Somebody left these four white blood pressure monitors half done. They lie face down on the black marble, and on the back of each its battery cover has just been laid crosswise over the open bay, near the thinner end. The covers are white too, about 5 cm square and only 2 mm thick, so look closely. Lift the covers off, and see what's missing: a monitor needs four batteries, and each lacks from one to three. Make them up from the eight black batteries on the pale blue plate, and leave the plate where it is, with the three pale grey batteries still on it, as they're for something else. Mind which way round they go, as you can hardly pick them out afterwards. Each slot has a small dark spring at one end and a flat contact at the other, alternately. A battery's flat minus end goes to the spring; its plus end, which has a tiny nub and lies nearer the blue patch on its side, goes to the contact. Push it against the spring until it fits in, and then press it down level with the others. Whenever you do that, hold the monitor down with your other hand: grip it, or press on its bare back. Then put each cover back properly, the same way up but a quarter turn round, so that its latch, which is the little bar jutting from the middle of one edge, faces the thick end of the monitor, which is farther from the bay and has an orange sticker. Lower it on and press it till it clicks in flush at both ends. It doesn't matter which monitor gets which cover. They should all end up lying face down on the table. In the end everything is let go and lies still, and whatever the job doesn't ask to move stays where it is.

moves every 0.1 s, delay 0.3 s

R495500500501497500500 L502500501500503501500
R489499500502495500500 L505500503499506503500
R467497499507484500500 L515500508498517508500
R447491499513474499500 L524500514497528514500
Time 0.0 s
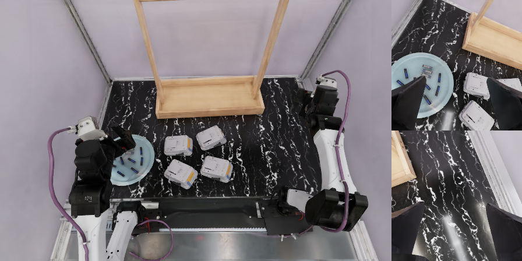C559 R608679381532552579593500463088 L429658340484530594592471525089

R428485497519465499500 L530507520497537519500
R420479498522461500500 L533511524498541521500
R417478499524460500500 L535519525500544522500
R416479498523459500500 L536526525501544522500
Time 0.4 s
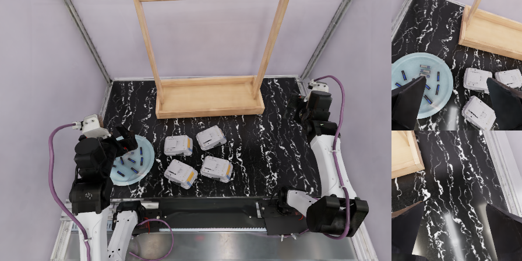C559 R596682378517550585598502480088 L433660342497534594597479510089

R416481497524459500500 L534535525500544522500
R417478496524460500500 L533538524500543522500
R417479496525460501500 L534538524500543522500
R416479494525459501500 L535539522500544521500
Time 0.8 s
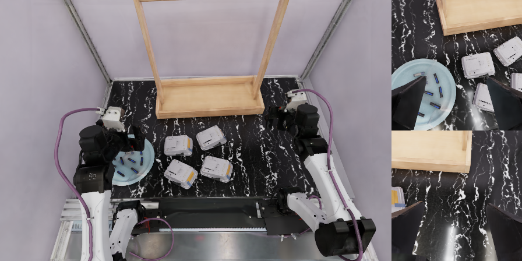C559 R571681375480535591598503520088 L442669349525542587596496474089

R416490494523459500500 L535539520500544520500
R415500493521458499500 L533538519500544519500
R415509492518458499500 L533536518500544519500
R415512490517457500500 L534531516501545518500
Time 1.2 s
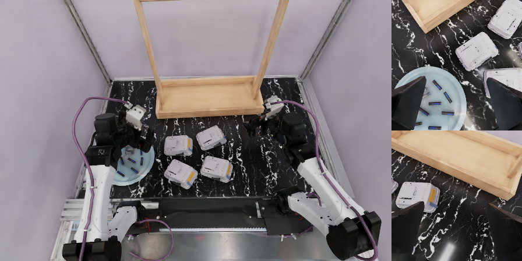C559 R547682372445522581583498556088 L450684356546557568579509439089

R416512489516457502500 L533532514500545517500
R417513487515457504500 L532536512497544517500
R425513488513460504500 L529537510496540515500
R430507492512463506500 L527537508496537513500
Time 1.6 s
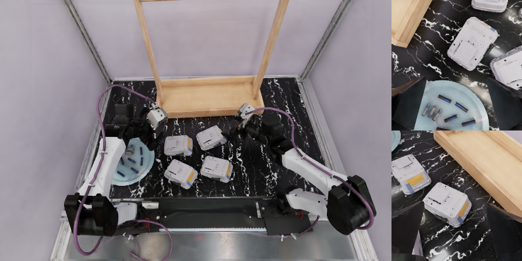C559 R522694369418521554554493584088 L458698364556570543546517413089

R444498498510472507500 L520534505497529510500
R455498500508478506500 L515531504499522508500
R472496500506486505500 L509523501499514505500
R481494501505491504500 L506516500500508502500
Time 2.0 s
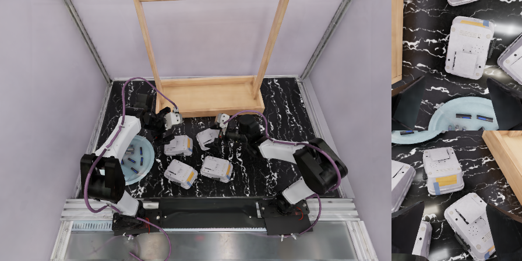C559 R505708365406524526525494597088 L466709369557579521514516402089

R488488502505495504500 L504508499500505501500
R489484503506496504500 L503504498500503500500
R489483503506496504500 L502503496
R490483503506496504500 L502503496
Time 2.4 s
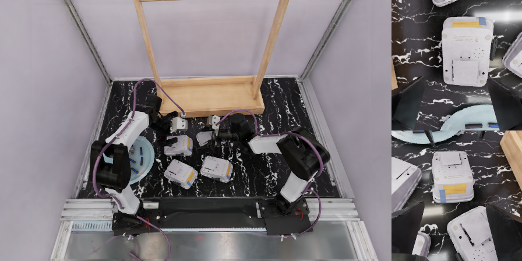C559 R498713365404523515515495599088 L469716370555582512501514401089

R490483503506496504500 L502504495
R490484503505496504500 L502503495
R491486502505497504500 L502504495
R495492501503498502500 L502503495
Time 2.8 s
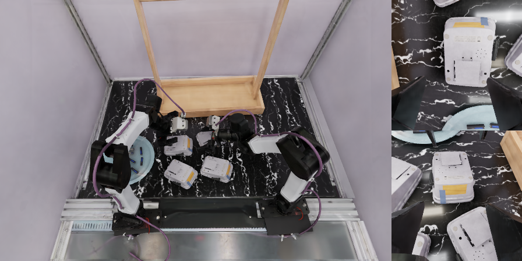C559 R498713365404523515514494599088 L469716371555582513501515401089

R498498499 L502503496
L501503496
L500503496
L500502496
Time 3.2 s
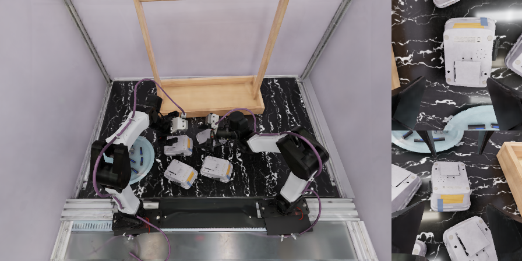C559 R495709366403519513511490599088 L469717370555582512499515401089

L500501496
L500501496
L500500497
L501500499
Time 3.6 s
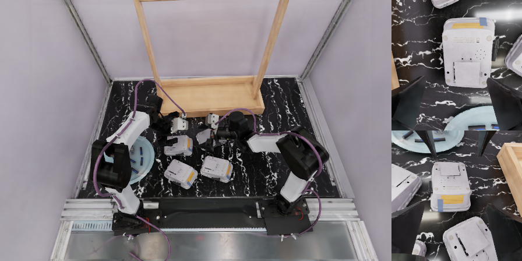C559 R495709366403519513511490599088 L469717370555583511499515401089

hold
hold
hold
L502499500499499499469
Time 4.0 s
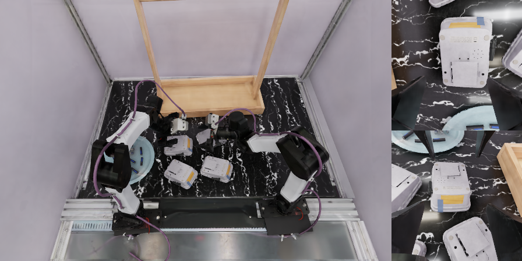C559 R495709365403519513511490599088 L469718369555583511499514401089

L503499500498498499469
L506499499497496499477
L509499499495495499500
L508498500496495499500
L507498502497496499500
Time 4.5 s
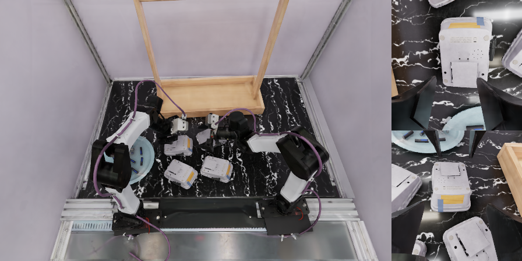C559 R495709365403519513511490599088 L469718369555583510499513401059

L504495505499496499500
L502494506
L502496506500498499500
L501499506499498500500
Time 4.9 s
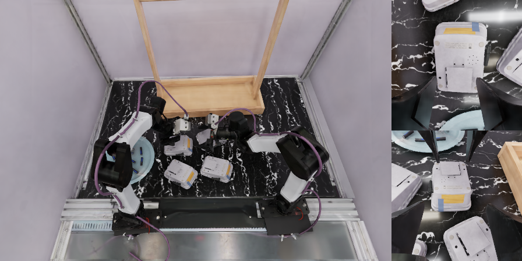C559 R495709365403519513511490599088 L471719368555583508501509400058

L501504505498498500500
L501507505497498500500
L501507504497498500500
L501505504
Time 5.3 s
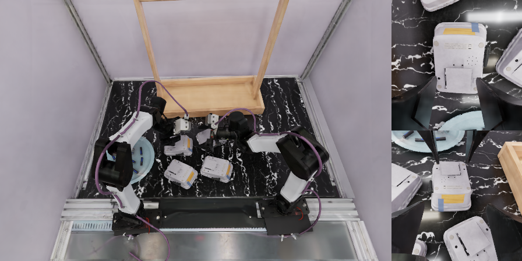C559 R495709365403519513511490599088 L471720368555583507501507400058

L501504505498498500500
L501503505
L501505505498498500500
L501503505
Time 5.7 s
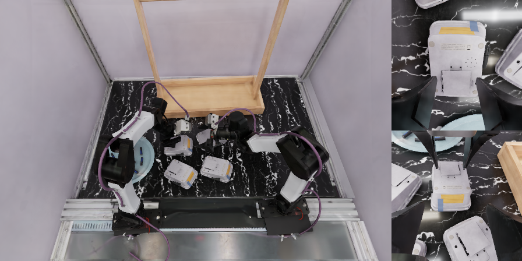C559 R495709365403520513512490599088 L471723367554584504501504400058

L501500505
L501499506
L501497506
L502497506
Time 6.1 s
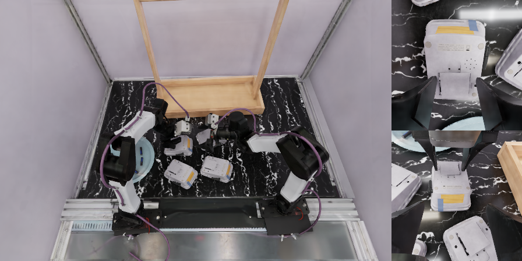C559 R495709366403520513512490599088 L471726367553585501501501400058

L502497506
L501497506
L501497506
L501497506
L501497505
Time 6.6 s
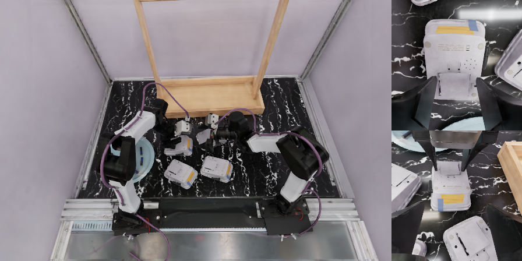C559 R495709366403520513512490599088 L471726367553585501502500400058

L501498504
L500499502
hold
hold
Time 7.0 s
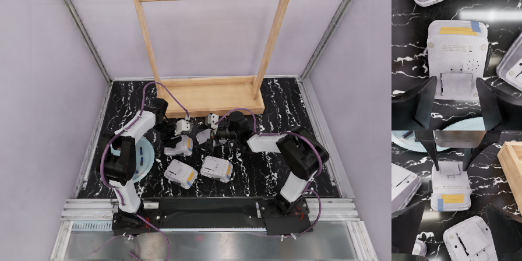C559 R495709366403520513512490599088 L471725368554584503503501400058

hold
L500500501
L500501501
L500505500499500501500
L499510498497500501500
L499511497497500501500
L499509497497500501500
L499505498
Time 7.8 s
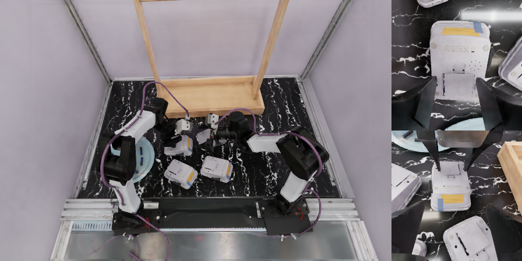C559 R495709366403520513512490599088 L472726368554584503503501400058

L499503498
L499502498
L499502498
L498504497498500501500
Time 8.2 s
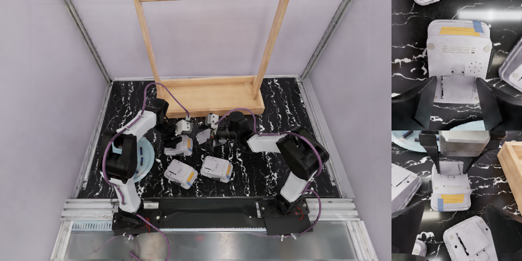C559 R495709366403520513512490599088 L472728368553585501503499400058

L497506495497500502500
L497508494497500502500
L496510492496500503500
L495512491495500504500
L495512491495500504500
L495512491495500503500
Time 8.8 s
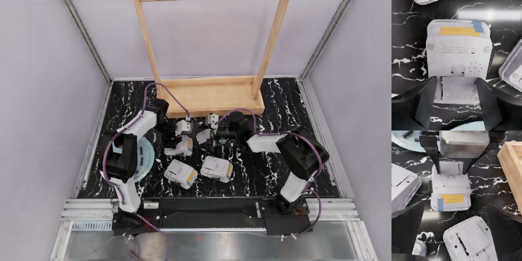C559 R495709366403520513512490599088 L472728368553585501503499400058

L495512491496500503500
L495512491496500503500
L495512491496500504500
L495512491495500504500
L495511491496500503500
L495511491496500503500
L495511492497499503500
L495511492499499503500
L495511491498499503500
L495511490497499504500
L495511490497500504481
L495511490497500504481
L495511490497500504486
L495511490497500504495
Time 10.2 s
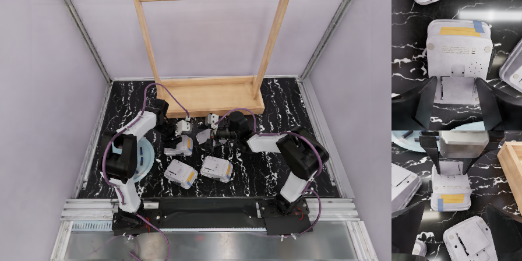C559 R495709366403520513512490599088 L472728368553585501504499400053

L494511490497500504495
L495511490497500504495
L497504494499500502505
L500497499502500500500
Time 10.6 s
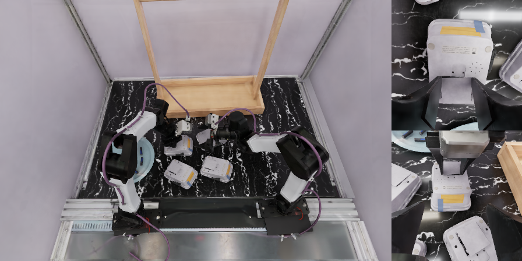C559 R495709366403520513512490599088 L472728368553585502504500400044

L502485501506501498500
L503473503510501497500
L503466502512501496500
L502460502514501496500
L502467501511501497500
L501478499508500498500
L498489500504498499500
L495494501502495500500
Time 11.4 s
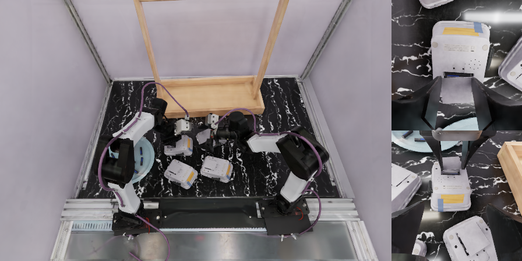C559 R495709366403520513512490599088 L472721368555583508504507400044

R493501501500499500500 L490492510501483500500
R485502503499498499500 L485491518501472499500
R469509505498495498500 L479491525500461499500
R457518506496494496500 L472488532501454500500
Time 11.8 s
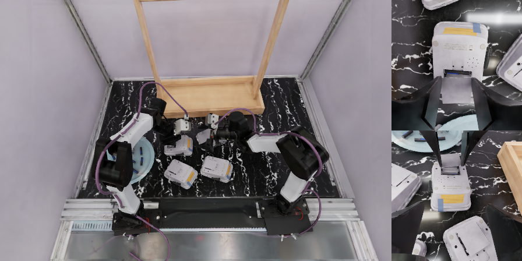C559 R495709366403519513512490599088 L471722368555583509507506400044

R457526505494494494500 L469485535502451500500
R462530503493494493500 L468483536503451500500
R476525503494497494500 L468484534503451500500
R486520503495498496500 L467484533503451500500
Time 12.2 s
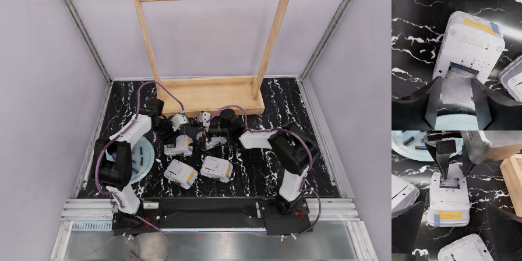C559 R485709367402519508506490599088 L467723372550584520536500407044

R495515501497500497500 L466485533503450500500
R499511500497500497500 L465486534502450501500
R500507500 L465492535501450502500
R500506500 L465497538500450502500
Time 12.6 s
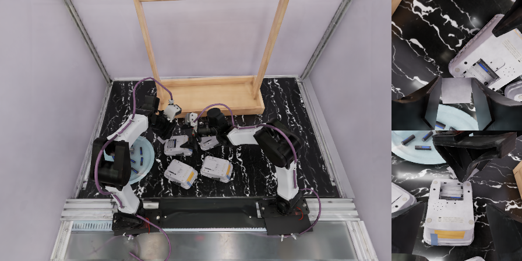C559 R476715368403523502501494600088 L461723378537586535572497431044

R500506499 L465507535498453503500
R501507499 L465513532497455504500
R501507499 L470515527497463505500
R501506499 L474514522496470505500
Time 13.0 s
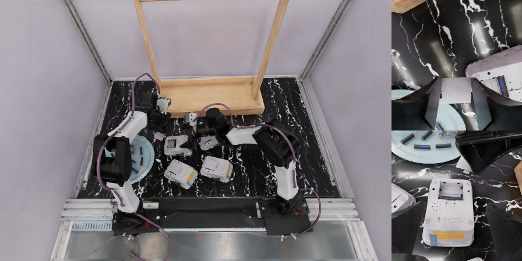C559 R476716369403524502501494600088 L454725385518589542594496467044

R500503500 L480509517498480505500
L484503515500487504500
L486497512502492504500
L488493511503495504500
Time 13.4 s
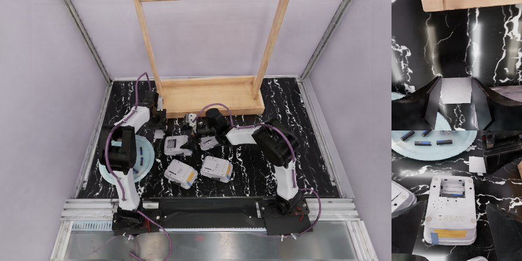C559 R476718368403525502501496600088 L449734391504593537600496498044

L488493511504496504500
L488494510503496504500
L488496510503496504500
L488496510503496504500
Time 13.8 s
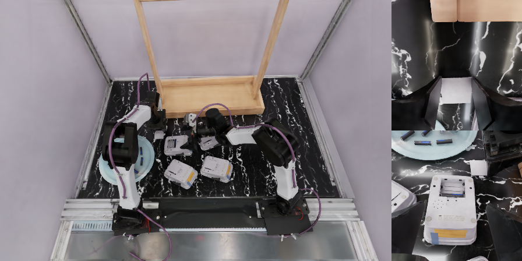C559 R476718368403526502501496600088 L448737392501594534600497504044

L488495510503497504500
L488497510502497504500
L489499509502497504500
L489500508502497504500
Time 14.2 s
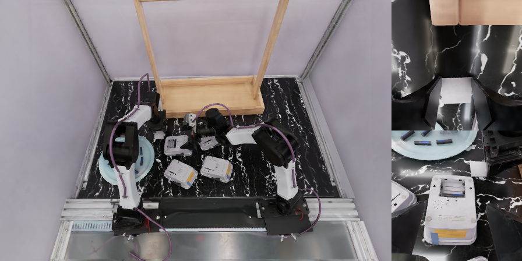C559 R476718368403526502501496600088 L448738392501594533600498504044

L488500506502497503500
L488500506502497503500
L488501506502497503500
L488500506502497503500
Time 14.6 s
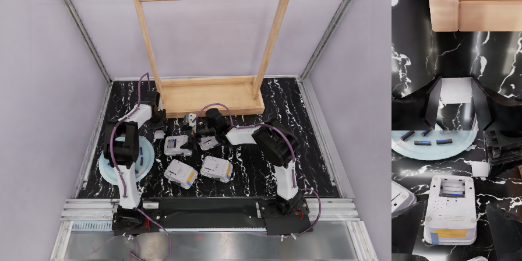C559 R476718368403526502501496600088 L448738393501594533600498504044

L489500506502497503500
L489500506502497503500
L489500505502497503500
L490500505501498503500
L493500504501498503500
L496500502
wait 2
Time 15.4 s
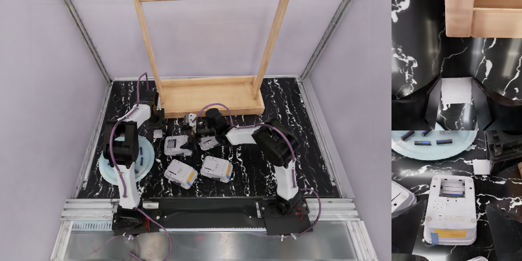C559 R476718368403526502501496600088 L445738394498594534600499507044

hold
hold
R499499499 L501500499500500500514
R498499499499500501500 L501500499500500500511
R496499497 L502491505503501500509
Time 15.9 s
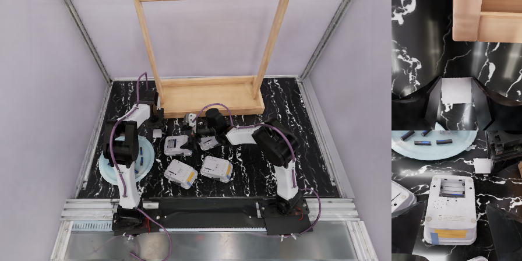C559 R476718368403526502501496600088 L445739394497594534600500507044

R495499497497500501500 L502482511507501499500
R496500498 L502467512511501499500
R497500499 L503452512515501498500
L503452511514500498500
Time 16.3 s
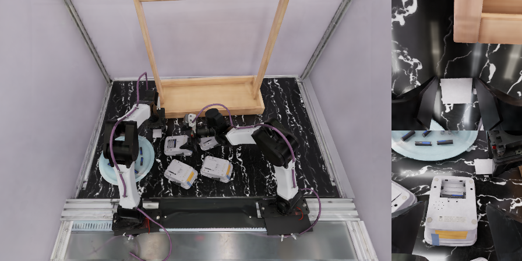C559 R475718368403525501500496600088 L445739395497594535600501508055

R500504500 L503443507515500498500
R500507500497501499500 L502442504515501498500
R501509499497501499500 L502454498511501498500
R501509499496501498500 L502465494508501498500
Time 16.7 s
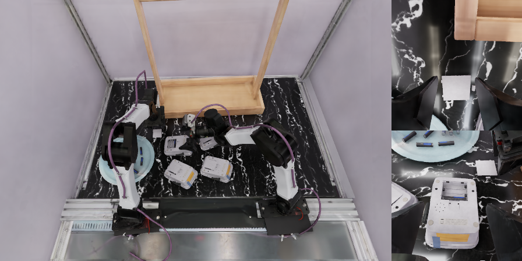C559 R474718367403525501500497600088 L445734396497592540600500508055

R501506499497501499500 L496478483506499499500
R501505499497500499500 L491487472504497499500
R501504499497500499500 L485487463505495499467
R500504498 L482480465509493498467
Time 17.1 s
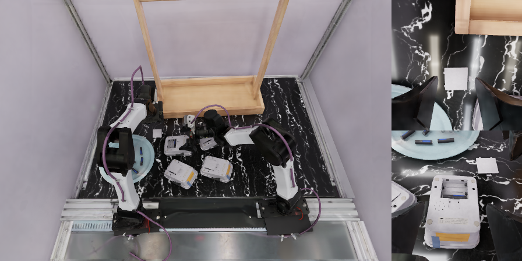C559 R474720368403526501500497600088 L444725395497589546600499508055

R501503498 L482476469512493498476
R501504498497500499500 L487476479512494498500
R501506498497500499500 L488482479510495499500
R501508498496500499500 L488488477507495499500
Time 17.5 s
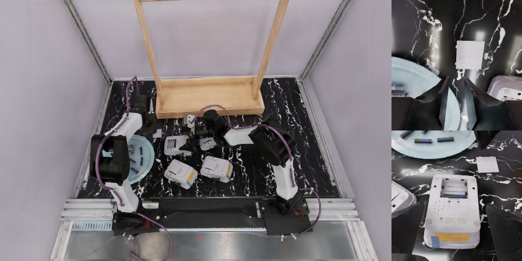C559 R474720368404526501500498600088 L439728382495590543599500513023

R501509498496500499500 L487493471505495499500
R501507498497500499500 L488491475505496499500
R500506499497500499500 L491491482505497499500
R500505499 L493493487504498499500
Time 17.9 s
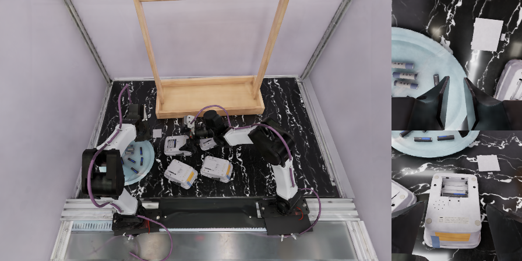C559 R474722368404527501500499600088 L434727370492589545598499520022

R500505499497500499500 L495496489504498499500
R501506498497500499500 L496497491503499499500
R501504498 L498495493504500499500
R501504499 L499492497505500499500
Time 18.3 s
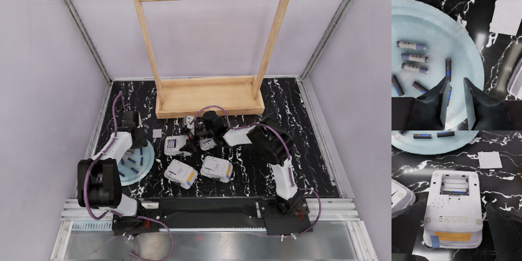C559 R474723368404528501500499600088 L430728364490590543597500523022

R500504499 L499493498504500499500
R500505499 L500494498504500499500
R500504499 L500495498503500499500
R500502499498500500500 L500495498503501499500
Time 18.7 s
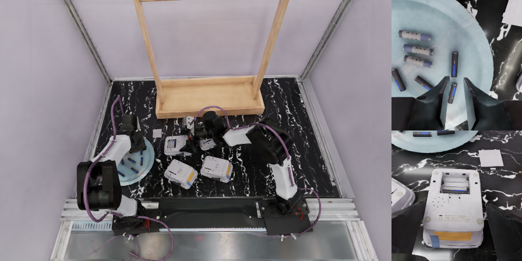C559 R474725368404529500500500600088 L429730360489590541597500525022

R500501499 L501494501503501499500
L502494502503501499500
L503494502503501499500
L503493502504501499500
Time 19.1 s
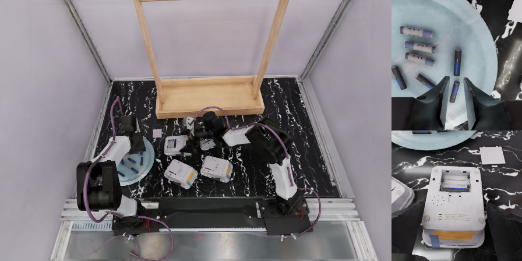C559 R474726368404529500500501600088 L428731360489591540596500527022

L503493502504501499500
L503493502503502499500
L503493502503502499500
L503493502503501499500
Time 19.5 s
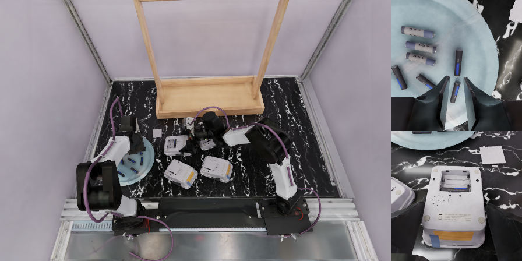C559 R475726367404529500501502600088 L428731360489591540596500527022

L503494502503501499500
L503495501503501499500
L502499501
hold
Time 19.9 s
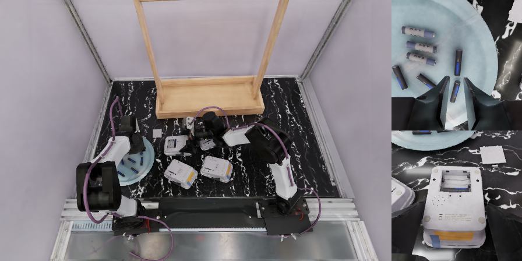C559 R474726367404529500501502600088 L428730360489590541596500527022

L502501501
hold
hold
hold
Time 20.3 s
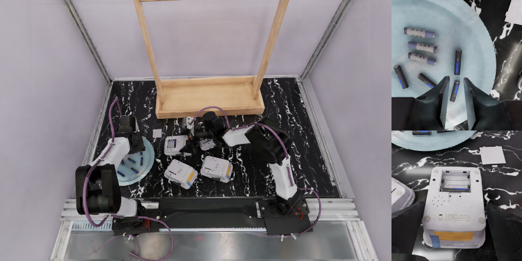C559 R474726367404529500501502600088 L428729360489589543596499527022

L502501500499503500500
L502501500499505501500
L502501500499506502500
L501502500498507503500
L501507500496505502500
L501512500495503501500
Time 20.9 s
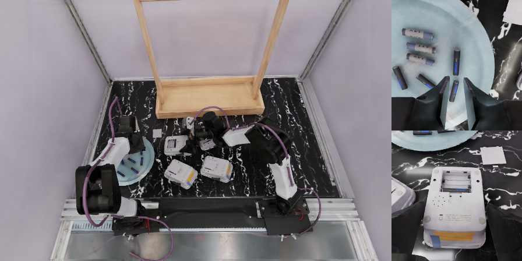C559 R474726367404529500500502600088 L428729360490589544597499525022

L501512501495502501500
L501511502495502501500
L501508504496502501500
L501508505497502501500
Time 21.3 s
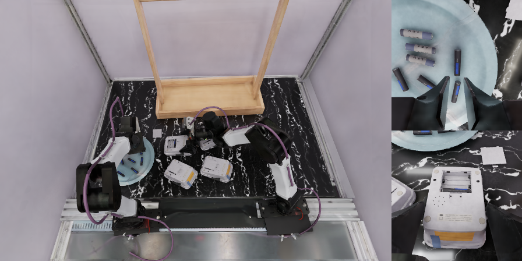C559 R474726367404529500500502600088 L428731359490591541597501522022

L501506506497502501500
L501504508498501501500
L501504508498501501500
L501502508
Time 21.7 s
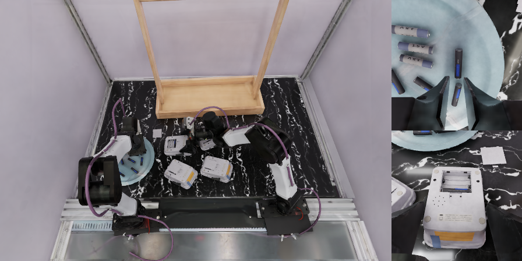C559 R474726367404529500500502600088 L428736358490593535598502522022

L501500507
L500498508500501501500
L500498508
L500498507
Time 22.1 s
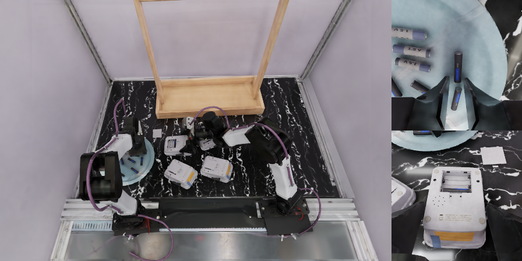C559 R474726367404529500500502600088 L428738358490594533598502522022

L500498506
L500498506
L500498506
L500498505
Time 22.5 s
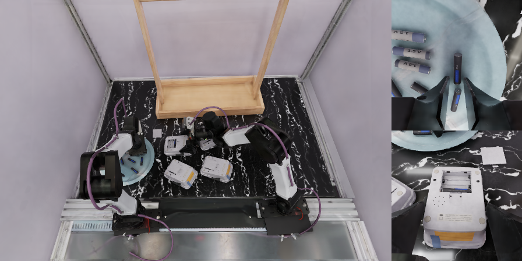C559 R474726367404529500500502600088 L428738359490594533598502522022

L500498502
hold
hold
hold
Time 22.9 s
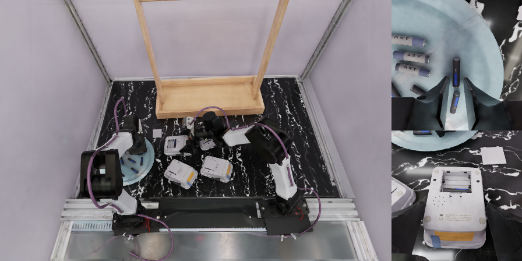C559 R474726367404529500500502600088 L429737360490594534598502521022

hold
hold
hold
hold
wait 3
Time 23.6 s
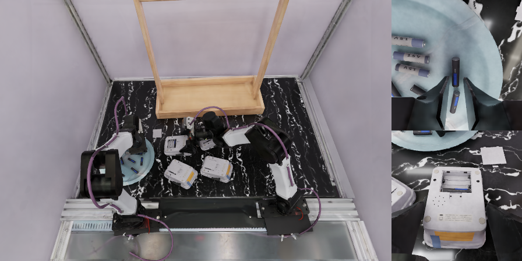C559 R474726367404529500500502600088 L429737360490594533598503521022

hold
R500500500499500499480 L500500500500500500478
R500500500499500499480 L500500500500500500478
R500500500499500499485 L500500500500500500488
R500500500499500499485 L500500501500500500492
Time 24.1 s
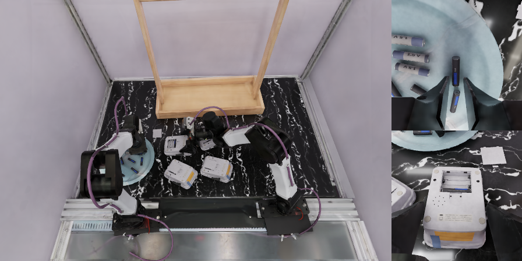C559 R474726367404529500500502600083 L429737360490594533598503521013

R500500500499500499485 L500500501500500500492
L500500501500500500492
hold
hold
L500494500503500500492
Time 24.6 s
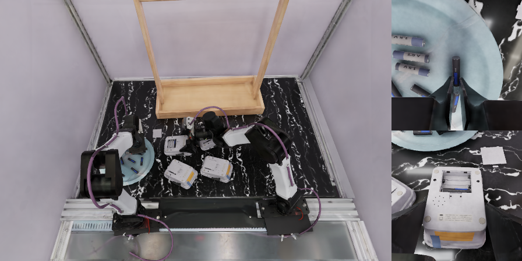C559 R474726367404529500500502600083 L429737360490594533598503521009

L500487499506500500492
L500470499512500500492
L500454497519500500492
R502503499 L509452495516502497492
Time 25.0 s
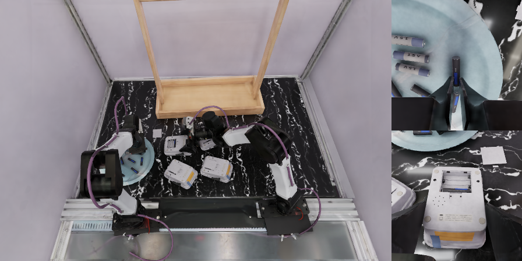C559 R474726367404529500500503600083 L429737360490594533598503521009

R503506498499501499490 L518458492510503495492
R505513496497501496490 L541479492492508488492
R508520494495502494490 L561491492479511481492
R509522494494502494490 L574496499471513477492
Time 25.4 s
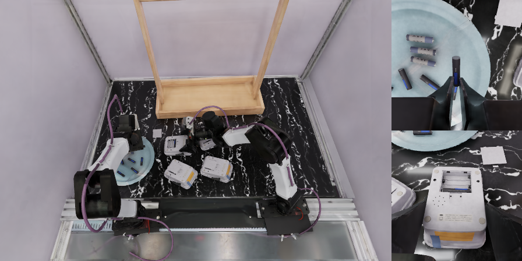C559 R474726367404529500500503600083 L430722361491586551598499520009

R509524493494502493490 L579502498467514475492
R509523493494502493490 L572507496467512477492
R509523494494502493490 L564508495469511480492
R509523494494502493490 L547508494475507485492
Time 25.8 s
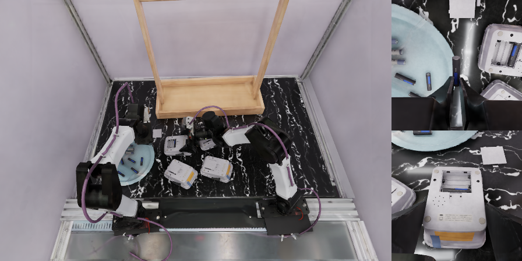C559 R474726367404529500500503600083 L446718364508593537599489507009

R509523494494502493490 L535507495481504489492
R509523494494502493490 L520505494487501493492
R509523494494502493490 L511502495492499495492
R509523494494502494490 L506500495495498496492
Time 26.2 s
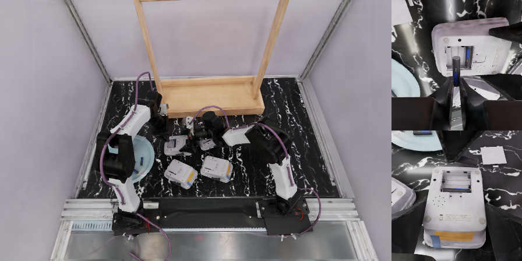C559 R474726367404529500500503600083 L465722368527596508596473498009

R509523494494502494490 L504499495496498497492
R509523494494502493490 L504498495497498497492
R509523493494502493490 L504499495497498497492
R509522494494502494490 L504499495497498497492
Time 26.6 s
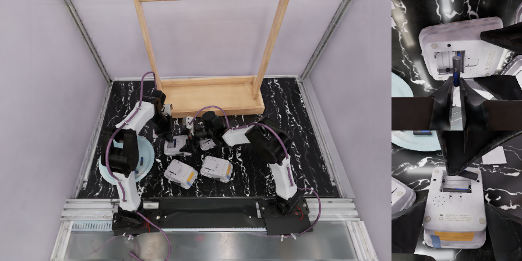C559 R474726367404529499500503600083 L466723369528596504596472498009

R509522494495502494490 L504499495497498497492
R509521494495502494490 L503499495497498497492
R509522494494502494490 L502500496497498498492
R509522494494502494490 L501500497
R509522494494502494490 L500501498
R509522494494502494490
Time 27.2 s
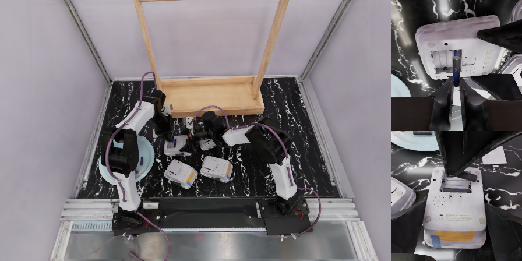C559 R474726367404529499500503600083 L467723368530595503595470499009

R509522494494502494490
R509522494494502494490
R509522494494502494490
R509522494494502494490 L498501500
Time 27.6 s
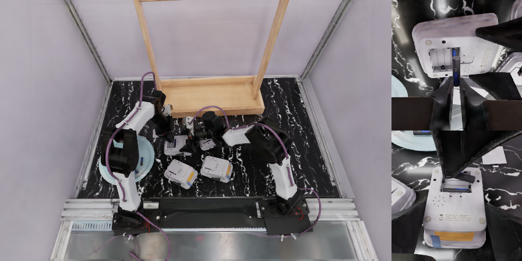C559 R474726367404529499500503600083 L468723367531595501595469501009

R509522494494502494490 L496501500500498500492
R509522494494502494490 L496505500498498501492
R509522494494502494490 L496509498497498501492
R509522494494502494490 L496516497495498501492
R509522494494502494490 L496520496493499502492
R509522494494502494490 L496518496494499502492
R509522494494502494490 L496515497495499501492
R509522494494502494490 L497507499
R509522494494502494490 L497505500
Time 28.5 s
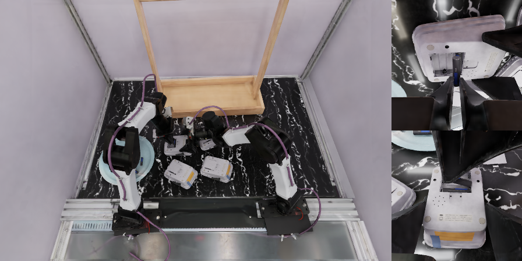C559 R474726367404529499500503600083 L468727366530595496595470503009

R509522494494502494490 L498503500
R509522494494502494490 L498501500
R508524488492500493490 L499501509505499500492
R508525482491498493490 L500501518511499500492
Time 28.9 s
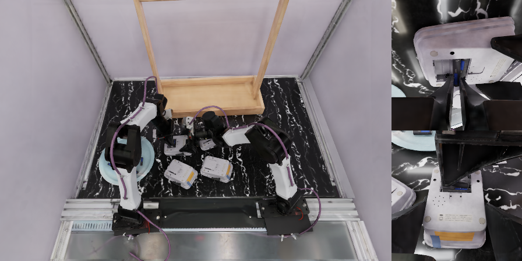C559 R474726367404529499500503600083 L467729366529595494596471504009

R507527469487494493490 L501496541524497499492
R507530456483490492490 L502490565538495498492
R507530456482490492490 L501488566539495499492
R507530455482490492490 L501486566537496499492
R507530455482490492490 L501484566538495500492
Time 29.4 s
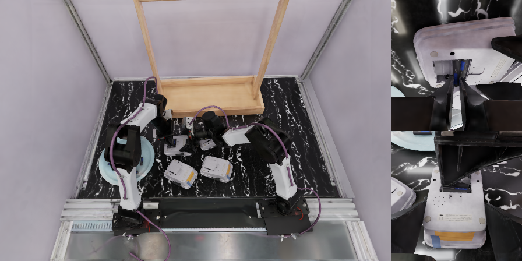C559 R474726367404529499500503600083 L468730366530595497595470504009

R507530455482490492490 L501482567542494500492
R507530455482490492490 L500482565544493501492
R507530455482490492490 L500481562544493502492
R507530455482490492490 L499485552536495503492
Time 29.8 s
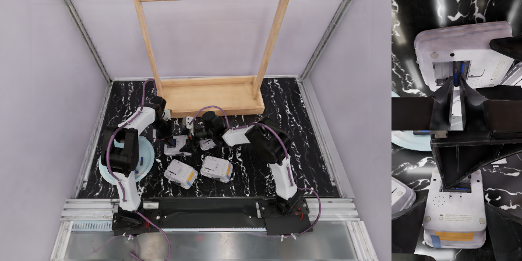C559 R474726367404529499500503600083 L468730366532595506595468504009

R507530455482490492490 L498491543527496504492
R507530455482490492490 L497493539521497504492
R507530455482490492490 L497496534518498504492
R507530455482490492490 L497496534518498504492
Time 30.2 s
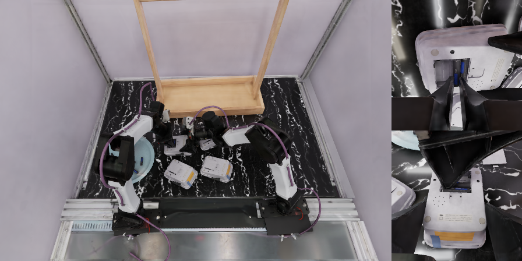C559 R474726367404529499500502600083 L468730367532593518594467503009

R507530455482490492490 L497496534518498504492
R507530455482490492490 L497496534518498504492
R507530455482490492490 L497496534518498505492
R507530455482490492490 L497496534518498505492
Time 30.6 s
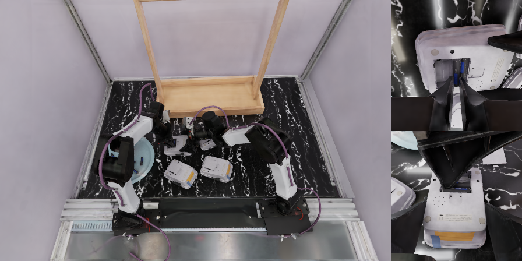C559 R474726367404529499500502600083 L468730367532593519594466503009

R507530455482490492490 L497496534517498505492
R507530455482490492490 L497496534517498504492
R507530455482490492490 L497496534517498504492
R507528463484492492490 L497498527514498505492
R507527470486495493490 L497500520511499505492
R508524482490498493490 L497504508506500505492
R509522493494502494490 L497506496501501505492
R508521494494502494490 L496506496501501505492
R508521494494502494490 L497507496501500505514
R508521494494502494490 L497507495501500505511
R508521494494502494490 L497505497501500504509
R508521494494502494490 L501503498
R508521494494502494490 L503496502504501500500
R508521494494502494490 L505490506506501499500
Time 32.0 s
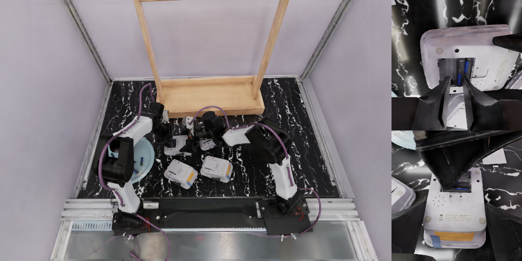C559 R474726367404529499500502600083 L466731366530593519595469504020

R508521494494502494490 L506486508508501498500
R508521494494502494490 L506482508509501498500
R508521494494502494490 L506479508510501498500
R508521494494502494490 L506479507510501498500
R508521494494502494490 L504483506509501499500
R508521494494502494490 L503488504507501500500
R508521494494502494490 L500494504506500505500
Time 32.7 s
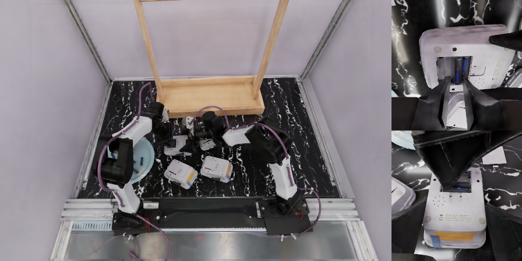C559 R474726367404529499500502600083 L467728367531593522595468503020

R508521494494502494490 L498497505506500509500
R508521494494502494490 L498498506506500510500
R508521494494502494490 L497498506505500510500
R508521494494502494490 L497496507505500507500
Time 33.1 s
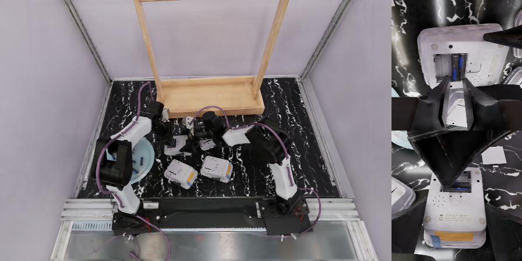C559 R474726367404529499500502600083 L467727367530593523595469502020

R508521494494502494490 L498495507504500505500
R508521494494502494490 L499495508504499504500
R508521494494502494490 L499494508504500503500
R508521494494502494490 L500494508505500503500
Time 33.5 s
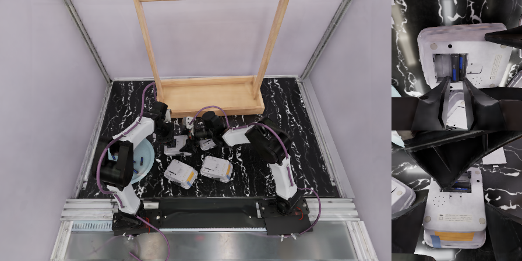C559 R474726367404529499500502600083 L467728366525594523597474500020

R508521494494502494490 L499494508505500503500
R508521494494502494490 L499494508505500503500
R508521494494502494490 L500494508504500502500
R508521494494502494490 L500494508504500501500
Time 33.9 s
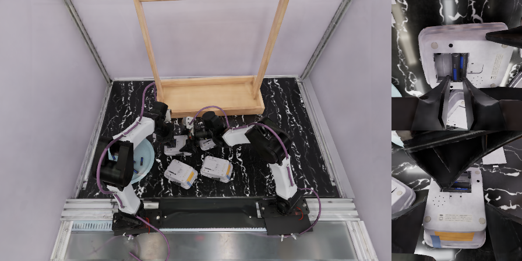C559 R474726367404529499500502600083 L467728366524594523597475500020

R508521494494502494490 L500495506503500500500
R508521494494502494490 L500498503
R508521494494502494490 L501499502
R508521494494502494490 L501499502
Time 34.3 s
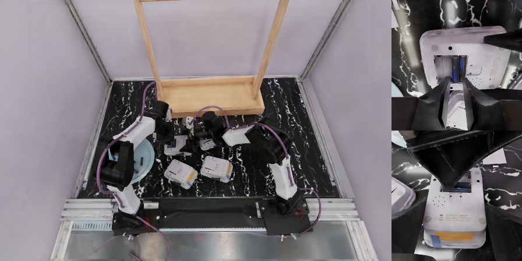C559 R474726367404529499500502600083 L467727368522594525597477500020

R508521494494502494490 L501499501
R508521494494502494490
R508521494494502494490
R508521494494502494490
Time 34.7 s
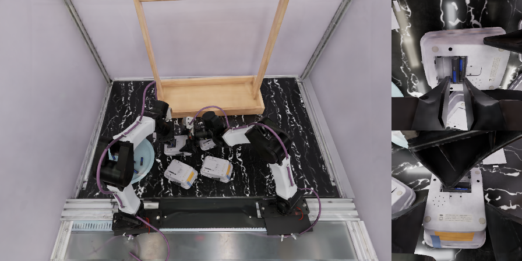C559 R474726367404529499500502600083 L467727368522594526597477500020

R508521494494502494490
R508521494494502494490
R508521494494502494490
R508521494494502494490 L499500499500500500487
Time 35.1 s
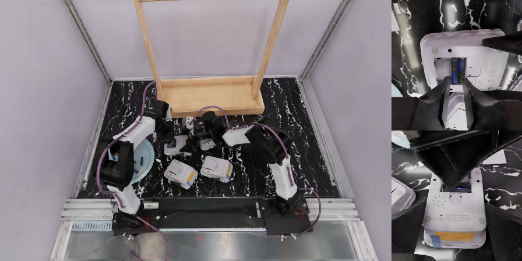C559 R474726367404529499500502600083 L467727368522594527597477500020

R508521494494502494490 L499500499500500500487
R508521494494502494490 L499503499499500501492
R508521494494502494490 L499506499498499501500
R508521494494502494490 L499508499
R508521494494502494490 L499510498497500501500
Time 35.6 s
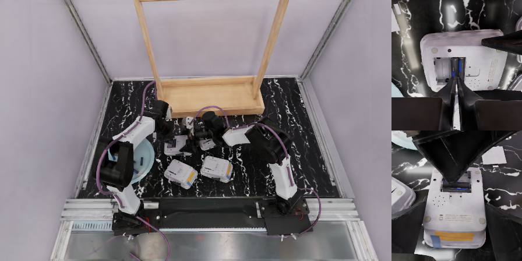C559 R474726367404529499500502600083 L468727368523594527597477499003

R508521494494502494490 L499511498496500501500
R508521494494502494490 L499512498496500501500
R508521494494502494490 L499512498496500501500
R508521494494502494490 L499512498496500501500
R508521494494502494490 L499514497495500501500
R508521494494502494490 L499516495494500502500
R508521494494502494490 L497523488491500503500
R508521494494502494490 L496527483489500504500
R508521494494502494490 L496530480487501504500
R508521494494502494490 L496530478487501504500
R508521494494502494490 L495532476486501505500
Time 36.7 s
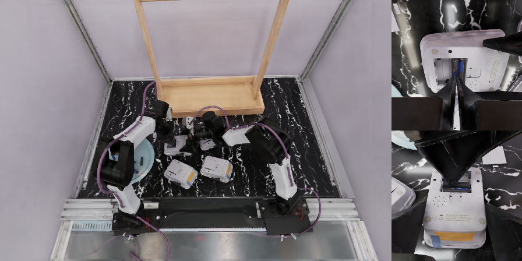C559 R474726367404529499500502600083 L467728368522594526597477500003

R508521494494502494490 L495532474485501505500
R508521494494502494490 L494531472485501505500
R508521494494502494490 L494533469484501505500
R508521494494502494490 L494535467483501506500
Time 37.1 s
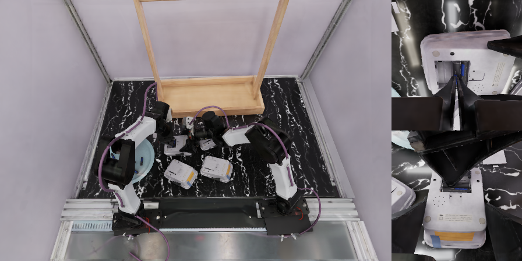C559 R474726367404529499500502600083 L467730368521594525598478500003

R508521494494502494490 L493537465482501506500
R508521494494502494490 L493538464481501506500
R508521494494502494490 L493537464481501506500
R508521493494502494490 L493537464481501506500
R508521494494502494490 L493537464481501506500
R508521494494502494490 L493537464481501506500
R508521494494502494490 L493537464481501506500
R508521493494502494490 L493537464481501506500
R508521494494502494490 L493537464481501506500
R508521494494502494490 L493537464481501506500
R508521493494502494490 L493537464481501506500
R508521494494502494490 L493537464481501506500
R508521494494502494490 L494532469483501505500
R508521493494502494490 L495528474486501504500
R508521493494502494490 L497520481489501503500
R508521493494502494490 L499512489493500501500
R508521494494502494490 L500503496497500500500
R508521494494502494490 L501494502500500499500
R508521493494502494490 L501485502503500498500
R508521493494502494490 L501477502506500498500
R508521493494502494490 L500476501506500498500
R508521494494502494490 L500481500504500498500
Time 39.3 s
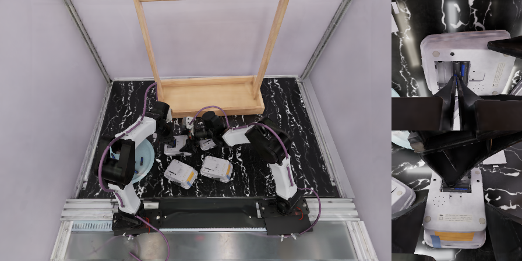C559 R474726367404529499500502600083 L467730368522594525597478500003

R508521494494502494490 L493494496502499501500
R508521494494502494490 L487503494500498503500
R508521494494502494490 L473505490502497506500
R508521494494502494490 L462503489506497509500
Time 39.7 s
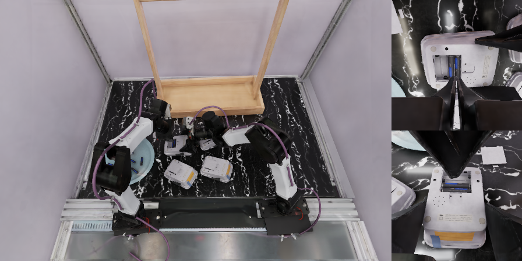C559 R474726367404529499500502600083 L468722369524591533597476498003

R508521493494502494490 L454501490509497510500
R508521494494502494490 L450499491511497511518
R508521493494502494490 L451500491511497512518
R508521494494502494490 L450502490510497512513
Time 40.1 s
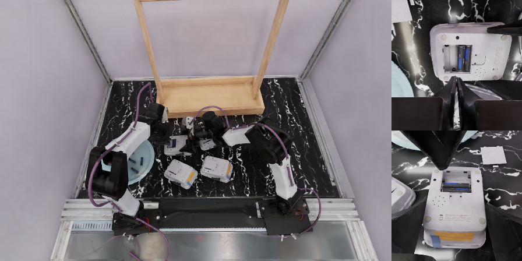C559 R474726367404529499500502600083 L460723364518592536598480500003

R508521493494502494490 L459503493508498510500
R508521494494502494490 L461506493506499509500
R508521493494502494490 L464508494504499509500
R508521493494502494490 L465511492502499508500
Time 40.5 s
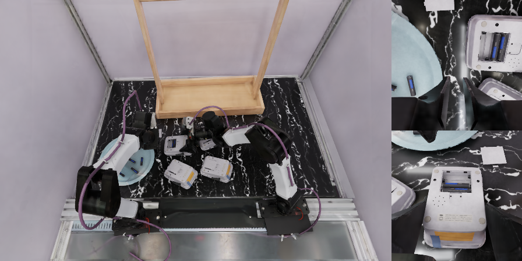C559 R474726367404529499500502600083 L449722360509589545599488503021

R508521493494502494490 L469510493502499508500
R508521493494502494490 L475510495501500506500
R508521494494502494490 L480510496500500505500
R508521493494502494490 L483510498499500504500
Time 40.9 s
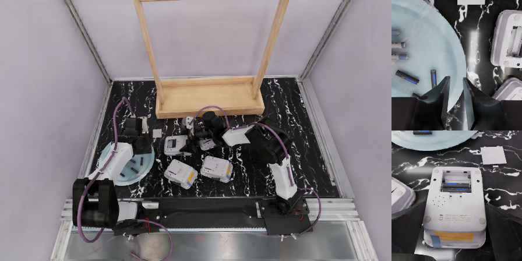C559 R474726367404529499500502600083 L438724356501587549600495506021

R508521493494502494490 L485510498498500503500
R508521494494502494490 L486509498498500503500
R508521494494502494490 L488509498498499503500
R508521494494502494490 L490511497497499502500
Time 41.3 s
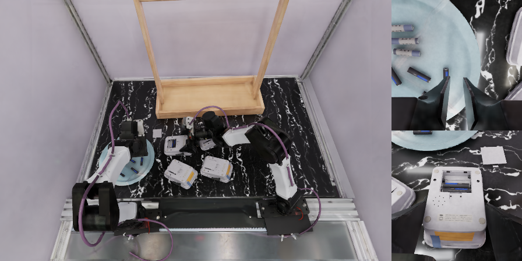C559 R474726367404529499500502600083 L434726355499587550600498506021

R508521493494502494490 L491513496496499501500
R508521493494502494490 L492512497496499501500
R508521494494502494490 L493511497496499501500
R508521494494502494490 L495511498496500501500
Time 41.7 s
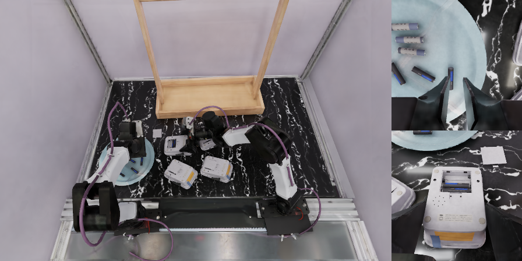C559 R474726367404529499500502600083 L432727354498587549600499507021

R508521493494502494490 L495510498496500501500
R508521493494502494490 L495510498496500501500
R508521493494502494490 L495509498496500501500
R508521493494502494490 L496508498
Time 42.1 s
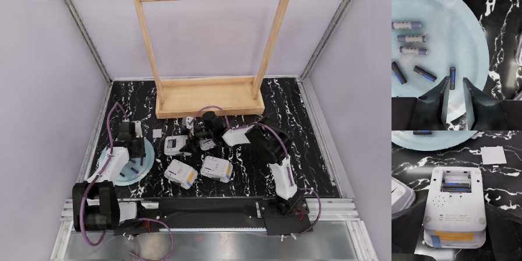C559 R474726367404529499500502600083 L432727354497587549600499508021

R508521494494502494490 L497504499
R508521494494502494490 L498501500
R508521493494502494490
R508521493494502494490
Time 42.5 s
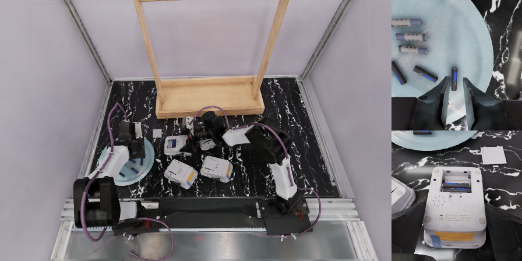C559 R474726367404529499500502600083 L431729353497589545600500508021

R508521494494502494490
R508521494494502494490
R508521493494502494490 L500500500500501500500
R508521493494502494490 L499500501500502501500
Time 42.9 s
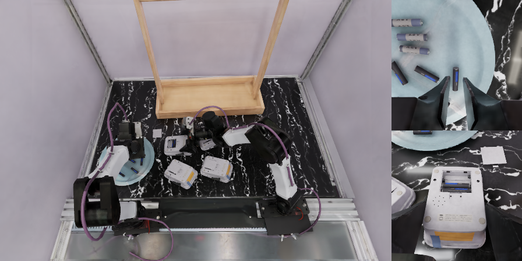C559 R474726367404529499500502600083 L430730354496589545600500508021

R508521494494502494490 L499501501
R508521493494502494490 L499502501499503501500
R508521493494502494490 L500507501497502501500
R508521494494502494490 L500511501495501500500
R508521493494502494490 L501509502496500500500
R508521493494502494490 L501507503497500500500
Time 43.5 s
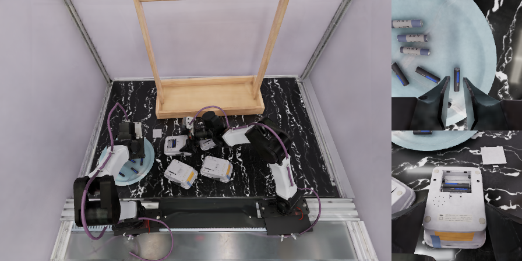C559 R474726367404529499500502600083 L430731353496590544600501506021

R508521493494502494490 L500503506498500500500
R508521494494502494490 L501503507498500500500
R508521493494502494490 L501502507498500500500
R508521493494502494490 L501501507499500500500
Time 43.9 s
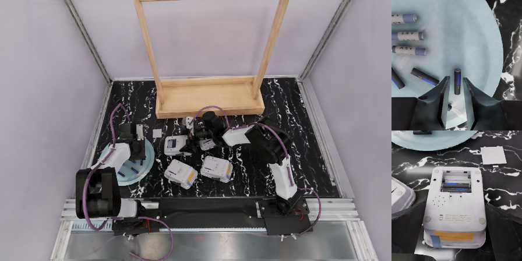C559 R474726367404529499500502600083 L430735352496592538600502505021

R508521494494502494490 L501501507499500500500
R508521493494502494490 L501499507
R508521494494502494490 L501498507
R508521494494502494490 L501498505
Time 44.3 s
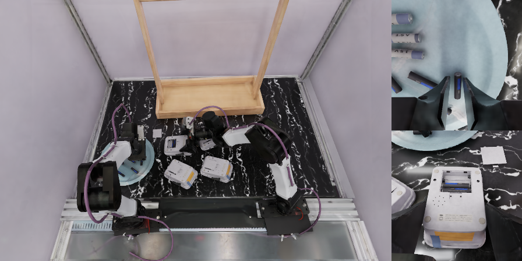C559 R474726367404529499500502600083 L430738352496594535600502505021

R508521493494502494490 L501498504
R508521494494502494490 L501498504
R508521494494502494490 L501498504
R508521493494502494490 L501498503
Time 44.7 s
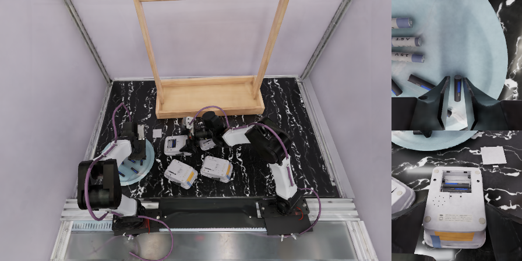C559 R474726367404529499500502600083 L430738353496594535600502505021

R508521494494502494490 L501498502
R508521493494502494490 L501498501
R508521493494502494490 L501498501
R508521493494502494490 L501498501
R508521494494502494490
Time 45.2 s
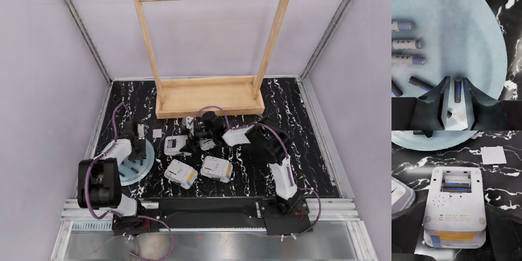C559 R474726367404529499500502600083 L430738354496594535600502506021

R508521493494502494490
R508521494494502494490
R508521494494502494490
R508521493494502494490
R508521494494502494490
R508521494494502494490
R508521493494502494490
R508521494494502494490
R508521494494502494490
R508521494494502494490
R508521493494502494490
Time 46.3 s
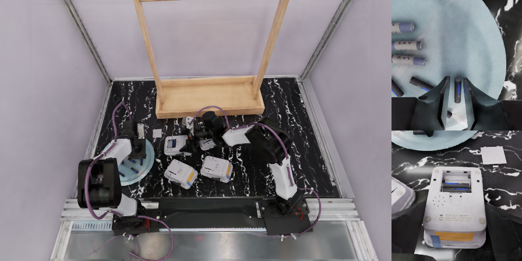C559 R474726367404529499500502600083 L430737354496594535600502506021

R508521493494502494490
R508521493494502494490 L501500500
R508521494494502494490 L503500499500501499500
R508521494494502494490 L503500499
R508521494494502494490 L502500499
R508521493494502494490 L502500499
R508521493494502494490 L502500499
R508521494494502494490 L502499499
R508521493494502494490 L502500499
R508521493494502494490 L502500499
R508521494494502494490
R508521494494502494490
R508521494494502494490
R508521493494502494490 L501499499500500500480
R508521493494502494490 L501500499500500500480
R508521494494502494490 L501500499500500500488
R508521494494502494490 L501500499500500500492
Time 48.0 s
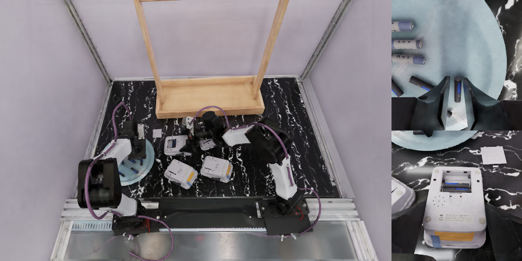C559 R474726367404529499500502600083 L430737354496594534600502506013

R508521493494502494490 L500500499500500500492
R508521493494502494490 L500500499500500500492
R508521493494502494490
R508521494494502494490
R508521494494502494490 L500495499503500500492
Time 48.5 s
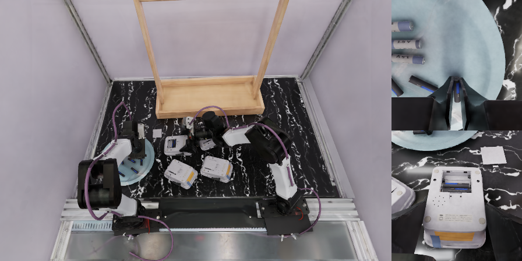C559 R474726367404529499500502600083 L430737354496594535600502505010

R508521493494502494490 L500488499506500500492
R508521493494502494490 L500471498514500501492
R508521494494502494490 L500457499520500501492
R508521493494502494490 L507454504523500499492
R508521494494502494490 L514457511523499497492
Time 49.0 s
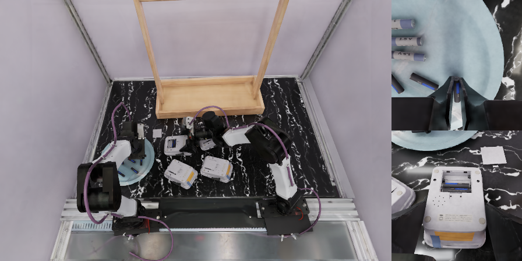C559 R474726367404529499500502600083 L430735353496592538600502505010

R508521493494502494490 L525475519516499493492
R508521493494502494490 L532488526512499490492
R508521493494502494490 L535493533511499488492
R508521494494502494490 L528493531510498490492
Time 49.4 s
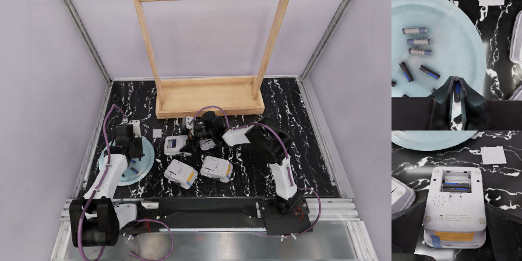C559 R474726367404529499500502600083 L434719354498579561600499504009

R508521494494502494490 L530491534511499489492
R508521493494502494490 L534490537511500488492
R508521494494502494490 L540490541512501487492
R508521494494502494490 L534489537511501489492
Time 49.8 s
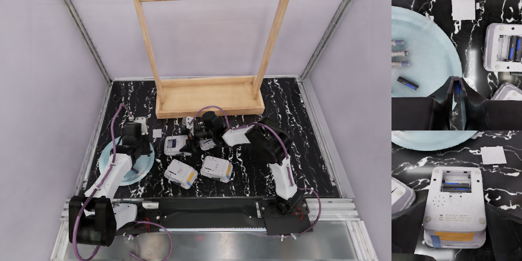C559 R474726367404529499500502600083 L443719360505576565600491504009

R508521493494502494490 L532486537511501489492
R508521493494502494490 L529485537511501490492
R508521494494502494490 L529486536511501491492
R508521494494502494490 L527489532509501492492
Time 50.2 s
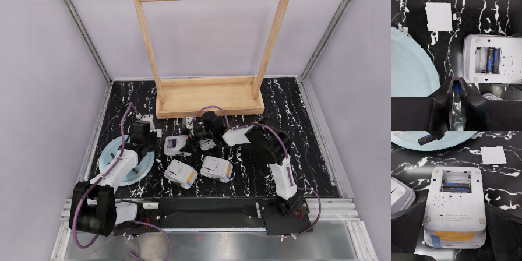C559 R474726367404529499500502600083 L452721365512574567598483501009

R508521493494502494490 L520488526509501493492
R508521493494502494490 L517489525508501494492
R508521493494502494490 L515490523507501495492
R508521493494502494490 L515493521505501496492
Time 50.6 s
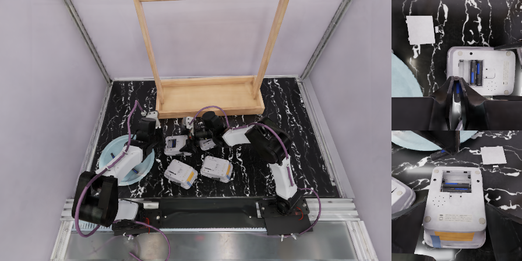C559 R474726367404529499500502600083 L459721370517571569597478499009

R508521494494502494490 L515494520505501496492
R508521493494502494490 L513493519505501496492
R508521493494502494490 L511494518505501497492
R508521494494502494490 L509495516504501498492
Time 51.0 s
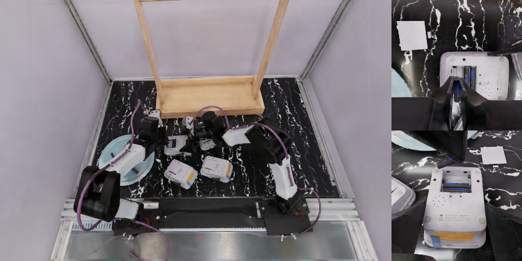C559 R474726367404529499500502600083 L461722372518570569597476499009

R508521493494502494490 L508494515504501498492
R508521494494502494490 L507493515504501498492
R508521493494502494490 L506492515505501498492
R508521494494502494490 L506491515505501498492
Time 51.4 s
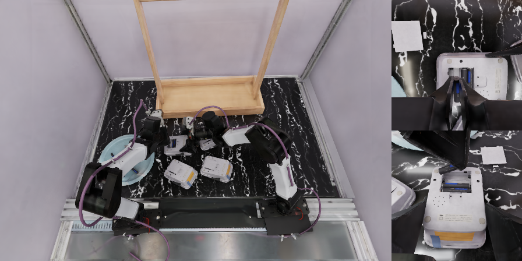C559 R474726367404529499500502600083 L463724372519571568597476498009

R508521493494502494490 L505491514505501498492
R508521493494502494490 L505491514505501498492
R508521494494502494490 L505492513504501498492
R508521493494502494490 L504494510503500498492
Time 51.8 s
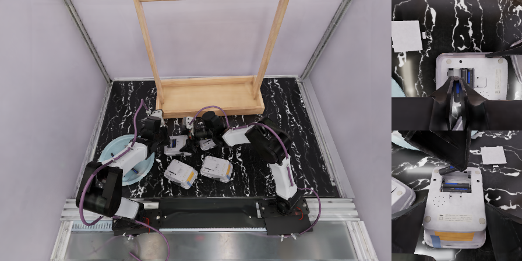C559 R474726367404529499500502600083 L463724373519571568597476498009

R508521494494502494490 L502496505
R508521493494502494490
R508521494494502494490
R508521493494502494490
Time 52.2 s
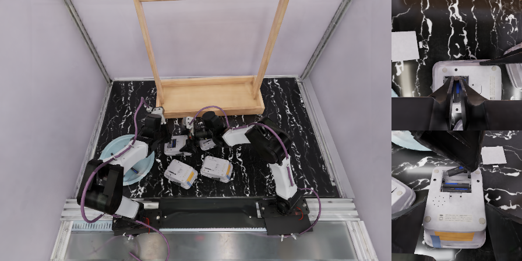C559 R474726367404529499500502600083 L464722376521568570597474497009

R508521493494502494490
R508521493494502494490 L499501499
R508521494494502494490 L500502498
R508521494494502494490 L500508498498500501492
R508521493494502494490 L500514497496500501492
R508521493494501494490 L499518496495500502492
R508521494494502494490 L499520496494500502492
R508521494494502494490 L499515496496501502492
R508521494494502494490 L500510497497501501492
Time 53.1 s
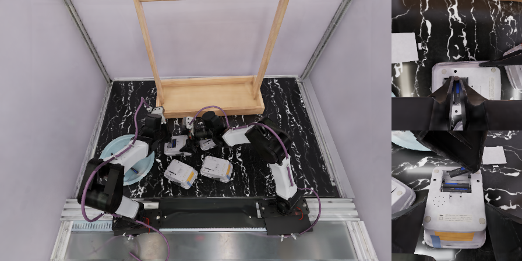C559 R474726367404529499500502600083 L464724376521569569597474497009

R508521494494502494490 L500506497
R508521493494502494490 L500505498
R508521494494502494490 L499505497
R508521494494502494490 L499506497
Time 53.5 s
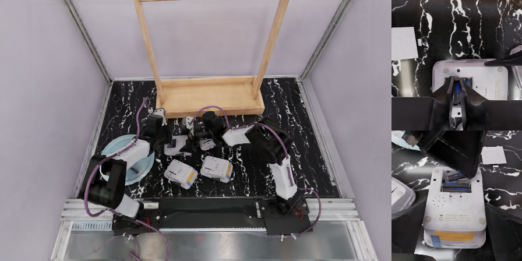C559 R474726367404529499500502600083 L464726376520571567597475498009

R510517507498506495490 L498518480488502502492
R512513520502510496490 L497530464478504502492
R513510528505513496490 L496537449470505503492
R514508534507515496490 L496539440466506503492
R514509533506515496490 L497537439467506502492
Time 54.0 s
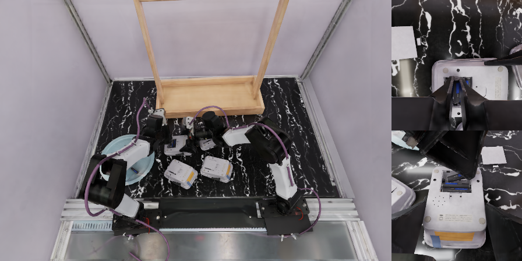C559 R474726367404529499500502600083 L464728374521574564597475498009

R514509533506515496490 L497536441468506502492
R513509533506515496490 L495535439462506502492
R513509533506515496490 L495535435456507502492
R514509533506515496490 L495533438458507502492
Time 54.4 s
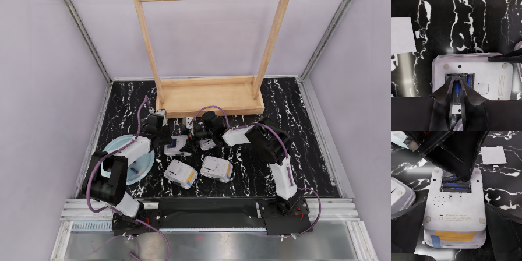C559 R474726367404529499500502600083 L464729374521577560597475499009

R514509533506515496490 L496530441463507502492
R513509533506515496490 L495528445470506502492
R513509533506515496490 L495528448474505503492
R513509533506515496490 L495528448476505502492
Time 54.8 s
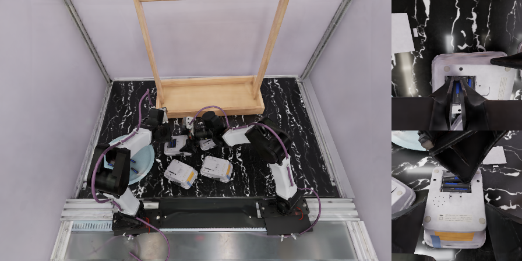C559 R474726367404529499500502600083 L465730374522585548597475501009

R513509533506515496490 L495528448476504502492
R514509533506515496490 L495527448476504502492
R514509533506515496490 L495527448476505502492
R514509533506515496490 L495527448476504502492
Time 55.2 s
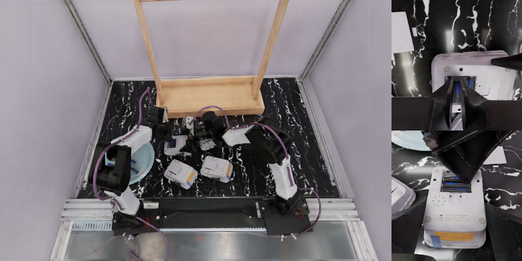C559 R474726367404529499500502600083 L465730374522586545597475501009

R513509533506515496490 L495527448476505502492
R513509533506515496490 L495528448476504503492
R514509533506515496490 L495528448476504503492
R513509533506515496490 L495527448476504503492
R513509533506515496490 L495527448476504503492
R512511525504512496490 L495524457480504502492
R510514517501510495490 L496521465484504502492
R509518504497505495490 L496515478490503502492
R507522491494501494490 L497508491496502501492
R507522491494501494490 L497509491495502501514
R507522491494501494490 L497508491495502501511
R508521493494501494490 L499507492496502501510
R508521493494502494490 L500506493497502501500
R508521494494502494490 L501498500501502500500
R508521494494502494490 L502490506504502499500
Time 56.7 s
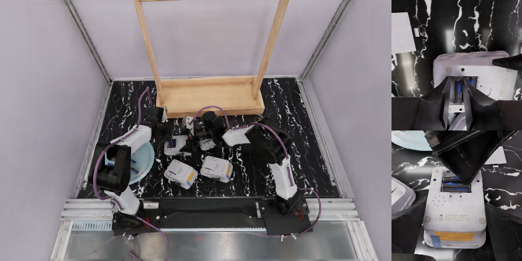C559 R474726367404529499500502600083 L464730374522586545597475502018

R508521494494502494490 L502490506504502499500
R508521493494502494490 L502485506506502499500
R508521493494502494490 L502482504506502499500
R508521494494502494490 L500483501505501499500
R508521493494501494490 L499484499503501500500
R508521493494502494490 L499490493497503502500
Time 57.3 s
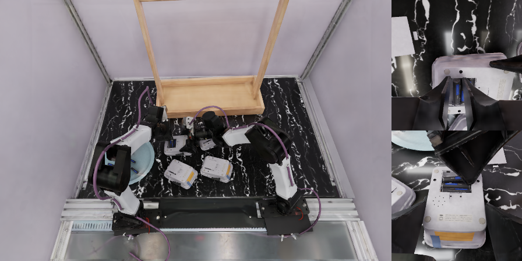C559 R474726367404529499500502600083 L464730376523585547597474501019

R508521494494502494490 L500497489491504504500
R508521494494502494490 L499499487489504504500
R508521493494502494490 L498505483484505506500
R508521493494501494490 L497512478478506507500
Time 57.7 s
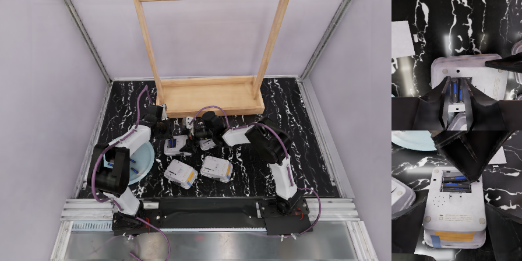C559 R474726367404529499500502600083 L465726377523584549596473500019

R508521493494502494490 L497512480478506507500
R508521494494502494490 L498510482480506507500
R508521494494502494490 L498507483485505505500
R508521493494501494490 L499504485489504504500
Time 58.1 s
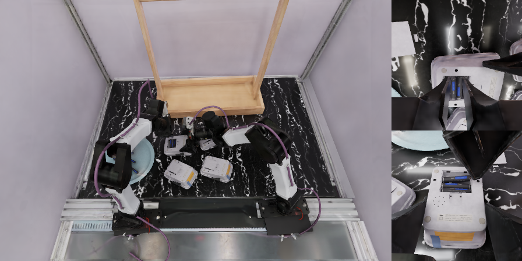C559 R474726367404529499500502600083 L465726378521590539597477501019

R508521493494502494490 L499503486493504503500
R508521494494502494490 L499503488495504502500
R508521494494502494490 L499503488495503502500
R508521493494502494490 L499503489495503502500
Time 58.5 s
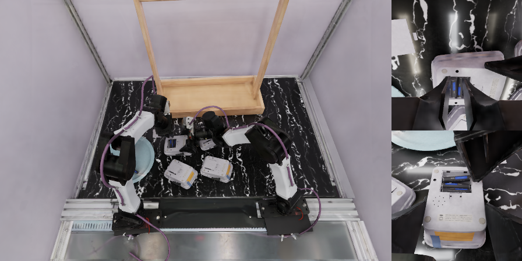C559 R474726367404529499500502600083 L465726377520593531598479502019

R508521493494502494490 L499503489495503502500
R508521493494502494490 L499503489495503502500
R508521494494502494490 L499503490496503502500
R508521494494502494490 L499503492497502501500
R508521493494502494490 L500502496
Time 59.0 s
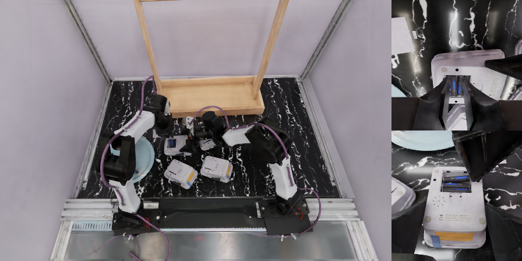C559 R474726367404529499500502600083 L465726376519593530598480501019

R508521493494502494490 L500501498
R508521494494501494490
R508521494494501494490
R508521494494502494490
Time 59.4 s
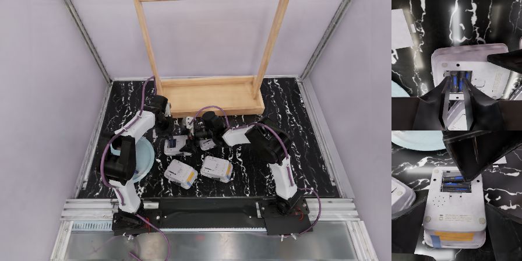C559 R474726367404529499500502600083 L465727374519594527598481499019

R508521494494502494490
R508521494494502494490 L500500501500500500488
R508521494494502494490 L500500500500500500488
R508521494494502494490 L499504499499500500492
R508521494494502494490 L499508498498500501500
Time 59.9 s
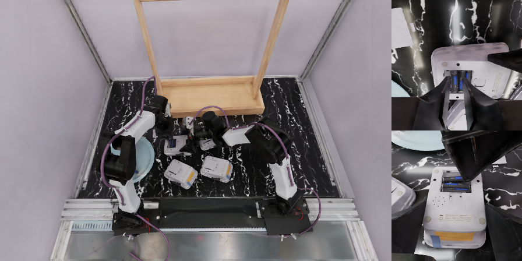C559 R474726367404529499500502600083 L465727374519595527598481499016

R508521494494502494490 L499510498
R508521494494502494490 L499510498497500501500
R508521493494501494490 L499508499
R508521493494502494490 L500506499
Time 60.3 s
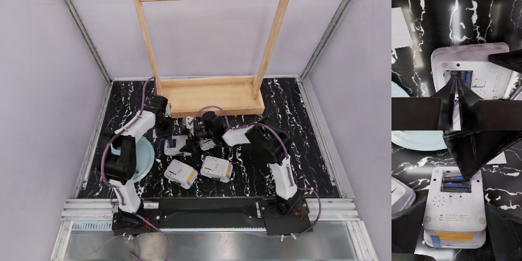C559 R474726367404529499500502600083 L465728374519595525598481500004

R508521494494502494490 L500505499
R508521494494502494490 L500505499
R508521494494502494490 L499509496497500501500
R508521493494501494490 L499513493496500502500
R508521493494502494490 L499519487493501502500
R508521494494502494490 L498524483490501503500
R508521494494502494490 L497527480489501503500
R508521493494501494490 L497526479489501503500
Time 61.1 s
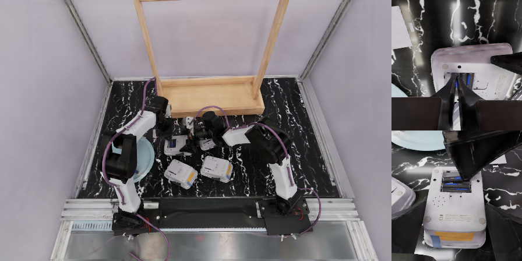C559 R474726367404529499500502600083 L465730373518595524598481500004

R508521493494501494490 L497528476488501504500
R508521494494502494490 L496530474487501504500
R508521494494502494490 L496532472486501504500
R508521494494502494490 L496534470485501504500
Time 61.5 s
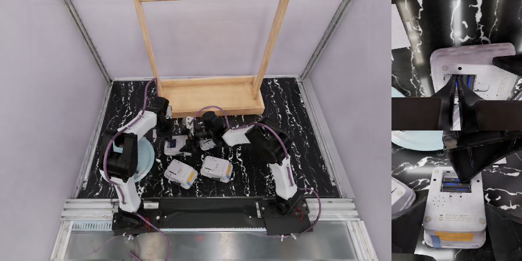C559 R474726367404529499500502600083 L465731373518596522598481500004

R508521494494502494490 L495536468484501505500
R508521494494502494490 L495538466484501505500
R508521494494502494490 L495538466484501505500
R508521493494502494490 L495538466484501505500
R508521493494501494490 L495538467484501505500
R508521494494502494490 L495538467484501505500
R508521493494502494490 L495538466484501505500
R508521494494502494490 L495538466484501505500
R508521493494501494490 L495538466484501505500
R508521493494501494490 L495538466484501505500
R508521494494502494490 L495538466484501505500
R508521494494502494490 L495538466484501505500
R508521494494502494490 L496533471486501504500
R508521494494502494490 L497528476489501503500
R508521494494502494490 L497520483492500502500
R508521494494502494490 L498512491496500501500
R508521493494502494490 L499503497500500500500
R508521494494501494490 L500493504503499499500
R508521493494501494490 L500485504506499499500
R508521494494502494490 L500476503508499498500
R508521494494502494490 L500475503509499498500
R508521494494502494490 L500474502509499498500
R508521494494502494490 L494481500507498499500
R508521494494502494490 L488489498506496501500
R508521494494502494490 L468494490507492504500
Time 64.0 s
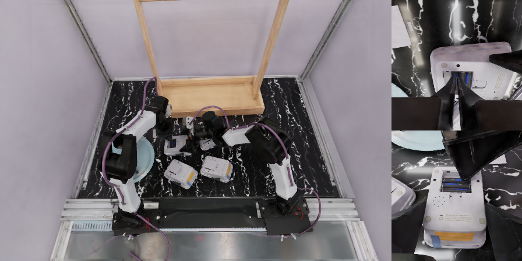C559 R474726367404529499500502600083 L465728374519595525598481499004

R508521493494502494490 L450493485510487507500
R508521493494501494490 L431490480513483510517
R508521493494501494490 L420486481515480512517
R508521494494502494490 L417487479516480513513
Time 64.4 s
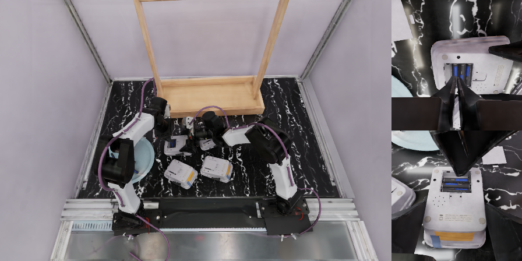C559 R474726367404529499500502600083 L463727370519595527598481500004

R508521494494502494490 L418491477515481513500
R508521494494502494490 L419494475513482513500
R508521494494502494490 L420495475512483514500
R508521494494502494490 L426499478510484512500
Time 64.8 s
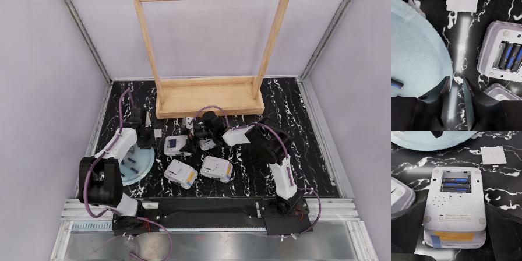C559 R474726367404529499500502600083 L442725361505593538598488517021

R508521494494502494490 L432504479507486511500
R508521494494502494490 L447508485503489509500
R508521493494501494490 L459511488500491507500
R508521493494501494490 L474509494500495505500
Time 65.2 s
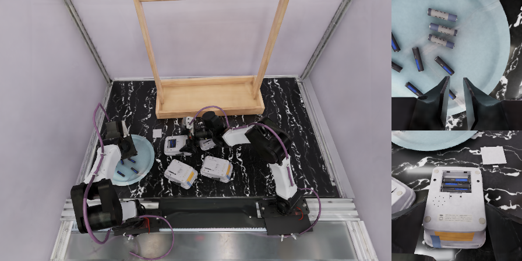C559 R474726367404529499500502600083 L417725350488589545593495536021

R508521493494502494490 L482510496499495503500
R508521494494502494490 L488507497499496502500
R508521494494502494490 L490504498500497502500
R508521494494502494490 L490502498501497503500
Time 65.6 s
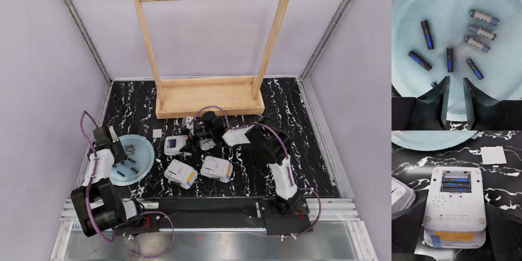C559 R474726367404529499500502600083 L409728348483589543591497542021

R508521494494502494490 L491500499501497503500
R508521494494502494490 L491500499501497503500
R508521493494501494490 L491501499501497503500
R508521493494502494490 L492501499501497503500
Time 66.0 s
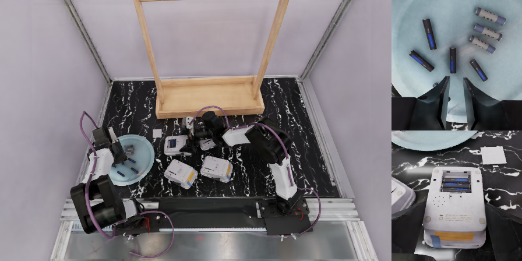C559 R474726367404529499500502600083 L409729347483590541591498542021

R508521493494502494490 L494501499501498502500
R508521494494502494490 L497500499
R508521493494501494490 L498499500
R508521493494501494490
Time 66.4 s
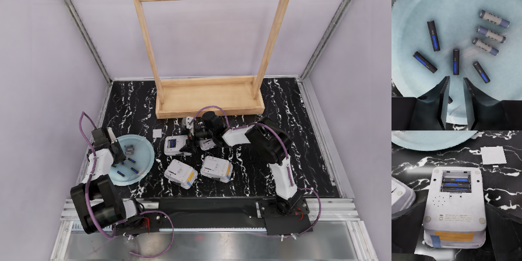C559 R474726367404529499500502600083 L407730347481589541590499544021

R508521494494502494490
R508521494494502494490
R508521494494502494490
R508521494494502494490 L502499500
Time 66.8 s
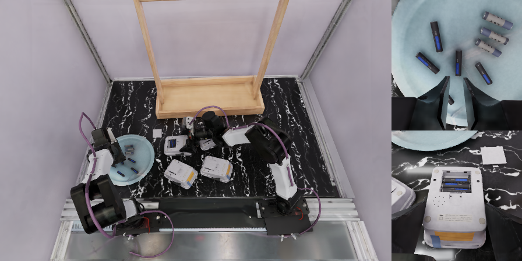C559 R474726367404529499500502600083 L407730347480589541590499544021

R508521494494502494490 L503499502
R508521494494502494490 L504502502499501499500
R508521493494501494490 L504505502498501499500
R508521493494501494490 L504510503496501498500
R508521493494502494490 L503513503494501497500
R508521494494502494490 L502515503493501497500
R508521494494502494490 L502509504496500498500
R508521494494502494490 L501504507497501499500
R508521494494502494490 L500503509498501499500
R508521494494502494490 L500505509497500499500
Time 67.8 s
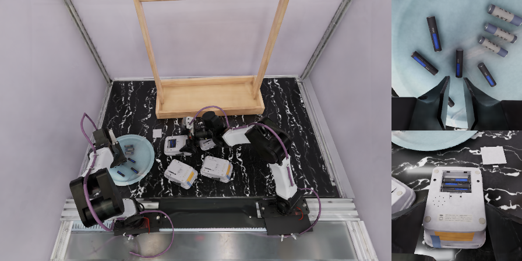C559 R474726367404529499500502600083 L407734346483592536590500544021

R508521493494501494490 L500504508
R508521493494501494490 L501502508498501499500
R508521494494502494490 L500500509
R508521494494502494490 L500499509
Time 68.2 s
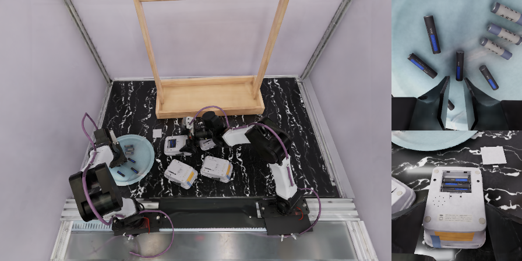C559 R474726367404529499500502600083 L407737346484593532590500544021

R508521494494502494490 L501499507
R508521494494502494490 L501498507
R508521494494502494490 L501498508
R508521494494502494490 L501498507
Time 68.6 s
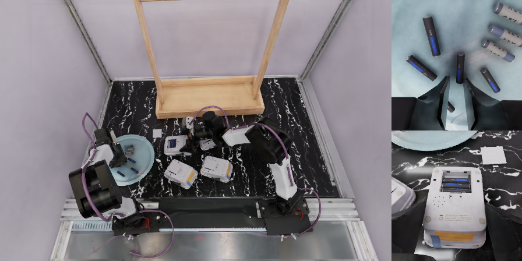C559 R474726367404529499500502600083 L407738346484594531590501544021

R508521493494502494490 L501498508
R508521493494501494490 L501498506
R508521493494501494490 L502499504
R508521493494502494490 L503499502
R508521494494502494490 L503500500
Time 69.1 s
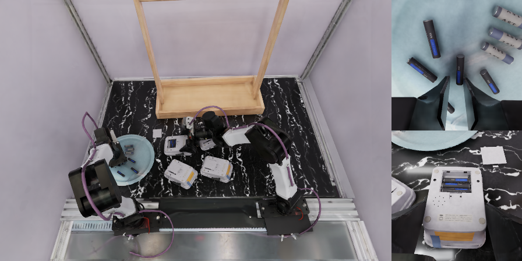C559 R474726367404529499500502600083 L407737347484594531590500544021

R508521494494502494490
R508521494494502494490
R508521494494502494490
R508521494494502494490 L501500499499499499479
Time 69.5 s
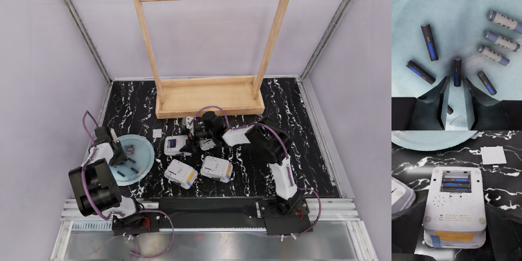C559 R474726367404529499500502600083 L407737348484593532590500543021

R508521493494501494490 L500500499499499499479
R508521493494501494490 L500500499499499499488
R508521494494502494490 L500501498499499500492
R508521494494502494490 L500501498500499500492
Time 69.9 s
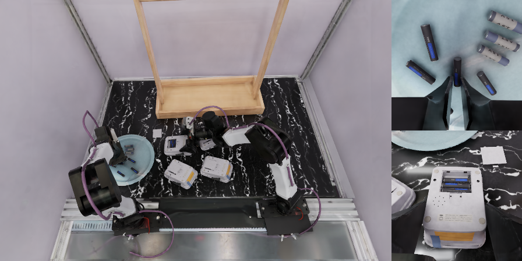C559 R474726367404529499500502600083 L407737348484593532590500543009

R508521494494502494490 L500501498500499500492
R508521494494502494490 L501501499
R508521494494502494490
R508521494494502494490 L501494498503500501492
R508521493494502494490 L501487498506500502492
R508521493494501494490 L501470497513500505492
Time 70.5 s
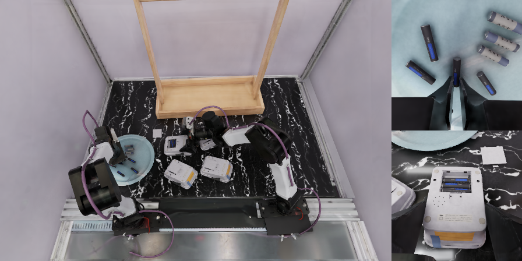C559 R474726367404529499500502600083 L407737348484594531590500544009

R508521493494501494490 L501456497519500508492
R508521493494501494490 L509455497517501507492
R508521494494502494490 L517462499512503506492
R508521494494502494490 L538482504497508501492
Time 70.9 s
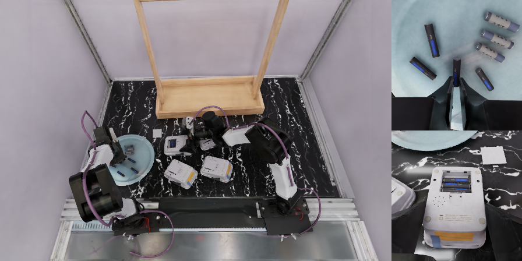C559 R474726367404529499500502600083 L407730348480589541590500544009

R508521494494502494490 L553496506485512498492
R508521494494502494490 L564500514478515496492
R508521494494502494490 L568500519476516496492
R508521494494502494490 L568501518475517496492
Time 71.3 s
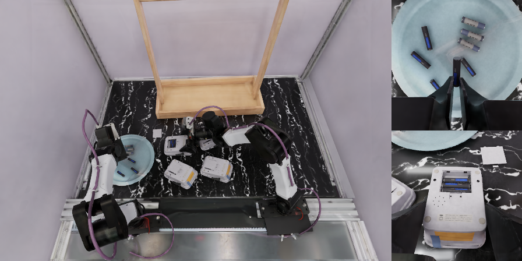C559 R474726367404529499500502600083 L417720350482586548594500535009

R508521494494502494490 L569501516475518496492
R508521494494502494490 L565502513475517496492
R508521493494501494490 L563503511475517496492
R508521493494501494490 L552506508478514496492
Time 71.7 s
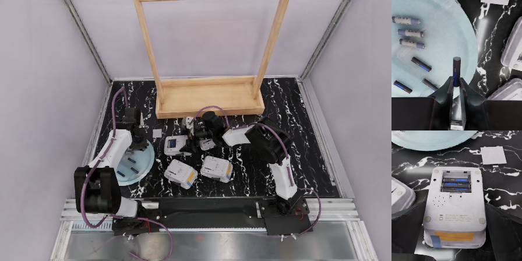C559 R474726367404529499500502600083 L440720360495595530599502513009

R508521494494502494490 L542509504480511497492
R508521494494502494490 L526508500486507498492
R508521494494502494490 L515507499490505499492
R508521494494502494490 L507503496494503499492
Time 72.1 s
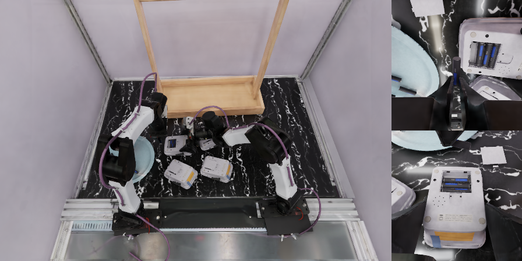C559 R474726367404529499500502600083 L459722368501599511600499496009

R508521494494502494490 L504501497497502499492
R508521494494502494490 L503500497
R508521494494502494490 L503499497
R508521493494501494490 L503499497
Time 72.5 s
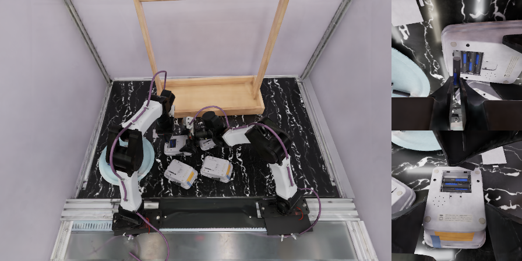C559 R474726367404529499500502600083 L462724369501600505600499493009

R508521493494501494490 L503499497
R508521493494502494490 L503499497
R508521494494502494490 L502500497
R508521494494502494490 L501500498
R508521494494502494490
R508521494494502494490
R508521493494502494490
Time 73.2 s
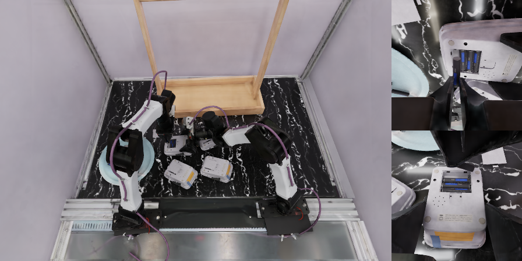C559 R474726367404529499500502600083 L462724368502600504600498493009

R508521493494501494490
R508521493494501494490
R508521493494502494490
R508521494494502494490 L498501501
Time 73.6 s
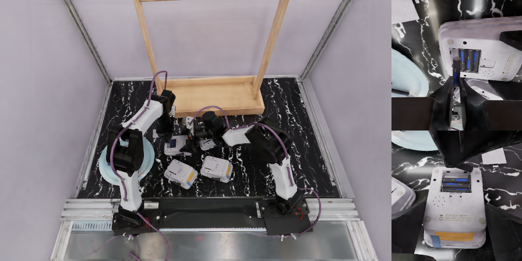C559 R474726367404529499500502600083 L462724368502600503600498492009

R508521494494502494490 L497502501499499500492
R508521494494502494490 L497509500497499501492
R508521494494502494490 L497515499495499502492
R508521494494502494490 L498518497494499502492
R508521493494501494490 L497517497494499502492
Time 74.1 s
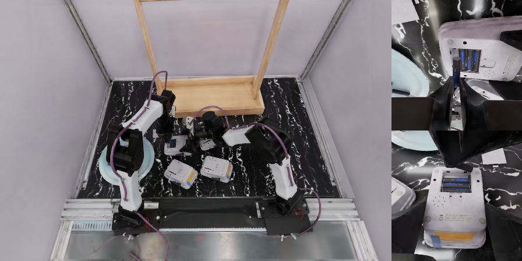C559 R474726367404529499500502600083 L462724368502600503600498492009

R508521493494501494490 L497510498496499501492
R508521494494502494490 L498506499
R508521494494502494490 L499504500
R508521494494502494490
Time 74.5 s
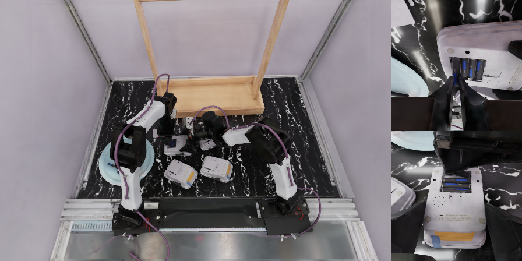C559 R474726367404529499500502600083 L462729367500600496600500492009

R508521493494501494490
R508521493494501494490 L499501502501499500492
R507524480490497494490 L503499523513498499492
R506526467486493493490 L507497544525497497492
R506527460484491493490 L509493557533496496492
R506529453482489493490 L511488570540495495492
R506529454482489492490 L511487568538495495492
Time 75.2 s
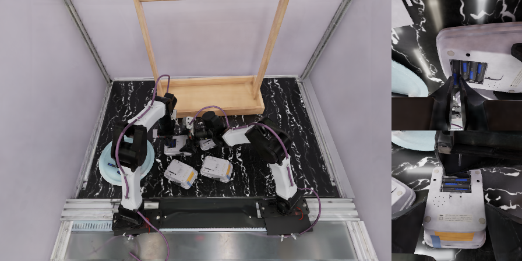C559 R474726367404529499500502600083 L462730367500600496600499492009

R506528454482489493490 L511486566537495495492
R506528454482489493490 L511484567542493495492
R506529454482489492490 L512482568547491495492
R506528454482489493490 L512482564544491495492
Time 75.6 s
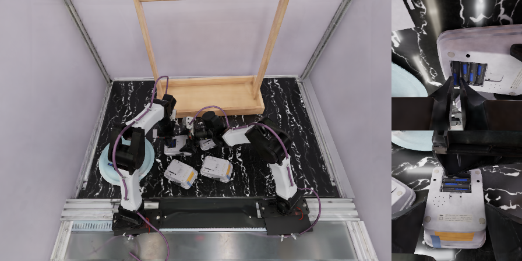C559 R474726367404529499500502600083 L462730367502600503600498492009

R506528454482489493490 L511482560539492495492
R506528454482489493490 L510488548528494496492
R506528454482489492490 L509495535520495497492
R506529454482489492490 L509495536519496497492
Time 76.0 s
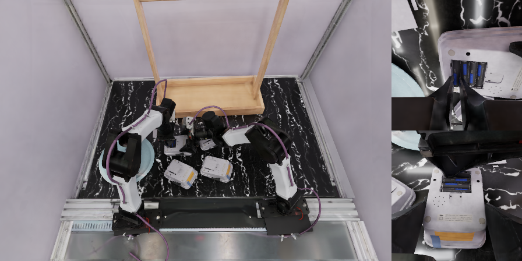C559 R474726367404529499500502600083 L462731367502599516600499494009

R506529454482489492490 L508495536519496497492
R506529454482489493490 L509495536519496497492
R506528454482489493490 L508495536519496497492
R506529454482489492490 L508495536518496497492
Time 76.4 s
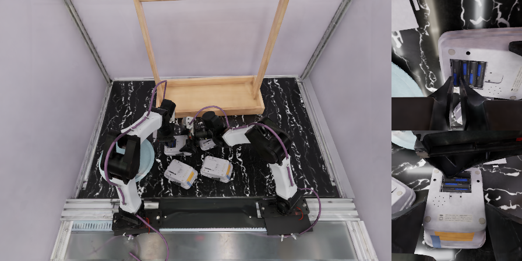C559 R474726367404529499500502600083 L462731367501598518600500494009

R506529454482489492490 L508495536518496496492
R506529454482489492490 L508495536518496496492
R506528454482489493490 L508495536518496497492
R506528454482489493490 L508495536518496497492
R506528454482489493490 L508495536518496496492
R506527462484491493490 L507497529515497497492
R507526469487494493490 L506500521512497498492
R508524482490498494490 L504503509506497499492
R508522492494501494490 L502505498502498499492
R508521493494502494490 L502506497
R508521494494502494490 L502506498501498500514
R508521494494502494490 L501506498501498500511
R508521494494502494490 L501504499502498500510
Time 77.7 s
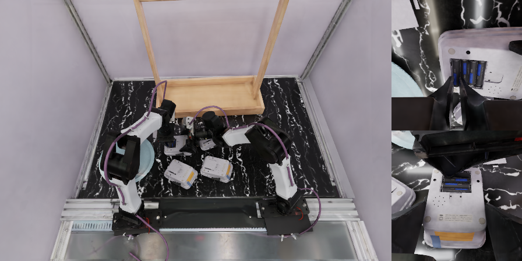C559 R474726367404529500500502600083 L462731367501598519600500495009

R508521494494502494490 L504503500502498498500
R508521494494502494490 L505497504504498498500
R508521494494502494490 L505491507506498497500
R508521494494502494490 L505490508507498497500
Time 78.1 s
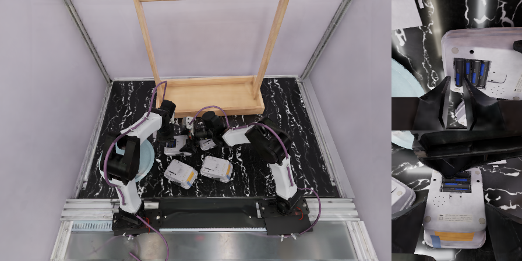C559 R474726367404529500500502600083 L461731367499598519600502495019

R508521494494502494490 L505486507508498497500
R508521494494501494490 L505482507509498496500
R508521493494501494490 L505482507509498496500
R508521493494501494490 L503484505508498496500
R508521494494502494490 L501489503506497497500
R508521494494502494490 L502494503505497493500
R508521494494502494490 L503496503505497489500
R508521494494502494490 L502497503504497487500
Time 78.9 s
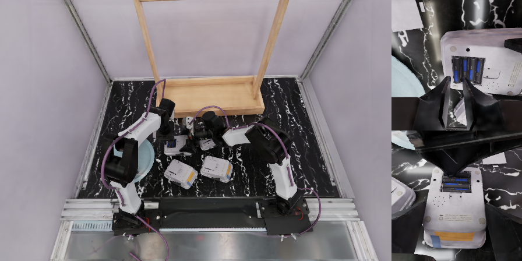C559 R474726367404529500500502600083 L462728368502597524600500495019

R508521494494502494490 L499496505505496487500
R508521494494502494490 L497494506505496490500
R508521494494502494490 L497494505505496493500
R508521494494502494490 L498493505505497496500
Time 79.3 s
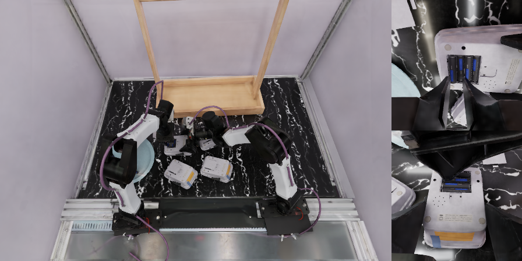C559 R474726367404529500500502600083 L463729367508597522600493495019

R508521494494502494490 L498493504505498498500
R508521494494501494490 L497493504505498498500
R508521493494501494490 L497493504505498498500
R508521493494501494490 L497492504505498498500
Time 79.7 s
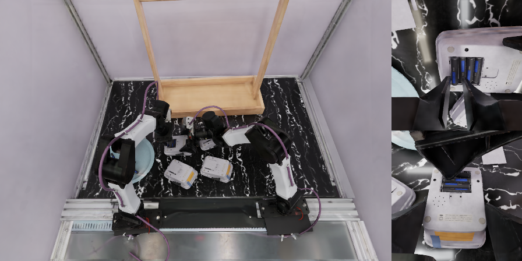C559 R474726367404529500500502600083 L463729367513597523599487497019

R508521494494502494490 L497492504505497498500
R508521494494502494490 L497493504504498499500
R508521494494502494490 L499495504503498499500
R508521494494502494490 L500499502
R508521494494502494490
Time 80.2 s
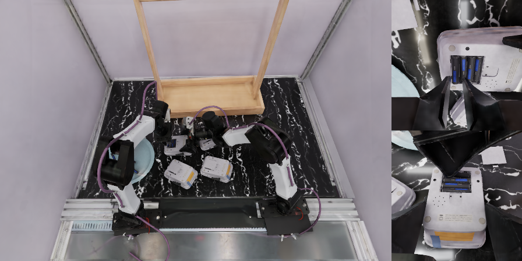C559 R474726367404529500500502600083 L462728368514596526599486498019

R508521494494502494490 L500502499
R508521494494502494490
R508521494494502494490
R508521493494501494490
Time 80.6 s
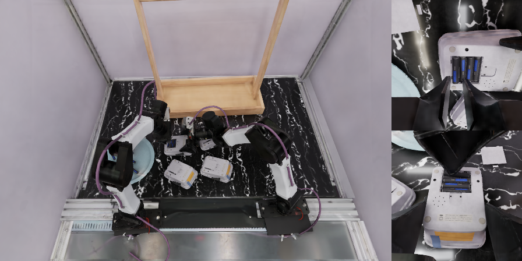C559 R474726367404529500500502600083 L462727368514595528599486498019

R508521493494501494490 L500501500499500500481
R508521494494502494490 L500501500499500500481
R508521494494502494490 L499504499498500501489
R508521494494502494490 L499508499
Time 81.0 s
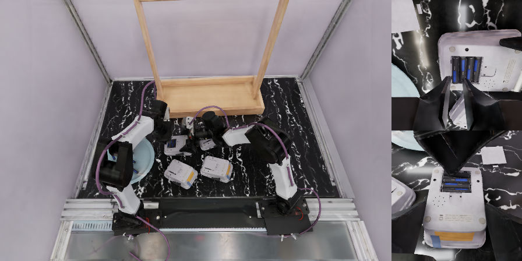C559 R474726367404529500500502600083 L462727368514595528599486499012

R508521494494502494490 L501510499497501501500
R508521494494502494490 L502512498496501501500
R508521494494502494490 L502513498496501501500
R508521493494501494490 L502512499496501501500
R508521493494501494490 L503509499497501501500
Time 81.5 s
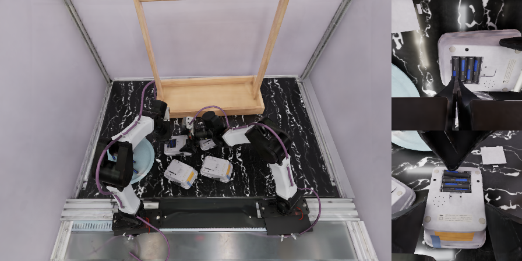C559 R474726367404529500500502600083 L462728368514595527599486499000

R508521494494502494490 L503507500
R508521494494502494490 L503510497496501501500
R508521494494502494490 L502514494495501501500
R508521494494502494490 L502520488492502502500
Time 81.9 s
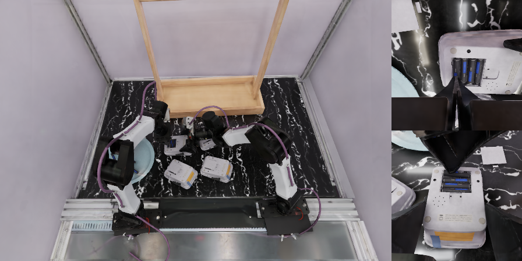C559 R474726367404529500500502600083 L462729368514596525599486499000

R508521494494502494490 L502524484489502502500
R508521494494502494490 L502528480488502502500
R508521493494501494490 L501529476486502503500
R508521493494501494490 L501527474486502503500
R508521494494502494490 L500529472485502503500
R508521494494502494490 L499530470484502503500
R508521494494502494490 L499532468483502503500
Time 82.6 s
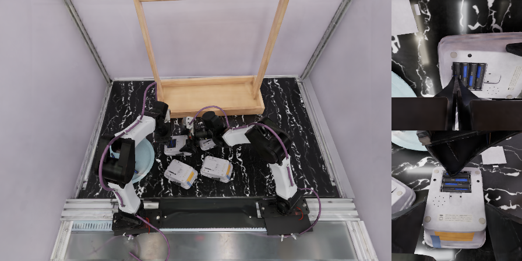C559 R474726367404529499500502600083 L462731369513596525599486499000

R508521494494502494490 L499534466482502503500
R508521494494502494490 L499535465482502503500
R508521494494502494490 L499535465482502503500
R508521494494501494490 L499535465482502503500
R508521493494501494490 L499535465482502503500
R508521494494502494490 L499535465482502503500
R508521494494502494490 L499535465482502503500
R508521494494502494490 L499535465482502503500
R508521494494502494490 L499535465482502503500
R508521494494502494490 L499535465482502503500
R508521494494502494490 L499535465482502503500
R508521493494501494490 L499535465482502503500
R502502498499500500490 L499531469484502503500
R495483503505499505490 L500526474486502503500
R495480504505499506514 L500519481490502502500
R494478504506499507505 L500511488493501501500
R495479504505499506505 L501504494496501501500
R495479503506500506500 L501497501500501500500
R497466503507500508500 L502496500
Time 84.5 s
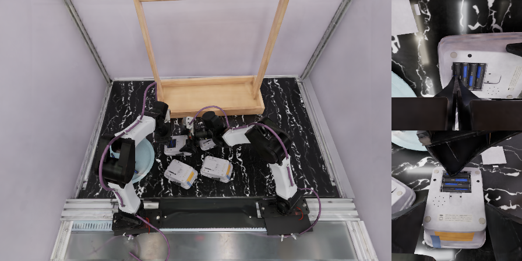C559 R474726367404530499500503600085 L462731368513596525599486499000

R498454502509500509500 L503495500
R499443501511500511500 L503485500504501499500
R500432500512500512500 L503475500507501498500
R499430501513500513500 L502473499507501498500
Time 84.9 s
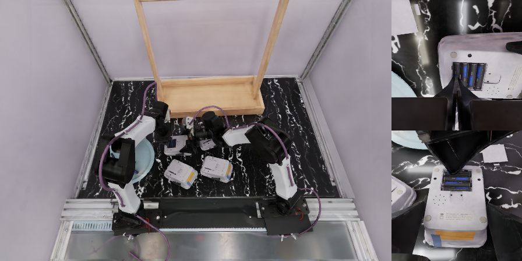C559 R475726367405530499500503600087 L462731368513596525599486499000

R498436501512501512500 L502475498507501499500
R502449495510505511500 L500487498503505500500
R506459490508508510500 L497498498499508502500
R510463479506513510500 L493503503499524506540
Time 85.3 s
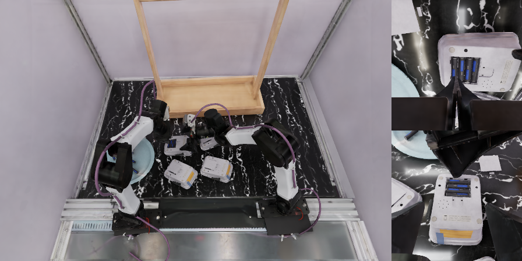C559 R475715366404526501501499600087 L462724370515593532599484498000

R510457475508516513500 L489503508500540509540
R511452472509518514500 L486503518502552510540
R512450473509519515500 L486503522503559510525
R513451475508520515500 L486503523505562509521
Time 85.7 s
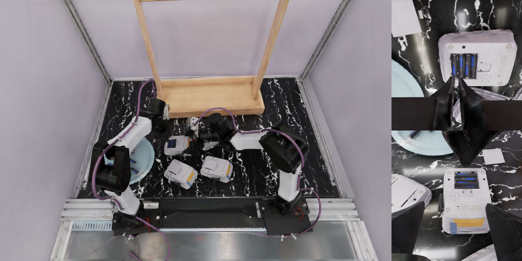C559 R481718358405531508510503599087 L461723370517593532598487485038

R514454476507521515500 L487502521506563508511
R515457476507521515500 L487503520507564507500
R515459476506522515500 L488503520508564506500
R516460477506522515500 L488510519507561504500
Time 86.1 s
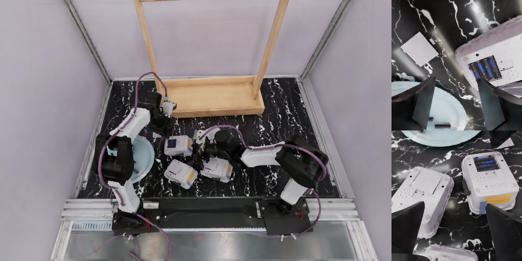C559 R488716344408532522524503597087 L455723379523594526579498439062

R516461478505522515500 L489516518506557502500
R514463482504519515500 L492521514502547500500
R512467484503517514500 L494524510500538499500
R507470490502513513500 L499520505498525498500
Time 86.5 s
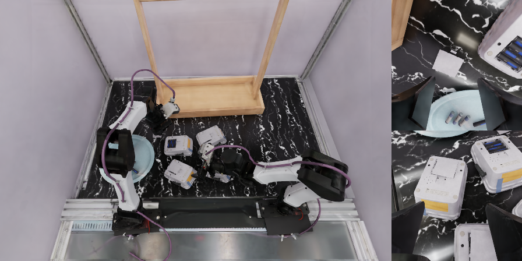C559 R493715333411531534536502593087 L450724385529593522543508410062

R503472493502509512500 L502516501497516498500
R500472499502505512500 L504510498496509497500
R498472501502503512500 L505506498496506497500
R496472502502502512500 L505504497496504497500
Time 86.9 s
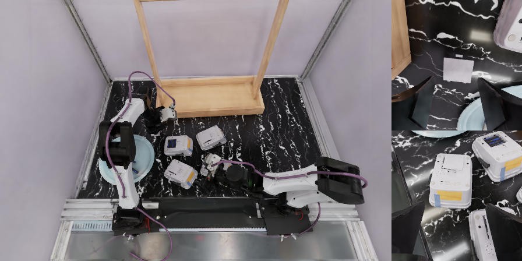C559 R497712324415528544546501589087 L446731390532594513513509401062

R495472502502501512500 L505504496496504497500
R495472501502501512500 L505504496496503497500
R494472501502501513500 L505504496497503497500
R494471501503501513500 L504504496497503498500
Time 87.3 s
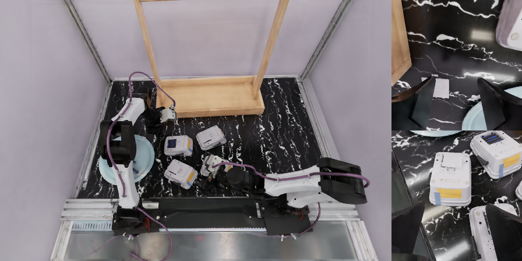C559 R498712324415529545547501588087 L446731391533594512510509401062

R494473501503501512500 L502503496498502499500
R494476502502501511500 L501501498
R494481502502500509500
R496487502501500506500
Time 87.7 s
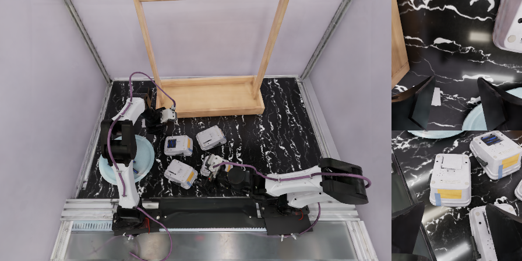C559 R498711324415527546548502588087 L447732390535593510508507401062

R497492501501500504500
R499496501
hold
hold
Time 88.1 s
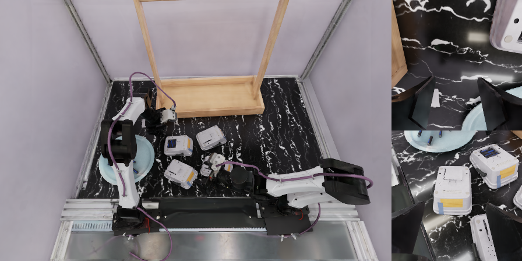C559 R497706324414520546548504588087 L447732389535593508508506400062

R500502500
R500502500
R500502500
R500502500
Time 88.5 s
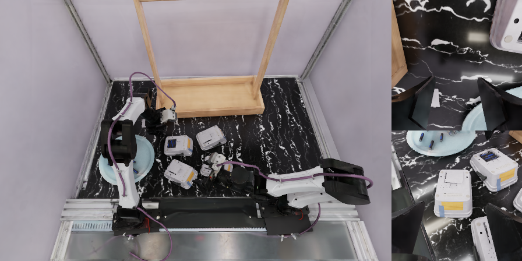C559 R496705324413518546548505588087 L447732389535593509508506400062

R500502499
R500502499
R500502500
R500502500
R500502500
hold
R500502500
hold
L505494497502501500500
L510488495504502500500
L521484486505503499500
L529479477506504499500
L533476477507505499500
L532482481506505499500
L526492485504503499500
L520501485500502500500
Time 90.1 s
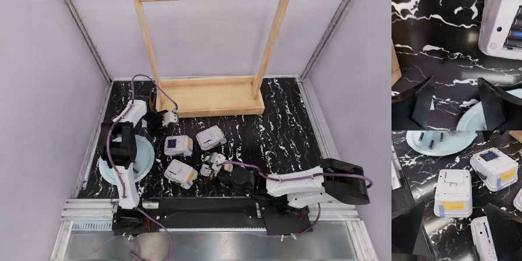C559 R496705324413518546548505588087 L452730384536593509504508400062

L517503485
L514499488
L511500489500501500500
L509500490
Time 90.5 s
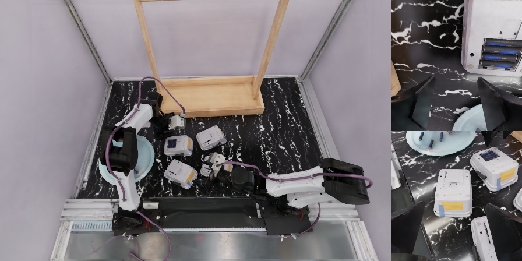C559 R496705324413518546548505588087 L459730380537593509500509400062

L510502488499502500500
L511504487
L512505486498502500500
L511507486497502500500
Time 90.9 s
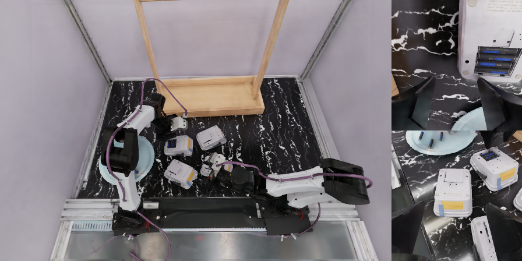C559 R496705324413518546548505588087 L460730380537592509500510400062

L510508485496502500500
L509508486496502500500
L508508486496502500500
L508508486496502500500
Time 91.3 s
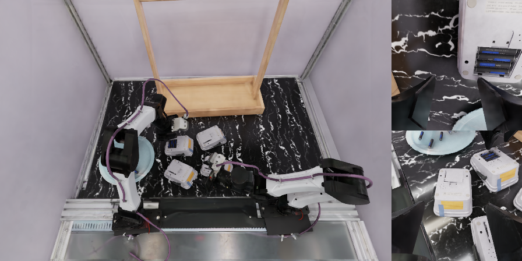C559 R496705324413518546548505588087 L461730379537593510499511401062

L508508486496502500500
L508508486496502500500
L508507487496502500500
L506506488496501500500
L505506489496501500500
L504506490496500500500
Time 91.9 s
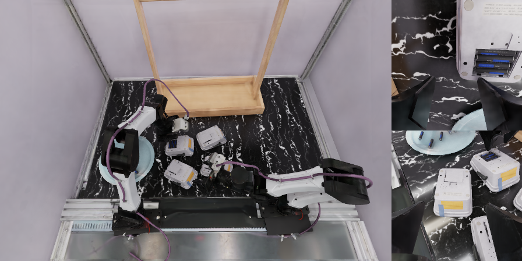C559 R496705324413518546548505588087 L462731379536593509498510401062

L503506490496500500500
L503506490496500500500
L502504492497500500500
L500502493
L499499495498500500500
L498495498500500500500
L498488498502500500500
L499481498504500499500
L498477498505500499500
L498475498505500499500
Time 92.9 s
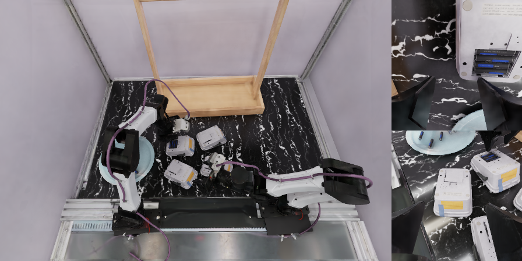C559 R496705324413518546548505588087 L462731378536593509498510401062

L488478506504500499500
L479483513502500500500
L468486521500499500500
L460488530
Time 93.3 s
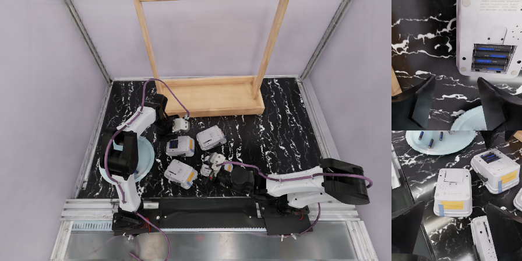C559 R496705324413518546548505588087 L462728378537592511498513401062

L456495531498499500500
L467498519
L470499518497501500500
L470499518497501500500
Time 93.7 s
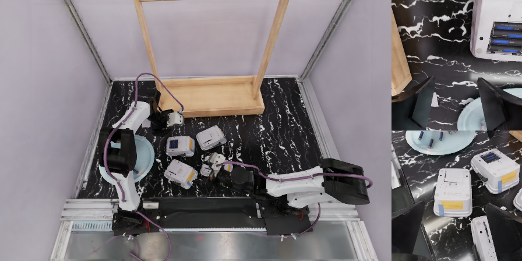C559 R496705324413518546548505588087 L453725386536592513501513401062

L464499525497499500500
L468500520
L469504516496499500500
L474504512496500500500
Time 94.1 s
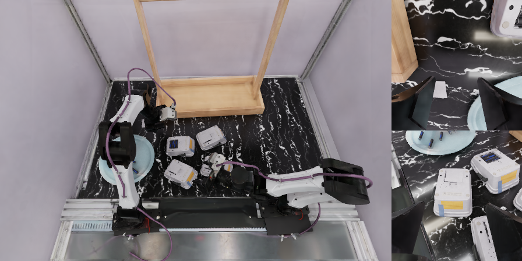C559 R496705324413518546548505588087 L446726392535593511502511401062

L476504514496500500500
L476505512497499500500
L481502505
L484501504
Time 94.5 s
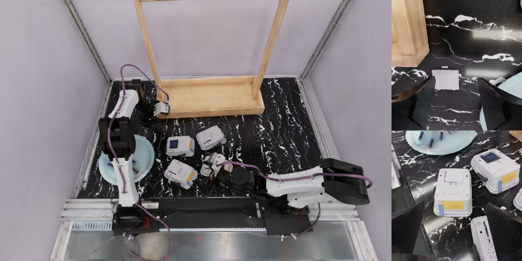C559 R496705324413518546548505588087 L438729399535593509505508400062

L486500505
L486500507499500500500
L485502507
L485502506
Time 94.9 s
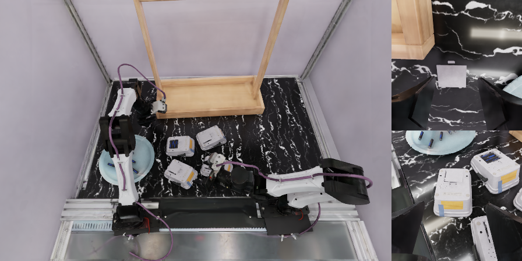C559 R496705324413518546548505588087 L435731401535594507506505400062

L487500503
L488499503
L489499504501500500500
L490498504
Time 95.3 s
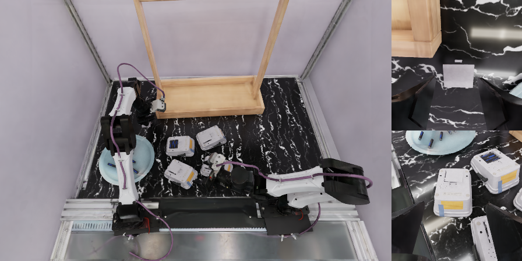C559 R496705324413518546548505588087 L433733404535594507506505400062

L490498503
L490497502
L490497502
L490497502
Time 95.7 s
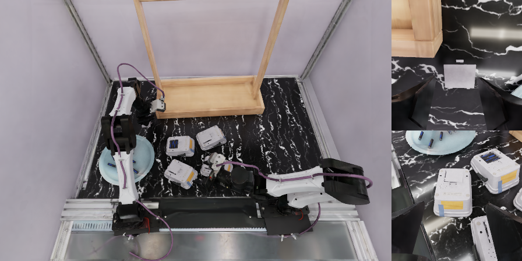C559 R496705324413518546548505588087 L433733404535594506506504400062

L490496502
L491497501
L494498500
L499500498
L502500499
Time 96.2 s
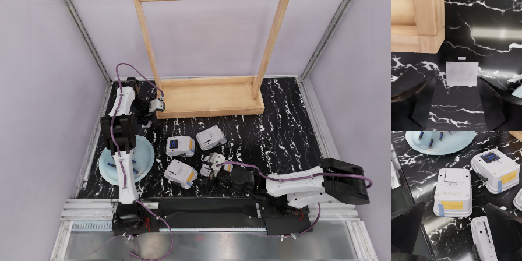C559 R496705324413518546548505588087 L430733406534594508507506400062

L502500499
L502500500
L502500500
L502500500
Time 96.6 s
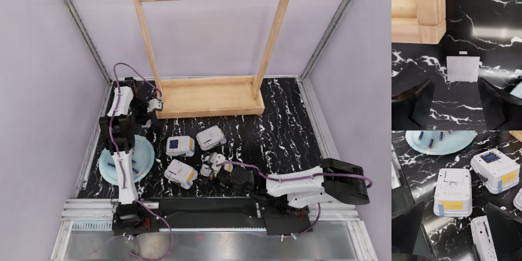C559 R496705324413518546548505588087 L429733405534594508507506400062

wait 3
L504500500
L506500499
L507500499
L507500498499498499500
L507505496498499499500
L506510495497499499500
L505516494495499499500
L505520494495499499500
L505521494495499499500
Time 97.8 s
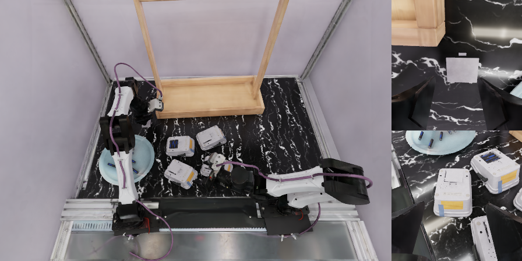C559 R496705324413518546548505588087 L430733405535594507506505400062

L504517495495499499500
L504511497497499500500
L504507499
L504504500
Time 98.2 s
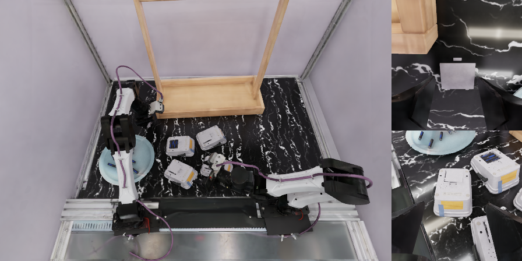C559 R496705324413518546548505588087 L430738403535594503506500400062

L504504500
L504504500
L504504500
L503512496497499500500
L502520492494499501500
L501520492494499501500
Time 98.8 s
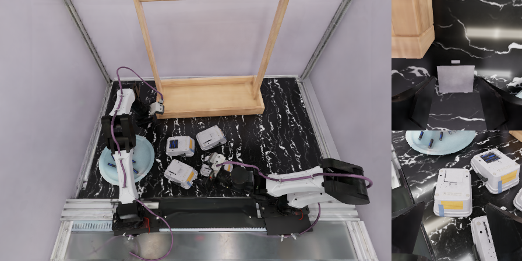C559 R496705324413518546548505588087 L430738403535594502506500400062

L501520492494499501500
L501520492494500501481
L500520492494500501481
L501520491494500501486
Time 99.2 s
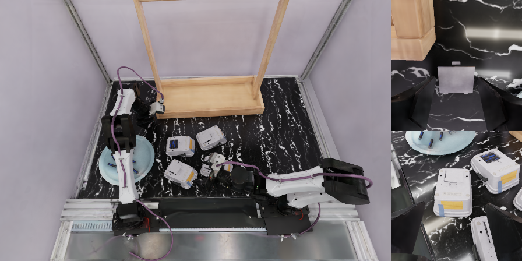C559 R496705324413518546548505588087 L431738403535594502507500400062

L500520489494500501495
L500519489494500501495
L500520489494500500495
L501511492496500500505
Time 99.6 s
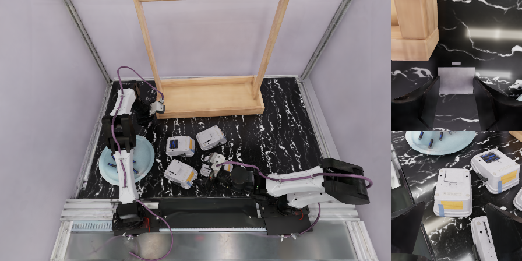C559 R496705324413518546548505588087 L431739404535594503507500400049

L502502496499500500500
L502489499502500500500
L502475501506500499500
L502460500509500500500
L502444500512500500500
L501436502514500500500
L499430505516500501500
L498443503513499500500
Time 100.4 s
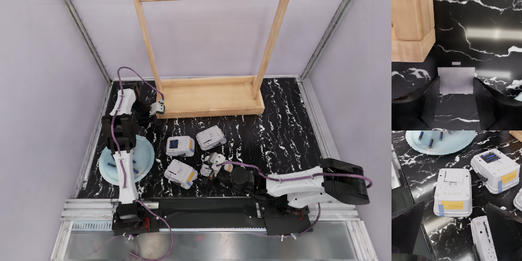C559 R496705324413518546548505588087 L432738402535594502507500400049

L499460500508499500500
L507474492505500498500
L515480487504500497500
L532478474505502493500
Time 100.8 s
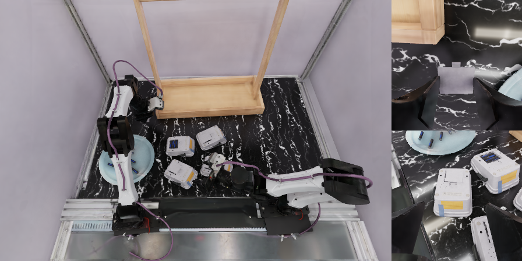C559 R496705324413518546548505588087 L432725403534593512507510401049

L546470471509502490500
L556464465511503488500
L560463465512503487500
L559468465510502487500
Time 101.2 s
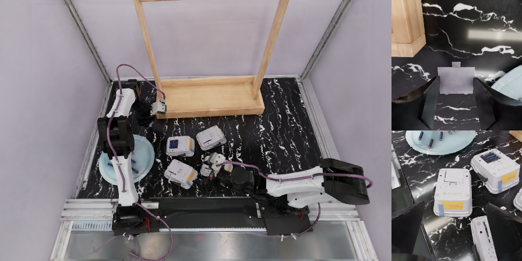C559 R496705324413518546548505588087 L437729395537593505506503400049

L557474464508502487500
L549482469506501488500
L543487473504501489500
L531490484504500492500
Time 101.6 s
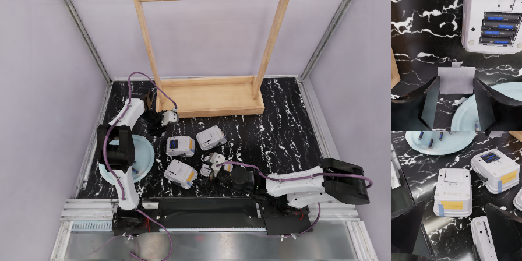C559 R496705324413518546548505588087 L458724377546589503500504400049

L521492491504500494500
L512490499504499495500
L505487503505499496500
L502485504505499497500
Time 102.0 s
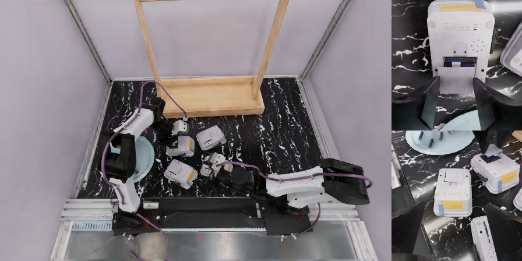C559 R496705324413518546548505588087 L469727367551586498497500400049

L502485504506499497500
L502485504506499497500
L502485504506499497500
L501484504505499497500
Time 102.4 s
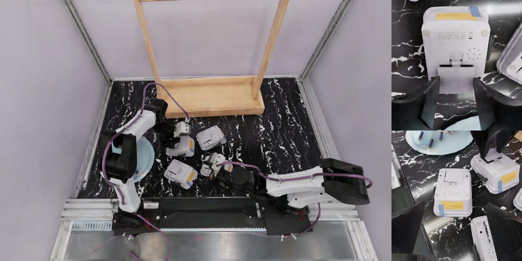C559 R496705324413518546548505588087 L470727367552586498497499400049

L501484504505500497500
L501485504505500497500
L501489503504500497500
L500494502
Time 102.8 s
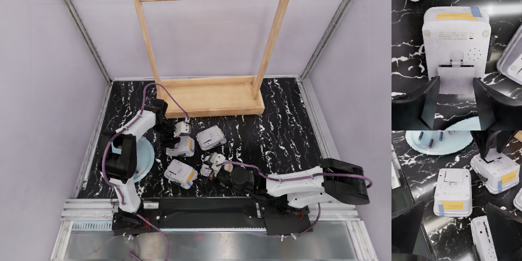C559 R496705324413518546548505588087 L470727367552585499497501400049

hold
L500503501
L500503501
L499502501
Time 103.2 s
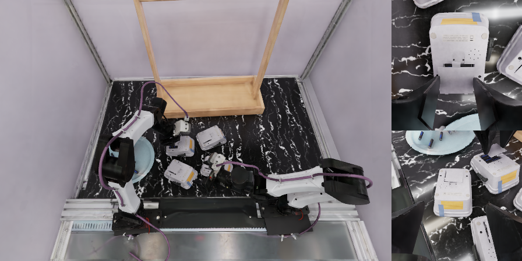C559 R496705324413518546548505588087 L471723367554584502497504400049

L499503501
L499502500
L499502500
L499503500
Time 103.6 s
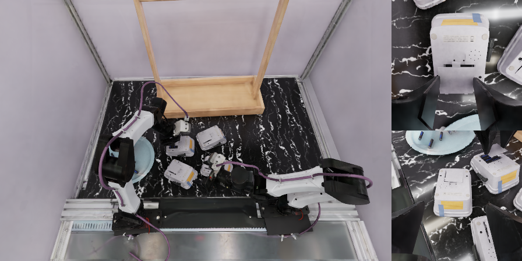C559 R496705324413518546548505588087 L471723368554584502497505400049

L499502500
L499502500
L499502500
L499502500
L499502500
L499502500
L499502500
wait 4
L499500501
L497500501500499501500
L497503501499498501500
L498505500498498501500
L498508499497499501500
L499509499497499501500
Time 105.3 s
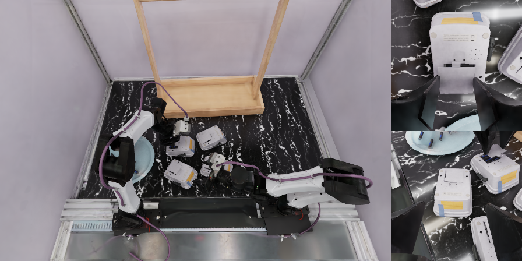C559 R496705324413518546548505588087 L470724368554584502497504400049

L499507499497499501500
L499505499
L499503500
L499503500
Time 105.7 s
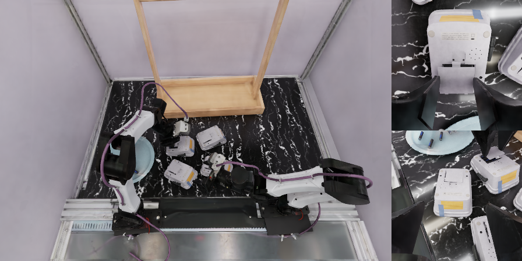C559 R496705324413518546548505588087 L470726367554584500498501400049

L499502500
L500502500
L500503500499499501500
L499504499
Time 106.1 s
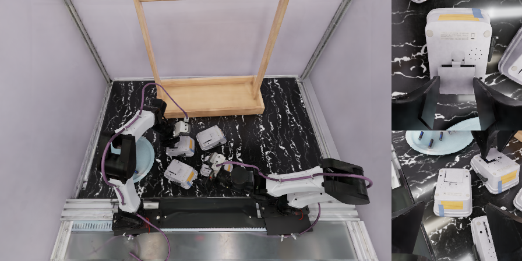C559 R496705324413518546548505588087 L470727367554584499498501400049

L499506498498499502500
L499507498497499502500
L499505498
L499503498
L498503498
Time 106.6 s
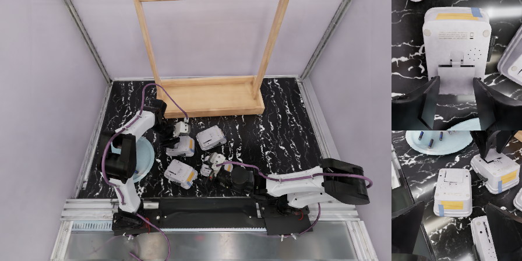C559 R496705324413518546548505588087 L470728367553585498498500400049

L498503498
L498503498
L498502498
L498502498
L498501498
L498501498
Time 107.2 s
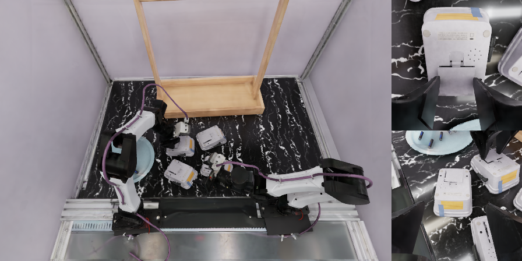C559 R496705324413518546548505588087 L470729367553584498498499400049

L498501499
L498501499
hold
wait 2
L500498502501500501500
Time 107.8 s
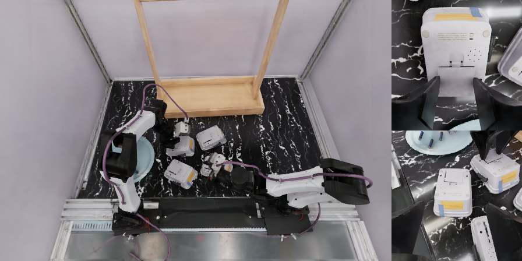C559 R496705324413518546548505588087 L470729367553585498498499400049

L501495503502500500500
L501495503503500500514
L501495504503500499510
L501494503503501499508
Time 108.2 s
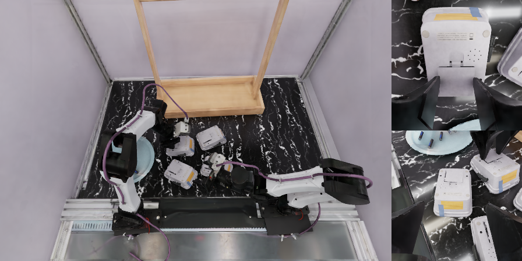C559 R496705324413518546548505588087 L470729367553585498499498400049

L502493504504501499500
L502484504507501498500
L502474503510501497500
L502468503512501496500
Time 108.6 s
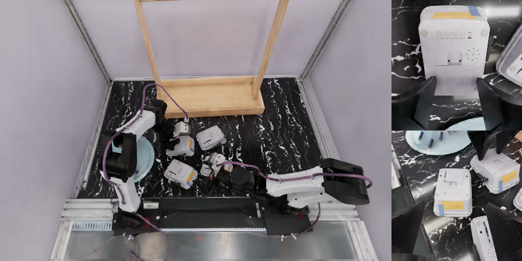C559 R496705324413518546548505588087 L469729366552585497499497400059

L504461502514502495500
L505466502512502495500
L505474502509502495500
L505485501504495497500
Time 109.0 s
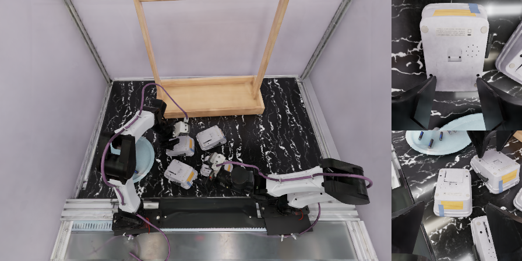C559 R496705324413518546548505588087 L468726366551586500500500400059

L506489502501488499500
L505491505496471501500
L505491511494456504500
L505491512492447505460
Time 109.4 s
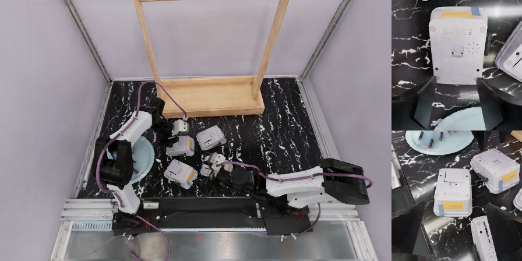C559 R496705324413518546548505588087 L468722366551586505505503400059

L504492513491443506460
L503492513491442506468
L503493515491442507494
L503495515490442507500
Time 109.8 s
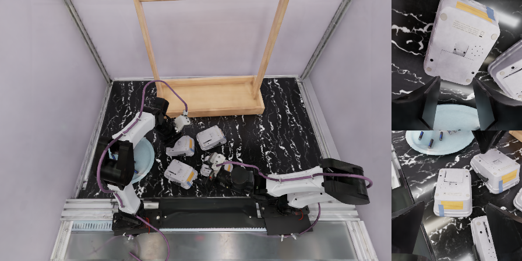C559 R496705324413518546548505588087 L468724366540591511540494409034

L502497510488442508500
L501498507488445507500
L501497505489449507500
L502495505493463504500
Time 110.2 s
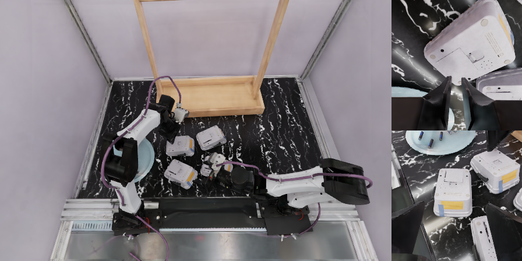C559 R496705324413518546548505588087 L467725368519597515587491451016

L503493507497475502500
L504492507501488500500
L505491509504497498500
L505491509505500497500
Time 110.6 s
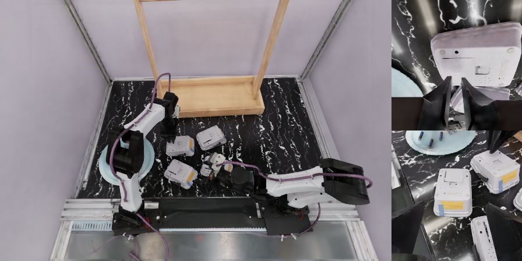C559 R496705324413518546548505588087 L467726369506600508599495492016

L505491509505502497500
L505491509505502497500
L506491508505502497500
L506491508505502497500
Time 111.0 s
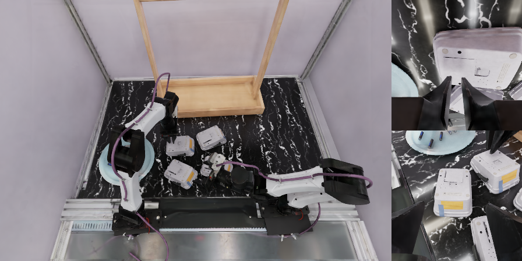C559 R496705324413518546548505588087 L467726369505600507600495496016

L506492508505502497500
L505492508505502497500
L504493507504501498500
L503494505504501499500
L502494503503501499500
L501496501
L501496500
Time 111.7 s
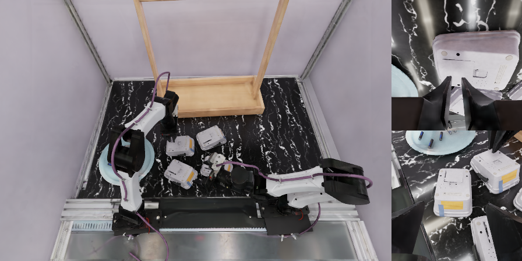C559 R496705324413518546548505588087 L467725371506599509600495496016

L501497499
hold
L500501498
L500501498
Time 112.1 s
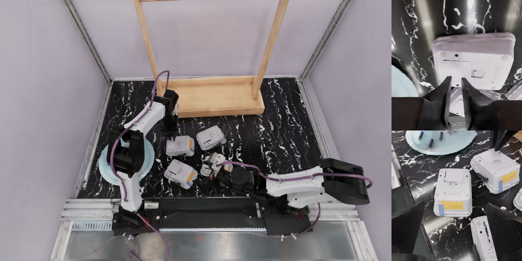C559 R496705324413518546548505588087 L468724372507599512600494496016

L500501498
L500501498
L500501498
L499501499
L499501499
L499501499
L499501499
L499501499
L499501499
L501501498499501500500
L502501497
L502505495498501500500
L502509494496501501500
L502513494495501501500
L501518493494501502500
L500518494494501502500
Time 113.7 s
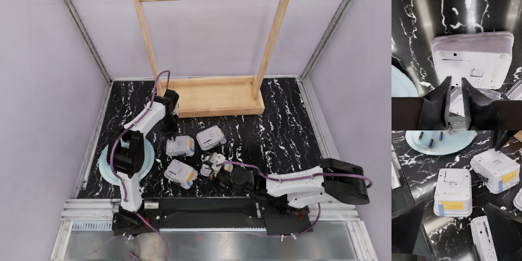C559 R496705324413518546548505588087 L468724371507599512600494494016

L500518494494501502500
L500517494494500502500
L500515494495500501500
L500517494494500502500
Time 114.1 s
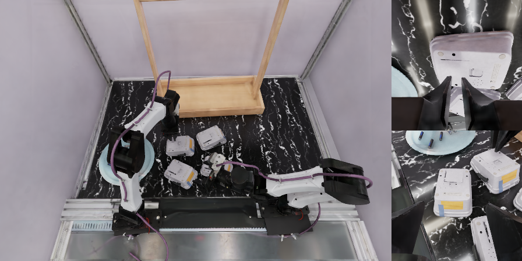C559 R496705324413518546548505588087 L469725371506599511600494494016

L500519494494500502500
L500529492492501503500
L500533491492501503500
L500533491492500503500
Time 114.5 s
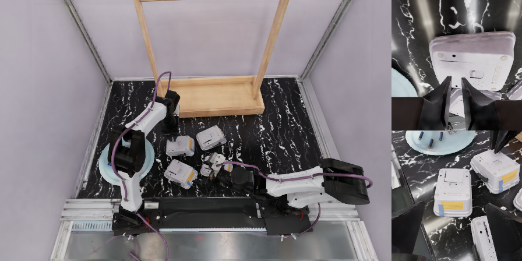C559 R496705324413518546548505588087 L469726371506599510600495494016

L499531492493500502500
L499535491493500503500
L499539490492500503500
L499538490492500503500
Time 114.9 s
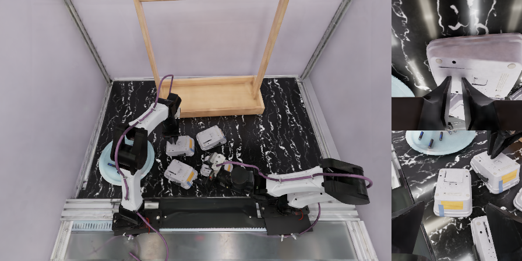C559 R496705324413518546548505588087 L469730369505600506600496494016

L498539490492499500500
L496539489492498498500
L495540488491496492500
L494540487491494487500
L493540486491494490500
L491540485491495495500
L491539486491498501500
L490539486491499504500
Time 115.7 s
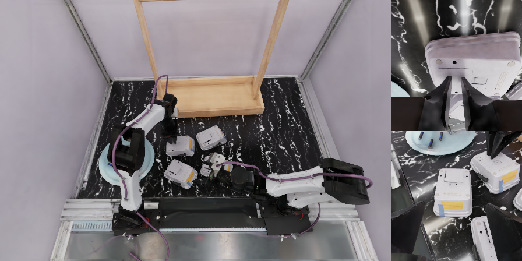C559 R496705324413518546548505588087 L469730369518598506598482498016

L491539486490499505500
L491539486490499505500
L491539486490499505500
L491539486490499505500
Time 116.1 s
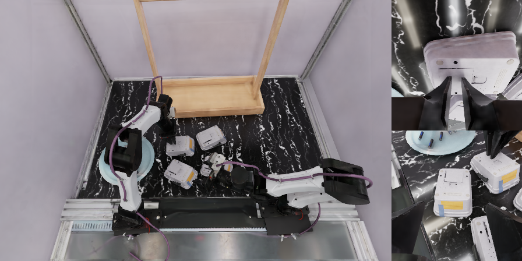C559 R496705324413518546548505588087 L468730369521598507598479499016

L491539486490499505500
L491539486490499505500
L492534488491499504500
L493529490493499503500
L495522493494498501500
L497515495496498500500
L499507498498498499500
L501499501500498497500
L501487502503498496500
L501476502506498495500
L501468502508498494500
L500463502510498494500
L501472500508500496500
L501485497504502497500
L502496489503518499540
L505501481504534500540
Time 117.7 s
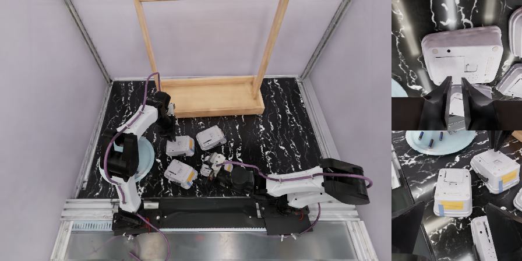C559 R496705324413518546548505588087 L469722370524596515597476497016

L508500472508552499531
L513497467511563498500
L515494463514569496500
L516493463515570494500
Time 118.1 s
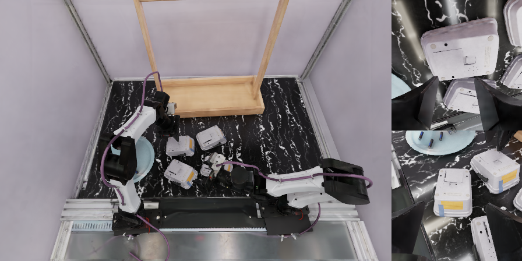C559 R496705324413518546548505588087 L469721368527595514595476480054

L514494462516570492500
L513494462517569490500
L513495460518568488500
L513495459519568486500
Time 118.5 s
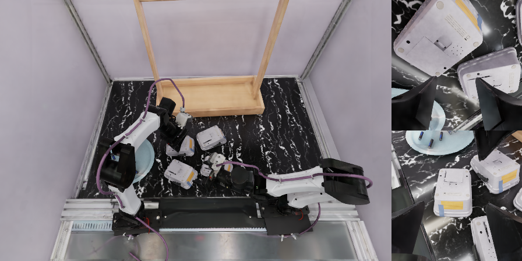C559 R496705324413518546548505588087 L472720357534594506564481426057

L513496460519565485500
L512497461518563484500
L510502467513552485500
L508506470508543487500
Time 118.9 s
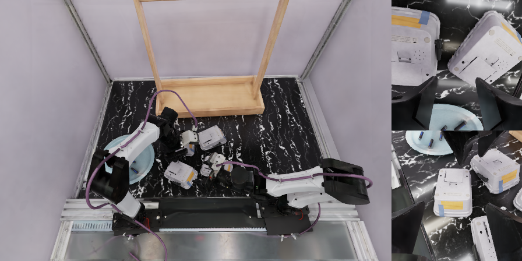C559 R496705324413518546548505588087 L474719344543590496497497400057

L506508478502528491500
L505509482498517494500
L504505487496509496500
L504505489494504498500
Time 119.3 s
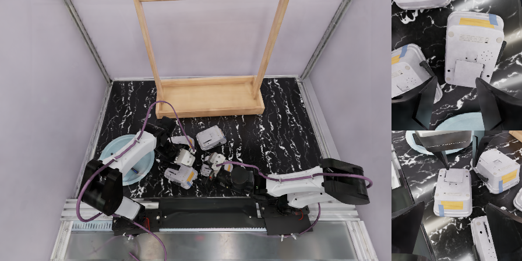C559 R496705324413518546548505588087 L475721337548587486454511412057

L503504490494502498500
L503504490493500498500
L503503490493500498500
L503503490493500498500
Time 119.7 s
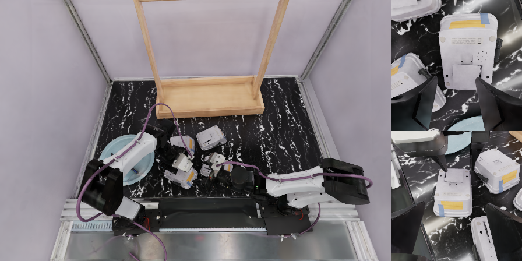C559 R496705324413518546548505588087 L476721337548586484449513415057

L503503490493500499500
L502503492494500499500
L501502494496500499500
L501500497
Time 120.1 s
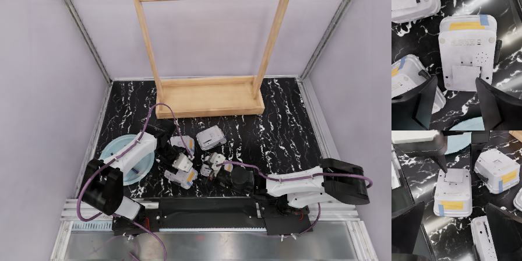C559 R496705324413518546548505588087 L476722336548586483449512415057

hold
hold
hold
hold
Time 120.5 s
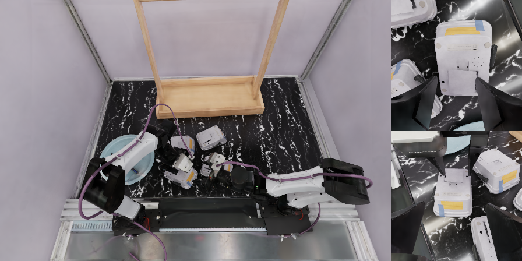C559 R496705324413518546548505588087 L477722335550584479449509415057

L498500501
L497500501502500500500
L497503500501500501500
L497506499500501501500
L497510499498501502500
L497513499496500503500
L497515499495500503500
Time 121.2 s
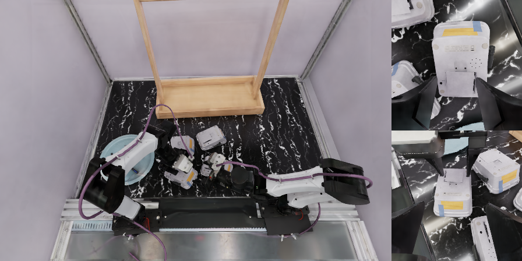C559 R496705324413518546548505588087 L476723334549584478448508415057

L497513499496500503500
L497511500497500502500
L498507501
L498505502
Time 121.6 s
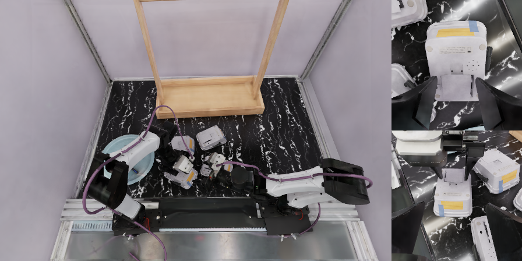C559 R496705324413518546548505588087 L476727333547584474448502415057

L499503503
L499503503
L499503503
L499503503
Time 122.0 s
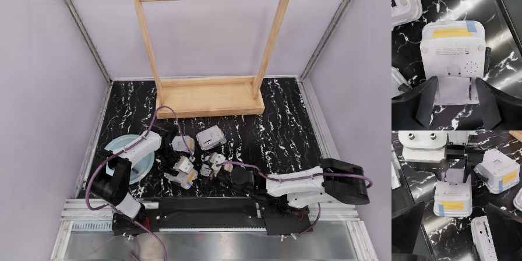C559 R496705324413518546548505588087 L476728332546584472447501415057

L499503502
L497505500499500502500
L495508499499500503500
L495509499499500504500
L494509499499500504500
L494509499499500504500
L494509499499500504500
L494509499499500504500
L494509499499500504500
L494509499499500504500
L494509499499500504500
L494509499499500504500
L494509499499500504500
L494509499499500504500
L494509499500499503500
L495510499501499502500
L494509498
L494509498500499504500
L494509498500500504482
L494509498500500504482
L494509499500500504486
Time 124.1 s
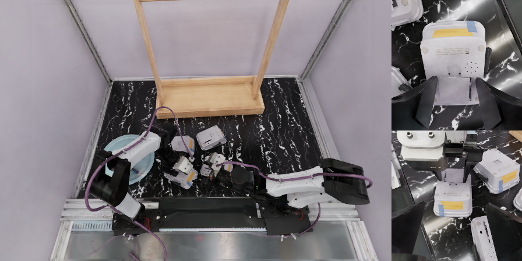C559 R496705324413518546548505588087 L476728332547584473448502415057

L495509501501500504495
L495509501501500504495
L495509501501500504495
L499505503502500502505
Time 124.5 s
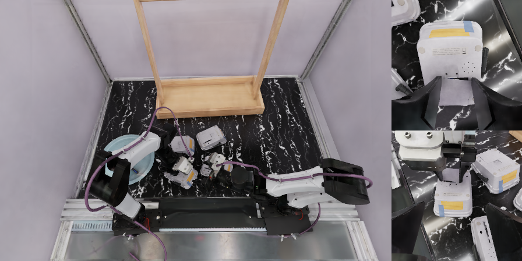C559 R496705324413518546548505588087 L475728331547584472448500415044

L502501504503500500500
L503490505507500497500
L504479507512500494500
L504471506516500492500
L503464506518500491500
L502472504514500494500
L501483502508500497500
L498494504503498500500
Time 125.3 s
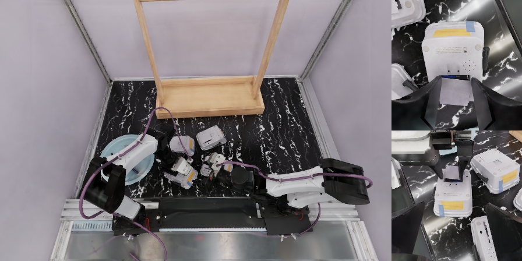C559 R496705324413518546548505588087 L476723332551584481448512415044

L495499507502497501500
R493500504 L487500525502490504500
R485501507 L478500543502484506500
R468507512500500499500 L471500564502477508500
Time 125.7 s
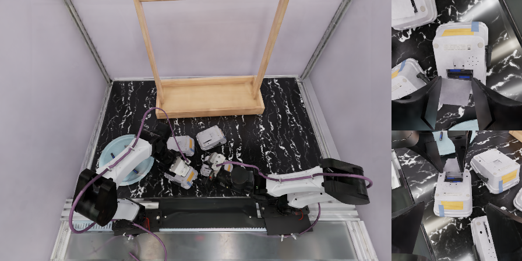C559 R496705324413518546548505588087 L476719332553583485449518416044

R454508516500500499500 L468495579505473508500
R452512516500499499500 L467493584505471509500
R456513515499499498500 L465494583505471510500
R470509511 L465500581502471510500
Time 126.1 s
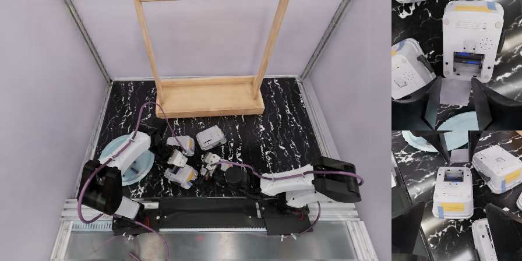C559 R490710327415523547549503587087 L469722346551585492463513408044

R479506508500499499500 L464507578500471511500
R489501505 L467515569498474510500
R493498503 L470519560497477510500
R496497503 L478518544497483508500
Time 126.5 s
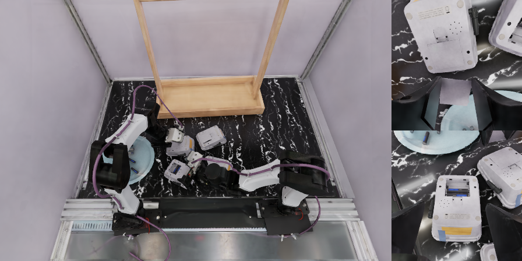C559 R480716330416528546549502587087 L461723366546589503484512402044

R497498503 L484515534497487507500
R497498502 L489509522499492505500
R497498502 L492505516500494505500
R497497502 L493500510500495504500
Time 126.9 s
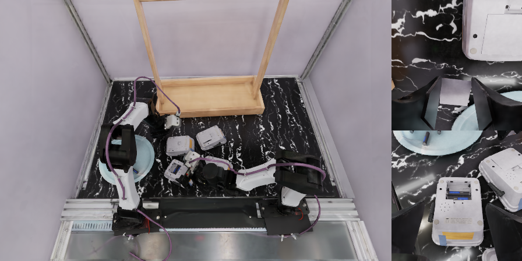C559 R478717330416528546549502587087 L453733383539592504502504400044

R498497502 L493497510501496504500
R498497501 L493496510502496503500
L493497509501496503500
L493498509501496504500
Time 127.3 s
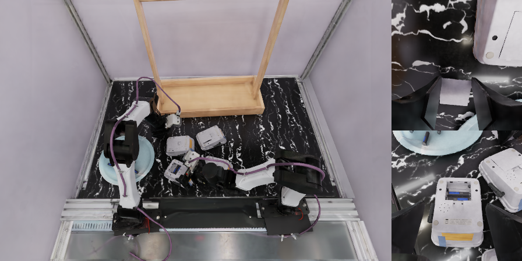C559 R478717331416528546548502587087 L453737384538592502504501400044

L494500509501496504500
L494499509501497504500
L494498509501497503500
L494499509501497503500
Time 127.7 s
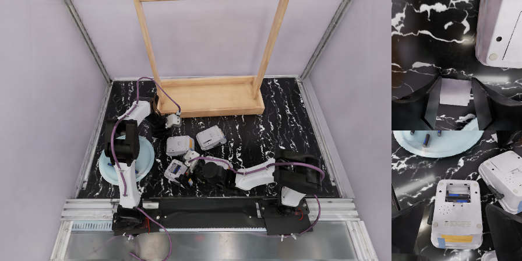C559 R477716331415527546548502588087 L453738384538592501504500400044

L494500508501497503500
L494500507500497504500
L494500506500497504500
L494500506500497503500
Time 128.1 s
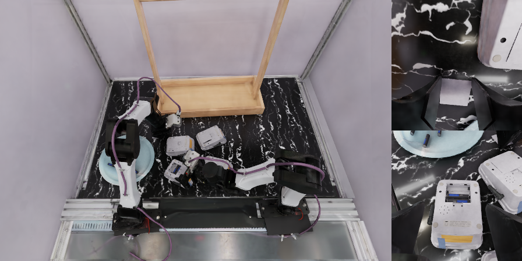C559 R477716331415527546548502588087 L453738385538592501504500400044

L493500505500497503500
L493500505500497504500
L494500504500497503500
L494500502500497503500
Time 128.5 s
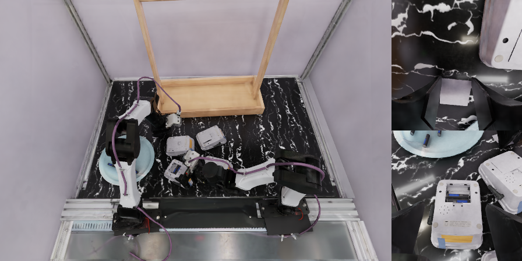C559 R477716331415527546548502588087 L453738385538592501504499400044

L495500501500498502500
L496500501
L497500501
L498500500
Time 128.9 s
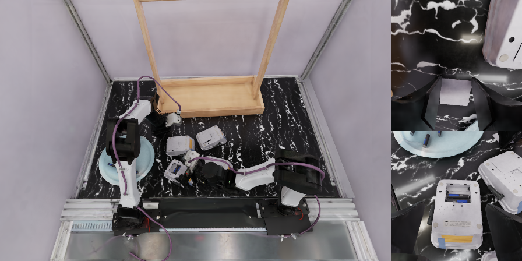C559 R477716331415527546548502588087 L452738386537593502506500400044

hold
hold
hold
R501500501 L500500500500500500514
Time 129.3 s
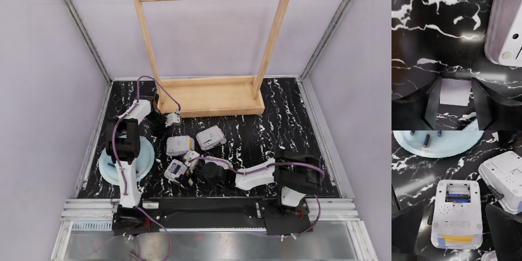C559 R477716331415527546548502588087 L451738386535594502507500400044

R502500501499501501500 L500500500500500500511
R503502502499501500500 L501495503502500499508
R503504502 L503490505504501498500
R504510502498501498500 L504475506508501498500
R504516502498501496500 L504461506512501497500
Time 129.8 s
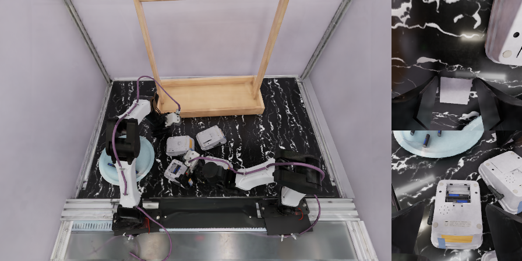C559 R477716331415527546548502588087 L451738386535594502507499400055

R504517501498501496500 L505449504515501497500
R504515501498501497500 L505440503517501497500
R504509501 L505448503514501497500
R503504501 L504463501510500498500
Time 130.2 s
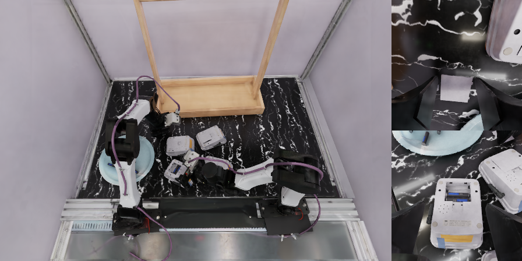C559 R477718331416529546548502588087 L450737386534594504508501400055

R503505501 L497481493504487500500
R503506501499501499500 L490491487500475501500
R503510501498501498500 L478489478499455502467
R503513501498501497500 L470483477502441502467
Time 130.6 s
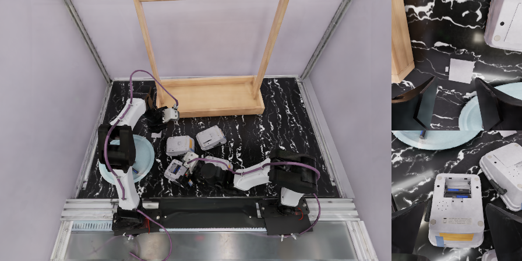C559 R478720331416531546548501588087 L450725387535593514509512401055

R503515501498501496500 L464480475505432502476
R502515501498501496500 L462480474507429501500
R502510501498501498500 L461482474510429499500
R501507501 L460485473512429498500
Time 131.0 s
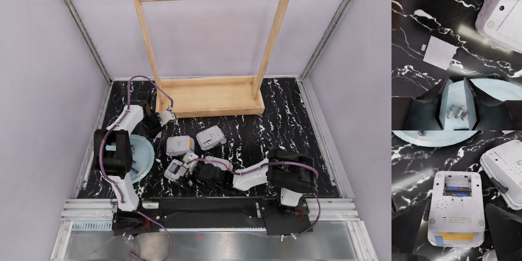C559 R478723331417532546548501588087 L443727377523596518546506411023

R502504501 L459486471515430497500
R501503501 L459486471518431496500
R501502501 L459486471521432496500
R501501501 L458486470523433496500
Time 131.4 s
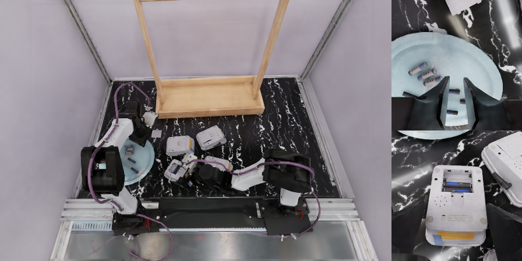C559 R478725331418535545548500588087 L430725364503596528591509461022

L459488470525435495500
L459491469526436495500
L463498472522443495500
L466504475518450495500
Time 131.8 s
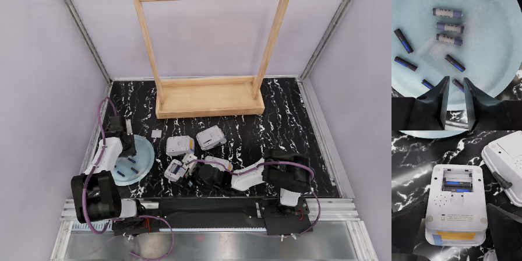C559 R478726331418535545548500588087 L416724348480591535593506535022

L474509484512463496500
L480511490507474497500
L488507499505486500500
L492504504503494501500
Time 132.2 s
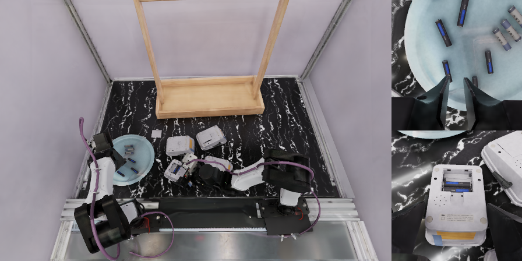C559 R478726331418535546549501587087 L406727336466589531560495580022

L495502506503498502500
L495499507503500502500
L495497507504500503500
L496496507504500503500
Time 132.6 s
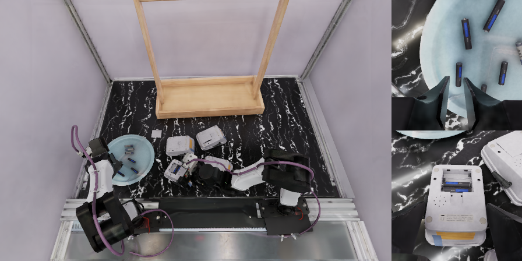C559 R478726331418535546549501587087 L404730334465590526550494586022

L496496508504501503500
L496496508504501503500
L497496507504501503500
L498497505503501503500
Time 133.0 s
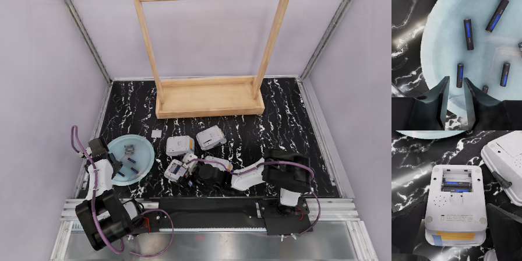C559 R478726331418535546549501587087 L404730334465590526550494586022

L499498502
L500498501
hold
hold
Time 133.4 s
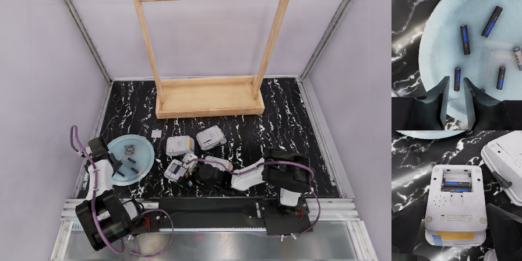C559 R478726331418535546549501587087 L403730335464589529550493586022

hold
hold
L502500501499502500500
L503500502499503500500
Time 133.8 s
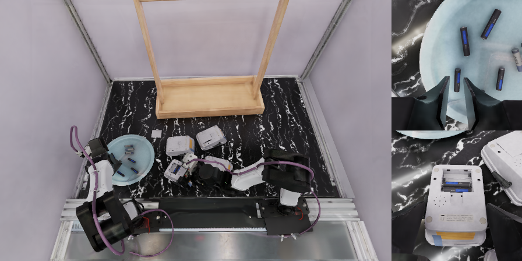C559 R478726331418535546549501587087 L402729335462588529550492586022

L503500503498504500500
L503501503498504500500
L502505502496504499500
L501509502494503498500
L500513502492502497500
L499512504492502497500
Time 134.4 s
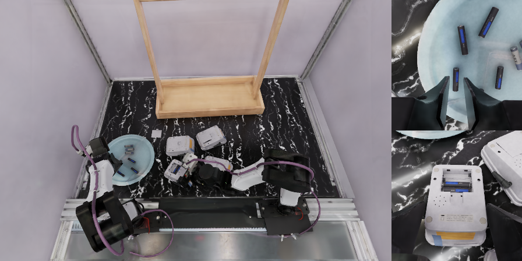C559 R478726331418535546549501587087 L403729336463588530551493586022

L498508507494502497500
L497503509497502499500
L497502508497502499500
L497503507497502499500
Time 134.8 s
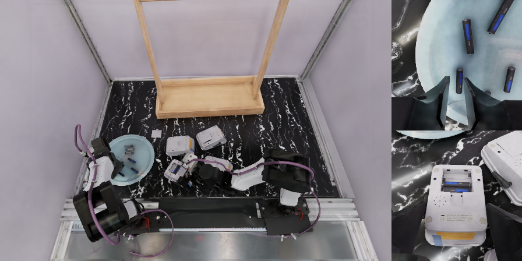C559 R478726331418535546549501587087 L404735334467592521552499586022

L497503507496502498500
L498501507497502499500
L498499507
L498498506
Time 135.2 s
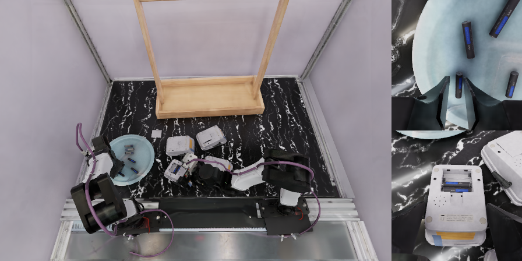C559 R478726331418535546549501587087 L404737335469593518552501586022

L498498505
L498497505
L498497505
L498497505
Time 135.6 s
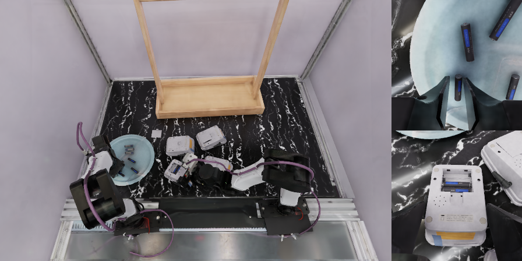C559 R478726331418535546549501587087 L404738335470594516552502585022

L498497505
L499498504
L500499502
hold
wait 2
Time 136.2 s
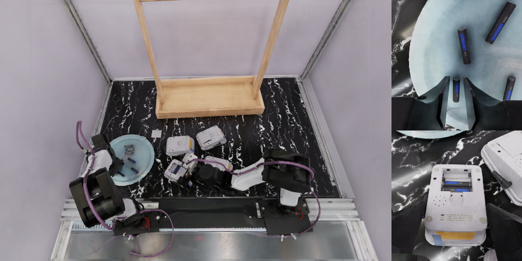C559 R478726331418535546549501587087 L403737337469594517553502585022

hold
R500500500500500499481 L501500499499500499479
R500500500500500499481 L501500499499500499479
R500500500500500499485 L501500499499500499487
R500500500500500499485 L501500498500500499492
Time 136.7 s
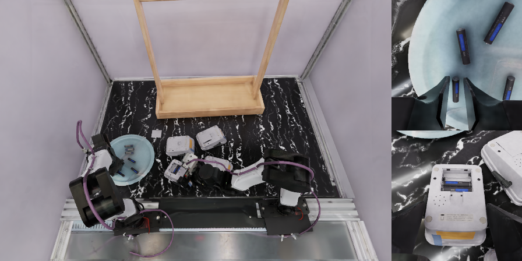C559 R478726331418535546549501587083 L403737337469594517553502585013

R500500500500500499485 L501500498500500499492
L501500499500500500492
hold
hold
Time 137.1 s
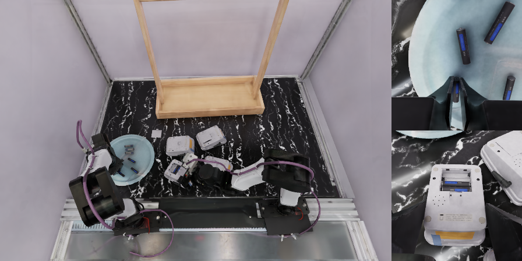C559 R478726331418535546549501587083 L403737337470594516553502585009

L501494497499499499492
L502488495
L504472493497500498492
L504458492497500498492
R501503499 L509453497501504498492
R503506499499500497490 L516457499503508498492
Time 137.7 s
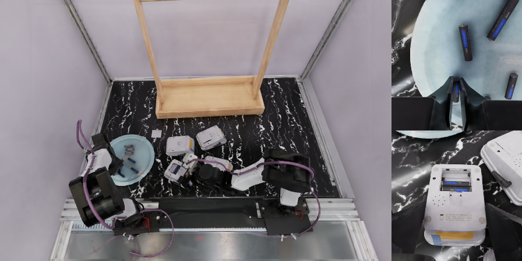C559 R478726331418535546549501587083 L404735335471595514553504584009

R506513498499499495490 L534472502508520496492
R510519497498499492490 L548482508512530495492
R511521497498499491490 L559491510516536495492
R512522496498500491490 L564498509516539494492
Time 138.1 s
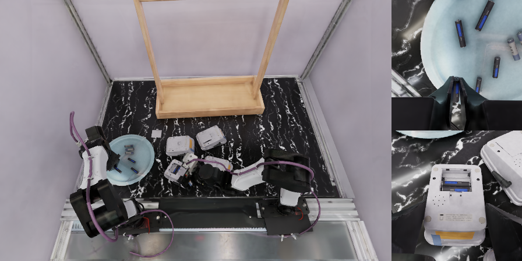C559 R478726331418535546549501587083 L406721337471593521558500581009

R512522496498500491490 L565502510517539494492
R512522497498500491490 L564500513518539494492
R512522496498499491490 L564499515519539495492
R512522496498499491490 L564497516520539495492
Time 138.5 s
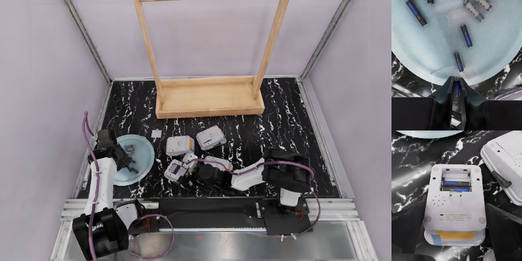C559 R478726331418535546549501587083 L422718338483590540581489558009

R512522496498500491490 L565496517521539494492
R512522497498500491490 L565495517522539494492
R512522497498500491490 L566493517523540493492
R512522496498499491490 L567491517523540493492
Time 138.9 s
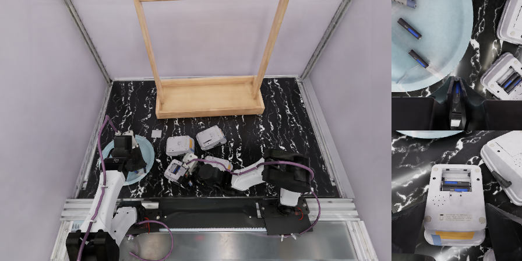C559 R478726331418535546549501587083 L441718339506583555596480519009

R512522496498499491490 L563493516521538493492
R512522496498500491490 L559496514518535493492
R512522497498500491490 L547502511512527495492
R512522497498500491490 L537505508508521496492
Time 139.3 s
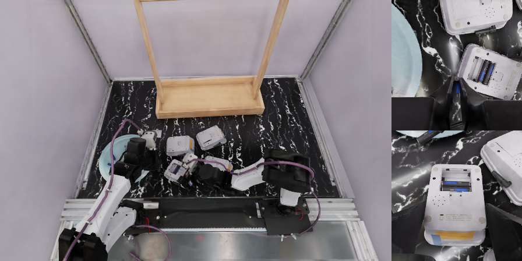C559 R478726331418535546549501587083 L459718341532573560595476478009

R512522496498499491490 L523506505504513497492
R512522496498499491490 L515503504503508497492
R512522496498500491490 L510501503503505497492
R512522497498500491490 L508500502502504497492
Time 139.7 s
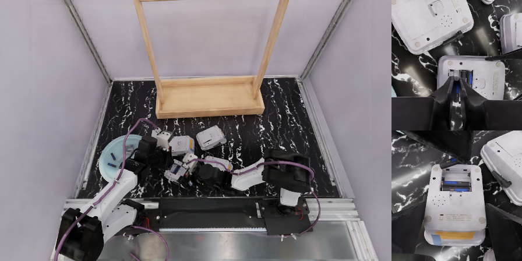C559 R478726331418535546549501587083 L471721342548570554586477454009

R512522497498500491490 L508499502503503496492
R512522496498499491490 L508499502503503496492
R512522496498499491490 L507499502503503496492
R512522496498500491490 L507499501502503496492
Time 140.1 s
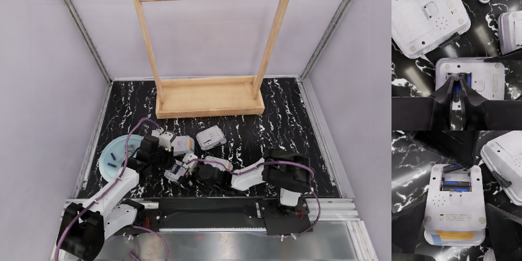C559 R478726331418535546549501587083 L472722343549570552584477451009

R512522497498500491490 L506499501502503497492
R512522497498500491490 L505499501501502498492
R512522496498499491490 L503499501
R512522496498499491490
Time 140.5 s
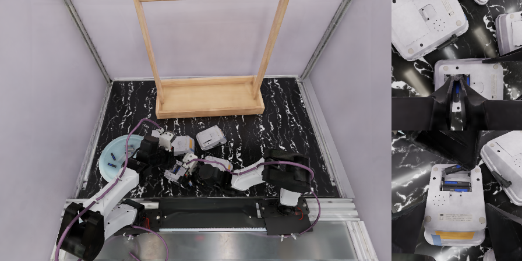C559 R478726331418535546549501587083 L473722343551568552583476450009

R512522496498500491490
R512522497498500491490
R512522497498500491490
R512522496498499491490 L498501501
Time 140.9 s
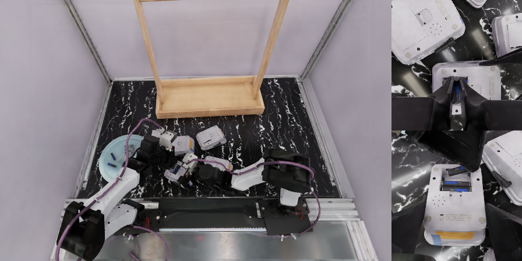C559 R478726331418535546549501587083 L474722343553567552582475448009

R512522496498500491490 L497501502499498500492
R512522497498500491490 L497502503
R512522497498500491490 L497502503498497500492
R512522496498499491490 L497508502496498501492
R512522496498499491490 L497512500494498502492
R512522497498500491490 L497513500494498502492
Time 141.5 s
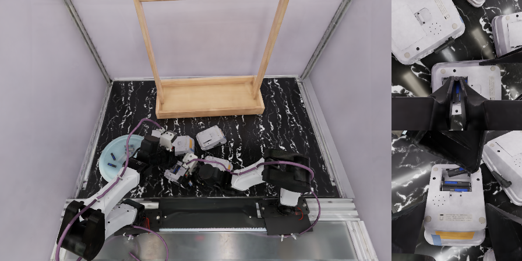C559 R478726331418535546549501587083 L474722343553567552582475448009

R512522497498500491490 L497511500495498502492
R512522496498500491490 L497506501496498501492
R511522497498500491490 L497505500496498501492
R511521497498500491490 L497503499497498501492
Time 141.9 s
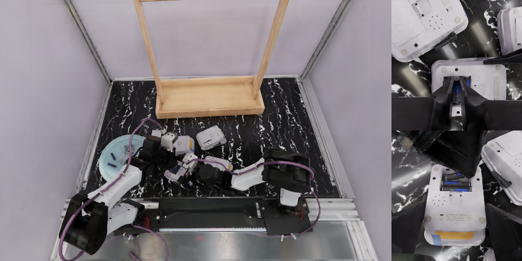C559 R478726331418535546549501587083 L474726343552571548582474449009

R511521496498499491490 L497501499497498500492
R511521497498500491490 L497501498497498500492
R512521498498500491490 L497502497496498501492
R520523510501506489490 L491515478486499505492
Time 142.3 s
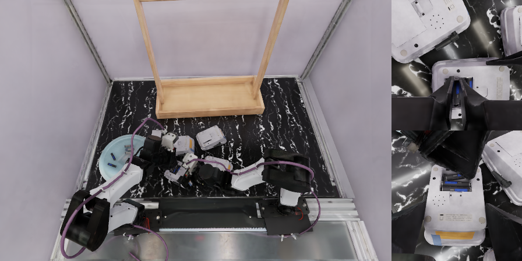C559 R478726331418535546549501587083 L473727343551572547583475450009

R527525520503511487490 L484527460476500510492
R530525524504512486490 L481531450471500512492
R533526527504514485490 L479532444468501513492
R533526527504514485490 L478531445469501514492
R533525527504514485490 L478530444468501514492
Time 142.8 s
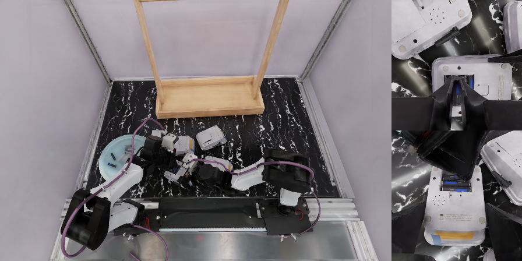C559 R478726331418535546549501587083 L473729342550574545583474451009

R533526527504514485490 L476529442464502517492
R533526527504514485490 L475528439460504520492
R533526527504514485490 L476526442462504519492
R533526527504514485490 L477524445467503517492
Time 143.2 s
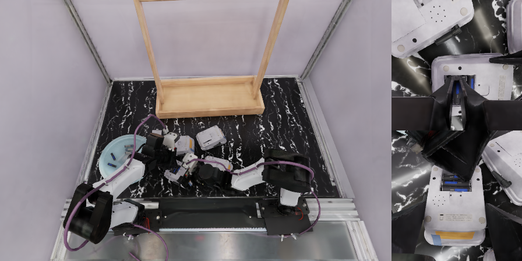C559 R478726331418535546549501587083 L473730342547579539584473452009

R532526526504514485490 L478523448473502514492
R533526527504514485490 L480523451477501512492
R533526527504514485490 L480523451478501512492
R533526527504514485490 L480523451478501511492
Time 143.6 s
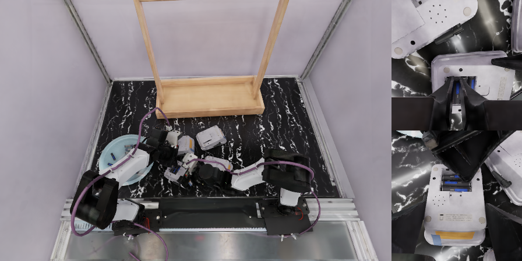C559 R478726331418535546549501587083 L473730342543585529584473454009

R533526527504514485490 L479523451478501511492
R533526527504514485490 L480523451478501511492
R533526526504514485490 L480523451478501511492
R533526527504514485490 L480523451478501511492
R533526527504514485490 L480523451478501511492
R533525527504514485490 L480523451478501511492
R533526527504514485490 L480523451478501511492
R533526527504514485490 L479523451478501511492
R528525521503511486490 L483520459481501510492
R524524515502508488490 L486517467485501508492
R517522506500504490490 L491511479491501506492
R511521497498500491490 L496506491496501504492
R511521496498499491490 L496506492496501504492
R511521496498499492490 L496506491496501504514
R511521496498499492490 L496506491496501504511
R511521496498500492490 L497505493497501503510
R511522497498500491490 L499504493496501502500
R512522497498500491490 L502497498500501500500
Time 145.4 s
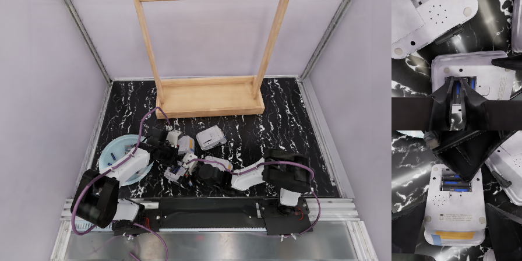C559 R478726331418535546549501587083 L472730343542586529585474453017

R512522496498500491490 L505491503503501498500
R511521496498500491490 L505491504503501498500
R511521496498500491490 L504487503505501497500
R511521496498499492490 L504482503507501497500
R511521496498499492490 L503483501506501497500
R511521496498499492490 L502486500504500498500
R511522497498500491490 L498495496498501503500
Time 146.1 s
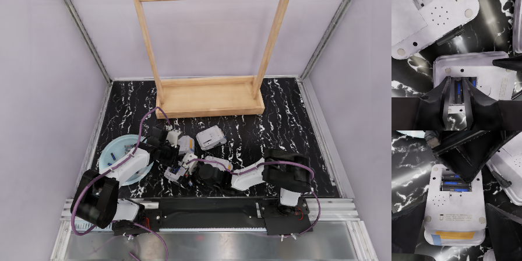C559 R478726331418535546549501587083 L473730343543585530584474453019

R512522497498500491490 L496501493493501507500
R512522497498500491490 L495502492492501508500
R511521497498500491490 L494502493489501512500
R511521497498500491490 L491503492488502515500
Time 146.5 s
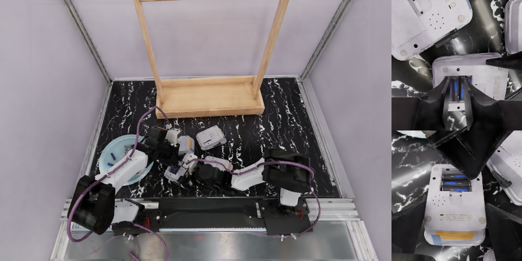C559 R478726331418535546549501587083 L474726343544584532584475451019

R511521497498500492490 L492502495488502515500
R511521496498500492490 L492502495489502515500
R511521497498500492490 L491501496492501512500
R511521496498500491490 L493499497495501509500
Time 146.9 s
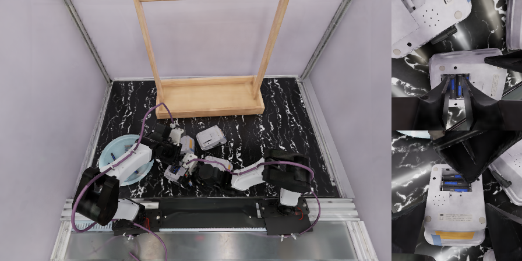C559 R478726331418535546549501587083 L474727342538590522584476451019

R511522496498499491490 L493498498497500506500
R511522496498499491490 L494498499498500505500
R511521496498499492490 L494498499499500504500
R511521497498500492490 L494498499499500504500
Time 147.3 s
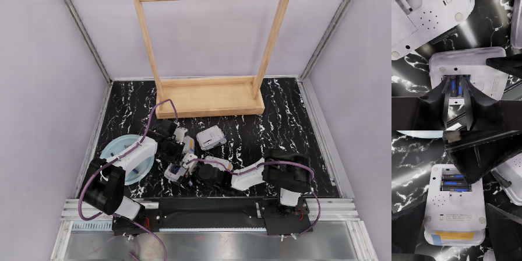C559 R478726331418535546549501587083 L474728342533593517585478452019

R511521497498500491490 L494498499499500504500
R512522497498500491490 L494498499499500504500
R511522497498500491490 L495498499499500504500
R511521497498500492490 L496499499500500503500
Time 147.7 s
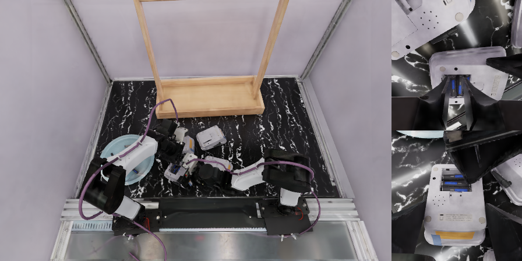C559 R478726331418535546549501587083 L474728342532593516585479452019

R511521497498500492490 L497500499
R511521497498500492490
R511522496498500491490
R511522496498500491490
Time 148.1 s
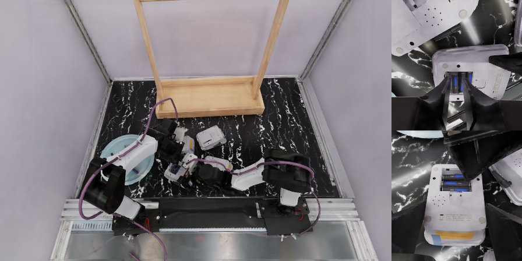C559 R478726331418535546549501587083 L473727342529594516586481452019

R511522496498500491490
R511521496498499491490 L501500500500500499488
R511521496498499492490 L501501500500500500488
R511521496498499492490 L500505499498500500492
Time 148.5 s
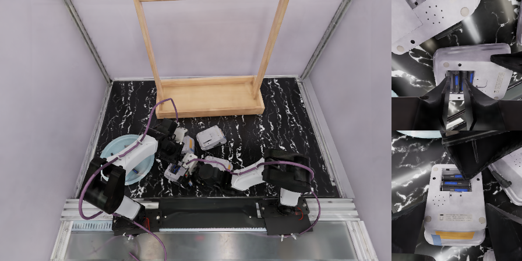C559 R478726331418535546549501587083 L473727342529594516586482452019

R511521497498500492490 L500509497496500501500
R511522497498500491490 L499510497496500501500
R512522497498500491490 L500509498496500501500
R511522497498500491490 L500506499
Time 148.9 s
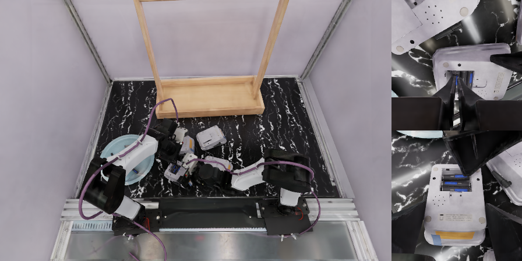C559 R478726331418535546549501587083 L473727342529595515586482452004

R511521497498500491490 L501504499
R511521497498500491490 L501504499
R511520497498500492490 L501503499
R511520497498500492490 L499508495497500501500
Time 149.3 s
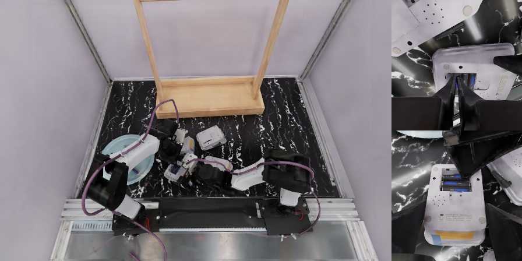C559 R478726331418535546549501587083 L472729341527595512586482452004

R511521496498499492490 L497512490494500502500
R511520496498499492490 L496515486492500503500
R511521497498500492490 L494517483491500504500
R511520497498500492490 L493517481491500504500
R511520497498500492490 L492519479490500505500
R511520497498500492490 L491520477489500505500
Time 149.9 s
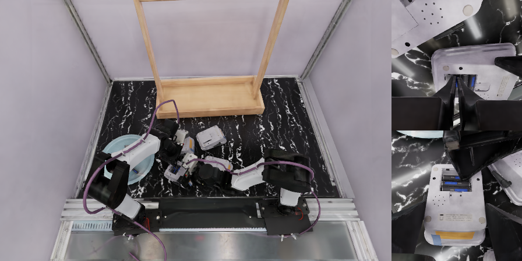C559 R478726331418535546549501587083 L472730341527596511586481452004

R511520497498500492490 L490522475488500506500
R511520497498500492490 L490522474488500506500
R511520497498500492490 L489523472487501506500
R511520497498500492490 L488525470486501507500
R511520497498500492490 L488525470486501507500
R511520497498500492490 L488525470486501507500
R511520497498500492490 L488525470486501506500
R511520497498500492490 L488525470487501506500
R511520497498500492490 L488525470487501506500
R511520497498500492490 L488525470487501506500
R511520497498500492490 L488525470487501506500
R511520497498500492490 L488525470487501506500
R511520497498500492490 L490522474488500505500
R511520497498500492490 L492518478490500504500
R511520497498500492490 L494513484493500503500
R511520497498500492490 L497508491496500501500
R511520497498500492490 L499501496499500500500
R511520497498500492490 L502495502502499498500
R511520497498500492490 L502485502506499496500
R511520497498500492490 L502476502510499494500
R511520497498500492490 L501475501510499494500
R511520497498500492490 L500480499508499495500
R511520497498500492490 L493493498504497498500
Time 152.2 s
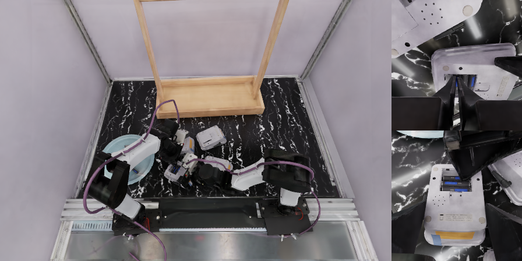C559 R478726331418535546549501587083 L473728342528595513586482452005

R511520497498500492490 L487503497500495500500
R511520497498500492490 L465505501501486503500
R511520497498500492490 L446503507504477504500
R511520497498500492490 L426501512506468506517
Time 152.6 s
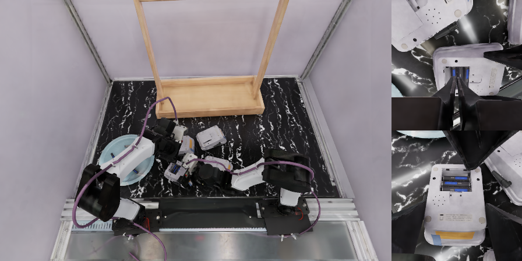C559 R478726331418535546549501587083 L473723342532593521585482450005

R511520497498500492490 L419499513507465506517
R511520497498500492490 L418500514507464506513
R511520497498500492490 L418502513507464506500
R511520497498500492490 L418502514507463506500
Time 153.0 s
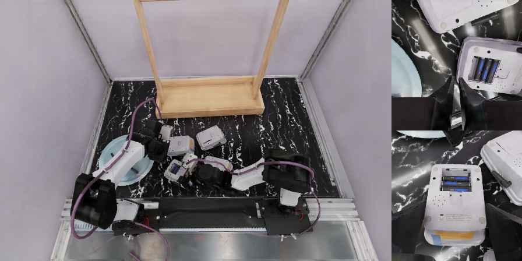C559 R478726331418535546549501587083 L458723344523593529594487468014

R511520497498500492490 L418500515509463506500
R511520497498500492490 L418499517510463507500
R511520497498500492490 L418500517510463507500
R511520497498500492490 L424506516507465505500
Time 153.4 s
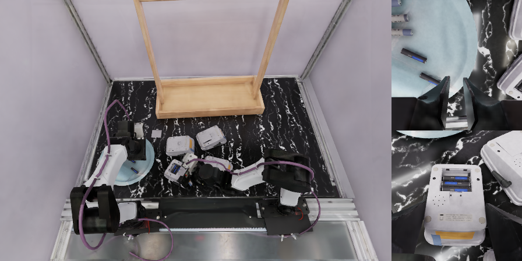C559 R478726331418535546549501587083 L430723348502592540599494509021

R511520497498500492490 L429510516505467504500
R511520497498500492490 L443509516503474503500
R511520497498500492490 L455507516503479503500
R511520497498500492490 L470504513503486502500
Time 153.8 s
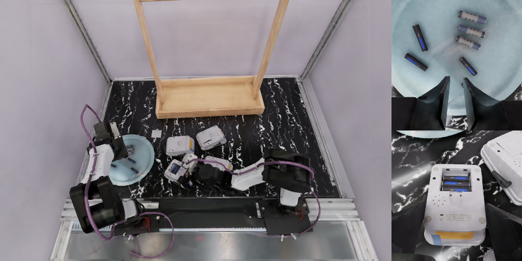C559 R478726331418535546549501587083 L407726350484591539591498541021

R511520497498500492490 L480503509502490501500
R511520497498500492490 L487501506503493501500
R511520497498500492490 L489498506503494501500
R511520497498500492490 L490497505504494501500
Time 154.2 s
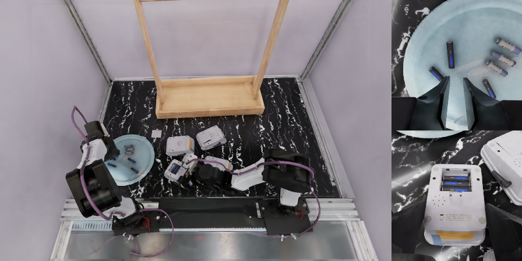C559 R478726331418535546549501587083 L399730352478591535585500553021

R511520497498500492490 L490497505504494501500
R511520497498500492490 L490497505503495501500
R511520497498500492490 L490497505503495501500
R511520497498500492490 L491497505503495501500
R511520497498500492490 L494498504502497501500
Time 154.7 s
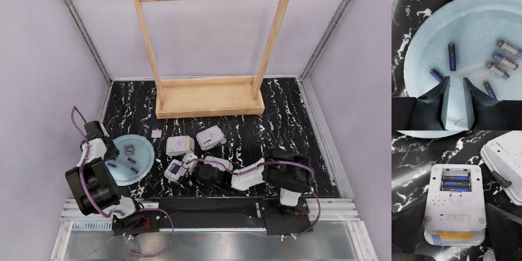C559 R478726331418535546549501587083 L398730352478591535584500554021

R511520497498500492490 L497499503
R511520497498500492490
R511520497498500492490
R511520497498500492490
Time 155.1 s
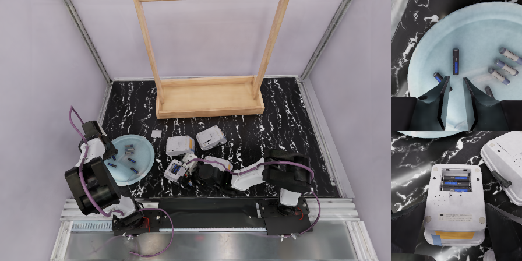C559 R478726331418535546549501587083 L396729354476590536582499557021

R511520497498500492490
R511520497498500492490 L500500498500500500500
R511520497498500492490 L500500498500499500500
R511520497498500492490 L500503497
R511520497498500492490 L500505497499499499500
R511520497498500492490 L500510498497499498500
R511520497498500492490 L501514497495499497500
R511520497498500492490 L502516498495500497500
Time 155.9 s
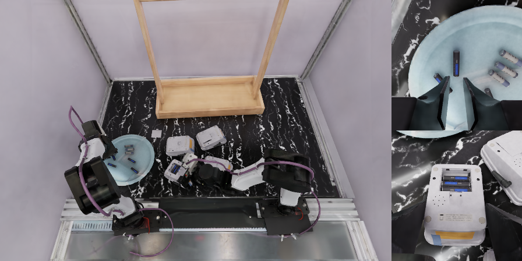C559 R478726331418535546549501587083 L395729354475590536582499557021

R511520497498500492490 L501510499497500498500
R511520497498500492490 L500507500498500498500
R511520497498500492490 L500506501498500499500
R511520497498500492490 L500508501497500498500
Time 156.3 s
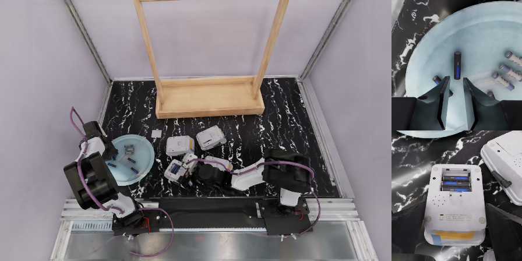C559 R478726331418535546549501587083 L396734353478592531582500558021

R511520497498500492490 L501508500497500498500
R511520497498500492490 L501507500
R511520497498500492490 L501504499
R511520497498500492490 L501502499
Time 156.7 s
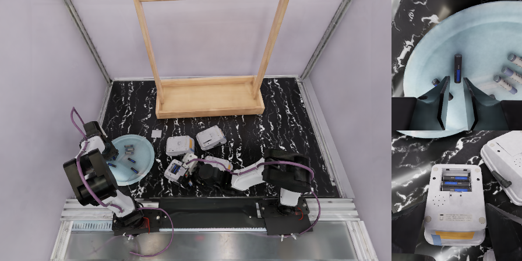C559 R478726331418535546549501587083 L395736353479593529581500558021

R511520497498500492490
R511520497498500492490
R511520497498500492490
R511520497498500492490
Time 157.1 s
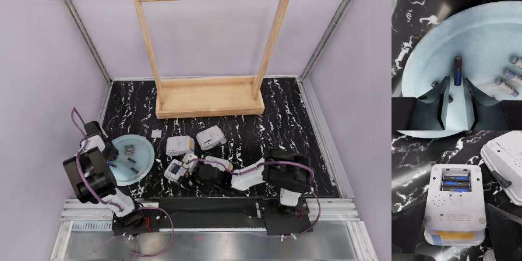C559 R478726331418535546549501587083 L395737353479594528581500558021

R511520497498500492490
R511520497498500492490
R511520497498500492490
R511520497498500492490
R511520497498500492490
R511520497498500492490 L501501499500500499479
R510520497498500492490 L501501499499500500479
R511520497498500492490 L501501500499500500488
R511520497498500492490 L501500500500500500492
R511520497498500492490 L501500500500500500492
R511520497498500492490 L501500500500500500492
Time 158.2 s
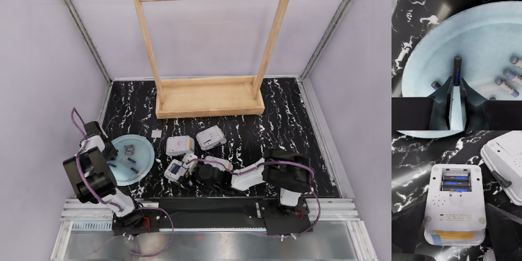C559 R478726331418535546549501587083 L395737353479594528581500558010

R511520497498500492490
R511520497498500492490
R511520497498500492490 L501494499502501501492
R511520497498500492490 L501487499504501502492
R511520497498500492490 L503470499510501505492
R511520497498500492490 L504454499515501508492
R511520497498500492490 L513450495515506509492
R511520497498500492490 L521455493511510508492
R511520497498500492490 L543477483499520504492
R511520497498500492490 L562494475488530501492
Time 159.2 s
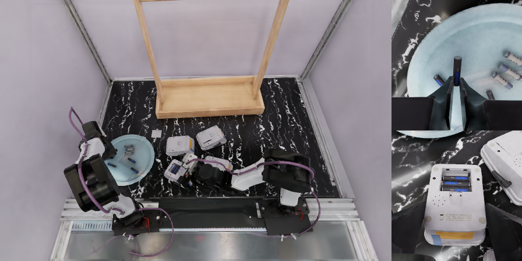C559 R478726331418535546549501587083 L395729354475589537581499559009

R511520497498500492490 L575505470481536500492
R511520497498500492490 L578507468478539501492
R511520497498500492490 L578506468479539501492
R511520497498500492490 L575503470480539502492
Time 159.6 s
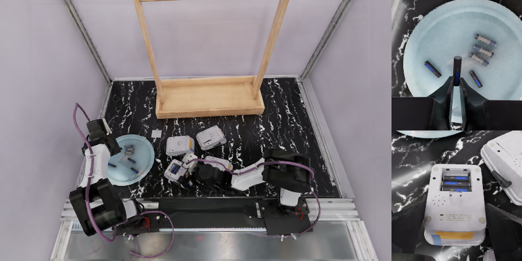C559 R478726331418535546549501587083 L407718353478586546590500543009

R511520497498500492490 L573499473482538502492
R511520497498500492490 L572497477483538502492
R511520497498500492490 L570499477483537502492
R511520497498500492490 L568501476482536501492
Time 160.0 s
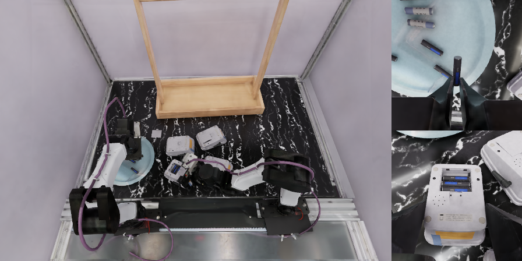C559 R478726331418535546549501587083 L433721345495594534600504503009

R511520497498500492490 L557504479483531502492
R511520497498500492490 L549506482484527501492
R511520497498500492490 L532507485487519502492
R511520497498500492490 L521506488489514502492
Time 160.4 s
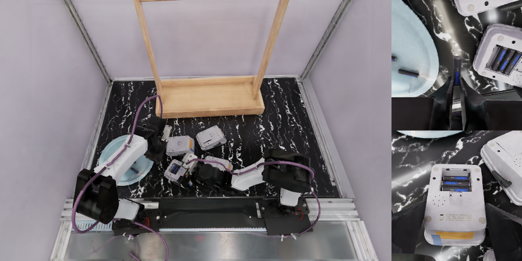C559 R478726331418535546549501587083 L459721341504598518592503461009

R511520497498500492490 L510503491493509501492
R511520497498500492490 L505500493495506500492
R511520497498500492490 L502498493497505500492
R511520497498500492490 L502497493497505500492
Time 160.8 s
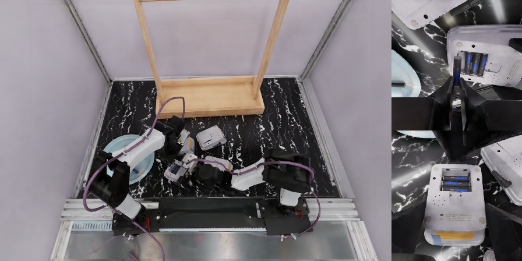C559 R478726331418535546549501587083 L467724339504600508586501449009

R511520497498500492490 L502497493497505500492
R511520497498500492490 L501497493497505500492
R511520497498500492490 L501497493497504500492
R511520497498500492490 L501497494497504499492
R511520497498500492490 L501498495498503499492
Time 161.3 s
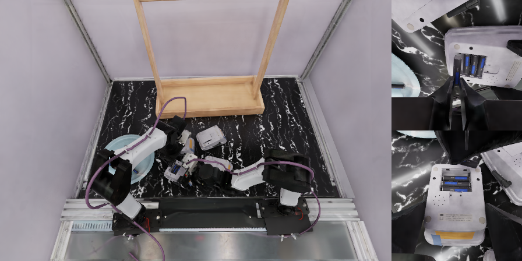C559 R478726331418535546549501587083 L467724339503600507585501448009

R511520497498500492490 L501499497
R511520497498500492490
R511520497498500492490
R511520497498500492490
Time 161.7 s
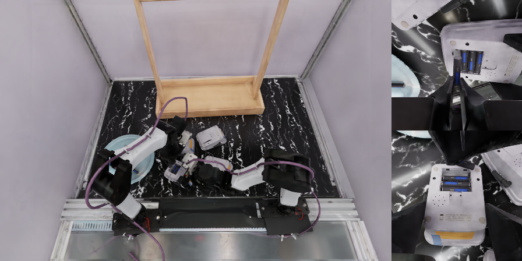C559 R478726331418535546549501587083 L468724338504600504584499445009

R511520497498500492490
R511520497498500492490 L498500501
R511520497498500492490 L497500502500498500492
R511520497498500492490 L497507501498498502492
R511520497498500492490 L496513499495499503492
R511520497498500492490 L496518498493499505492
R511520497498500492490 L495520497492499505492
R511520497498500492490 L496515498495499504492
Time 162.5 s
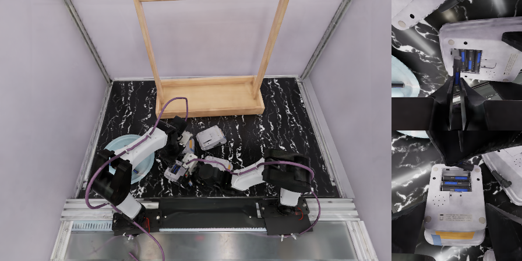C559 R478726331418535546549501587083 L468725337503600503583499445009

R511520497498500492490 L497509500497499502492
R511520497498500492490 L498505501
R511520497498500492490 L498505501
R511520497498500492490 L499504501
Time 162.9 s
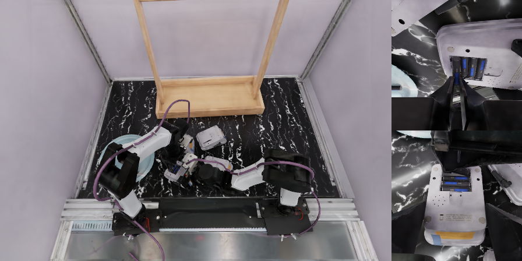C559 R478726331418535546549501587083 L467729336499600496583499445009

R510520497498500492490 L499503501
R505519487496495494490 L510502516508498495492
R500517478494491495490 L520500531517498490492
R496515470493487497490 L530494546526498484492
R493514463491484498490 L539488560534497479492
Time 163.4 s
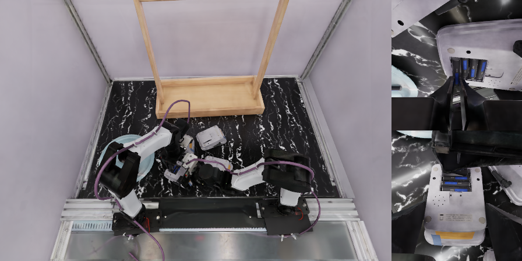C559 R478726331418535546549501587083 L467729336499600496583499445009

R493514464491484498490 L537488558533497479492
R493514464491484498490 L536486557532497480492
R493514464491484498490 L537484557535495478492
R493514464491484498490 L538481557539494475492
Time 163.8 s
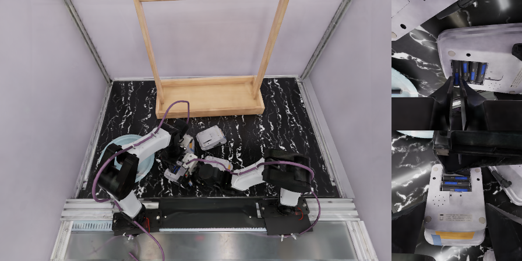C559 R478726331418535546549501587083 L467730337502600501583499444009

R493514464491484498490 L536481554538494476492
R493514464491484498490 L534480552535494477492
R493514464491484498490 L529485541526496483492
R493514464492484498490 L523491530518497488492
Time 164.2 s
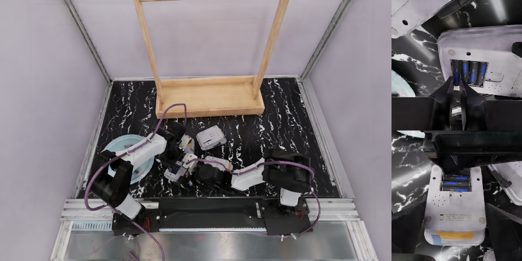C559 R478726331418535546549501587083 L467731337507599510584499446009

R493514464491484498490 L522492530516497489492
R493514464491484498490 L522492530515497489492
R493514464491484498490 L522492530515497489492
R493514464491484498490 L522492530515497489492
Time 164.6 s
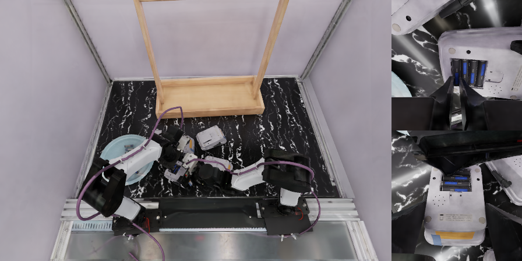C559 R478726331418535546549501587083 L467731337511598516585499447009

R493514464492484498490 L522492530515497489492
R493514464491484498490 L522492530515497489492
R493514464491484498490 L522492530515497489492
R493514464492484498490 L522492530515497489492
R493514464491484498490 L522492530515497489492
R493514464491484498490 L522492530515497489492
R496515471493487497490 L518494524512497491492
R499516478494490496490 L514497517510498493492
R505518488496495494490 L508500507505497496492
R509519495498499492490 L502503499502497498492
R511520498498500492490 L501504496501497499492
R511520498498500492490 L501504496501498499514
R511520499498500492490 L501504496500498499511
R511520497498500492490 L501503497501498499510
R511520497498500492490 L504502496500498497500
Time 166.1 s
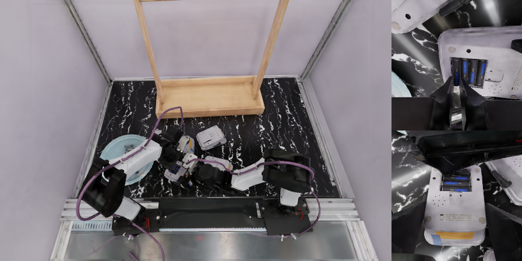C559 R478726331418535546549501587083 L467731336511598516585499448009

R511520497498500492490 L505498499502498497500
R511520497498500492490 L505494502504498496500
R511520497498500492490 L505490502506498495500
R511520497498500492490 L505487502507498494500
R511520497498500492490 L504488501507498495500
R511520497498500492490 L502492500506498495500
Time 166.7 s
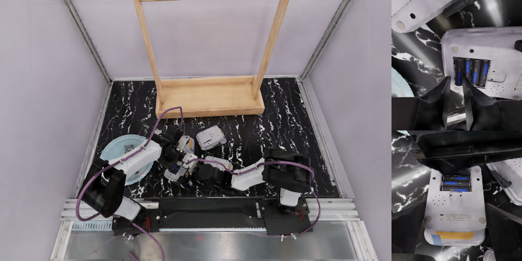C559 R478726331418535546549501587083 L467730337510598518585501448019

R511520497498500492490 L500497499503497496500
R511520497498500492490 L502500499500498493500
R511520497498500492490 L505501502497498489500
R511520497498500492490 L504502503496498488500
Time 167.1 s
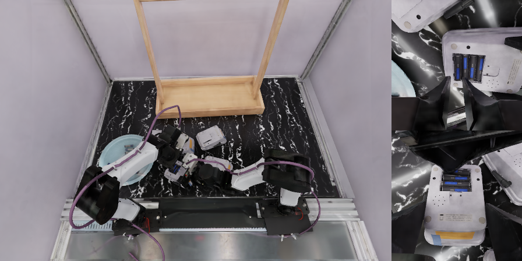C559 R478726331418535546549501587083 L467727337514596523585500448019

R511520497498500492490 L502503505496497489500
R511520497498500492490 L501503505498498492500
R511520497498500492490 L500504505499499495500
R511520497498500492490 L500503505501499497500
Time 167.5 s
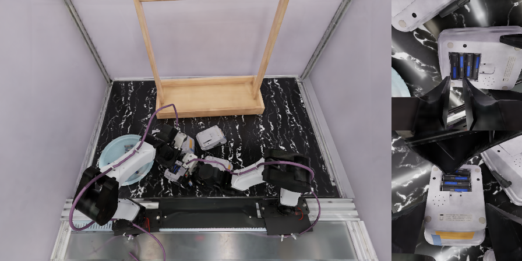C559 R478726331418535546549501587083 L468726337521596519586492450019

R511520497498500492490 L500503505
R511520497498500492490 L500502505
R511520497498500492490 L500503504
R511520497498500492490 L500503504
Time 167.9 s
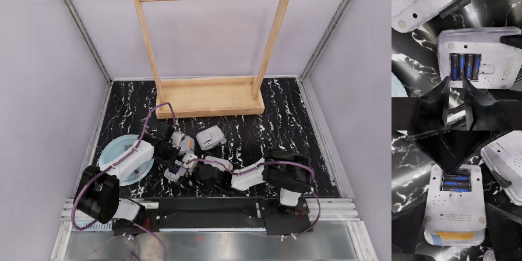C559 R478726331418535546549501587083 L468727337524596517586487451019

R511520497498500492490 L499503503
R511520497498500492490 L499502501
R511520497498500492490
R511520497498500492490
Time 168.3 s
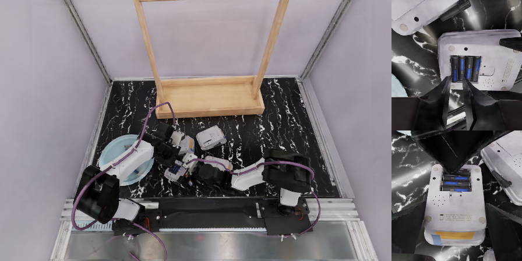C559 R478726331418535546549501587083 L468727338525595518586486451019

R511520497498500492490
R511520497498500492490
R510520497498500492490 L500500500500500500481
R511520497498500492490 L500500500500500500481
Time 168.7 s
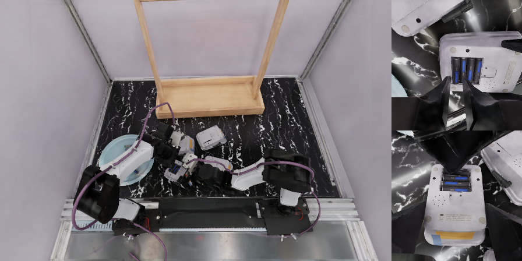C559 R478726331418535546549501587083 L468727338525595519586486452019

R511520497498500492490 L499504499498500501489
R511520497498500492490 L499507498497500502500
R511520497498500492490 L500510497496500502500
R511520497498500492490 L501510497495501503500
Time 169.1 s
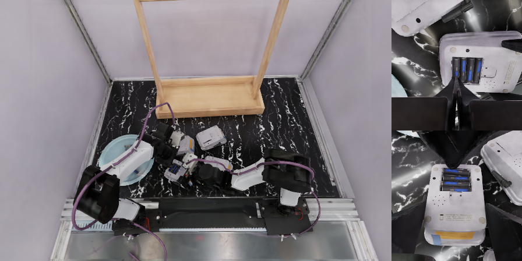C559 R478726331418535546549501587083 L468727338525595519586486452000

R511520497498500492490 L501508498496501502500
R511520497498500492490 L502506499497501502500
R511520497498500492490 L501505498497501502500
R511520497498500492490 L501504498497501502500
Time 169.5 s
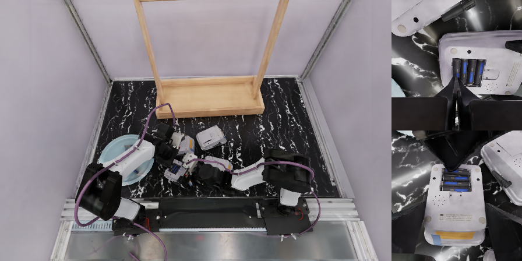C559 R478726331418535546549501587083 L468730338524596516587486452000

R511520497498500492490 L500506494496501502500
R511520497498500492490 L499508489494501503500
R511520497498500492490 L497512485492501504500
R511520497498500492490 L495514481490501504500
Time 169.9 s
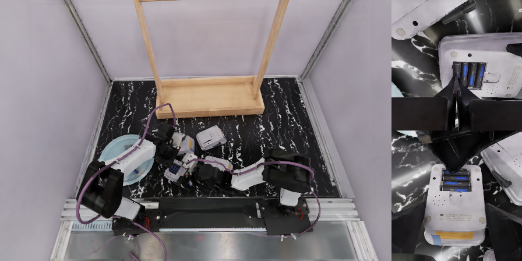C559 R478726331418535546549501587083 L468730338524596515587486452000

R511520497498500492490 L494515478489501505500
R511520497498500492490 L493517475488501505500
R511520497498500492490 L492518473487501505500
R511520497498500492490 L491520471486501506500
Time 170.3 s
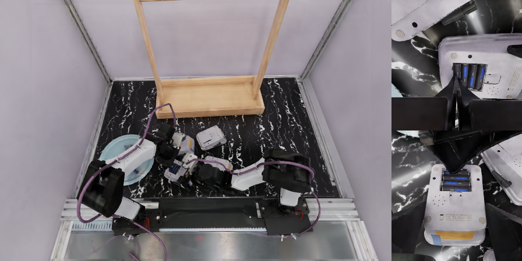C559 R478726331418535546549501587083 L468731338524596515587486452000

R511520497498500492490 L491519471486501506500
R511520497498500492490 L491521468485501506500
R511520497498500492490 L490523466484502506500
R511520497498500492490 L490523465484502507500
R511520497498500492490 L490522466484502506500
R511520497498500492490 L490522467484501506500
R511520497498500492490 L490522467484501506500
R511520497498500492490 L490521467484502506500
R511520497498500492490 L491521467484502506500
R511520497498500492490 L490521467484502506500
R511520497498500492490 L490522466484501506500
R511520497498500492490 L490522466484501506500
R511520497498500492490 L490522466484501506500
R511520497498500492490 L490521467484501506500
R501500500500500500490 L492518471486501506500
R491480503502500508490 L493516475488501505500
R490478503503500509514 L495512481491501504500
R490477503503501509505 L496507487493501503500
R491478503502500508505 L498501492497500502500
R491476503503500509500 L500495498500500500500
R492462502503500513500 L500484498505500498500
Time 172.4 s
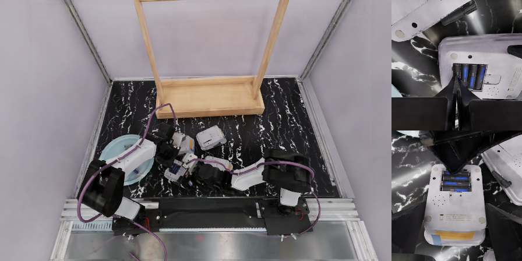C559 R478726331419536546549501587085 L468731338524596515586486452000

R494448502504500516500 L500474498510500496500
R496436502505500519500 L500471497511501495500
R496428502506500521500 L500474496510501496500
R497435502506501520500 L497487500505499499500
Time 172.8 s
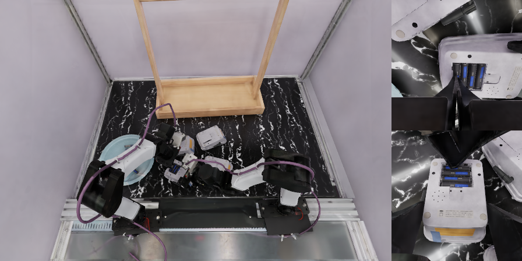C559 R479727331419538545549501587087 L468729339526595518586486451000

R499446503505501517500 L493498502501497501500
R514460507505502513500 L485502522501490503540
R528468511506503510500 L477502542503484504540
R547472517508505508500 L470501563505478505540
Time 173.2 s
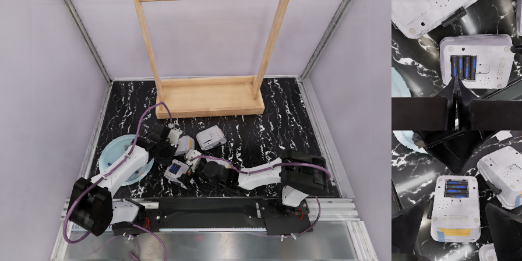C559 R480713330416528546549503587087 L468722340530591528586487450000

R557472521509506508500 L469495579509474505525
R563474521509506507500 L468491585511473505521
R564477520509505505500 L467491585511471505511
R563481518509503504500 L468498581509471505500
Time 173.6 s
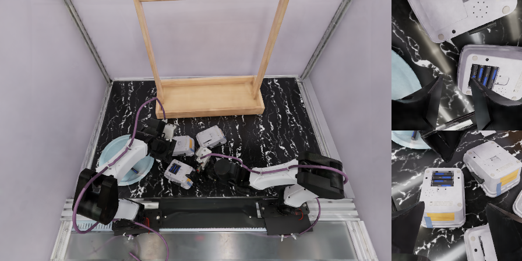C559 R495713335419529551554500584087 L460725352522593531593490465051

R562486515508502502500 L469504577507472505500
R561490513507500501500 L473511565504476505500
R558492510507498501500 L476514555502479505500
R553490509508496502500 L483512539501485504500
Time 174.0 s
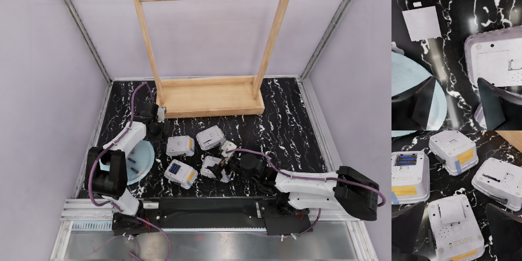C559 R519710342425527561562495578087 L452726375510591540599495488062

R547490507508495502500 L488508528501489504500
R536488506509494502500 L492502518501492503500
R526485507510495502500 L495498514502494502500
R513486505510495502500 L495496511502495502500
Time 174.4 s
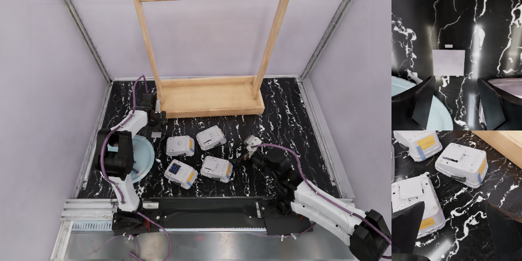C559 R539709349431524568569493572087 L447732386502592539600497501062

R505484505510496502500 L495496508502495502500
R499482504511496502500 L495496508502495502500
R497481505511497502500 L495496508502495502500
R497481506511498502500 L495496508502495502500
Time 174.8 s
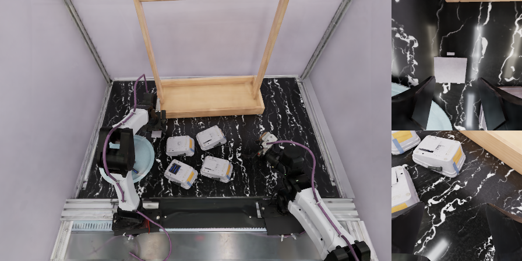C559 R551709352434523572572492569087 L447733388501592539600498503062

R496481505511498502500 L495497507502496502500
R496481505511498502500 L496498504501497502500
R496481506511498502500 L498500502
R497481506511498502500
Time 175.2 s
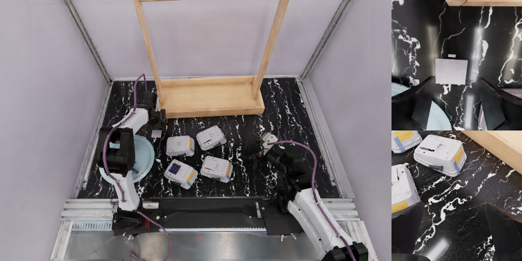C559 R551709352433523571571492570087 L446732389500592540600498505062

R497481506510498502500
R497481506510499502500
R498482506509499502500
R499485505508500502500
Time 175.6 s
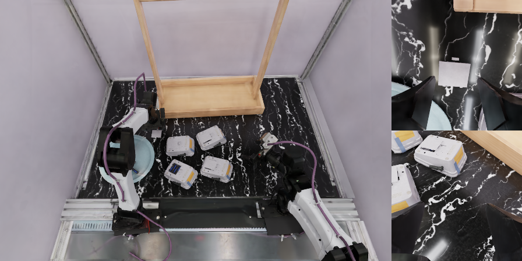C559 R551709352433522571571491570087 L445732390497591540600500508062

R499488504506500502500
R500493503504500501500
R500496502
hold
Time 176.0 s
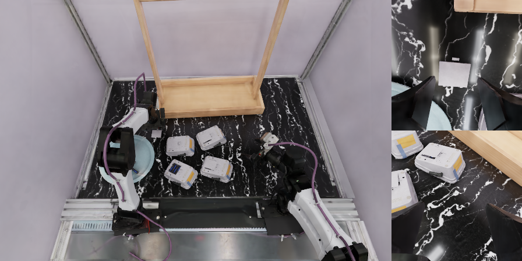C559 R550705353432516571570487570087 L445732390497591540600500508062

R500502500
R500503500
R500503499
R501502499
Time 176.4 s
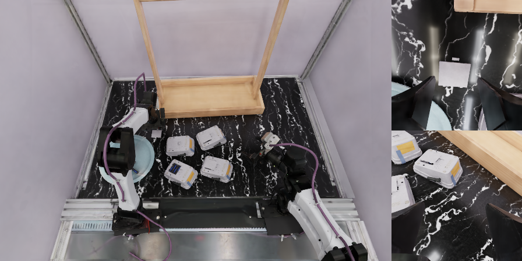C559 R550703353431514571570486570087 L445732390497591540600500508062

R500502499
R500502499
hold
hold
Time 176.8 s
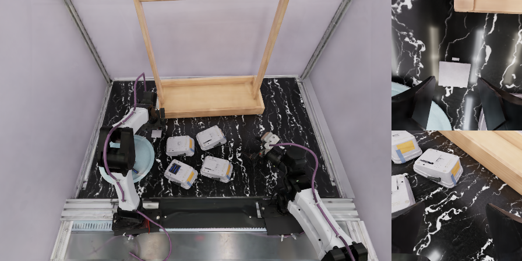C559 R550704353431514571570486570087 L445732390497592540600500508062

hold
R500502499
R501502500
R501502500
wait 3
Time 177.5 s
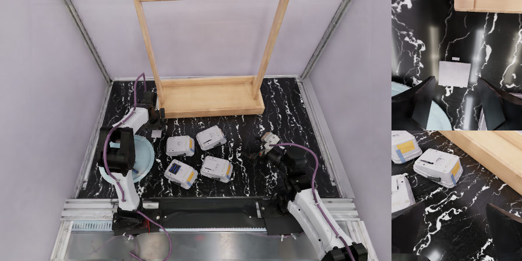C559 R550704353431514571570486570087 L445732390497592540600500508062

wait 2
L500500500500502500500
L499500501500504500500
L498500502500507500500
L498500502500509501500
L497500503500507500500
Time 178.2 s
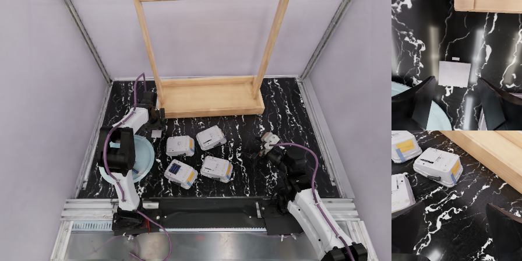C559 R551704353432515572570486570087 L445732390497592540600500507062

L496499503500504500500
L496503502
L496506500498501500500
L496514498496501500500
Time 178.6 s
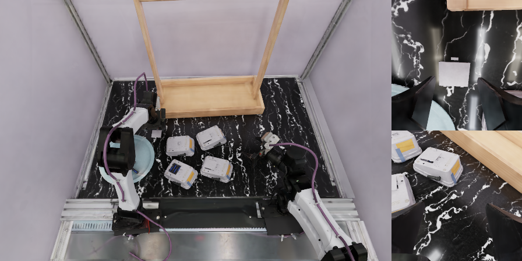C559 R551704353432515571570486570087 L445732390499592540600501502062

L496521496494501500500
L496522496494501500500
L496519496495500500500
L496512498497500500500
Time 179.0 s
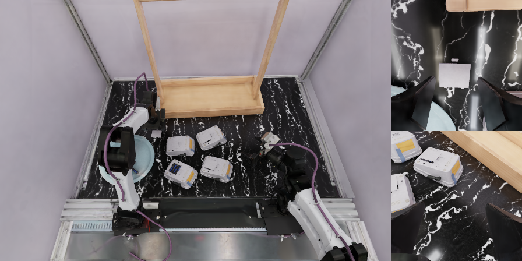C559 R550704353432515571570487570087 L445734390499592538600501501062

L496507499
L496504500
L496504500
L496504500
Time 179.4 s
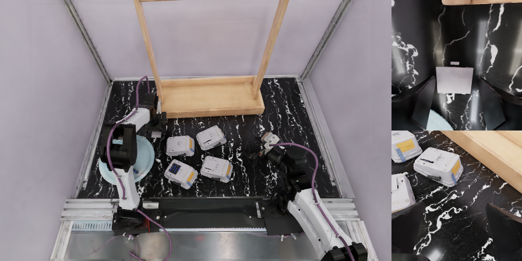C559 R550704353432515571570487570087 L445738389499594534600501501062

L496504500
L496509495497500500500
L495513491495500501500
L495516488493500501500
L495520485492501501500
L495519485492500501481
L495519485492500501481
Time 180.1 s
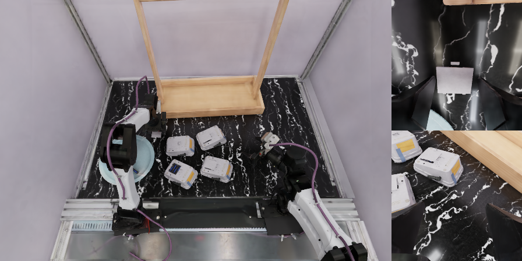C559 R550704353432515571570487570087 L445739389499594534600501501062

L496519485492500501486
L496519484492501501495
L496519484492500501495
L496519484492500501495
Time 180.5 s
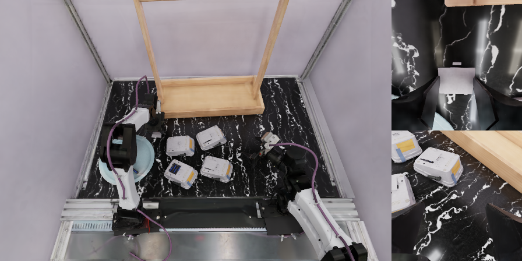C559 R550704353432515571570487570087 L445739389499594534600501501049

L497511492496500501505
L498503500500500501500
L498489504504500500500
L498475508509500500500
L498459507513500499500
L498443506517500499500
L498438503518500499500
L498442501517500499500
L499463497510501500500
L500482493505501500500
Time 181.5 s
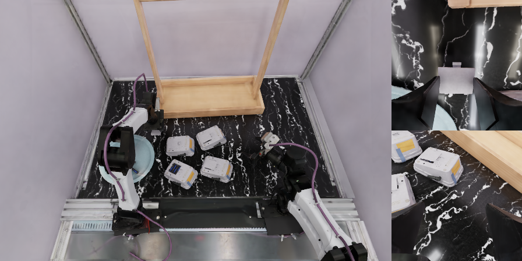C559 R550704353432515571570487570087 L445731390500591541600500501049

L504495485499510503500
L508500476495519505500
L518498464492537508500
L526496453490552509500
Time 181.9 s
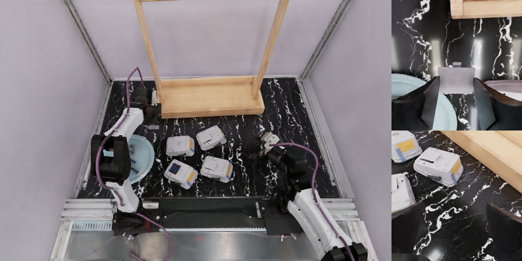C559 R550704353432515571570487570087 L445720390501587550600499500049

L534494445491562508500
L538494441493567506500
L537495439495568503500
L536495439497568501500
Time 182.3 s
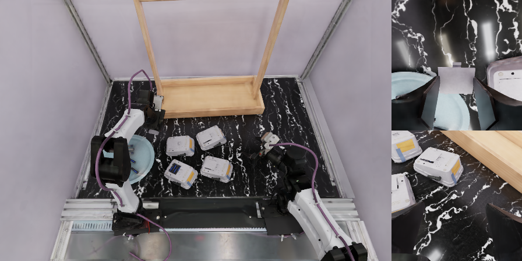C559 R550704353432515571570487570087 L449721381510591539593505464049

L535495439499568497500
L535495438500568495500
L534495437502568491500
L534495435504568489500
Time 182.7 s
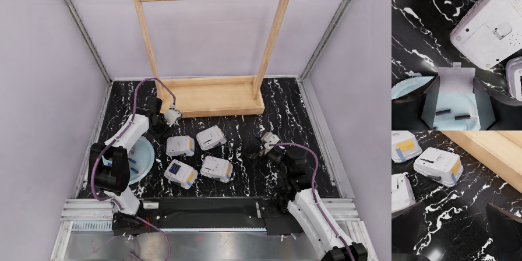C559 R550704353432515571570487570087 L457720367525594525560506420049

L532498437504564486500
L530500439503560485500
L524505449500548486500
L520509456497539488500
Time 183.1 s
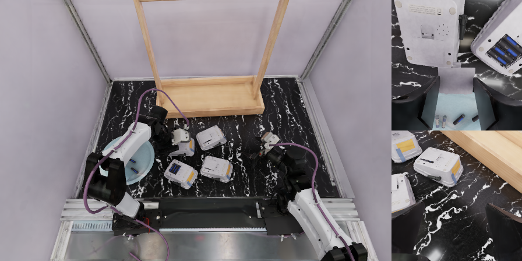C559 R550704353432515571570487570087 L466719351541591505495507400049

L514510466495525491500
L510510473493515494500
L507509478492508497500
L505508481492504498500
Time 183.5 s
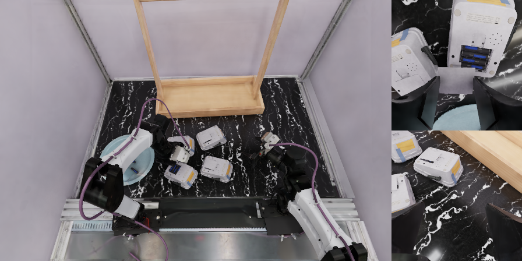C559 R550704353432515571570487570087 L471721342547587489458512410049

L504505481493503498500
L504503482493503498500
L504503482493503498500
L504503482493502498500
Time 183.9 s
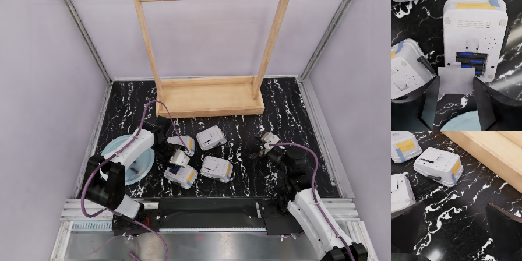C559 R550704353432515571570487570087 L471723341548587486454511412049

L503502484494502498500
L502502488496501499500
L501500494
L501499498
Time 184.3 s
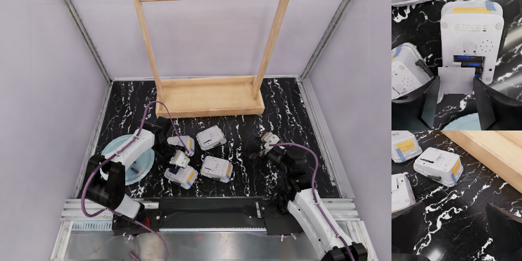C559 R550704353432515571570487570087 L472724338549586482453509412049

hold
L500498501
L500498502
L500499501
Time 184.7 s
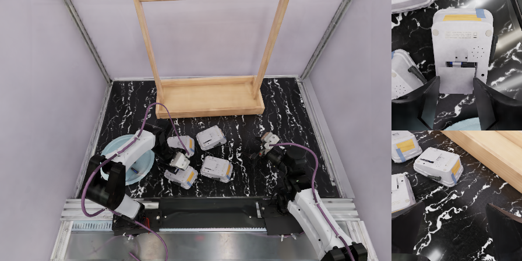C559 R550704353432515571570487570087 L473724336549585480452507413049

L500499501
L500499502
L499499502
L499499502
L499499502
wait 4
L500500500
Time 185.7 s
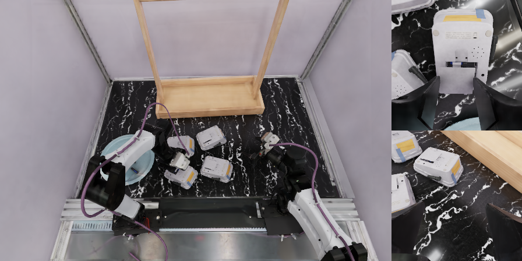C559 R550704353432515571570487570087 L473724336549585480452507413049

L501500499499499500500
hold
L501500498
L501504497497499501500
L500507497496499502500
L500508497495500502500
L500509497495500502500
L500510497495500502500
L500509497495500502500
L500508497496500502500
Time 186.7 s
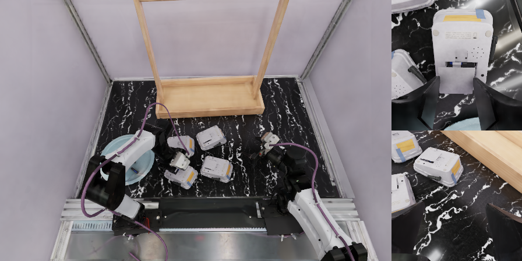C559 R550704353432515571570487570087 L473724336549585479453506412049

L500508497496500502500
L500507497496500502500
L500507497496500502500
L500507497496500502500
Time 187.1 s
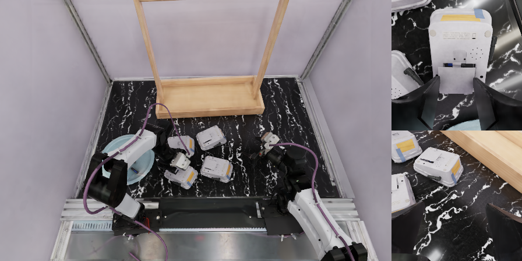C559 R550704353432515571570487570087 L473725336548585478452504412049

L500507497496500502500
L500508497496500502500
L499508497496500502500
L499508497497500503500
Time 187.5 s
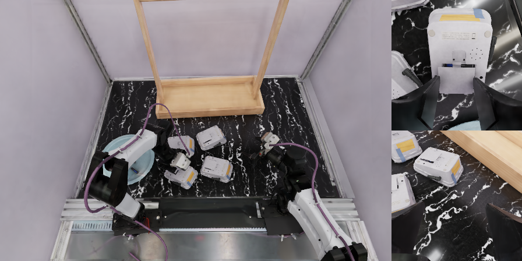C559 R550704353432515571570487570087 L473726336548585477452503412049

L499507497497500502500
L499506498497500502500
L499506498497500502500
L499506498497500502500
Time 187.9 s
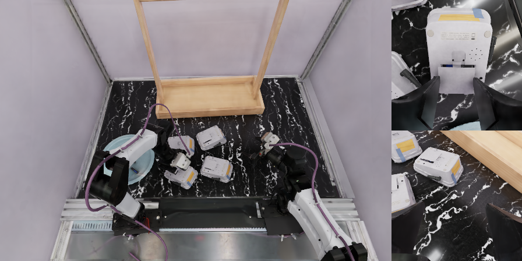C559 R550704353432515571570487570087 L473727335547585476452501412049

L499506498498500502500
L499505499
L500503499
hold
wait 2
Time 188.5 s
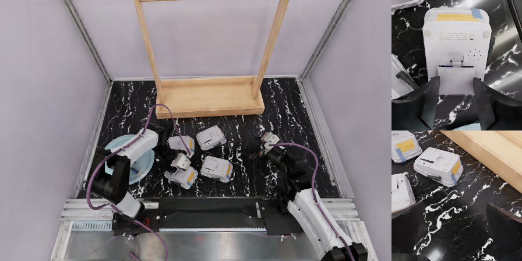C559 R550704353432515571570487570087 L472728335547585474452499412049

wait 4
L500500500
L501498501500500499500
L501498501500500499514
L501497501500500499510
L501496501501500499508
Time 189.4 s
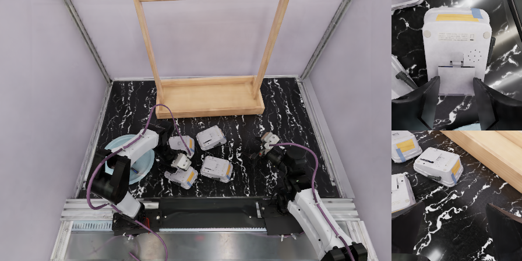C559 R550704353432515571570487570087 L472728335546585474452499412049

L501494501
L501485501506500497500
L501476501510500495500
L501469500513500493500
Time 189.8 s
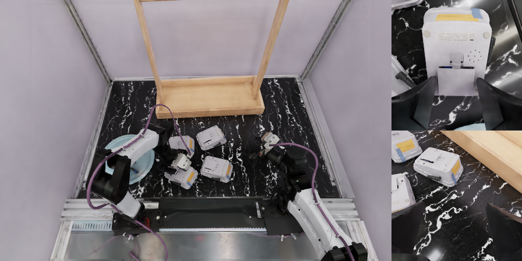C559 R550704353432515571570487570087 L472728335546585474452499412059

L501466502515500493500
L501475501511500495500
L500485500506500497500
L500493500500493501500
L499497501496486505500
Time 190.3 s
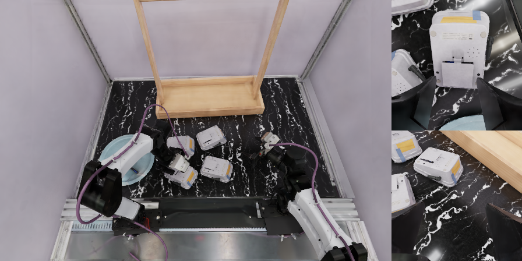C559 R550704353432515571570487570087 L473720335551585485453513413059

L499498504490470511500
L499500508487456517500
L500500514487446519460
L502499519489441520460
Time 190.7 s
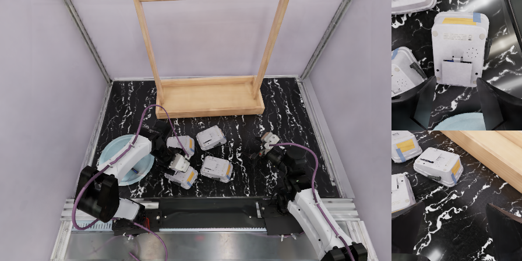C559 R550704353432515571570486570087 L472720333549586486458509410059

L502498521492438518468
L502498521494437517494
L502498521497437515500
L502498522499436514500
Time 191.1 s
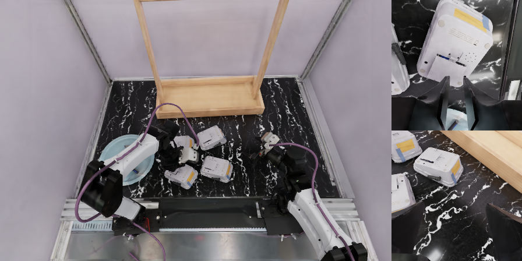C559 R550704353432515571570486570087 L472723333534594490508487401019

L502497522503439512500
L502496522505442510500
L503495519506458506500
L504494518507472503500
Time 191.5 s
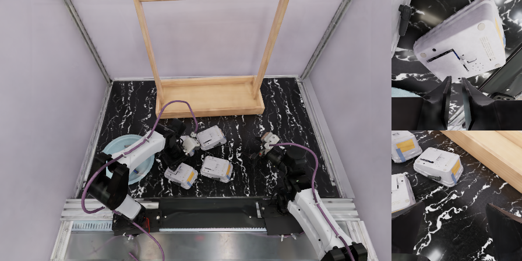C559 R550704353432515571570486570087 L472724334521598497556486419016

L505493517507486500500
L505492516507494499500
L505492515506498498500
L505492515506499498500
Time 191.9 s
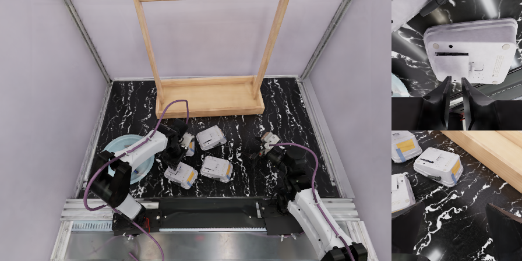C559 R550704353432515571570486570087 L472726335511599503585493448016

L505492515506499498500
L505493513506500498500
L503495510504500499500
L501497505
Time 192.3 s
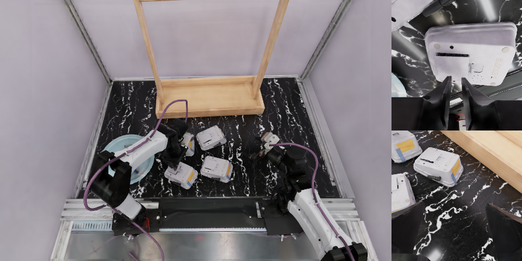C559 R550704353432515571570486570087 L472725336511599505586493449016

L500498502
hold
hold
hold
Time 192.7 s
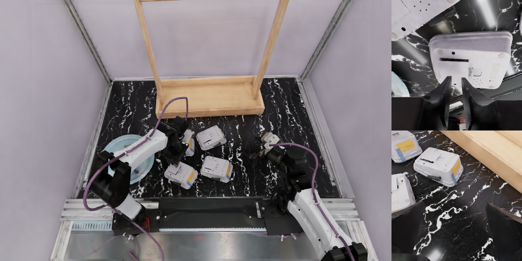C559 R550704353432515571570486570087 L473724339512599508586494449016

L498500500
L497500502500499500500
L497504501499499501500
L497508500497499502500
L496512499495499503500
L496516498494499504500
L496513499495499503500
L497507500497499502500
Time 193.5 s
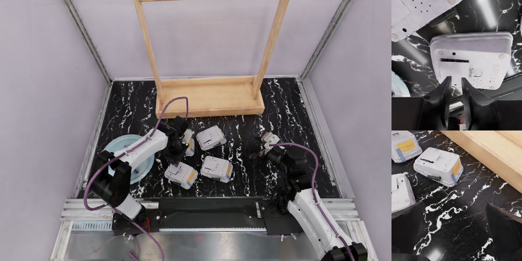C559 R550704353432515571570486570087 L473725339511599507586494449016

L498503501
L498501501
L498503500
L498505500
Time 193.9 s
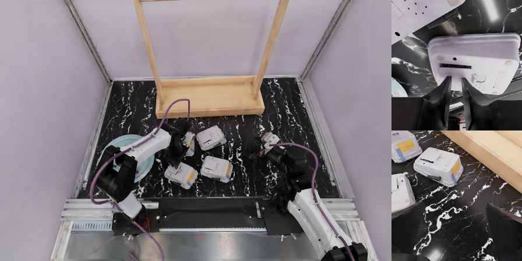C559 R550704353432515571570486570087 L473728338509600503586494449016

L498512497497500501500
L498518495495500502500
L498519493495500502500
L497520491494500502500
L497521490495500502500
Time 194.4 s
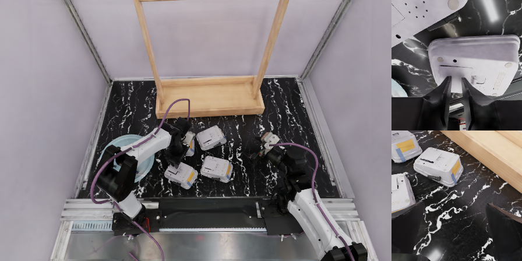C559 R550704353432515571570486570087 L473729339508600503586494449016

L497522490494500503500
L495523490493500500500
L494523490492500498500
L493524490490499493500
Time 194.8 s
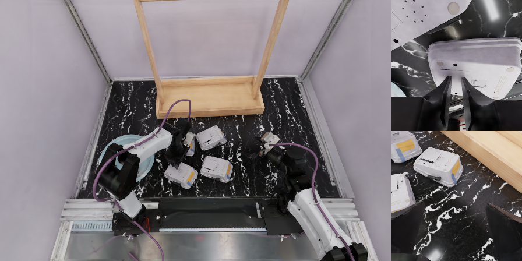C559 R550704353432515571570486570087 L473730339508600502586494449016

L492525490488499489500
L490525490490499491500
L489525490492500496500
L489524490494502500500
L490524490495503502500
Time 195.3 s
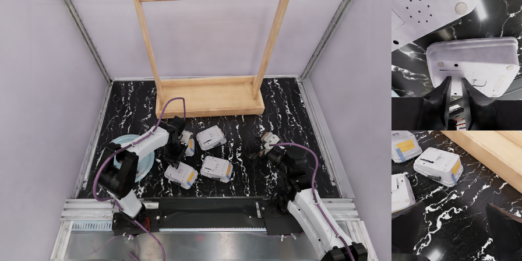C559 R550704353432515571570486570087 L473730339520598496587481455016

L490524490496503503500
L490524490496503504500
L490524490496503504500
L490524490496503504500
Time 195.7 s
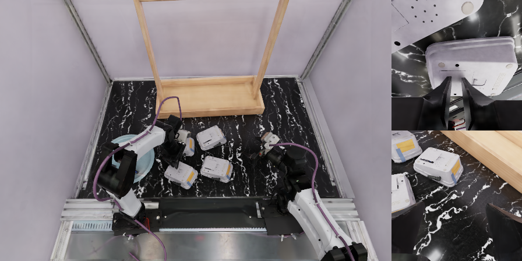C559 R550704353432515571570486570087 L473730339523597495587478456016

L490524490496503504500
L490524490496503504500
L491521491497503503500
L492518492497502502500
L494513494498502501500
L496508495499502500500
L497503497499502499500
L498498498500501498500
L498486499505501496500
L499474499510501493500
L498464499515501491500
L498459496517502491500
L499471494512503493500
L501485493507505495500
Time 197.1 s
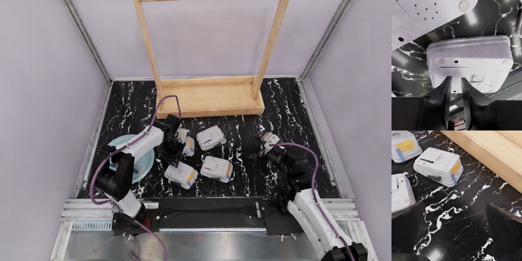C559 R550704353432515571570486570087 L473726340525597500586477455016

L510499493505514497540
L520504493506523497540
L534503495510534495530
L545502495512541493500
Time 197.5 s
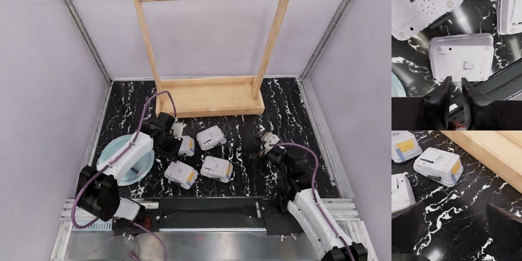C559 R550704353432515571570486570087 L473715340532593515584479450027

L550502496513545492500
L552500498514546491500
L553496500515546489500
L553495500515546489500
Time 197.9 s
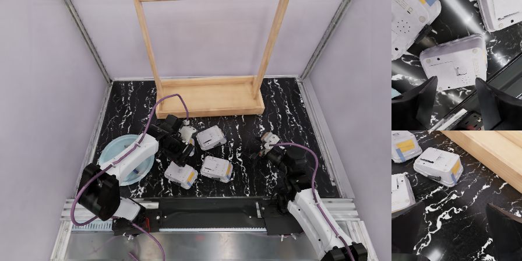C559 R550704353432515571570486570087 L481717339537592513568483428056

L552495498515547489500
L552496497514547489500
L551496495514547489500
L550497494513547489500
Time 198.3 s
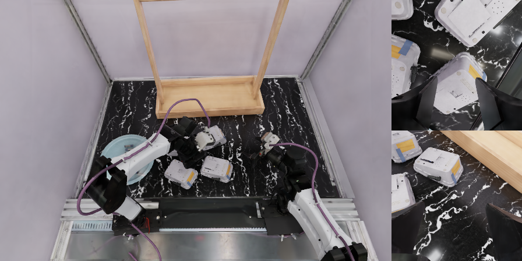C559 R550704353432515571570486570087 L494717339546589507532490406056

L546502493511544491500
L543506492508541492500
L533511492504532495500
L525513491501525497500
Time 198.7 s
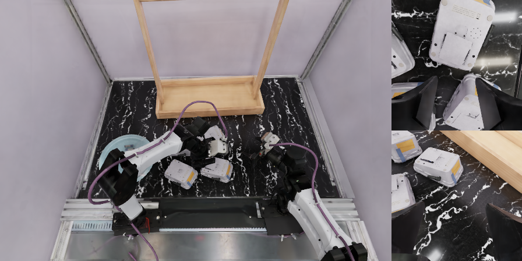C559 R550704353432515571570486570087 L507717340552586497491502400056

L515511489498516498500
L510508488496511498500
L507503488496507498500
L506500488496506498500
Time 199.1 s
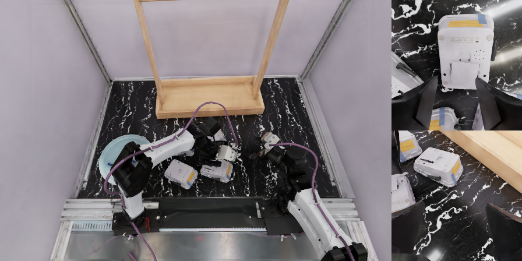C559 R550704353432515571570486570087 L516721341552585490465510407056

L505499488496505498500
L505500488496505498500
L504501488495505498500
L504501488495505498500
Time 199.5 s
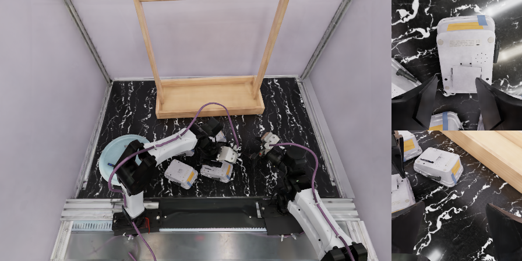C559 R550704353432515571570486570087 L517722342551585488462510408056

L504500489496504498500
L503500492497503499500
L501499495
L500499498
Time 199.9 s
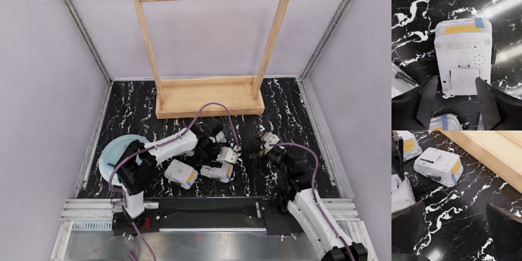C559 R550704353432515571570486570087 L518723340552584484460508409056

hold
hold
hold
hold
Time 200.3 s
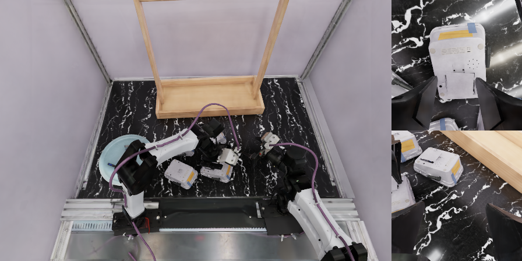C559 R550704353432515571570486570087 L518722338552584482458507410056

hold
L499500502501499500500
L499500502502498499500
L498503502501498500500
L497505501
L496512500499498502500
L494518498498498504500
L495516498498498504500
L495518498498498504500
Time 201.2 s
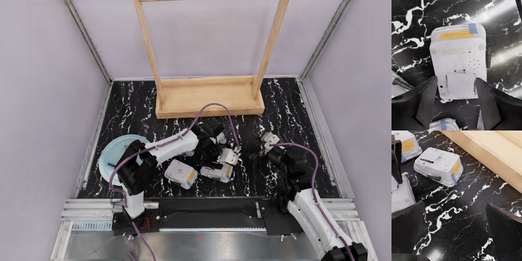C559 R550704353432515571570486570087 L518723338552583482458507410056

L495517499498498504500
L495515499498498503500
L495513499499498503500
L496510499
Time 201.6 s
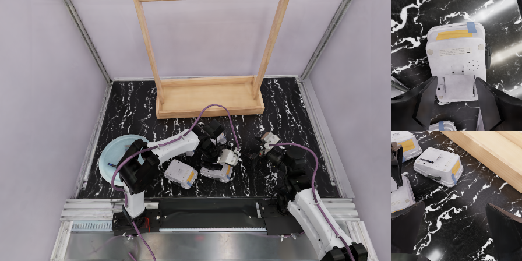C559 R550704353432515571570486570087 L518725338551584481458505410056

L496508499
L496508500
L496508500
L494509499499498503500
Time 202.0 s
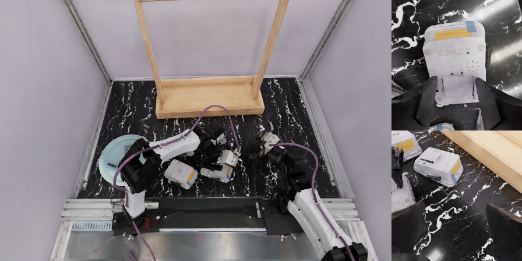C559 R550704353432515571570486570087 L518726338550584480458504409056

L494510499499498504500
L493510498499499504500
L492511498499499505500
L491513497498499506500
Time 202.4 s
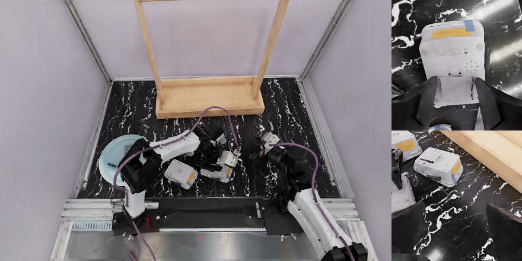C559 R550704353432515571570486570087 L517728337549585480458503409056

L490514497498499506500
L490515496498499506500
L490515497498499506500
L490515497498499506500
L490515496498499506500
L490515496498499506500
L490515496498499506500
L490515497498499506500
L490515497498499506500
L490515496498499506500
L489515497497499507500
L488515498496499507500
L489514498496499507500
L490514498497499507500
L490514497497500507482
L490514497497500507482
L490514497497500507486
L490514496497499507495
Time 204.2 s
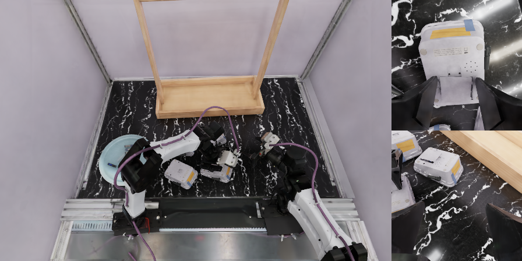C559 R550704353432515571570486570087 L517728337549585480459502409052

L490514496497500506495
L490514496497500506495
L495506499499500502505
L501498502500500499500
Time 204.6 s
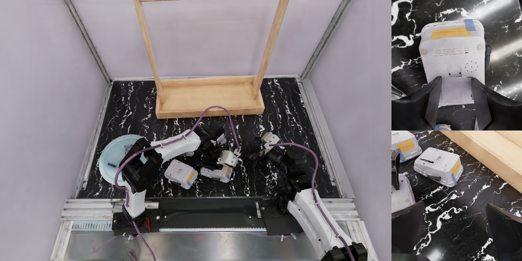C559 R550704353432515571570486570087 L517728337549585479459502409044

L503485503503500496500
L506472504505500492500
L505462504507500490500
L504453503509500488500
L502456502509500489500
L500466501507500492500
L497481504504500496500
L494491507502500499500
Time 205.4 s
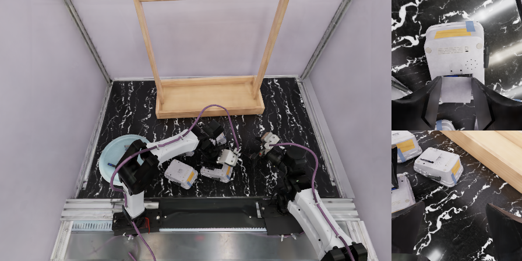C559 R550704353432515571570486570087 L518721338553583483459508409044

R489495504502499501500 L483494523503498502500
R478491508504497502500 L473495538503497505500
R452488506505489502500 L465495558505495506500
R433485504506483503500 L462493569506495507500
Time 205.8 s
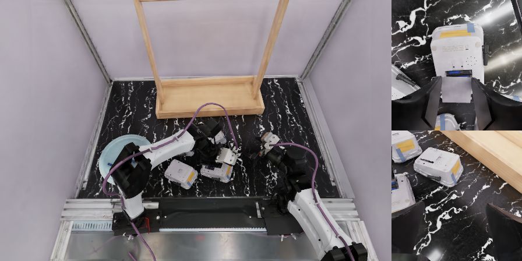C559 R550704353432515571570486570087 L517719338554583484459509409044

R431494488502478501500 L461492571507495508500
R439500475499476500500 L461491570507496508500
R460505467497480499500 L461493568506496508500
R473509464495483498500 L460496566505496509500
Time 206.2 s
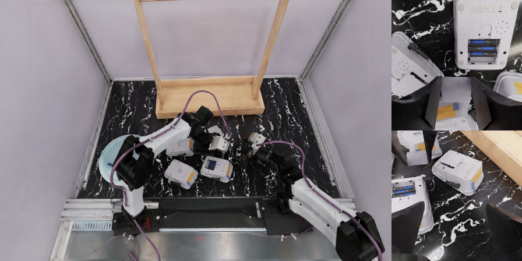C559 R532710350419522554553488584087 L506720358549587491468509406044

R484510473494488498500 L462504560502496509500
R491512480494492497500 L465511554500496509500
R496512488494495497500 L472517540498498508500
R498510491495497497500 L479520530497499507500
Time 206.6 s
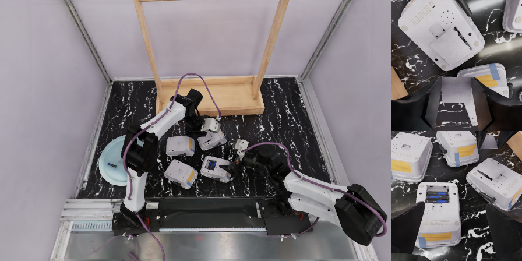C559 R522712341411524538537490593087 L496721380543590498474511404044

R498507492496497498500 L486519517497500505500
R498505493497498499500 L492515511498501503500
R498505493497498499500 L494509506499501502500
R499505493497498499500 L495503506500501501500
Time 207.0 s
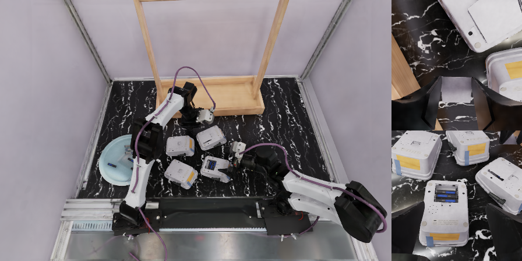C559 R521714339410527536535491593087 L490731391537593496478505403044

R500505495497498499500 L495498507
R500504496497499499500 L495495507
R500503497 L495495507
L495495507502501500500
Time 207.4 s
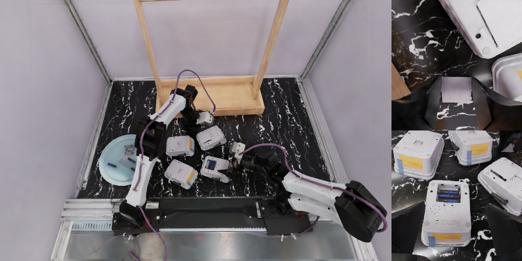C559 R521714338410527534533492594087 L490736391535593493477501403044

L495497507
L495498507501501500500
L495498507
L495498507
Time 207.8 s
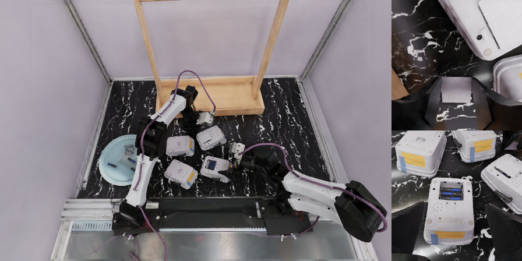C559 R521715338410529533533494594087 L490738391535593492477500403044

L495499505501501501500
L495500505
L495500505
L494500504
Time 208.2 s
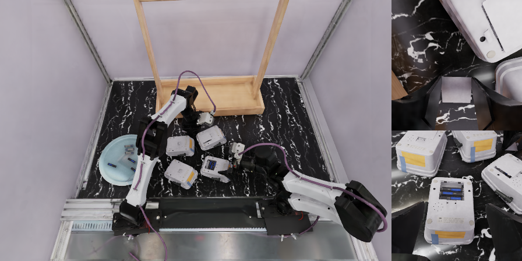C559 R521715337410529533533494594087 L490738392535593492477500403044

L494500504
L494500504
L494500504
L494500503
L495500502
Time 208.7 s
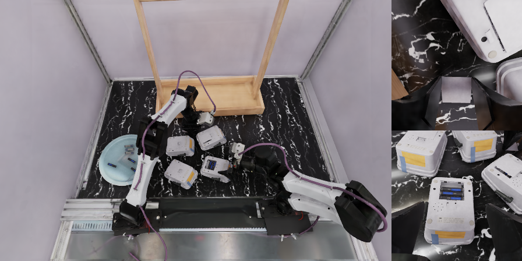C559 R521715337410529533533494594087 L490738392535593492477500403044

L496500501
hold
hold
hold
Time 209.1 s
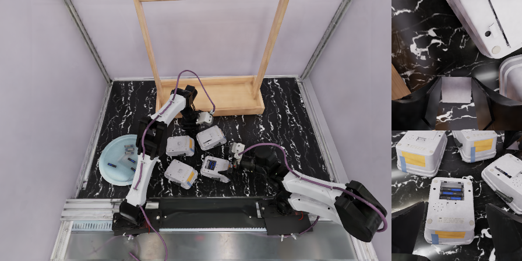C559 R521715337410529533533494594087 L489738393534594492476501403044

hold
R500499500 L500500499499500500514
R501498499500501501500 L500500499499500500511
R501499498 L502494501500500499509
R502500497500501502500 L504489501502500498500
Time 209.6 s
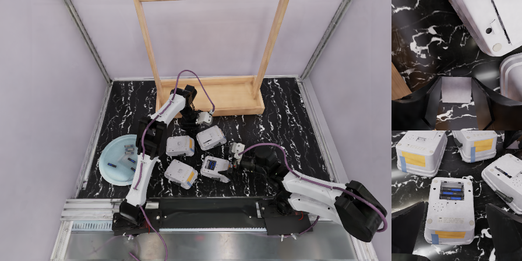C559 R521715337410529533533494594087 L489738393534594493476501403045

R503509497498501499500 L504474502505500496500
R504518498495502497500 L504460502508500495500
R505523497494502495500 L504448501510500494500
R505524497494502495500 L504436501512500493500
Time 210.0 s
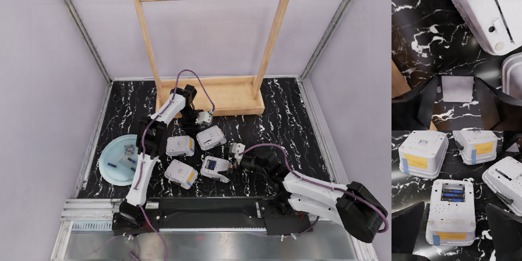C559 R520714337409527533532494594087 L488738394534594492476501403055

R505518498496502496500 L504438502512499494500
R505514499497502497500 L503449500510499495500
R505512499498502498500 L495468494505486498500
R505511500498502498500 L487482489501473501500
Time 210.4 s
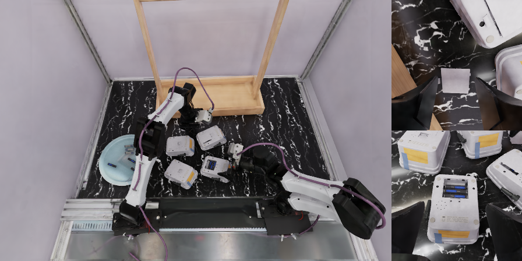C559 R520718336410532531532497595087 L488729394536593498476507403055

R505514500497502497500 L475484483501453502468
R504517500496502496500 L468477484504437502468
R504518500495502495500 L462471481507429501477
R503517501495502495500 L461468484510425499500
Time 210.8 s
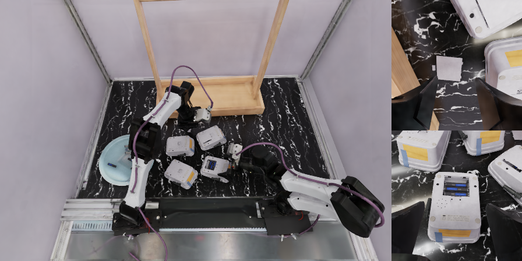C559 R520719336411534530532498595087 L483729388531595499492502400046

R503513502497502497500 L460472482512424496500
R502510502497502497500 L458478480513424495500
R501505503 L457481477514425493500
R501503503 L456481478517426492500
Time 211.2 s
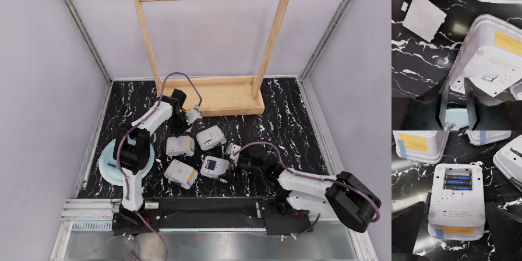C559 R521724336413539529532501595087 L471727377519597513545503411024

R501502503 L456481477520427490500
R501501503 L455481476523427489500
R501501502 L454483475525428488500
R501501503 L454485474527429487500
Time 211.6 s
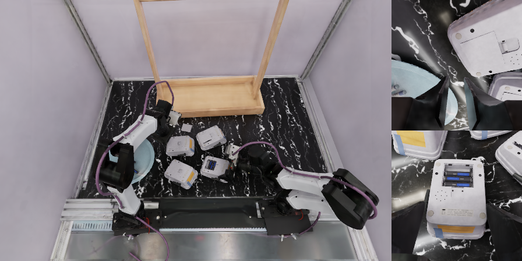C559 R521726336413541528532502595087 L454725362502596527594507468024

R501501502 L454492473525432487500
R501500502 L455498472522435488500
R501500502 L461506477516444490500
R501500502 L466513480511452493500
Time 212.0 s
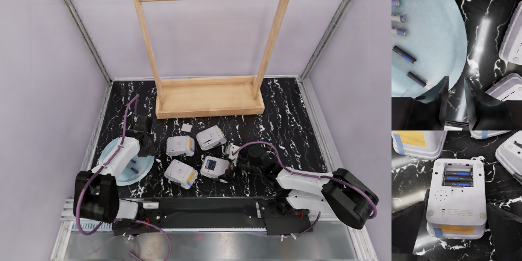C559 R521726336413541528532503595087 L438724348486591538594501534023

R501499502 L476515488506466496500
L483514493503476498500
L491507502503486499500
L495504506503492500500
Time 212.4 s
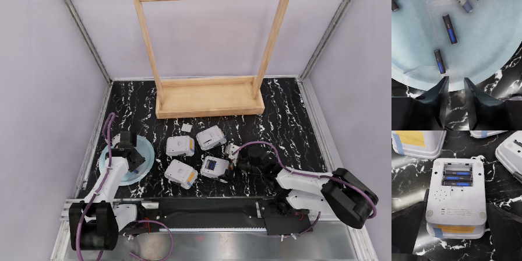C559 R521726336414541529533503594087 L427728338474591533567493574023

L497501507504495501500
L497498508505496501500
L497496509506497501500
L497496509506497501500
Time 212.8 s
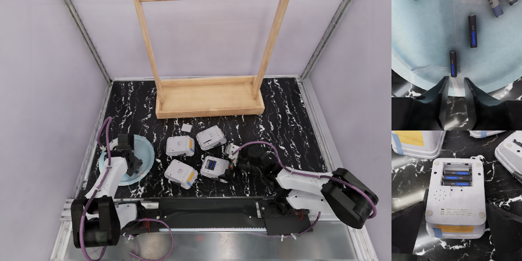C559 R521726336414542529533503594087 L425731337472592527560495580023

L498496509507497501500
L498496509506497501500
L498496507505498501500
L499498504503499501500
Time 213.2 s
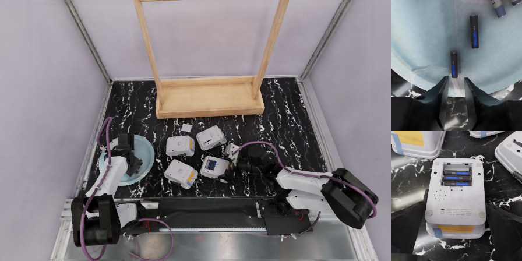C559 R521726336414542529533503594087 L425731337472592527559494580023

hold
hold
hold
hold
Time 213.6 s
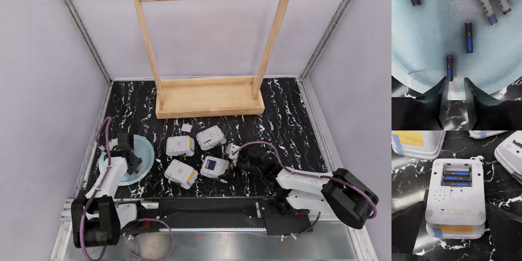C559 R521726336414541529533503594087 L424730339471590531557491581023

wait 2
L502500499500500500500
L503500499
L502503498499499499500
L502506497497499499500
L502509495495499499500
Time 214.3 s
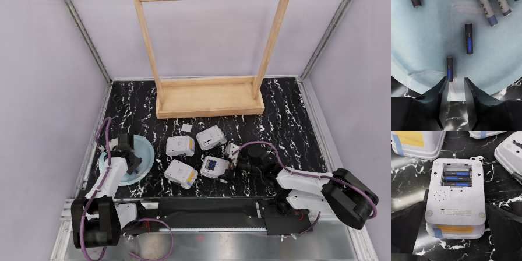C559 R521726336414541529533503594087 L424731339470590531557491582023

L502512494493500499500
L502513494493500499500
L502510495494500499500
L502509495495500499500
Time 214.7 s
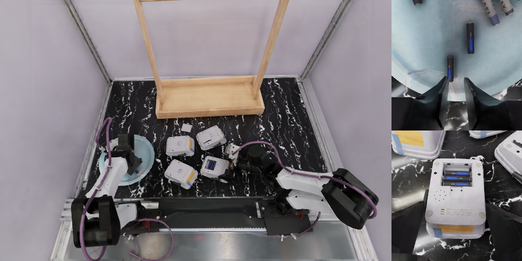C559 R521726336414541529533503594087 L425732338470591528556493582023

L502509495494500499500
L502509495494501499500
L502508496495501499500
L502506497496501500500
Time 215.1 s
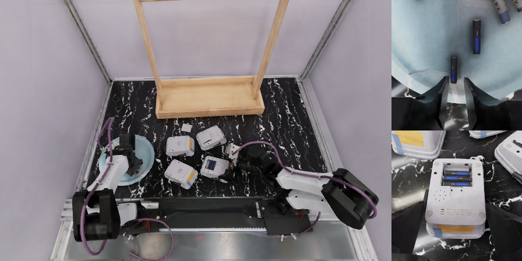C559 R521726336414541529533503594087 L425734337471593524556496583023

L502504498
L502504498
L501503499
L501502499
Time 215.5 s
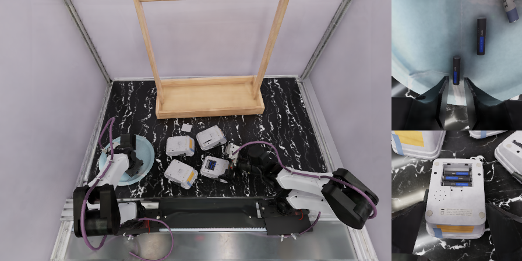C559 R521726336414541529533503594087 L425736336471593521556499583023

L501502499
L501502499
L501502499
hold
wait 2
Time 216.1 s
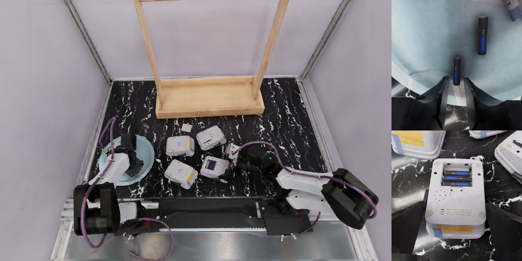C559 R521726336414541529533503594087 L425737336471594520556500583023

hold
R500500500500500500481 L500499500500500500477
R500500500500500500481 L500499500500500500477
R500500500500500500485 L500499500500500500487
R500500500500500500486 L500499500500500500492
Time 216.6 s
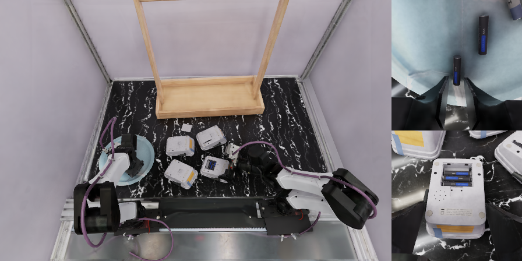C559 R521726336414541529533503594083 L425737336471594519557500582014

R500500500500500500486 L500499500500500500492
L500499500500500499492
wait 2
L500493497499500499492
L501487495498500499492
L501471492496500499492
L502456491496500499492
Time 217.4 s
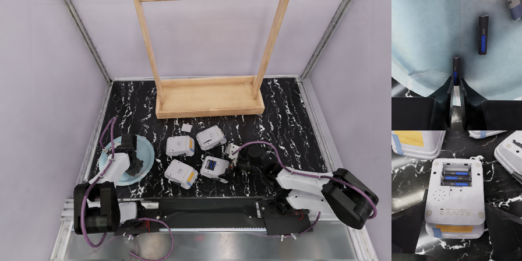C559 R521726336414541529533503594083 L425737336471594519557501582009

R501503499 L509449493497504499492
R502506498499500499490 L517450492496508498492
R506512495496500496490 L540464494494519497492
R509518492494501494490 L558475497492527496492
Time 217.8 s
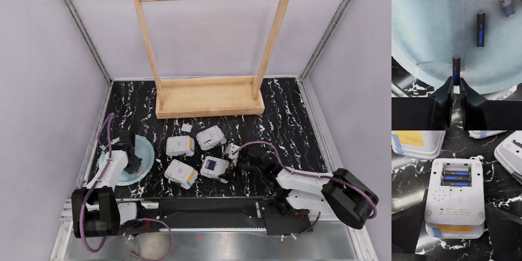C559 R521726336414541529533503594083 L425728336471594518557501582009

R510520491494501494490 L574488500492535495492
R510521490493501493490 L580496502491537493492
R510521491493501493490 L582500501491538493492
R510521491494501493490 L583500502491539493492
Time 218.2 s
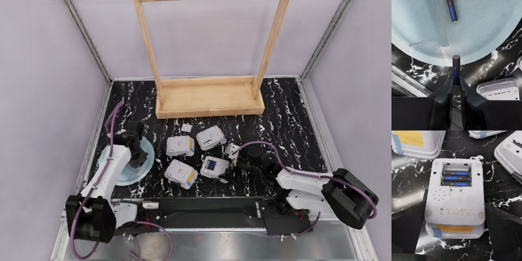C559 R521726336414541529533503594083 L437716337476594523573502568009

R511521491494501493490 L583499501491541493492
R510521491494501493490 L583499501490542493492
R511521491494501493490 L582499500490543493492
R510521491494501493490 L582500498490543493492
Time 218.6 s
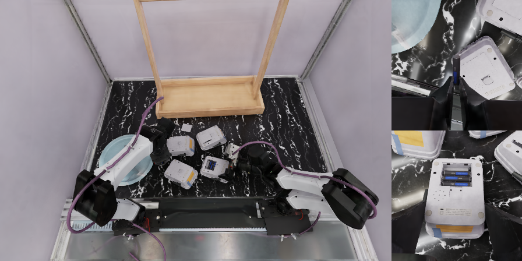C559 R521726336414541529533503594083 L463716339489597522594504534009

R511521491493501493490 L576504496489541495492
R510520491494501494490 L570507494488539497492
R510520491494501494490 L555513494488532499492
R509519491494500494490 L542516494488525500492
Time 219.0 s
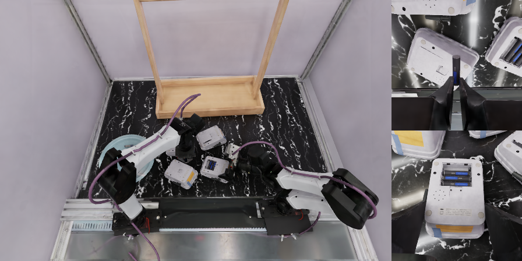C559 R521726336414541529533503594083 L492717341502599515599500488009

R510520491494501494490 L524515493489516501492
R510520491494501494490 L513512494492510501492
R510520490493500494490 L506506494494506500492
R510520491494501494490 L503502494495504500492
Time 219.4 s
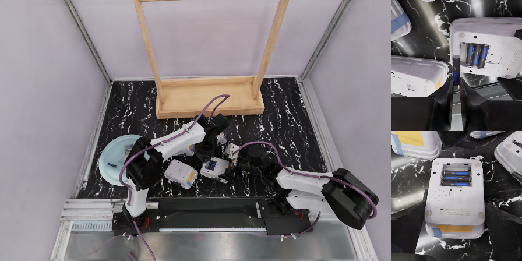C559 R521726336414541529533503594083 L507722342504600507593499463009

R510520491494501494490 L504499494496503499492
R510520491494500493490 L504499495496503498492
R510520491494501494490 L503500494496503498492
R510520491494501494490 L503500494496503498492
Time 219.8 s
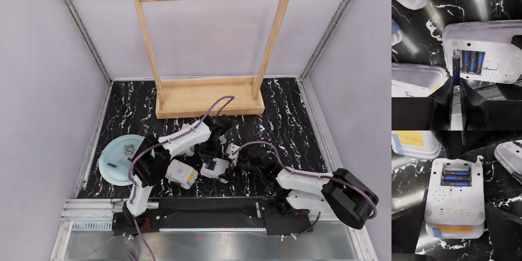C559 R521726336414541529533503594083 L508724342502600504592500461009

R509520491494500494490 L502500495497502499492
R510520491494501494490 L502500496
R510520491494501494490 L501500498
R510520490493500494490
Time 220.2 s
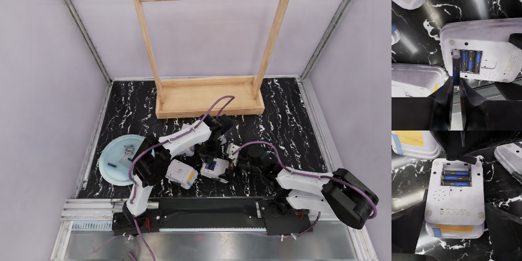C559 R521726336414541529533503594083 L508724341503600502591498459009

R510520491494501494490
R510520491494501494490
R510520491494500493490
R510520491494501494490 L499500501
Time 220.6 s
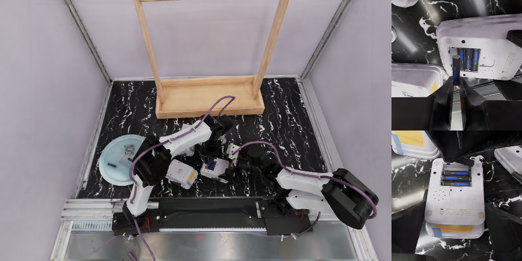C559 R521726336414541529533503594083 L509724340504600501591497459009

R510520491494501494490 L497500502500498500492
R509520491494500494490 L496503501499498501492
R510520491494501494490 L496507501498498502492
R510520491494501494490 L495513499497498504492
R510520490493500494490 L495519498496498505492
R510520491494501494490 L495517498496498505492
R510520491494501494490 L496513499497498503492
R510520491494500493490 L497507500
R510520491494501494490 L498504501
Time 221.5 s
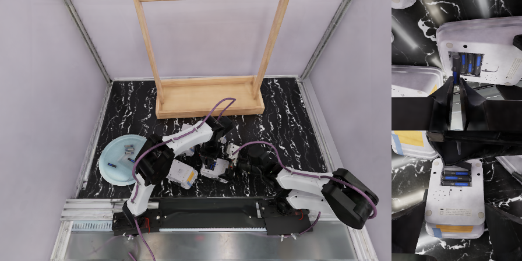C559 R521726336414541529533503594083 L508727340500600498591499459009

R510520491494501494490 L499502501
R509519490494500494490 L499502501
R509521487492499494490 L504503507504498498492
R508522482490497494490 L508503513508498496492
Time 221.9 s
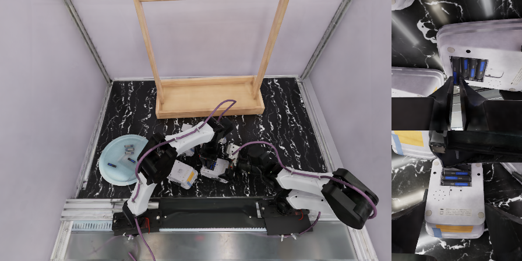C559 R521726336414541529533503594083 L508729339498600497591500459009

R507524471487493494490 L520499533519495489492
R506526461483489495490 L531495553530493483492
R505526460483489495490 L532492554531493482492
R506526459482488495490 L533490555531494482492
R506526460482488495490 L534488554532492481492
R506526460482488495490 L535486555535490480492
R506526459482488495490 L534486552538489479492
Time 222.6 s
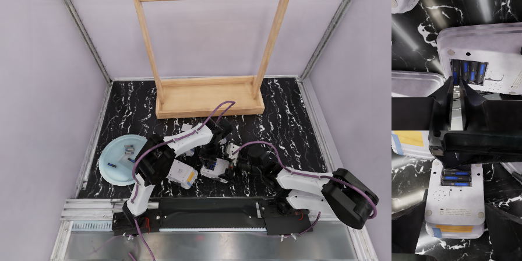C559 R521726336414541529533503594083 L508730340501600501591500459009

R505526460482488495490 L534485550538489479492
R506526459482488495490 L529488543531491482492
R506526460482488495490 L525492536523493486492
R506526460482488495490 L523494531517494489492
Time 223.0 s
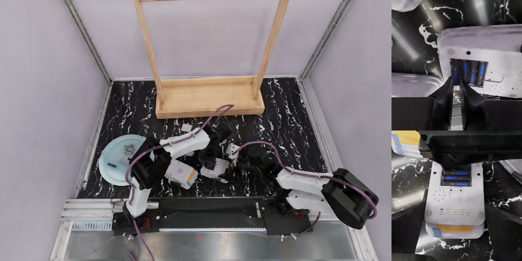C559 R521726336414541529533503594083 L508731340505599514592500461009

R506526460482488495490 L520497527514495490492
R506526459482488495490 L520497527514495490492
R505526459482488495490 L520497528514494490492
R506526459482488495490 L520497528514494490492
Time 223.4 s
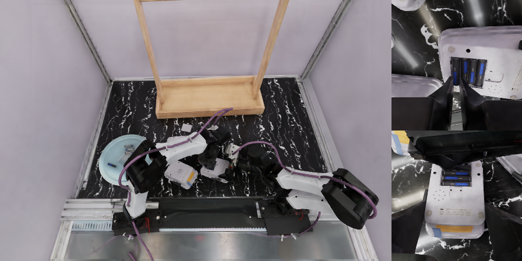C559 R521726336414541529533503594083 L508731339506598518592501462009

R506526460482488495490 L520497528514494490492
R506526460482488495490 L520497528514495490492
R506526459482488495490 L520497528514495490492
R506526459482488495490 L520497528514495490492
R506526460482488495490 L520497528514495490492
R506525466485491495490 L516499522512495492492
R507524472487493495490 L513501516509496494492
R509522482491497494490 L506503507505497496492
R510520491494501494490 L501505498502497499492
R510520492494501494490 L500505497501497499492
R510520492494501494490 L500506498501497499514
R511520492494501493490 L500506498501497499511
R510520491494501493490 L500505499501497499510
R510520491494501494490 L504504499501497497500
R509519491494500494490 L505498501502497495500
R510519492494501494490 L506492503504497494500
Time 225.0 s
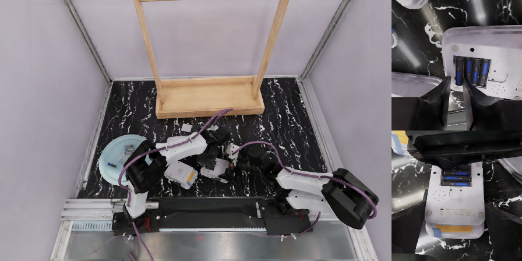C559 R521726336414541529533503594083 L507731340504598519593503462019

R510520491494500494490 L506492503504497494500
R510520491494500494490 L506488503504497493500
R510520490494500494490 L506484503505497493500
R510521491493501493490 L506484503505497493500
R510521491494501493490 L504485503505497493500
R510520491494501494490 L502488503504497493500
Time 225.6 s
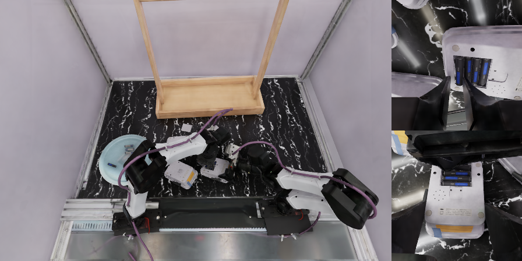C559 R521726336414541529533503594083 L507731340505598519593503462019

R510520491494500494490 L504491504502497489500
R510520491494501494490 L507493506501497486500
R510520490493500494490 L508493507500497484500
R510520490493500494490 L505493510501496484500
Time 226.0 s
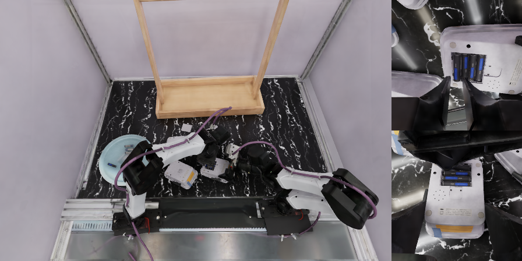C559 R521726336414541529533503594083 L508728339509598520593499462019

R510520491494500494490 L502492510502495488500
R510520491494501494490 L500492509502496492500
R510520491494501494490 L502491508503497494500
R510520491494501493490 L501492507503497495500
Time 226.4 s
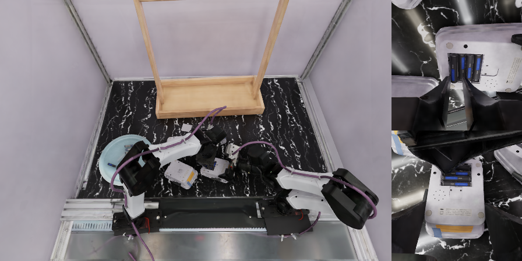C559 R521726336414541529533503594083 L508729339517597517593490464019

R510520490494500494490 L500492508503497495500
R510520491494500494490 L500492508503497495500
R510520491494501494490 L500492508503497496500
R510520490493500494490 L500493507504497496500
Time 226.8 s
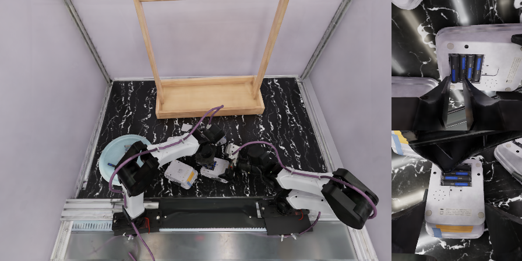C559 R521726336414541529533503594083 L508729339519597517593488464019

R510520491493501494490 L500493506503497496500
R510520491493500494490 L500495505503498497500
R510520491494501494490 L500497504
R510520491494501493490
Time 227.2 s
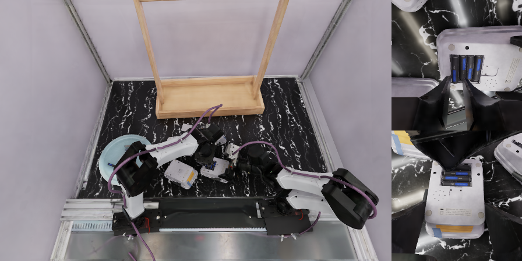C559 R521726336414541529533503594083 L508728340521596519593486465019

R510520491494501493490 L499502499
R510520491494500494490 L499502499
R510519492494501494490
R510519491494501494490
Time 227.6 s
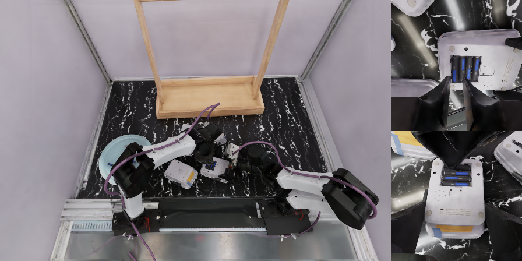C559 R521726336414541529533503594083 L508727341523595521593485466019

R510520491494500494490
R510520491494500494490 L500501499499500501481
R510520491494500494490 L500501499499500501481
R510520491494501494490 L500503500499500501489
R510520491494501493490 L499506500498500502500
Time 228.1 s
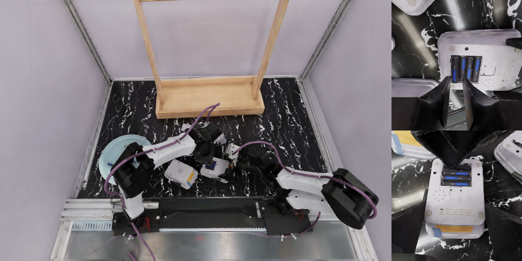C559 R521726336414541529533503594083 L508727341523595521593485466012

R510521491494501493490 L499508500498500502500
R510520490493500494490 L499511499497500503500
R510520492494501494490 L500513499497500503500
R510520491494501494490 L501514498497501504500
R510520491494501494490 L501511498498501503500
R510520490493500494490 L502508499
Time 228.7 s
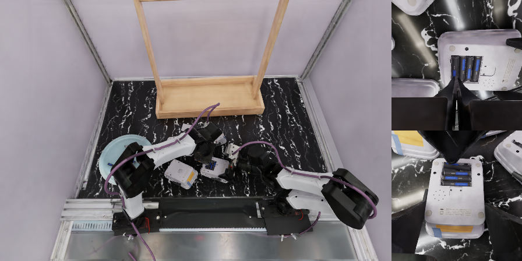C559 R521726336414542529533503594083 L508727341523595520593485467000

R510520491494501494490 L501508498498501502500
R510520490494500494490 L501509497497501503500
R510520491494500494490 L498517492495501505500
R510520491494500494490 L495523489494501507500
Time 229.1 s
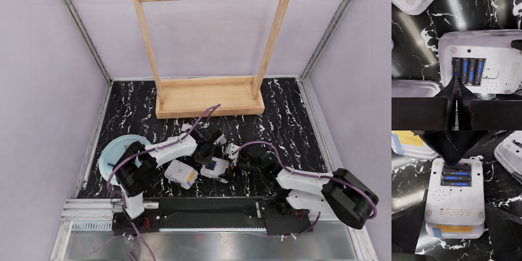C559 R521726336414542529533503594083 L508729341521596519593486467000

R510520490493500494490 L493527486492501508500
R510520491494501494490 L490530484491501509500
R509519491494501494490 L488529483491501509500
R510519492494501494490 L486528481491502509500
R509519491494500494490 L485530479490502510500
R510519491494500494490 L484532478489502511500
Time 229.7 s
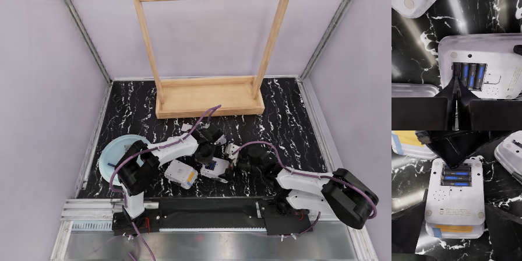C559 R521726336414541529533503594083 L509731342521596519594487467000

R509519491494500494490 L482534476488502512500
R509519491494500494490 L481536475488502512500
R509519491494501494490 L481537474487502512500
R509519491494501494490 L481537474487502513500
R509519491494501494490 L481537474487502513500
R510519492494501494490 L481537474487502513500
R510519492494501494490 L481537474487502512500
R510519492494501494490 L481537474487502512500
R509519491494500494490 L481537474487502512500
R509519491494500494490 L481537474487502513500
R509519491494500494490 L481537474487502512500
R509519491494500494490 L481537474487502512500
R509519491494500494490 L481537474487502512500
R501502498499500500490 L483533477489502511500
R493486505505499505490 L486528481491502509500
R491482506506499506514 L490520486493501507500
R491479507507499507506 L494512491495501505500
R492481506506499506505 L497503496498501502500
R493482506505499505500 L501494500500501500500
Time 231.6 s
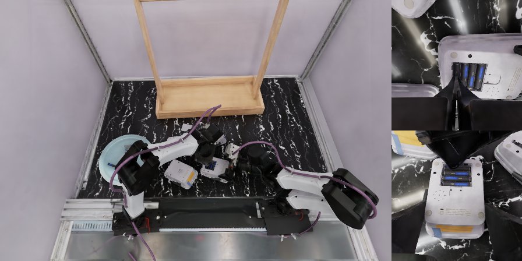C559 R521726336414541529533503594083 L509731342520596519594487467000

R498475502502500502500 L501482500503501497500
R502468499499500499500 L502469499506501494500
R501452499499500500500 L501462498507501492500
R498442502500500501500 L500462497507501492500
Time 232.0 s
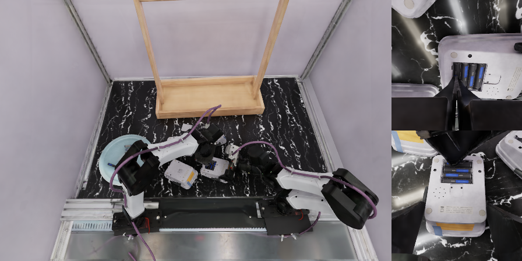C559 R522727335415544529534504594087 L509731342521596519594486467000

R497443504 L496477501504501496500
R496447505501500503500 L492493505502501501500
R498457509493506505500 L483503523502500505540
R499464512485511506500 L475505541503500507540
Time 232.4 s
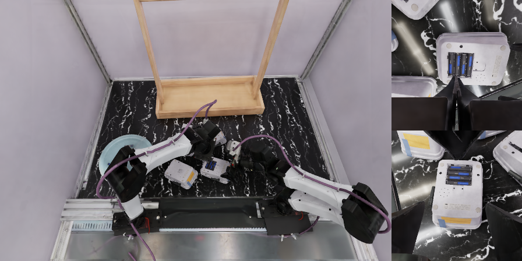C559 R523715334417548527534506594087 L510718343530591527592480466000

R502471518473521507500 L469505559505499508540
R503476521464526508500 L468504570507500508525
R505480523460531508500 L469503572508500508521
R505481524459533508500 L469502573508500508511
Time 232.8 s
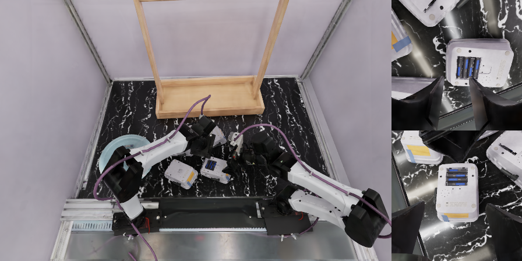C559 R526709337421554530545518588087 L504718352527591530594483470042

R505481524461535509500 L470506573507500509500
R505481524463536508500 L469512573506500510500
R506482525464538508500 L471522565503500510500
R507483526465540507500 L472529557501500511500
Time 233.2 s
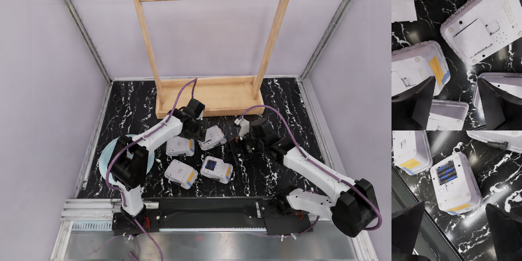C559 R531709345433568530571548552087 L495719374521590538596488474062

R509485527467542505500 L478530542499501510500
R510487527468544504500 L484529531498501508500
R512488528470545502500 L490522518497502506500
R513488529471547501500 L494516511498502505500
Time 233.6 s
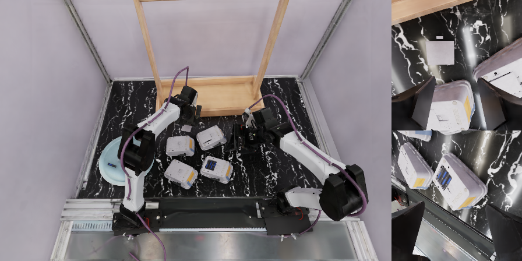C559 R536708351444579525581558499087 L487726394514590541597495478062

R514489529473548499500 L496510506498502504500
R514489528474549498500 L496507504499502504500
R513490526477547497500 L496505504499502503500
R512490525479545497500 L496505503500502503500
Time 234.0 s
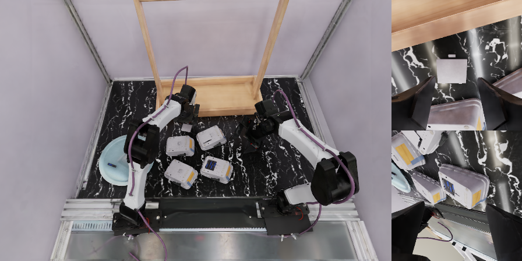C559 R541709356457588518571546446087 L485731397511592539598497478062

R509490523485536497500 L496506503499502503500
R507490522490529498500 L496506503499502503500
R503490519497518500500 L496505503500501503500
R501490517502511501500 L496504502
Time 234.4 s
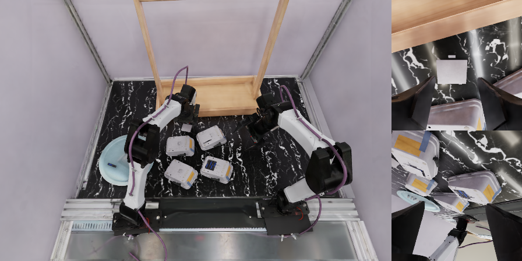C559 R545709361468594510543523413087 L485731398511592538597497478062

R499490516505505502500 L497501501
R497490516506503502500
R497489516506502502500
R497489516507502502500
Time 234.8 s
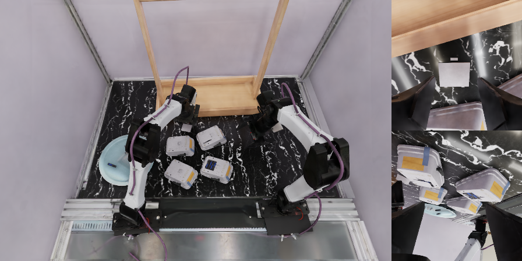C559 R547709362472596507532516407087 L484732398510592538597500476062

R497489516507502502500
R497490515507502502500
R497491513506501502500
R498493511505501502500
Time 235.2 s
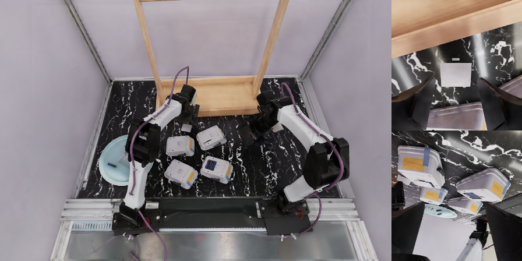C559 R547708363472596507531516406087 L484732399509592538597500477062

R498495508504500501500
R499497506
R499498503
hold
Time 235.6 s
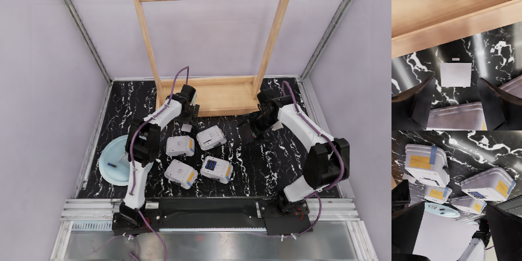C559 R546706365471595511530520407087 L484732399509592538597500477062

hold
hold
hold
hold
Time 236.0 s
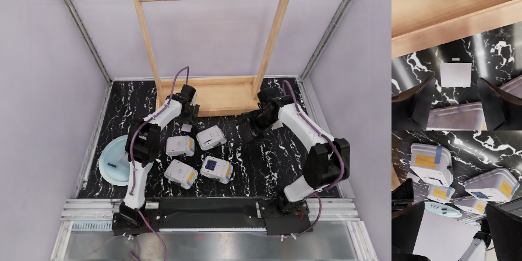C559 R546706366470595513530522407087 L484732398509592538597500477062

L500500500499499500500
L499504500
L499508499498498500500
L499514498497498501500
L498520497495499502500
L498520497495499502500
L498517497496499501500
L499508498
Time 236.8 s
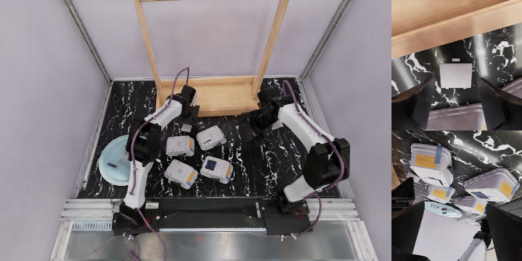C559 R546706366470595513530522407087 L484736398508593536597501477062

L500500500500500500500
hold
hold
hold
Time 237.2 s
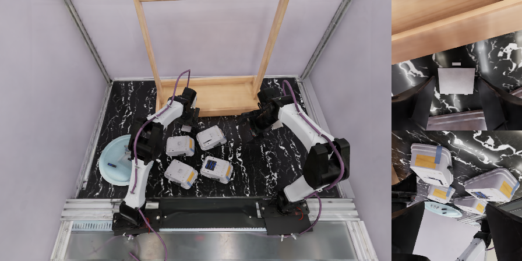C559 R546706366470595513530522407087 L484738398507594534597501477062

L498506497498500501500
L497512493496500502500
L496519490494500503500
L494526486492500503500
L494526486492500503500
L494526486492500503500
L494525486492500503481
L494525486492500503481
L494525486492500504486
L493525486492500504495
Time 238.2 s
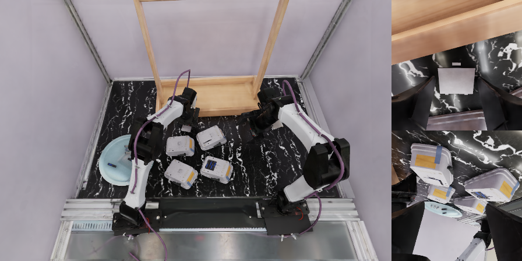C559 R546706366470595513530522407087 L484738398507594533597501477058

L493525486492500504495
L493525486492500504495
L496515493496500502505
L499505500500500501500
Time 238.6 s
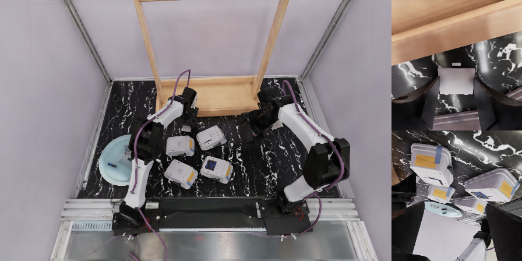C559 R546706366470595513530522407087 L484738398507594533597501477049

L501489504504500499500
L503475508508500497500
L502459507511500496500
L502443506514500494500
L501433503515500494500
L501429503515500494500
L500445501512500495500
L498464496507500497500
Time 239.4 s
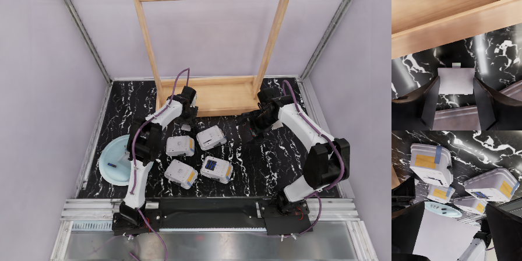C559 R546706366470595512530521407087 L484733398509593537597500477049

L504481489505507498500
L510490482504514499500
L520490471506527499500
L531483466510539497500
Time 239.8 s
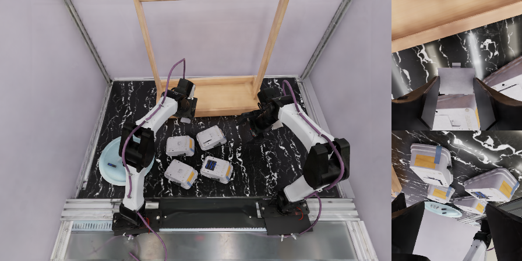C559 R546706366470595512530521407087 L484719398513588546597498477049

L540478459511546495500
L545476455512550493500
L544479453511551493500
L541484451510550494500
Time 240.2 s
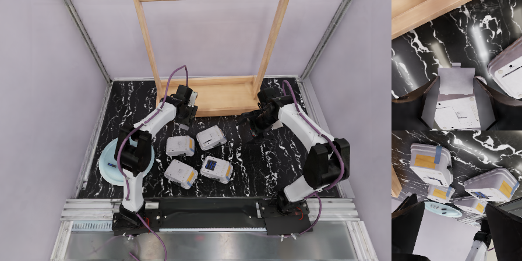C559 R546706366470595512530521407087 L485721388521589541589501454049

L540487449509550494500
L539487448509550494500
L538487446509551493500
L537487445508550493500
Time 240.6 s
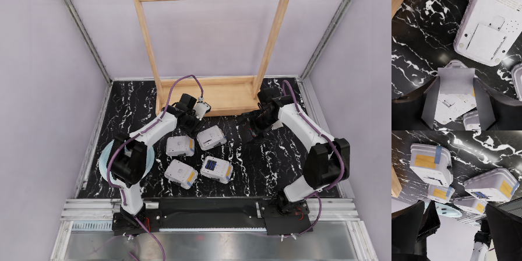C559 R546706366470595512530521407087 L494719373539587532561502421049

L535489443507550493500
L533492440505550495500
L528500441502547496500
L525506443500544498500
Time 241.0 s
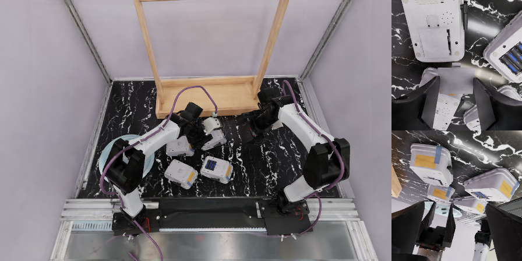C559 R546706366470595512530521407087 L503718360552584517522506403049

L519511452498535499500
L516516459496528500500
L511517470494519500500
L508515477493512500500
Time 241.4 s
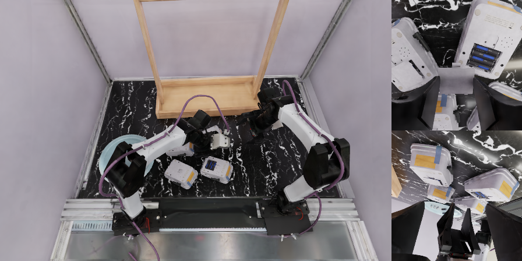C559 R546706366470595512530521407087 L510718348554584499483510402049

L506508483494508499500
L507502485495506498500
L507499486496506497500
L508498486496505497500
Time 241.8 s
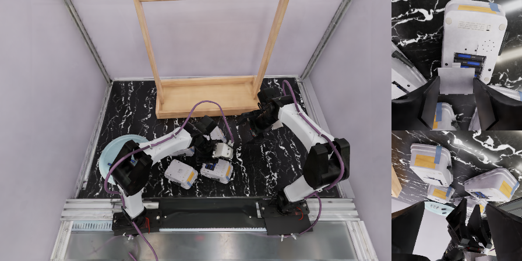C559 R546706366470595512530521407087 L512724344551586491472506404049

L508497486496505497500
L508498486496505497500
L507498488497505497500
L505498492498503497500
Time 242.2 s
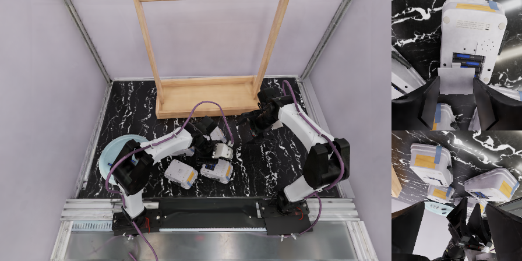C559 R546706366470595512530521407087 L512724343551586490472506404049

L502499497
hold
hold
hold
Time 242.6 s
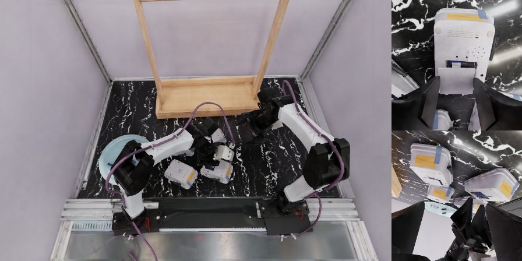C559 R546706366470595512530521407087 L514724340553584485468504405049

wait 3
L499500500501501500500
L500500499
L501500498502503500500
L502500498502504500500
L502500498502503500500
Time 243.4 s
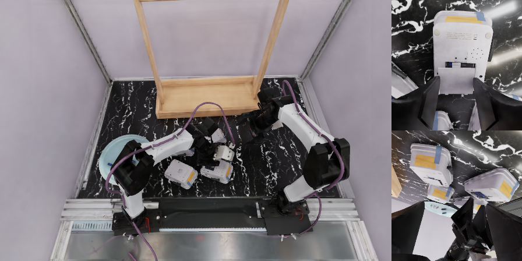C559 R546706366470595512530521407087 L514723340553584485467504406049

L501500498
L500503498500501501500
L500505498
L499509498499500502500
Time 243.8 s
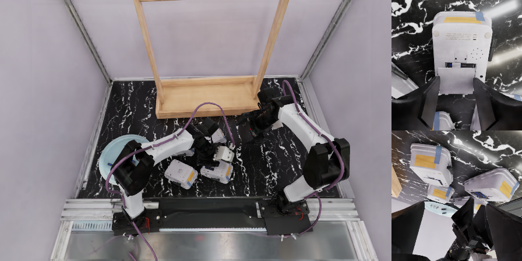C559 R546706366470595512530521407087 L514723340553584485465505406049

L499511498498500503500
L499511498498500503500
L500510499498500503500
L500509499
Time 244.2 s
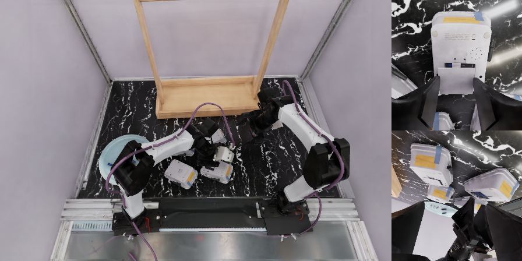C559 R546706366470595512530521407087 L514724340553584484465505406049

L500507499
L500506499
L500506499
L500507498499500502500
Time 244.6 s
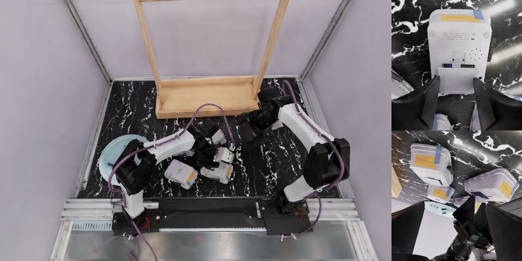C559 R546706366470595512530521407087 L514726339551584483465503406049

L499509498
L498511497498500504500
L497513497498500504500
L497511497498500504500
L497508497499500503500
L498506498
L498506498
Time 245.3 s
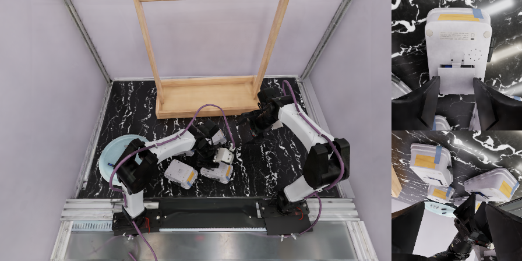C559 R546706366470595512530521407087 L513727339550585482465501406049

L498506498
L498506498
L498506498
L497505499
L497504499
L497504499
L497504499
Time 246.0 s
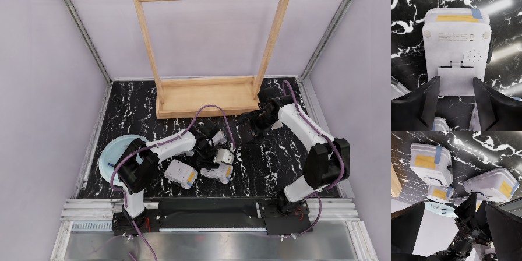C559 R546706366470595512530521407087 L513728339550585482464501407049

L497504499
L497503498
L497502499
L498501499
L498501500
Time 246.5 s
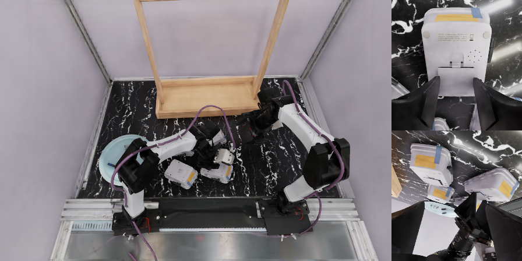C559 R546706366470595512530521407087 L513729339549585482464501407049

L504492503501500497500
L511482506503501493500
L511482506503501493514
L511482506503501493510
L509483505503500494508
L508483505503500494500
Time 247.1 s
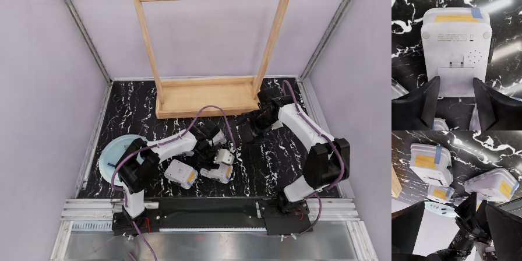C559 R546706366470595512530521407087 L513729339549585482464501407050

L506476504505500493500
L505469503506500492500
L503464502507500492500
L501463501507500492500
L499472499505500494500
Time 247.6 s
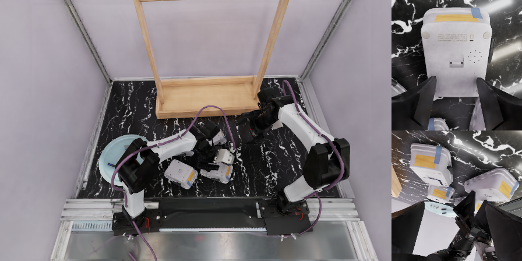C559 R546706366470595512530521407087 L514728339550585482464502407059

L498482498503500496500
L498490500500493500500
L498492502498485502500
L499493505494468507500
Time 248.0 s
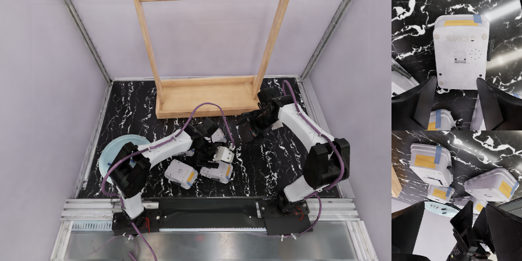C559 R546706366470595512530521407087 L514721339554583487464508407059

L498495508491452510500
L499496510490443513460
L501496513490438513460
L502496516490437514468
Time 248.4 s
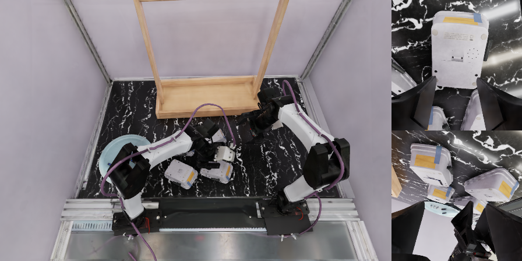C559 R546706366470595512530521407087 L513722338550586491482500402059

L499499514489436515494
L496501511488437516500
L493501508488437516500
L493500508489440516500
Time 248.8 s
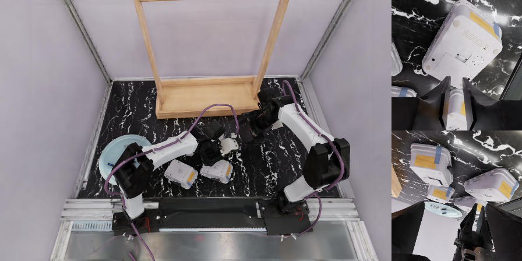C559 R546706366470595512530521407087 L514723339537593505535491407016

L492499508490443515500
L495497509493457511500
L496496509496470507500
L498494508500483503500
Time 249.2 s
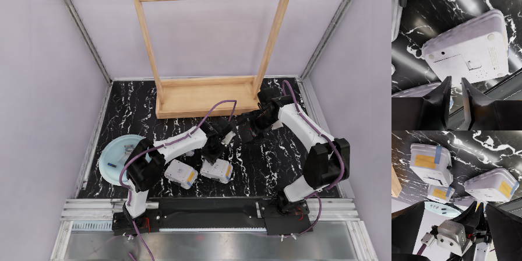C559 R546706366470595512530521407087 L514725341518598507579490439016

L499493510502491501500
L499493511503494500500
L499493511503496500500
L499494511503496500500
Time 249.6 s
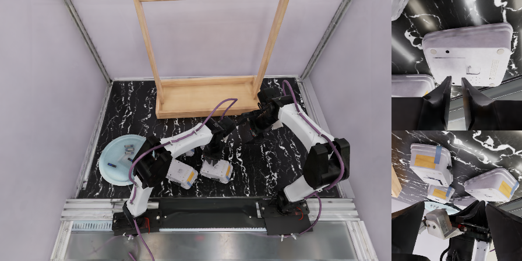C559 R546706366470595512530521407087 L514725340511599504590492456016

L499493511503496500500
L499494511503496500500
L499494510503496500500
L498497507502497500500
L497499504
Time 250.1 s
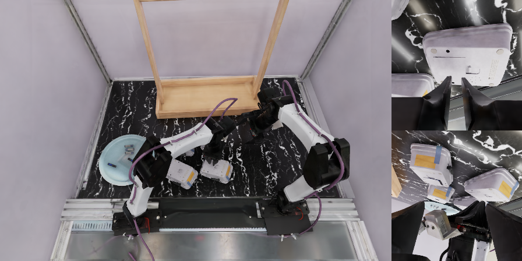C559 R546706366470595512530521407087 L514724341511599505590492457016

L499500502
L500499500
hold
hold
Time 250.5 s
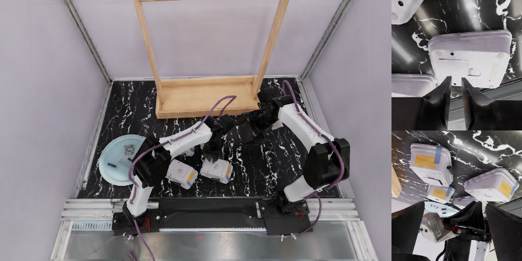C559 R546706366470595512530521407087 L514724343511599507591493460016

L499500499
L498500499
L497504498499500501500
L496508498498500502500
L496512498497500503500
L495516497497500504500
L496516497497500504500
L496511497497500503500
L497507497
L497505497
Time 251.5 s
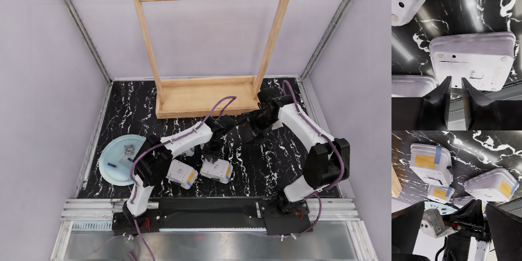C559 R546706366470595512530521407087 L513726343509599506592494460016

L497508497
L497511497498500502500
L496523495497501505500
L495532493496501506500
L495534492496501506500
L495534492497501506500
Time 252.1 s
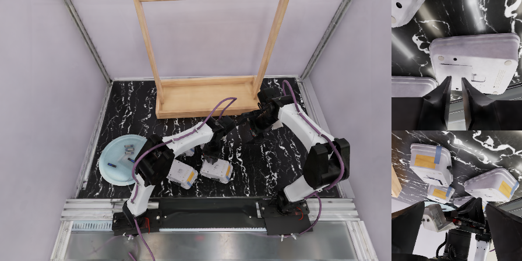C559 R546706366470595512530521407087 L513728343507600505592495460016

L494539491496501507500
L494541491496501507500
L492542491495500505500
L490543491493498502500
L488543491492497498500
L487543490491496495500
L486543489491496496500
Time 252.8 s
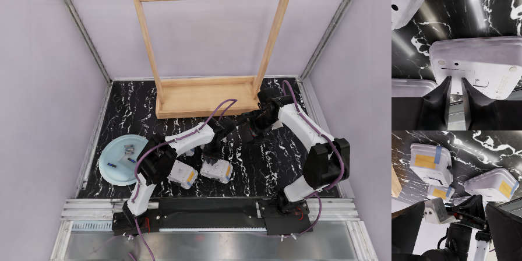C559 R546706366470595512530521407087 L513730342506600503592496461016

L484543489492497501500
L481542489494499506500
L480542489495500509500
L481542489496500510500
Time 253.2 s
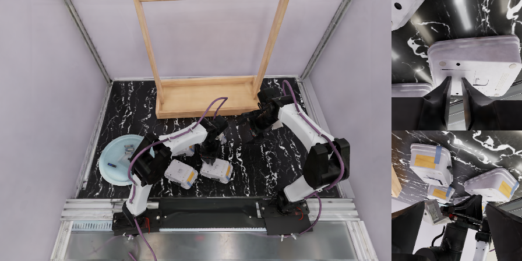C559 R546706366471595512530521407087 L512730342520598499592481467016

L481542489496501510500
L481542489495501511500
L481542489495501511500
L481542489495501511500
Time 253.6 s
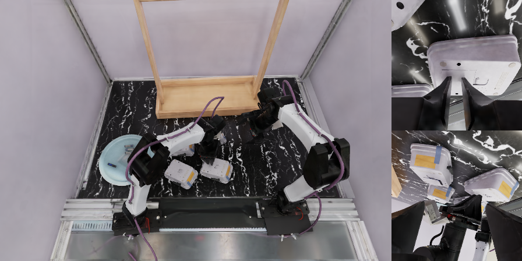C559 R546706366471595512530521407087 L512730342521598499592479468016

L481542489495501511500
L481542489495501511500
L481542489495501511500
L484537491496501509500
L486531492496501508500
L491522494497500505500
L495514496498500502500
L498506497499500500500
L501498499500500497500
L502486499502500495500
L503474500504500492500
L502467500506500491500
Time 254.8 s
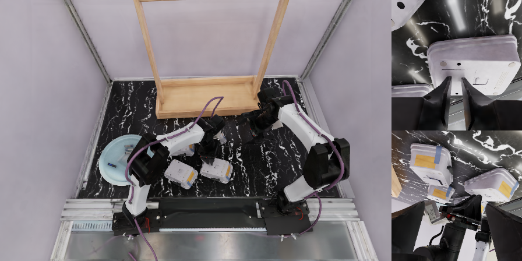C559 R546706366471595512530521407087 L512730342522598499592479468016

L502460500508500490500
L502467501507502491500
L501479501506503494500
L501491514510512496540
L501495527515521496540
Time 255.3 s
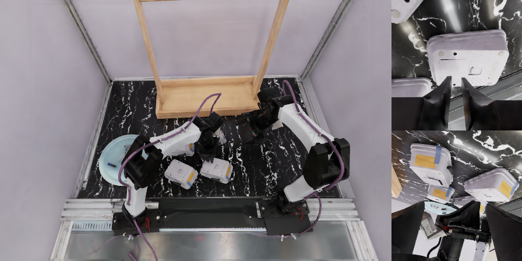C559 R546706366471595512530521407087 L513721343528596505591475467016

L503494545523531495530
L508493558529537493500
L512492566532540493500
L514493567533542493500
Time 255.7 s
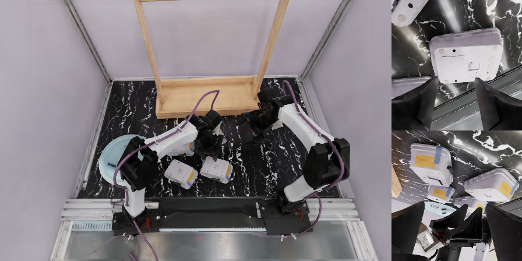C559 R546706366471595512530521407087 L511720347530595508586476455055

L514494563531540493500
L514495559529538493500
L514498547523532493500
L515500538518526494500
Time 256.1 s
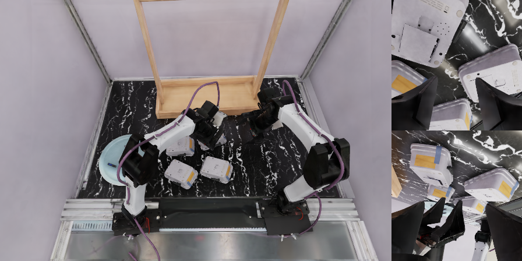C559 R546706366471595512530521407087 L510720363537591519569487429056

L515501525512519494500
L515500516508513494500
L514497510505509494500
L513494508504506494500
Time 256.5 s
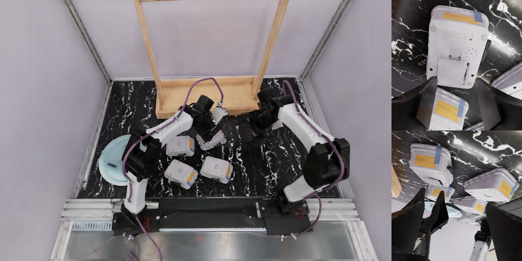C559 R546706366471595512530521407087 L510723376543587525549500413056

L513493507504505494500
L512493507504505494500
L512493507504505494500
L512493506504505494500
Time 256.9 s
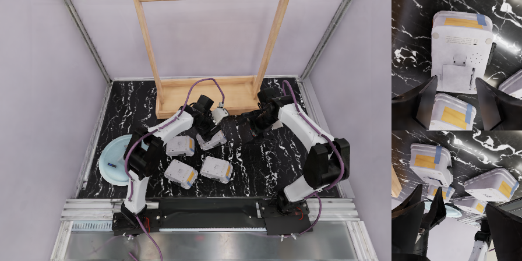C559 R546706366471595512530521407087 L510724377544586524546501411056

L511493505503504495500
L508495504502503497500
L505497503
L502499501
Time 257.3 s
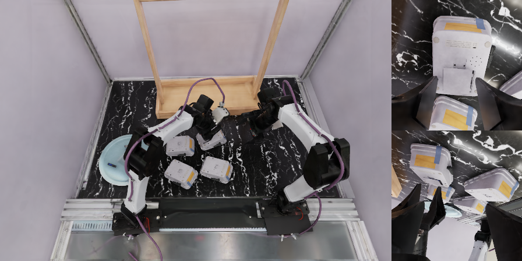C559 R546706366471595512530521407087 L512724378548584525544502410056

L499502499
L498502498
L498502498
L498502498
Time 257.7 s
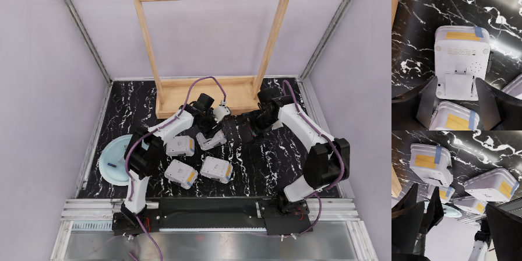C559 R546706366471595512530521407087 L513722379550583525542502409056

L498502498
L498502498
L498502498
L498502498
L498501498
L499501498
L499501498
L498501499
L498502498
L499501498
L499501499
L499501499
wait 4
L499500500
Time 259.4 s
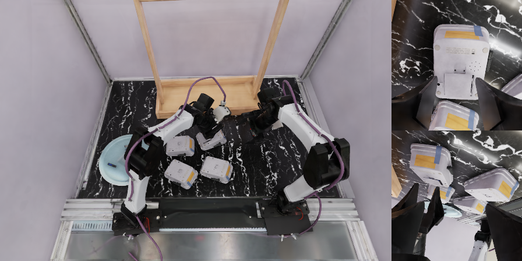C559 R546706366471595512530521407087 L513723379549584524542502409056

L499500499501502500500
L498501498
L498502498
L498506499500502501500
L500508501499502501500
L500511501
L500514501498502501500
L500511501
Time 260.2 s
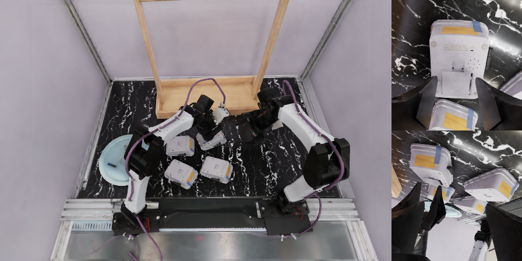C559 R546706366471595512530521407087 L512724378548584523542501409056

L500508501
L500504502
L501502502
L501502502
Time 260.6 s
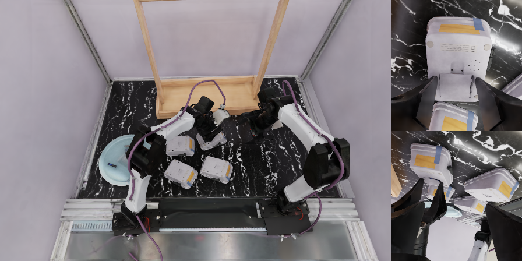C559 R546706366471595512530521407087 L512728377547586521542499409056

L501501502
L499506500499502501500
L497509498
L497511497498501502500
L496513495497501503500
L494515494496501503500
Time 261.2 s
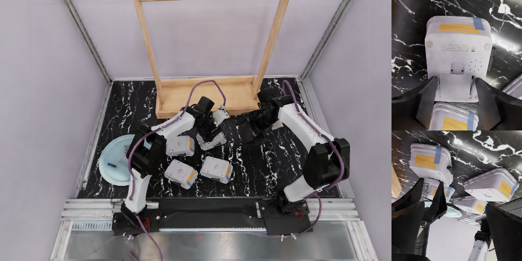C559 R546706366471595512530521407087 L512728377547586521541500409056

L493518493495501504500
L492520491495501505500
L492520491494501505500
L492520491495501505500
L492520491495501505500
L492520491495501505500
L492520491495501505500
L492520491495501505500
L492520491495501505500
L492520491495501505500
L492520491495501505500
L492520491495501505482
L492520491495501505482
L498508498498501501486
L503496504502501498495
L506481507505501495495
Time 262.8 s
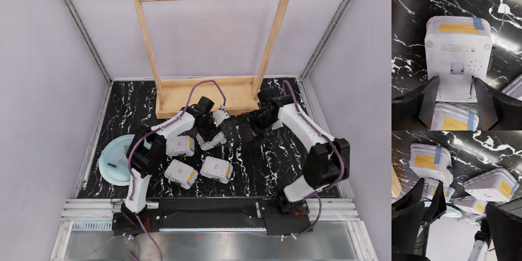C559 R546706366471595512530521407087 L512728377547586521541500409048

L508467509509501493495
L508466509509501492505
L507457508510501492500
L506448508511501491500
L505449506511500491500
L504452505509500492500
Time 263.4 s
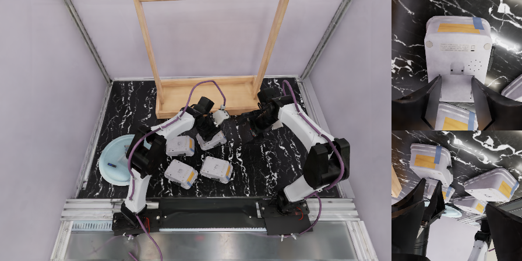C559 R546706366471595512530521407087 L512728377547586521540500408044

R493500505 L499462505507500494500
R487499509 L496471507505500497500
R476499519500499501500 L483475511505501500500
R467496528 L472476515504502502500
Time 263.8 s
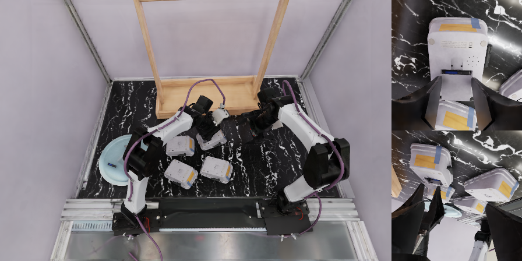C559 R546706366471595512530521407087 L512724377549584523540502408044

R462493534502499501500 L466477519505503503500
R463493533502499501500 L463478523504503504500
R466493531502499501500 L465480526505503503500
R468494527501499501500 L467483527504504504500
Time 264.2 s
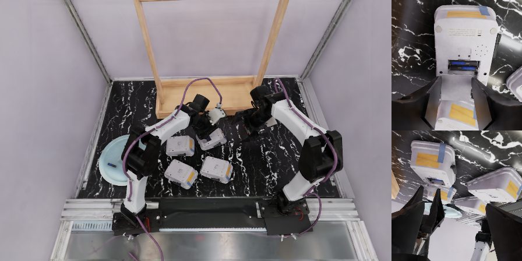C559 R538708371471595509533519407087 L503725379544587521540502408044

R477495519 L475487521503504503500
R479496516500499500500 L474496519501503504500
R482496513 L475500520500502504500
R482495514 L477499522501502504500
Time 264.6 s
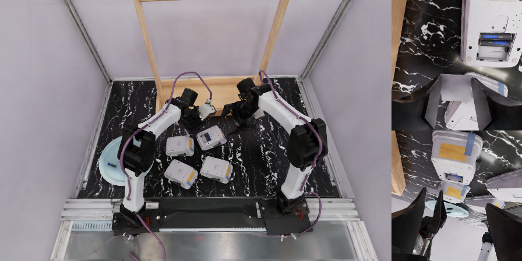C559 R528707380469595510536521409087 L491725386540589521539505408044

R485495511500499500500 L479502523501500503500
R490495506 L484502520501500503500
R494495503 L491497517
R496496501 L497496515502500501500
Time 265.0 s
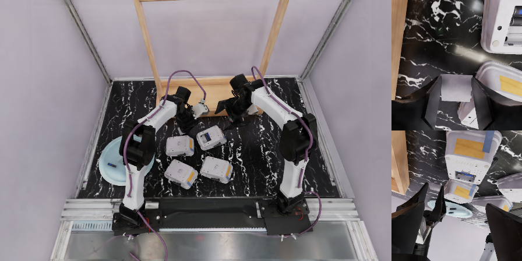C559 R523707384469595510537521410087 L483731390535592517538502407044

R496496501501500501500 L501494513
R496496501 L502490513503499499500
R496496501 L502488512504499499500
R496496501 L502486513504499499500
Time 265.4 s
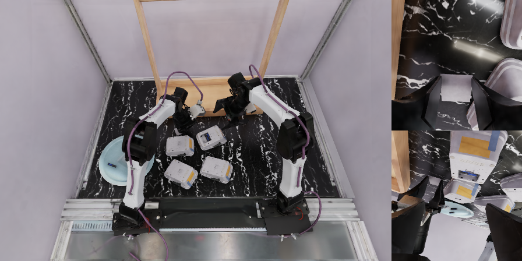C559 R523707385470595509537521410087 L480737391532594513537500407044

R496496501 L502486512504499499500
R497496501 L502488512504499499500
R497497502 L501490510503499499500
R498496503 L501492509503499499500
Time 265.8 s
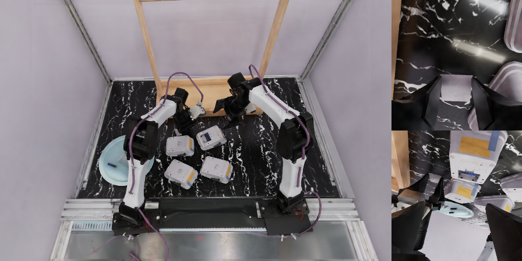C559 R522707385470595509538521410087 L480738392532594512537499407044

R499497503 L501494509
R499497503 L501496509502499499500
R499498502 L501497509
R499498502 L501499509
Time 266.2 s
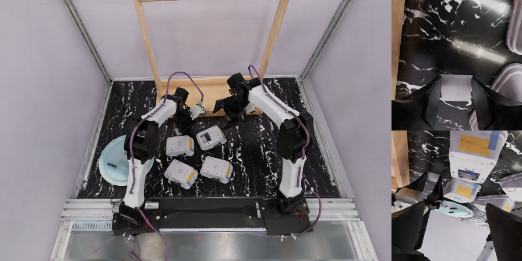C559 R522707385469595509538521410087 L480738392532594512537499407044

R500498501 L501499508501499500500
L500499507
L500499507
L500499505
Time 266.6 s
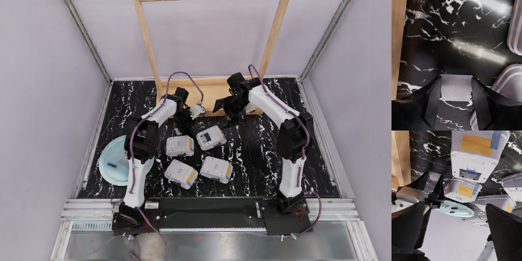C559 R522706385469595510537522410087 L480738393532594512537500407044

L500500505
L500500505
L500500505
L500500505
L500500505
L500499505
L500500505
L500500505
R502500499499501500500 L500500505501499500514
R504500499 L500500505501499500511
R506500497499502499500 L502490510504499498509
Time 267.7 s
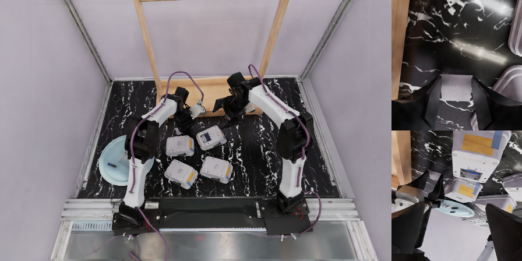C559 R522706385469595510537522410087 L480738393532594513537500407044

R507500494498503499500 L504480514507499497500
R506500494 L505465514510499495500
R506500493 L505449515514499494500
R506506494497501499500 L504439513515499494500
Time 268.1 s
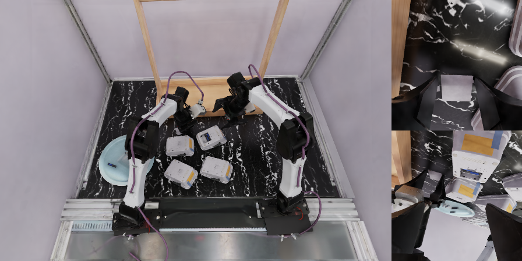C559 R522706385469595510537522410087 L481738394532594513537500407055

R505512494495501498500 L503430509517499493500
R505522494493501497500 L501435506515499494500
R505531494491501496500 L499448502511499496500
R506541494488501495500 L491464501508491496500
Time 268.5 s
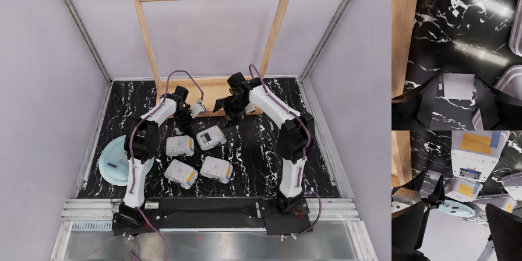C559 R522706385469595510536521409087 L481734395533593517538503407055

R506550494486501494500 L483476497506483496500
R506551494486501494500 L467477491507470494468
R506547494487501494500 L458469493511460493468
R506538495489501495500 L452461494514454492477
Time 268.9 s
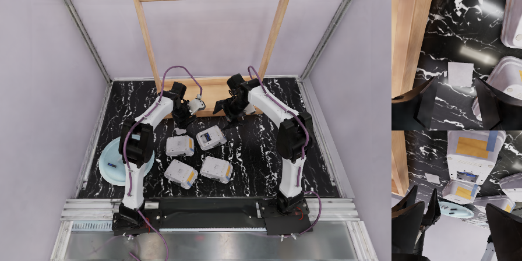C559 R522710384471595507537518409087 L479728393534592521539506408055

R505532495491501496500 L451458497516452492500
R505524496493501497500 L451462496515452492500
R505518496494501497500 L450468493514453492500
R505515496495501497500 L449472490513453492500
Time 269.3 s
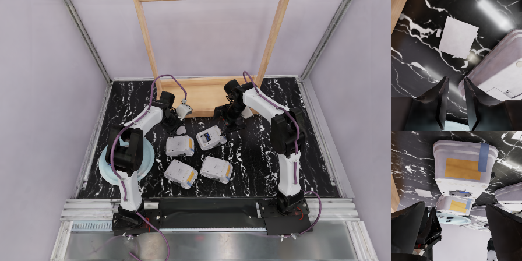C559 R523720384475597498537508408087 L465730384525592529567504426023

R505516496494501497500 L448473489513453493500
R505518496494501497500 L448473489513453494500
R505521496493501497500 L448473489513454494500
R504521497493501497500 L447475487513454495500
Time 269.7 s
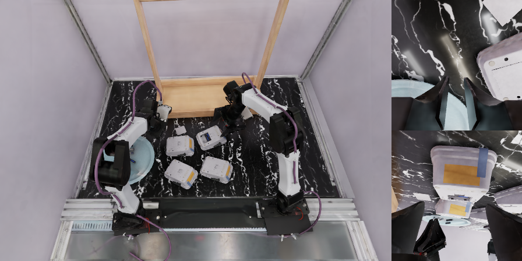C559 R522722384475597497537506407087 L446728375510591541595504468023

R504519498494501498500 L446477485512454495500
R503516499495501498500 L446478483512454496500
R503514499496501498500 L446479483512454496500
R503510500497501498500 L446480481511454497500
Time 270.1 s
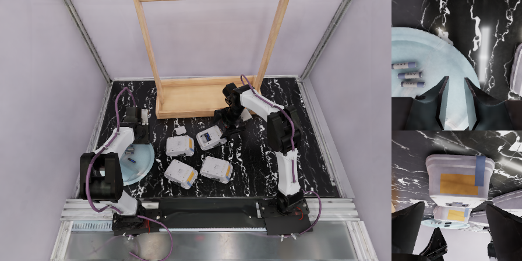C559 R523726383477597493537502407087 L432727368496589544600502505023

R503507500 L445481480511454497500
R502506500 L445483477509454498500
R502506500 L446486474508454498500
R502506500 L449492475505457497500
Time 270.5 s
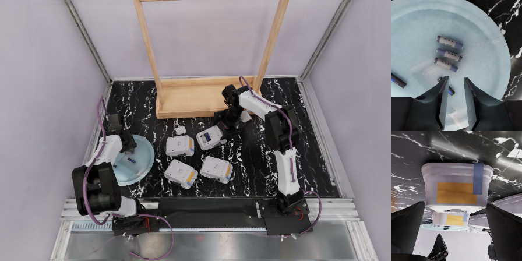C559 R523729383478597491537500407087 L414726360478588542586497552023

R502506500 L452499476503459497500
R502505500 L460504481500466497500
R502502501 L467509486498473498500
L477504495498482499500
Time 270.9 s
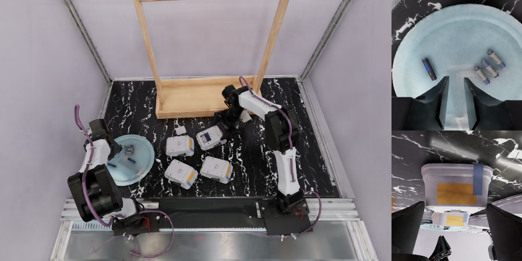C559 R523730383478597490537499407087 L397726352466589531556493582023

R501498501 L482496502501488502500
R501498500 L486488507503493504500
L489485508504495504500
L489484508505496505500
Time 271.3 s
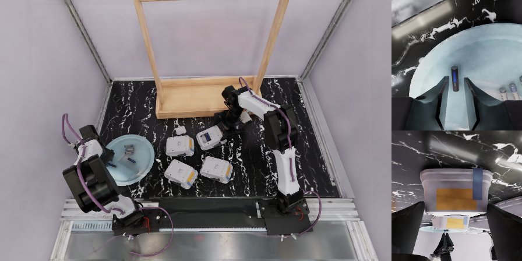C559 R523731383479597490537498407087 L391734346467593516538498592023

L490484508505496505500
L491484507505496505500
L491484507505496505500
L492485507504497504500
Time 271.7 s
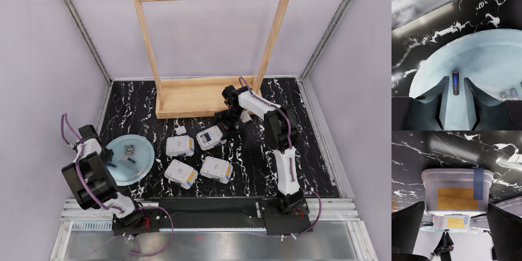C559 R523731383479597490536498407087 L391734346467593515537498593023

L493487506504498504500
L496490504503499503500
L499494501
L500498500
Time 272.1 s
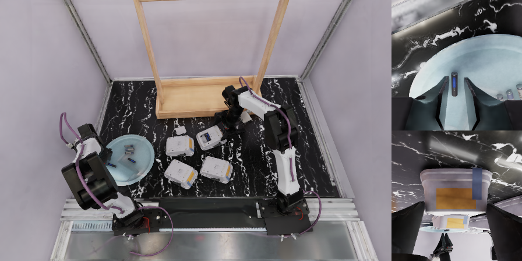C559 R524731383479597489536497407087 L389732348464592516535497594023

hold
L501502499
L501502499
L501502499
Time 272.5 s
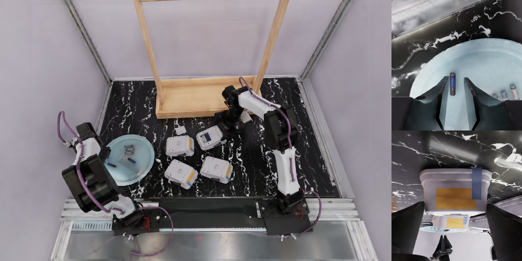C559 R524731383479597489536497407087 L388730348462591518534496594023

L501502499
L501502499
L501502499
L501502500
L501502500
L501502500
L501502500
L501502500
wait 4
L501502499
L502502499500499499500
L502506498499499498500
L503510496497499497500
L504513495496499497500
L504514495496499497500
L504512496496499497500
L503510497497499497500
L503509497497499497500
L502508497498499498500
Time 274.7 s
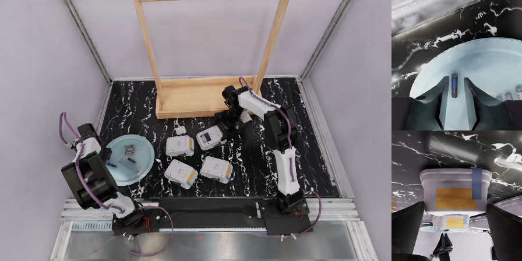C559 R524731383479597489536497407087 L389733347464592514534499594023

L502506498
L502505498499499498500
L502504499
L501504499
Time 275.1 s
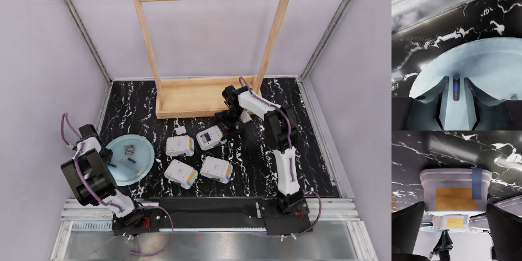C559 R524731383479597489536497407087 L389736346466593511534501594023

L501503499
hold
hold
hold
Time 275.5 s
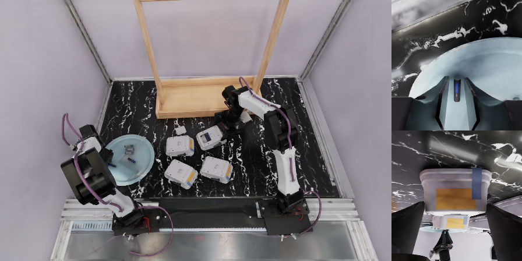C559 R524731383479597489536497407087 L389737346467594510534502594023

hold
R500500500500500500481 L501501500500499499477
R500500500500500500481 L501501500500499499477
R500500500500500500485 L500500500500500500487
R500500500500500500485 L500500500500500500492
R500500500500500500485 L500500500500500500492
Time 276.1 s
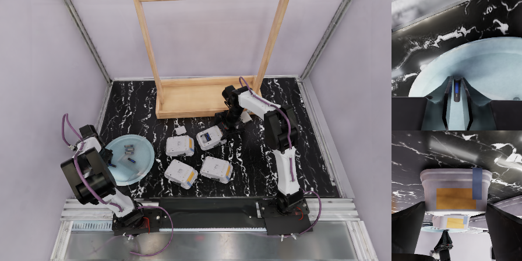C559 R524731383479597489536497407083 L390737346467594510534501594009

L500500500500500500492
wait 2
L500493500502500501492
L500487500505500503492
L501470500510500506492
L502453500516501510492
R501502500 L508441505521502512492
R503505499499500498490 L515439507522503513492
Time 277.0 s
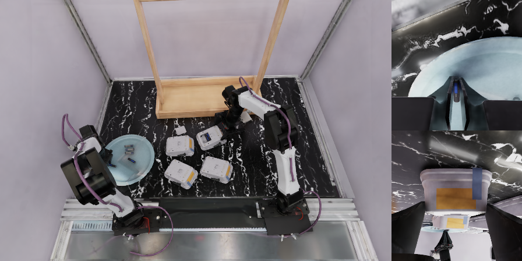C559 R524731383479597489536497407083 L390737345467594511533500594009

R506511498498500496490 L537455512518506509492
R510517497498500494490 L555471517513509506492
R511519497497500493490 L567486520509511504492
R512520496497500492490 L569493519506510503492
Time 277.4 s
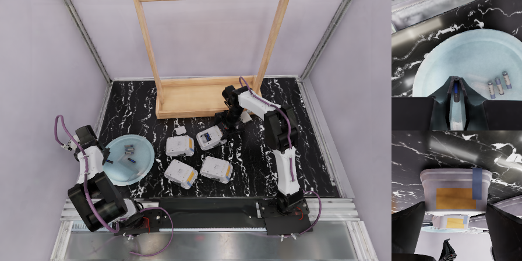C559 R524731383479597489536497407083 L393719347456584533536483592009

R512520496497500492490 L567495519506510503492
R512520496497500492490 L566493521507509503492
R512520496497500493490 L565493522508510503492
R511520496497500493490 L566494525508510503492
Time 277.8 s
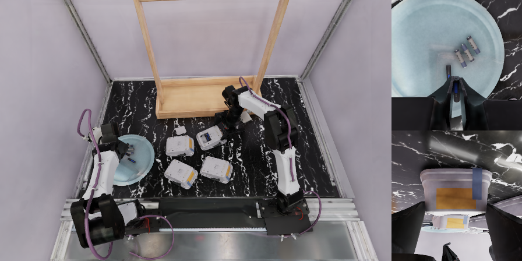C559 R524731383479597489536497407083 L418716355463581547553477582009

R511519496497500493490 L567491529509510503492
R511519496497500493490 L569485535512511503492
R511519496497500493490 L571480539514512502492
R511519496497500493490 L572479539515512501492
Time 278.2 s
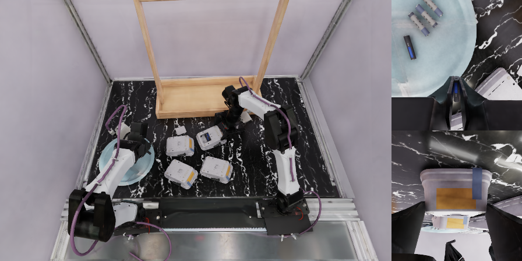C559 R524731383479597489536497407083 L441720358472581552566477572009

R511519496497500493490 L573480538514512500492
R511519496497500493490 L575481537514513500492
R511519496497500493490 L576481536514514500492
R511519496497500493490 L577481535513514500492
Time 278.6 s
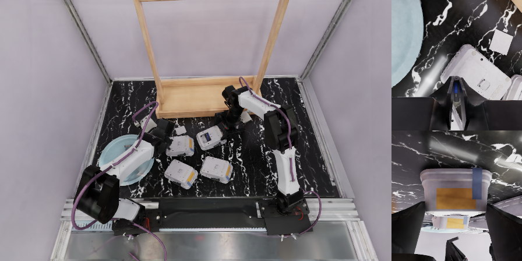C559 R524731383479597489536497407083 L464719366481577560577474558009

R511519496497500493490 L573485533512514501492
R511519496497500493490 L569489531510514502492
R511519496497500493490 L555495525508512503492
R511519496497500493490 L544498520507509504492
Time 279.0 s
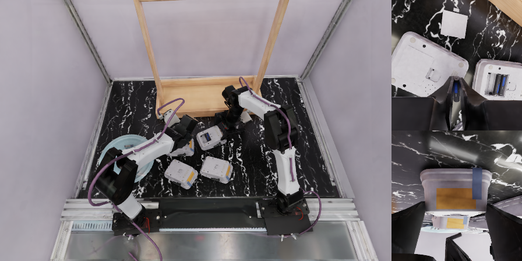C559 R524731383479597489536497407083 L487720374491574567585470544009

R511519496497500493490 L529497514506506504492
R511519496497500493490 L520494511506504503492
R511519496497500493490 L512489509506503502492
R511519496497500493490 L509485509507502501492
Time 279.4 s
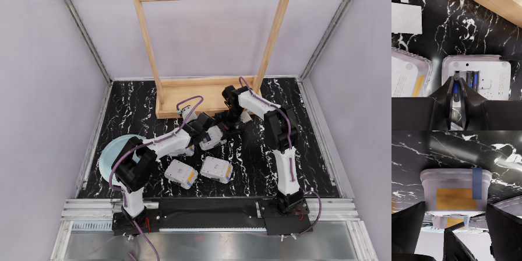C559 R524731383479597489536497407083 L501725379496574568589472535009

R511519496497500493490 L509483509507502501492
R511519496497500493490 L509483509507502501492
R511519496497500493490 L508483509506502501492
R511519496497500493490 L508484508506502501492
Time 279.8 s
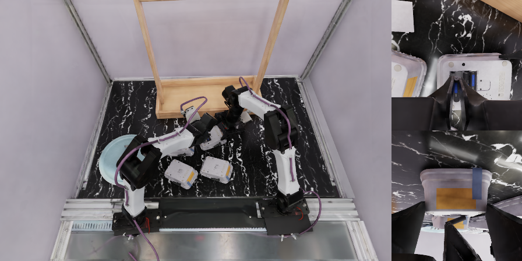C559 R524731383479597489536497407083 L502726379496574567590473535009

R511519496497500493490 L507486507506501501492
R511519496497500493490 L504491504504501501492
R511519496497500493490 L501496501
R511519496497500493490 L500497501
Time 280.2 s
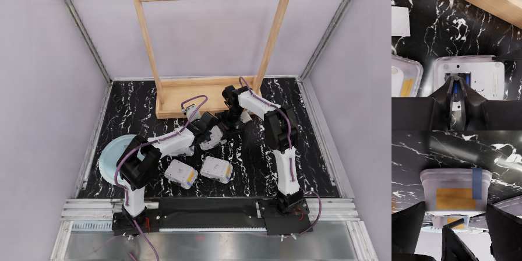C559 R524731383479597489536497407083 L504723381497571570590472532009

R511519496497500493490 L499498501
R511519496497500493490
R511519496497500493490
R511519496497500493490
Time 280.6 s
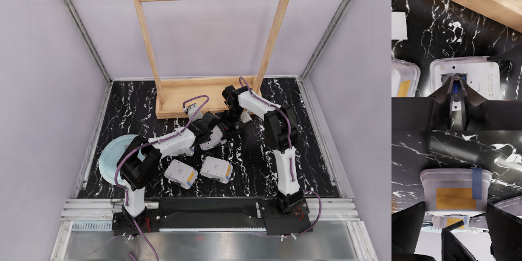C559 R524731383479597489536497407083 L504722381497570571591473531009

R511519496497500493490 L498499501500498499492
R511519496497500493490 L497499503500497498492
R511519496497500493490 L497501502500497498492
R511519496497500493490 L497503502499497498492
R511519496497500493490 L497509501498497500492
R511519496497500493490 L497514500497498501492
R511519496497500493490 L497517500497498501492
R511519496497500493490 L496519499496498502492
R511519496497500493490 L496515499497498501492
R511519496497500493490 L496511500498497500492
R511519496497500493490 L497508500498497500492
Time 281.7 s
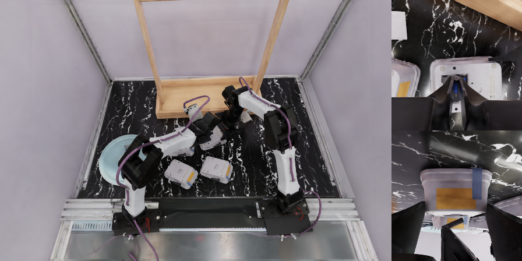C559 R524731383479597489536497407083 L504725381496571570591474532009

R511519496497500493490 L497507500
R510518499498500493490 L498509498497498500492
R509518501500500494490 L498510495496499500492
R504515516506502497490 L504520477486504499492
R499511532512504499490 L509531460476508498492
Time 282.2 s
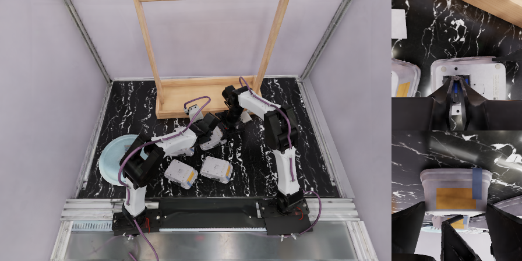C559 R524731383479597489536497407083 L504726382495571570591475532009

R499511534513505500490 L511533455473509498492
R498509537514505500490 L510532456474509498492
R498509537514505500490 L508533454472509497492
R498509537514505500490 L506535452469510497492
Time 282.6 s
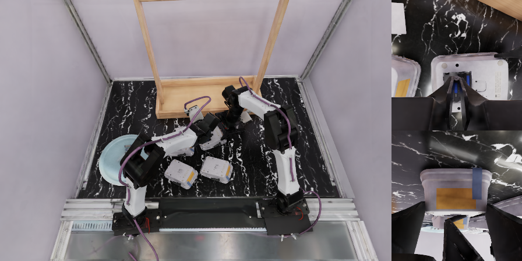C559 R524731383479597489536497407083 L504727380496575566592476532010

R498509537514505500490 L505537447463510495492
R498509537514505500490 L504539443458511495492
R498509537514505500490 L503538446462510496492
R498509537514505500490 L503536449468509498492
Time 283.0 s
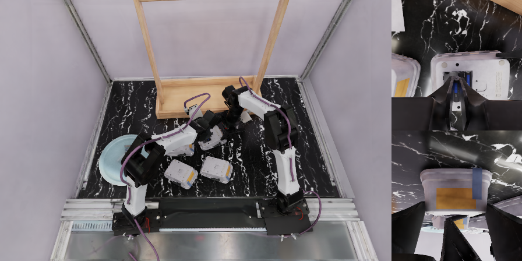C559 R524731383479597489537497407083 L504728380499579561591476533010

R498510537514505500490 L500534454474507500492
R498509537514505500490 L499532461479506501492
R498509537514505500490 L499532460479506501492
R498509537514505500490 L499532459480506502492
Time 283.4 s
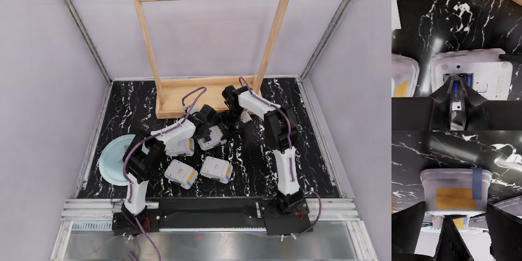C559 R524731383479597489537497407083 L504729381503585552591476535009

R498510537514505500490 L498532459480506502492
R498509537514505500490 L498532459480506502492
R498509537514505500490 L498532459480506502492
R498509537514505500490 L498532459480506502492
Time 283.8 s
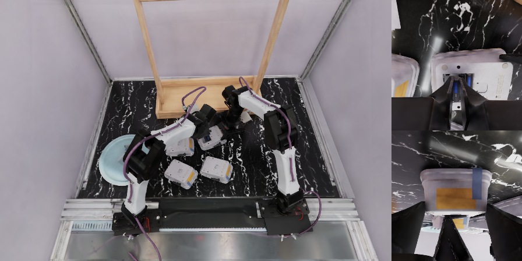C559 R524731383479597489537497407083 L504729381503586552591476535009

R498509537514505500490 L498532459480506502492
R498509537514505500490 L498532459480506502492
R500512529511504499490 L497529466483505502492
R503514521507503497490 L496526473485503502492
R507516508502502495490 L493521484490501502492
R511519496497500493490 L491516495494499502492
R511519495497500493490 L492515494494499502514
R511519495497500493490 L494514492494500501511
R511519496497500493490 L496512493495500501509
R511519496497500493490 L496509494496500500500
R511519496497500493490 L499499499499500498500
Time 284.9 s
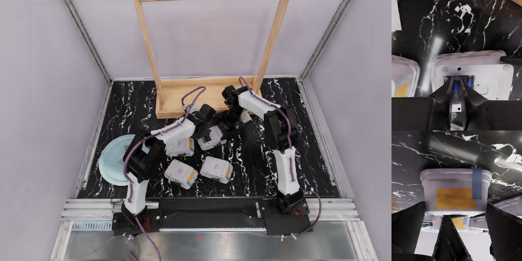C559 R524731383479597489537497407083 L504730381503586552590476535015

R511519496497500493490 L501491504502499497500
R511519496497500493490 L501490505502499497500
R511519496497500493490 L501486504503499496500
R511519496497500493490 L500482503503499496500
R511519496497500493490 L499483501502499496500
R511519496497500493490 L498483499501499497500
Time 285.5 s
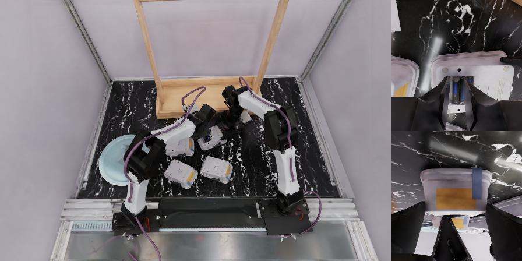C559 R524731383479597489537497407083 L504730382503585552590475535020

R511519496497500493490 L497487495494501497500
R511519496497500493490 L496491491489502498500
R511519496497500493490 L496493489487502498500
R511519496497500493490 L495501486482503499500
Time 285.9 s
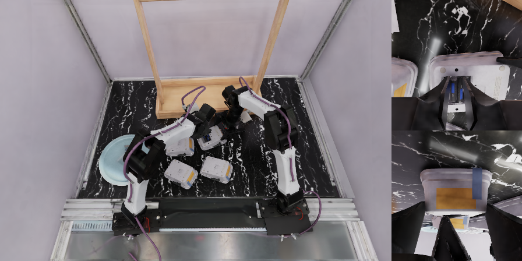C559 R524731383479597489537497407083 L505728382504585553590474535020

R511519496497500493490 L494510480477505500500
R511519496497500493490 L494514482477505501500
R511519496497500493490 L493515483478505501500
R511519496497500493490 L494512485483504501500
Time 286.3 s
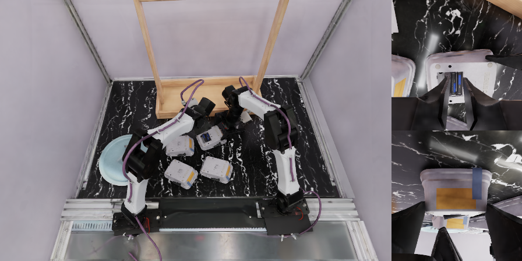C559 R524731383479597489537497407083 L505723383507587549589473536020

R511519496497500493490 L496508488487503500500
R511519496497500493490 L496507489491502500500
R511519496497500493490 L496506490493502499500
R511519496497500493490 L496507491493501500500
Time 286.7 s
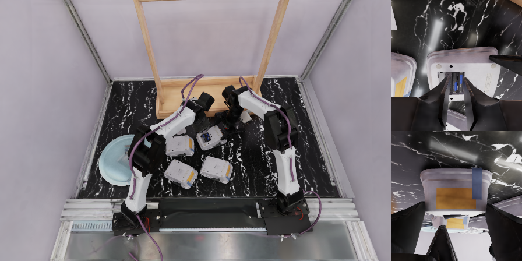C559 R524731383479597489537497407083 L505724383507593537590478537020

R511519496497500493490 L496507491493501500500
R511519496497500493490 L495507491493501500500
R511519496497500493490 L495507491493501500500
R511519496497500493490 L495508490493501500500
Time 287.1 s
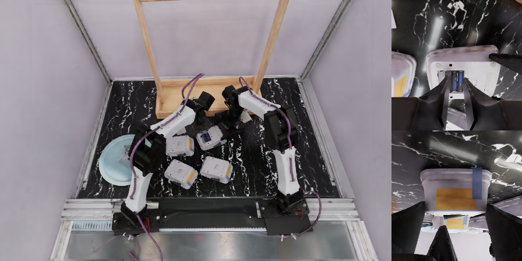C559 R524731383479597489537497407083 L505724383508593536590478537020

R511519496497500493490 L496507492494501500500
R511519496497500493490 L498505493496501500500
R511519496497500493490 L499503495
R511519496497500493490 L500501497
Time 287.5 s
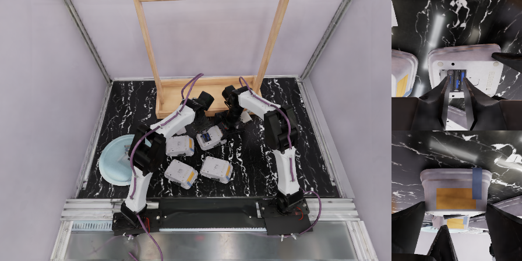C559 R524731383479597489537497407083 L505725382508594533590479537020

R511519496497500493490
R511519496497500493490
R511519496497500493490
R511519496497500493490 L499501500500500500487
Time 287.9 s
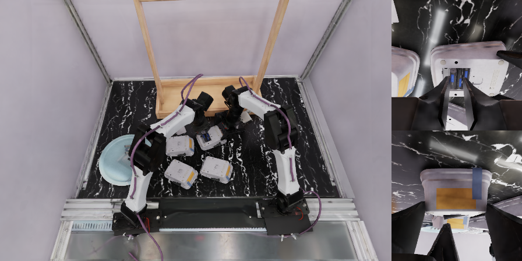C559 R524731383479597489537497407083 L505726381508595531591480537020

R511519496497500493490 L499501499500500500487
R511519496497500493490 L500505498499500501492
R511519496497500493490 L501508496499501501500
R511519496497500493490 L501509497498501501500
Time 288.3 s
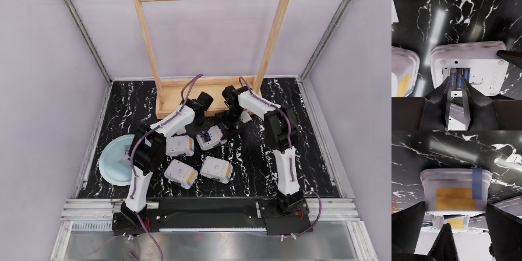C559 R524731383479597489537497407083 L504726381508595530591480537004

R511519496497500493490 L501512497
R511519496497500493490 L503512499498501501500
R511519496497500493490 L503512500
R511519496497500493490 L503509500
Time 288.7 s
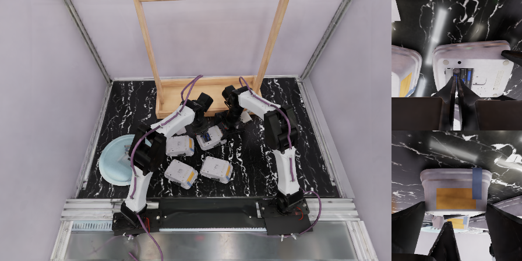C559 R524731383479597489537497407083 L504727380508595529591481537004

R511519496497500493490 L503506501
R511519496497500493490 L503509500499500501500
R511519496497500493490 L503512498498500502500
R511519496497500493490 L501521494496501503500
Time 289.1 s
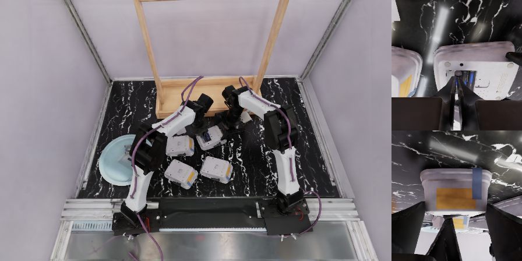C559 R524731383479597489537497407083 L504729379507596528591483537004

R511519496497500493490 L499528491494501505500
R511519496497500493490 L498534488493501506500
R511519496497500493490 L497537486492501506500
R511519496497500493490 L495541485491501507500
R511519496497500493490 L494541486491500507500
R511519496497500493490 L494543485490501507500
R511519496497500493490 L493546483489501508500
R511519496497500493490 L492548482489501508500
R511519496497500493490 L492551480488501509500
R511519496497500493490 L491553479487501509500
R511519496497500493490 L491554479487501509500
R511519496497500493490 L491553479487501509500
R511519496497500493490 L491554479487501509500
R511519496497500493490 L491554479487501509500
R511519496497500493490 L491553479488501509500
R511519496497500493490 L491553479488501509500
R511519496497500493490 L491554479488501509500
R511519496497500493490 L491553479488501509500
R511519496497500493490 L491553479488501509500
R511519496497500493490 L491553479488501509500
R511519496497500493490 L491553479488501509500
R511519496497500493490 L493545484490500507500
R511519496497500493490 L496536488492500505500
R511519496497500493490 L500523495496500503500
R511519496497500493490 L504509501500500500500
R511519496497500493490 L506499505502500498500
R511519496497500493490 L509488509505500496500
R511519496497500493490 L509485508506500496500
R511519496497500493490 L509482507506500495500
R511519496497500493490 L507483506505500496500
R511519496497500493490 L505485506504500496500
R511519496497500493490 L504487502499501495500
R511519496497500493490 L503489500495502494500
R511519496497500493490 L502491498492502494500
R511519496497500493490 L501493499491502494500
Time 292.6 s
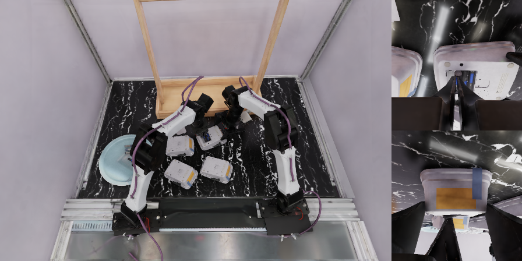C559 R524731383479597489537497407083 L504729379507596527591483537004

R511519496497500493490 L501500499489503495500
R511519496497500493490 L500503499490502497500
R511519496497500493490 L501502502493502498500
R511519496497500493490 L501499502497501499500
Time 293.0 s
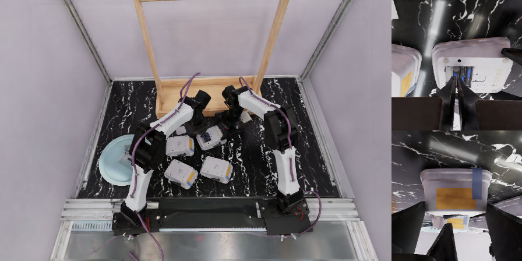C559 R524731383479597489537497407083 L504726380512597522591480537004

R511519496497500493490 L502496503
R511519496497500493490 L502495503
R511519496497500493490 L503495503
R511519496497500493490 L503496503
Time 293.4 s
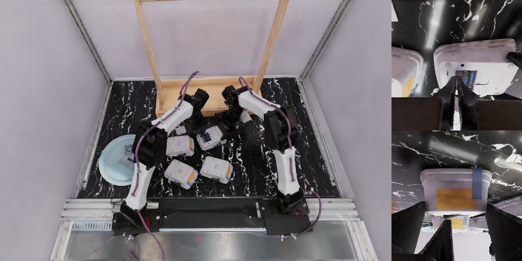C559 R524731383479597489537497407083 L503728380513598515591482537004

R511519496497500493490 L502497503
R511519496497500493490 L502497503
R511519496497500493490 L502497503
R511519496497500493490 L501499502
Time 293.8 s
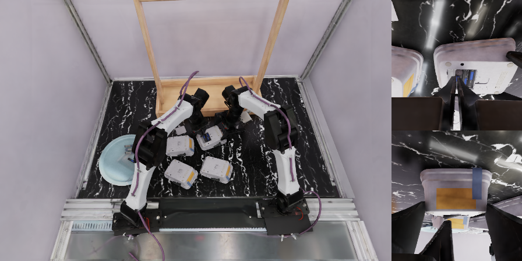C559 R524731383479597489537497407083 L503728380514598515591482537004

R511519496497500493490
R511519496497500493490
R511519496497500493490
R511519496497500493490
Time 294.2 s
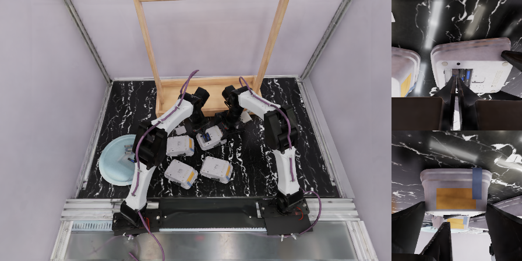C559 R524731383479597489537497407083 L504727381515598515591481537004

R511519496497500493490
R511519496497500493490
R511519496497500493490
R511519496497500493490 L501500499
R511519496497500493490 L501502498
R511519496497500493490 L502505497
R511519496497500493490 L502508497499500501500
R511519496497500493490 L502510496
R511519496497500493490 L503512497498501501500
R511519496497500493490 L503513497
R511519496497500493490 L503511498
R511519496497500493490 L504509498
R511519496497500493490 L503511497499501501500
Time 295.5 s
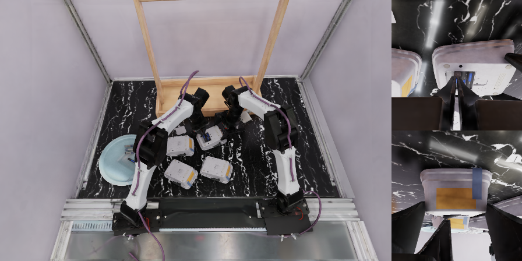C559 R524731383479597489537497407083 L504728380514598514591482537004

R511519496497500493490 L503512497
R511519496497500493490 L501523495497501503500
R511519496497500493490 L499531493496501505500
R511519496497500493490 L498537492495501506500
R511519496497500493490 L497541491494501507500
R511519496497500493490 L497541490494501507500
R511519496497500493490 L496545490493500507500
R511519496497500493490 L495548489493500508500
R511519496497500493490 L494550489493500508500
R511519496497500493490 L494553488492500509500
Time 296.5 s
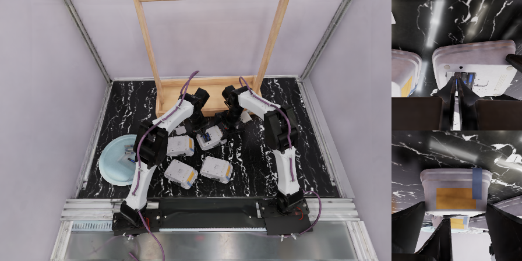C559 R524731383479597489537497407083 L504729380514598514591482537004

R511519496497500493490 L492556487492500509500
R511519496497500493490 L492559486491500510500
R511519496497500493490 L492559486492500510500
R511519496497500493490 L491559486492500510500
R511519496497500493490 L491560486491500510500
R511519496497500493490 L492559487492500510500
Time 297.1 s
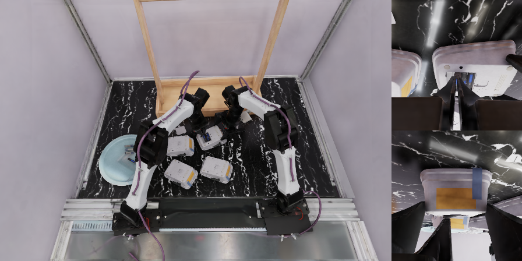C559 R524731383479597489537497407083 L504729380514598513591482537004

R511519496497500493490 L492559487492500510500
R511519496497500493490 L491560486492500510500
R511519496497500493490 L491560486492500510500
R511519496497500493490 L491559486492500510500
R511519496497500493490 L492558487492500510500
R511519496497500493490 L492558487492500510500
R511519496497500493490 L492559487492500510500
R511519496497500493490 L491560486492500510500
R511519496497500493490 L494551489493500508500
R511519496497500493490 L497542492494500506500
R511519496497500493490 L501528496497500503500
R511519496497500493490 L504515499499500500500
R511519496497500493490 L507503501501500498500
R511519496497500493490 L509493503503500495500
R511519496497500493490 L510492503503500496500
R511519496497500493490 L509487502504500495500
R511519496497500493490 L509482502506500495500
R511519496497500493490 L508481502506500496500
R511519496497500493490 L505480500505500497500
R511519496497500493490 L504483500505500498523
R511519496497500493490 L503486499505500499523
R511519496497500493490 L502486503511498501517
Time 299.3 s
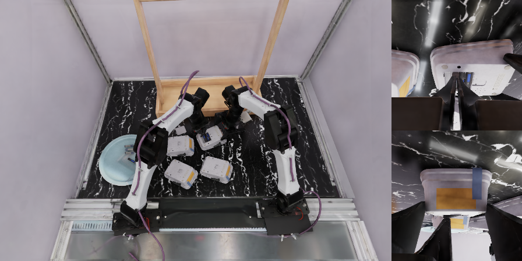C559 R524731383479597489537497407083 L504728381515598513591481537004

R511519496497500493490 L501487506517496503500
R511519496497500493490 L501484509524494505500
R511519496497500493490 L503479512529492506500
R511519496497500493490 L504477513531491507500
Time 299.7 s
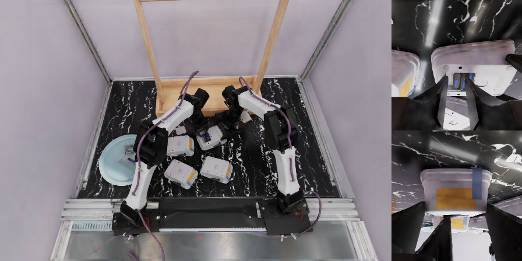C559 R524731383479597489537497407083 L503730380513598515591482537026

R511519496497500493490 L503477513531491506500
R511519496497500493490 L503478514531490506500
R511519496497500493490 L502478514531490505500
R511519496497500493490 L502479512528491504500
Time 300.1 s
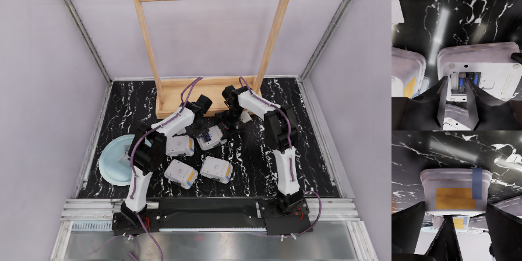C559 R524731383479597489537497407083 L503729379504594534592483536026

R511519496497500493490 L502480510524492503500
R511519496497500493490 L502481508517494501500
R511519496497500493490 L502483505512495499500
R511519496497500493490 L502483504509496498500
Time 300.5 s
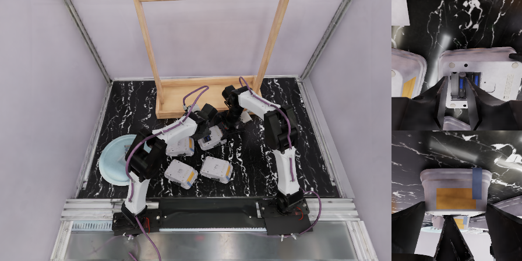C559 R524731383479597489537497407083 L502730379497587549592483536026

R511519496497500493490 L502484503508497498500
R511519496497500493490 L502483502508497498500
R511519496497500493490 L502483502508497498500
R511519496497500493490 L503484502508497498500
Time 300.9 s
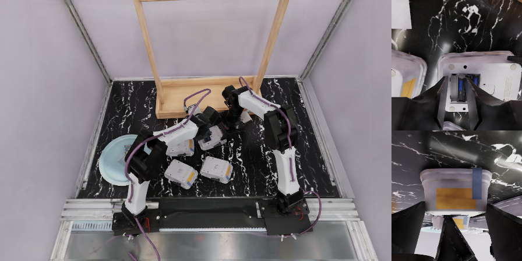C559 R524731383479597489537497407083 L502729380494584554592483536026

R511519496497500493490 L503483502508497497500
R511519496497500493490 L503484503507498497500
R511519496497500493490 L502488504505498498500
R511519496497500493490 L501495504503498499500
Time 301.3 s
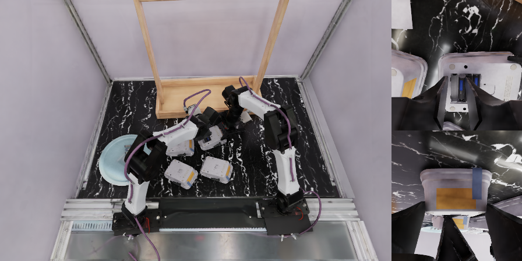C559 R524731383479597489537497407083 L502728379494583556591482536026

R511519496497500493490 L500502501
R511519496497500493490 L500504499
R511519496497500493490 L500504499
R511519496497500493490 L500504499
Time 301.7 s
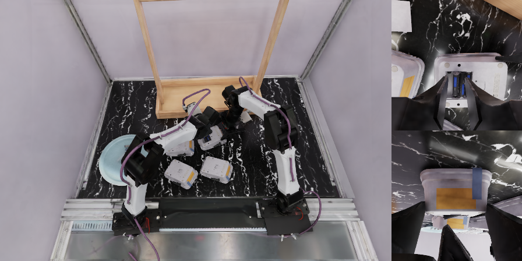C559 R524731383479597489537497407083 L503724381494579561590478537026

R511519496497500493490 L500504499
R511519496497500493490 L500504499
R511519496497500493490 L500504499
R511519496497500493490 L500504499
R511519496497500493490 L500504499
R511519496497500493490 L500504499
R511519496497500493490 L500504499
R511519496497500493490 L500503499
R511519496497500493490 L500503499
R511519496497500493490 L500502499
R511519496497500493490
R511519496497500493490
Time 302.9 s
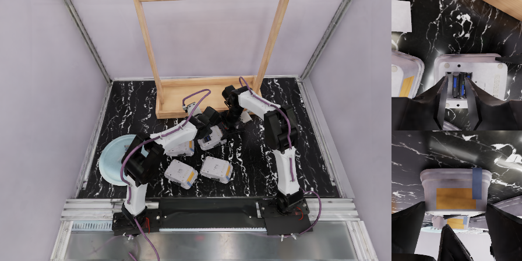C559 R524731383479597489537497407083 L503725381494579560590478538026

R511519496497500493490
R511519496497500493490 L500501500
R511519496497500493490 L500502500499501500500
R511519496497500493490 L500505500498501501500
R511519496497500493490 L500507499
R511519496497500493490 L500509499498501502500
R511519496497500493490 L500508499
R511519496497500493490 L500508499498501501500
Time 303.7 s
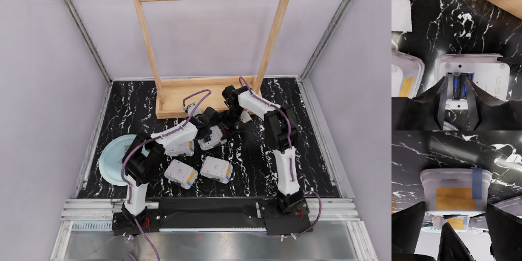C559 R524731383479597489537497407083 L503726381493580559590480538026

R511519496497500493490 L500505500
R511519496497500493490 L500503500
R511519496497500493490
R511519496497500493490
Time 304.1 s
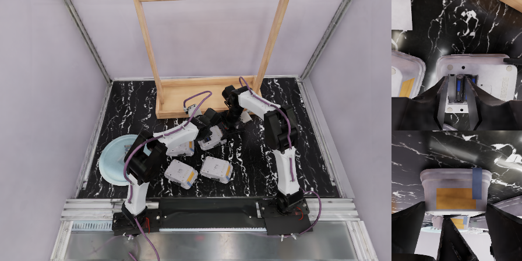C559 R524731383479597489537497407083 L503729380492581558591481538026

R511519496497500493490
R511519496497500493490
R511519496497500493490 L501500500499501500474
R511519496497500493490 L501500500499501500474
R511519496497500493490 L501500500499501500484
R511519496497500493490 L500501499499501501492
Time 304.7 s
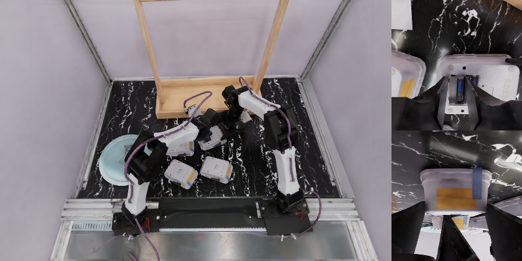C559 R524731383479597489537497407083 L503729380492581558591482538017

R511519496497500493490 L500501499499501501492
R511519496497500493490 L500501499499501501492
R511519496497500493490
R511519496497500493490
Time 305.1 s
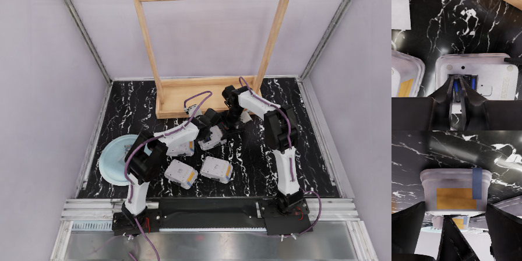C559 R524731383479597489537497407083 L503729380493581558591481538010

R511519496497500493490
R511519496497500493490
R511519496497500493490
R511519496497500493490
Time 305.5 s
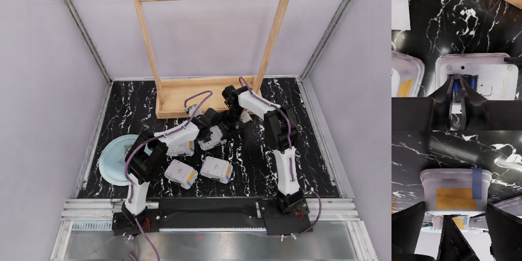C559 R524731383479597489537497407083 L503729380493581558591482537010

R511519496497500493490
R511519496497500493490
R511519496497500493490
R511519496497500493490
R511519496497500493490
R511519496497500493490
R508518504501501494490 L504501495500501498492
R505516512504502496490 L508503490499503497492
R501513525509504498490 L515505480498506494492
R498510537514505500490 L522507470497509491492
R498510536514505500490 L519509467495509492492
R498509537514505500490 L516511464491510494492
R498509537514505500490 L513519457481511495492
R498509537514505500490 L510526448471512495492
R498510537514505500490 L509529446466513494492
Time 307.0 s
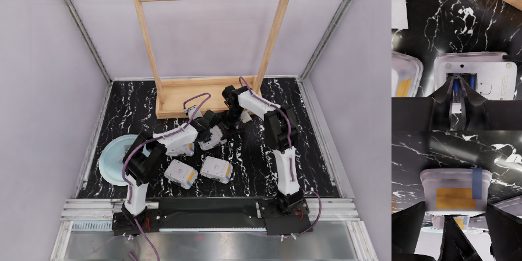C559 R524731383479597489537497407083 L504729380495580560591478536009

R497509537514506500490 L508531444463512494492
R497509537514506500490 L505529451470510497492
R497509537514506500490 L503527458477508500492
R498509537514506500490 L502526459481508501492
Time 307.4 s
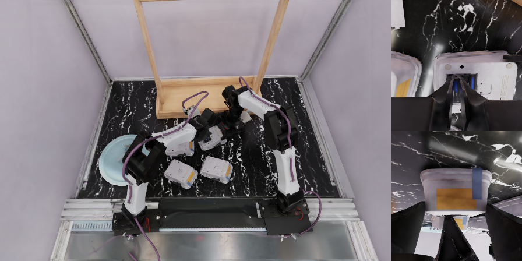C559 R524731383479597489537497407083 L504730380501584554590476536009

R497509537514506500490 L501525461482507501492
R497509537514506500490 L501525461482507501492
R497509537514506500490 L501525461482507501492
R497510537514506500490 L502525460482507501492
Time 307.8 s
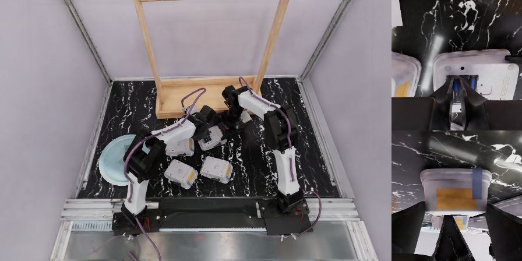C559 R524731383479597489537497407083 L504731380502586551590476537009

R497509537514506500490 L502525461482507502492
R497510537514506500490 L501525461483507502492
R497509537514506500490 L501525461483507502492
R497509537514506500490 L501525460483507501492
R497509537514506500490 L501525461483507501492
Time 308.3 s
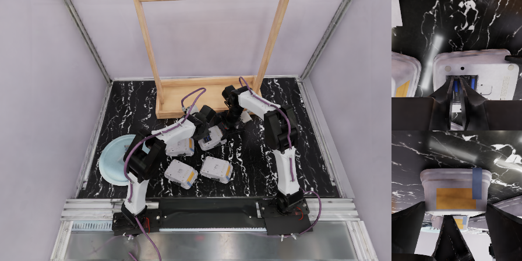C559 R524731383479597489537497407083 L504731380502587550590477537009

R500512529511505499490 L500522468486506501492
R502514522507504498490 L499519474488505501492
R506516509502502495490 L496514485493502501492
R511519496497501493490 L494509496497500502492
R511519496497501493490 L494509496497500502514
R511519495497501493490 L493509496497500502511
R511519496497501493490 L495507496498500502509
R510519496497501493490 L497506497
R510519496497501493490 L500496502502500499500
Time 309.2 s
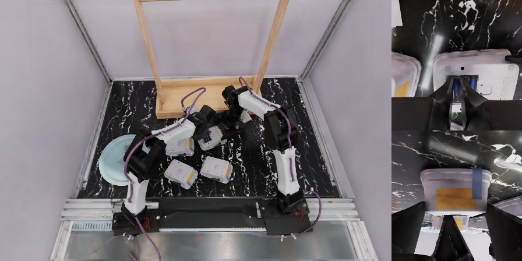C559 R524731383479597489537497407083 L503731380502587550590477537015

R510519496497501493490 L502488507505499497500
R511519496497501493490 L503487507505499497500
R510519497497501493490 L503483506505500496500
R510519496497501493490 L503479506506500495500
R511519496497501493490 L502479505505500495500
R511519497497501493490 L502479504505500495500
R510519496497501493490 L501482500499501495500
R510519496497501493490 L500486497493502495500
R510519496497501493490 L500487498493502495500
R511519496497501493490 L499489500490502496500
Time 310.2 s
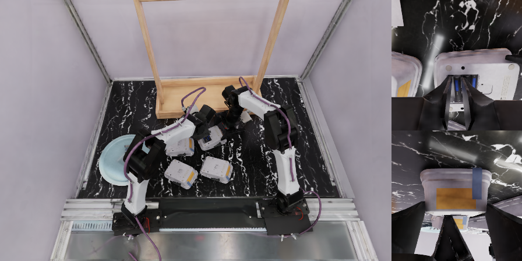C559 R524731383479597489537497407083 L504730379503587549590477536017

R510519496497501493490 L497495500486503496500
R510519496497501493490 L497499500483503496500
R511519496497501493490 L496501500482503496500
R510519496497501493490 L495500498482503496500
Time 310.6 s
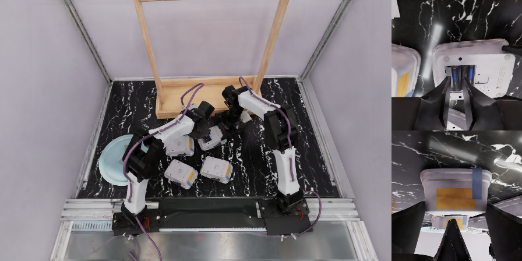C559 R524731383479597489537497407083 L505727378508592539591477535018

R510519496497501493490 L497498498483503496500
R511519496497501493490 L498497500487503497500
R510519496497501493490 L498496503491502497500
R510519496497501493490 L497496504496500498500
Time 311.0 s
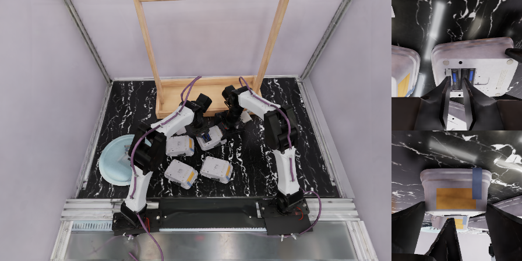C559 R524731383479597489537497407083 L505729378513597521591480536018

R511519496497501493490 L497496507
R511519496497501493490 L497495508
R510519496497501493490 L498495509503499499500
R510519496497501493490 L498496508503498499500
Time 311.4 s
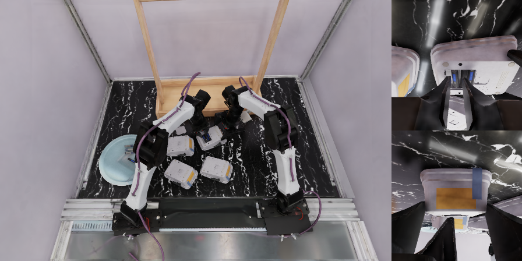C559 R524731383479597489537497407083 L504729378514598513591482536018

R510519496497501493490 L497496507503498499500
R511519496497501493490 L497496508503498499500
R510519496497501493490 L497496507503498499500
R511519496497501493490 L498496507503498499500
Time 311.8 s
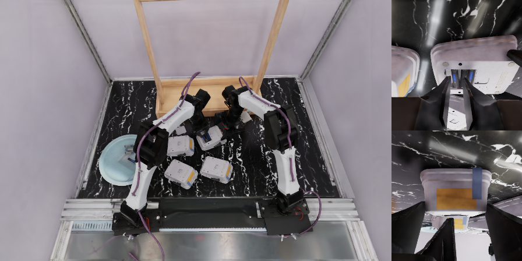C559 R524731383479597489537497407083 L505729379514598513592482536018

R511519496497501493490 L499496506503499499500
R510519496497501493490 L500496505
R510519496497501493490 L500496503
R511519496497501493490 L500496501
R511519496497501493490 L500496500
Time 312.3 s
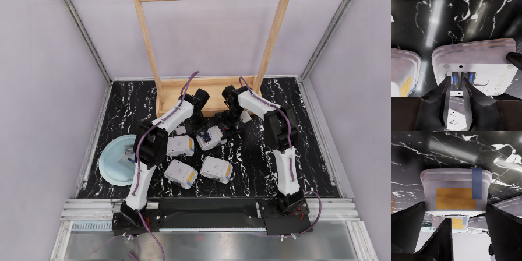C559 R524731383479597489537497407083 L504729380515598514591481537018

R510519497497501493490 L500496500
R510519496497501493490 L500495501
R510519496497501493490 L501495501
R511519496497501493490 L500495500
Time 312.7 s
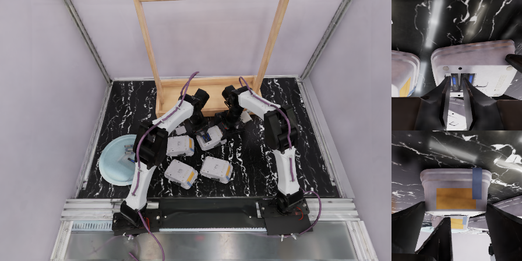C559 R524731383479597489537497407083 L504729380515598514591481537018

R511519496497501493490 L500496500
R510519496497501493490 L500497500
R511519496497501493490
R511519496497501493490
R511519496497501493490 L500502500
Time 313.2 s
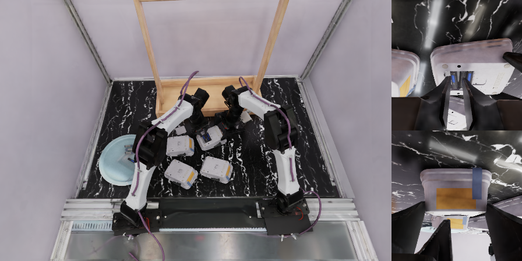C559 R524731383479597489537497407083 L504728380515598515591480537018

R510519496497501493490 L500502500
R510519496497501493490 L500502500
R510519496497501493490 L500502500
R511519496497501493490 L500502500
R511519496497501493490 L500502500499500500489
R510519496497501493490 L500502500499500500489
R511519496497501493490 L501505498498500501492
R510519496497501493490 L501508496
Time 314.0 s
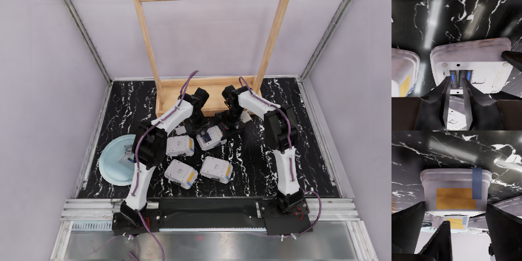C559 R524731383479597489537497407083 L504727380516598516591480536016

R510519496497501493490 L502510496497500502500
R510519496497501493490 L502512496497500502500
R510519496497501493490 L502513496497501502500
R511519496497501493490 L502513496497501502500
R511519496497501493490 L502513496497501502500
R510519496497501493490 L502513496497501502500
R510519496497501493490 L502515496497500502500
R510519496497501493490 L501516496497501503500
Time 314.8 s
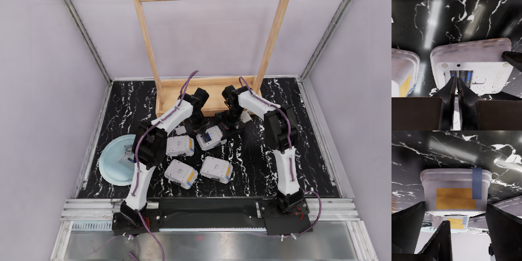C559 R524731383479597489537497407083 L504728380515598515591480537004

R511519496497501493490 L499521494496500504500
R510519496497501493490 L497524494496500505500
R510519496497501493490 L496530492495500506500
R510519496497501493490 L494534492494500507500
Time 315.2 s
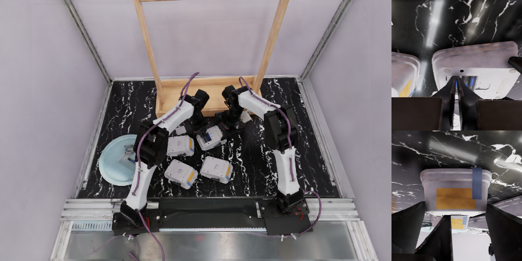C559 R524731383479597489537497407083 L504730380514598513591482537004

R511519496497501493490 L493538491494500508500
R511519496497501493490 L493538491494500508500
R510519496497501493490 L493540490494500508500
R510519496497501493490 L492543489493500509500
R510519496497501493490 L491546488493500509500
R511519496497501493490 L490548487492500510500
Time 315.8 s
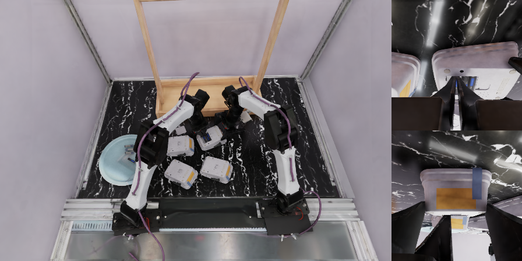C559 R524731383479597489537497407083 L504731380514598513591482537004

R511519496497501493490 L490551487492500510500
R511519497497501493490 L489551486492500510500
R511519496497501493490 L489551486492500511500
R511519496497501493490 L488550486492500511500
R511519496497501493490 L488550486492500511500
R510519496497501493490 L488550486492500511500
R511519496497501493490 L488550486492500511500
R510519496497501493490 L488550486492500511500
R511519496497501493490 L488550486492500511500
R511519496497501493490 L488550486492500511500
R510519496497501493490 L488550486492500511500
R511519496497501493490 L488550486492500511500
R511519496497501493490 L490543488493500509500
R511519496497501493490 L492535490495500508500
R511519496497501493490 L495524493496500505500
R511519496497501493490 L497513496498500503500
R511519496497501493490 L499501498500500501500
R511519496497501493490 L501489500502500498500
R511519496497501493490 L502478500504500497500
R511519496497501493490 L502467499506500496500
R511519496497501493490 L502465498507500496500
R510519496497501493490 L502463498507500496500
R510519496497501493490 L493471497507498498500
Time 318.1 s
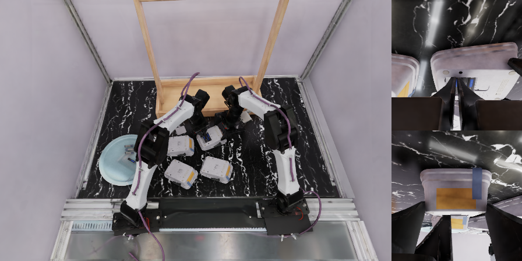C559 R524731383479597489537497407083 L504731380515598513591481537004

R510519496497501493490 L485482497506495500500
R510519496497501493490 L464490492507489503519
R511519496497501493490 L447489492511484504519
R511519496497501493490 L430486490513479506514
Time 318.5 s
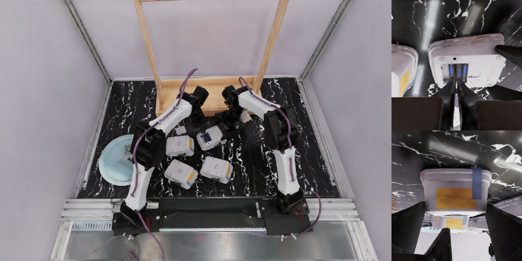C559 R524731383479597489537497407083 L503724379517597517591478536004

R511519496497501493490 L423481492516477506500
R511519496497501493490 L423481492517476507500
R510519496497501493490 L423486488516477507500
R510519496497501493490 L423490486514477508500
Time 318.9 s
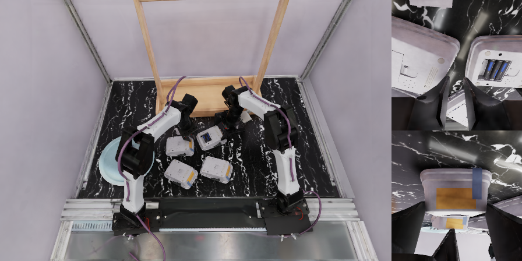C559 R524731383479597489537497407083 L488725372508598520587483546022

R511519496497501493490 L423493485513478509500
R510519496497501493490 L422493485513478509500
R511519496497501493490 L422494483513478510500
R510519496497501493490 L423499482510479510500
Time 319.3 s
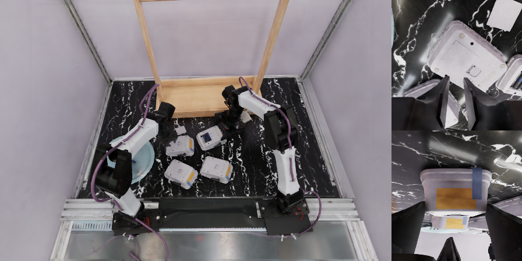C559 R524731383479597489537497407083 L464722364496595530577483562022

R510519496497501493490 L424504482507481510500
R510519496497501493490 L431513485502484510500
R510519496497501493490 L438520486498487509500
R510519496497501493490 L454520490496491508500
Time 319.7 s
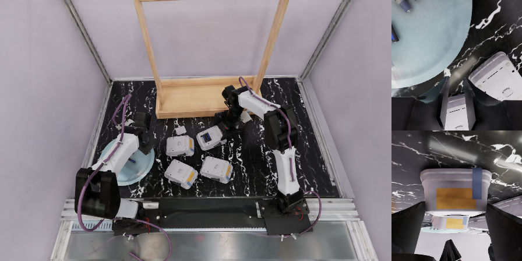C559 R524731383479597489537497407083 L438722356480591535559483579022

R510519496497501493490 L466520493495494506500
R510519496497501493490 L480517496495497505500
R510519496497501493490 L488514497496498504500
R510519496497501493490 L492509498498499503500
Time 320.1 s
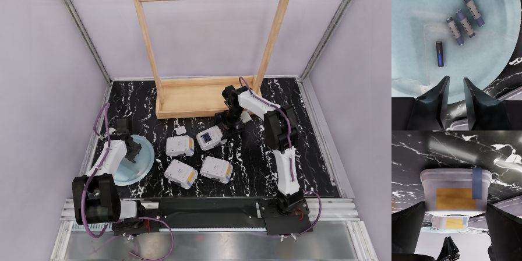C559 R524731383479597489537497407083 L423726352472592529549488586022

R511519496497501493490 L493505499499499503500
R511519496497501493490 L493504499500499503500
R510519496497501493490 L493504498500500503500
R510519496497501493490 L494504498500500503500
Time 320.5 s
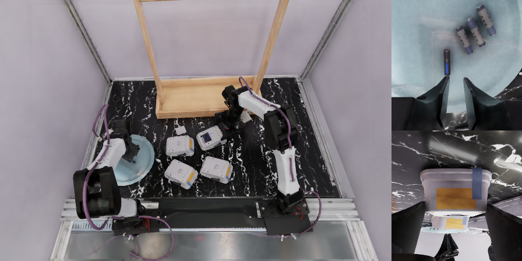C559 R524731383479597489537497407083 L421730352471592525548492588022

R510519496497501493490 L494504498500499503500
R510519496497501493490 L495502498500499503500
R510519496497501493490 L496501500
R510519496497501493490 L497500500
R510519496497501493490
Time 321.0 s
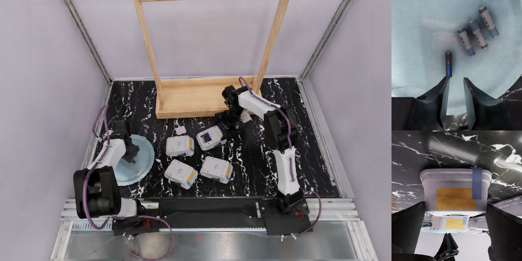C559 R524731383479597489537497407083 L420731351470592524548493588022

R510519496497501493490
R510519496497501493490
R510519496497501493490
R510519496497501493490
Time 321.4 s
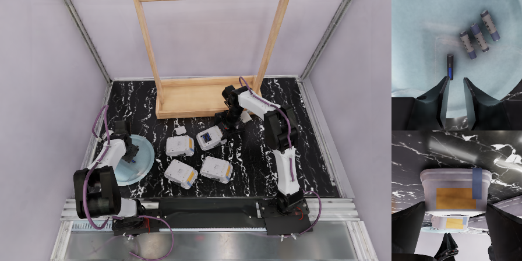C559 R524731383480597489537497407083 L419731351468591525547493588022

R510519496497501493490
R511519496497501493490 L500501498
R511519496497501493490 L501505497497500499500
R510519496497501493490 L501508496496500499500
R510519496497501493490 L501507497496500499500
R510519496497501493490 L501509496496500499500
R510519496497501493490 L501509496495500499500
R510519496497501493490 L501510496495500499500
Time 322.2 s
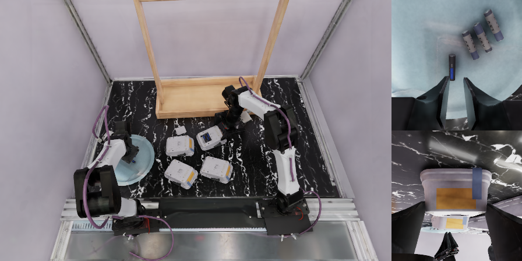C559 R524731383480597489537497407083 L419732351468592522547495588022

R511519496497501493490 L501509496495500499500
R510519496497501493490 L501507497496500499500
R510519496497501493490 L501507497496500499500
R510519496497501493490 L501506498497500499500
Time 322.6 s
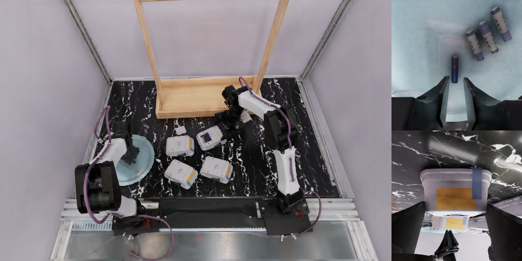C559 R524731383480597489537497407083 L419735349468593518547498588022

R511519496497501493490 L501504498
R510519496497501493490 L501502499
R511519496497501493490
R510519496497501493490
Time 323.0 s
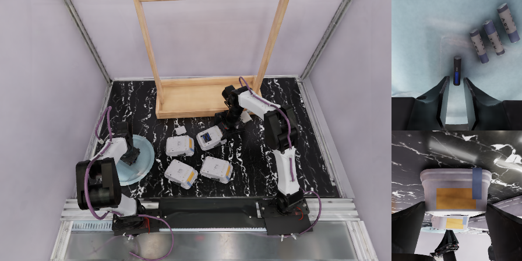C559 R524731383480597489537497407083 L419737349469594516547501588022

R510519496497501493490
R510519496497501493490
R511519496497501493490
R511519496497501493490
R510519496497501493490
R510519496497501493490
R510519496497501493490
R510519496497501493490 L501500500500500500478
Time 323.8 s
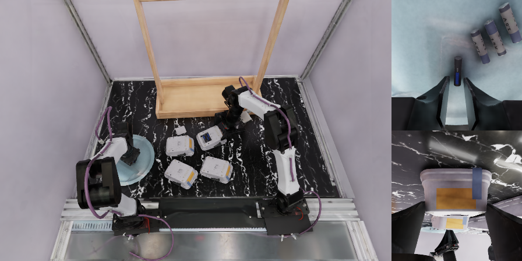C559 R524731383480597489537497407083 L419737349469594516547501588022

R511519496497501493490 L501500500500500500478
R510519496497501493490 L501500500500500500487
R510519496497501493490 L501500500500500500492
R510519496497501493490 L501500500500500500492
R510519496497501493490 L500500500500500500492
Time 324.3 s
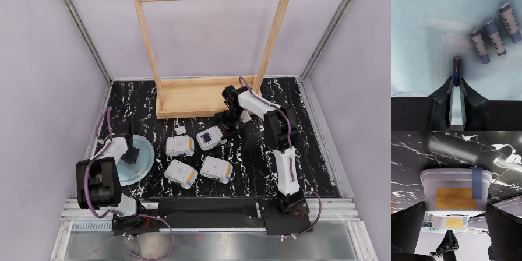C559 R524731383480597489537497407083 L419737349469594516547501588009

R510519496497501493490
R510519496497501493490
R511519496497501493490 L501493498498500500492
R511519496497501493490 L501487495
R510519496497501493490 L502471492496501499492
R510519496497501493490 L503455492496501499492
R511519496497501493490 L510444498498503499492
R510519496497501493490 L518442501499504498492
R510519496497501493490 L540457505497509495492
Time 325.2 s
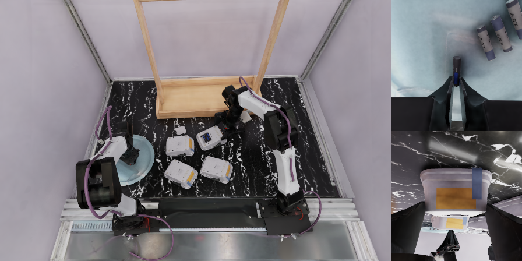C559 R524731383480597489537497407083 L420735347469594512547504588009

R511519496497501493490 L559470510496513493492
R510519496497501493490 L574483515495516491492
R510519496497501493490 L579493517494517490492
R511519496497501493490 L579497517494517489492
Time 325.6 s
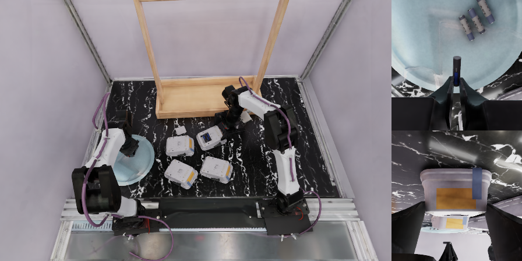C559 R524731383480597489537497407083 L428718351472595516555502583009

R511519496497501493490 L579498517494517489492
R510519496497501493490 L579496517494518489492
R510519496497501493490 L580495517494518490492
R510519496497501493490 L580496515493519490492
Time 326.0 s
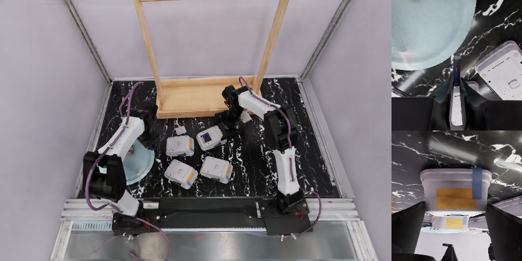C559 R524731383480597489537497407083 L451717358483597515572502569009

R510519496497501493490 L579496513493519490492
R511519496497501493490 L577499510491519491492
R511519496497501493490 L574501508490520492492
R510519496497501493490 L564506505490518494492
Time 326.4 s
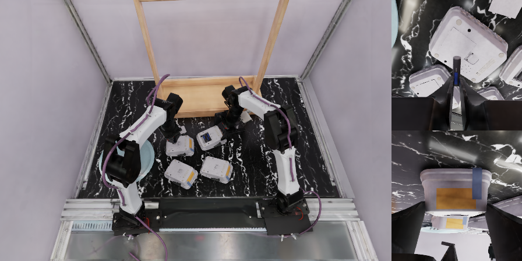C559 R524731383480597489537497407083 L476717366494599513584498554009

R510519496497501493490 L555511502489517496492
R510519496497501493490 L537511498491512498492
R510519496497501493490 L526510498492509499492
R510519496497501493490 L513505495495506500492
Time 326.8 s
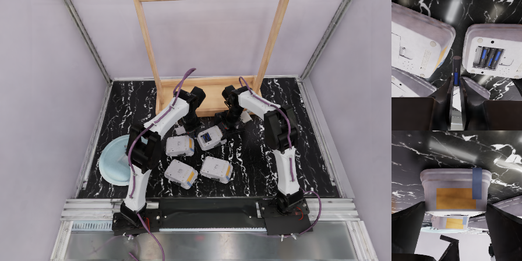C559 R524731383480597489537497407083 L498721373502600507592495539009

R511519496497501493490 L508499496497504499492
R511519496497501493490 L505496494498503499492
R510519496497501493490 L505494494498503498492
R510519496497501493490 L506494494499502498492
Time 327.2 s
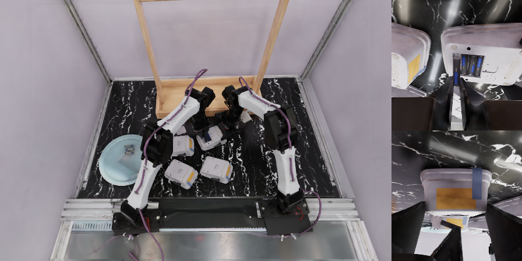C559 R524731383480597489537497407083 L503726374502600503594497534009

R510519496497501493490 L506494494499502498492
R511519496497501493490 L505494495
R510519496497501493490 L506494495499502499492
R510519496497501493490 L505495495
R510519496497501493490 L504495496
R511519496497501493490 L502499497
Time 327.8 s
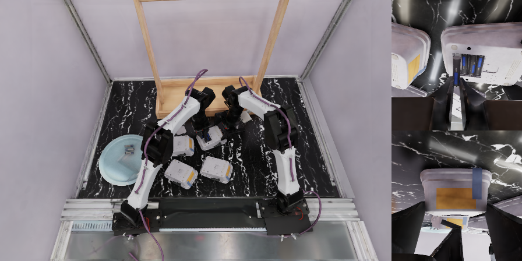C559 R524731383480597489537497407083 L503725374502600502594497533009

R510519496497501493490
R510519496497501493490
R510519496497501493490
R511519496497501493490
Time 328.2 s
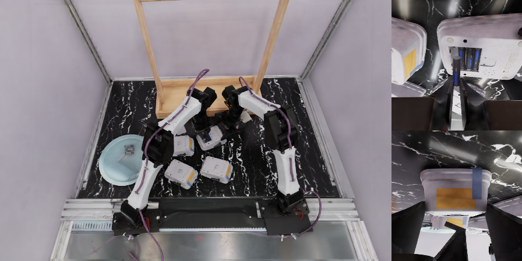C559 R524731383480597489537497407083 L505724373503600501595497532009

R510519496497501493490
R510519496497501493490
R510519496497501493490 L499503500
R511519496497501493490 L499505500499500500492
R510519496497501493490 L499512499497500501492
R510519496497501493490 L498519498496500502492
R510519496497501493490 L498521497496500503492
R511519496497501493490 L499519497496500503492
R510519496497501493490 L499511498
R510519496497501493490 L499507499
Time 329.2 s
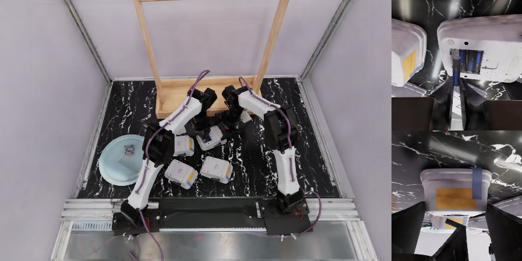C559 R524731383480597489537497407083 L505727372501600499595499532009

R511519496497501493490 L499503500
R510519496497501493490 L499502500
R511519494496500493490 L498502503501500501492
R512519491495500492490 L498502506503499501492
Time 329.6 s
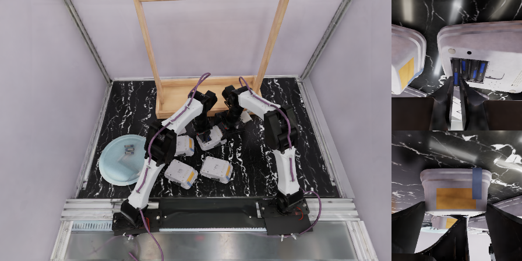C559 R524731383480597489537497407083 L505730372501600497595501532009

R517520476489498490490 L494502527514496503492
R522520462483496488490 L490502547525493505492
R523520458482495487490 L488501551528493506492
R524520455480495487490 L486499555530492506492
R525520455480495487490 L487499554530490507492
R526520456480495487490 L488498554531489507492
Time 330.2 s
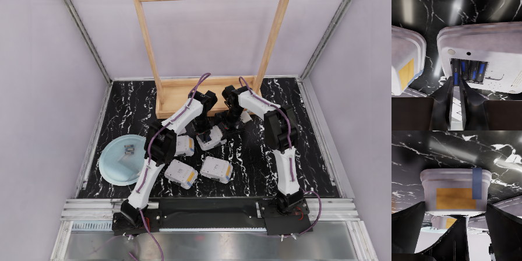C559 R524731383480597489537497407083 L504730372500600500595500531009

R525520456480495487490 L488498553535487509492
R525520456480495487490 L488498553538486510492
R525520456480495487490 L488499548534487509492
R525520456480495487490 L489500543528489507492
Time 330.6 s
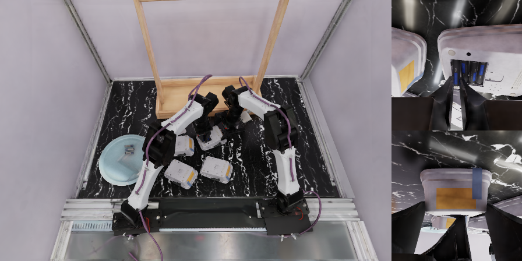C559 R524731383480597489537497407083 L504731373498600506595501532009

R525520455480495487490 L491503536520491505492
R524520455480495487490 L493507529515493504492
R525520455480495487490 L493507529515493503492
R525520456480495487490 L493507529515493503492
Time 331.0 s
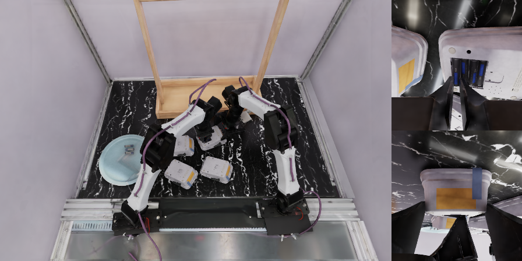C559 R524731383480597489537497407083 L505731373493598517594501534010

R525520456480495487490 L493507529515493503492
R525520456480495487490 L493507530514493504492
R525520455480495487490 L493507530514493504492
R525520456480495487490 L493507530514493504492
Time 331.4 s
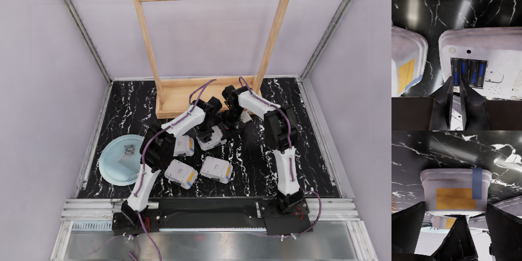C559 R524731383480597489537497407083 L505731373493598517594501534010

R525520455480495487490 L493507530514493504492
R525520456480495487490 L493507530514493504492
R522520463484496488490 L495507523512494503492
R519520471487497489490 L497508517509495503492
R515520483492499491490 L499508508506496502492
R511519496497501493490 L502509498502498501492
R511519496497501493490 L502509498501498501514
R511519497497501493490 L500509499501497501511
R510519496497501493490 L500508500502497501509
R510519496497501493490 L503506502503497499500
R510519496497500493490 L505496504505497497500
R510519496497501493490 L505489506506497496500
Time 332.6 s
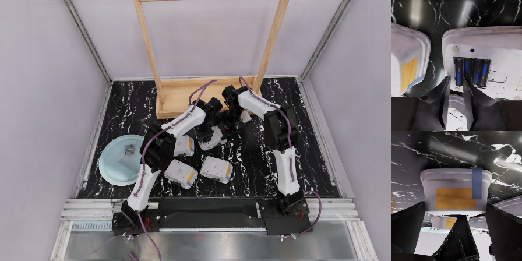C559 R524731383480597489537497407083 L504731372491598517594503534019

R510519496497501493490 L505488507506497496500
R511519496497501493490 L505484507507497496500
R510519496497501493490 L505480506508497495500
R510519496497501493490 L504480507508497495500
R511519496497501493490 L503481508508496494500
R510519496497501493490 L504484510510496491500
R510519496497500493490 L505488511511496488500
R510519496497501493490 L507489510510496488500
R510519496497501493490 L507487511510496488500
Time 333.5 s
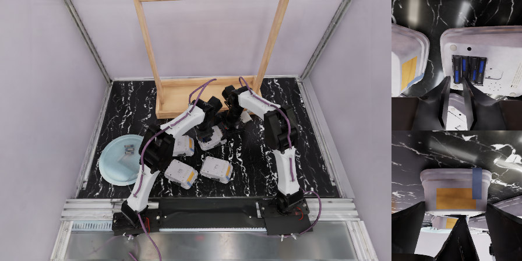C559 R524731383480597489537497407083 L504729373493598520594500534019

R510519496497501493490 L504487512510495488500
R510519496497501493490 L499489508508495491500
R510519496497501493490 L496489506506495493500
R510519496497501493490 L498488508505495494500
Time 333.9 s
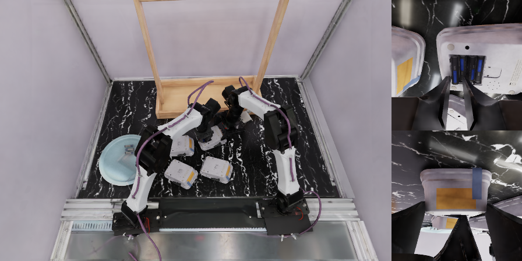C559 R524731383480597489537497407083 L505730372498597524594493534019

R511519496497501493490 L498489507504495495500
R510519496497501493490 L498488507504495496500
R510519496497501493490 L498488506504496496500
R510519496497501493490 L498488506504496496500
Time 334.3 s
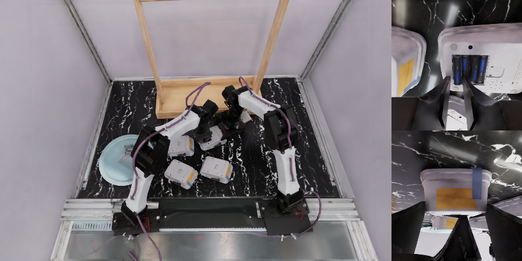C559 R524731383480597489537497407083 L504731372501597525593490534019

R510519496497501493490 L498488506504496496500
R510519496497501493490 L498488506504496496500
R510519496497501493490 L498488507504496496500
R511519496497501493490 L498489506504496496500
R510519496497501493490 L500491506504497497500
R510519496497501493490 L501496503502498498500
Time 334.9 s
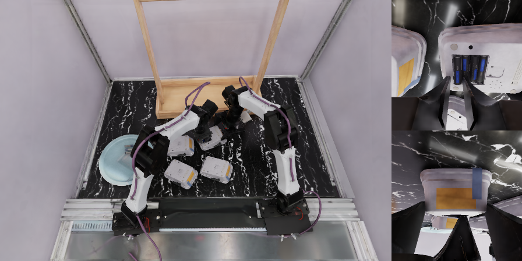C559 R524731383480597489537497407083 L504730372502597525593489535019

R510519496497501493490 L502501501
R510519496497501493490 L500504500
R510519496497501493490 L500504499
R511519496497501493490 L499504499
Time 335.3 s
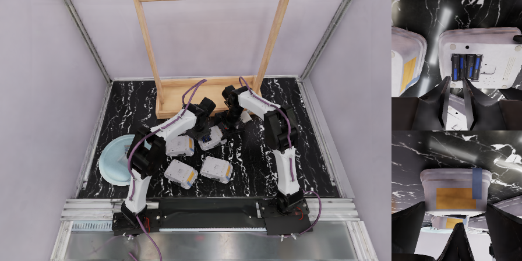C559 R524731383480597489537497407083 L504727374504596529591484538019

R510519496497501493490 L499504498
R510519496497501493490 L499504499
R510519496497501493490 L500503499
R510519496497501493490 L500502499
R510519496497501493490 L500502499
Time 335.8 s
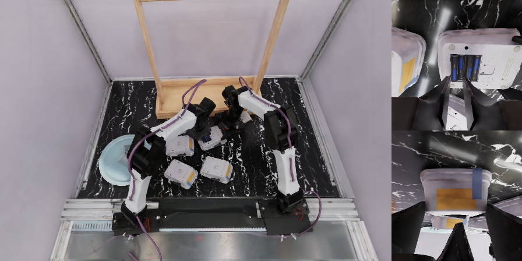C559 R524731383480597489537497407083 L504727374504596529591484538019

R511519496497501493490 L500502499
R510519496497500493490 L500502499
R510519497497501493490 L500502499
R510519496497501493490 L500502499
R511519496497501493490 L500502499
R511519496497501493490 L500502499
R510519496497501493490
R510519496497500493490
R511519496497501493490 L500502500500500501481
R510519496497501493490 L500502500500500501481
R510519496497501493490 L499504500499500501489
R510519496497500493490 L499506501
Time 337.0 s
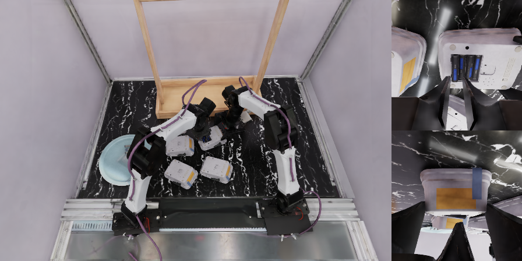C559 R524731383480597489537497407083 L504727374504596529591484538015

R510519496497500493490 L499507501499500502500
R510519496497501493490 L499507501
R510519496497501493490 L501506501499500501500
R510519496497501493490 L503507500499501501500
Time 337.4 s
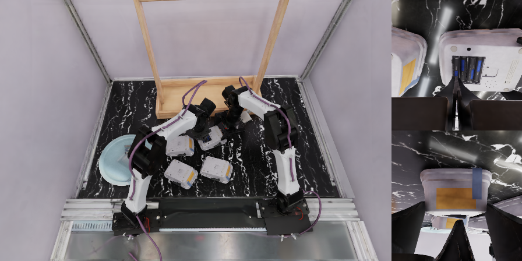C559 R524731383480597489537497407083 L504729373503596528591486538000

R511519496497501493490 L503507500
R511519496497501493490 L502507500
R510519496497500493490 L501508500
R510519496497501493490 L500510499498500502500
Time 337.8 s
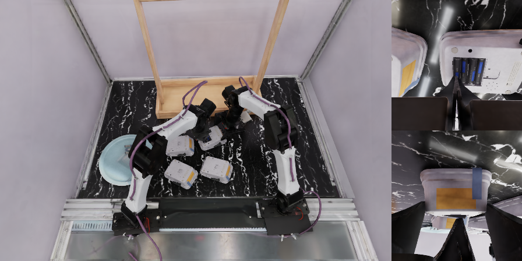C559 R524731383480597489537497407083 L504729374503596527591486538000

R510519496497501493490 L499519495496501503500
R510519496497501493490 L497527492494501504500
R510519496497501493490 L496532488492501505500
R511519497497501493490 L495531486492501505500
R511519496497501493490 L495532485492501505500
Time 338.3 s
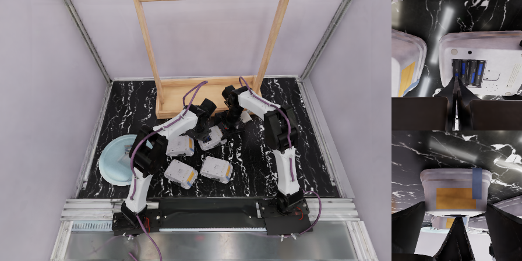C559 R524731383480597489537497407083 L504731374502596527591487538000

R511519496497501493490 L494535484491501506500
R510519496497500493490 L493538482490501506500
R511519496497500493490 L492540481489501507500
R510519496497501493490 L492543480489501507500
R511519496497501493490 L491545479488501508500
R511519496497501493490 L491548477487501508500
R511519496497501493490 L491548477488501508500
R511519496497501493490 L491548477488501508500
R511519496497501493490 L490548477488501508500
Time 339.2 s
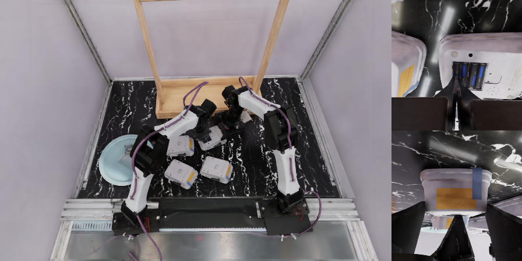C559 R524731383480597489537497407083 L504731374502596527591488538000

R511519496497501493490 L491548477488501508500
R511519496497501493490 L490548477488501508500
R510519496497501493490 L490548477488501508500
R510519496497501493490 L490548477488501508500
R510519496497501493490 L491548477488501508500
R511519496497501493490 L491548477488501508500
R511519496497501493490 L490548477488501508500
R511519496497501493490 L490548477488501508500
R506511498499501497490 L492541481490501507500
R501502500499501500490 L494534484491501505500
R497496501500501503514 L496524489494501504500
R493489502501501505505 L499513494497501502500
R494490502501501505505 L501502498500501500500
R493490501501501505500 L502490502502501498500
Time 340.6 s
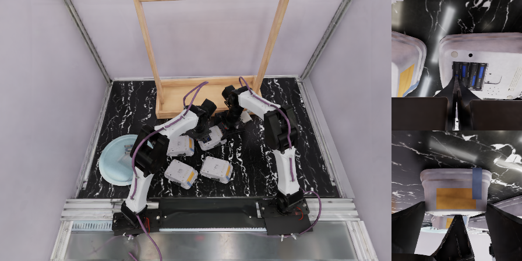C559 R524731383480597489537497407083 L504731374502596527591488538000

R492481501503501507500 L502478502505500496500
R493471500505501508500 L502466501507500494500
R493456500509500509500 L502460500508501494500
R493442499512500511500 L502456501509501493500
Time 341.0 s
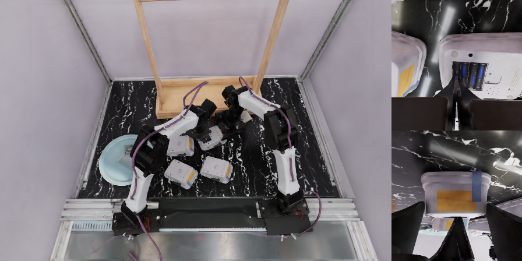C559 R525731383482598490537497407087 L504731374502596527591488538000

R493444499512500511500 L503463502508500494500
R493443498512500511500 L495475505506500497500
R494448496510500510500 L488485508504500500500
R499458499508501509500 L476489516505501503540
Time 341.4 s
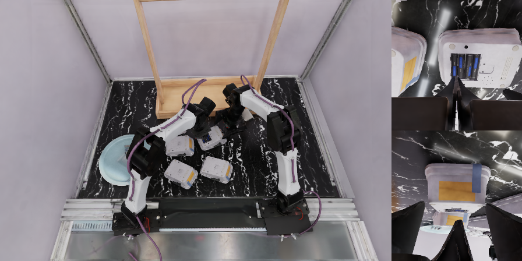C559 R525722384479598498537505407087 L504723374505595532591482538000

R503463502507502509500 L466489524507502505540
R507467505506503509500 L457489531508502507540
R513473509505505508500 L454491534509502509525
R516477513505505508500 L456491535509503509521
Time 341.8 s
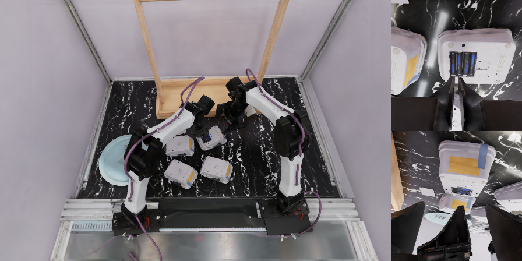C559 R525714385477597505536513408087 L502722375505594532591482537023

R518478515505506508500 L458493535509503509511
R511478511505503508500 L470493528508503507500
R508479509505503508500 L473500528506502507500
R504479508505501508500 L477506526505502506500
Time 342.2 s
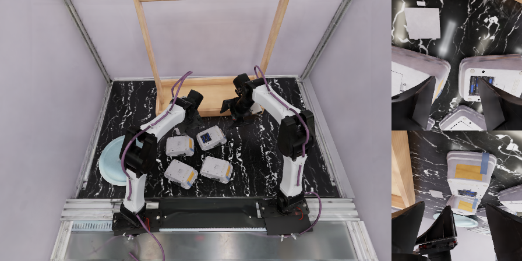C559 R532712389477597509529515406087 L489723383499594535592487537062

R504479509505501508500 L477509527504501506500
R502479508505501508500 L480505524504501505500
R498479506506500508500 L484503521504500504500
R494479504506498507500 L490501519504501503500
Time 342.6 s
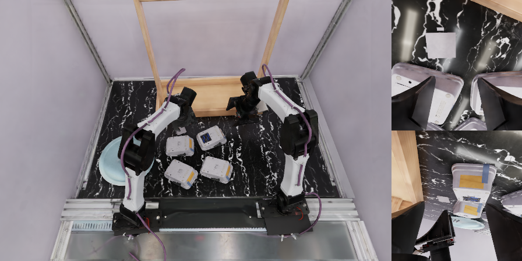C559 R539712393478597510523515404087 L481726389493593536593492536062

R492479504506498507500 L492502518504501503500
R492479504506498507500 L492503517503500503500
R492479504506498508500 L492500515504500502500
R492479504506498508500 L493499514504500502500
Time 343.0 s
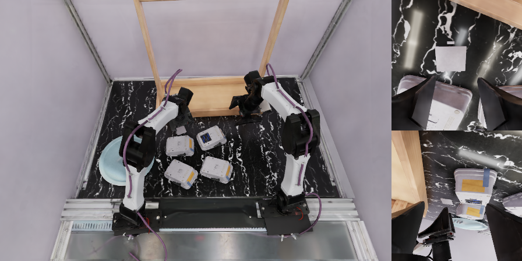C559 R541712394478597511521516403087 L478729391491593535593495537062

R491478504506498508500 L494499513503500502500
R490479503506497508500 L495501512503500502500
R490479503505497508500 L495501511503500502500
R490479503506497507500 L494499510503500502500
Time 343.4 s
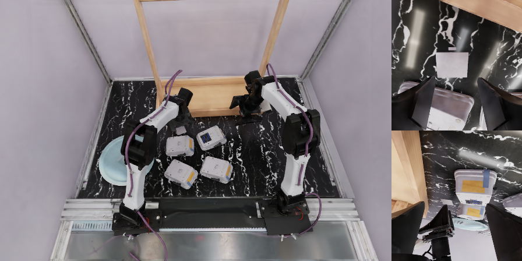C559 R542712394478597511520516403087 L477732392490593534593497537062

R491480503505498507500 L495496511503500501500
R493483503505498505500 L495495511504500501500
R495490503503499503500 L495495511504500501500
R498497503 L495494511504500501500
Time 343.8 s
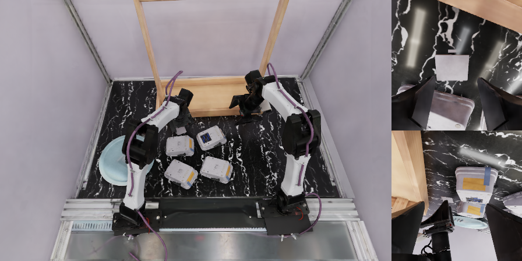C559 R540710394475596513521518404087 L477734392489594533593498537062

R499502502 L495494511504500501500
R500503500 L495494510504500501500
R501504500 L497495508503500501500
R501504500 L499497505
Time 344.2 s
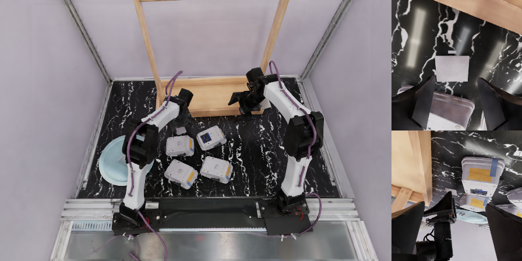C559 R539706395471594516521522405087 L476734393489594533593498537062

R501504500 L501498502
R501504500
R501504500
R501504500 L501501498
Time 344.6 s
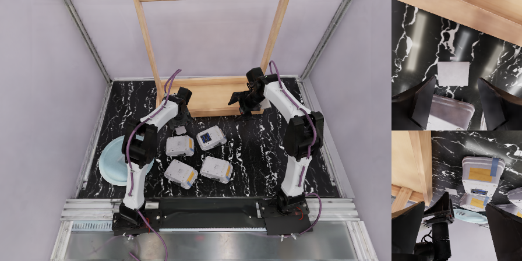C559 R539706395471594516521522405087 L475732395488593536593497537062

R501504500 L501501498
R501504500 L501501498
R501504500 L501501498
R500503500 L501501498
R501503500 L501501498
R501503500 L501501498
R501503500
R500503500
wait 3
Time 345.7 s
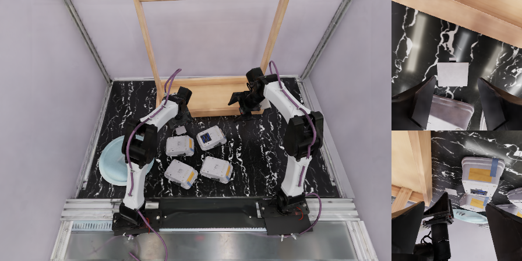C559 R539707395471595515521522405087 L475732396488592536593497537062

hold
L499501499
L499502499
L498505498498500500500
L498509497
L498513497497500501500
L498516496496500501500
L498517495496500502500
L498516496496500501500
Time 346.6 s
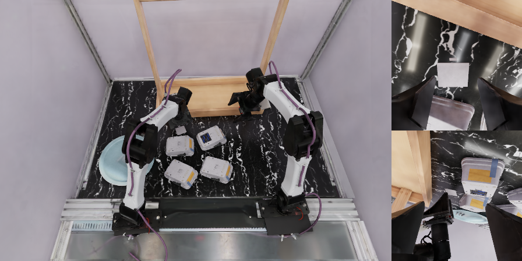C559 R539707395472595515521522405087 L475733395488593536593498537062

L498513496497500501500
L499510497
L499507498
L499506498498500500500
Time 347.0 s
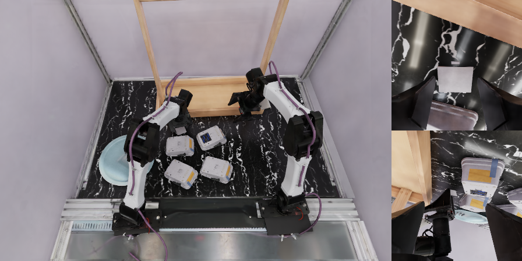C559 R539707395472595515521522405087 L475738394486594532593501537062

L499506498
L499506498
L499506498
L499506498
L498510494497500501500
L497515491495500501500
L496519488493500502500
L495523485492500502500
L495523485492500502481
L495523485492500502481
L494523485492500503486
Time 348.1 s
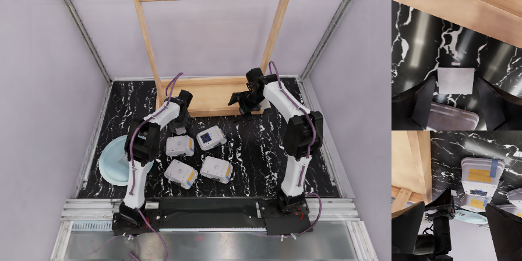C559 R539707395472595515521522405087 L475738394486594532593501537062

L494523484491500503495
L494522484492500503495
L494523484492500503495
L496513491495500502505
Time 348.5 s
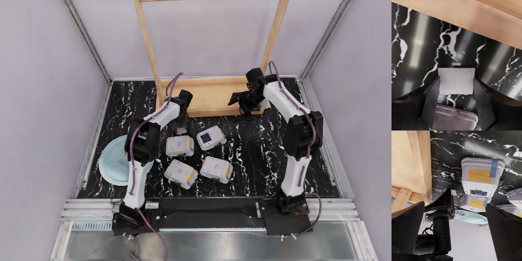C559 R539707395472595515521522405087 L475738394487594532593501537049

L498504497499500501500
L499490501503500499500
L500476505507500498500
L500460504510500496500
L500444503513500495500
L500432502515500494500
L500425504517500493500
L499438501514500495500
L498456497509500496500
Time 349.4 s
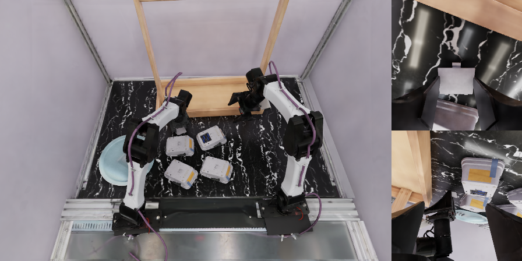C559 R539707395472595515521522405087 L475733394488593535593498537049

L504474495506507498500
L510484493505514500500
L521483491508527501500
L532477493512538499500
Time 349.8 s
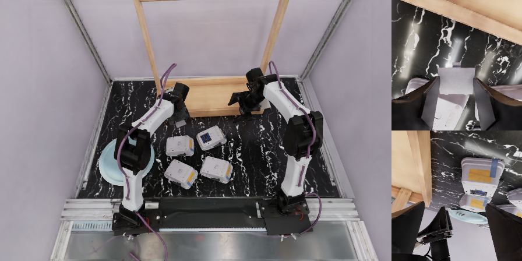C559 R539707395472595515521522405087 L475720395492589544593491536049

L542471493514545498500
L547468493515549497500
L546470493515549497500
L544474490514549497500
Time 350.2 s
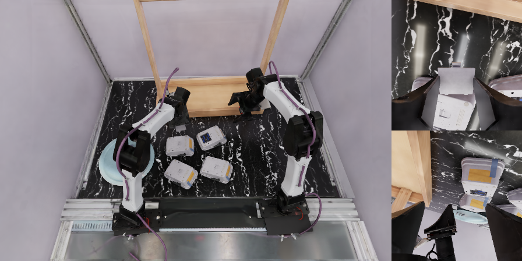C559 R539707395472595515521522405087 L479723389500590544599495512049

L543475488514549497500
L543475487514549497500
L543474486514549496500
L544473485514550496500
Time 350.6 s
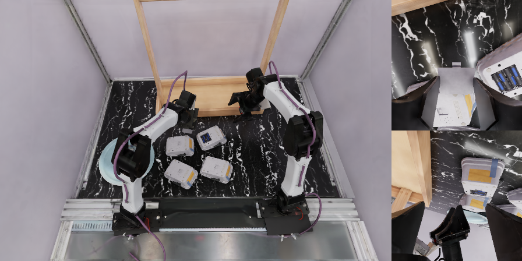C559 R539707395472595515521522405087 L488723385518588545595496469049

L542477484513549496500
L541481483511547496500
L538488486508541496500
L534495488506535496500
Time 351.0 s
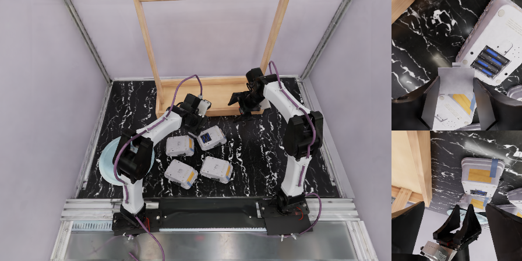C559 R539707395472595515521522405087 L498723380535586537573500432049

L527499493503526497500
L521502494501518497500
L516497496501511497500
L514491498501507496500
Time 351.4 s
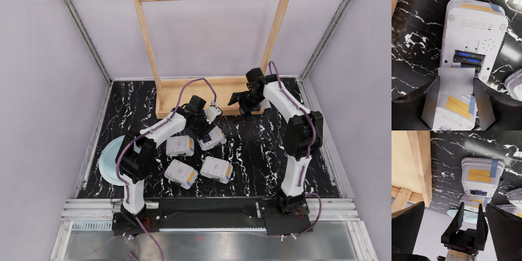C559 R539707395472595515521522405087 L505724377545585527548503412049

L514487499502506495500
L514485499502505494500
L513486498502505494500
L513487498502505494500
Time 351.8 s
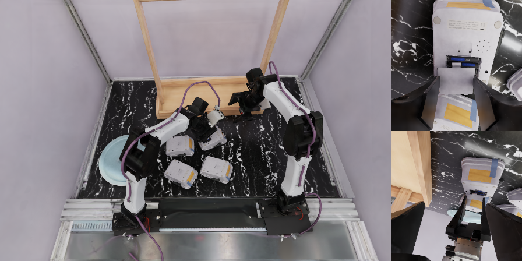C559 R539707395472595515521522405087 L505727377545586524543503410049

L512487498502504494500
L511487499502504495500
L509487501502503496500
L507488502502502496500
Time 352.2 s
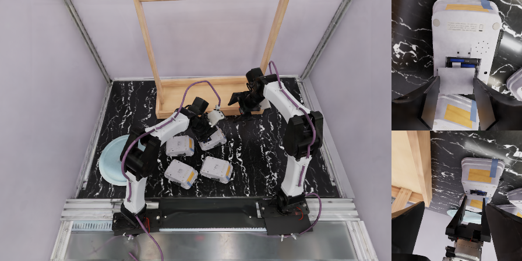C559 R539707395472595515521522405087 L506727376546586522541502409049

L506489502502501497500
L502493501
L500494502
L499495503
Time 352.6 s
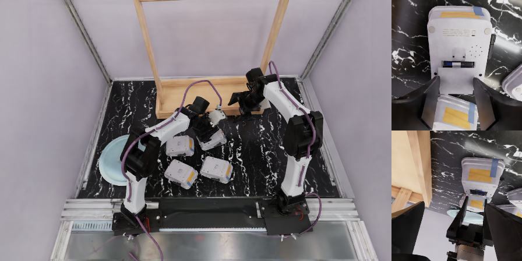C559 R539707395472595515521522405087 L509725376549584521539500408049

L499495503
L499496502
L499498502
L498500502
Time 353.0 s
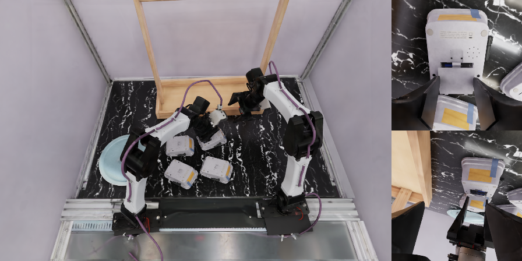C559 R539707395472595515521522405087 L509725376550584521538501408049

L498501501
L498502501
L498502501
L498502501
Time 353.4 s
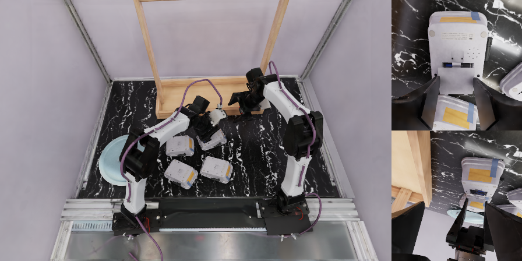C559 R539707395472595515521522405087 L509724376550583522539502408049

L498501501
L499501501
L499501500
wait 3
L500501500
L502501501
L503501501
L503501501500501500500
L502505500
L501510498498501501500
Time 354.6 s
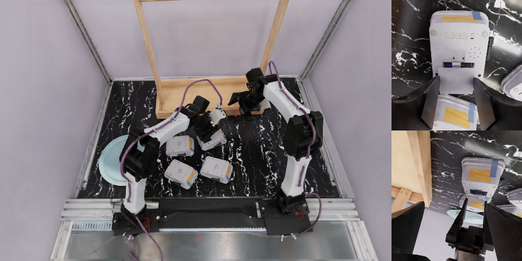C559 R539707395472595515521522405087 L509723377550583523539502408049

L501512498497500502500
L501515498497500502500
L501516498497500502500
L500517497497501502500
L500518497496501502500
L500519497496501502500
L500519496496501502500
L501519496496501502500
L500519496496501503500
L499521495495500503500
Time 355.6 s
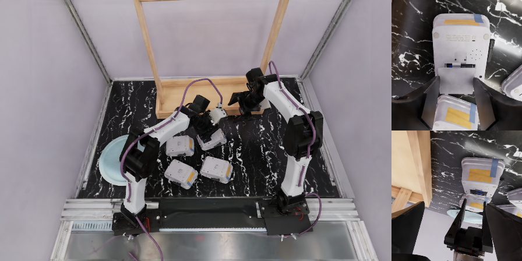C559 R539707395472595515521522405087 L509723377550583524539503408049

L498523494495500504500
L497524493494500504500
L497524492494501504500
L498523492494501504500
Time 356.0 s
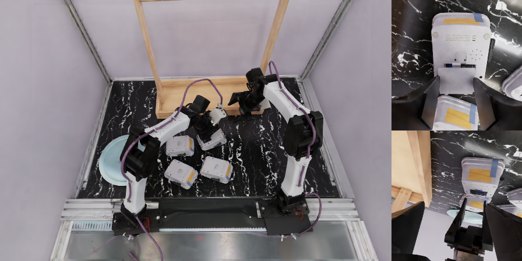C559 R539707395472595515521522405087 L509724377550584523539502408049

L498521492495501504500
L498520492495501503500
L498519492495501503500
L498519492495501503500
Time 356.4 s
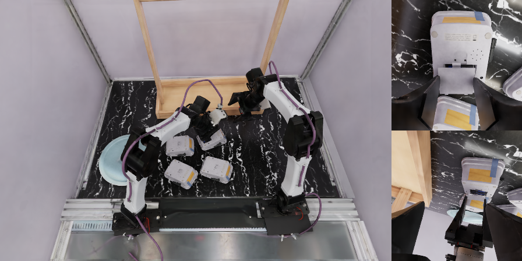C559 R539707395472595515521522405087 L509725377549584523539502408049

L498517493495501503500
L498513494496500502500
L497508496497500502500
L497506496
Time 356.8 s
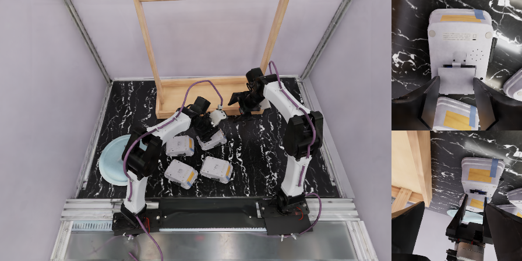C559 R539707395472595515521522405087 L509728376548585521539501408049

L497506496
L497505496
L497505496
L497503496
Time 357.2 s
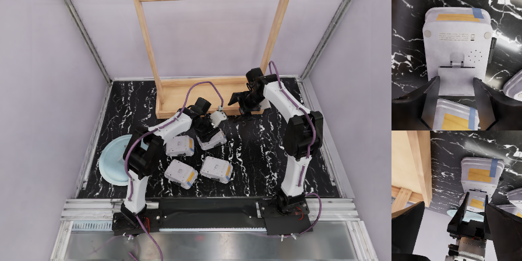C559 R539707395472595515521522405087 L509728376548585520539500408049

L497503496
L501496500500500499500
L504490503503500497500
L504490504503500497514
L504490504503500497510
L503489504503500497508
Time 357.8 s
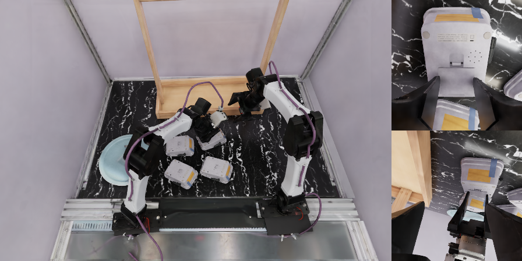C559 R539707395472595515521522405087 L509729376548586520539500408049

L503488504503500497500
L503480503505500496500
L502471503506500495500
L502465502507500494500
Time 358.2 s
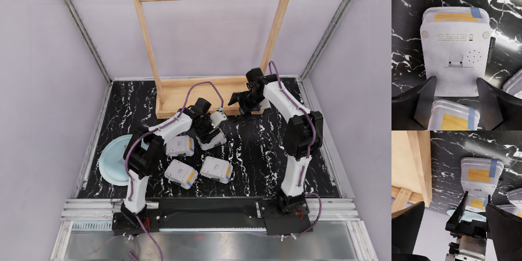C559 R539707395472595515521522405087 L509729376548586520538500408059

L501458502509500494500
L503458504510500493500
L505459507510500493500
L505467509507493494500
L503474509503486495500
L501477510497469498500
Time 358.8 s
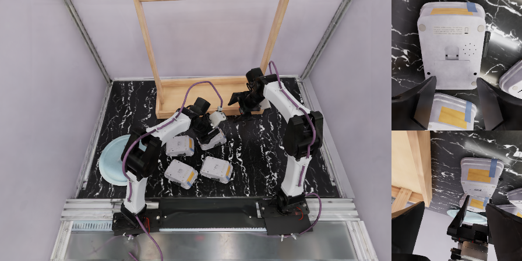C559 R539707395472595515521522405087 L508725374548586520538500408059

L500479511492454500500
L501480513489445501460
L501486513487440502460
L496493510484439503468
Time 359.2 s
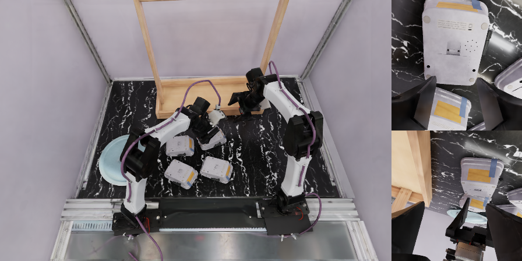C559 R539707395472595515521522405087 L507725373543588521551496414059

L493495508483438504494
L493494507484438504500
L493492506484438505500
L493492505485442505500
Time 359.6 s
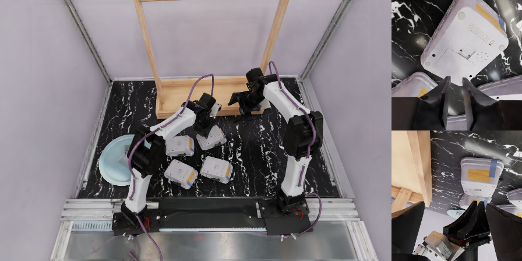C559 R539707395472595515521522405087 L507724375525594524587489452018

L493492504486445505500
L493492507491458503500
L493490511496470501500
L494488514502483500500
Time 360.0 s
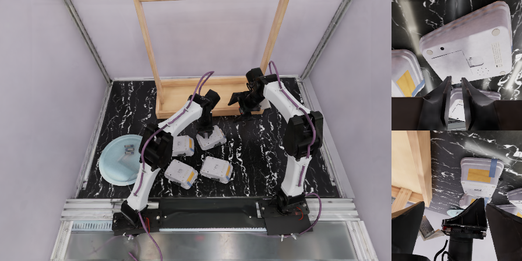C559 R539707395472595515521522405087 L508726375509599513599491505016

L497486517506492499500
L499486517507496498500
L499487517507497498500
L498489515507497498500
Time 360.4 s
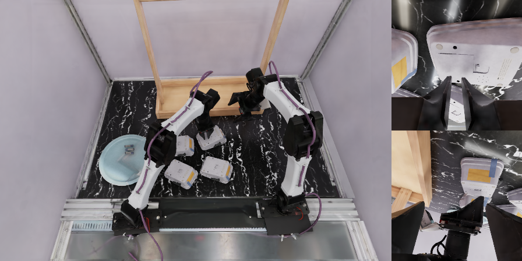C559 R539707395472595515521522405087 L507727374502600505595496532016

L498489515507497499500
L498489515507497499500
L498489515507497499500
L499489514507497498500
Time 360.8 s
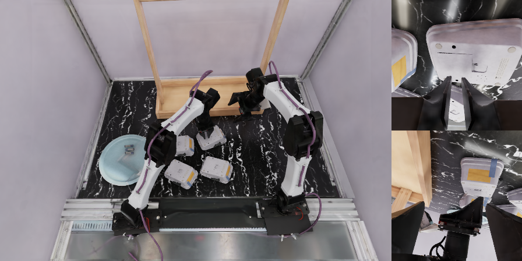C559 R539707395472595515521522405087 L508726375503600505595496532016

L500490513506498498500
L501490510505499498500
L502490506504500498500
L503491503503500498500
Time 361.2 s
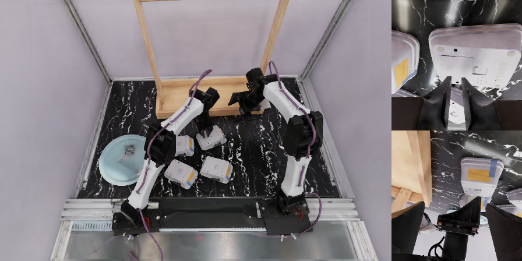C559 R539707395472595515521522405087 L507726377502600508594496534016

L502493501
L502493499
L501494498
L500496498
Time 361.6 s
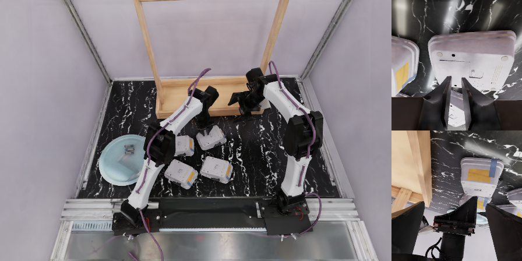C559 R539707395472595515521522405087 L507726379503599510594494534016

L500500497
L500504497
L499506497
L500505497
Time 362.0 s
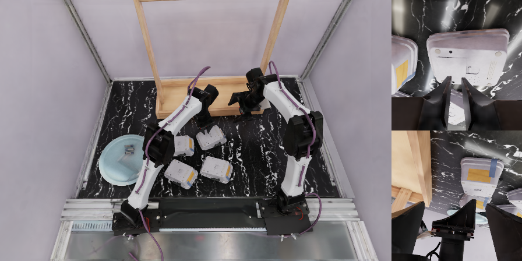C559 R539707395472595515521522405087 L507723379504599513594492534016

L500504497
L500504498
L500503498
L501503499
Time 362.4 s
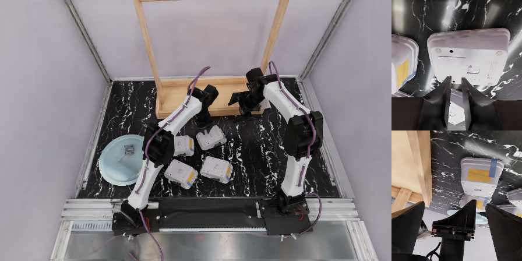C559 R539707395472595515521522405087 L507723379504599512594492534016

L501502499
hold
hold
L500501500
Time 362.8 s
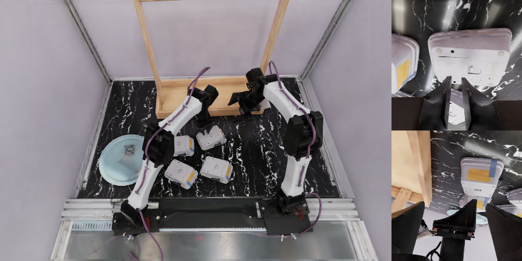C559 R539707395472595515521522405087 L507723379504599512594493534016

L499502500
L498507499498500501500
L498512498497500502500
L497516498496500502500
L497520497495500503500
L497519497495500503500
L497518497496500503500
L498513498497500502500
L498509498497500501500
L497515498497500502500
L496521498496500503500
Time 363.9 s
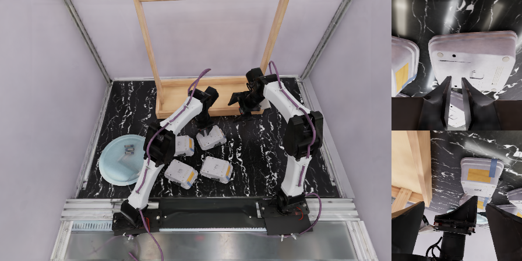C559 R539707395472595515521522405087 L507726378502599510594495534016

L495533496495500506500
L494540496494500507500
L493542496494500507500
L493538497495500507500
L492544496494500508500
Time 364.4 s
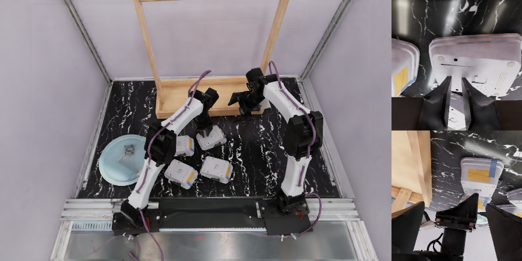C559 R539707395472595515521522405087 L506730378501600507594497534016

L491548495494500509500
L490550495493500509500
L490550494495499505500
L490551494497497500500
L490549492499496495500
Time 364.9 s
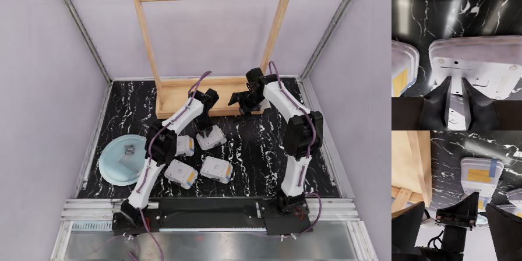C559 R539707395472595515521522405087 L506730378501600507594497534016

L489548491499495493500
L489547491497496496500
L487546489495497502500
L484547486492499507500
L481547484491499509500
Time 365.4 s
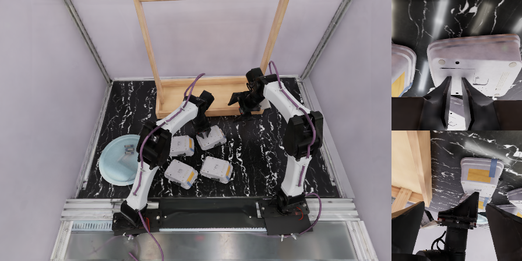C559 R539707395472595515521522405087 L506730378514598514591482538016

L482546485491499510500
L482545485491499510500
L482545485490499510500
L482546484490499510500
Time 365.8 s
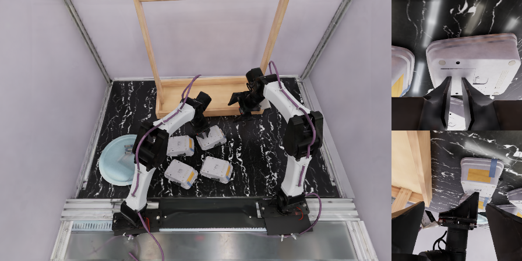C559 R539707395472595515521522405087 L506730378516598515590479538016

L482546485490499510500
L482546485490499510500
L482545485490499510500
L482546485490499510500
L482546484490499510500
L485539487492499508500
L488531491493499506500
L493518496496499503500
L497508499497499500500
L500495501500499497500
L502483503503499495500
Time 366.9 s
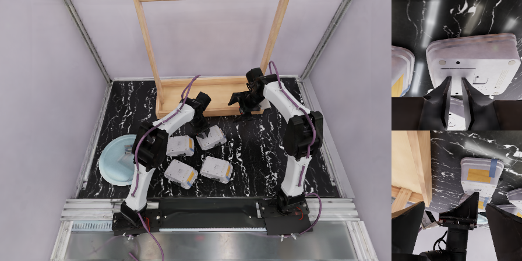C559 R539707395472595515521522405087 L506730378516597516590479538016

L502467503506499493500
L502451503510499492500
L500437504513500490500
L500430504515500489500
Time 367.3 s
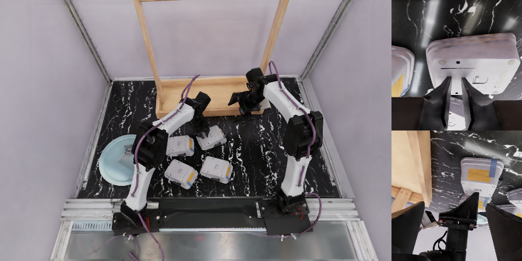C559 R539707395472595515521522405087 L506730377517597516590478538016

L487438499513502493500
L474450494511504497500
L449469486508508504540
L429481480506511510540
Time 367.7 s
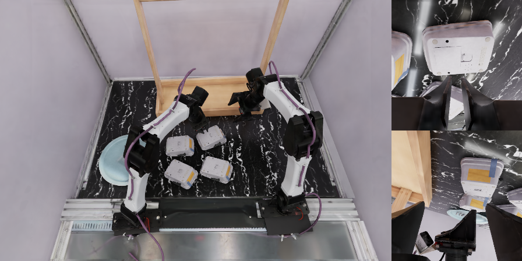C559 R539707395472595515521522405087 L506712378524593527587467535016

L416489476504513514540
L413491475504514516535
L413494474504515517530
L413496473503515517516
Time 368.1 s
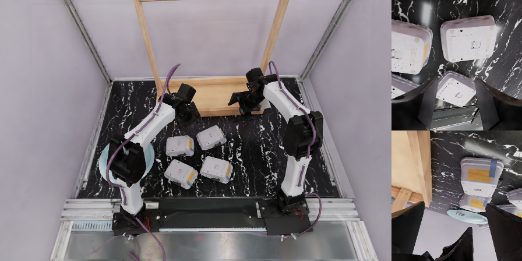C559 R539707395472595515521522405087 L492705373523592531590468531056

L413497473503515518500
L413497474503515518500
L417497474503516517500
L420497475502516517500
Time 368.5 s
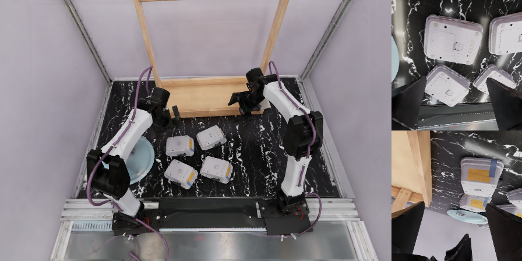C559 R539707395472595515521522405087 L466703365513594531595479522087

L434498479502513514500
L445499483501511512500
L465500488500508508500
L477501493500506506500
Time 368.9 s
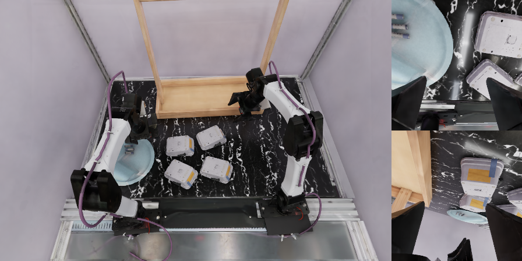C559 R539707395472595515521522405087 L441702358502594533599492515087

L488501495500504504500
L493501497500503502500
L495499498
L495498499
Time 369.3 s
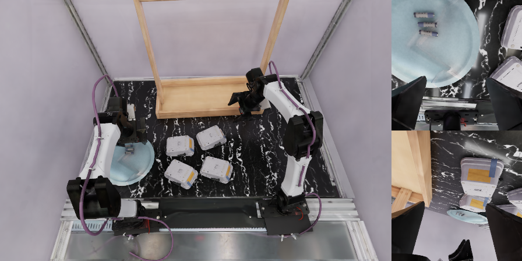C559 R539707395472595515521522405087 L430703354498594533600499510087

L496499499
L496498499
L496499499
L498499499
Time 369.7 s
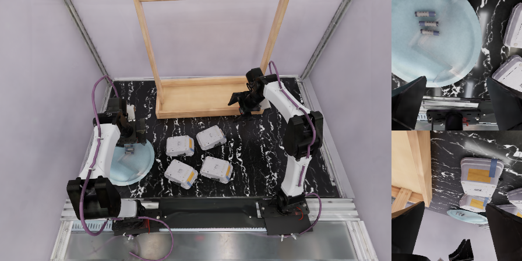C559 R539707395472595515521522405087 L430703354497594533600500509087

hold
hold
hold
hold
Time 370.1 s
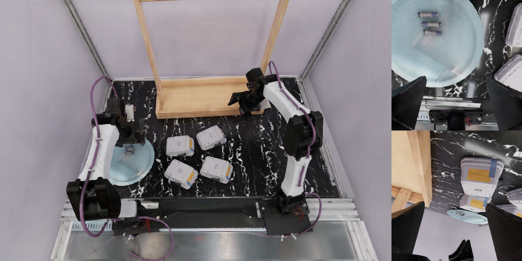C559 R539707395472595515521522405087 L429702354497594534600500508087

hold
hold
hold
hold
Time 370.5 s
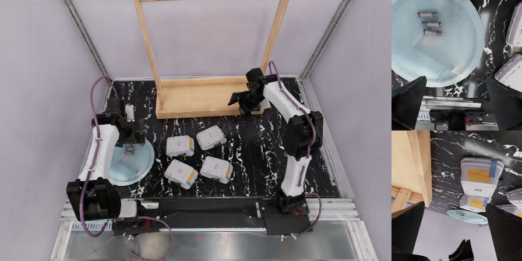C559 R539707395472595515521522405087 L429702354497594534600500508087

hold
hold
hold
hold
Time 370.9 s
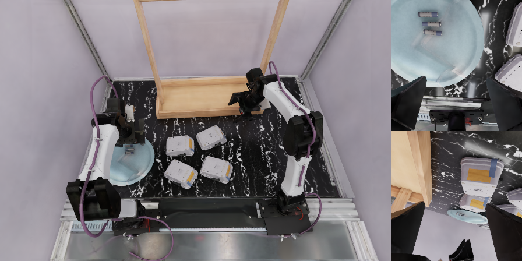C559 R539707395472595515521522405087 L429702354497594534600500508087

hold
hold
hold
hold
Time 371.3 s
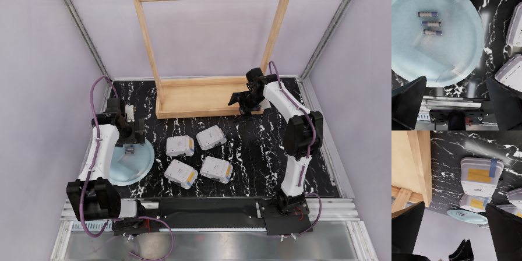C559 R539707395472595515521522405087 L429702354497594534600500508087

done
